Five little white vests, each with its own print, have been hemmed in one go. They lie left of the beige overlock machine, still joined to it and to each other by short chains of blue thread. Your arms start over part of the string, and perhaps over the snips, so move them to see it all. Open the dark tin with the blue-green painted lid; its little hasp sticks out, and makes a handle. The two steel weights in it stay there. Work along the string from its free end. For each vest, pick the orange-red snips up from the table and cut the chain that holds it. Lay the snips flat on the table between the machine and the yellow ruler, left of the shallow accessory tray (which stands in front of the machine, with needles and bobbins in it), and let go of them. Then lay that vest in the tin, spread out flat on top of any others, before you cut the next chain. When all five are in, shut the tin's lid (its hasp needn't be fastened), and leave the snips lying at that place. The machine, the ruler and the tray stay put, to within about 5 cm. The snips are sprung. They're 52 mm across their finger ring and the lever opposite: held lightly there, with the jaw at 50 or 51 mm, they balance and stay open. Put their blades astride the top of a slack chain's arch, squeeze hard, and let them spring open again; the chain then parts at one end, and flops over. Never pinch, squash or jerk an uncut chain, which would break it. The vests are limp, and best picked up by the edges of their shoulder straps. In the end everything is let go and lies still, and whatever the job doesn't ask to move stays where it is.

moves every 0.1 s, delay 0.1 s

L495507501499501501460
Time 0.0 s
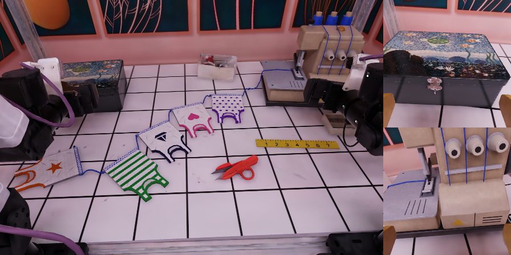C541 R588585387509521597599510489093 L423584386488522597599496513084

L492513501499501501460
L490514502499502501474
L494503503502503502493
L497494504505504502500
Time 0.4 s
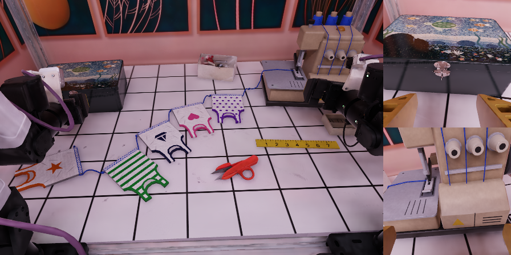C541 R588585387509521597599510489093 L419591385487529595599496515048

L499492505506504503500
L498495504505504503500
L497496504505504503500
L497494504505504503500
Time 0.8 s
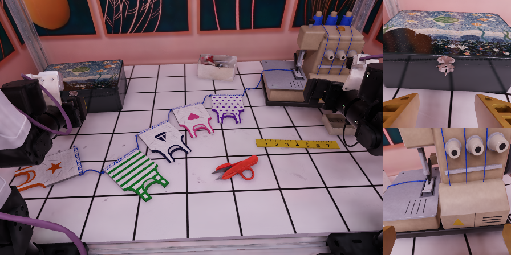C541 R588585387509521597599510489093 L418593385488530595599497514048

L497494505505504502500
L498493505505504502500
L500491505505503502500
L501488505506503502500
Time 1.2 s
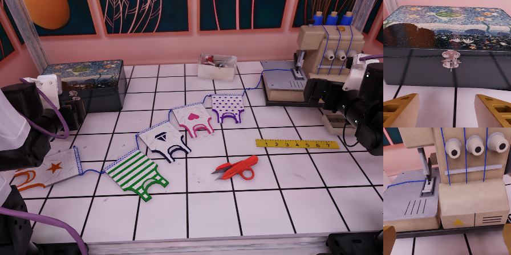C541 R588585387509521597599510489093 L417596385488531594599497513048

L502486505506503502500
L502487505506503502500
L501488505506503502500
L501489504505502502500
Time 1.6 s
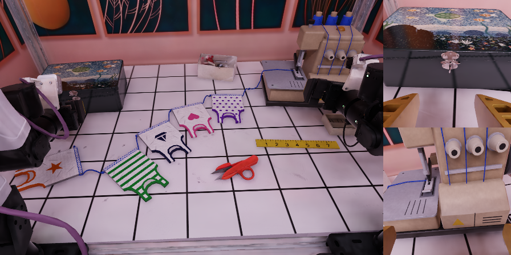C541 R588585387509521597599510489093 L417594386490528596599498511048

L500492503503501501500
L500495502
L500497502
L500496502
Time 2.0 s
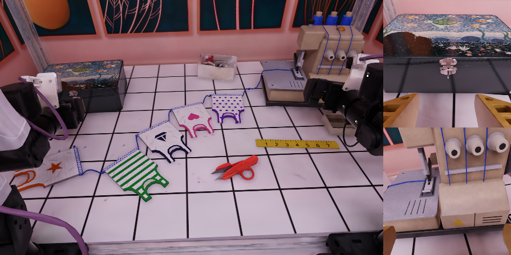C541 R588585387509521597599510489093 L417593386491526596599498510048

L499497502
L499497502
L499497502
L499498501
hold
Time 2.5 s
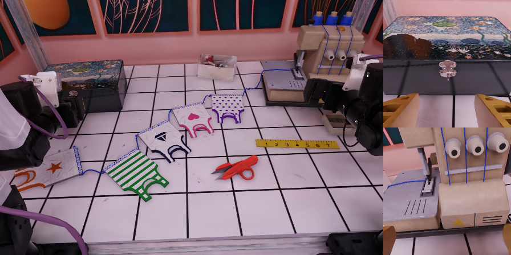C541 R588585387509521597599510489093 L417592387491526596599499510048

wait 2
L500502509
L499504516
L499505516
L500514513497499500500
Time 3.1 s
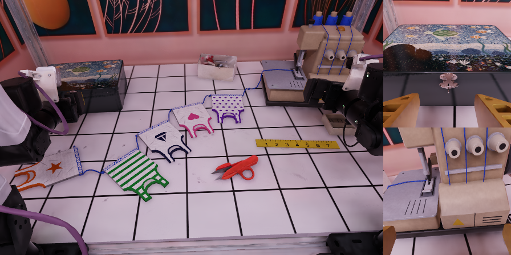C541 R588585387509521597599510489093 L416589391491522597599499510048

L501518509496499500500
L501518510496499500500
L500514509497499500500
L501511508
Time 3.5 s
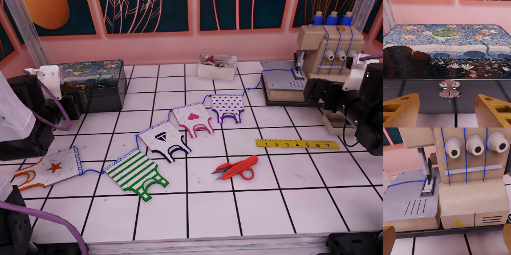C541 R588585387509521597599510489093 L416592394491523597599499510048

L501512507
L501514507497499500500
L501515508496499500500
L502515505496499499500
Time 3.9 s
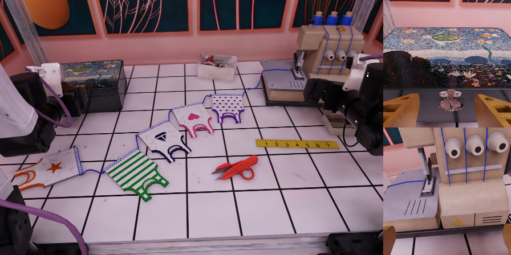C541 R588585387509521597599510489093 L415591398491521597600499510048

L502514502496499499500
L502517499495499499500
L503517499495499499500
L503517499495499499500
L502517499495499499500
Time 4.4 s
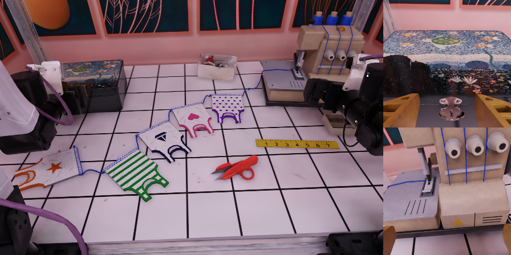C541 R588585387509521597599510489093 L416591398491522597600499510048

L502514499496499499500
L500508499
L500504499
L500502499499499500471
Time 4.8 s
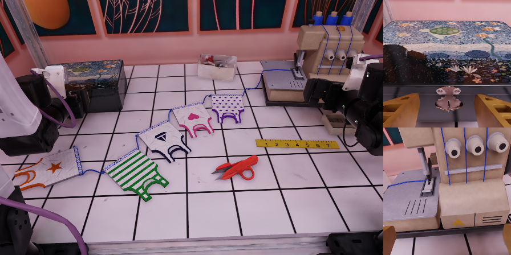C541 R588585387509521597599510489093 L416594398490524596599499510048

L500502499499499500471
L500502499499500500485
L499502499
L499502499
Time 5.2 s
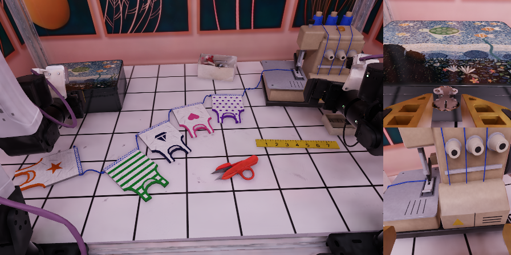C541 R588585387509521597599510489093 L416594398490524596599499511023

L499502499
L499502499499500500506
L499502499
L499502499
L500502499
L501502500
L501502500
L500502499
hold
L500502499
L501502500
L501502500
L501502500
hold
L500502499
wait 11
L500489500
L500476501
L499457504498500500500
L499438509
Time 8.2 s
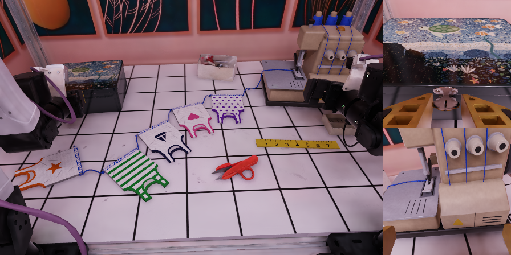C541 R588585387509521597599510489093 L416594397490532594599499511023

L498421520504500500500
L497415528506500500500
L496419535506500500500
L496425537505499500500
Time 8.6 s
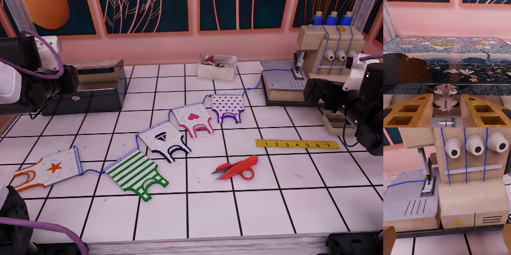C541 R588585387509521597599510489093 L416576404491534593599499510023

L496431541504499500500
L495434545504499500500
L494444547505499500500
L494455547505499500500
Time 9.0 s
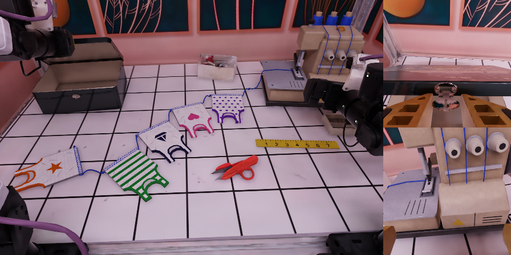C541 R588585387509521597599510489093 L414560417491537593599499510023

L495466540504499500500
L495472541504499500500
L495475544504499500500
L496476542504499500500
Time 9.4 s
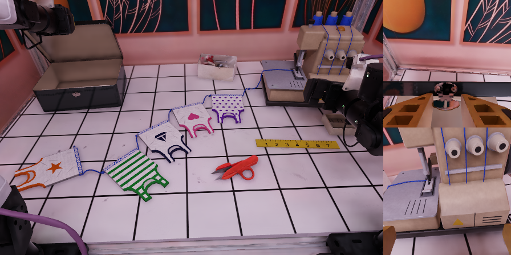C541 R588585387509521597599510489093 L412554431491539592599499510023

L496480540504499500500
L497484535504499500500
L498487528504499500500
L498491525504499500500
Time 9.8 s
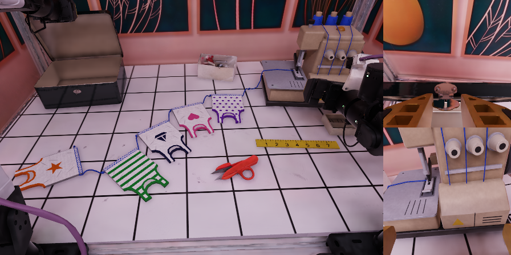C541 R588585387509521597599510489093 L411551440491539592599499510023

L499493523503499500500
L498494523503499500500
L499496518503499500500
L499498515503499500500
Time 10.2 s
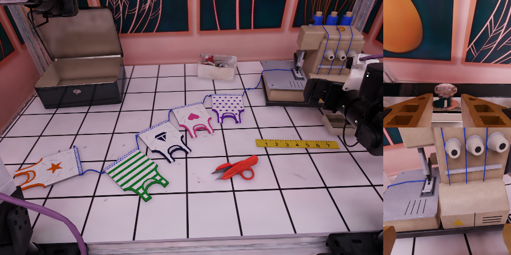C541 R588585387509521597599510489093 L411550445491539592599499510023

L499499515
L499499517
L499499517
L499500516
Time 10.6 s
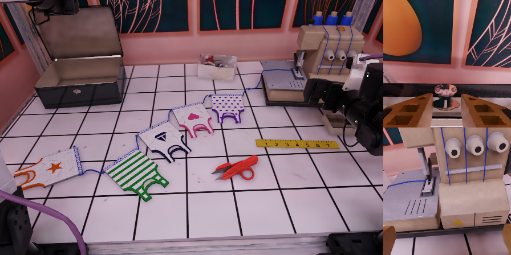C541 R588585387509521597599510489093 L410550448491539592599499510023

L499501515
L499501512
L499502509
L499502508
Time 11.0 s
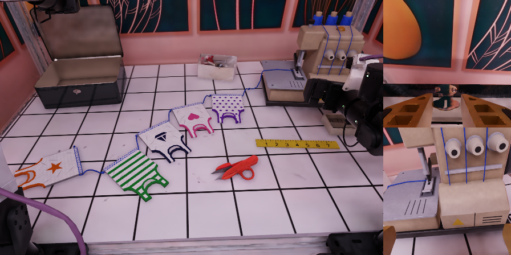C541 R588585387509521597599510489093 L410549449491538592599499510023

L500502507
L500502507
L500502507
L499502507501499500525
L499502506501499500525
L500498504502499500515
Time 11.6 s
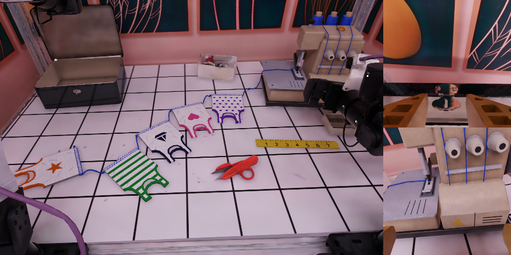C541 R588585387509521597599510489093 L410555451490542590599500511047

L502484501504500500500
L502476500506501500500
L502476500506501500500
L501477500506501500500
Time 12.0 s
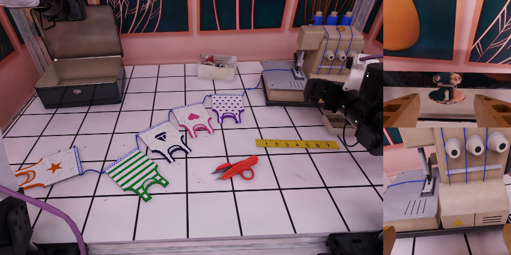C541 R588585387509521597599510489093 L410556451490542590599499512047

L501479500505501500500
L501480499505501500500
L501482499505500501500
L500485499504500501500
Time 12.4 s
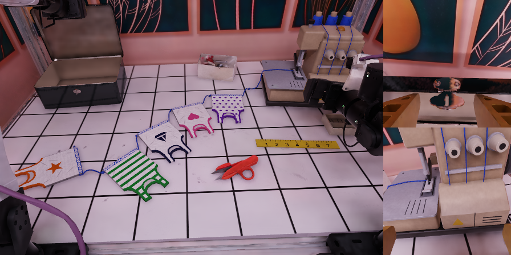C541 R588585387509521597599510489093 L410554452490541591599499512047

L500486499504500501500
L500487499503500500500
L500492499
hold
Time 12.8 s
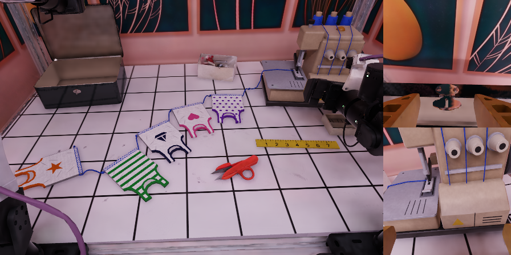C541 R588585387509521597599510489093 L410548451489536593599499512047

L500509501
L500511501
L500511501
L500511501
L500510501
L500510501
L500510501
L500510501
L500510501
L500510501
L500510501
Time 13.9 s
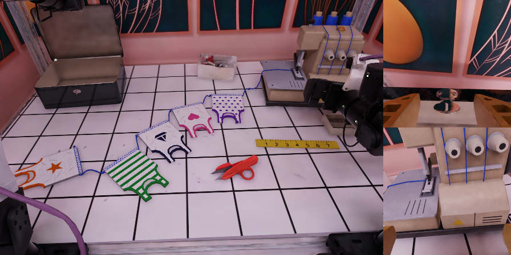C541 R588585387509521597599510489093 L410548451489536593599499512047

L500509501
L500509501
L500506500
L500503500
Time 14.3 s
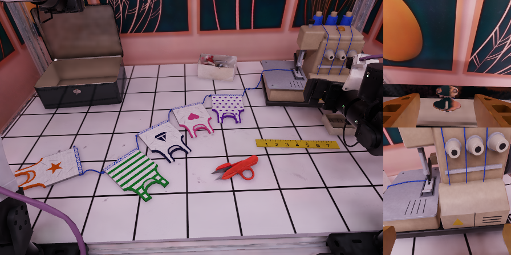C541 R588585387509521597599510489093 L410550451489538592599499512047

hold
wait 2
L498502505
L496505511
L495505516
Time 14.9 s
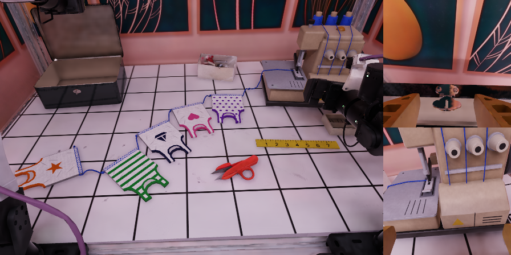C541 R588585387509521597599510489093 L410550454489537592599499512047

L496505516
L496506513
L497506507
L497506506
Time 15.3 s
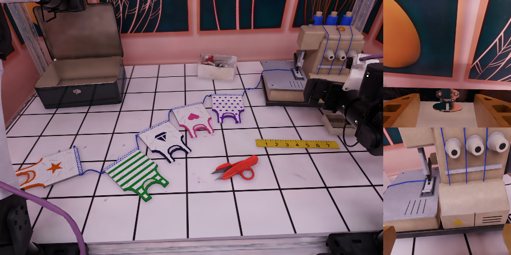C541 R588585387509521597599510489093 L409550458489536593599499512047

L497506506
L497506508
L497507508
L497507507
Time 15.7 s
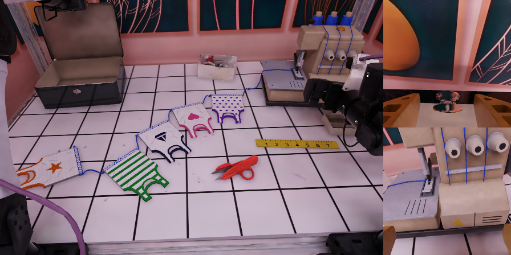C541 R588585387509521597599510489093 L409550460489536593599499512047

L497507505
L498508502
L498508500
L498508499
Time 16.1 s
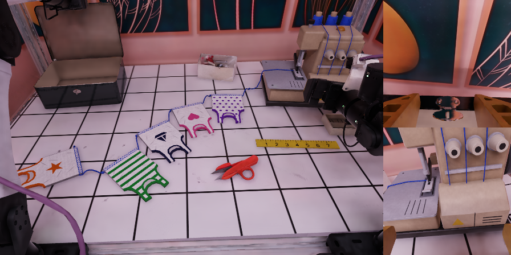C541 R588585387509521597599510489093 L409550462489536593599499512047

L498508499
L498508499
L498508499
L498508499
L499508499
L500507500
L500508500
L500507499
L500507499
L501507500
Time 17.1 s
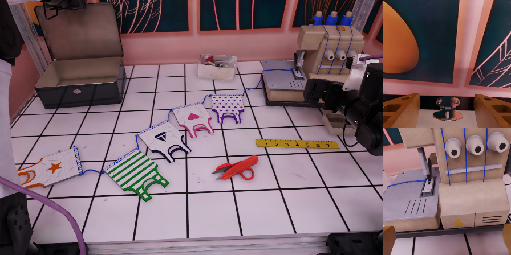C541 R588585387509521597599510489093 L409550462489536593599499512047

L501507500
L500507499
L500507499
L500507499
L501507500
L501507500
L501506499
L500506499
L500506499
L500506499
L501506500
R493500499499495499481 L501495497501500501500
R485499499499491497481 L501483494503500501500
R474498498498484496489 L501471488504501501500
R464496497498478493500 L501458483505501501500
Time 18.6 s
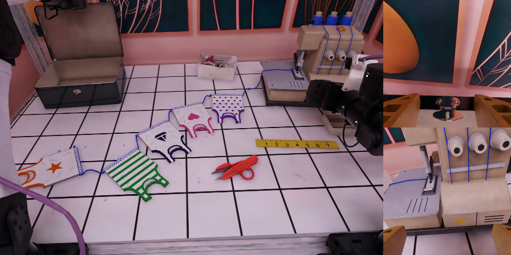C541 R586585387505523597599510492074 L409550462489536593599499512047

R461495497498476493500 L503455469501504502500
R460497497497475493500 L505453456498507503500
R463499497497477493500 L504445451499508504500
R473497499499483495500 L500428465508506505500
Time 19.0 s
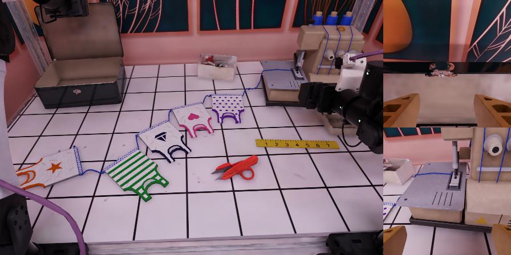C541 R577585385488526596599505511074 L411558452495553585600498507047

R481494501500488496500 L498418481516504505500
R488492503502492497500 L498422491518503505500
R483489503502489497500 L499433479513505505500
R476488502502484496500 L499438465509508506500
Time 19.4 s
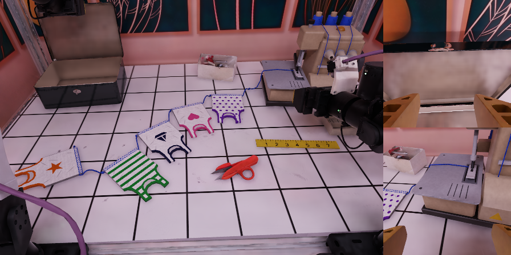C541 R574587384481529594598503519074 L411555447499555583600498503047

R478487502502486496500 L497435468511506506500
R482488502503489497500 L497427480515504506500
R487491502502492498500 L498426493519503506500
R483491501502489497500 L500434484514505506500
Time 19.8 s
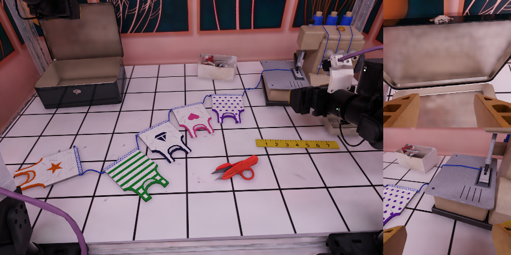C541 R570586384474530592596501527074 L411555440502560580600498499047

R477490499501485496500 L499442471510508506540
R471488498502481495500 L497448459507510507540
R468488497502479495500 L496451455506511507524
R468490494501478495500 L496456457506512507500
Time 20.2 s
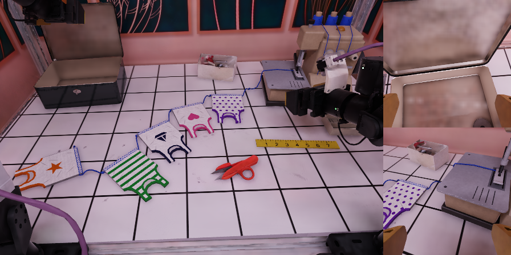C541 R565585383464531588593499538074 L410557430507568573600497493088

R468492492500478494500 L498462459506513507500
R468492490500478494500 L499469460505513507500
R467492489500478494500 L498472461504513507500
R468494488500478495500 L498472462504514508500
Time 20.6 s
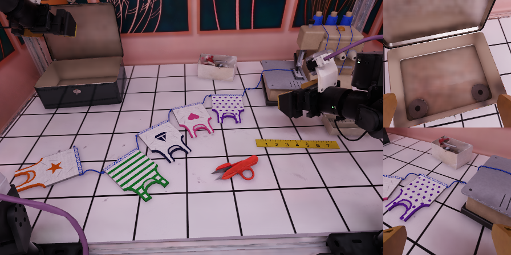C541 R557585380450535579583495555074 L409563414515577562598495482089

R469494487500478495500 L498472462504514508500
R471494486500477495500 L498474462504514508500
R471493485500477495500 L498476462504514507500
R472492484500477495500 L498479463504514507500
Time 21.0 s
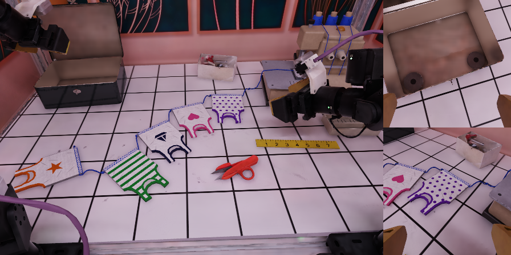C541 R551586377440539570574493567074 L409568403520583552596493473089

R469494480499474495500 L497480465504513507500
R468495477499472494500 L498481467504513507500
R468497473498470494500 L499474480507510507500
R470499469498469494500 L499469491511508506500
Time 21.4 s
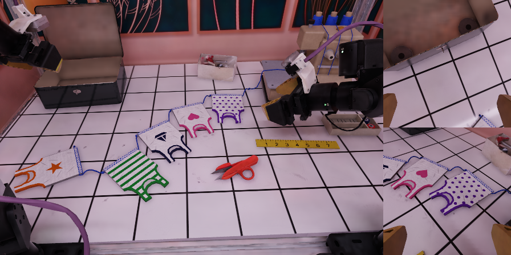C541 R544585373429544555557489582074 L408574391525588540593490465089

R472502466496469494500 L499464500514505506500
R473505464495468494500 L498463503515504505500
R475507463494468494500 L497462505515503505500
R478510461493468494500 L497462506515502505500
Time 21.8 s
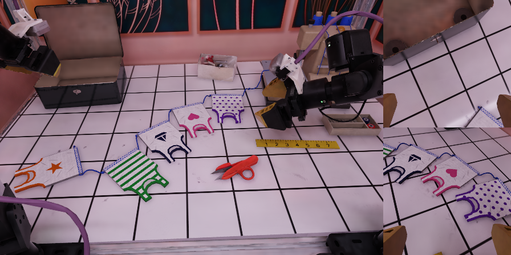C541 R537586367421551535532487594074 L408573390525588540592490462089

R482510459493469495500 L498465505513502505500
R484509458493469495500 L499472506511501504500
R487509457492469496500 L498482507508501503500
R489508456492469496500 L497490508505500502500
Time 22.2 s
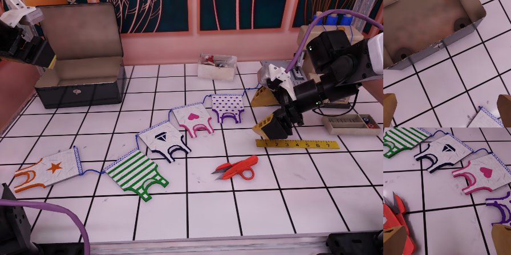C541 R533589359420559512505488599074 L409566390524585547592496460089

R492508455491469496500 L497495507503500501500
R493507454491469496500 L497496505
R495509458491472497500 L497497504
R497511463491477498500 L498498503
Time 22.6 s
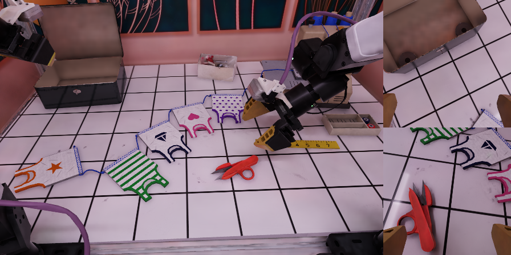C541 R531594350425565486475491596074 L408565391523584549592498460089

R499511469491482498500 L499499502
R500506476492487499500
R500504482493491499500
R500504486494494499500
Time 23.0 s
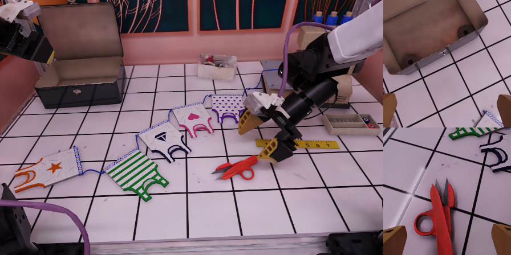C541 R531597347428566477464493593074 L408564391523584549592499460089

R500506487493495499500 L500502500
R500507488493495499500 L500502500
R500507489493495499500 L500502500
R500507489494495499500 L500502500
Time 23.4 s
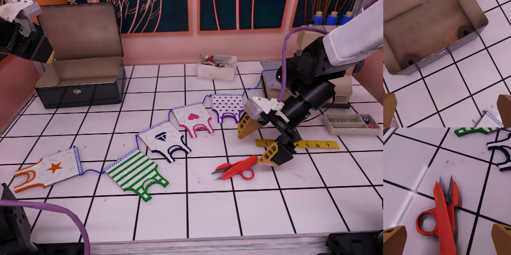C541 R531600346429566474461495592074 L408564391523584550592499460089

R500504490494496499500 L500503500
R499501491495497500500 L500503500
R499499492495497500500 L500503500
R499498492495497500500 L500503500
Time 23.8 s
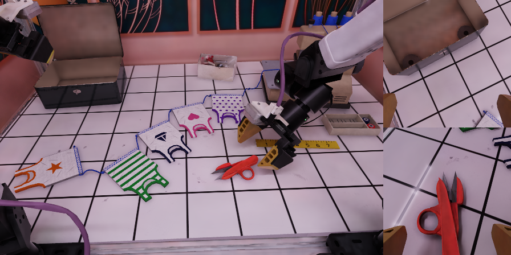C541 R531602345430566473460495591074 L408564391523584550592499460089

R499498492495498500500 L500503500
R499498492494498500500 L500502500
R499497491494498500500 L500502500
R500497491494499500500
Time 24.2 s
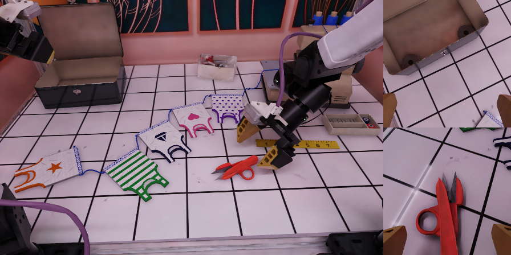C541 R531602345431566471458496591074 L408565391523584549592499460089

R500497492495500500500
R500498494496500500500
R500498497
R499498498
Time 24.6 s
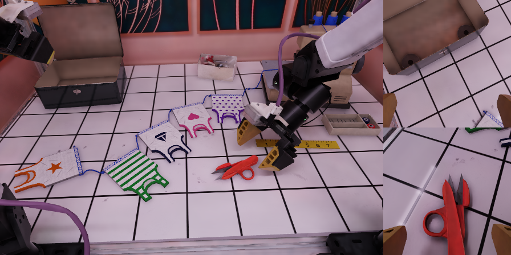C541 R531602343432566468458500591074 L408565391523584549592499460089

R499498500
R499499501
R498499501
R499499501
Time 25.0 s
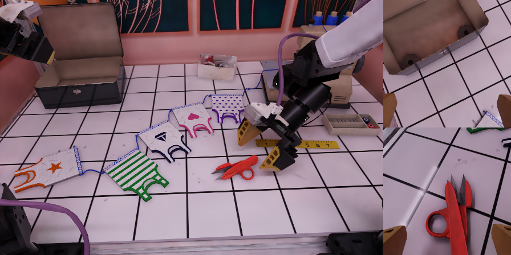C541 R531601343432566468458500591074 L408565391523584549592499460089

hold
hold
hold
R496507497
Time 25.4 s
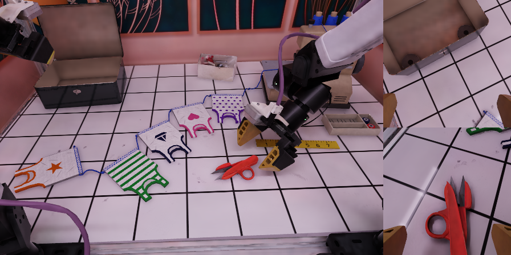C541 R530601343431565468457500590074 L408565391523584549592499460089

R494514494501500501500
R494515494
R496519494
R497518498
R497518498
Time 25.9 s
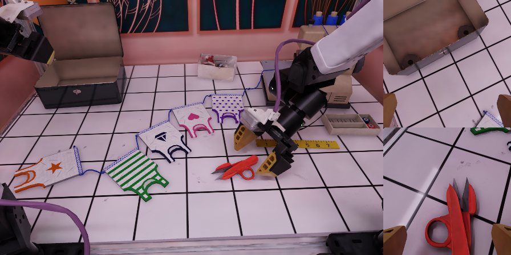C541 R529605342431565467456499590074 L408565391523584549592499460089

R498514498
R499513498
R499513498
R499515497
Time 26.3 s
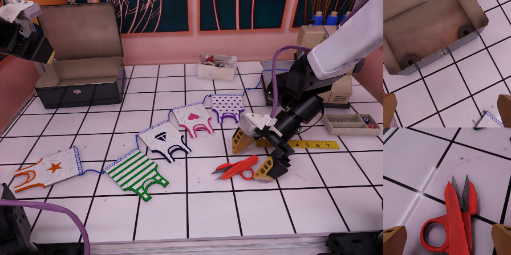C541 R528607342431565468456498590074 L408565391523584549592499460089

R499516496
R499514497
R500511497
R500508498
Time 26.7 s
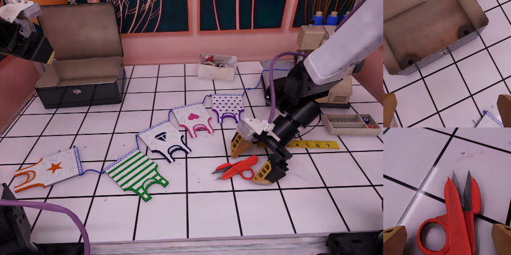C541 R528610342431565468456498590074 L408565391523584549592499460089

R501506497
R501506496
R501506496
R501506496
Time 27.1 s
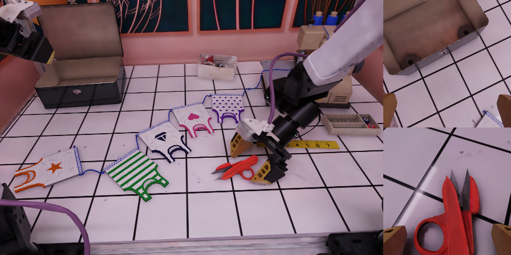C541 R528611341431565468457498590074 L408565391523584549592499460089

R501504497
R500502499
R500501500500500500476
R500501500500500500476
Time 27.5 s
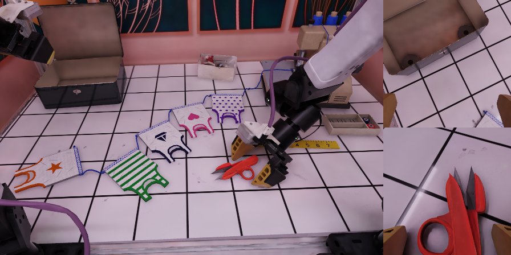C541 R528612341431565468458499591057 L408565391523584549592499460089

R501501500500500500487
hold
hold
hold
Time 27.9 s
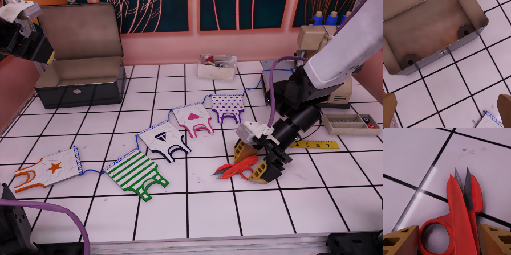C541 R528611341430564468458499591050 L408565391523584549592498460089

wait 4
R500487500501500499500
R500473500501501497500
R496454500501503496500
R492438501502504494500
R487437502502504493500
R486444502501505492500
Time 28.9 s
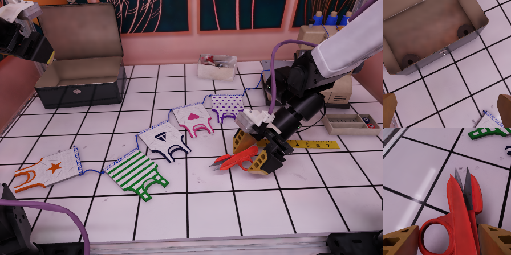C541 R525598341430566471459496591050 L408565391523584549592498460089

R494465499498505492500
R501480499498505493500
R504488501499504494500
R503489503501503496500
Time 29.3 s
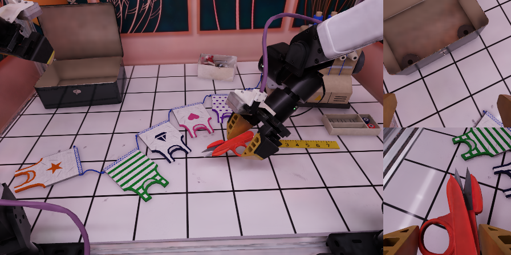C541 R522592340432568470461501592050 L408565391523584549592498460089

R502488504503502497500
R502488504504501498500
R501488505504501499500
R500491504503500499500
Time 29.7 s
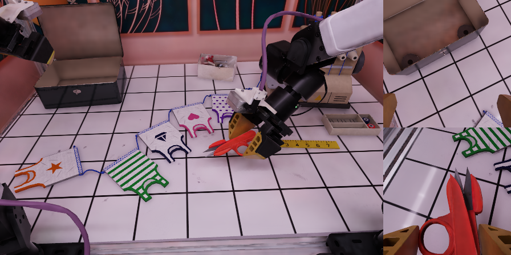C541 R523590340433569472463501593050 L408565391523584549592498460089

R500496502
hold
hold
hold
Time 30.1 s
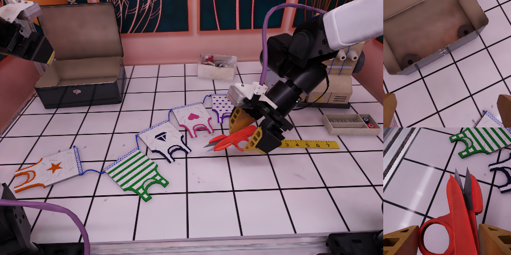C541 R523589341434570473463500593050 L408565391523584549592498460089

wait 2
R485500500501502498500
R471498500501504495500
R458497503503507494500
R453494511505510494500
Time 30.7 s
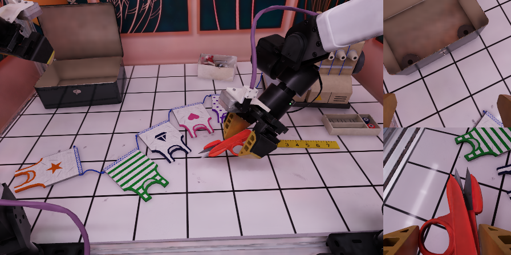C541 R515589336439574471462505592050 L408565391523584549592498460089

R452495516505513493500
R465498518505512495500
R464503517504512494500
R463506516503512492500
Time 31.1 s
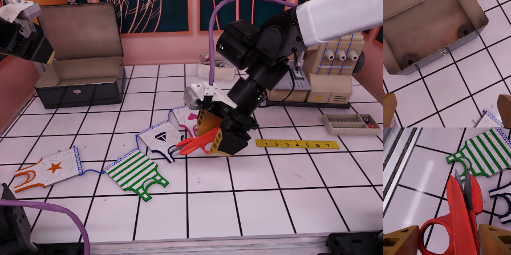C541 R505586337442578477468504595050 L408565391523584549592498460089

R454504516504512491500
R462503514504510495500
R464504514504511494500
R463506514503512492500
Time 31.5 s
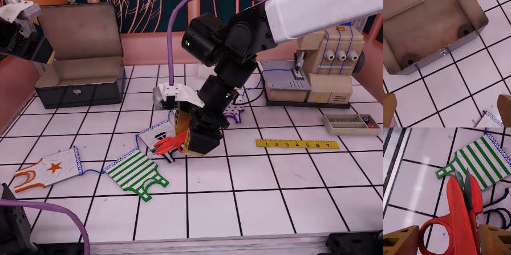C541 R494585337447583482474504596050 L408565391523584549592498460089

R454505515504512491500
R466507510503509493500
R470509508502510491500
R469510509502511489500
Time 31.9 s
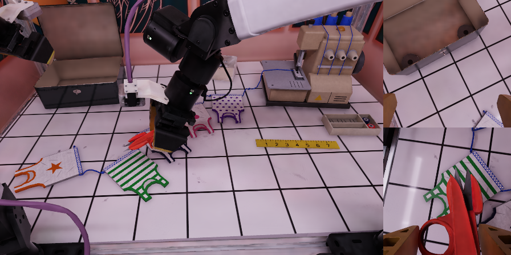C541 R481583337451586488481503598050 L408565391523584549592498460089

R459509511502512488500
R470511507502509491500
R477517505501508491500
R482522507501508490500
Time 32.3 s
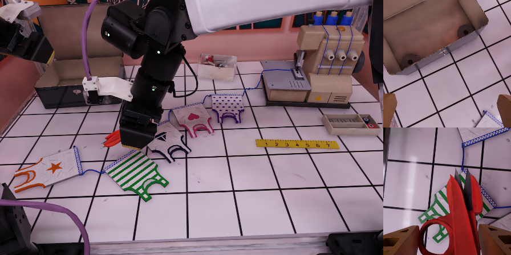C541 R469582338457590492487503599050 L408565391523584549592498460089

R476523510501507491500
R477523508502506492500
R487521505501504493500
R492521506501503495500
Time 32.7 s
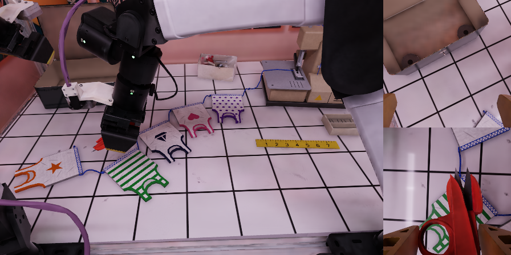C541 R462584339462592494492503600050 L408565391523584549592498460089

R493522507501503496500
R491524508502502497500
R490524508502502497500
R490523507502501497500
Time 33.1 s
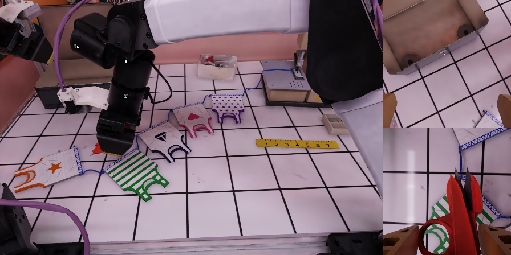C541 R461587339464593494493504600050 L408565391523584549592498460089

R489522507
R489521507
R491521507
R493519506
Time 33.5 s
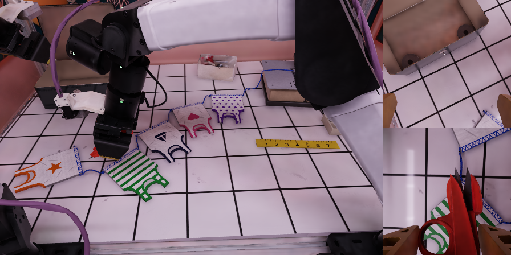C541 R459589339465593494493504600050 L408565391523584549592498460089

R494517506
R494516507
R494516507
R495515507
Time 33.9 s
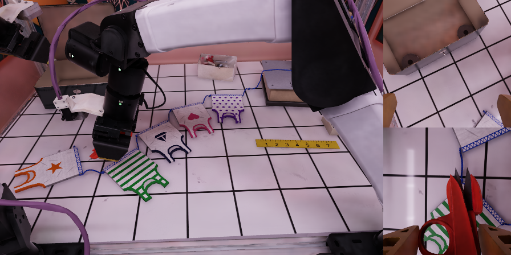C541 R459590339466594494493504600050 L408565391523584549592498460089

R495514506
R495508505
R494501504
R495497504
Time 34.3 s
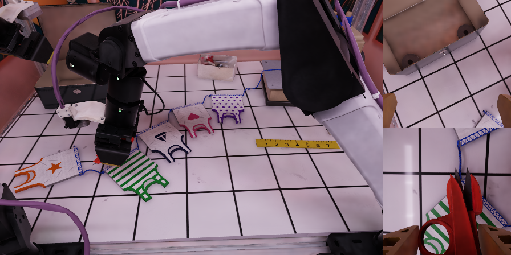C541 R459594340468594495494503600050 L408565391523584549592498460089

R496497502
R497497501
R499498501
hold
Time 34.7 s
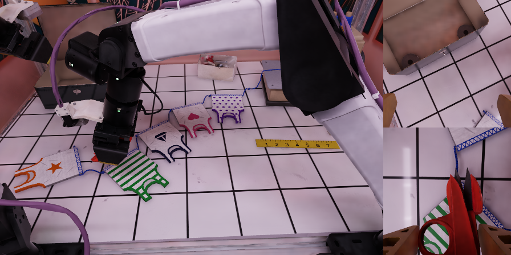C541 R458594340466594496494502600050 L408565391523584549592498460089

hold
R498504498499499499500
R495509497
R496510497
R499511496498499498500
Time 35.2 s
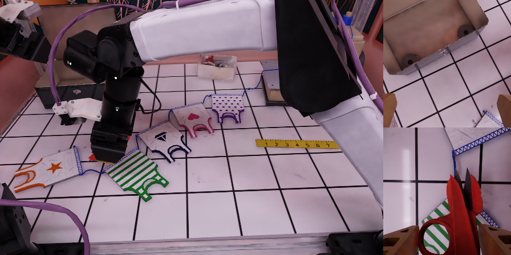C541 R456594341466594496494502600050 L408565391523584549592498460089

R501508496
R501505497
R501504497
R501504497
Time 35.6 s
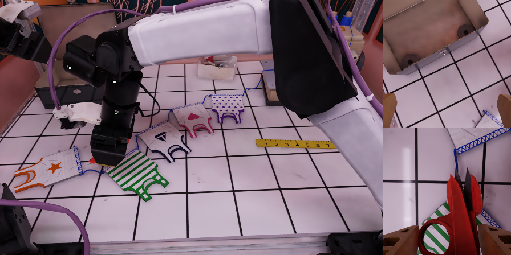C541 R456595340466594496493502600050 L408565391523584549592498460089

R501504497
R499507497
R497510498499499498500
R496511498
R495509498
R498506498
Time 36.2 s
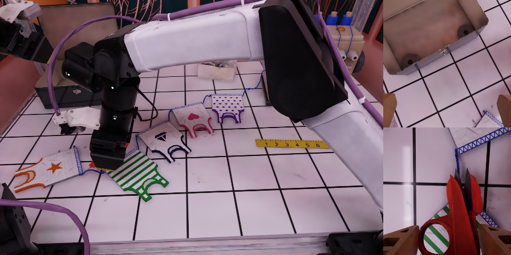C541 R455599340468595495493503600050 L408565391523584549592498460089

R497504499
R495504500499499500500
R495504500
R497503500
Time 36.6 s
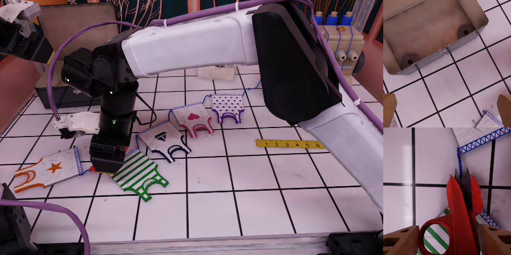C541 R454601340468595495493503600050 L408565391523584549592498460089

R501501498
R501499498
R501499498
R501499498
R501499498
R501499498
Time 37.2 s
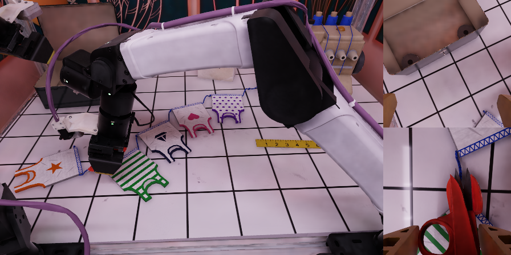C541 R453601340468595495493503600050 L408565391523584549592498460089

R502500498
R502501497
R503502498
R502502498
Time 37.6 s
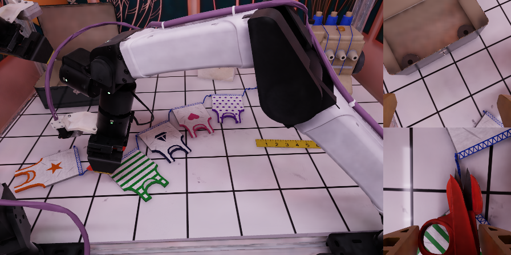C541 R453600340467594494493503600050 L408565391523584549592498460089

R502502499
R502501499
R502501500
R501501500
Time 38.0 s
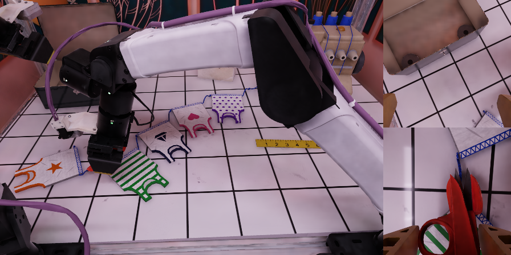C541 R453601340468594494492504600050 L408565391523584549592498460089

hold
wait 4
R500500500501500500460
R500500500501500500460
R500500500501500500504
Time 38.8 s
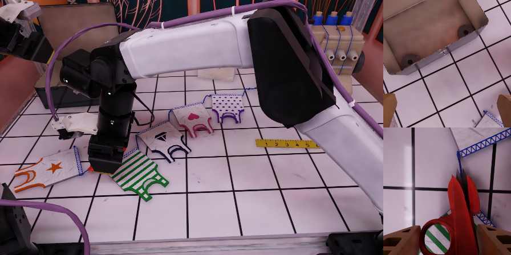C541 R454601340468595494492504600047 L408565391523584549592498460089

hold
hold
hold
hold
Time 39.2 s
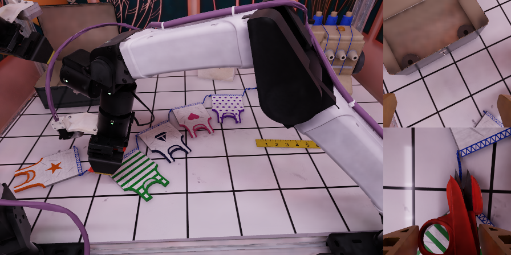C541 R454601340468595494492504600050 L408565391523584549592498460089

hold
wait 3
R502500501
R502500501
hold
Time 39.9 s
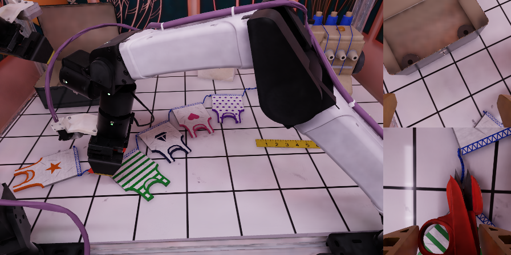C541 R454601339469595493492505600050 L408565391523584549592498460089

R500498502
R500497502
R500497502
R499497502
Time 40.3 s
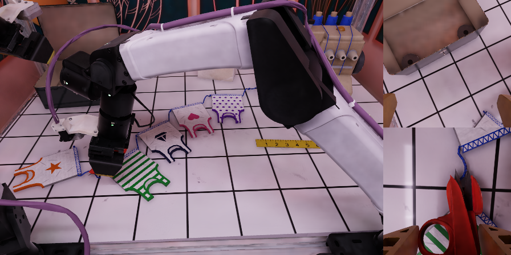C541 R454602339469595494492504600050 L408565391523584549592498460089

R499497501
R499497501
R499497501
R499497501
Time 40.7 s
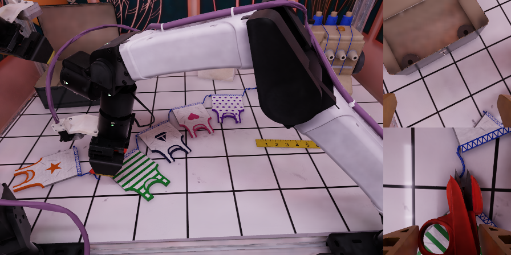C541 R454602340469595494492504600050 L408565391523584549592498460089

R499498501
R499497501
R499498501
R499497501
R499498501
R499498501
R499498501
R499498501
R499498500
R499498500
R502485500500500502500
R505473500501500504500
R508461500500501511500
R510451500499500518500
R518455504499503522500
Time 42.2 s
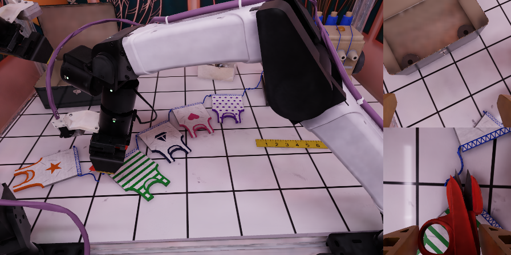C541 R458596338467594494492503600050 L408565391523584549592498460089

R520461513499507526500
R511476513499506521500
R511486515500508517500
R512492515501510515500
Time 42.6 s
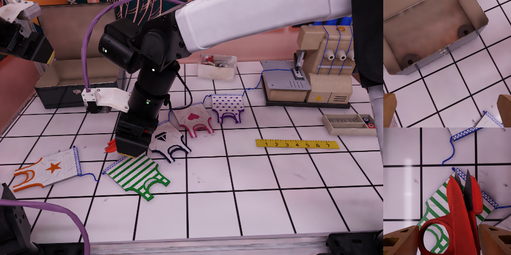C541 R468588342452588499499500600050 L408565391523584549592498460089

R526498514500513512500
R518493514500511511500
R516488519502512512500
R519490520503513512500
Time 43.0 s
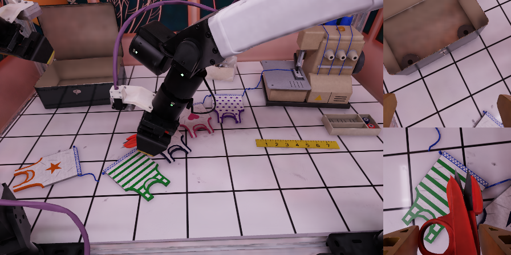C541 R476589345448586504507500600050 L408565391523584549592498460089

R531496520503515511500
R522495518502513509500
R521493520504514509500
R523493521505515510500
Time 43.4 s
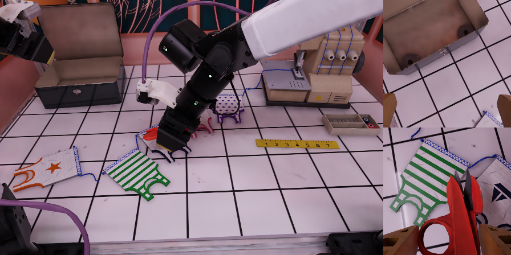C541 R485589349446583510518500598050 L408565391523584549592498460089

R534498522505517509500
R525496521504514508500
R523494522505514509500
R526495522505515509500
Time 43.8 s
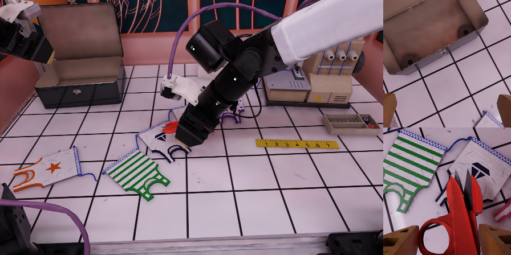C541 R497590354445581520532498595050 L408565391523584549592498460089

R536498523505517509500
R526496520504514508500
R525495520505514508500
R527496520506514509500
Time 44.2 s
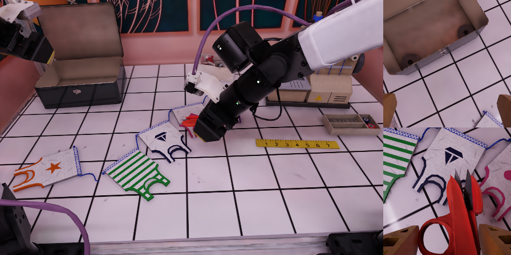C541 R507591358446579529544497590050 L408565391523584549592498460089

R537499522506516509500
R527497519505513508500
R525495520506513508500
R527495520506514509500
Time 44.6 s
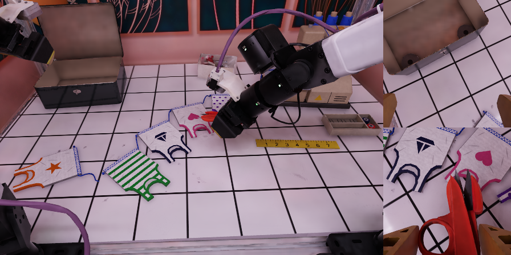C541 R518592363447576538555496584050 L408565391523584549592498460089

R537498522506517509500
R528497518505513508500
R526495518506512508500
R528495519507513508500
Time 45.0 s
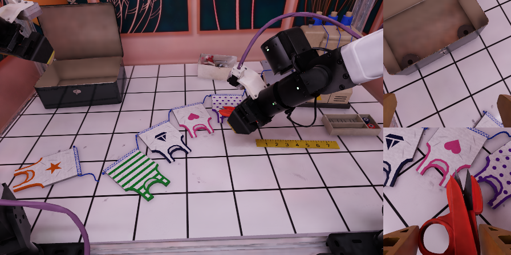C541 R529593368451574547566496575050 L408565391523584549592498460089

R537497520507515509500
R526496515506511508500
R525495516506511508500
R526494517506511509500
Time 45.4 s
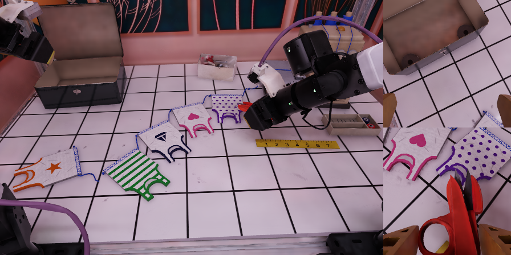C541 R538594372456572554574495567050 L408565391523584549592498460089

R535496519507513510500
R525496513506510509500
R522496513506508509500
R523496515507508509500
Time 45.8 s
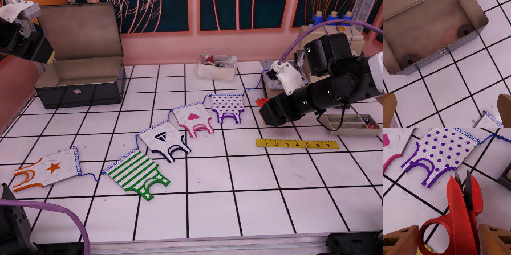C541 R549595377462570561583496556050 L408565391523584549592498460089

R532498518507511510500
R529513515506510509500
R522525512505507508500
R510524507504504507500
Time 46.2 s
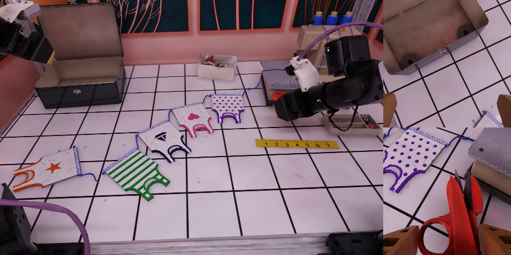C541 R561599382468566568589497545050 L408565391523584549592498460089

R502523505505501506500 L500504488500504501500
R496520506508500506500 L499509476499508502500
R496520505507499506500 L499514462498512502500
R496516502506499506500 L501513454499515503500
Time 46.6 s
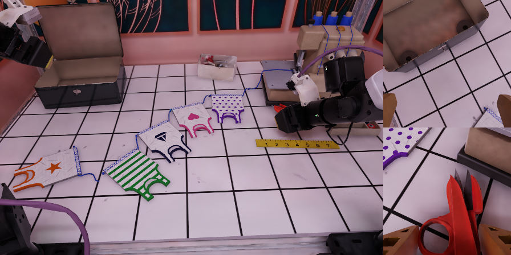C541 R562611381469568567590498544050 L406569385525586545590498456089

R496504505507500506500 L504508453500517503500
R496498505507500506500 L506507453500519503500
R497499501505500505500 L507509452499520502500
R497499498503500505500 L507512451498520502500
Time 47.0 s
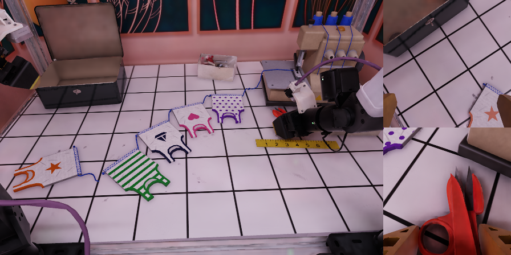C541 R562611383468564570590497543050 L404572375527587542584500445089

R497500497502500505500 L508513449498520501500
R497501496502500505500 L509513448498521501500
R497501496502500505500 L510513448498520501500
R498500497501499504500 L511514448498521501500
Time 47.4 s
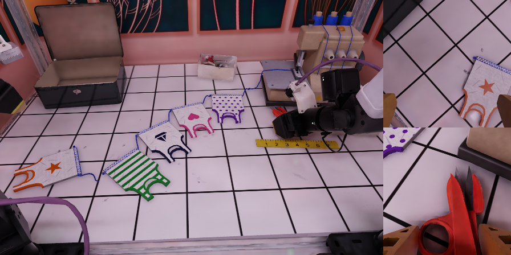C541 R562612383468563570590498543050 L403577361531588535574501433089

R498498500502499503500 L512516448497522500500
L511515452497521500500
R499499500501500501523 L511522455496521500500
R500499500500500500523 L512526460496521501500
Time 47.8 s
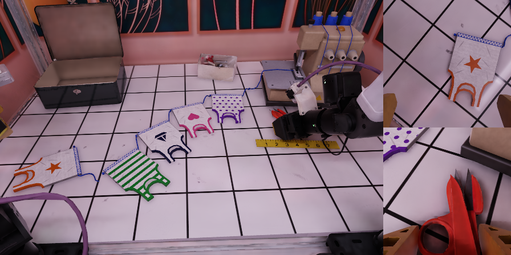C541 R561611383465561571590500544067 L403584348536589528560501420089

R500499500500500500512 L511524466495518501500
R502493496496500498500 L509523475496516502500
R503488493493500496500 L507522482496514502500
R504484491491501495500 L506524485496512501500
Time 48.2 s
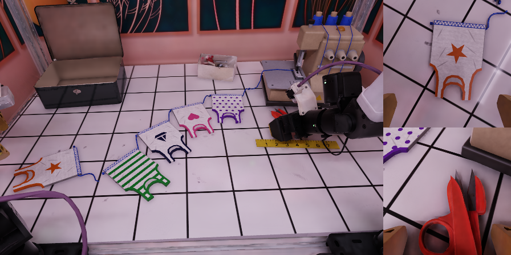C541 R561611381465563569590501544073 L404589343538589523550501413089

R504485495493501496500 L504520488496509501500
R504489495492501495500 L504515490496506500500
R505495492491501494500 L504509491496504500500
R505492493492501494500 L505507491496503500500
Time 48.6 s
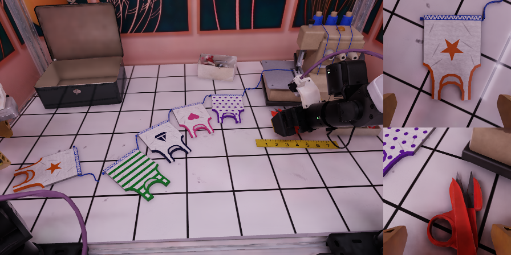C541 R562606379466568565590504543073 L404592343538590521545501411089

R505489496494501494500 L505507490496503499500
R505488497494501493500 L506507490496503499500
R506488497495501493500 L505506491496502499500
R506488497495501493500 L504504494497501499500
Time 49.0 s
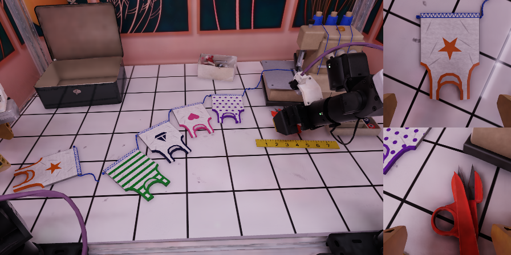C541 R562604378467571562590505543073 L404594341538590518544500410089

R506491498497500493500 L503501496
R505493500498500494500 L503500497
R505494501499500494500 L503500498
R504492502500500494500 L502500498
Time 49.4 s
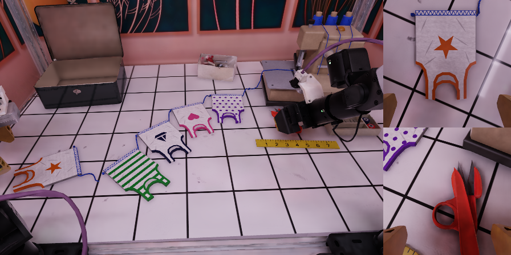C541 R563604377468574560590506542073 L405594340538591517543499410089

R504491503501500494500 L502499499
R504491503502500495500 L502499499
R502495501501500497500 L502499499
L502499499
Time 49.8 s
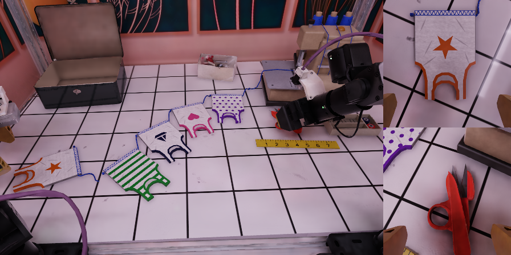C541 R564602378471574561591501542073 L405594340539591517543499410089

L502499499
L502499499
hold
R499499502
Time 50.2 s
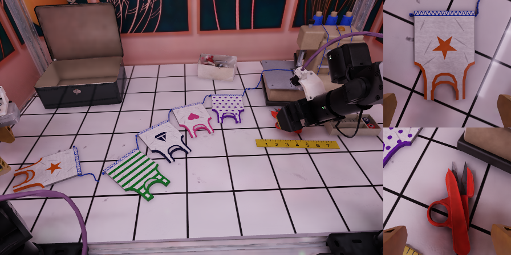C541 R564602377472575560591500542073 L405594340539591517543498410089

hold
hold
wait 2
L496513500499500502500
L492525500499500504500
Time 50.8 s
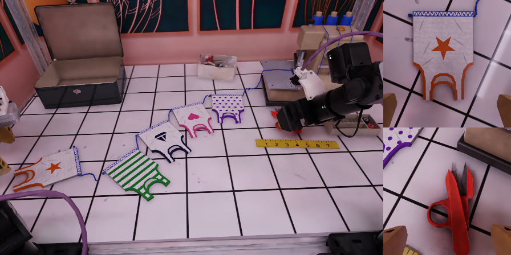C541 R564602377472575560591500542073 L406595339540590516543496410089

L491524501499500505500
L486527506501499507500
L482526509502499509500
L484525509502499508500
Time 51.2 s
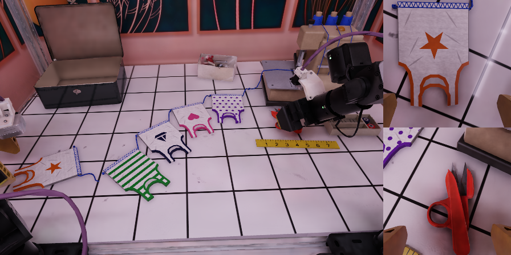C541 R564602377472575560591500542073 L406601338539591513543494410089

L485523509502499507500
L486520510503499506500
L488514509503499505500
L489514508503499505500
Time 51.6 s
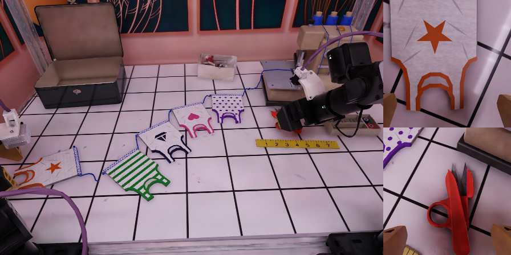C541 R564602378472574561591500542073 L405607338538592513543495410089

L490513508503499505500
L490514507502499504500
L490514507502499504500
L490514508502499504500
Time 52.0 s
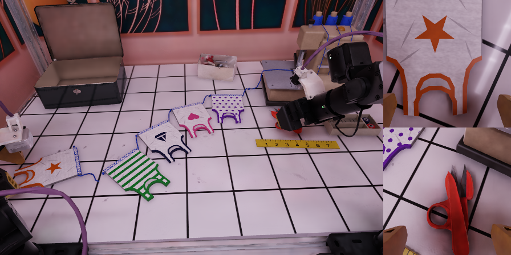C541 R564602378472574561591500542073 L404610338537592513543495410089

L491514507502499504500
L491512507502499504500
L491509507502499504500
L491506507503499505500
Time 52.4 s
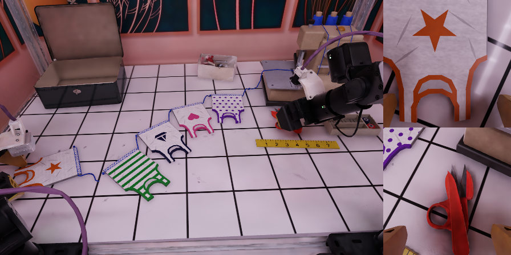C541 R564602378472574561591500542073 L404612338537592513543495410089

L491505507502499504500
L492505506502499504500
L492504506502499504500
L493504506502499503500
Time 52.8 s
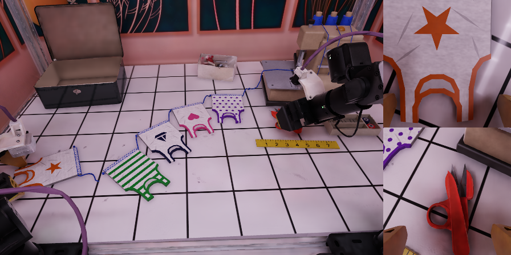C541 R564602378472574561591500542073 L403613339536592514544497410089

L495503504501500503470
L495503504501500502470
L497502502500500501484
L499502500
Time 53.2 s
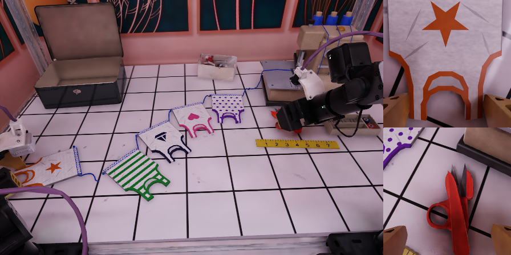C541 R564602378472574561591500542073 L402613340534593515544499410064

L499502500
L499502500
L499502500500500500506
L499502500
L499502500
L499502500
L499502500
L499502500
L499502500
L499502500
L502488502500500500490
L505475503
L511456506501496500490
L516437508503492499490
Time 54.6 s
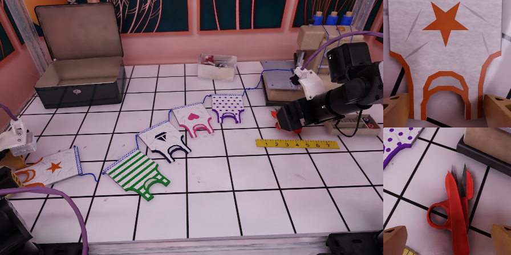C541 R564602378472574561591500542073 L403608341532593516545500410064

L522423510505486497490
L528419509505482493490
L532420513505479490490
L531422518506477488490
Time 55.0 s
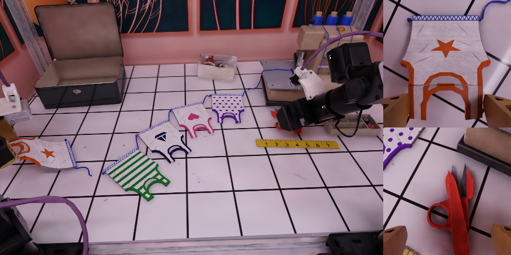C541 R564602378472574561591500542073 L407587347527593527557507418064

L524426529507476487490
L517429537507476487490
L512432545508476488490
L509436549508476488490
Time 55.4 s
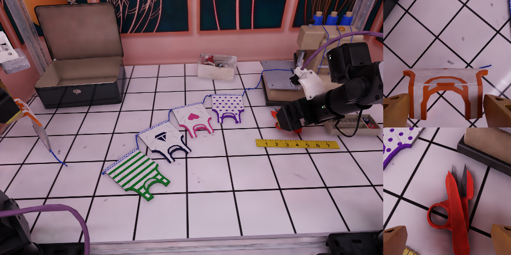C541 R564602378472574561591500542073 L410567361524589540574510433064

L507451547506478488490
L505461544506480489490
L503468542507482491490
L501473532507486494490
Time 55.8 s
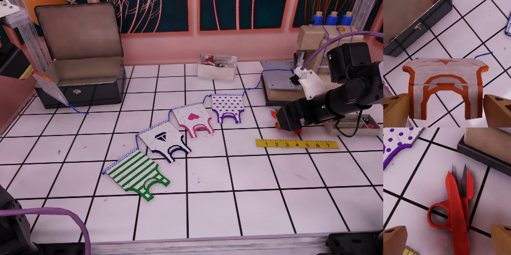C541 R564602378472574561591500542073 L412559373524586545585503448064

L497475538509487497490
L494476545510486499490
L493477554512486499490
L493478545512488500490
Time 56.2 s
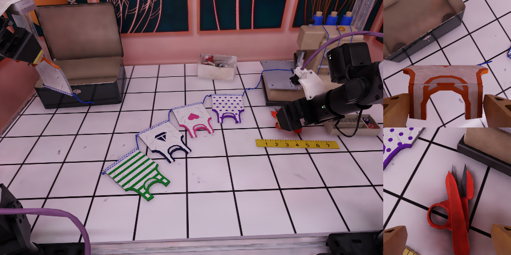C541 R564602378472574561591500542073 L412558383522585548591500459064

L491478546513488501490
L490477549513487501490
L491476558514486501490
L492477548513489501490
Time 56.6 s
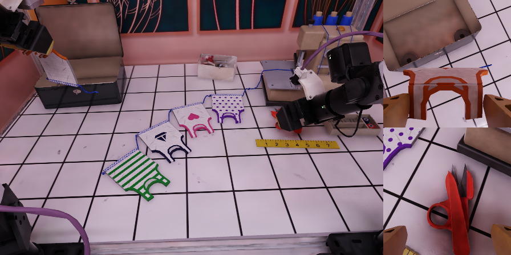C541 R564602378472574561591500542073 L412559395517583552595500470064

L491477548513488501490
L490475550514487501490
L490474558515486501490
L492476548514489501490
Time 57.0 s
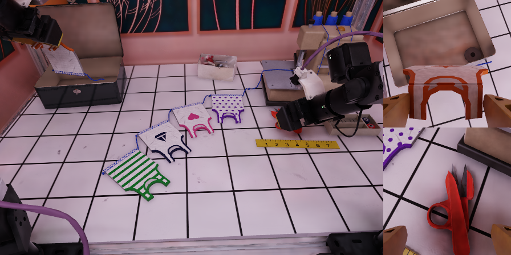C541 R564602378472574561591500542073 L411560405512582556598500480064

L491476548514488501490
L490474550514487501490
L490472558516486501490
L492474548515489501490
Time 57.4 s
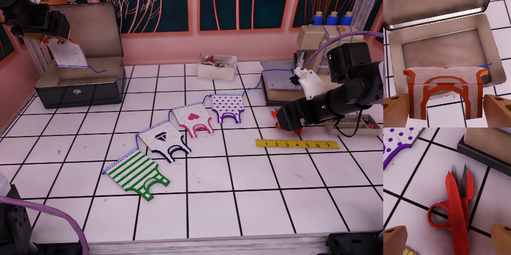C541 R564602378472574561591500542073 L410561417506580560600499491064

L492478546513489501490
L491480549512488501490
L490480555513487501490
L492496546509489501490
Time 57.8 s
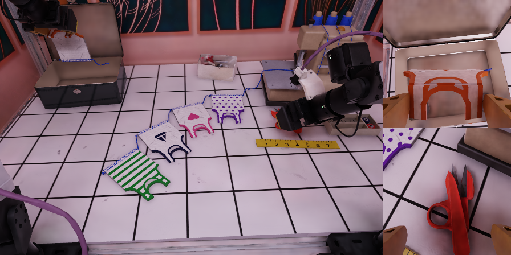C541 R564602378472574561591500542073 L409562430500577563600499501064

L493508536505491501490
L492505526505493501490
L492508521504495501490
L494511517503497502490
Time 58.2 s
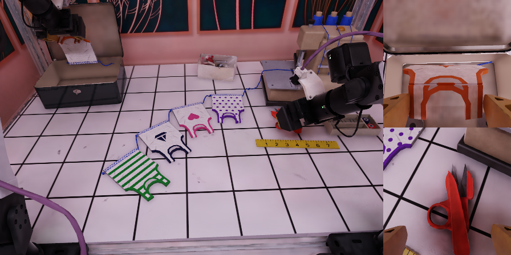C541 R564602378472574561591500542073 L409572435497581559600498508064

L495503516504498502490
L495511517503499502490
L496517517502499502490
L496509517503500502490
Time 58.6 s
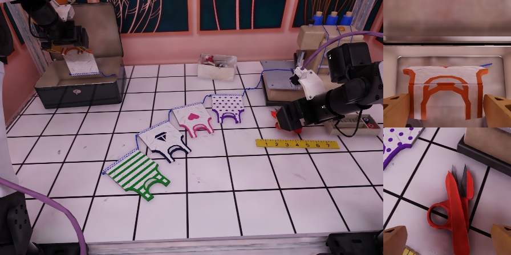C541 R564602378472574561591500542073 L408583436497585553600497509064

L496511513500500502490
L497510509497500502490
L498510497491500502490
L500514482484500501490
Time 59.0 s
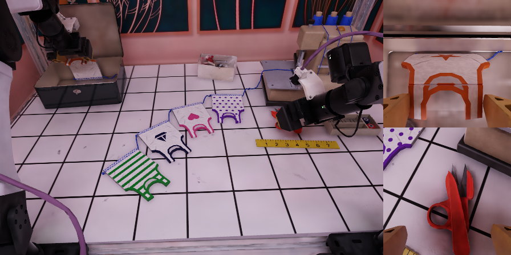C541 R564602378472574561591500542073 L408589437497587548600498510064

L500520472480500500490
L500523469480501500490
L500517475485501500490
L499516480488501501490
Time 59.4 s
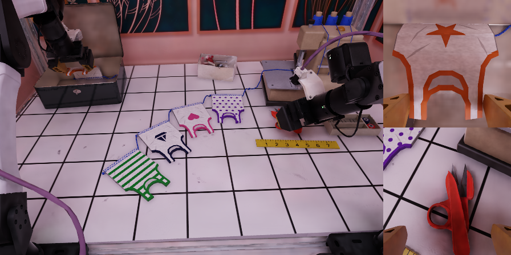C541 R564602378472574561591500542073 L409598428499596529599498510064

L498513486491501501490
L498512489493501501490
L498512492494501501490
L498510493495501502490
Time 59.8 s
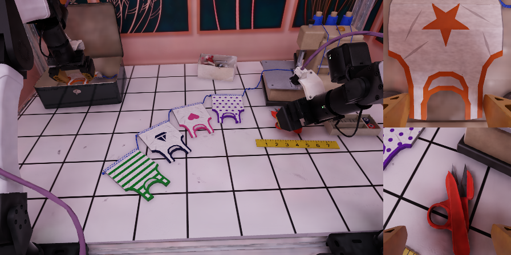C541 R564602378472574561591500542073 L409601425500597523599498511064

L497509494495501502490
L497509495496502502490
L498509495496502501490
L498507496497502501490
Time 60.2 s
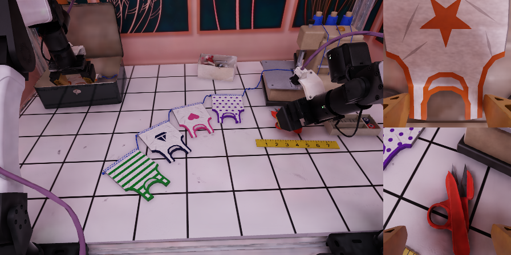C541 R564602378472574561591500542073 L409604424500598519599498511064

L498507496496501501490
L498506496497501501490
L498504497497502501490
L498499499
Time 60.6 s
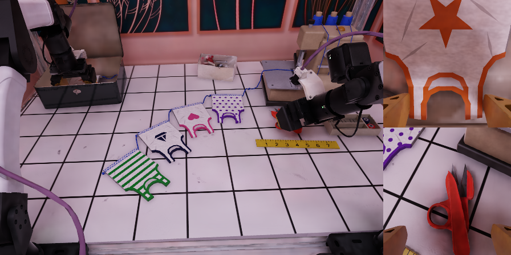C541 R564602378472574561591500542073 L409607422500599516599498511064

L498498499
L497497501
L497497501
L497497501
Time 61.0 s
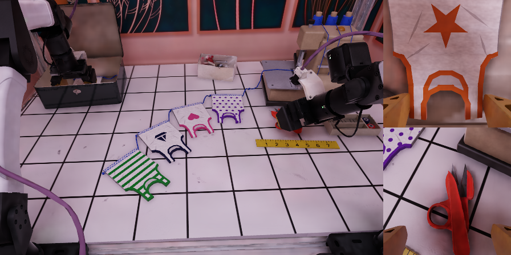C541 R564602378472574561591500542073 L409607422500599516599498511064

L498497501501501502515
L498498501500501501515
L499499500500500501511
hold
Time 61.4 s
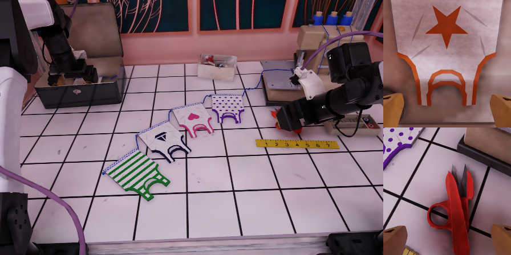C541 R564602378472574561591500542073 L409606423499599516600500510077

hold
hold
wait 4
R496507505500499499500 L500487502504500500500
R493513511 L500474504507500500500
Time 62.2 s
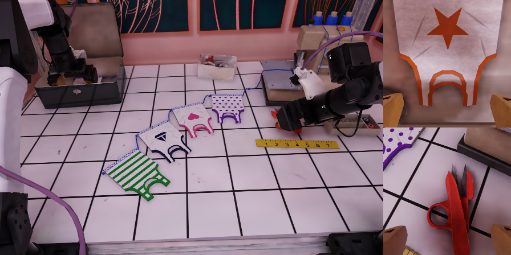C541 R563604378471575559590501543073 L409608422499599514600500510077

R493517512 L500459508512500501500
R496512514 L499439514517500501500
R499503515505501500500 L498432518520500501500
R500503514505502500500 L498427521522500502500
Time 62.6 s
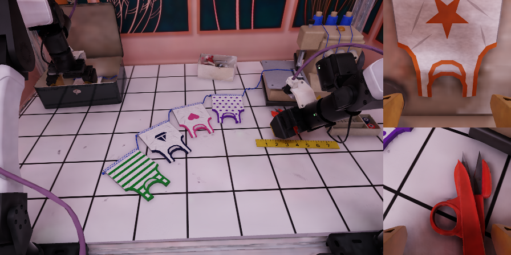C541 R561610379470577557589502545073 L409599422498598520600500510077

R500506512504502500500 L498430520522500501500
R501507511504502500500 L498441516519500501500
R501503508503502500500 L498442506518498501512
R502501505503502499500 L498440498519497500512
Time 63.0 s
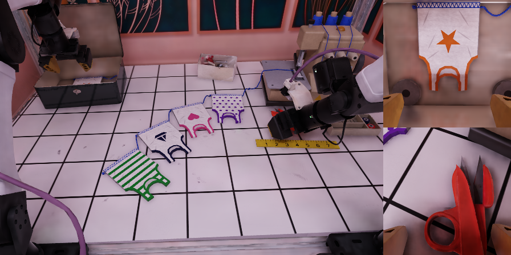C541 R561612381470575559589501545073 L409588423496595530599501510085

R502501502 L498443497518497500507
R502501502 L497449490517494501500
R503502501 L498459483516492500500
R504502501 L497470472512490500500
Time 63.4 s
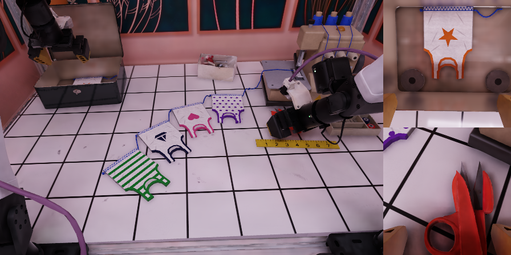C541 R560611382469574559589501545073 L410581416495594535599501512089

R504502500 L496471471512489500500
R504502500 L494469474514488501500
R503502499 L493469474514488501500
R502503498 L492470473514488502500
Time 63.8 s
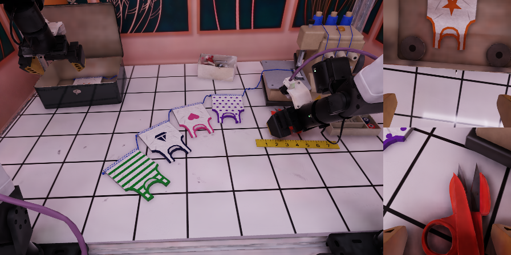C541 R561611382471574561590500544073 L411579400492594535598500520089

R501503498 L491472472513487502500
R501503497 L491474470512487502500
R500502497 L490476471512487501500
R500501498 L490477473511488501500
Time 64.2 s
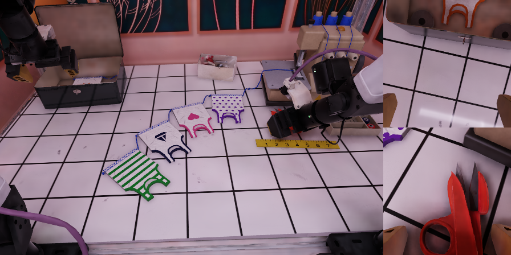C541 R561612382471574560590500543073 L411577386488593535596501528089

L490478478511489501500
L491480483510490501500
L492482490510492501500
L492484493509492501500
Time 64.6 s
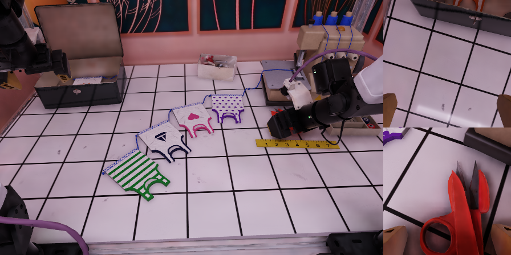C541 R561612382471574560590500543073 L411576379486592536594501533089

L492484494509493501500
L492484494509493501500
L492483495509493501500
L492484496509493501500
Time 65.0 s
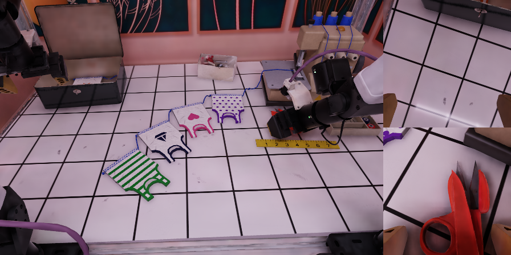C541 R561612382471574560590500543073 L411575376485592537593501536089

L493485496508494501500
L493486495508494501500
L493485496508494501500
R500500499499500500477 L493486498507495501500
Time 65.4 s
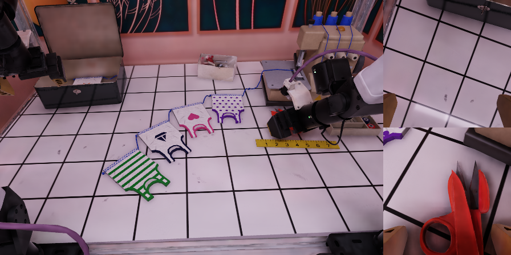C541 R561612382471574560590500543068 L411575373484591537593501538089

R500500499499500500477 L493486501507495501500
R500500499499500500488 L493487502507496501500
L493487502507496501500
L493488502507496501500
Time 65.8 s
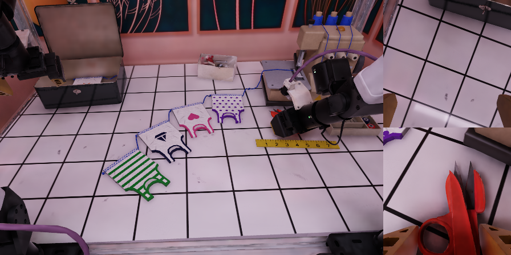C541 R561612382471574560590500543051 L410575373484591538592501538089

L493487502507496501500
L495488503506496501500
L496491505505497501500
L498495505503499500500
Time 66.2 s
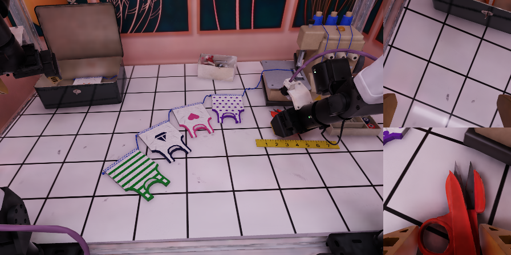C541 R561612382471574560590500543051 L409572373481590540591500542089

L499497504
L499498503
L500498503
L501499502
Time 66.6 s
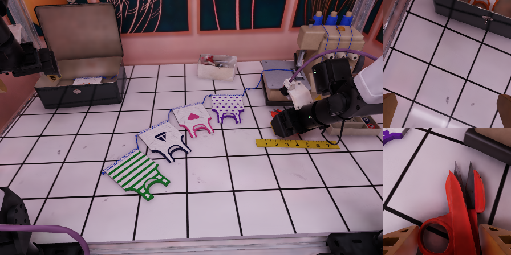C541 R561612382471575560590500543051 L408572373481589541591500542089

L501499502
hold
hold
hold
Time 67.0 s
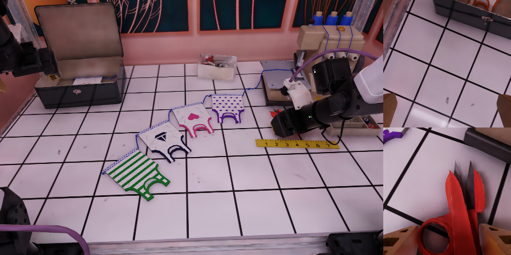C541 R561612382471575560590500543051 L408572373481589542591500542089

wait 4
R500486500
R500473500498500500500
R495455500497500500500
R490439504499501501500
R486440502499501501500
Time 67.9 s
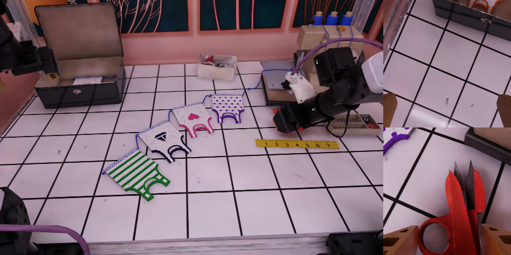C541 R560602381472577557590501543051 L408571374481589542591500542089

R485451496496501501500
R491475494495502500500
R497490496496502500500
R501496499
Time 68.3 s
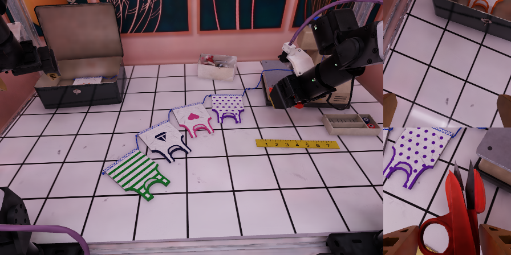C541 R556591378471581551590504543051 L408571374481589542591500542089

R500493505
R499489509505501501500
R499488511506501502500
R498488511506501502500
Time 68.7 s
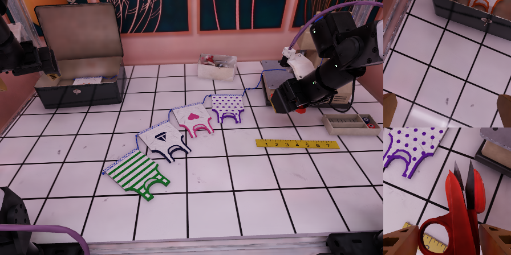C541 R557592377472582550590505543051 L408571374481589542591500542089

R498488511506500501500
R498488511506500501500
R499490509506500501500
R499494506504500501500
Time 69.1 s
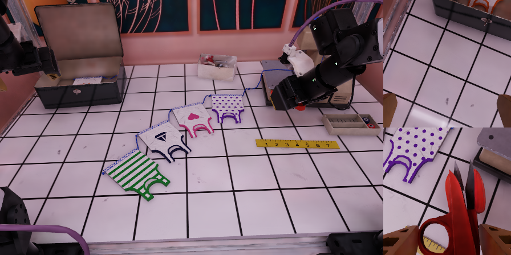C541 R556590379472580553590504542051 L408571374481589542591500542089

R500498503
hold
R500502499
R500503499
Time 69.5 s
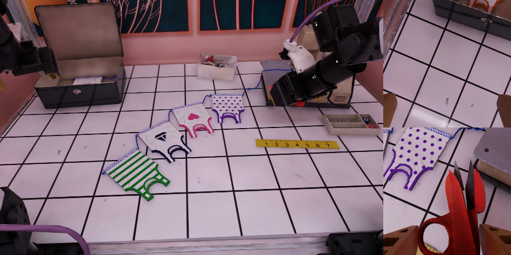C541 R556589380471579555590503543051 L408571374481589542591500542089

R500503499
R500503499
R500503498
R500503499
R500503499
R500503499
R501503499
R501503499
R500503499
R500503498
R487502493497500500500
R474502488495501500500
R462501483494501500500
R460500481492502500500
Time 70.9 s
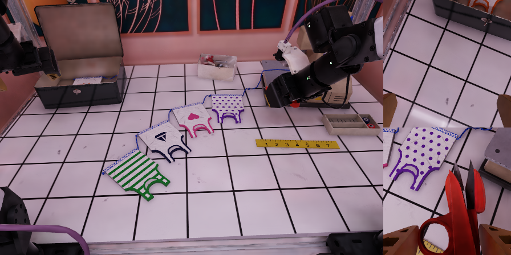C541 R546589377469579552589505546051 L408571374481589542591500542089

R464499482491505499500
R479501488492506499500
R480503486491507498500
R477505484490506498500
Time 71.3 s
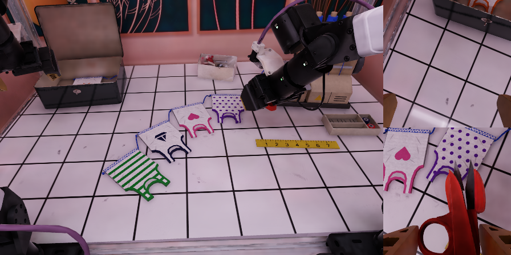C541 R537587373468581549589508545051 L408571374481589542591500542089

R469503482490506497500
R476502484492504498500
R479503484491505497500
R478504483491506497500
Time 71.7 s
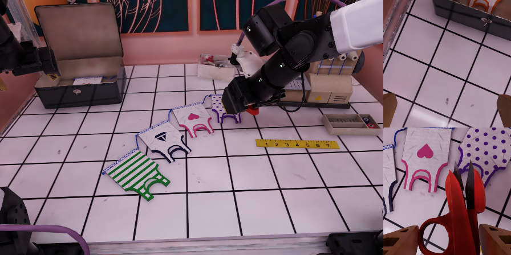C541 R525587369468583545589511544051 L408571374481589542591500542089

R470503482490506496500
R477504483492504496500
R480504484491505496500
R480504483491506495500
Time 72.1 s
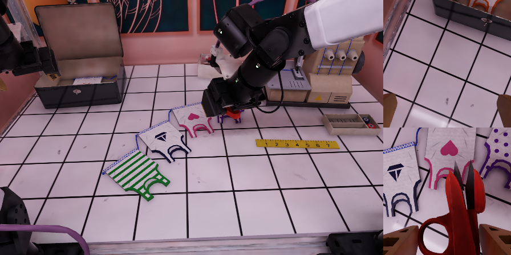C541 R514586365468586540589514543051 L408571374481589542591500542089

R472504481490505495500
R479504482492504495500
R481505482492504495500
R481506482491505494500
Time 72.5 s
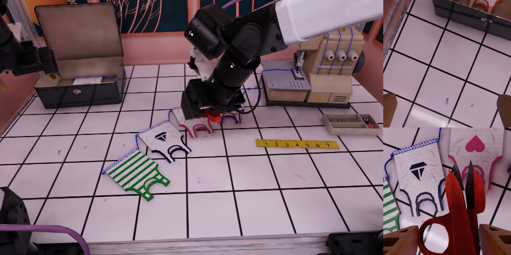C541 R503586360468588535590516541051 L408571374481589542591500542089

R473505481491505494500
R481505483492503494500
R483506482492504494500
R482506482491504493500
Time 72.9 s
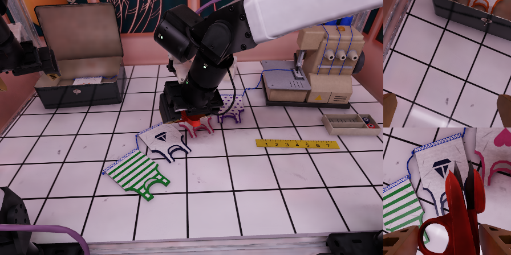C541 R492585356468590531590519539051 L408571374481589542591500542089

R474506480491504494500
R482507481492503494500
R484508479492503493500
R483507480491503492500
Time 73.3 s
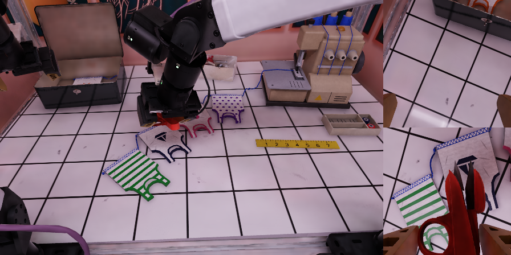C541 R480584352468591527591521536051 L408571374481589542591500542089

R474506480490503493500
R484508480491502493500
R488515482491503492500
R491519486490503491500
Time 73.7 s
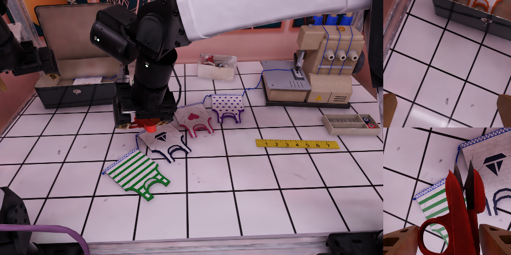C541 R470584349469592524592523533051 L408571374481589542591500542089

R487520489490503491500
R490520487491502491500
R499521489491502491500
R506520491492501491500
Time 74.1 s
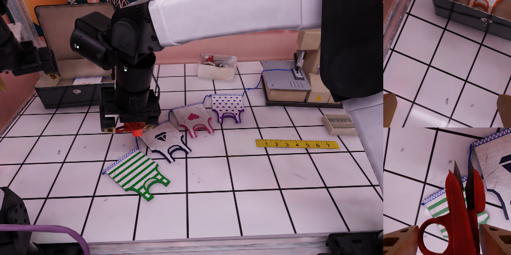C541 R464587350471593522593522530051 L408571374481589542591500542089

R509520494493501492500
R509519495494501492500
R508519496494501493500
R507518497494501493500
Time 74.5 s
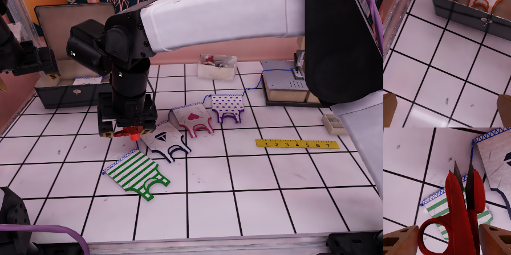C541 R463589350473594521593521530051 L408571374481589542591500542089

R507518498494501493500
R508516497494501493500
R510514496494501493500
R511513495494501493500
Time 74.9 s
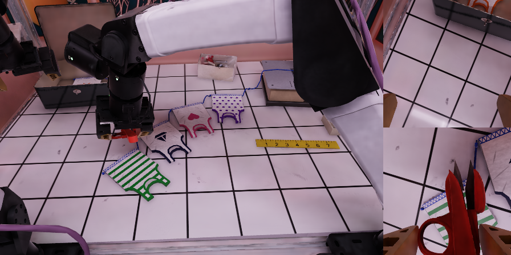C541 R462591351473594521593520530051 L408571374481589542591500542089

R512512495495501494500
R512512495495501494500
R512512495494501494500
R512512495495501494500
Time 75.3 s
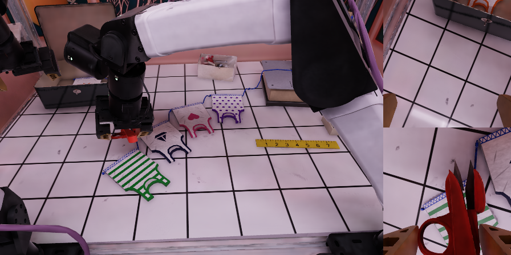C541 R463592350475595519594519529051 L408571374481589542591500542089

R510510496496501495500
R506505498498500497500
R503501499
hold
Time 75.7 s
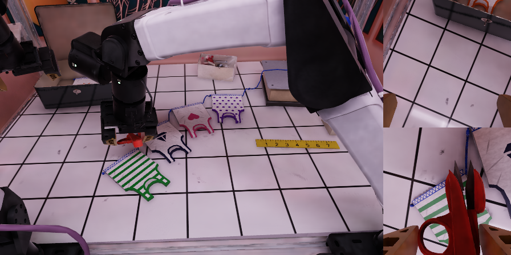C541 R465594349478596516595517528051 L408571374481589542591500542089

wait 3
R499504504500501499500
R498509508
R498509508
R499506506
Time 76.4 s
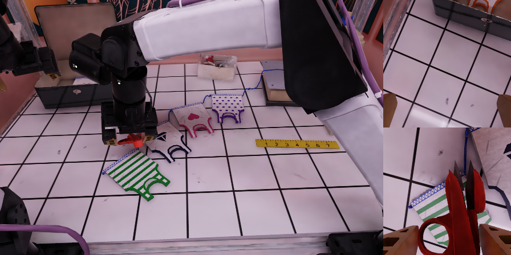C541 R465597351480597516595515526051 L408571374481589542591500542089

R498500503
R497497501
R496497500
R497497500
R497498500
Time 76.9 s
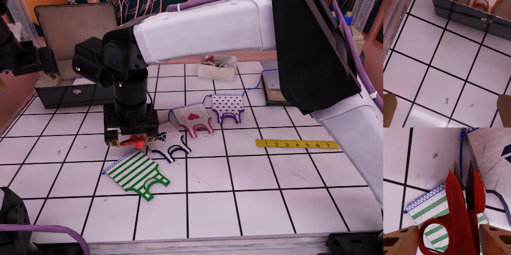C541 R465596351480597516595516526051 L408571374481589542591500542089

R497503501
R497506503500500500500
R497506503
R498508503500501499500
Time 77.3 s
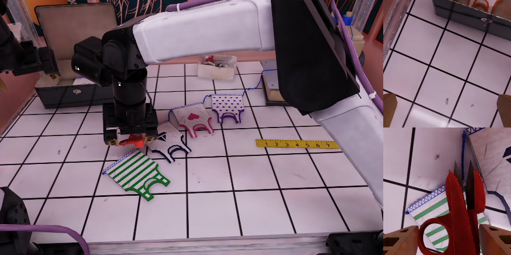C541 R464597352480597516595515526051 L408571374481589542591500542089

R498508504
R498507505
R499508505500501499500
R499508505
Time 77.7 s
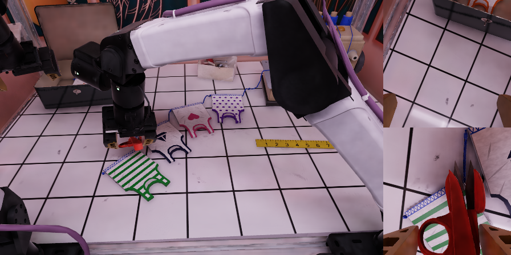C541 R464599352481597515595515526051 L408571374481589542591500542089

R499507506
R500506504
R499503504
R499501503
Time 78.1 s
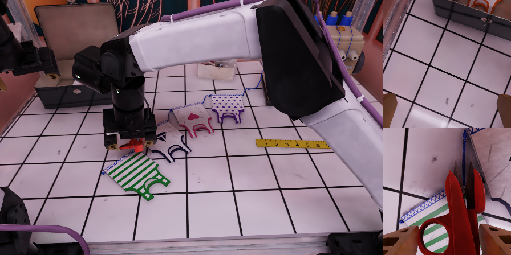C541 R463601353482597515596514526051 L408571374481589542591500542089

R499501503
R500501502
R500501502
R500502502
R500502502
R500502501
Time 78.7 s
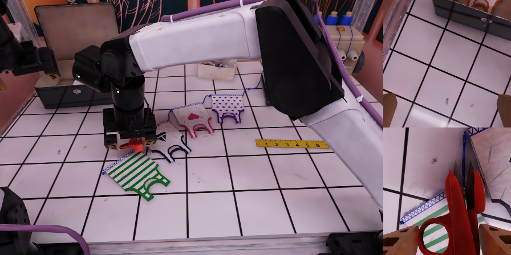C541 R464601353482597515596514525051 L408571374481589542591500542089

hold
hold
hold
hold
R500500500500500500460
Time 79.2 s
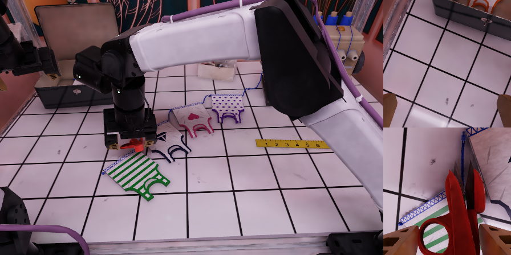C541 R464601353482597515596514525049 L408571374481589542591500542089

R500500500500500500460
R500500500499500500504
hold
hold
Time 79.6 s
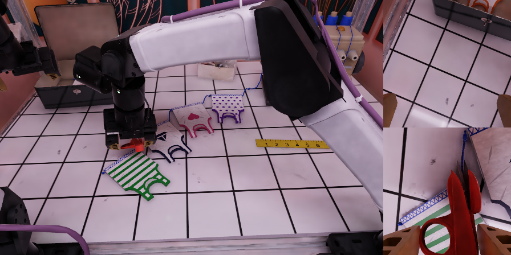C541 R464602353482597515596514525050 L408571374481589542591500542089

hold
R500497500
R500497500
hold
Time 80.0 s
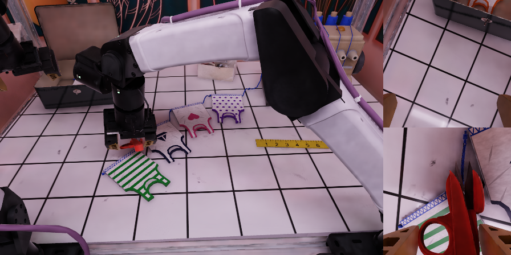C541 R463601354481597516596515525050 L408571374481589542591500542089

hold
hold
hold
hold
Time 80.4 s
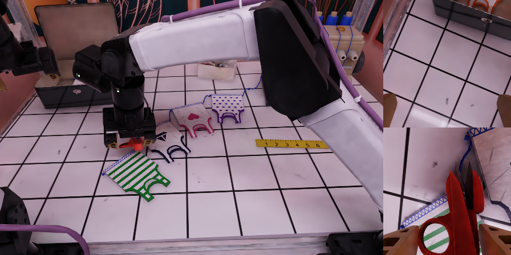C541 R463601354481597516596515525050 L408571374481589542591500542089

hold
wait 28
R501487498502500502500
R502474495503499504500
R503462492510501505500
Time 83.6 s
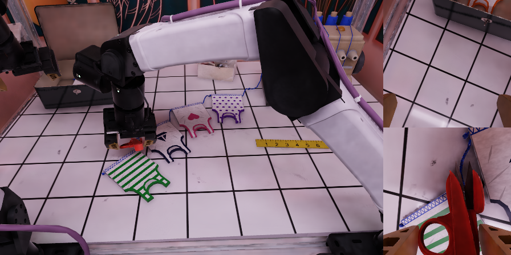C541 R464601353482597515596514525050 L408571374481589542591500542089

R502449489517502506500
R514447498521506506500
R521450504524509506500
R519465509519509505500
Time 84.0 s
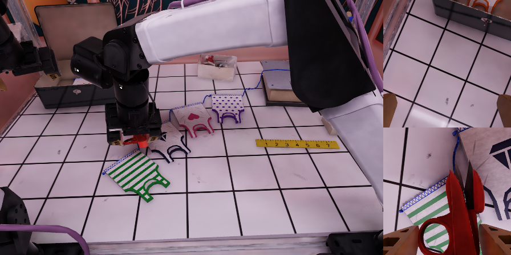C541 R471592349483595527596511524050 L408571374481589542591500542089

R523477517516510504500
R526485521514511504500
R537489522512512502500
R528483522511510504500
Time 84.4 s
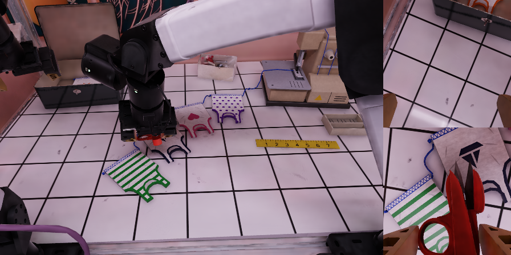C541 R479593351488594533598506518050 L408571374481589542591500542089

R527480524512510505500
R530481523513510505500
R538485522513511503500
R530485519511510503500
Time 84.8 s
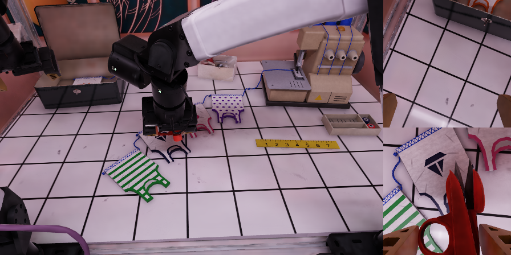C541 R492593356493592539600504509050 L408571374481589542591500542089

R529484521512510503500
R531485521512510503500
R540487521512511502500
R532486520512510502500
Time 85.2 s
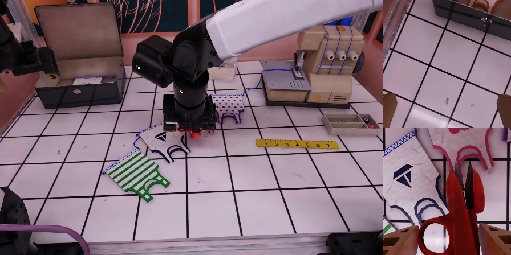C541 R503594360498591542600502501050 L408571374481589542591500542089

R531485521512510502500
R532487520513510502500
R541489521513511501500
R533487518512509501500
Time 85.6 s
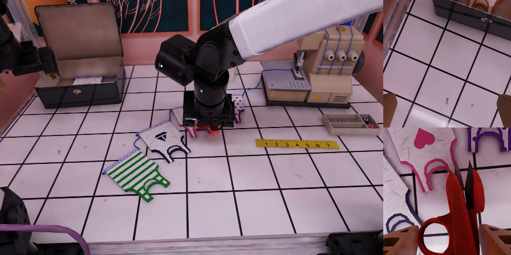C541 R514595364503589546600501492050 L408571374481589542591500542089

R532486520512509502500
R533487520513509501500
R542489521513510500500
R534488518512509500500
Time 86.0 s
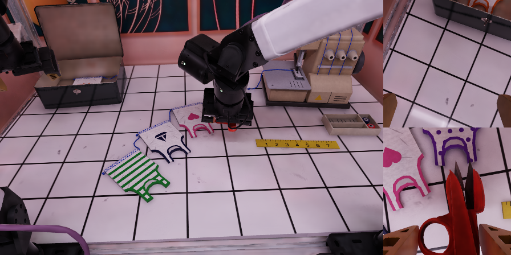C541 R523595368507587549599501484050 L408571374481589542591500542089

R533487519512508499500
R534488519512508499500
R542490520512509498500
R535489517512507498500
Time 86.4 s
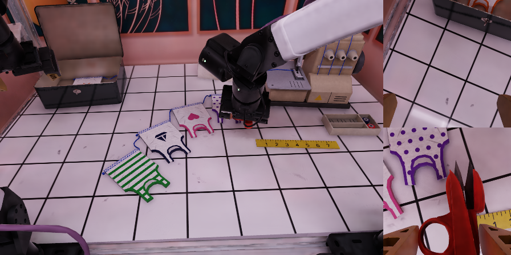C541 R534596372513585550596501474050 L408571374481589542591500542089

R534488518512506497500
R535488519513506497500
R543489521513508496500
R535488517512506497500
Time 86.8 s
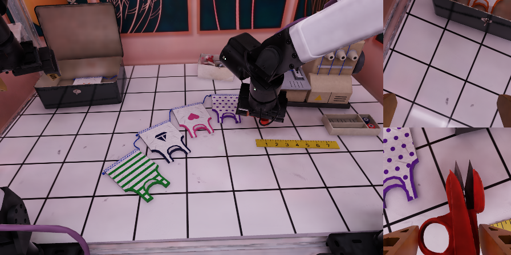C541 R545597376519583552594500466050 L408571374481589542591500542089

R533488518512506497500 L507501495500499500500
R535489519512506497500 L515503491500497500500
R543491520512508496500 L521504486500496500500
R533490516511506496500 L516504486500496500500
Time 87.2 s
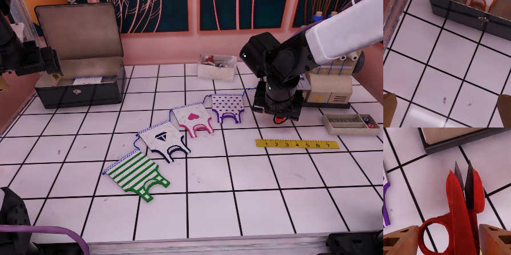C541 R558599380526581553590500457050 L414573373483589542591498541089

R524495514511504496500 L518503480500493501500
R519501514511503496500 L522503476500491501500
R522508513511504496500 L531506471500491501500
R519515511509503496500 L532506469500490501500
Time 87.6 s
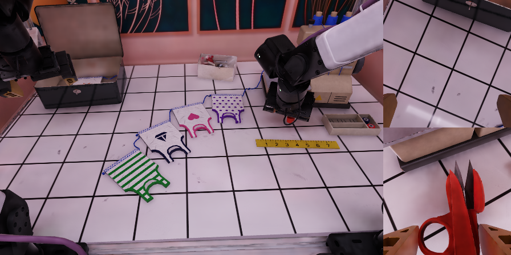C541 R563601382527579555589501454050 L422573369483589541591498542089

R512520509508502496500 L529507469500487502500
R506522508507500496500 L528508469499486502500
R504511508507500497500 L514506476499487502500
R504505508508501497500 L512506475500487502500
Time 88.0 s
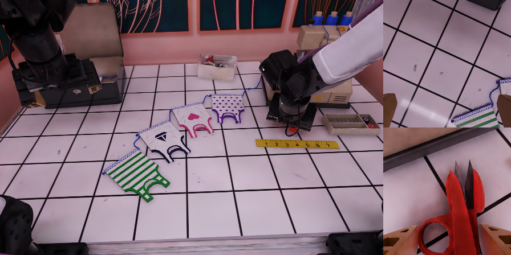C541 R565610383528578555589501454050 L436575362482590539588497547089

R504502508508501497500 L514506474500486503500
R505506506507501497500 L524507469500488503500
R506506502505501496500 L526508468500487503500
R507501502505501496500 L522509469499485503500
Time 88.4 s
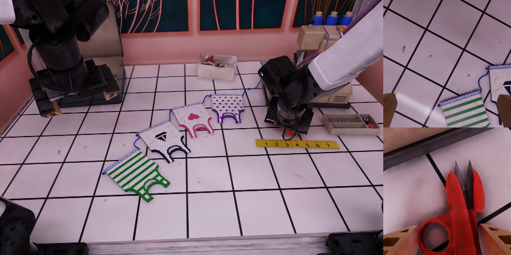C541 R565612384528577558589503454050 L448576355482590539586495551089

R506499501504501496500 L520511469499485504500
R507499501504501496500 L508509478499487505500
R507499500503501496500 L509505480500487505500
R507499500503501496500 L513503480501487505500
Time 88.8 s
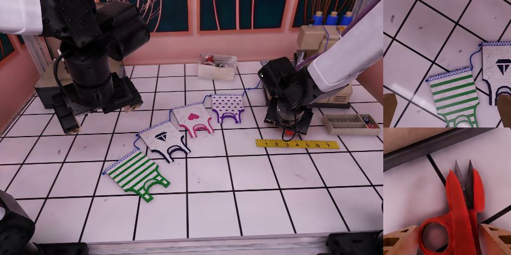C541 R565612384528576559589503454050 L457580348478591535582497558089

R506499500503501496500 L522503477501488505500
R504499500502501497500 L526504476501488504500
R502499500 L523504477502486504500
L520504477502486504500
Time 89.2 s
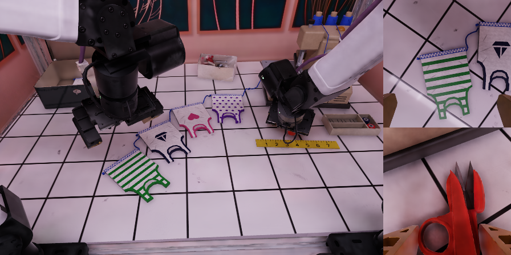C541 R566612384531574560588501453050 L470582341477591533578498562089

R500499500500500500523 L517511479502486504500
R499500500500500500523 L513517482501486505500
R499500500500500500512 L506517486501488505500
R496493497502500499500 L501519491501490504500
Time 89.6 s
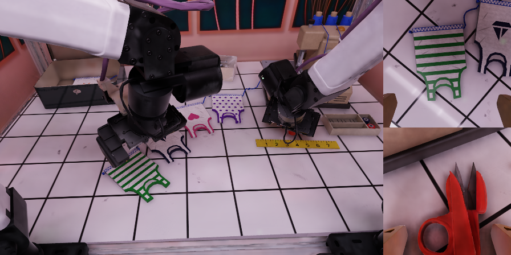C541 R567611384532574560588501453073 L476588336472591531573499569089

R494487494504500498500 L497517494501492502500
R495484493505500498500 L496519496501493502500
R495483494505501499500 L494519496500495503500
R496479496506502500500 L493514496500497504500
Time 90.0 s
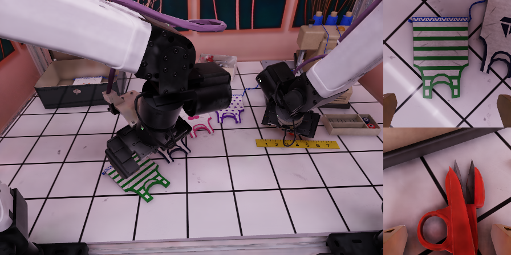C541 R566610383534571562589498454073 L478592335471591530568497574089

R497480496506502500500 L493509496500498503500
R496482494505502500500 L493506496500499504500
R498484493504502500500 L491506495499499504500
R498484492504502500500 L491506495499500504500
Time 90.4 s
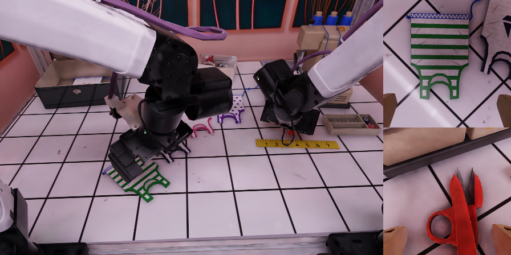C541 R564606383535567565589499454073 L478592336471591530567496574089

R499485491503502500500 L491506495499500505500
R499486492503502500500 L492504496499500504500
R500489493 L495502498500500503500
R501492494 L495501499
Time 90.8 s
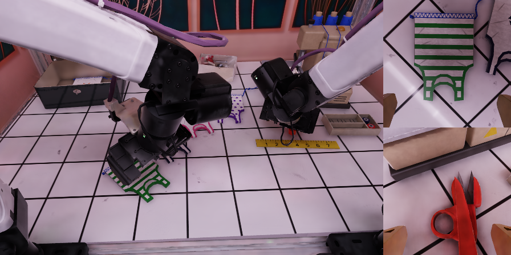C541 R564604382536565567588500453073 L477594334469591529567498574089

R501494494 L496500499
R501494495 L496500500
R500494495 L497499500
R500494495 L497499500
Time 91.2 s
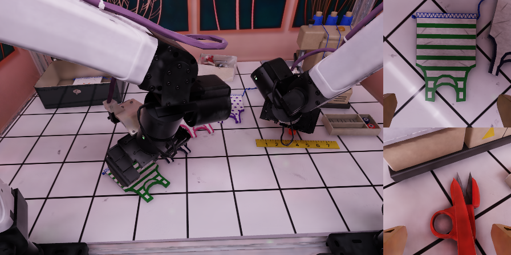C541 R564604381536565567588499453073 L476594334469590529567499574089

R500495496 L498499501
R501497497 L498499501
R501500498 L498499500
L498499500
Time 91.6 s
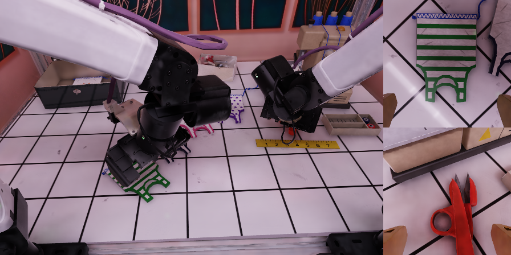C541 R564602380536565567588501452073 L476594334469590530567499574089

L498499500
L498499500
hold
hold
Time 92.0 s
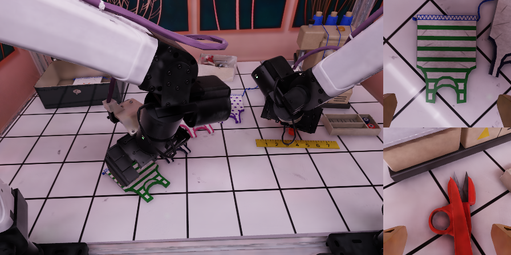C541 R564602380536565567588500452073 L476594334468590530567499574089

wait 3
L504513497498500498500
L507526493496500497500
L508525494497500496500
L514528494497500493500
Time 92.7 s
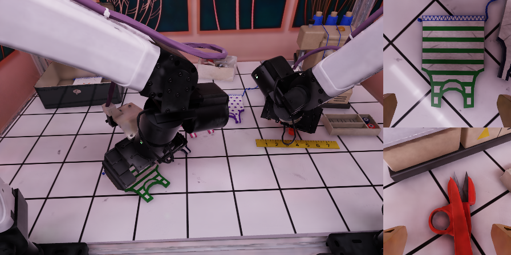C541 R564602380536565567588500452073 L473599333464589527567504574089

L519526496497500490500
L519525496497500490500
L518524497498500491500
L518521498498500491500
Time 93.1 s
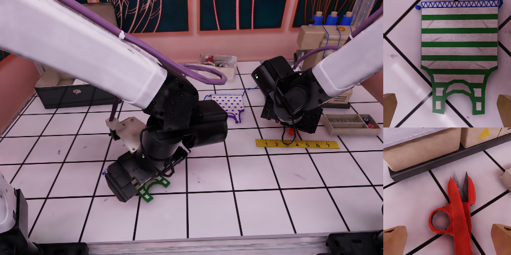C541 R564602380536565567588500452073 L474604332466590526567504574089

L517516499499500492500
L515515499499499492500
L514514499499500492500
L513515498499499493500
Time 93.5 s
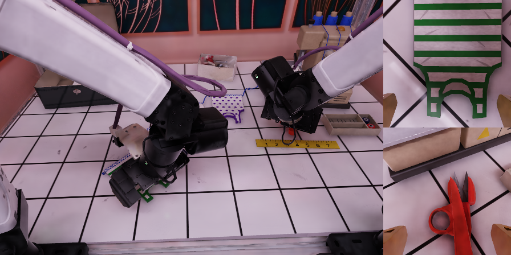C541 R564602380536565567588500452073 L475608332467591526567503574089

L513515498499500493500
L514515499499500493500
L513514499499499493500
L513512499499499493500
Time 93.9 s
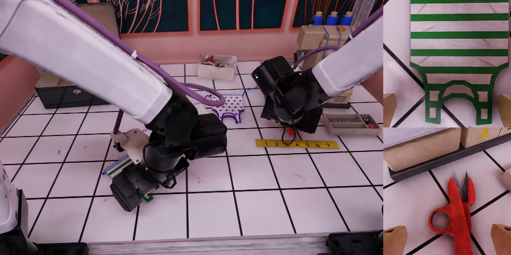C541 R564602380536565567588500452073 L475611332467591526568503574089

L513510499498499493500
L512507498498499494500
L512506498498499494500
L512505499499500494500
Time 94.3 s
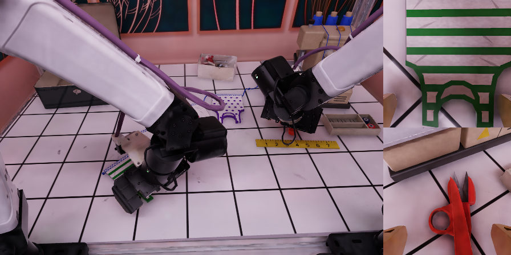C541 R564602380536565567588500452073 L475612331467591526567503574089

L512505499499500494500
L510504499499500494500
L507503499499500496470
L504502499499500498470
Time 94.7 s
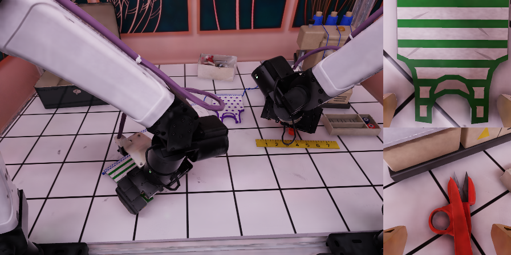C541 R564602380536565567588500452073 L478613332472592526567500574076

L501501498499500499484
L501501498
L501501498
L501501498
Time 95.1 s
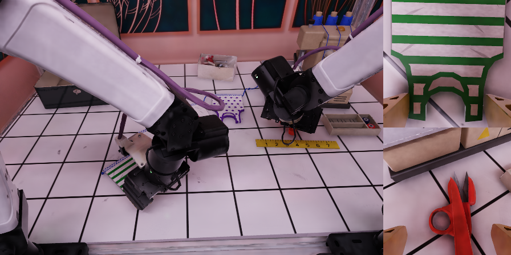C541 R564602380536565567588501452073 L478613332472592526567500574064

L501501498499500499506
L501501498
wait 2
L493490497500500500490
L485479495
L475462495500501500490
L468447498502503502490
L460435505504506505490
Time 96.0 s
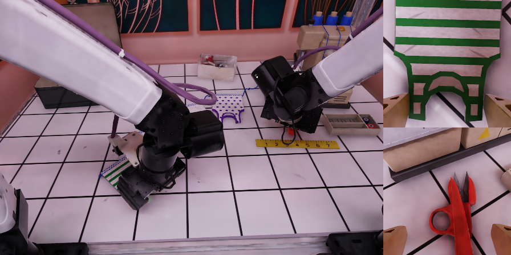C541 R564602380536565567588501452073 L476606330477594526567496574064

L451432510504509509490
L447429518505511511490
L448425524508513512490
L461442520507511511490
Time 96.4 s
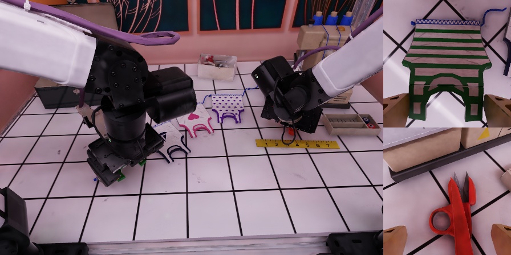C541 R564602380536565567588501452073 L465586334480593531572493569064

L462446527507512512490
L461447535507513513490
L458439549509513512490
L459433554511515511490
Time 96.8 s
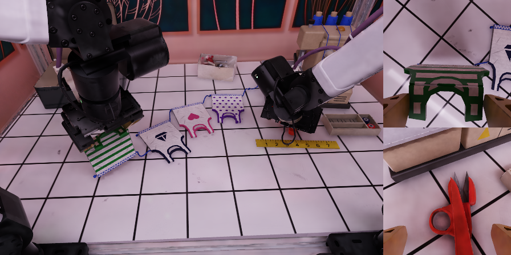C541 R564602380536565567588501452073 L457576343478592534576494565064

L460435555511517511490
L461439555510518512490
L465450551509517511490
L472461549508516510490
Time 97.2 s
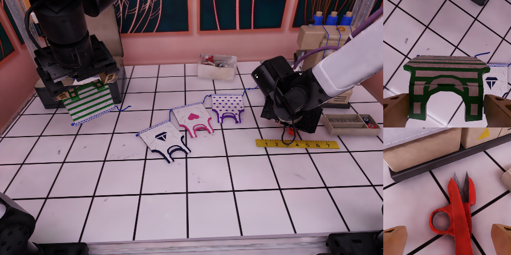C541 R564602380536565567588501452073 L446560358477588543582494556064

L478470547508515508490
L486475539508512505490
L486475543510511504490
L485476547511511503490
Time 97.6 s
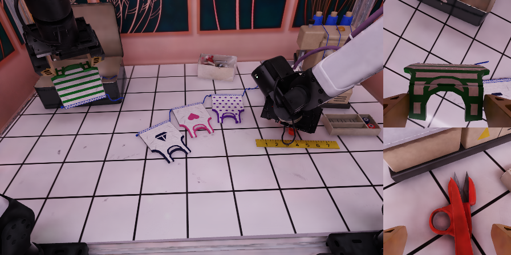C541 R564602380536565567588501452073 L439558369478587544589499546064

L481476554512510503490
L485476546512508503490
L485475547513509503490
L484475550514509503490
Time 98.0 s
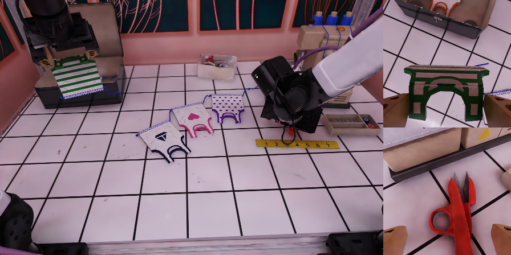C541 R564602380536565567588501452073 L435559378480586546591499541064

L479475556515509503490
L482476548514507503490
L483475549514508503490
L482472552514508504490
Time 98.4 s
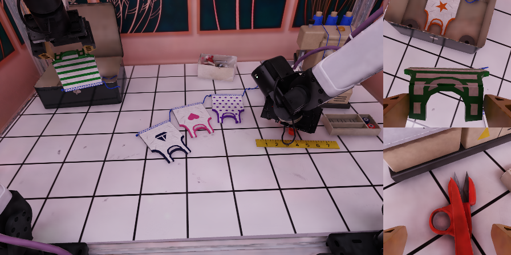C541 R564602380536565567588501452073 L430560388483585550594498535064

L478472558515508504490
L480473549514507504490
L480474547514507504490
L479473549514508504490
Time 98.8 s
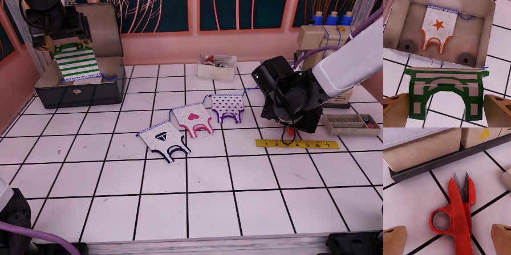C541 R564602380536565567588501452073 L425560401486583554596498529064

L476472557515508504490
L479473548514506504490
L479474547514507505490
L479473548514508505490
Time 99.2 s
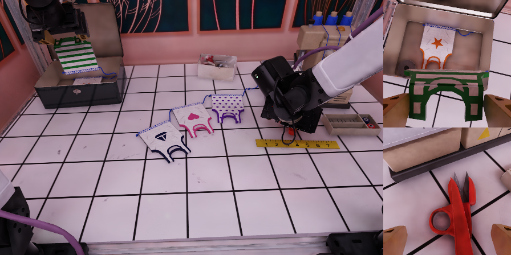C541 R564602380536565567588501452073 L421561410488582557597497524064

L474471556515508505490
L476473547514506505490
L477477545513506505490
L478478546513507505490
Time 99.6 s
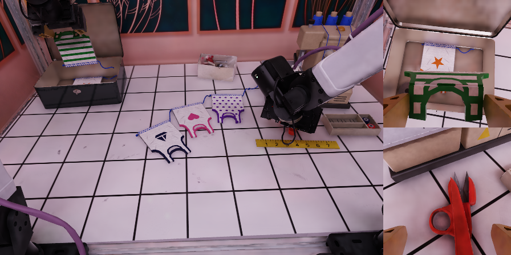C541 R564602380536565567588501452073 L415561423491579561598497518064

L474478553513508505490
L474493548509507505490
L476506539506506504490
L483508527503504504490
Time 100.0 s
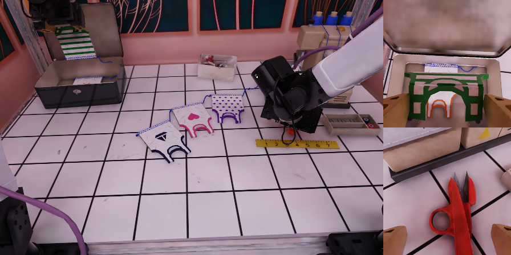C541 R564602380536565567588501452073 L410564434494577564599497513064

L488514520501503503490
L489515516500502503490
L490508511501501503490
L490514511500501503490
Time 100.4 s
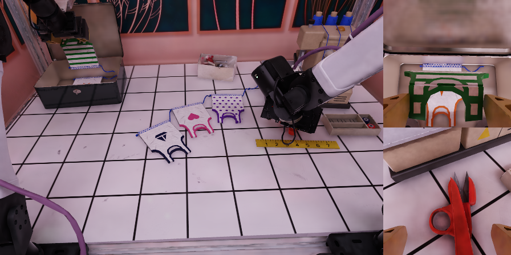C541 R564602380536565567588501452073 L410575437496581559599498511064

L490519511498501503490
L490515511
L490519505495501502490
L491518498492501502490
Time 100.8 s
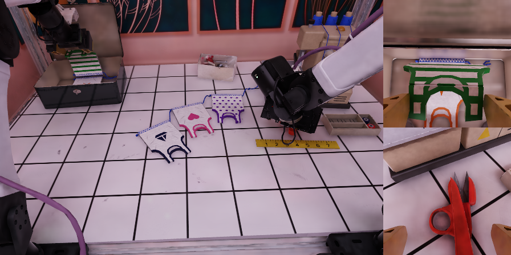C541 R564602380536565567588501452073 L410584437497585553599498510064

L492517488487501502490
L492519478483500501490
L493524471481500501490
L493525470481500501490
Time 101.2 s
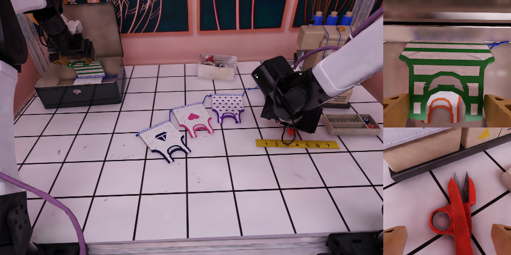C541 R564602380536565567588501452073 L410591432498592540599497510064

L491519477486500502490
L490518483488501503490
L490514488491501503490
L489513490492501503490
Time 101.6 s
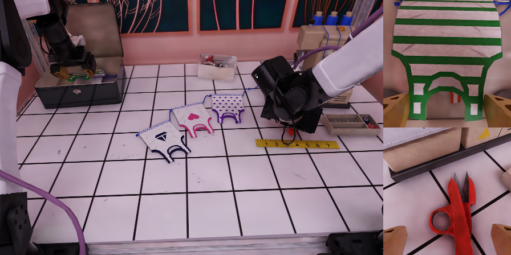C541 R564602380536565567588501452073 L411599426501597525599497510064

L489511492494501504490
L488508494495501504490
L488506496496500504490
L488507497496500504490
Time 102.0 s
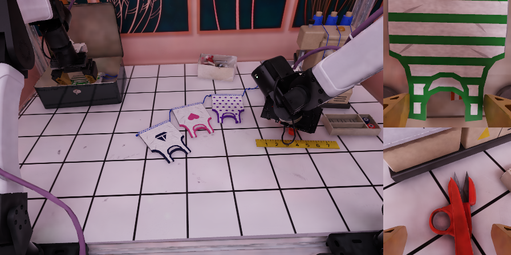C541 R564602380536565567588501452073 L412603423501598519599496510064

L488507497496501504490
L488505498497501504490
L488504498497501504490
L488501499498500504490
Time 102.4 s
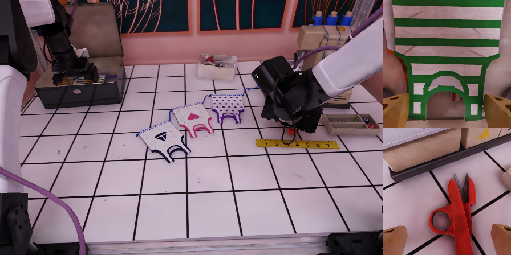C541 R564602380536565567588501452073 L412606422502599516599496510064

L488499500499500504490
L488498500499501504490
L488497501500500504490
L488497501500500504490
L488497501500500504490
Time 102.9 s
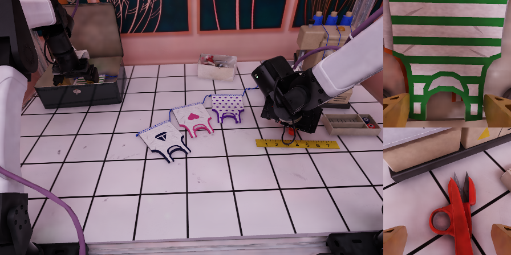C541 R564602380536565567588501452073 L412606422502599515599497510064

L489498500500501504515
L490499500499500503515
L493500499499500502511
L496500499
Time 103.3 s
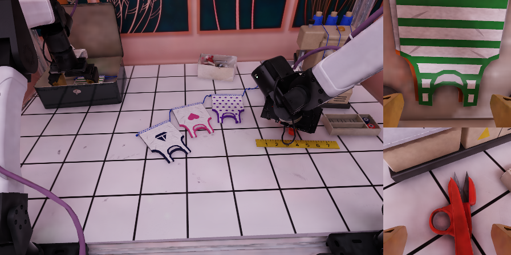C541 R564602380536565567588501452073 L409605422499599516600500510077

L500500498
L502500498
L502500499
L502500499
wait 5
R503507505 L501487502504500500500
R507513510 L501474505507500500500
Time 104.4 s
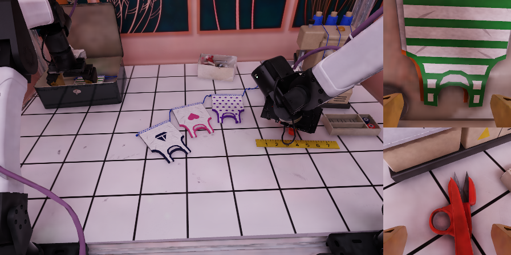C541 R564602381536564568588501452073 L409607421498599513600500510077

R507518511 L500457509513500501500
R506521508 L499437517519500501500
R503517506 L498433519520500502500
R501516506 L498428524523500502500
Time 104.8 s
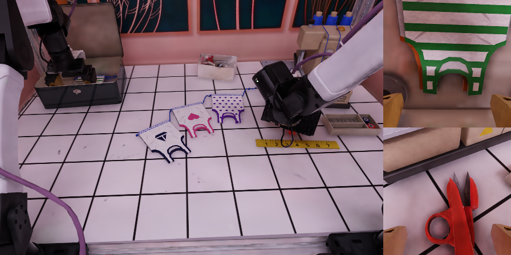C541 R565607383537564567587500451073 L409598421498598519600501510077

R502517506 L498431523523500501500
R502517505 L498439521521500501500
R502513504498498501500 L501439510521499501512
R501508503498498502500 L503439500521498501512
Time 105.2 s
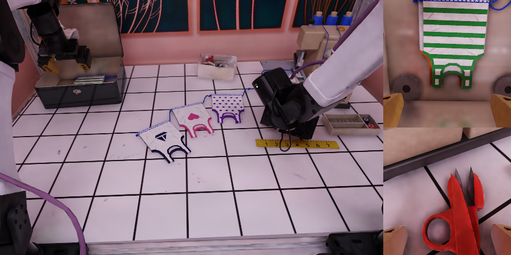C541 R566610384537564568588501452073 L409588421496596529599501510086

R501505503 L504444498519498500507
R501506501 L505449494519496500500
R501506501 L507459488518495500500
R501505501 L509471478514494500500
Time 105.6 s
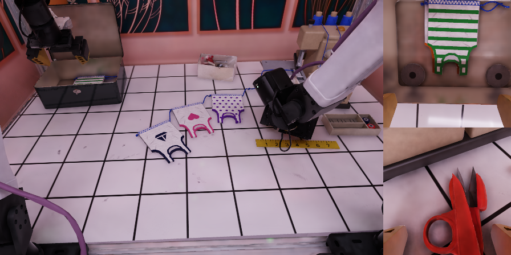C541 R566610384536564568588501452073 L410581411495594533599501512089

R501505500 L508470477514493500500
R500505500 L509468480515492501500
R500503499 L510468480515492501500
L509469479515492501500
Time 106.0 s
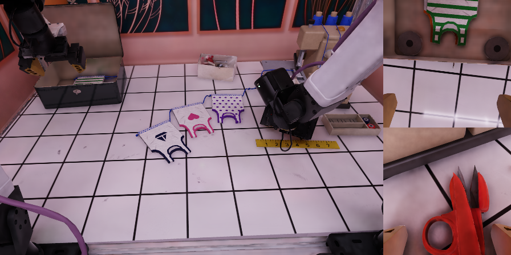C541 R566612384535565567588501453073 L414579398494594534599500517089

L508472477514492501500
L507474477513492502500
L508474477513492502500
L508475480513492502500
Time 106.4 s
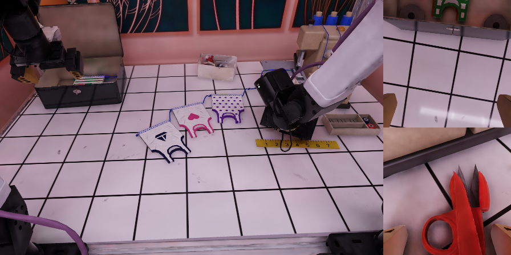C541 R566612384535565567588501453073 L417577385491593535597501522089

L506477484512493501500
L504478489512493501500
L502481497511494501500
L502482498510495501500
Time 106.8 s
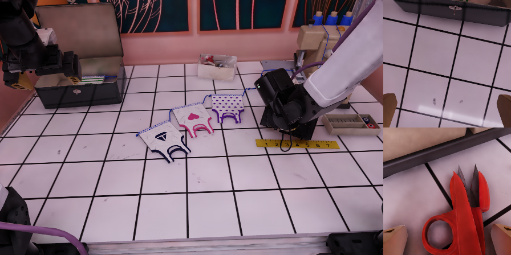C541 R566612384535565567588501453073 L418576378489592537597501526089

L502483500510496501500
L502483499510496501500
L502482499510496500500
L502482501509496500500
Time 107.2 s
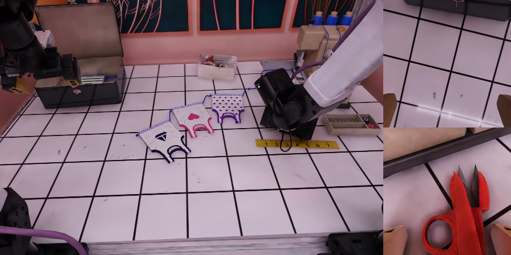C541 R566612384535565567588501453073 L419575375488592538596501528089

L502483501509496500500
L503485499508496501500
L502486499508497501500
R500500500500500500477 L501485501508497501500
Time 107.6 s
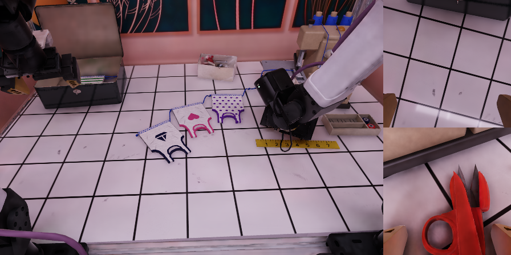C541 R566612384535565567588501453068 L420575373488591538596501529089

R500500500500500500477 L500485504507497500500
R499500500500500500488 L500486505507497500500
R497500500 L500487505507498500500
R498500500 L500487505507498500500
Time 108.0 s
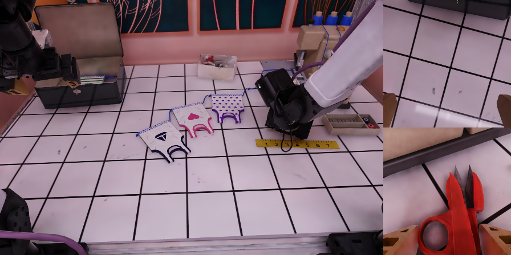C541 R566612384536565567588500452051 L420574373487591539595500530089

R498500500 L500488505506498501500
R498500500 L500491506505499501500
R498500500 L500494506504499500500
L499496506503500500500
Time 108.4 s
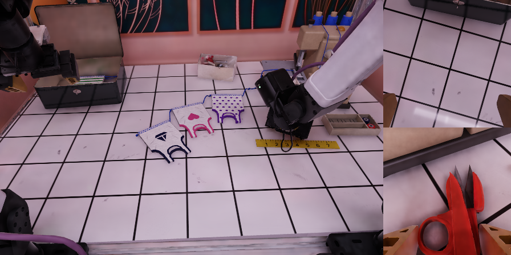C541 R566612384536565567588500452051 L420572373486590541595500531089

L499496505
L499497504
L500498503
L500498502
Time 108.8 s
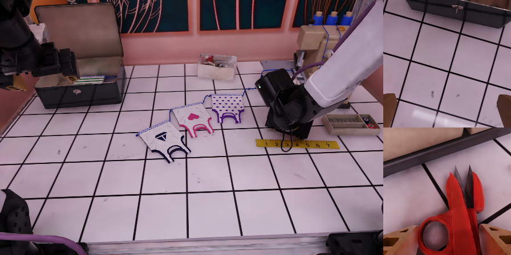C541 R566612384536565567588500452051 L420572374486589543595500531089

hold
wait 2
R499486501499498501500
R499472501498497501500
R494454500497495502500
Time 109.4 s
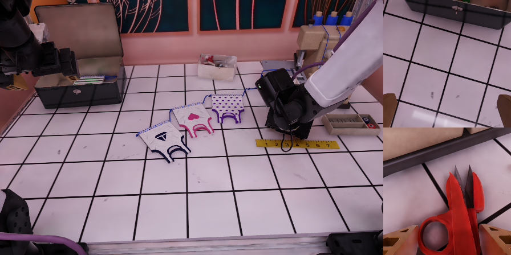C541 R566609383533568566589501454051 L420572374486589543595499531089

R490438502497494502500
R486438503497493501500
R486447499495493500500
R493471494493495498500
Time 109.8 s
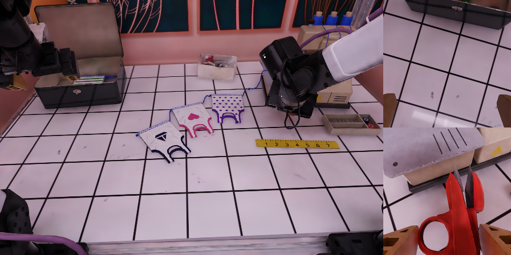C541 R562592386527568568590506457051 L420572374486589543595499531089

R497486493494496497500
R499493494496498497500
R499490498499498497500
R497488502
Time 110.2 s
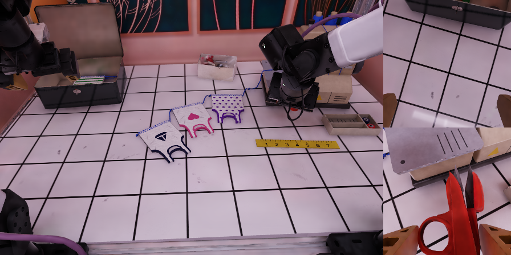C541 R562593383528573563591501459051 L420571374486589544595499531089

R497486504503499499500
R497486505503499500500
R499488504503500500500
R500492503
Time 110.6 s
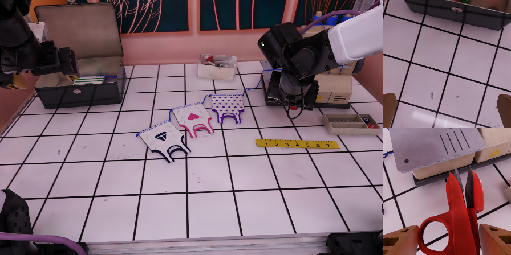C541 R561590383527572564592501460051 L420571374486589544595499531089

R501497501
hold
hold
hold
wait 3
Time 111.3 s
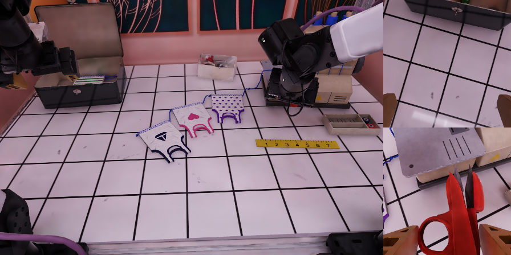C541 R561589384527571565592502460051 L420571374486589544595499531089

hold
hold
hold
R487500498498497501500
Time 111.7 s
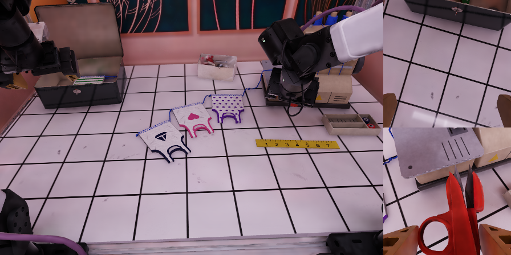C541 R561589384527571565592501460051 L420571374486589544595499531089

R473500496496495502500
R461499495494493503500
R456502494493493504500
R458510491490494504500
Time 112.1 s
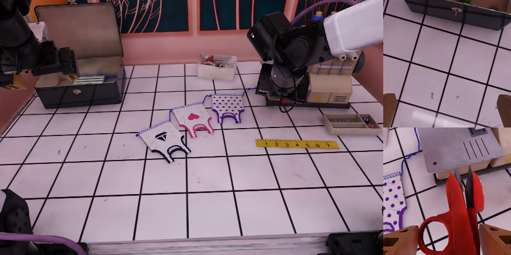C541 R550584384521571567595503468051 L420571374486589544595499531089

R459515488488494504500
R457515487487494504500
R456514487487494505500
R454514487486493505500
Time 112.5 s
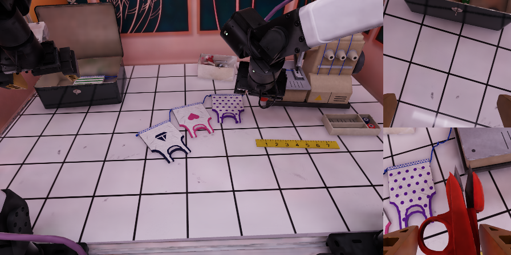C541 R534584382513576564597503477051 L420571374486589544595499531089

R455515486486493505500
R456516486485493505500
R456517485485493504500
R455517484485493504500
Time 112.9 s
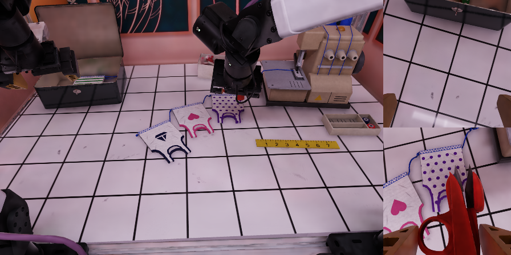C541 R520583380504581559599505485051 L420571374486589544595499531089

R455517484485493504500
R455517483485492504500
R456517484485492504500
R457517484485492503500
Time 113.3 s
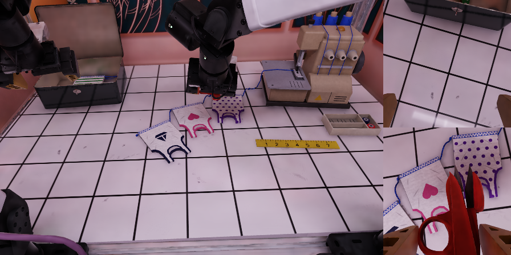C541 R505582378496584554599509494051 L420571374486589544595499531089

R456518483484492503500
R455518483484492503500
R456519482484492502500
R472520484486495501500
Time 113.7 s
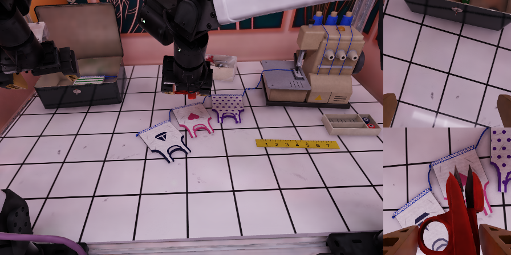C541 R492581377489587548599512501051 L420571374486589544595499531089

R477526488486496500500
R480529492486498499500
R477531495487498499500
R479531494488498499500
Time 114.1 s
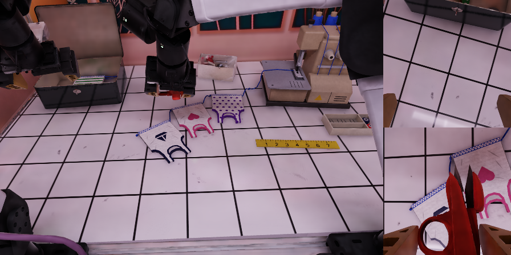C541 R484582377486589543599514504051 L420571374486589544595499531089

R488531493488499499500
R493530495489500499500
R497529497490501499500
R498529498491501498500
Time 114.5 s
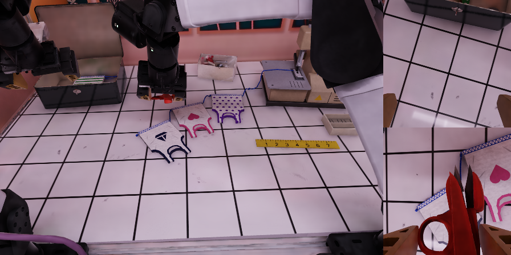C541 R481586377486591540599513505051 L420571374486589544595499531089

R498529499492501498500
R498528499492501499500
R499528500492502499500
R499526499492502499500
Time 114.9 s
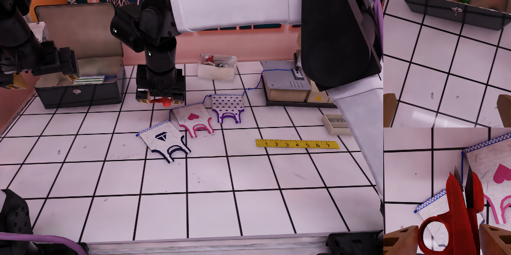C541 R480588378487591539599512505051 L420571374486589544595499531089

R500524499492501499500
R501522498492502499500
R502522497492502499500
R502521498493501500500
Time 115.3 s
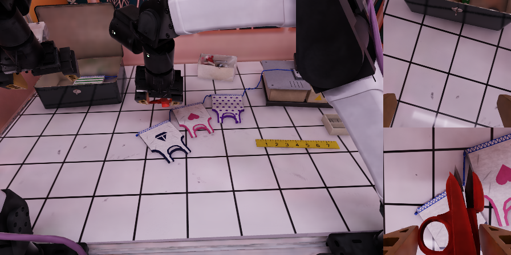C541 R479588378487591539599512505051 L420571374486589544595499531089

R502522497492501499500
R503520497493502499500
R503515498495502499500
R501506498
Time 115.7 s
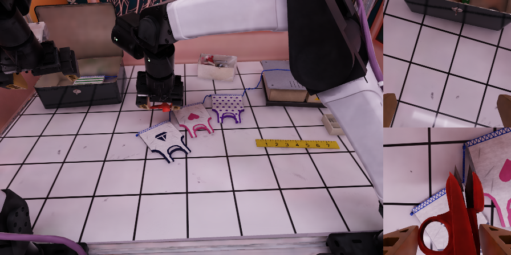C541 R480594378489594533599511503051 L420571374486589544595499531089

hold
R500498500
R500498500
R500498500
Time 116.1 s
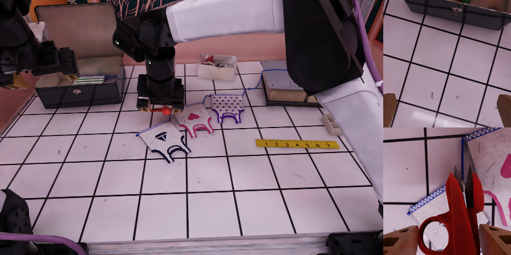C541 R480594378488594533599511502051 L420571374486589544595499531089

R500498500
R500498500
R500498500
R500498500
R500498500
R500498500
R500498500
R500498500
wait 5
R500503504
R500507507500501500500
R500507507
R500507506
R500507506
R500507506
R500507506
R500507506
R500510507
R499513507499500499500
R497513506
R496511506500500499500
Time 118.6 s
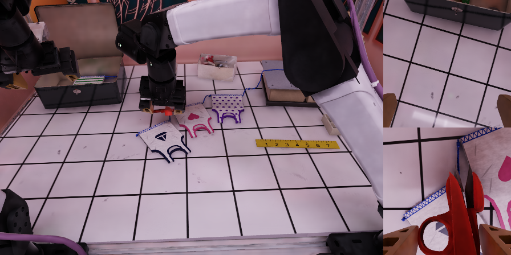C541 R481598380491594532600510501051 L420571374486589544595499531089

R496508504
R496507505
R498508505500500500500
R498508505
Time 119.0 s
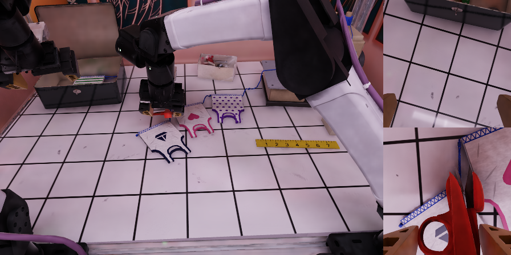C541 R480600380491595531600509500051 L420571374486589544595499531089

R498506505
R497503504
R496501503
R496501502
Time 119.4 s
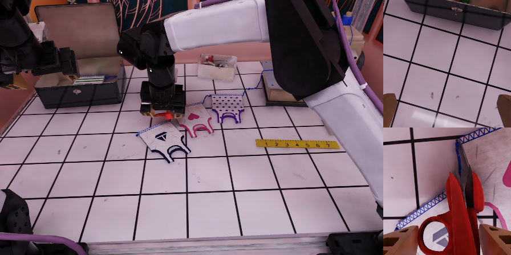C541 R481601381492595531600509500051 L420571374486589544595499531089

R496502502
R496502502
R497501502
R498500501
R498499501
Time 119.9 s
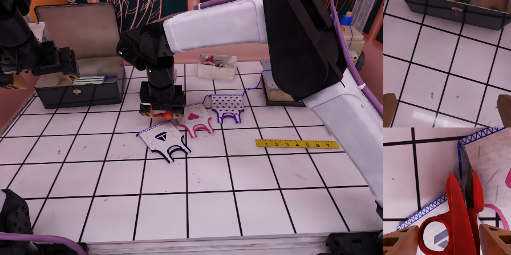C541 R480601381491595531600509500051 L420571374486589544595499531089

hold
hold
hold
hold
R500500499500500499460
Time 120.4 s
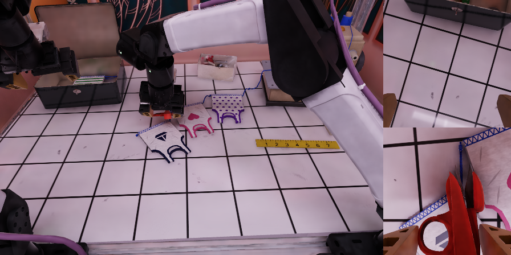C541 R480601382491594532600510500051 L420571374486589544595499531089

R500500499499500499460
R501500499499500499504
R502502498
R504502497
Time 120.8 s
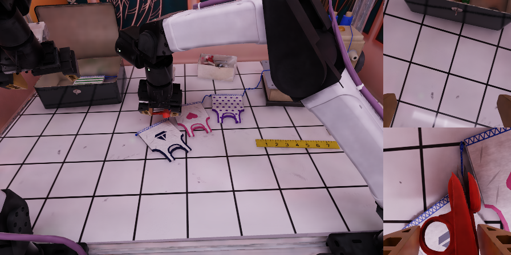C541 R479600382490594533599511500050 L420571374486589544595499531089

R504502497
R503501497
R503501498
R502501498
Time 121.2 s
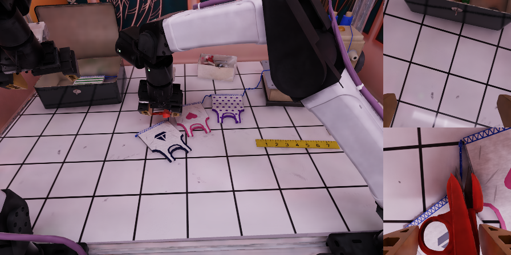C541 R479601382490594532599510500050 L420571374486589544595499531089

R501501498
hold
hold
hold
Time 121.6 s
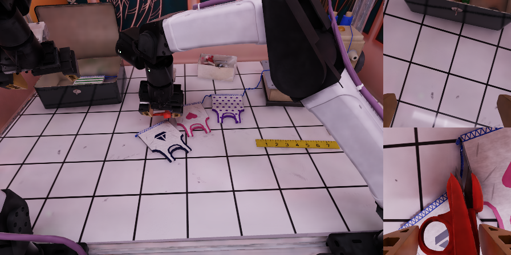C541 R479601382491595531600509500050 L420571374486589544595499531089

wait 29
R501487498502500502500
R501475495503499503500
R502464492509500502500
R503453491515502501500
R513447492521504500500
R520447496526507500500
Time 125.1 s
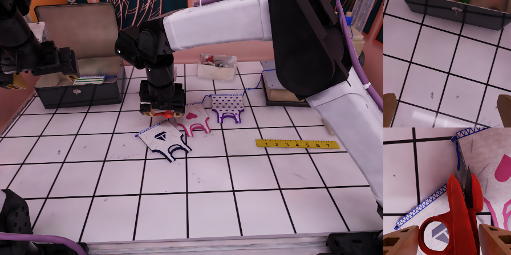C541 R481595377493592538600506501050 L420571374486589544595499531089

R534460503523509500500
R543472512520512500500
R546480515517512501500
R548484517515512501500
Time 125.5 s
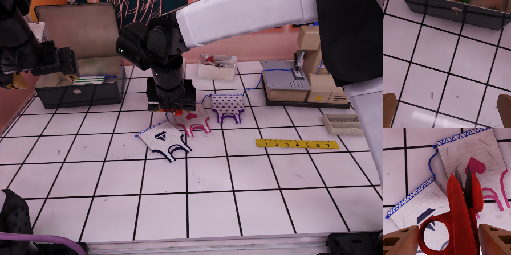C541 R493593375500587549600502497050 L420571374486589544595499531089

R550483518515512502500
R549481518515512502500
R548480516515512502500
R548481515515511502500
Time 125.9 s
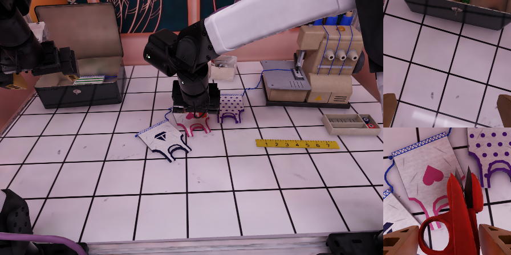C541 R508594377507584553599500488050 L420571374486589544595499531089

R549483514515511502500
R551485513515511501500
R550485513515511500500
R550485513515511500500
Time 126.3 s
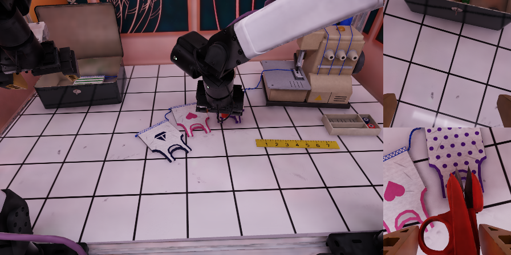C541 R521595379513581557598499479050 L420571374486589544595499531089

R550485513515510499500
R551486512514510499500
R551486511514509498500
R551486511514509497500
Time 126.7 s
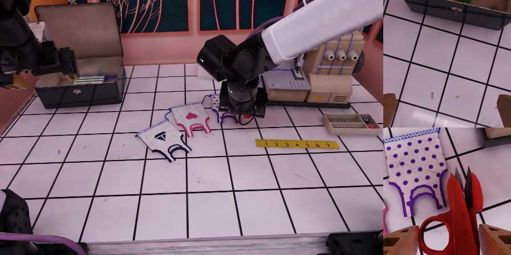C541 R535596380519578560595500470050 L420571374486589544595499531089

R552487510514509497500
R552487510514509497500
R537485508513506497500
R536487508513506497500
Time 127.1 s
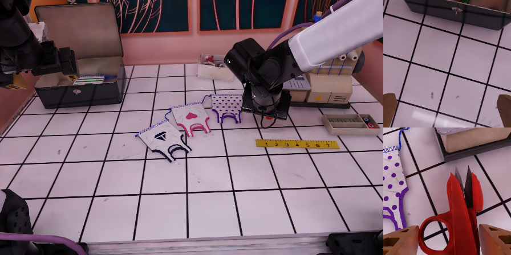C541 R550598382527574562592499461050 L420571374486589544595499531089

R538489508513506497500
R546492507513508496500
R544501507512507496500
R535510508512506497500
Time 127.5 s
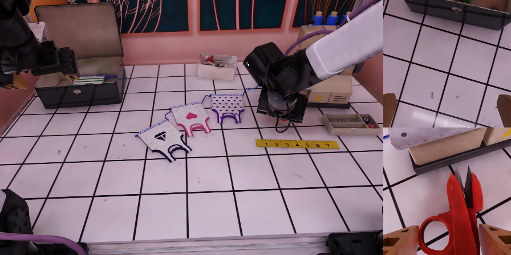C541 R561601382532571563590499456050 L420571374486589544595499531089

R522505507511503497500
R513512507510502498500 L513505497501498500500
R507519506508502498500 L527510494501496500500
R508515504507502497500 L525510494501496501500
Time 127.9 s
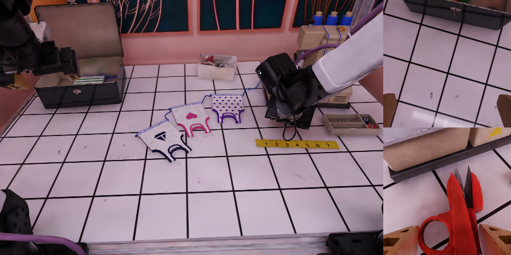C541 R564607384532568566589501455050 L424572374487589543596499530089

R509509502506502497500 L525512492502493501500
R509500503508502498500 L524510492504490501500
R509501503507503498500 L530513491505489502500
R510503500505503497500 L524509495506490501500
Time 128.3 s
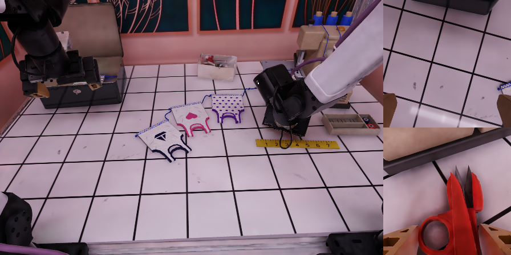C541 R564611385532567567589502455050 L437577370486590541595501530089

R511500498504503496500 L522508497507488501500
R511498497504502497500 L523509498507487501500
R511498496503502497500 L531514495507488502500
R511498496503502497500 L524515496505489502500
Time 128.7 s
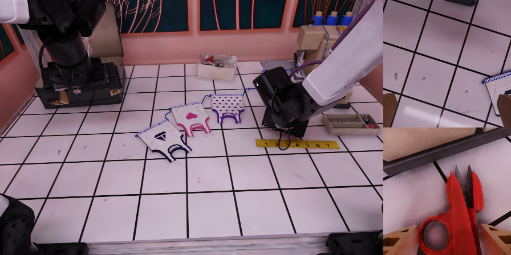C541 R564611385532566568589503455050 L446578368484588544594500534089

R511499496503502497500 L521518496504488502500
R510499496502502497500 L522518497504487502500
R508499497501502497500 L529519495505487502500
R505499498 L524516497505489502500
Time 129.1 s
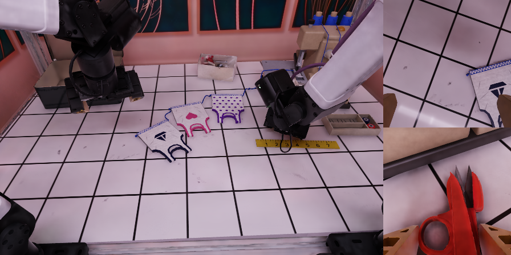C541 R566612384534564569589502454050 L457584365481588544592501538089

R502499499 L524513498506488502500
L526510500507488502500
L533511499507488502500
L525508499506490502500
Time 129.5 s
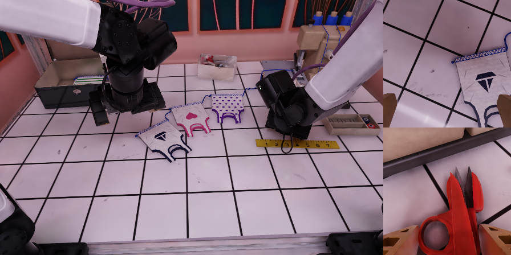C541 R566612384535564568589501453050 L470589363478587545590500543089

R500499500500500500523 L523508498506489502500
R500499500500500500523 L523509496506489503500
R499499500500500500512 L528512494505489504500
L520511492504491505500
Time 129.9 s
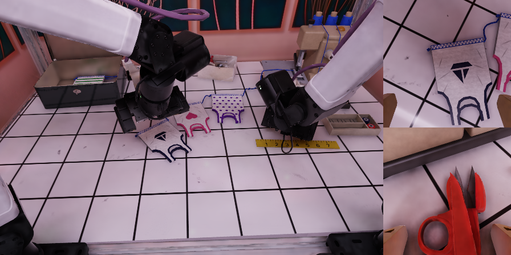C541 R566611384536564568588501453073 L482592362477586547587497548089

R497493497 L513510493503491505500
R496488495 L507507494503491506500
R494484494500500501500 L508507495503492506500
R494482496 L506508494502494507500
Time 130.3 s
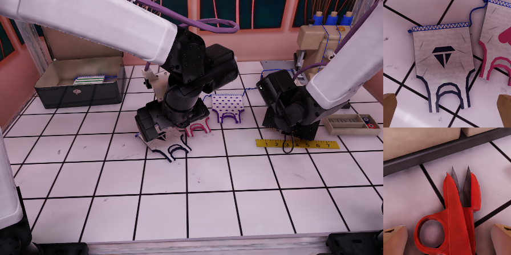C541 R567609383537564568588499453073 L489595361476585547585495553089

R492485495500501502500 L498506495502495507500
R491486496 L491503497502495507500
R491486498 L488502498502496508500
R490483501502501503500 L488501498501497508500
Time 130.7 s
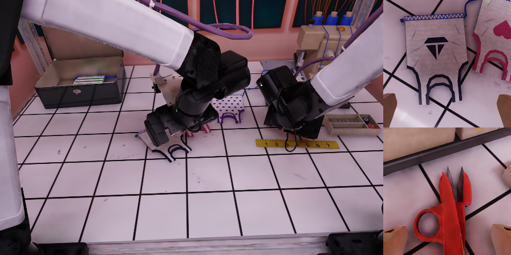C541 R567607380538565566588497453073 L491596360475585546583494555089

R490482502502501504500 L489502499501498508500
R489481502502501504500 L489502498501498508500
R490483502502501504500 L490502498501499507500
R490487503503501503500 L493501498501499504500
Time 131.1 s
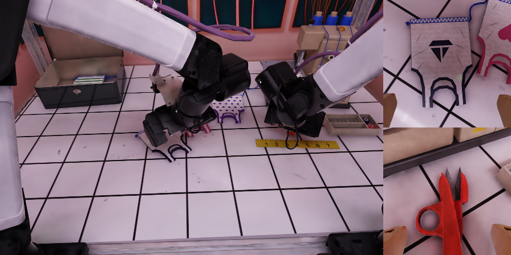C541 R566605379537566565588497452073 L489596360470583547583499556089

R491490504503500503500 L496499500
R491490505503500503500 L498500500
R492490505503500503500
R492490505503500503500
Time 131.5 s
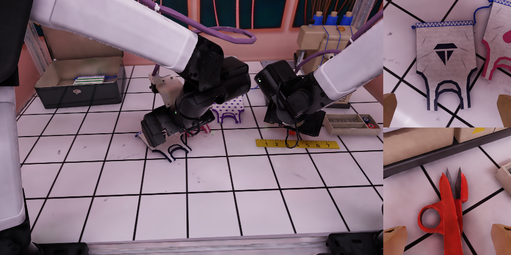C541 R566604379538566565588497452073 L488596360468582547582499557089

R493491505503500503500
R495493504502500502500
R497497502
hold
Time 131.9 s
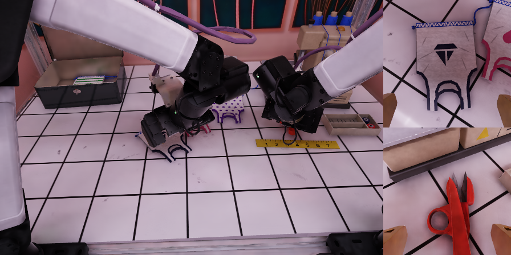C541 R564602380536565567588501452073 L488596360468582547582499557089

hold
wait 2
L501508498496499498500
L503516496493498496500
L505525494490496493500
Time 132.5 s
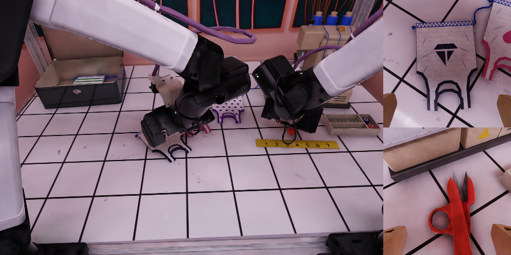C541 R564602380536565567588501452073 L488597359469583545582500557089

L508532493487495491500
L507527495490495492500
L506525498493495493500
L506522499495496493500
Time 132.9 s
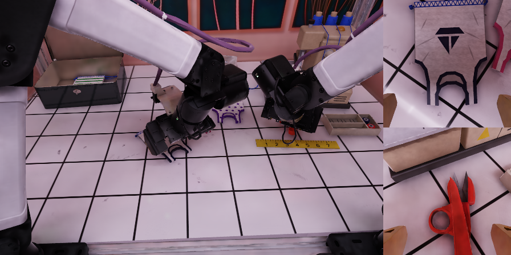C541 R564602380536565567588501452073 L489603358470588538581502559089

L505523500497497494500
L504523500497498495500
L504521501498498495500
L505518502499498495500
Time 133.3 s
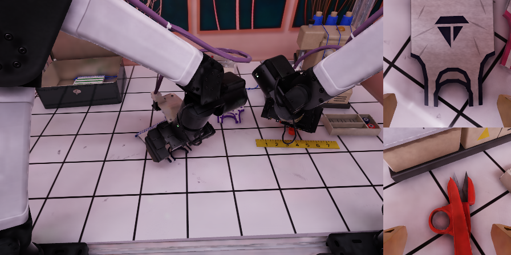C541 R564602380536565567588501452073 L489608357471589536580503560089

L504516503499498495500
L504516503499498496500
L503516502499498496500
L503516502499498496500
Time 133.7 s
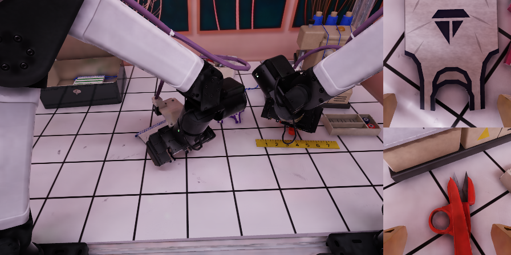C541 R564602380536565567588501452073 L489611357471589536580502560089

L502513501499498496500
L503510502499498496500
L503508502499498496500
L503508502499498496500
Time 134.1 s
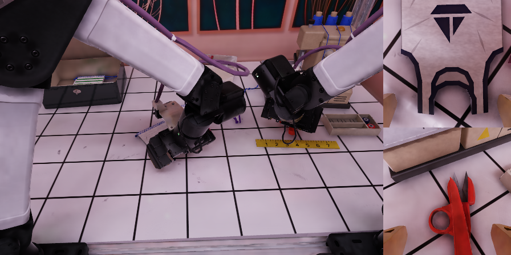C541 R564602380536565567588501452073 L490612357471589536580501560089

L503508502498498497500
L502508501498498497500
L502506501498499497470
L502503501499499497470
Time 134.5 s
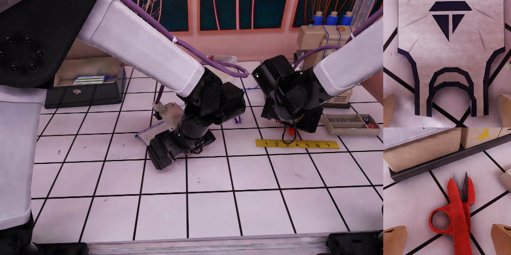C541 R564602380536565567588501452073 L490613358473590535579500561076

L500503500499500499484
L500502499
L500502499
L500502499
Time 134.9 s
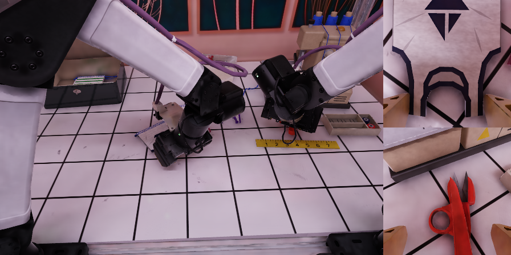C541 R564602380536565567588501452073 L490613358473590535579500561064

L500502499499500499506
L500502499
L500502499
L500502499
L500502499
L500502499
L500502499
L500502499
L492492498499500499490
L485481497
L475465499500501500490
L470449501501503501490
L468432508504507502490
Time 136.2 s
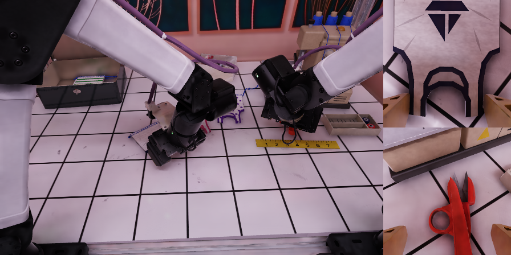C541 R564602380536565567588501452073 L485609358474590534577499563064

L466424512505510503490
L461424515505512506490
L460425517506513508490
L461425524507514509490
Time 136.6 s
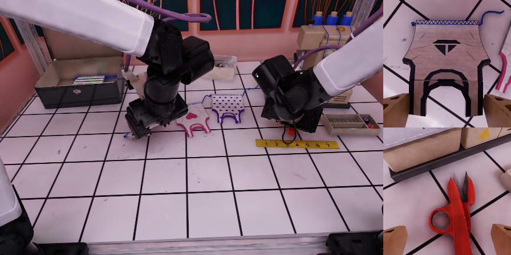C541 R564602380536565567588501452073 L474588364478589539581495558064

L461423530509515509490
L459424535509515509490
L458426536510515509490
L459429537510516509490
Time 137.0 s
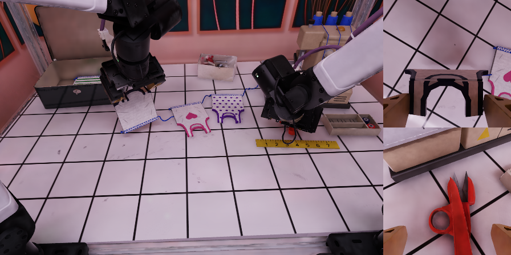C541 R564602380536565567588501452073 L462572377478586546586495551064

L460432538510517508490
L465442535509516507490
L471452533508516506490
L477460531508515505490
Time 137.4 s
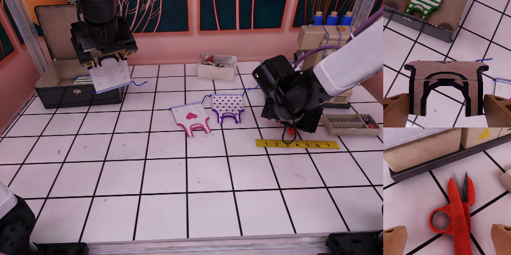C541 R564602380536565567588501452073 L449561386477583550590498544064

L488467525508513503490
L489472531510512502490
L487477537510512502490
L481478545511512502490
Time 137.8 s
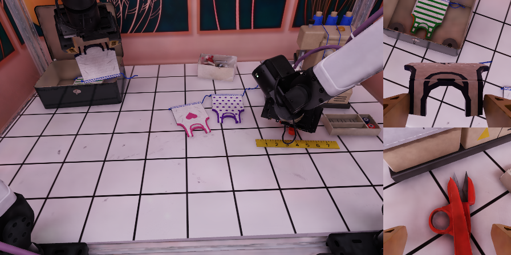C541 R564602380536565567588501452073 L442559392480583552593500537064

L487476539512510501490
L489474540513511501490
L489472543514511501490
L483472549514511502490
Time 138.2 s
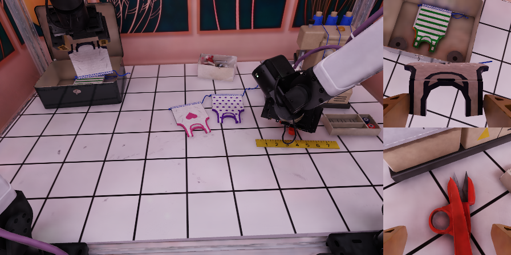C541 R564602380536565567588501452073 L435560400482582555595499532064

L486473541513509502490
L487473541514510502490
L487472542514511502490
L482471549515511502490
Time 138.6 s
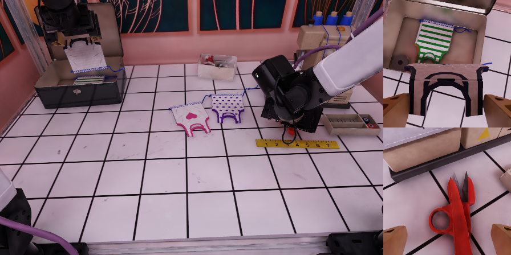C541 R564602380536565567588501452073 L428561409485580557596499527064

L485471542514509503490
L486471541514510503490
L487470542514511503490
L482469549515512503490
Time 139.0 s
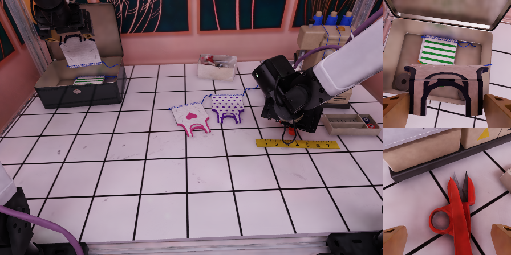C541 R564602380536565567588501452073 L420562419487579560597498523064

L485471541514509503490
L485476539513509504490
L487478540512510504490
L484478546513511504490
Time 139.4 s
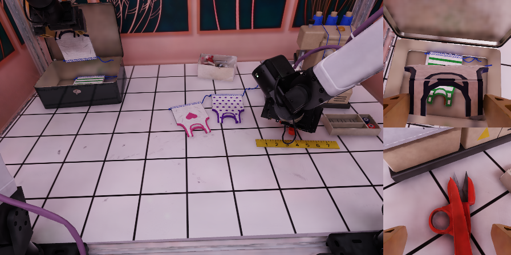C541 R564602380536565567588501452073 L413563428490577563598498518064

L484491541509509503490
L489504533505508502490
L497502524504508502490
L504508519501507502490
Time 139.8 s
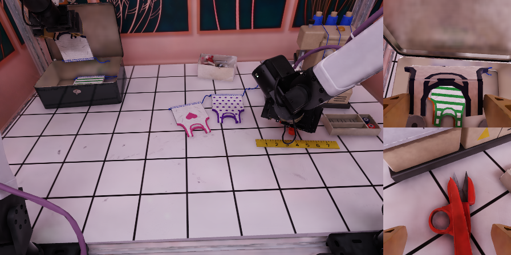C541 R564602380536565567588501452073 L407570436492577563599498514064

L505512515500506502490
L505504512501505502490
L505512510498504501490
L505517511497504501490
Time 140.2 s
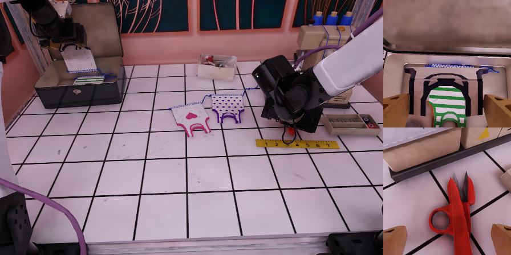C541 R564602380536565567588501452073 L406580438494581558599499513064

L505510511498504501490
L506511500493504501490
L507508491489504500490
L507509482485504500490
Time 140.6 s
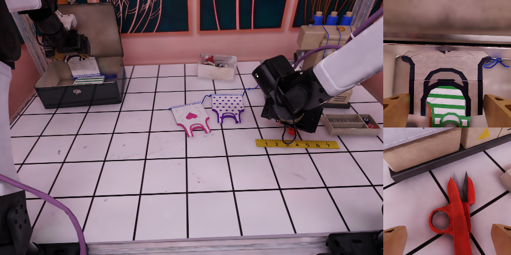C541 R564602380536565567588501452073 L407587437495587549599498512064

L508515474481504500490
L508523469479504500490
L507526469480503500490
L506519477485503501490
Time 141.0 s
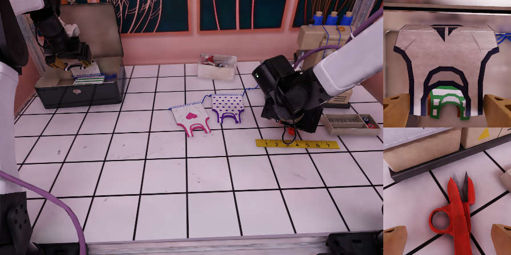C541 R564602380536565567588501452073 L408594430498594533599498512064

L505514482489503501490
L504509488492503501490
L504508490493504502490
L503508492494504502490
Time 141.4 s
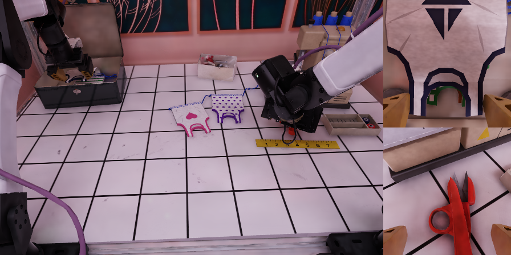C541 R564602380536565567588501452073 L409600425499597523599498512064

L503507493494504502490
L503505494495503502490
L502503495496503502490
L502501496497503502490
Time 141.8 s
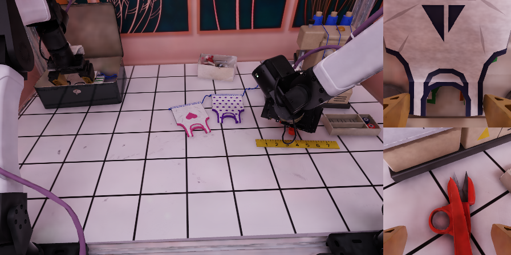C541 R564602380536565567588501452073 L409604422500598518599497512064

L502501497497503502490
L502503496497503502490
L502502497497503502490
L502499498498503503490
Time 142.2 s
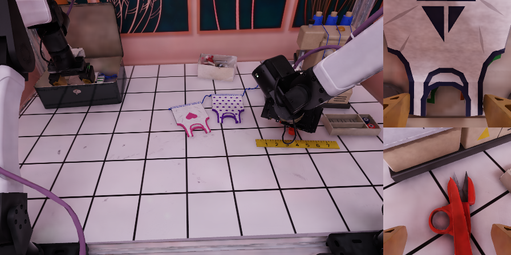C541 R564602380536565567588501452073 L409605422501599516599497512064

L502498498498503503490
L502497499499503503490
L501497499499503503490
L501497499499503503490
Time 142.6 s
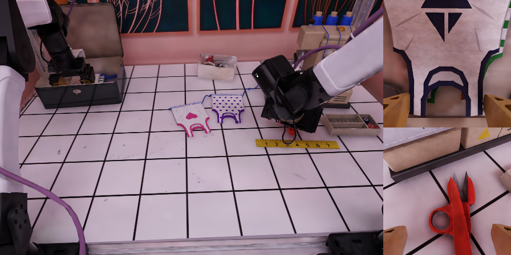C541 R564602380536565567588501452073 L409605421500599515599498512064

L501497500499503502515
L501497501500502501515
L502497501500502501511
L502498500
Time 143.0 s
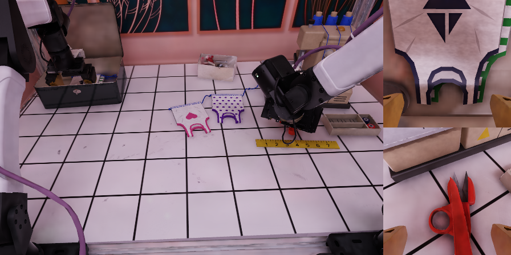C541 R564602380536565567588501452073 L408605421499599515599500511077

L502498500
L503498501
L502499501
hold
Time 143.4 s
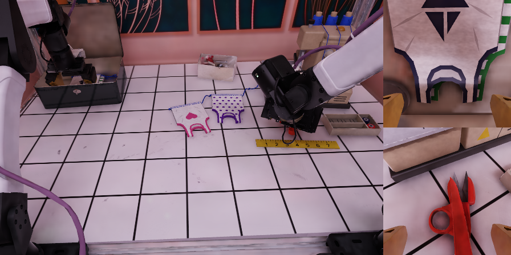C541 R564602380536565567588501452073 L409605421498599514600500510077

hold
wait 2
R503507506 L500486503504500500500
R507514511 L499471506509500500500
R506517512 L499457509513500500500
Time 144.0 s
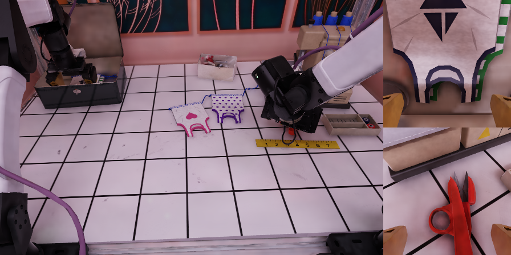C541 R564604381536565566588500452073 L409604421498599514600500509077

R505515510 L499443511517500501500
R502511508502498502500 L498434514519499501500
R502512506502498502500 L499428516522499501500
R504515504 L500430516522499501500
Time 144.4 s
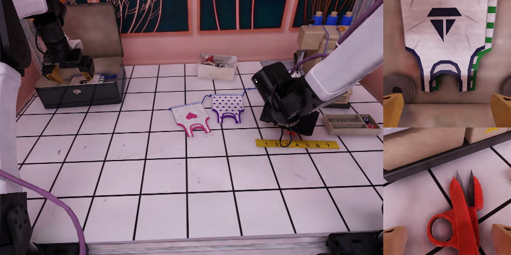C541 R565607384536564568588501452073 L409594422497597523600501509077

R505517500 L501436514521499501500
R505514498 L511446501518499500513
R505509497 L521456489516498499513
R505506496 L529461482514498499507
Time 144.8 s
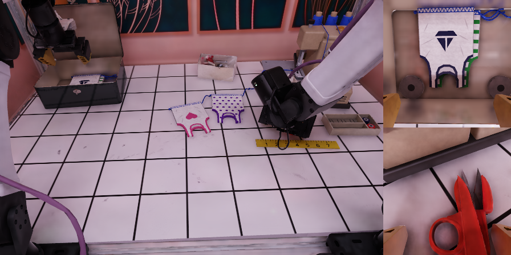C541 R564610386536564568588502452073 L412583418496595531600501509089

R506507495 L532463483515497499500
R506507494 L531466484515496500500
R506507494 L528471481514495500500
R504506495 L518475489513494500500
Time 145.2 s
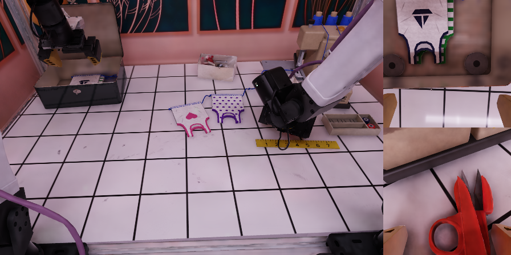C541 R566611385535564568588501453073 L424579409497594534600500507089

R502503498 L518476489513494500500
L519477486513493500500
L524478478512493499500
L520476485512494499500
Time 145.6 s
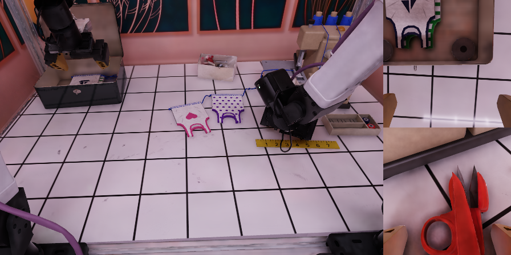C541 R566612385535565568588501453073 L432578401496593535600501508089

L519475486512494499500
L518478486512493499500
L519483482510493499500
L518482484510494498500
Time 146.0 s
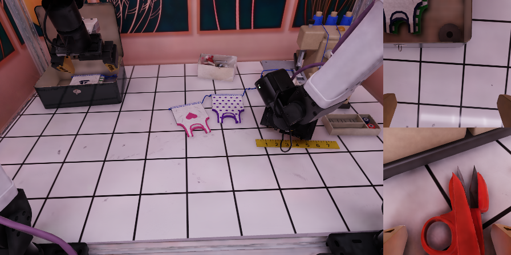C541 R566612385535565568588501453073 L438577395495593537600502509089

L510482492510494498500
L506483494510493498500
L505484495510494498500
L507486494509494498500
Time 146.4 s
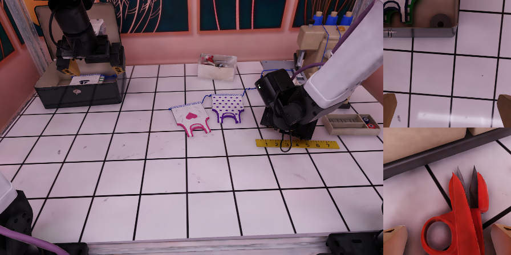C541 R566612385535565568588501453073 L442576390494592538599502511089

L506484496510495498500
L505484497510495498500
L504485497509495498500
L504485498509495498500
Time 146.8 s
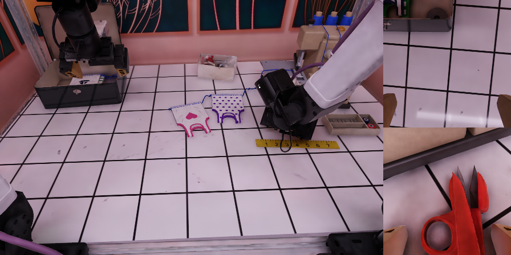C541 R566612385535565568588501453073 L445575388493592539599502512089

L504486498509496498500
L501487498508496498500
R500501499499500500477 L499487500508496498500
R500501499499500500477 L498486502509496498500
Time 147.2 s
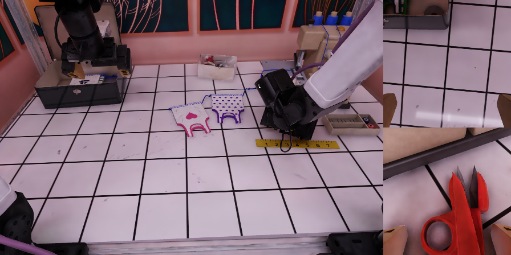C541 R566612385535565568588501453057 L446575387493592539599502512089

R499501499499500500488 L498487502508496498500
L498487502508496498500
L499487504508497498500
L500491504506498499500
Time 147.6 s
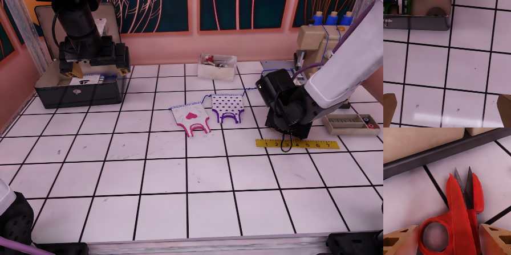C541 R566612385535565568588501453051 L446572387493590544599500515089

L500497503503499499500
L501501502
L501502501
hold
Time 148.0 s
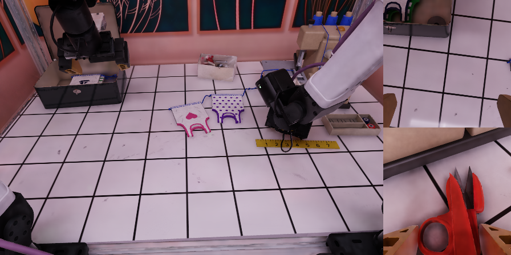C541 R566612385535565568588501453051 L446571387493589546599499516089

hold
hold
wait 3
R499486501499500501500
R499472501498499502500
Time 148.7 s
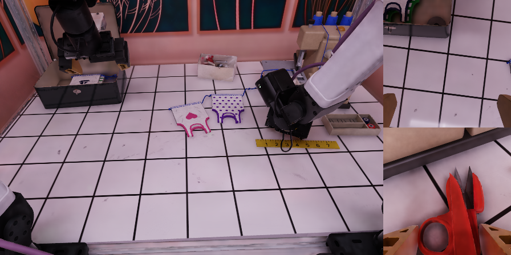C541 R566612384536565567588501452051 L446571387493589546599499516089

R495454501498498504500
R490437505500498505500
R486433510502499505500
R484440508502500504500
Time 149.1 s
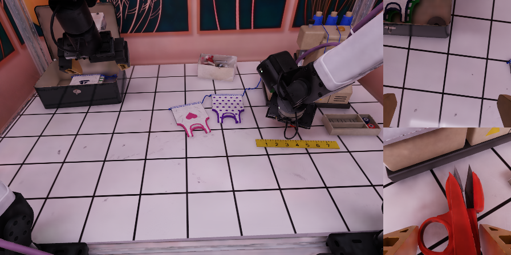C541 R563596385530570564589504454051 L446571387493589546599499516089

R491464502
R496480499
R500487500
R499484505504500500500
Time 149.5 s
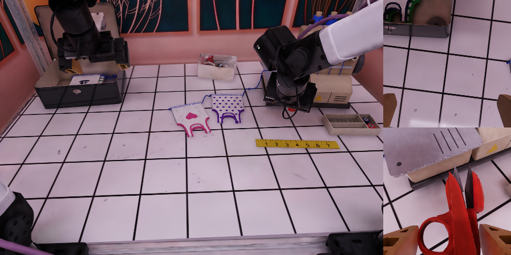C541 R562594383531574560588501453051 L446571387493589546599499516089

R498482508506500501500
R497481510508499502500
R497481510508500502500
R497483509507500501500
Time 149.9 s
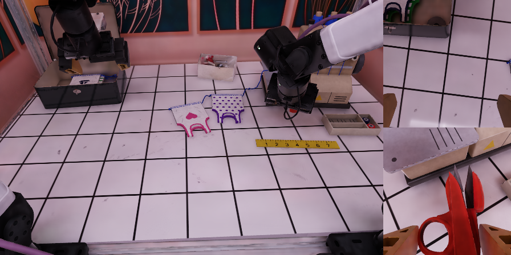C541 R562592383530573561588502453051 L446571387493589546599499516089

R497488509506500501500
R499493507504500500500
R500496504503500499500
R501497502
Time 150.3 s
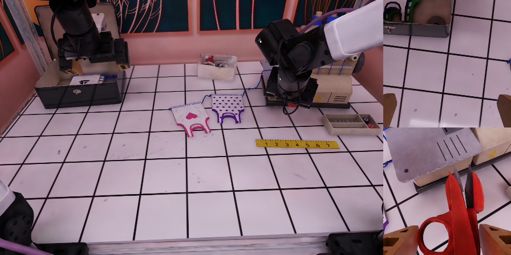C541 R561590385529572563588505454051 L446571387493589546599499516089

R501498501
hold
hold
hold
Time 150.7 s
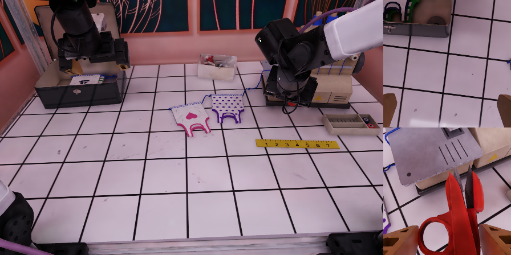C541 R561589386530570564588505454051 L446571387493589546599499516089

hold
hold
hold
R486501498498499503500
R471500498496498505500
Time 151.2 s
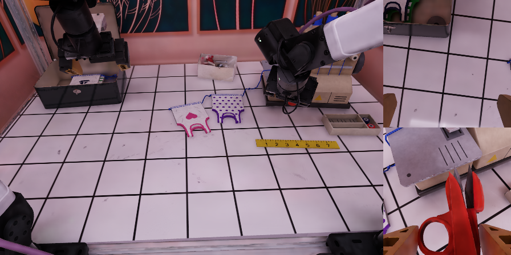C541 R561589385530570565589505454051 L446571387493589546599499516089

R459499498494498507500
R455504497491499509500
R458515492487500508500
R471522488485501506500
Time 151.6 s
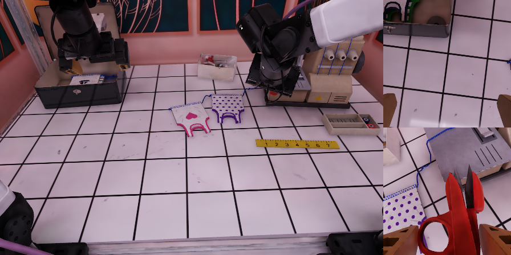C541 R544582388520571568590514459051 L446571387493589546599499516089

R470523488484501506500
R467521490484500507500
R459520492484499508500
R468521490485499506500
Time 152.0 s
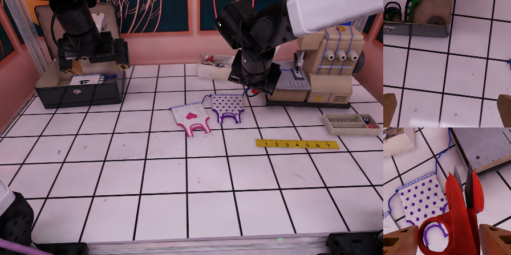C541 R532582389513576564590518460051 L446571387493589546599499516089

R469522492485500506500
R467522494484500506500
R460521497484499507500
R468521494485499506500
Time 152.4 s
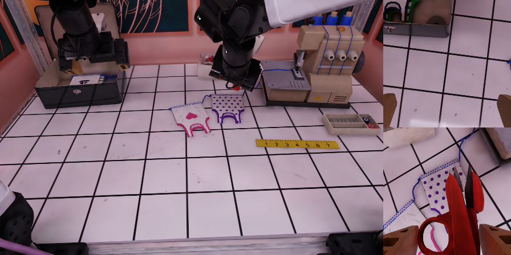C541 R522581391507579561589522460051 L446571387493589546599499516089

R470523495484499505500
R469523498483499505500
R461523503483499506500
R470525497484498505500
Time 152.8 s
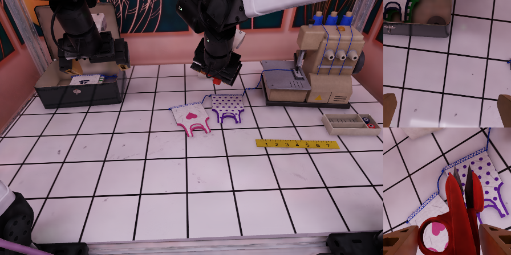C541 R511579396500582557588527461051 L446572387493589546599499516089

R474530497483499503500
R479534498483500502500
R478535503483500502500
R483536500483500502500
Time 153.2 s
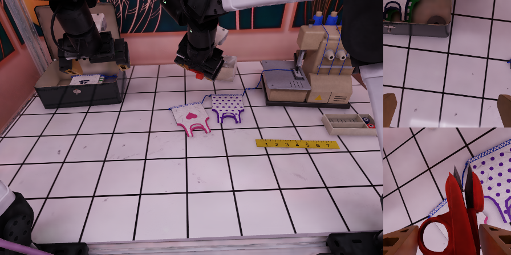C541 R501580400495584554587530461051 L446572387493589546599499516089

R492534494485501500500
R500535492486502499500
R504536493487502498500
R505537496487502498500
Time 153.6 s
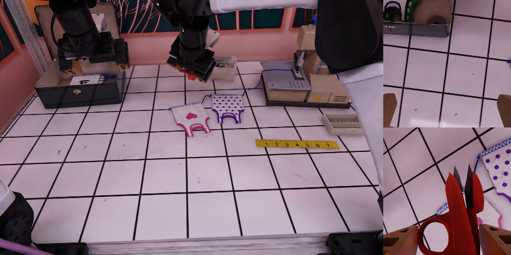C541 R499582401493586550587530461051 L446572387493589545599499516089

R504537496488502498500
R506537497488503498500
R508535498488503498500
R508535499488504499500
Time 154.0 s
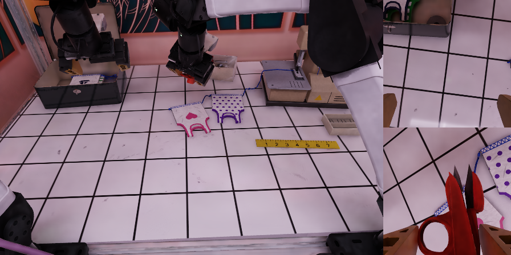C541 R498585402494587549587528460051 L446572387493589545599499516089

R509534498488503499500
R508532496489503498500
R506530494489502499500
R505528493489502499500
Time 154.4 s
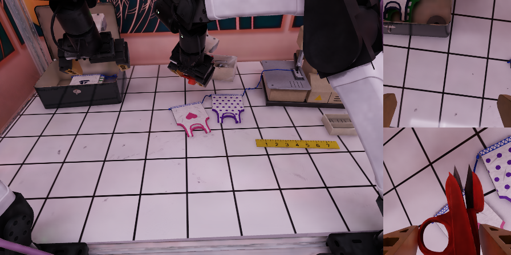C541 R499587403495588548587528459051 L446572387493589545599499516089

R506528493489502499500
R506528493490502499500
R506526493491502498500
R505517494493502499500
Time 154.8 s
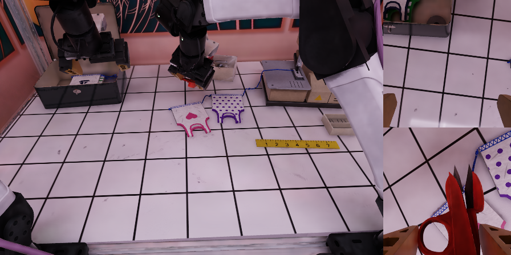C541 R499591403496590543586525456051 L446572387493589545599499516089

R503508496496501499500
R501501498
R500497501
R499497502
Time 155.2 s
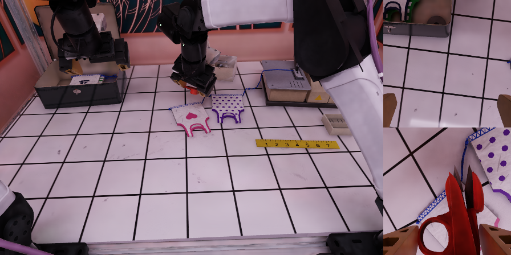C541 R500594401497592539586522455051 L446571387493589546599499516089

R499497502
R499498501
R500499501
hold
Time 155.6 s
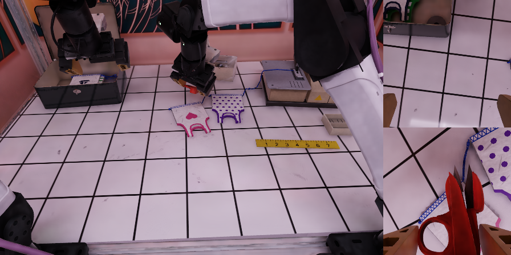C541 R500594402497592540586523455051 L446571387493589546599499516090

hold
R501504503
R502510506499501499500
R502510506
R502509504
R502506501
R500502500
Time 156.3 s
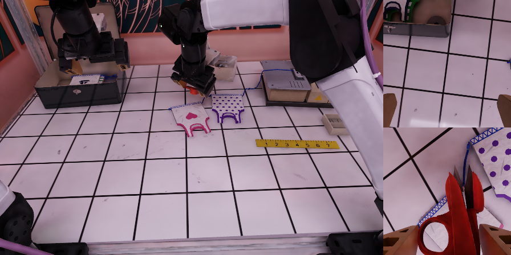C541 R500596403497592539586522454051 L446571387493589546599499516090

hold
R500502499
R501503499
R501507500
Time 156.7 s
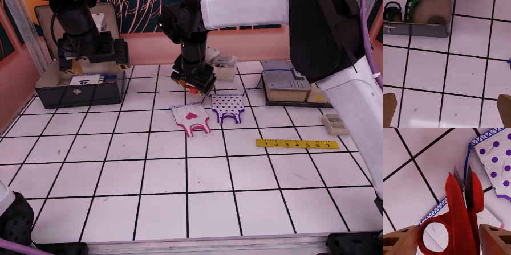C541 R500595403497592540586523454051 L446571387493589546599499516090

R502510502
R502509502
R502509503499501499500
R503510503
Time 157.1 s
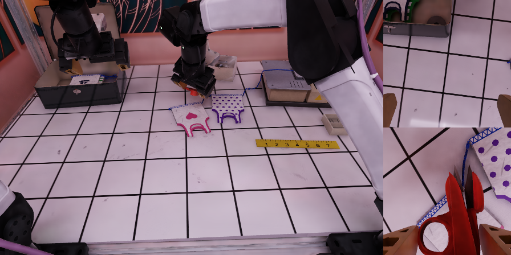C541 R501597404498592539586521453051 L446571387493589546599499516090

R502509504
R502507505500501499500
R502507505
R501506505
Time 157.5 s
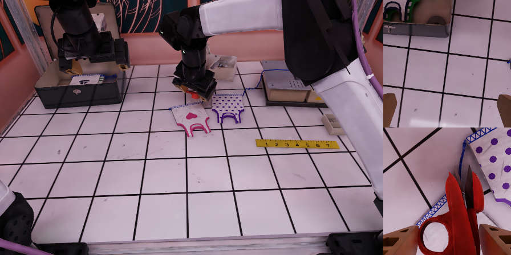C541 R501600404500593537586519452051 L446571387493589546599499516090

R501503504
R500500504
R500500504
R500500504
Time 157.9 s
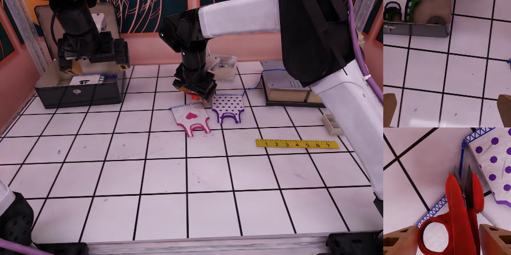C541 R501601404500593537586519452051 L446571387493589546599499516090

R500499503
R500499503
R499499503
R499499503
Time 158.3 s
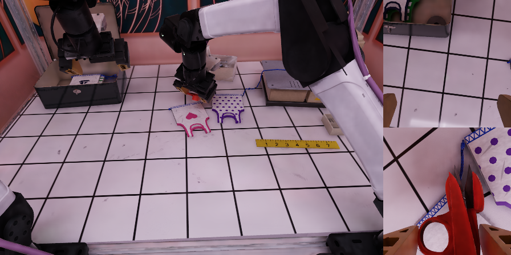C541 R502602404500593537586519452051 L446571387493589546599499516090

R499499503
R499499502
R500499502
hold
hold
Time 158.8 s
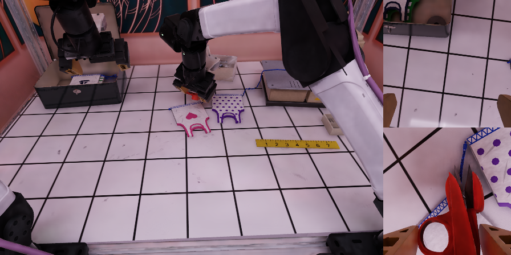C541 R501601405500593538586520452051 L446571387493589546599499516090

hold
hold
hold
R501500500499500499460
R501500500499500499460
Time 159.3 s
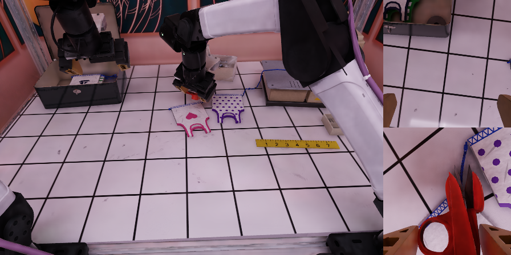C541 R501601405500593538585520452048 L446571387493589546599499516090

R501499500499500500504
R502500498
R502500498
R501500497
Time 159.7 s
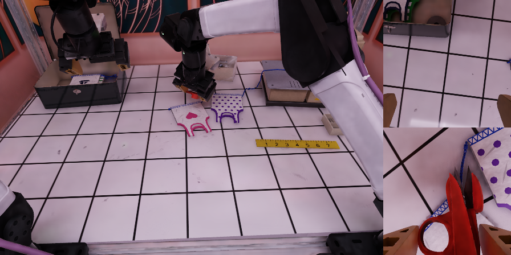C541 R501601406499592538585520452051 L446571387493589546599499516090

R500500497
R500500498
R500500498
R500500498
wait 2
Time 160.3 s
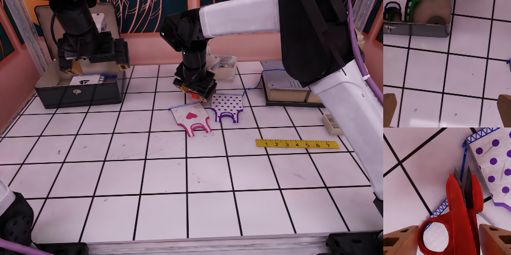C541 R501601406500593538585520452051 L446571387493589546599499516090

hold
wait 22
R499486497502500501500
R498472495504499502500
R497461492510501498500
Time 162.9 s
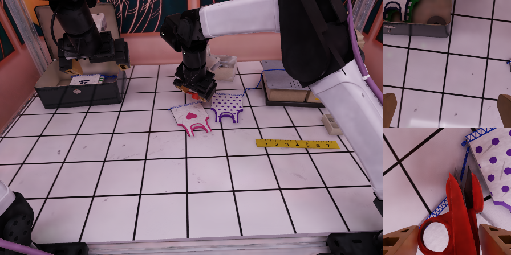C541 R501601405499593537585520452051 L446571387493589546599499516090

R496450491515503493500
R509449485519504489500
R521455480520505486500
R538469479518505487500
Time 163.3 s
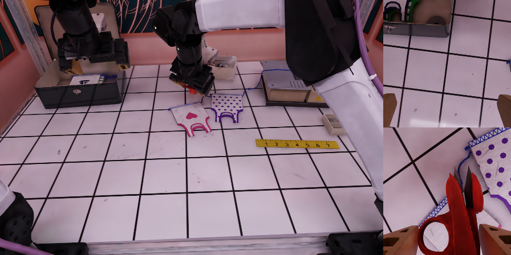C541 R503592398508588546588515456051 L446571387493589546599499516090

R545478486517504491500
R545485490516503494500
R531485498514502497500
R531485501514501497500
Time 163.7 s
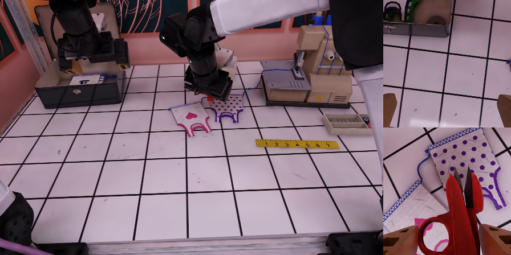C541 R515592391515584551589510456051 L446571387493589546599499516090

R534486501515500497500
R543490494514500495500
R534487498513500496500
R533485502514500497500
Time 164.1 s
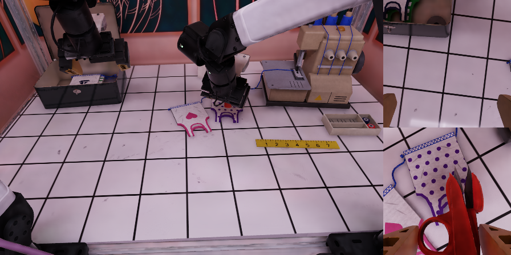C541 R525594387518581555590508458051 L446571387493589546599499516090

R535487502514499496500
R545491497513499495500
R536489500512500495500
R535488503513499496500
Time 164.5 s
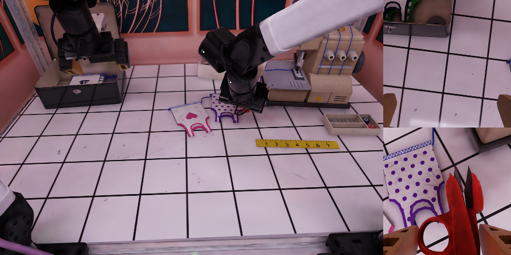C541 R536595384520579558592506460051 L446571387493589546599499516090

R536489505514499495500
R546493501513499494500
R537490504512500495500
R535489506513499495500
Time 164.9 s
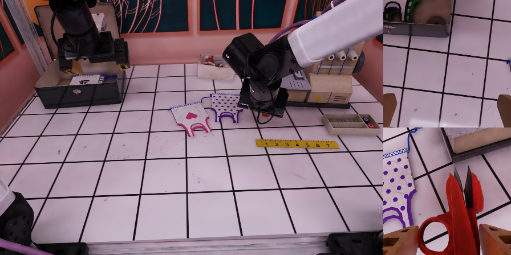C541 R548596382522575562593503462051 L446571387493589546599499516090

R536490507513498495500
R545494504513498494500
R534492505512499495500
R525500507512498497500
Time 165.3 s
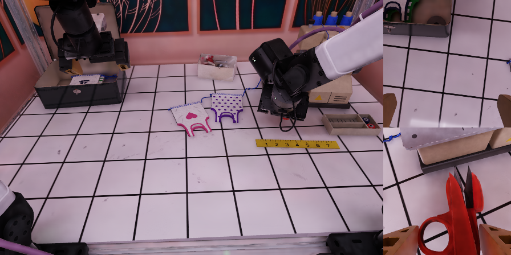C541 R561598382526571566593499464051 L446571387493589546599499516090

R520508508512497498500
R520510506510498498500
R512518506509499499500
R501525508508498501500
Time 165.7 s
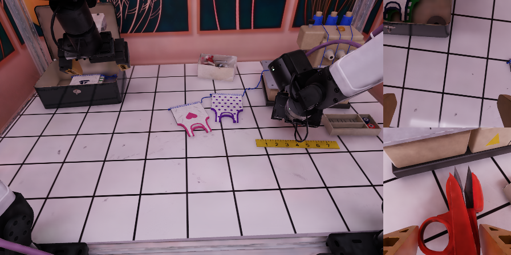C541 R567604382527567569594498465051 L446571387493589546599499516090

R498528506507498502500 L513506498501499500500
R499523503506499502500 L527512497501498500500
R499506506508500503500 L538517496502497500500
R500499505507500503500 L539523497502495501500
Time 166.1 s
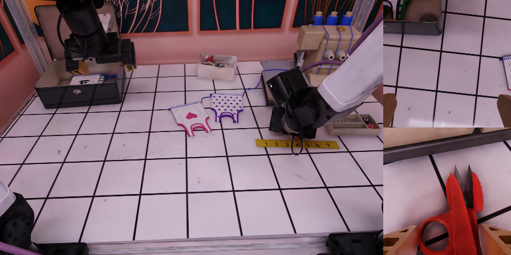C541 R566612383526566570594498467051 L454573386496589546599498513090

R501499501505500502500 L534525499503492502500
R502500499504501501500 L520519501503491502500
R503501498504501501500 L520518502504491502500
R503501497503501501500 L522517502505490502500
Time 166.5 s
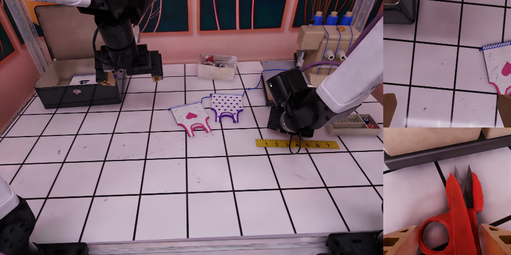C541 R566611384525565572594500467051 L466578384495589545599499514090

R503500498 L530520501505491502500
R502499500 L525517501505493501500
L524513503506492501500
L526510506507491500500
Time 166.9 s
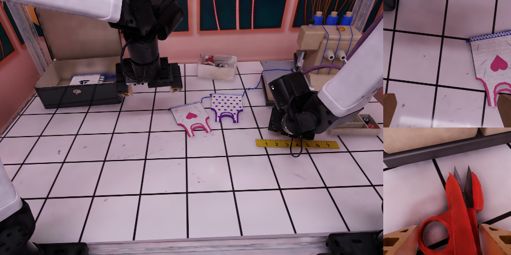C541 R566612383525564573594501467051 L477586382492589545598500517090

L531513506507491501500
L528509506507493500500
R501500500500500499523 L527508506507492500500
R501500500500500499523 L527508507508491500500
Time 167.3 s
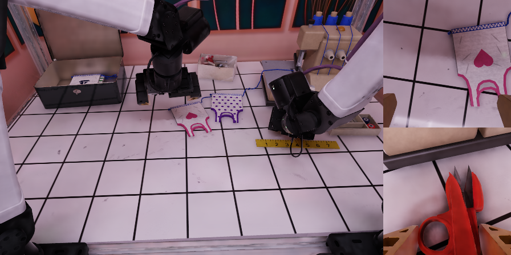C541 R566611383525563573594502467068 L488590381490588546598500520090

R501500499500500499512 L532510507508491501500
L526510503506493501500
R500494496 L521509503505493501500
R498489494 L514506504505493502500
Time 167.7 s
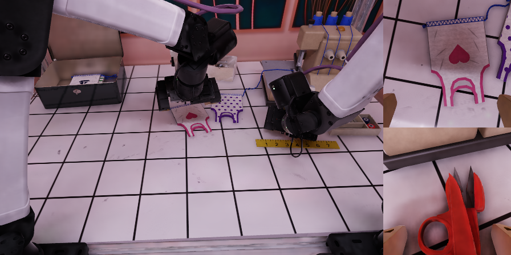C541 R566611383525564573594502467073 L498594380490587548598499522090

R497485493499500500500 L513506504505493502500
R497483492 L510507501504494503500
R496483491 L503505500503495504500
R495485491 L497502502503496504500
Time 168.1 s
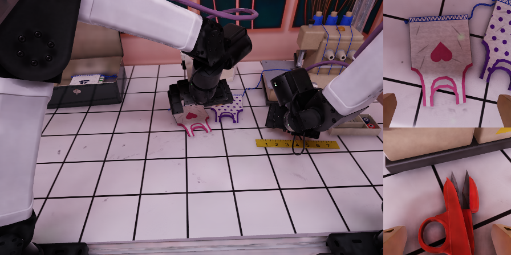C541 R566608382525563573594501467073 L505596381491586550597496525090

R495486491 L492501502503496505500
R496486493 L490501502502496505500
R496485494499501501500 L491501502502497505500
R495485494 L491501502502497505500
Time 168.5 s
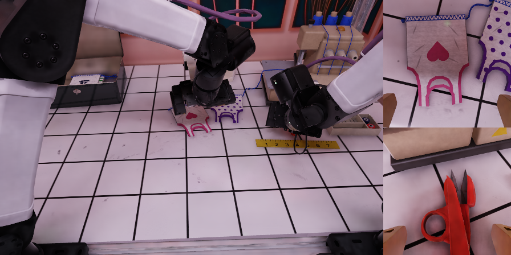C541 R566606380525564572594500467073 L505596381490585551596496526090

R495485496 L492502501501498504500
R494486498 L494502500501498503500
R495487500 L496501500
R495487502 L498501500
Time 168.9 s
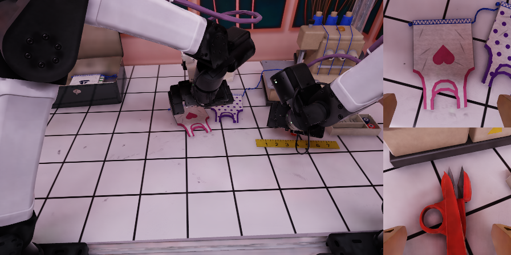C541 R566606378526566571594499467073 L503596382486584552596498528090

R494486503
R494486503502501502500
R494486504502501502500
R495487504503501502500
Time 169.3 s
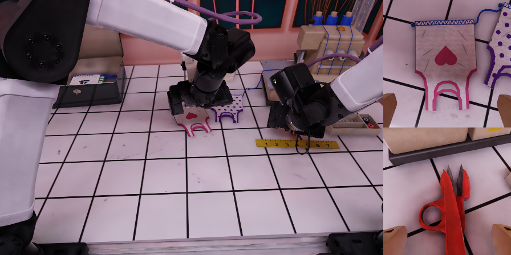C541 R565603379525565571594500467073 L503596382485584552596499529090

R497492502
hold
hold
hold
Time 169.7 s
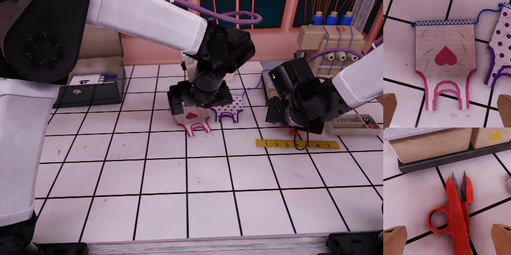C541 R565602379525565572594501466073 L503596382485584552596499529090

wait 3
L502511495495499499500
L503522491491498497500
L504531489489497497500
L504532489489497496500
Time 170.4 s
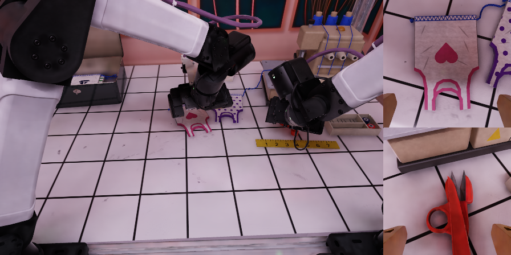C541 R565602379525565572594501466073 L503602380484587547595501530090

L503523492492498496500
L502517494494499496500
L501515497496499497500
L501517498497499497500
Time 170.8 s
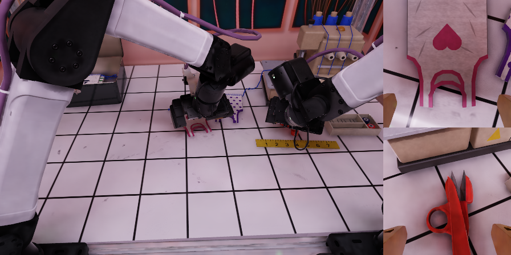C541 R565602379525565572594501466073 L504606379485589543595501531090

L500520497497499498500
L500519497498500498500
L501518498498500497500
L501517499499500497500
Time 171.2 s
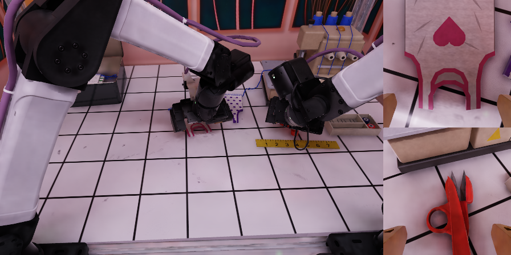C541 R565602379525565572594501466073 L503609378484589542595502532090

L502517500499500497500
L501515499499500497500
L501513500499500497500
L500510499498499497500
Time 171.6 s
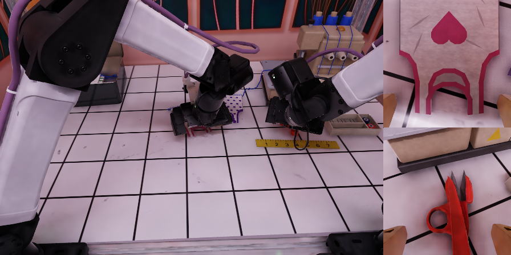C541 R565602379525565572594501466073 L503611378484589542595502532090

L501508500498500497500
L501508499
L501508499
L501507498
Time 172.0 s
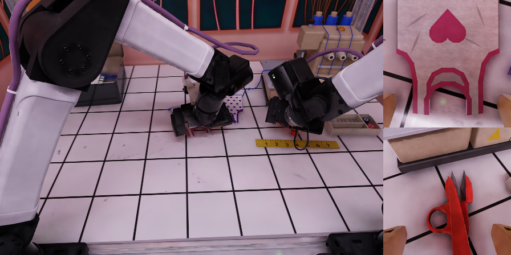C541 R565602379525565572594501466073 L504613378486590542595500531090

L500506499499500499470
L499503500500500500470
L499502500500500500484
L499502500
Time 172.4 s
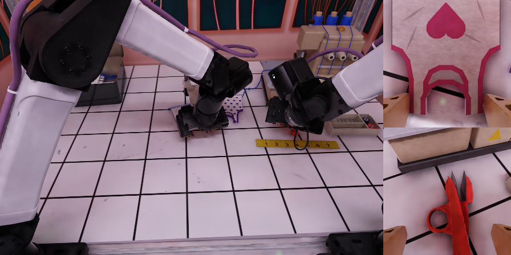C541 R565602379525565572594501466073 L504613378486590541595500531064

L499502500
L499502500
L499502500500500500506
L499502500
L499502500
L499502500
L499502500
L499502500
L499502500
L499502500
L493491502500500500490
L487479505
L481463510
L475447516502500500490
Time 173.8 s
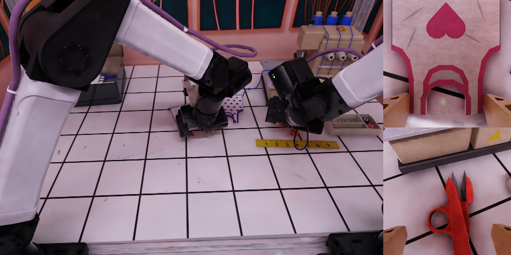C541 R565602379525565572594501466073 L502613379487590541595500532064

L474427522504502501490
L484432516505504500490
L488424520507506500490
L484422520507507502490
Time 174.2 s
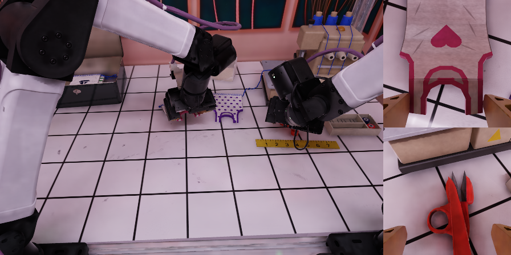C541 R565602379525565572594501466073 L496601385487590542594498533064

L478415525508506503490
L480427519507505502490
L472426517508505502490
L465427514507506503490
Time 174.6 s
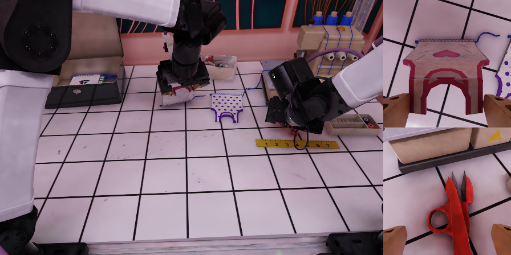C541 R565602379525565572594501466073 L492587393488588547595497530064

L456422518508506504490
L466431514508505502490
L465429512509506502490
L463430511509508502490
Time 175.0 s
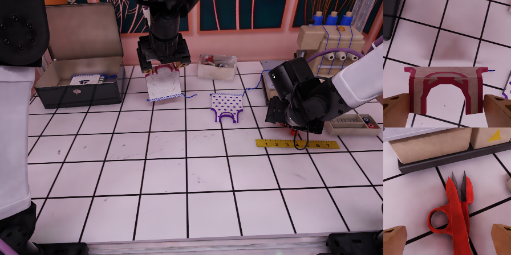C541 R565602379525565572594501466073 L479574401486585550596500528064

L456427516510508502490
L464435512509506501490
L467442511509506501490
L471451509509507501490
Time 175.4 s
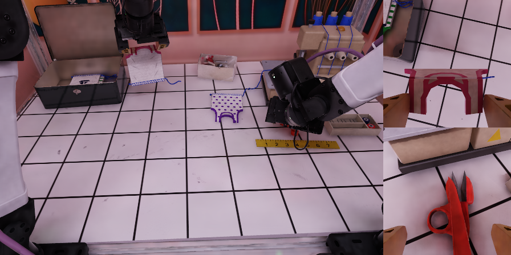C541 R565602379525565572594501466073 L466565407486583553597500526064

L469454511509508501490
L474455509509506500490
L472455514511506499490
L474456518513507499490
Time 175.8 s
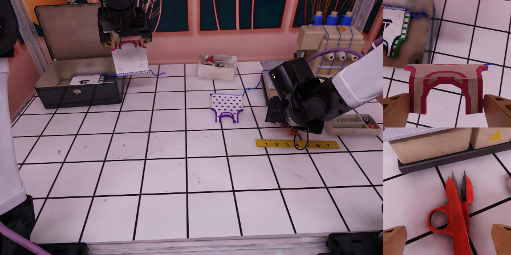C541 R565602379525565572594501466073 L456564410486584552597502523064

L471456522515507499490
L476457518515505499490
L476459519515506499490
L476462519514507500490
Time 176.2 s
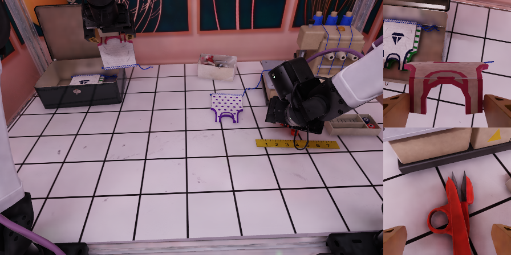C541 R565602379525565572594501466073 L447563415486582555598501522064

L471463522514508500490
L476464518513506500490
L475467520513506501490
L477469522513507501490
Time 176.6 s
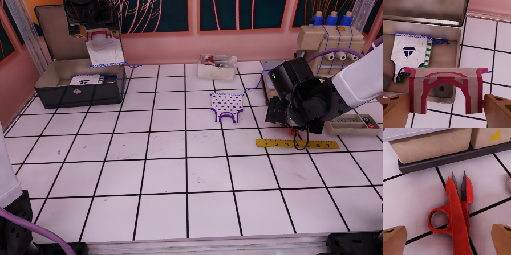C541 R565602379525565572594501466073 L436561420488580559598500520064

L472471527513507501490
L478473523512506501490
L476475527511506502490
L477474530512507502490
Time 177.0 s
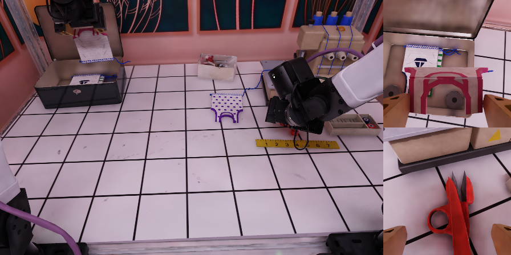C541 R565602379525565572594501466073 L426561424489578561598499518064

L472472534514507502490
L477471527513506502490
L475473527512506502490
L476475530512507502490
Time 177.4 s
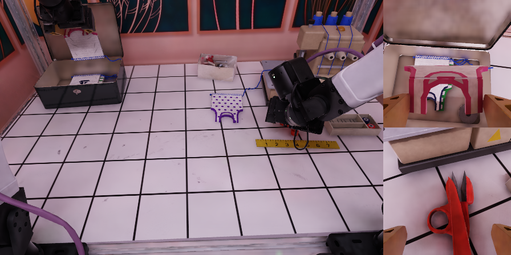C541 R565602379525565572594501466073 L417563429491577564599499516064

L475476532512507502490
L476491528508506502490
L482502524504505502490
L493499520503506502490
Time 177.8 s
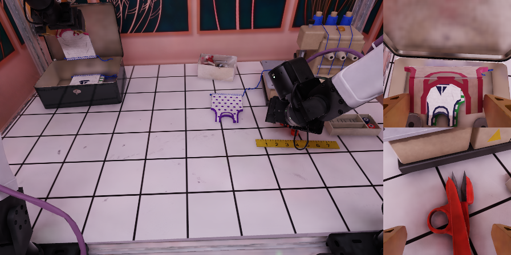C541 R565602379525565572594501466073 L408567436492576564599498514064

L500505516501506501490
L503509512499505501490
L502502508500504501490
L502509507497503501490
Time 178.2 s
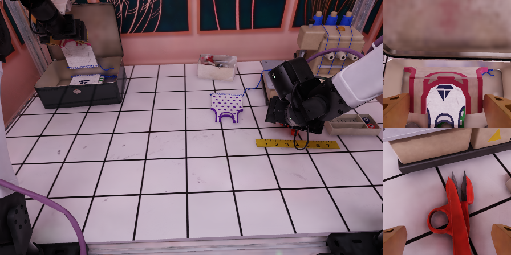C541 R565602379525565572594501466073 L407577439494580560599499512064

L502514506495503501490
L502507506497503501490
L504508494492503500490
L504507483487502500490
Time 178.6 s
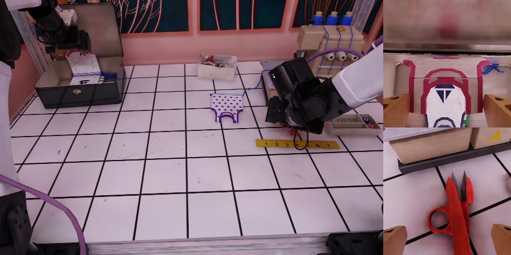C541 R565602379525565572594501466073 L407586439495585553599499511064

L505508476483502500490
L505514470481502500490
L505522466479502500490
L504524467480503500490
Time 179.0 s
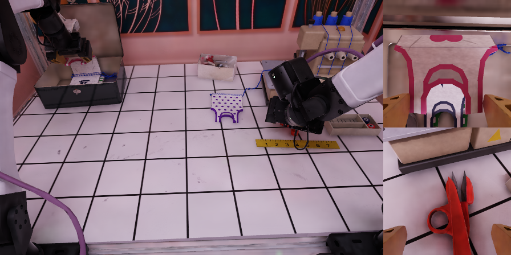C541 R565602379525565572594501466073 L408593431498593537599498511064

L503516476485503500490
L502510481488503501490
L501504485491502501490
L501502488493502502490
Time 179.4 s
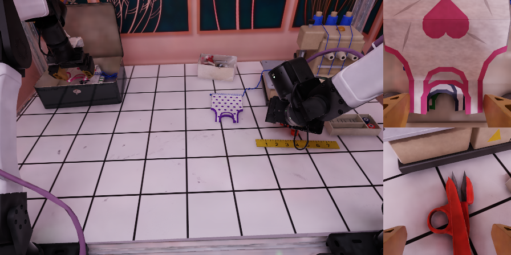C541 R565602379525565572594501466073 L409599426500597526599498511064

L500500490494502502490
L500500491494502502490
L500500491494502502490
L500499492495502502490
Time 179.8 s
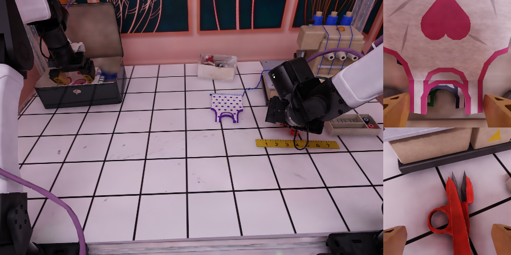C541 R565602379525565572594501466073 L410603424500598521599497511064

L500498492495502502490
L500497492495502502490
L500497493496502502490
L500495494497502502490
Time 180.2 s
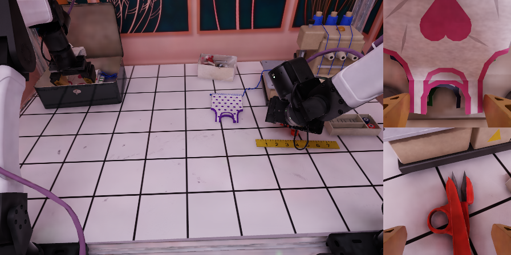C541 R565602379525565572594501466073 L410605422501599517599497511064

L499493496498502503490
L499492496498502503490
L499492496498502502490
L500492496498502502490
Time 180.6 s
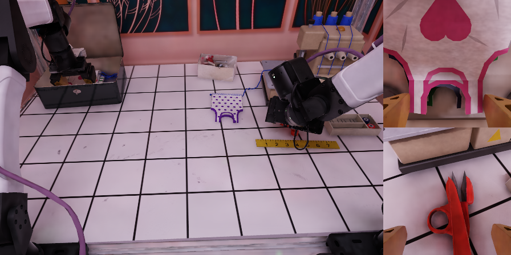C541 R565602379525565572594501466073 L410605422501599516599497511064

L500492496498502502490
L500493497499502502515
L500495498499502502515
L500497499499501501511
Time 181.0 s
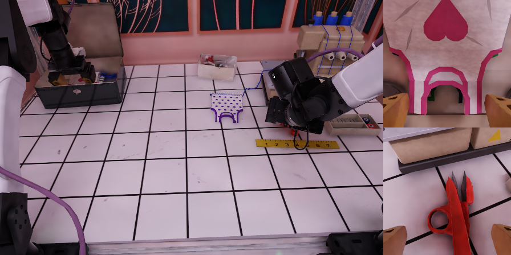C541 R565602379525565572594501466073 L409603421499599515599499510077

L500497500
hold
L501502499
L501503499
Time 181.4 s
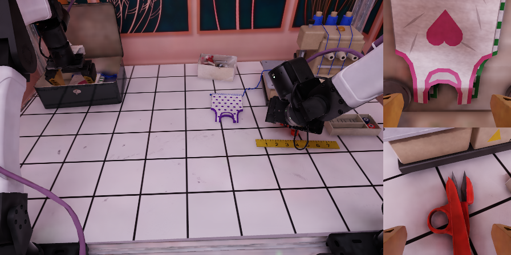C541 R565602379525565572594501466073 L409602421499599515600500510077

L500502500
L500501500
hold
hold
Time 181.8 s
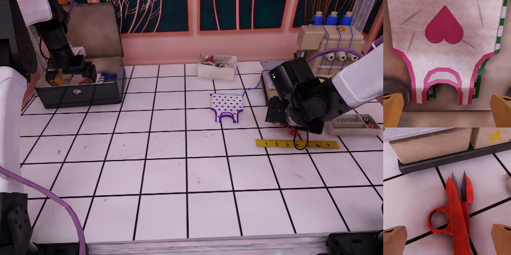C541 R565602379525565572594501466073 L409603421499599514600500510077

hold
R502507507499499500500 L500487503505500500500
R503513513499498499500 L500474506509500501500
R502518514 L500460509513500501500
R501521512 L499440514518500502500
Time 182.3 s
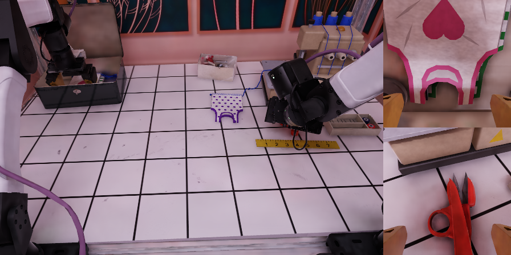C541 R565606381526565572594499466073 L409604420499599513600500510077

R499515509500497501500 L499432518521500502500
R498515508500497502500 L499427519523500502500
R500517506 L499431517523500502500
R501519504 L500442514520500501500
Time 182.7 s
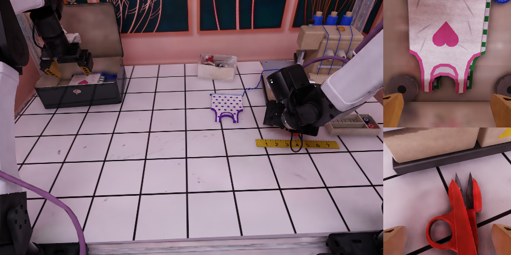C541 R565608383525564573594501467073 L409590423497597526600500510077

R501515501 L511448506518501501512
R501511500 L523451498517502500512
R501509498 L527455495516502500507
R502510497497498500500 L534457495516502500500
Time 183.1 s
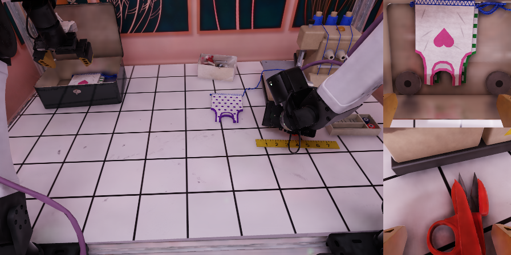C541 R565609384525563574594502467073 L414582419497595532600501507089

R502511496497498500500 L536462494515501500500
R502511496497498500500 L536470489513500499500
R502511496497499500500 L536473487512500499500
R502509495497499499500 L535473486513499499500
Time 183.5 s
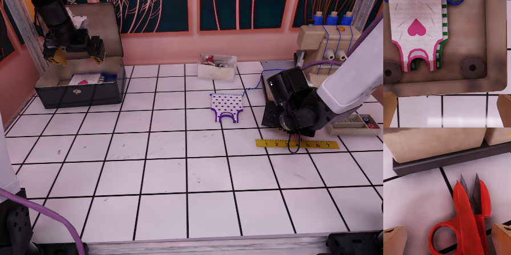C541 R565611384524564573595502468073 L426580412499594534600500502089

R502506495 L534472487513499499500
R502503497 L535471486513498499500
R501501499 L535472486513498498500
L534474485512498498500
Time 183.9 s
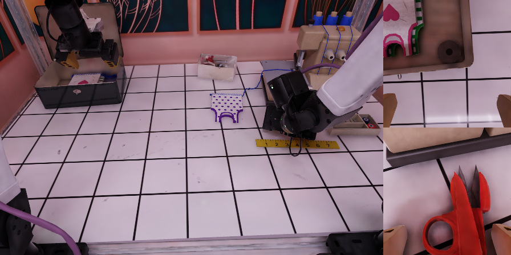C541 R565612384524565572595501468073 L437579405500593536600501499089

L534476484512498498500
L534476484512498498500
L534477484511498498500
L534477484511497497500
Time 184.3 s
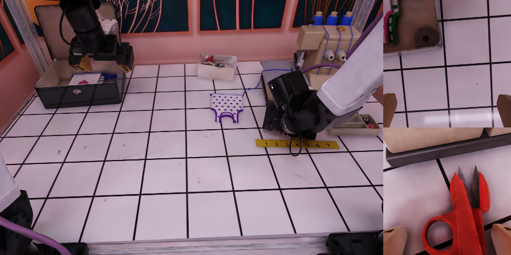C541 R565612384524565572595501468073 L448577397500593537600501495089

L530478486511497497500
L525480487510496497500
L520480491510496497500
L513481496510496496500
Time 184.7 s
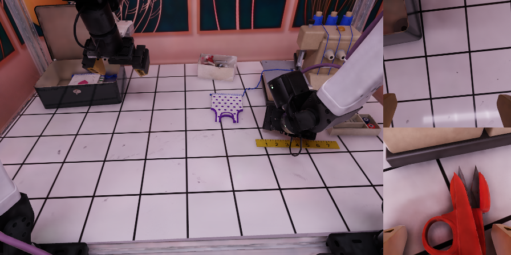C541 R565612384524565572595501468073 L459576391501592538600502493089

L511482497510496496500
L510482497510496496500
L511481498510496496500
L511481499510497496500
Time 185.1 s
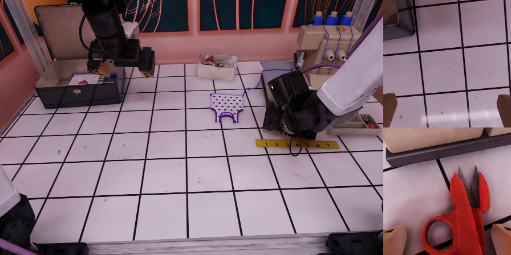C541 R565612384524565572595501468073 L461576389501592539600502493089

L509481500509497496500
L508482499509497496500
L508482499509497496500
L507482499509497497500
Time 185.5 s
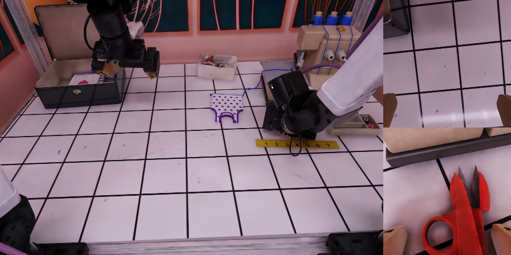C541 R565612384524565572595501468073 L464576387501592539600502493089

R500500500500500500477 L505482501509497496500
R500500500500500500477 L502483502509497496500
R500500500500500500487 L501483502508496496500
L501482503508497496500
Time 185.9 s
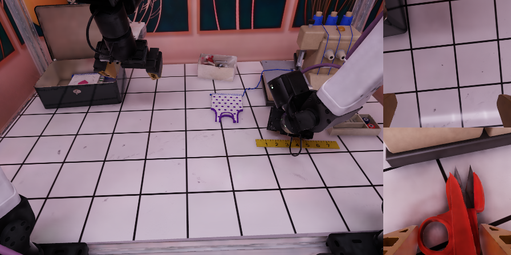C541 R565612384524565572595500468051 L465576387501592539600502493089

L501482504509497496500
L501484504508498497500
L502489503506498498500
L502496503503499499500
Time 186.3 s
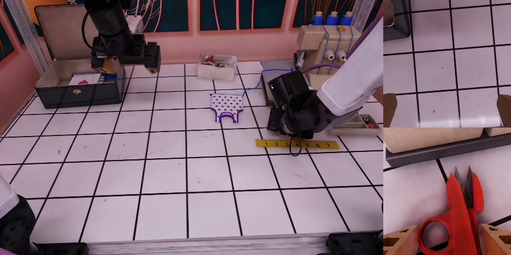C541 R565612384524565572595500468051 L465571387502589546600500496089

L501502501
L500503500
L499502500
hold
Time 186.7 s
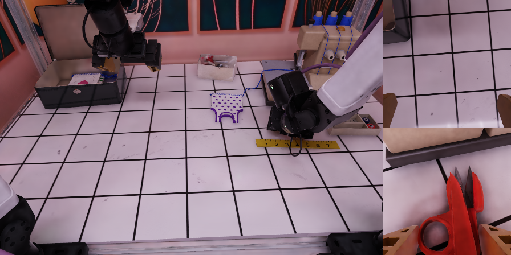C541 R565612384524565572595500468051 L465571387502588547600499496089

hold
R500486500499501501500
R500472500498501502500
R496454502496501503500
R491438507497502505500
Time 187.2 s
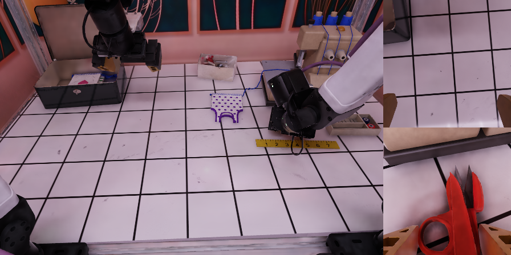C541 R565607383524567570595499468051 L465571387502588547600499496089

R487440509497502506500
R487452503494502504500
R492476494492501502500
R496490491493500501500
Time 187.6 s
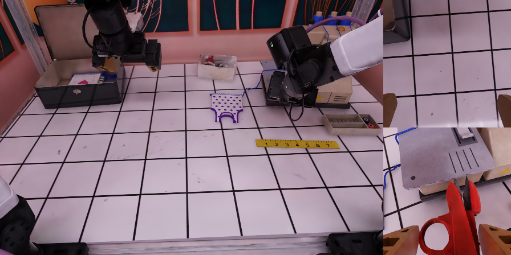C541 R562590389524567570594503465051 L465571387502588547600499496089

R497495490495499502500
R495492494498499503500
R494489498501499503500
R494487500502500504500
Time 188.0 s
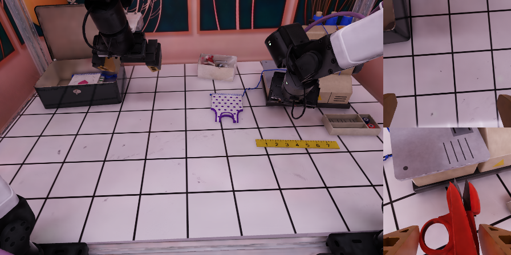C541 R563593386525571565594499465051 L465571387502588547600499496089

R494487501503500503500
R495489502503500503500
R497494502
R499499501
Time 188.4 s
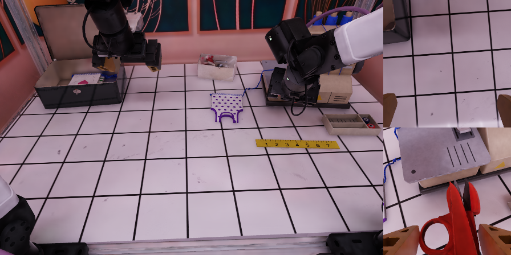C541 R562589386523570567594503465051 L465571387502588547600499496089

hold
hold
R501502493500504499500
R502505485500508498500
R506510483503513495500
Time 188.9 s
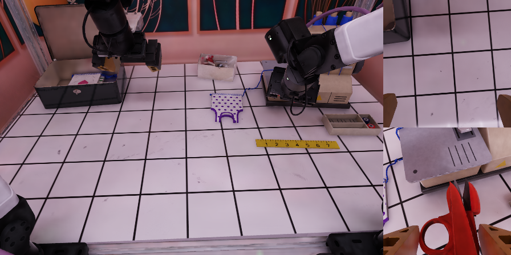C541 R560590385522571567593504465051 L465571387502588547600499496089

R514514484506519492500
R522521489509523489500
R528531492510526486500
R529536494510525486500
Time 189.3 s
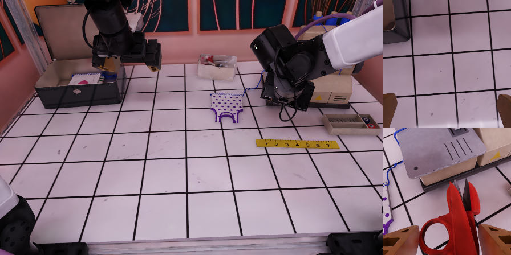C541 R560592383535566567587504451051 L465571387502588547600499496089

R527532496512522487500
R522528499512517490500
R519528500510512492500
R516529499506508493500
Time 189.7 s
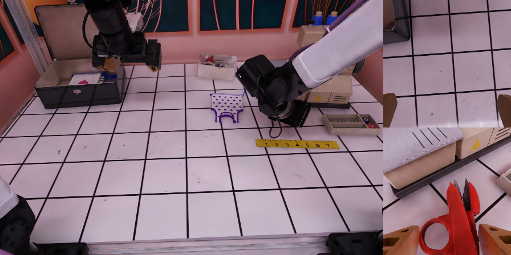C541 R563602384549558565579503438051 L465571387502588547600499496089

R514529498504506493500
R514525497503504493500
R514523495502504494500
R515516493501504493500
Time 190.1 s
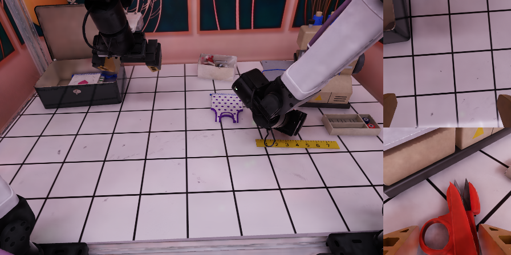C541 R563608385550556566577505437051 L465571387502588547600499496089

R515512492501503493500
R515510491500503493500
R516510491500503493500
R516510490499503492500
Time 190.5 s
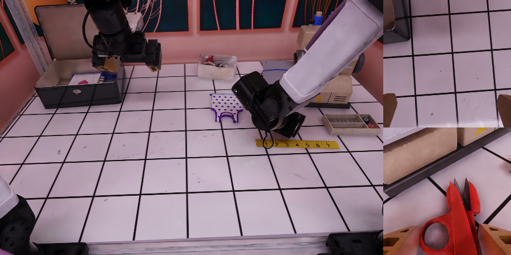C541 R563608386550556566577506437051 L465571387502588547600499496089

R516510490499503492500
R514509491498503493523
R509505495499502495523
R504501498500501497513
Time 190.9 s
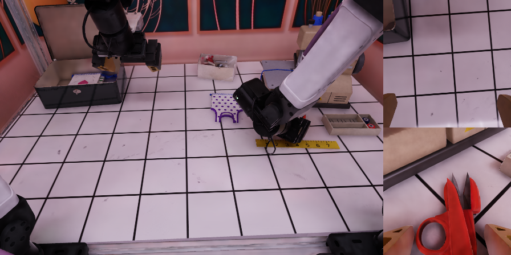C541 R566611384554553565576501435073 L465571387502588547600499496089

R502501499
R501501499
hold
R496493496496499503500
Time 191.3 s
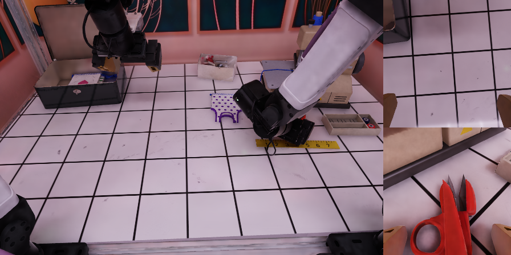C541 R566611383556552565576501435073 L465571387502588547600500496089

R493484493492499506500
R489476491489499509500
R485467492489499513500
R486474495492500512500
R490487493492499509500
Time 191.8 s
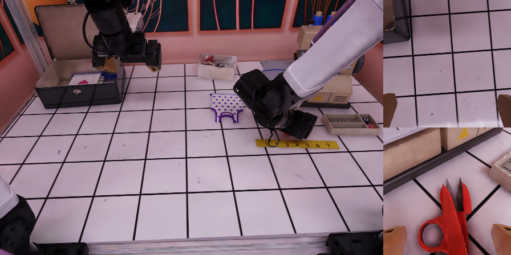C541 R565603382553559561575501434073 L465571387502588547600500496089

R494497492492499506500
R494498495494499505500
R493495498497499505500
R492494500498499505500
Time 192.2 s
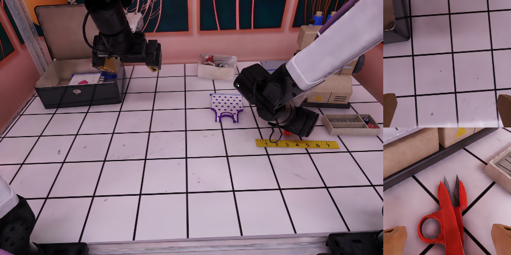C541 R565604380553562558575498434073 L465571387502588547600500496089

R492493501499499505500
R494493502500499504500
R496495501
R498499500
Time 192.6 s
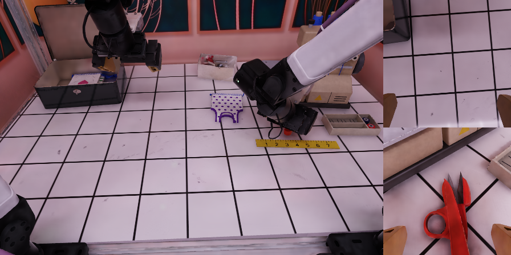C541 R563602380549565557576501434073 L465571387502588547600500496089

hold
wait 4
R502502506501498500500
R504504511501495499500
R505510511501495499500
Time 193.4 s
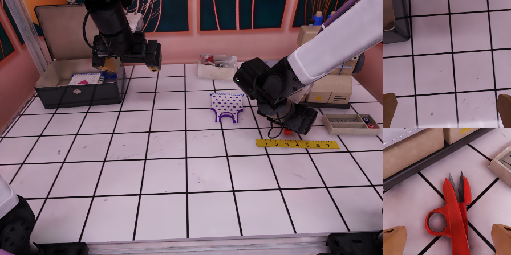C541 R563602381548565558577501436073 L465571387502588547600500496089

R505516509501495499500
R507518504499497499500
R507521501498498498500
R507523500497499498500
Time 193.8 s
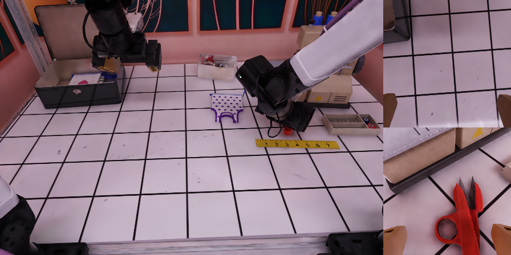C541 R562603384545564562579504438073 L465571387502588547600500496089

R508525499497499498500
R509523497497499498500
R510522497497499498500
R509521498497499498500
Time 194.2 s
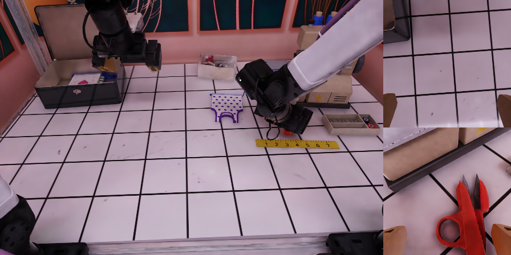C541 R562606385545564562579504439073 L465571387502588547600500496089

R509523498497500497500
R509523497497500497500
R509520496497500497500
R510516496498500498500
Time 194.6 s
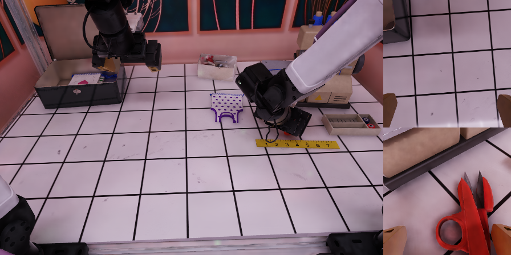C541 R562608385545564562579504439073 L465571387502588547600500496089

R510515496498500498500
R510515495497500497500
R510514495497500497500
R509514495497500497500
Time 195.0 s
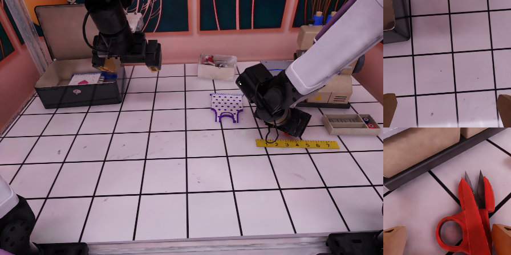C541 R563608385545564562579504439073 L465571387502588547600500496089

R508513495497500498500
R506512495497500498500
R505512494496500499477
R504511494496500499477
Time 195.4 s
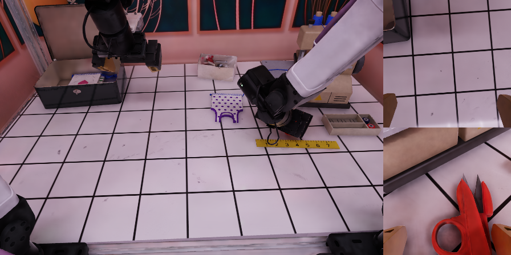C541 R564609385547562563579502439063 L465571387502588547600500496089

R502511494496499501487
R499506496
hold
hold
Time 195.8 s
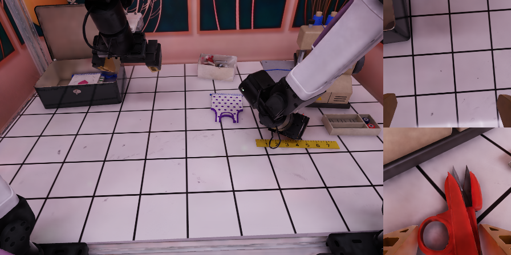C541 R565612384547564561579500439051 L465571387502588547600500496089

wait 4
R499489498
R499479498499500502500
R496464497498500502500
R494449498498500503500
R488437502501501503500
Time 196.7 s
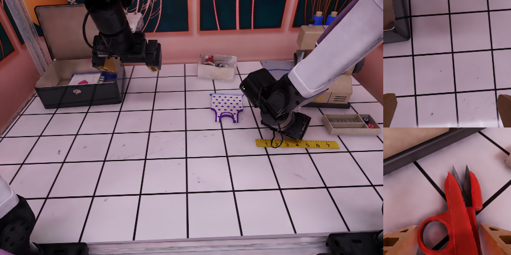C541 R564606382545568558580498440051 L465571387502588547600500496089

R483432503502501503500
R483440500
R485449495499501501500
R491463494
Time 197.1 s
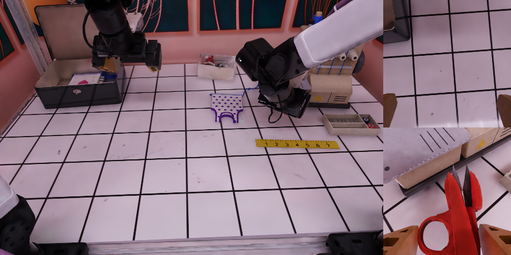C541 R559593384544569558580500440051 L465571387502588547600500496089

R497471494
R499476496
R498476499504501501500
R496475501505500502500
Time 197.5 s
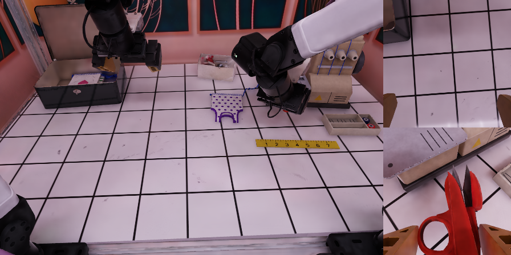C541 R560593382545571554579496439051 L465571387502588547600500496089

R495474502506500502500
R495477503506500502500
R497484504504501501500
R501494502
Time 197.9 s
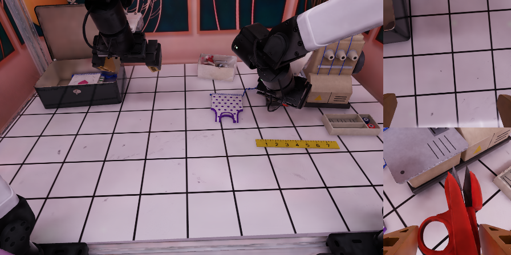C541 R558587383542570558579502439051 L465571387502588547600500496089

R503499500
R503501500
R503501500
R502500501
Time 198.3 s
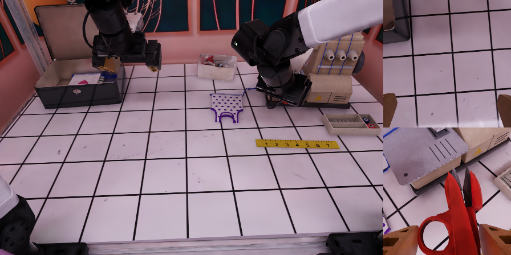C541 R558587383543570557579502439051 L465571387502588547600500496089

R502501501
hold
hold
hold
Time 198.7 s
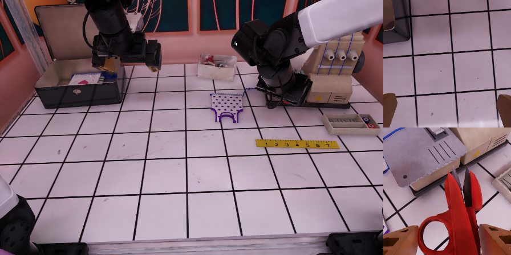C541 R559586383544569558579501439051 L465571387502588547600500496089

hold
R500502500
R500502500
R500502500
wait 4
R488496501498498502500
R477489501495497505500
R464483504492495509500
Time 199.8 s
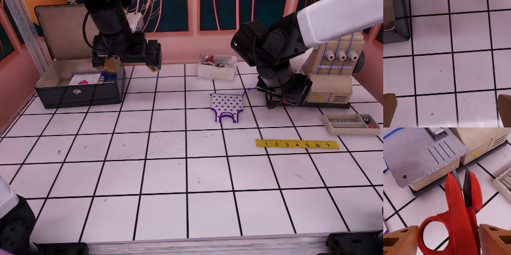C541 R557585384544569557579501439051 L465571387502588547600500496089

R457482504489493512500
R458489501486493512500
R461499504483492513500
R461507508481491513500
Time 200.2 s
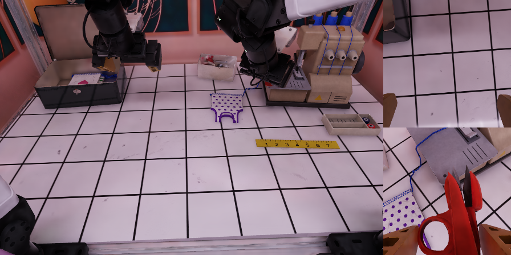C541 R544577390533576556582507443051 L465571387502588547600500496089

R466509509482491513500
R470514515483491512500
R478518521483491512500
R481521527484491512500
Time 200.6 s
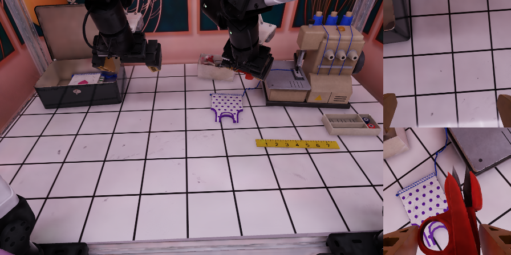C541 R534580399520586548584510447051 L465571387502588547600500496089

R485524525485492510500
R488523519487492509500
R489521513489493507500
R491517510490494507500
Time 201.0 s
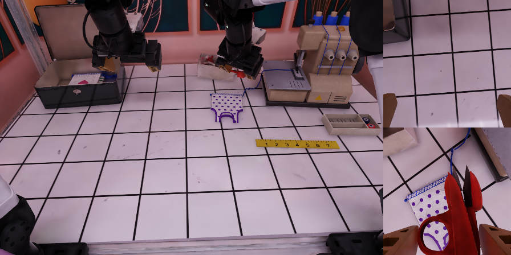C541 R532587407514590540585510448051 L465571387502588547600500496089

R492511505492495506500
R495510503493496505500
R498510501494497503500
R498511502494497503500
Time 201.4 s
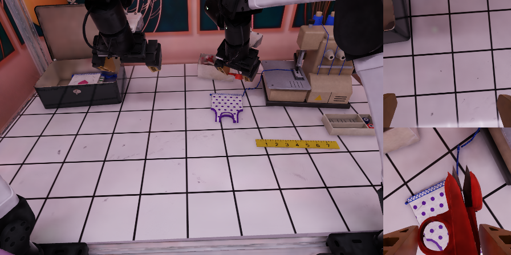C541 R531589410513592538585510448051 L465571387502588547600500496089

R499511502494497503500
R499511502495497503500
R499510502495498503500
R498510503495498503500
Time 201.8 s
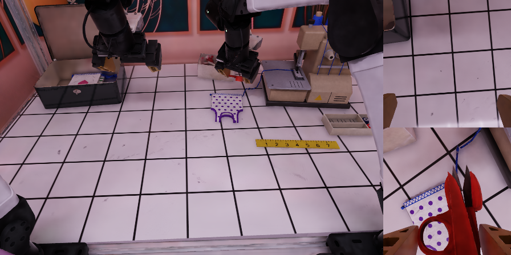C541 R532592411514592536585508447051 L465571387502588547600500496089

R497508502496498504500
R497506500496497504500
R497504498496497504500
R497504497496497504500
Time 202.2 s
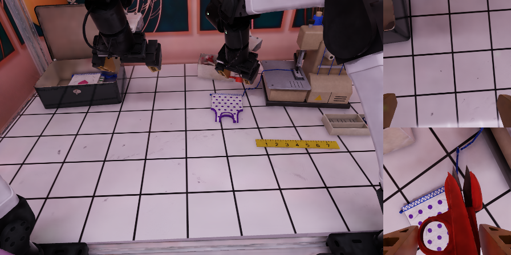C541 R533593412514592536585508447051 L465571387502588547600500496089

R496503497496497504500
R496503497496497504500
R497503498496498503500
R498502498497498502500
R498502499
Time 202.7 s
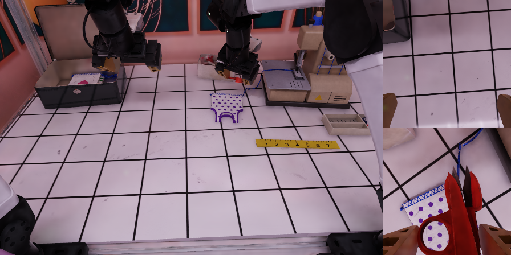C541 R532593411510594534585509448051 L465571387502588547600500496089

R499501498
hold
hold
hold
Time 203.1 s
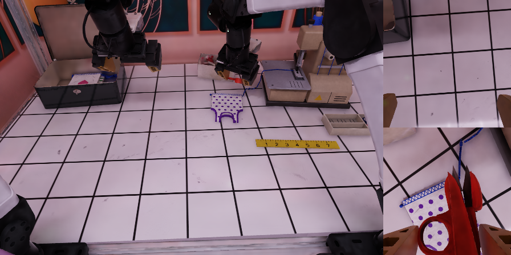C541 R532594411510594533586509449051 L465571387502588547600500496089

hold
R501505504
R502509507500502499500
R502508507
R502505506
R503500503
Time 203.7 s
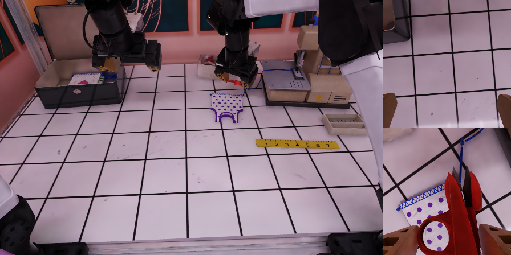C541 R532597412511594531586507449051 L465571387502588547600500496089

R502496503
R502496503
R502496503
R502497502
R502501503
R502504505500501500500
R503507506
R502510506
R502511504499501499500
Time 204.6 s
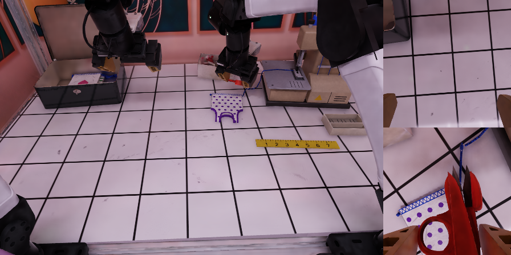C541 R533597413511594531585508447051 L465571387502588547600500496089

R500511504
R500511504
R500509504499501499500
R500507504
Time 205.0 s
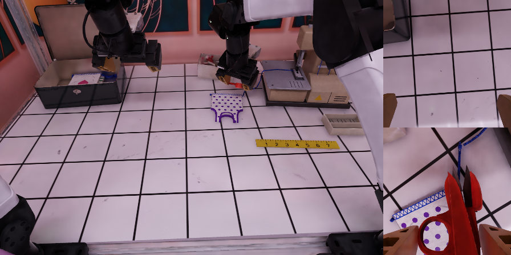C541 R533600414512595530585506447051 L465571387502588547600500496089

R500505503
R502504499
R502503499
R502503499
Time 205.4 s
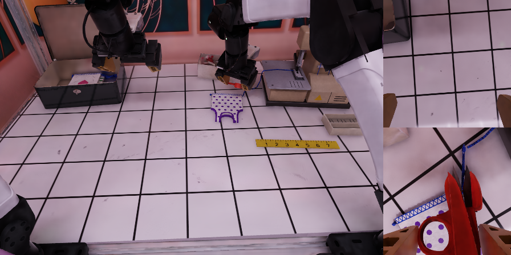C541 R533601415512595530585507447051 L465571387502588547600500496089

R502503499
R502503499
R501502499
hold
hold
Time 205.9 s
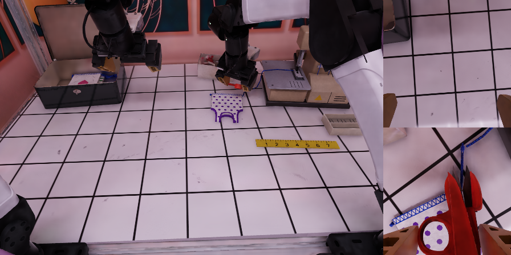C541 R533601415512595529585506447051 L465571387502588547600500496089

hold
R501500500501500500460
R501500500501500500460
R501500500501500500504
hold
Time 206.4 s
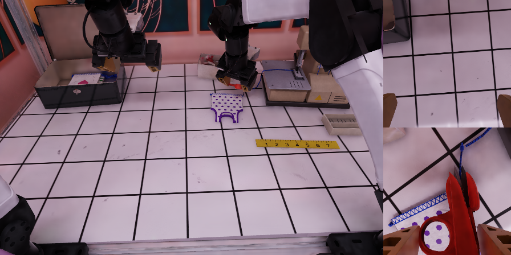C541 R533601415512595529585506447048 L465571387502588547600500496089

hold
hold
hold
R500496502
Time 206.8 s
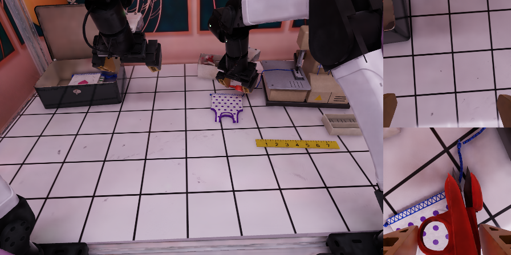C541 R534603414513595528585504447051 L465571387502588547600500496089

R499495503
R499495503
R499495502
R499495502
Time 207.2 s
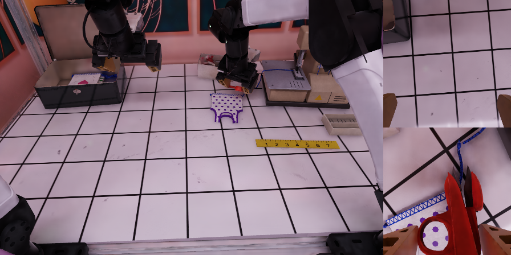C541 R534603414513595529585505447051 L465571387502588547600500496089

R499495501
R499495501
R499495501
R499495501
R499496501
R500496501
R500496501
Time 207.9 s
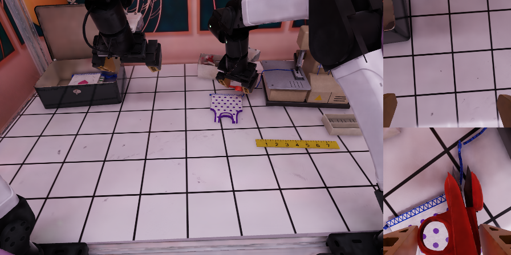C541 R534603414513595529585505447051 L465571387502588547600500496089

R500496501
R500496501
R500496500
R500497500
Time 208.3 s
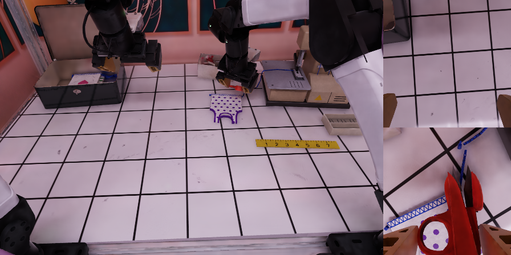C541 R533602415512595529585505447051 L465571387502588547600500496089

hold
hold
R500502500
R500502500
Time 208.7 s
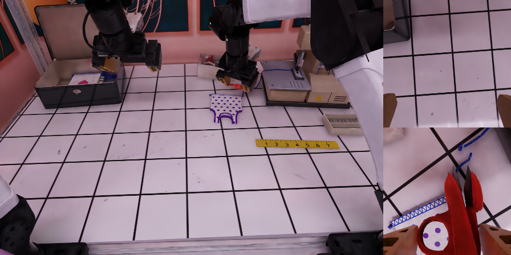C541 R533601415512595530584506447051 L465571387502588547600500496089

R500502500
R500502500
R500502500
R500502500
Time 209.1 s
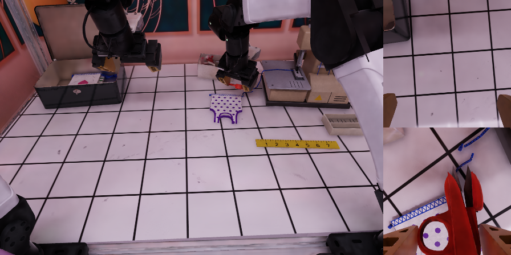C541 R534600415512594530584506447051 L465571387502588547600500496089

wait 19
R499488497502500501500
R498474494504499501500
R496463488509500497500
R495453483514501492500
R499449475517502489500
R498451469518502488500
R502462473515503490500
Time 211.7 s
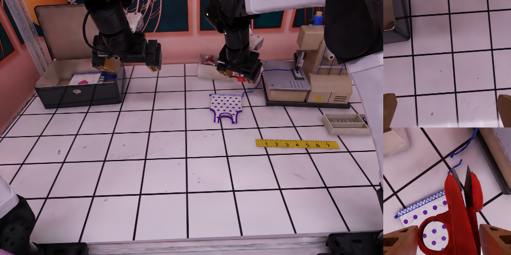C541 R533589408521589540585504448051 L465571387502588547600500496089

R511468473513504492500
R516472471511504494500
R520473464510504494500
R514475474509503497500
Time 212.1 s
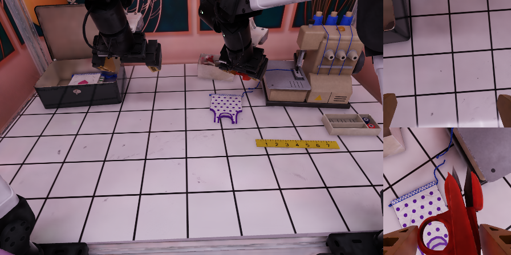C541 R538582399530583546584500445051 L465571387502588547600500496089

R515482475511502497500
R522491473511502495500
R531498467510503493500
R520494479510502496500
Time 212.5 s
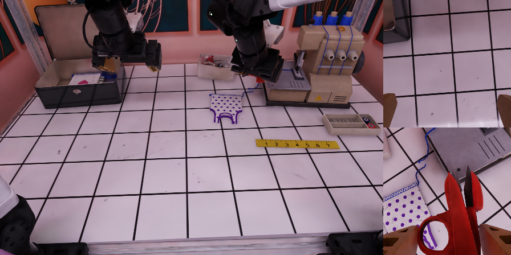C541 R547580388536578551583498444051 L465571387502588547600500496089

R519500489511502497500
R522509494512502497500
R530520491511502495500
R522513494509501496500
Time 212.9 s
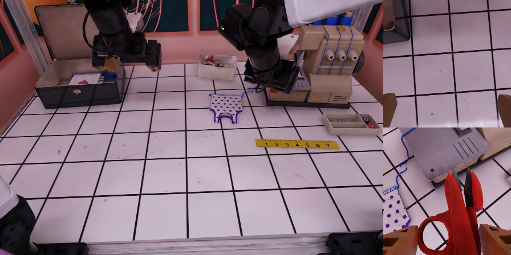C541 R554586384541573554582498442051 L465571387502588547600500496089

R523511501511501497500
R523513504512500497500
R529520500511500496500
R526526501509500496500
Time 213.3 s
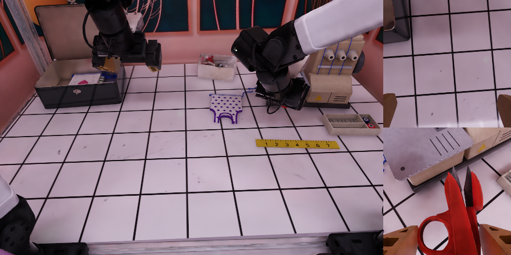C541 R563595382544569557580497441051 L465571387502588547600500496089

R519528504510500497500
R510520506510499498500
R504526506507499498500
R502533504504499498500
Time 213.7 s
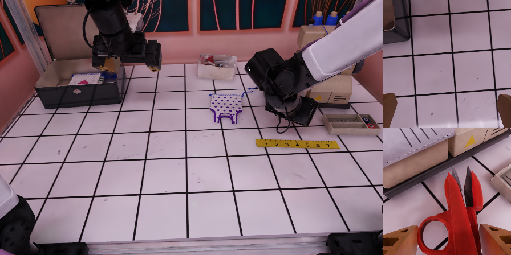C541 R566601383545565561580501440051 L465571387502588547600500496089

R502533502503499498500
R504530499
R503516499503499499500
R503507500503500499500
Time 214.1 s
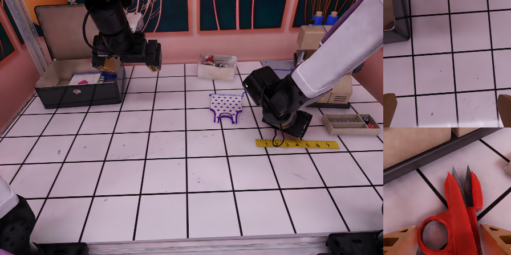C541 R565611384545564562581501441051 L465571387502588547600500496089

R503503498
R505504496
R505504495
R505505495
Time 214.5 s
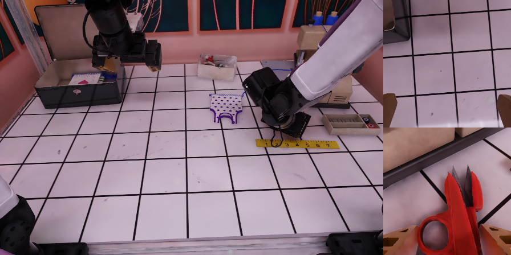C541 R565610385545563563580503441051 L465571387502588547600500496089

R505505495499500497522
R503504496499499498522
R502502498499499499512
hold
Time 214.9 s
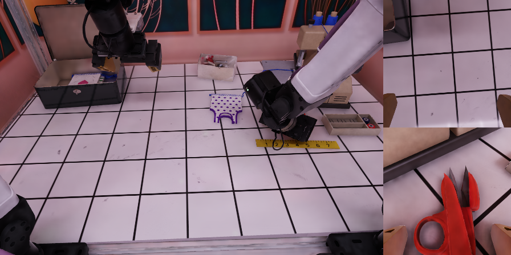C541 R566611384546563563581501441073 L465571387502588547600500496089

hold
hold
R498486497 L512505501
R495473494 L524509503501501500500
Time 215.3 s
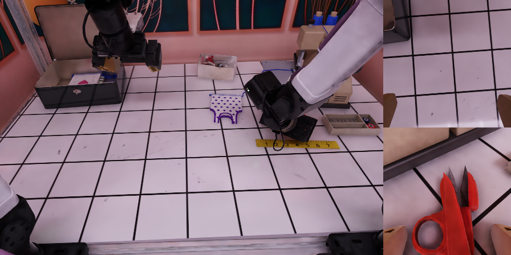C541 R567611384546563563581501441073 L465571387502588547600500496089

R494460491 L536515504502501500500
R492449491 L543516508504500499500
R490448492 L540512512506498498500
R497454493501496501519 L539509515508497498500
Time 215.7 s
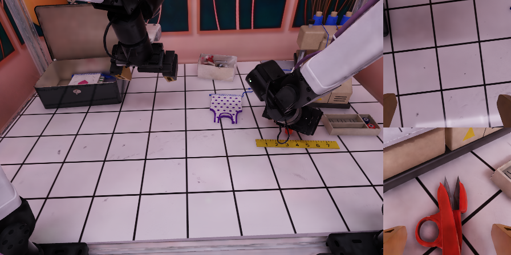C541 R566599382545562564581502442078 L479579386504590544599500490089

R506460491499492500519 L540507517509496498500
R512465491498489500510 L541508516509496498500
R516474491496484499500 L542509516508497498500
R518483492494481499500 L541510515508496498500
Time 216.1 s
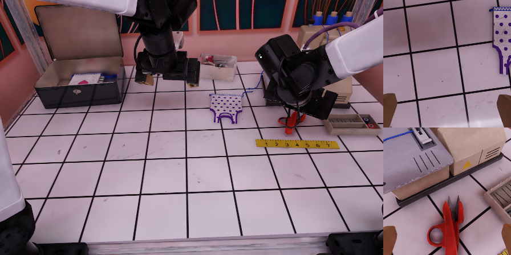C541 R571587380541560568585501447092 L492584388505588547599500489089

R514487495494478500500 L540510515508496498500
R509483500496476502500 L541510514508496498500
R505480503499474504500 L542511514508497498500
R503479504500473504500 L540511514508497498500
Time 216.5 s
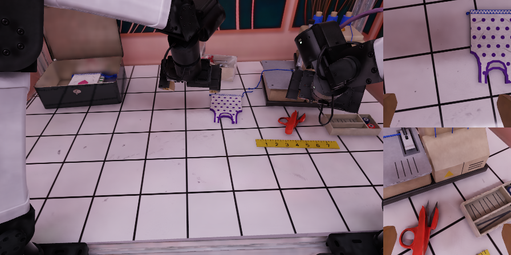C541 R580584378534563569591497458092 L503588389506587549599500488089

R498482504500474504500 L539511513507497498500
R493484505501476504500 L535510512507497499500
R489486505501479504500 L531509511507496499500
R488487504502482504500 L526507510506496499500
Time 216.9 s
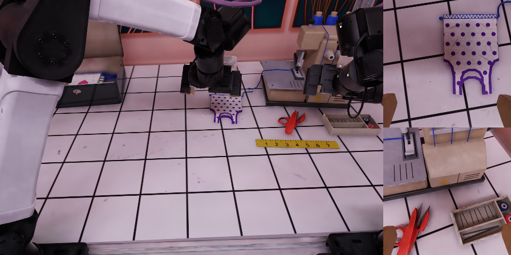C541 R585581378524565572596496472092 L515592391508585552599499487089

R487488503503485504500 L518505509505496499500
R486488503503488505500 L514504508505496499500
R486489502503490505500 L511504507504497500500
R487489502503492505500 L512505506504497500500
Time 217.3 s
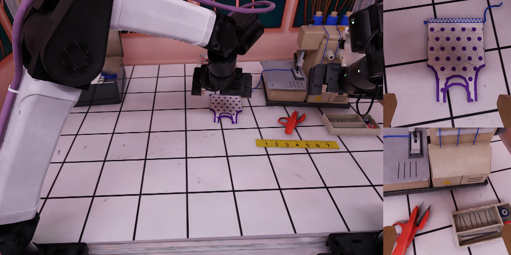C541 R585581378519566573598495479092 L521594392508584554599498487089

R488489502504493505500 L512506506504497500500
R488489502504494505500 L511507504504497501500
R490490502503495504500 L510506505504497501500
R493494501502497503500 L510506505504497501500
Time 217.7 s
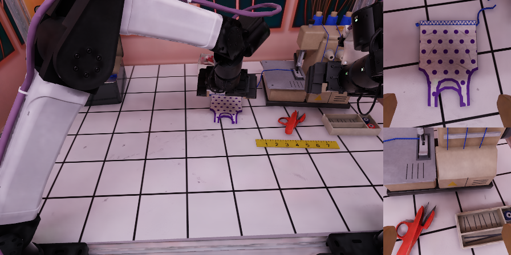C541 R583579379514564575599499483092 L524595393509583555599498487089

R495497501 L507505504503497501500
R498497501 L504505504503497501500
R499498501 L501504503502497501500
R500498501 L500504503502497501500
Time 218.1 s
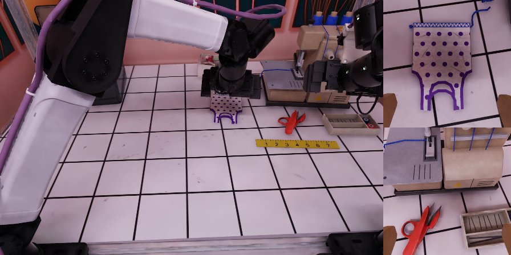C541 R582579379512564576599500485092 L525595393509583555599498487089

R500498501 L500504503502498501500
R500498501 L500504503502498501500
R500498501 L500504503502498501500
R500498501 L501502502
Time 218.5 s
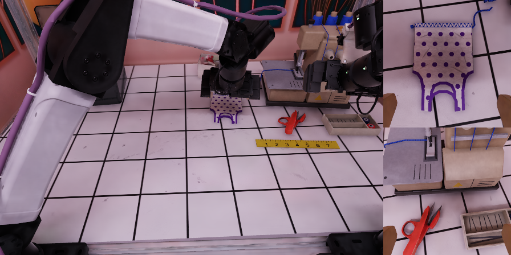C541 R582579379512564576599500485092 L525597394507583556599500488089

R500498501 L502500502
R500498501 L503497502
R500498501 L502497502
R500498501 L501499501
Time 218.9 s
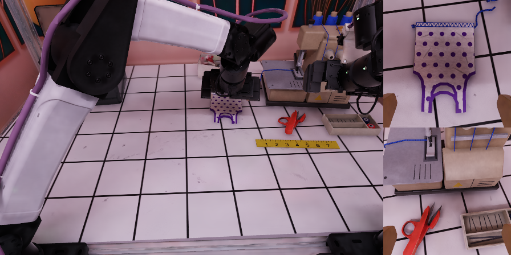C541 R582579379512564576599500485092 L525596394507582557599500489089

hold
R500498501
hold
R500498501
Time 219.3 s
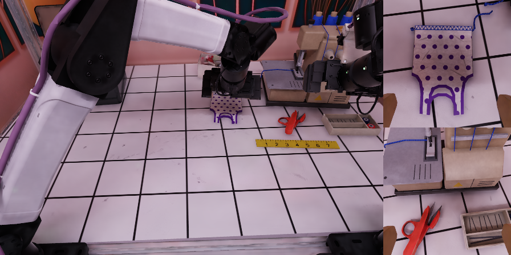C541 R582578379512564576599500485092 L526596394507582557599499489089

hold
L499501499
L499502499
L499501499
L499501499
L499501499
L499501499
hold
L499501499
L499502499
L497509496495500501500
L495516492491500502500
L493525489487501502500
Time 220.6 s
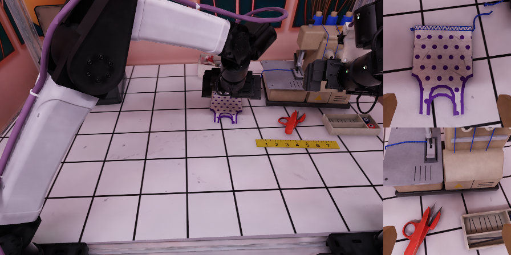C541 R582578379512564576599500485092 L526596394507582557599499489089

L492532486483501503500
L493525488486501502500
L494520492489500501500
L494515496492500500500
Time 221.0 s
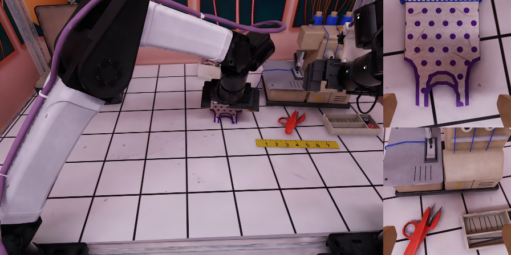C541 R582578379512564576599500485092 L525605390505588547599501487089

L495515498494499500500
L495519499495499500500
L495520499495499500500
L495519500496499500500
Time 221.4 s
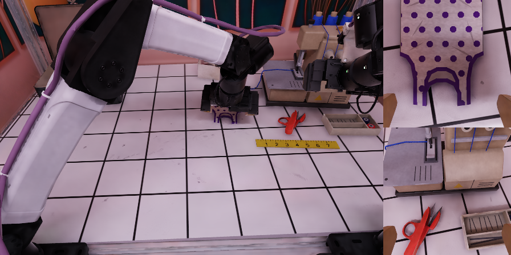C541 R582578379512564576599500485092 L524608389505589545599501487089

L496517501497499499500
L497517502497499499500
L497517502497499499500
L497516502497499499500
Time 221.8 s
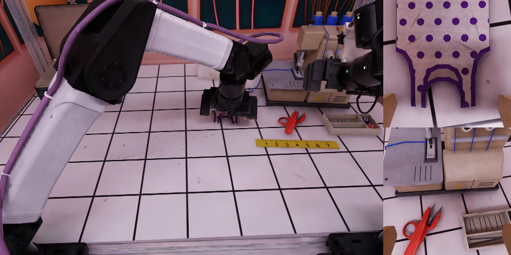C541 R582578379512564576599500485092 L524611389504589545599502487089

L497513502497499499500
L497510502498499498500
L497509502498499498500
L496508501498499499500
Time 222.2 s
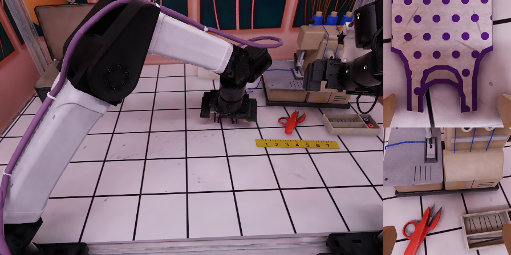C541 R582578379512564576599500485092 L524612389504589545599502487089

L497506502498499499500
L497505502498499498500
L497505502498499499470
L498505501498499499470
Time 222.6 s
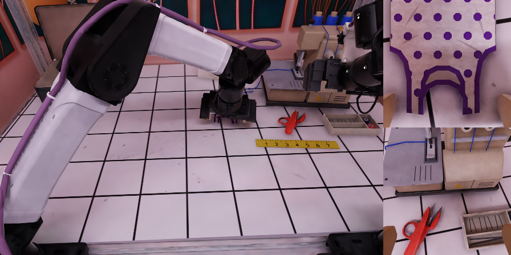C541 R582578379512564576599500485092 L524613390505590544599500488076

L499503499498500500484
L500503498
L500503498
L500502498
L499502499499500501506
L499502499
L499502499
L499502499
L499502499
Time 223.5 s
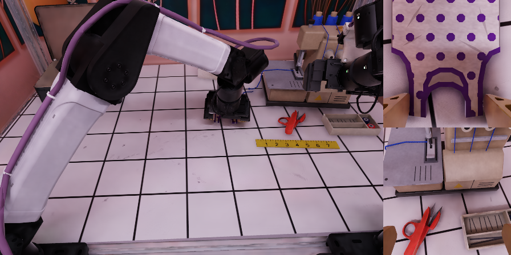C541 R582578379512564576599500485092 L524613390505590544599500488064

L499502498
L499502498
L499502498
L499502499
L499502499
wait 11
L495490502500500500490
L491478506
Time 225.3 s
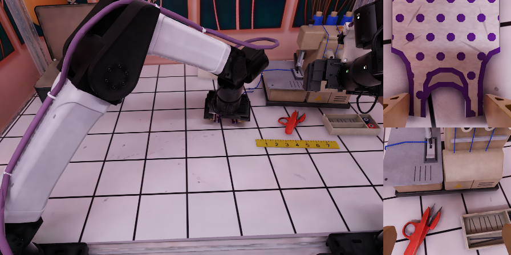C541 R582578379512564576599500485092 L524613390505590544599500488064

L487460513
L483442518502499500490
L485423526505499499490
L493430522507500498490
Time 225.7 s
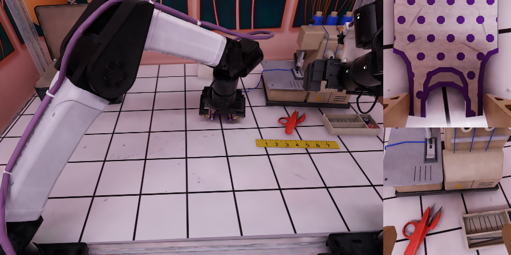C541 R582578379512564576599500485092 L519608393502592540600501492064

L498421521509501498490
L491420519509501499490
L491431516508501500490
L482432520508500501490
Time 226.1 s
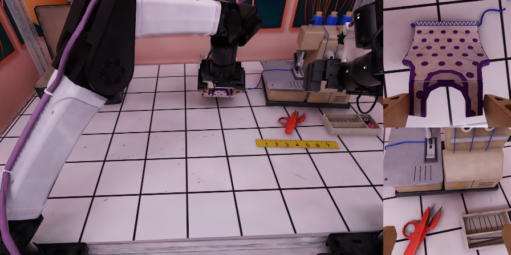C541 R582578379512564576599500485092 L519588401506589545600497493064

L466437518508499503490
L454433519509499503490
L443431518510498503490
L456431512511499501490
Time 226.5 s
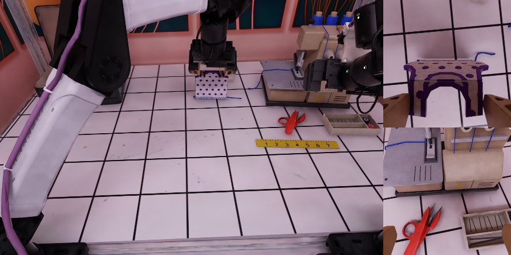C541 R582578379512564576599500485092 L509584406500590544600502495064

L475432505512501498490
L474426504514502498490
L462425506514501499490
L466431506513501499490
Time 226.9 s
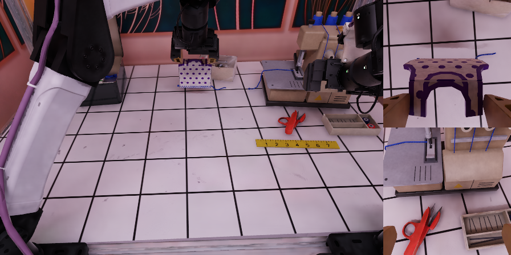C541 R582578379512564576599500485092 L499575409499588547600502497064

L454425511514499498490
L467434507513501498490
L467438505513501498490
L465441505513502498490
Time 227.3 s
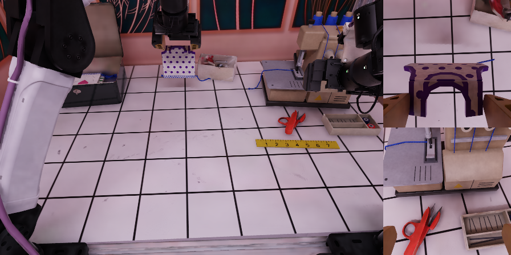C541 R582578379512564576599500485092 L488568412497587549600503500064

L460442507514502498490
L469442509515502497490
L469442513517502496490
L471444516518502495490
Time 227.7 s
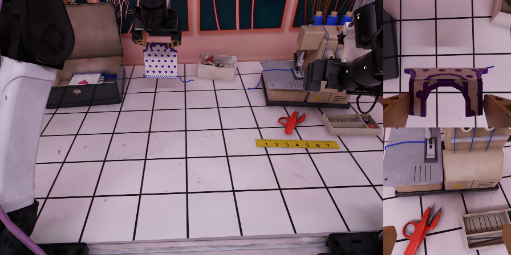C541 R582578379512564576599500485092 L476566414495587549600505502064

L465446517518502496490
L473446516519502496490
L471445517520502496490
L472445517520503496490
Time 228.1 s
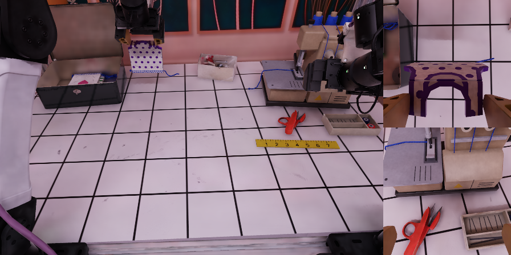C541 R582578379512564576599500485092 L465567417494587549600505505064

L467444519521503496490
L474444517520502497490
L471444518520502498490
L471444518521503498490
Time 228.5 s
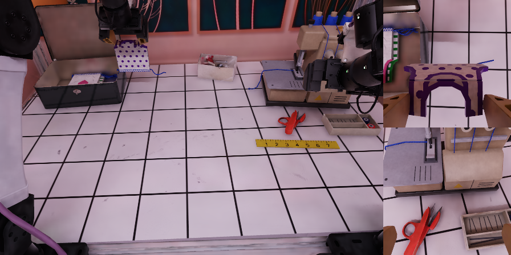C541 R582578379512564576599500485092 L453567421494585552600503506064

L466445519521503498490
L473445516520503499490
L471442518521502499490
L472443518521503500490
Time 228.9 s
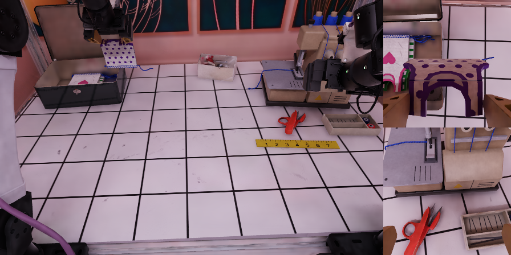C541 R582578379512564576599500485092 L442568425494584554600502508064

L467444520521503500490
L473445516520503500490
L471447518520502501490
L471449519520503501490
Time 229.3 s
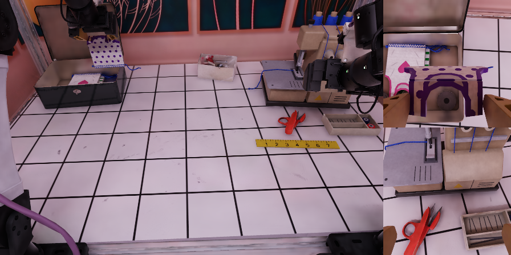C541 R582578379512564576599500485092 L432567428494582557600501510064

L466450521520503501490
L473452519519503502490
L470455521518502503490
L471458524518503503490
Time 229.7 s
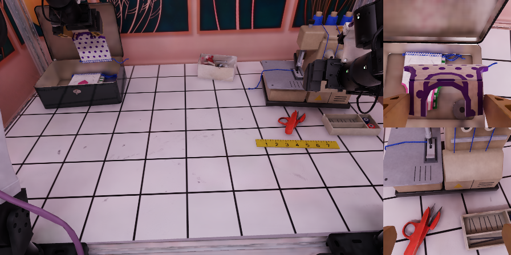C541 R582578379512564576599500485092 L420565430494579561599499511064

L466460528518503503490
L474459525517503503490
L476468523514503503490
L481476523512503503490
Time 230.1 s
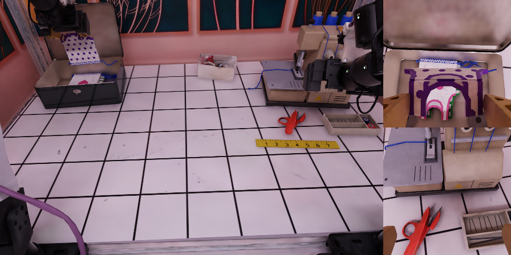C541 R582578379512564576599500485092 L411568434494579561599498513064

L485478523511504503490
L490489520507504503490
L493495517505503503490
L497487514506503503490
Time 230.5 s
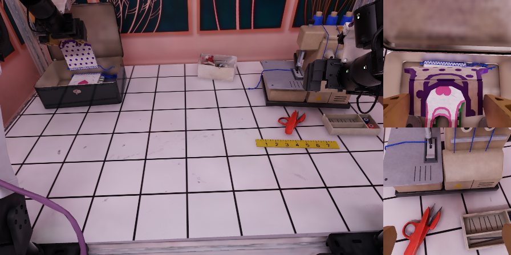C541 R582578379512564576599500485092 L408576437495581559599498512064

L499492512503503503490
L499496512501503503490
L499489511503503503490
L501493499497503502490
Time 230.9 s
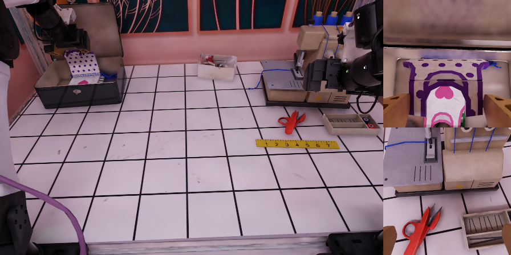C541 R582578379512564576599500485092 L407584439496584553599498512064

L502494489492503502490
L502495482490503502490
L502501475488503502490
L502507471486503502490
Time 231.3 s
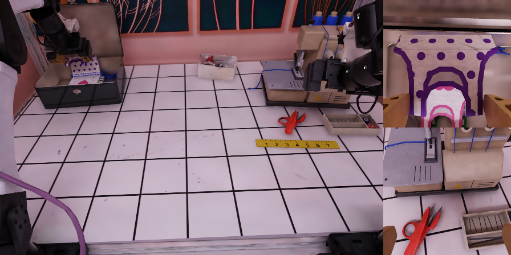C541 R582578379512564576599500485092 L408591432498592539599497512064

L501509474486502502490
L500505481490502502490
L499502486493502503490
L498494491496503503490
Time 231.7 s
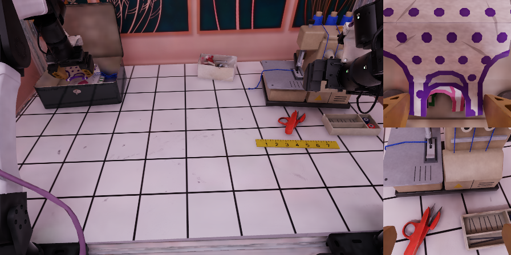C541 R582578379512564576599500485092 L410599425500597524599497512064

L497491494497503504490
L498492496498503504490
L497491497499502504490
L497487499501502504490
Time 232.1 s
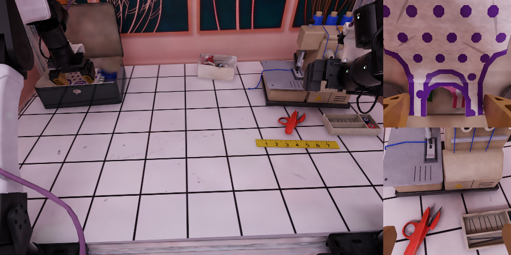C541 R582578379512564576599500485092 L410603422501598518599497512064

L497486500501503504490
L497488500501503504490
L497490499501503504490
L496489500501503504490
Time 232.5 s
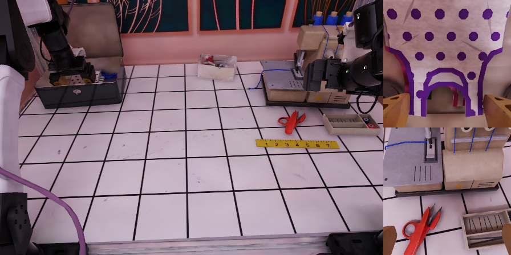C541 R582578379512564576599500485092 L410605421502599515599497512064

L496486501502502504490
L496486501502502504490
L496485502503502504490
L496484502503502504490
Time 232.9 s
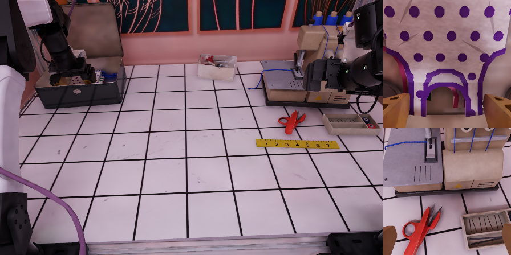C541 R582578379512564576599500485092 L410605421501599514599497512064

L496484502503502504490
L497484502503502504490
L498484502503502503515
L499485502503502502515
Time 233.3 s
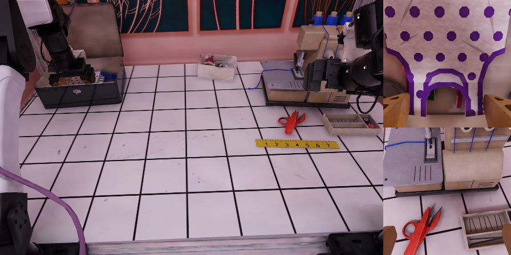C541 R582578379512564576599500485092 L409605420499599514599499510072

L500485502503501501511
L500485502
L501486503
L500487503
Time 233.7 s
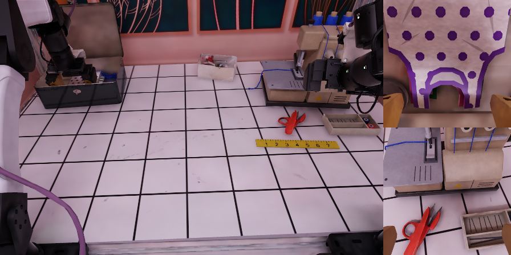C541 R582578379512564576599500485092 L409603420499599515600500510077

L500491502
L500496502
L501499502
hold
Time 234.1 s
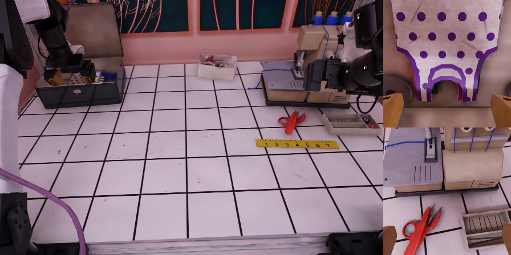C541 R582578379512564576599500485092 L409601421498599516600500510077

hold
hold
hold
hold
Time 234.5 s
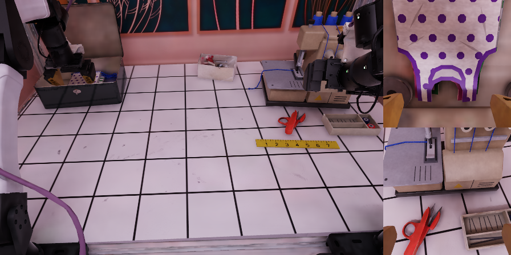C541 R582578379512564576599500485092 L409601421498599517600500510077

hold
L500489503504500500500
L499476506507500500500
L499458510513500501500
L499444512517500501500
L500438515520500501500
L500440518522500501500
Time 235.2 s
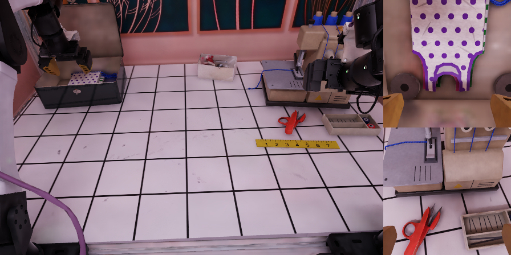C541 R582578379512564576599500485092 L408582423496595532600501510077

L501451522523500501470
L502460525524500500470
L503467529526501500484
L503467534529501500500
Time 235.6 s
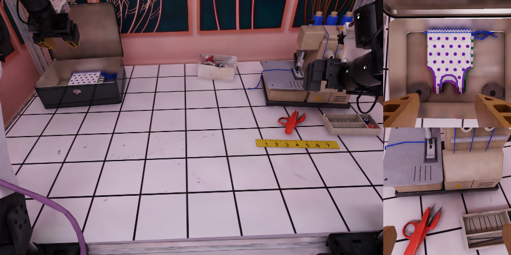C541 R582578379512564576599500485092 L408570426493588547599502510048

L504463537531501500500
L504458539534501500500
L504454540535501500500
L505452539535501500500
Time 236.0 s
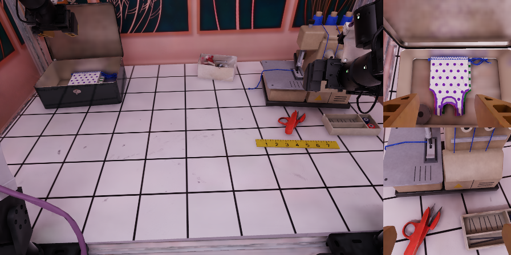C541 R582578379512564576599500485092 L407562433491573568599502510048

L507450539536501500500
L508449537536502500500
L509453533533502500500
L509454530531502500500
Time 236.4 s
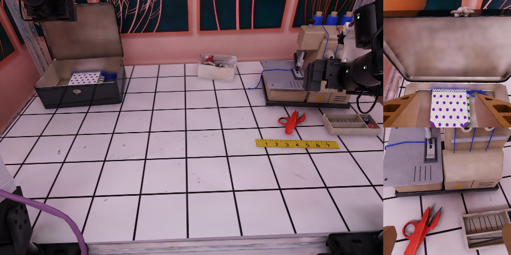C541 R582578379512564576599500485092 L407554440490556582599502511048

L508463522524502499500
L508470515518502499500
L508477510513502498500
L507482507511502498500
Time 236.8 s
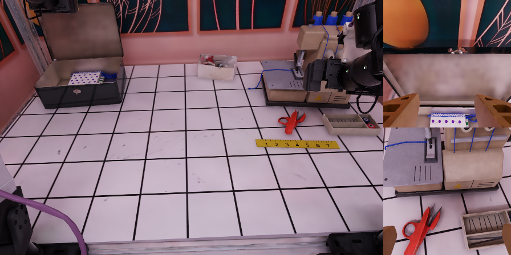C541 R582578379512564576599500485092 L408549444489545588599502511048

L508484506510502498500
L508485506509502498500
L507486506508502498500
L505487506507502499500
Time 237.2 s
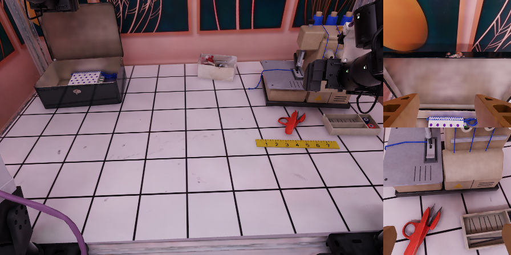C541 R582578379512564576599500485092 L409547445491542590599500510048

L502489504506501500500
L500493503504500500500
L499496501
L499498501
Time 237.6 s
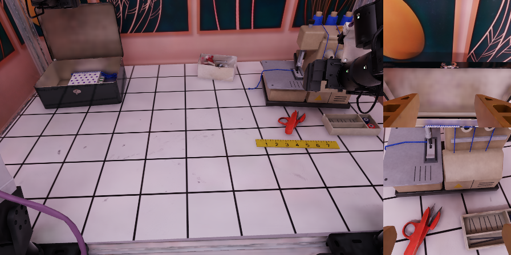C541 R582578379512564576599500485092 L410545446491538592600499510048

hold
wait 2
L499504510
L499507519
L499507520
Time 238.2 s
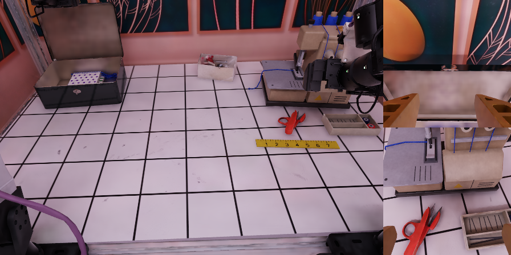C541 R582578379512564576599500485092 L410542447491536593600499510048

L499518524
L499532524494500500500
L498537524493500500500
L498537521492500499500
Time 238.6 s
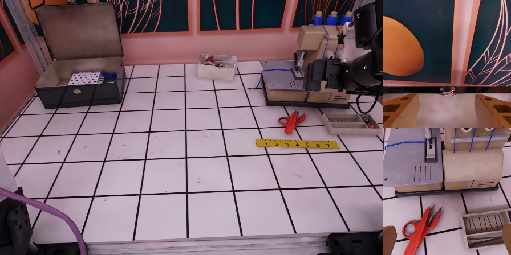C541 R582578379512564576599500485092 L410540453492532594600499509048

L498534517492499500500
L498531516493499500500
L498532515493499500500
L498535515492499499500
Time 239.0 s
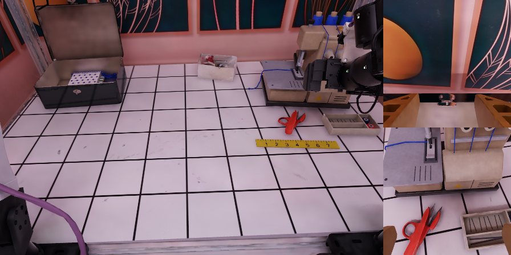C541 R582578379512564576599500485092 L410540456492531595600499509048

L497536515491499499500
L497536512491499499500
L498535509491499499500
L498535506491499499500
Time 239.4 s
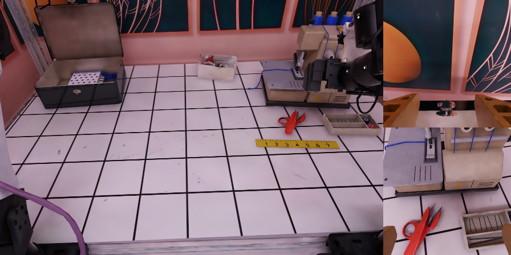C541 R582578379512564576599500485092 L409541458492531595600499509048

L498534506492499500500
L498534507492499500500
L498534507492499500500
L498531506492499500500
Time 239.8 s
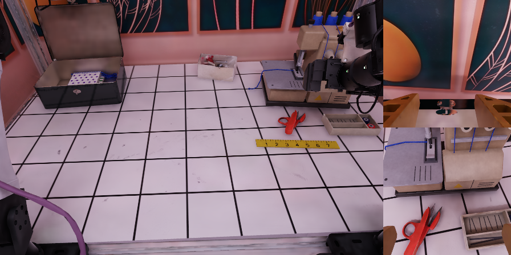C541 R582578379512564576599500485092 L409545459492534594600499509048

L498523503494499500500
L498509500497499500471
L498497500500499501471
L499493500502500501484
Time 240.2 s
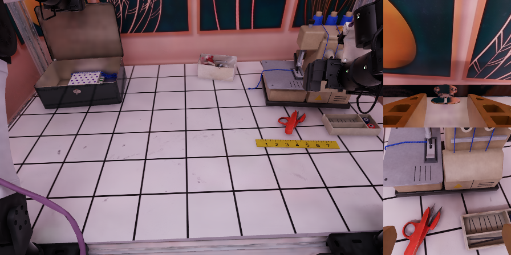C541 R582578379512564576599500485092 L409551459493540592600499509023

L499493500
L499493501
L499493501
L499493501502499500506
L499493501
L499493501
L499494501
L499494501
L499494501
L499494501
L499494501
L499494501
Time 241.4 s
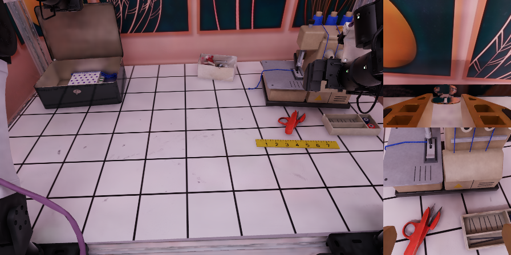C541 R582578379512564576599500485092 L409551459492540591600499509023

L499494501
L500494501
L500494501
L500494501
L500495501
L500495501
L501496501
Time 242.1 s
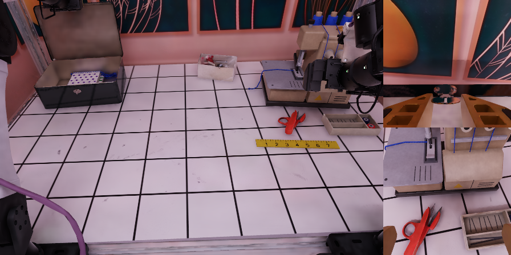C541 R582578379512564576599500485092 L409551459492540591600499510023

L501496501
L501496501
L500496501
L500496501
L500496501
L501496501
L501496501
L501496501
L501496501
L501500487503501501500
L502504474503501501500
L503508459503501500500
L504507448501501500500
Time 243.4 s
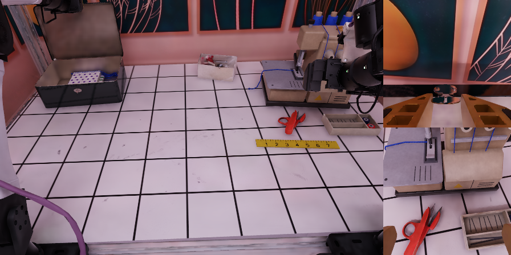C541 R582578379512564576599500485092 L410551453491533594600499510023

L503510448
L502514449500500500500
L502517449
L503519450499500500500
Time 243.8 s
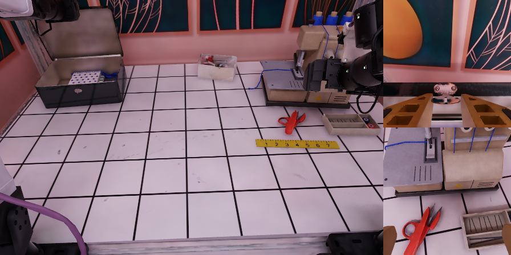C541 R582578379512564576599500485092 L411552442491529595600499510023

L502523451499500500500
L502526451500500500500
L502528452
L502533453499500500500
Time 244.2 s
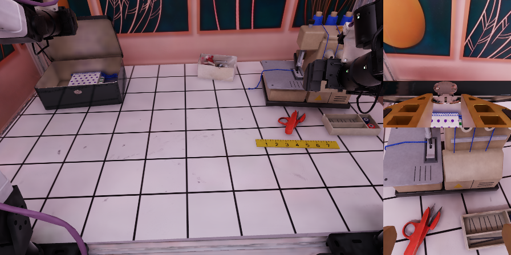C541 R582578379512564576599500485092 L413557428490524597599499510023

L502537455499501500500
L502540456
L502545458497501500500
L502549459497500500500
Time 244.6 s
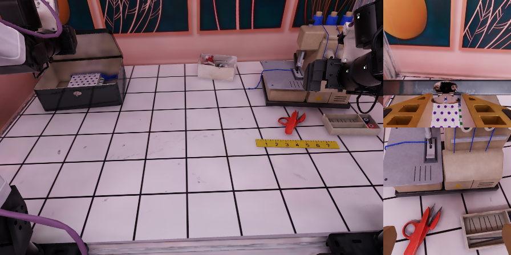C541 R582578379512564576599500485092 L414563419490520598599499510023

L501543466496501500500
L501542468496500500500
L501542469496500500500
L500540473494500499500
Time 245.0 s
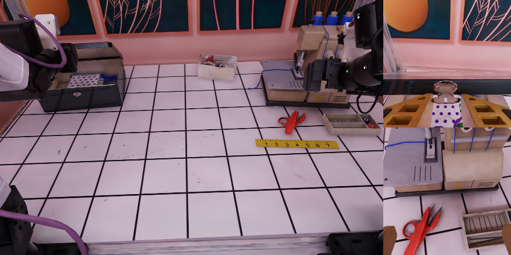C541 R582578379512564576599500485092 L415569411490513599599499510023

L501545474492500499500
L501549475491500499500
L501554473490500499500
L501552476488500499500
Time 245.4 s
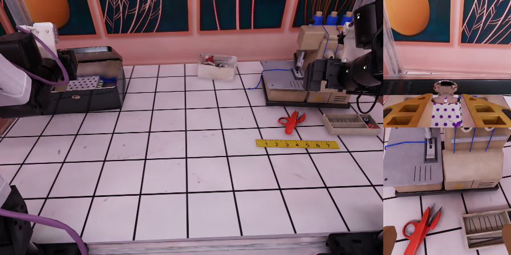C541 R582578379512564576599500485092 L415571408490509599599499510023

L501550478487500498500
L501549479487500498500
L500550479487500498500
L501552479486500498500
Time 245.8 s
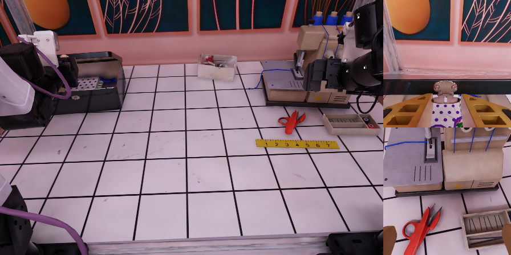C541 R582578379512564576599500485092 L415573406490506599599499511023

L501552479485500498500
L501552479485500498500
L500552479485500498500
L500551480484500498500
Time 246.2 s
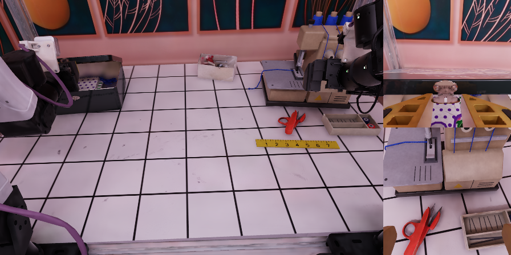C541 R582578379512564576599500485092 L415575404489504599599499511023

L501548481484500498500
L501546482483500498500
L501546483483500498500
L500546483483500498500
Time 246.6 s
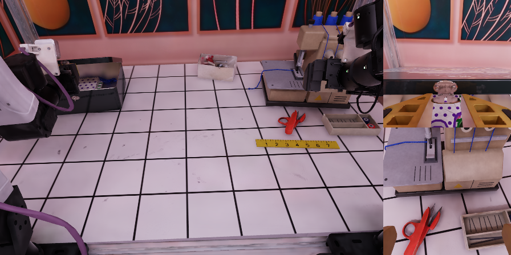C541 R582578379512564576599500485092 L415576404489504599599499511023

L500546483483500498500
L500543485484500498500
L501535490487500498500
L500528494489500499500
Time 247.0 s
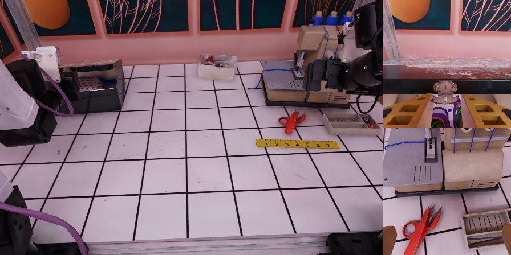C541 R582578379512564576599500485092 L416582400489511599599499511023

L500522496491500499500
L499517497493500499500
L499512498495500499500
L499508499497500500500
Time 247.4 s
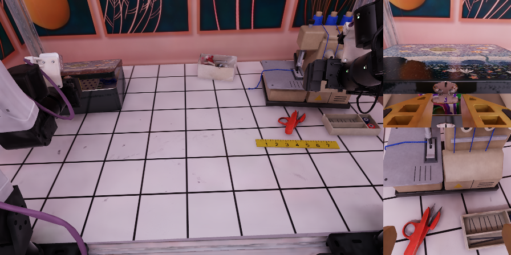C541 R582578379512564576599500485092 L416587399490518598599499511023

L499504500
hold
L499497501
L499496501
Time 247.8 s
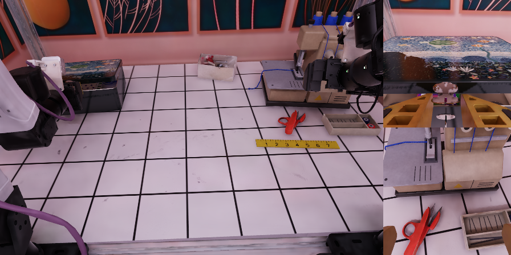C541 R582578379512564576599500485092 L416588399490519598599499511023

L499496501
L499496501
L499496501
L500496501
L500496501
L500496501
L500496501
L500496501
L500503500
L500511499
L500510499
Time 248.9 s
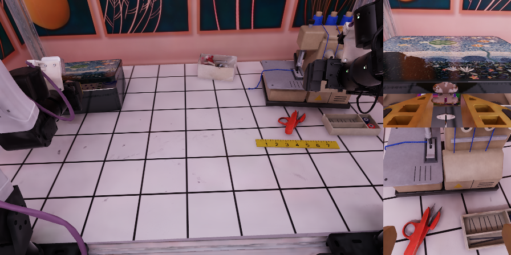C541 R582578379512564576599500485092 L416589399490519598599499511023

L500511499
L500506498
L500506498
L500504498
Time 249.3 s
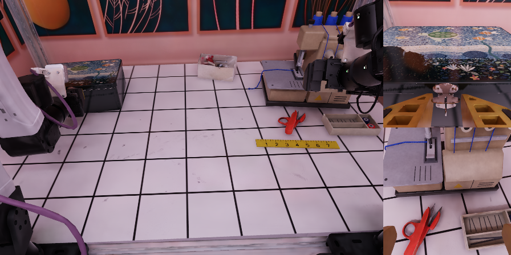C541 R582578379512564576599500485092 L416594399490521597599499511023

L500502498
L500502497
L500505497
L500506497
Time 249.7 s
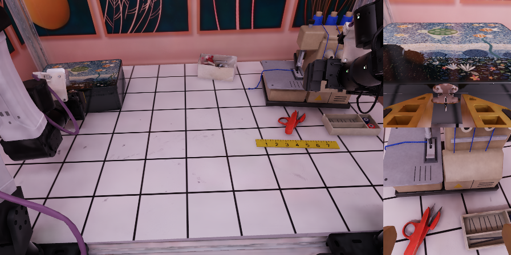C541 R582578379512564576599500485092 L416596399490519598599499511023

L500507497
L500507497
L500507497
L500507496
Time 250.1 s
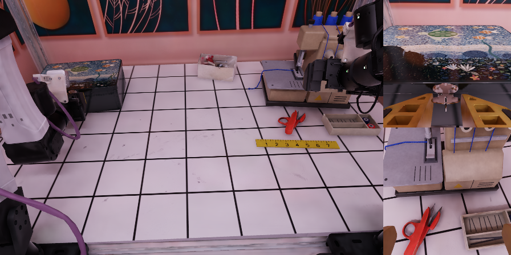C541 R582578379512564576599500485092 L416596399490516598599499511023

L500507497
L500507497
L500507496
L500507497
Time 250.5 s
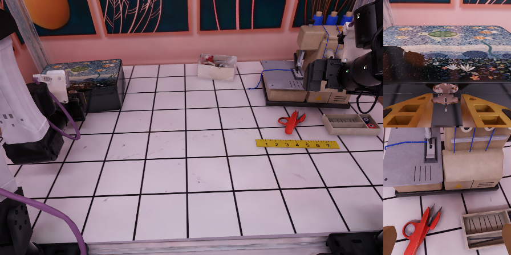C541 R582578379512564576599500485092 L416596399490516598599499511023

L500507497497500499500
L500507497497500499532
L500507497497500499532
L501505499498500499519
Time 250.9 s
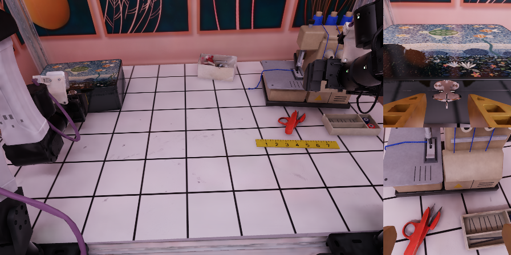C541 R582578379512564576599500485092 L415598398489518598599499511054

L502500502
L502498502
L502498502
L502497502
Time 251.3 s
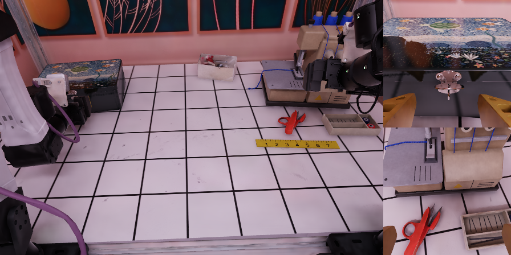C541 R582578379512564576599500485092 L415598398489519598599499511054

L502497502
L501497502
L501497502
L500497502
L500497502
L500497502
L500497502
L500497502
L500498501
hold
L501495492500500500538
L502492483499500500538
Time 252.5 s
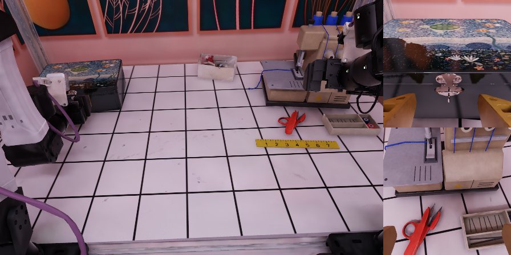C541 R582578379512564576599500485092 L415598398489519598599499511072

L503482473496500500520
L504472467494500500500
L503468471494500500500
L503478474490500499500
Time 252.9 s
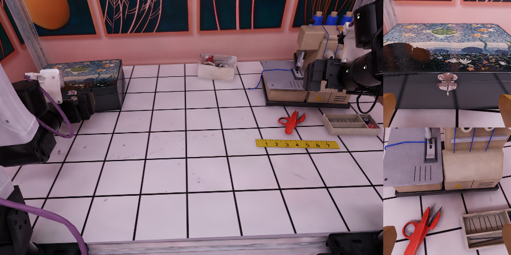C541 R582578379512564576599500485092 L416586391489518598599499511092

L502503480487500499500
L502520484486500499500
L501528488488500499500
L501523490491500499500
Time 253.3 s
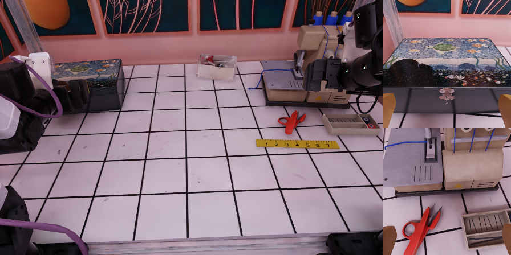C541 R582578379512564576599500485092 L417583388489524596599499511092

L500515492494500500500
L500512493496500500500
L500508494
L500503497
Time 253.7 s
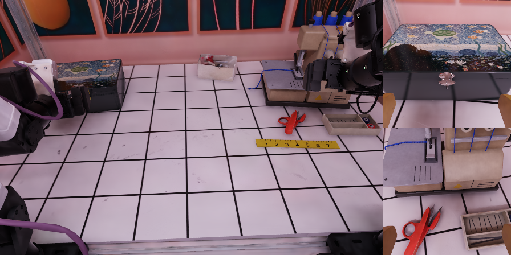C541 R582578379512564576599500485092 L417587386489529595599499511092

hold
hold
hold
hold
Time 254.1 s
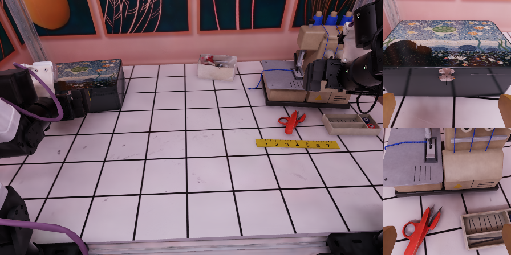C541 R582578379512564576599500485092 L417587386489529595599499511092

hold
hold
hold
hold
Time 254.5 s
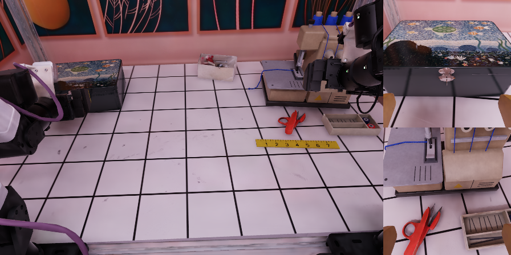C541 R582578379512564576599500485092 L417587386489529595599499511092

hold
hold
hold
hold
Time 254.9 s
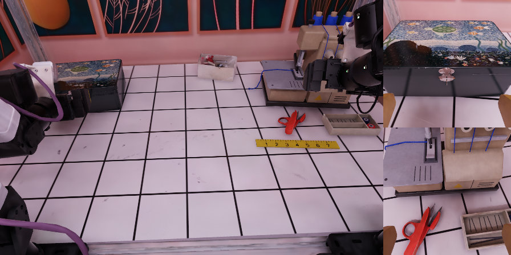C541 R582578379512564576599500485092 L417587386489529595599499511092

hold
hold
hold
hold
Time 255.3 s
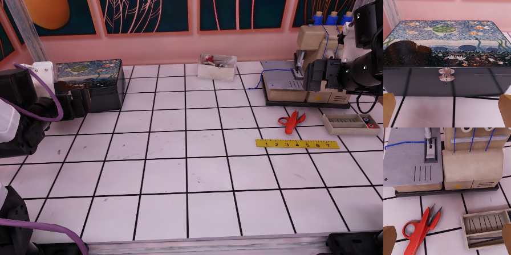C541 R582578379512564576599500485092 L417587386489529595599499511092

done
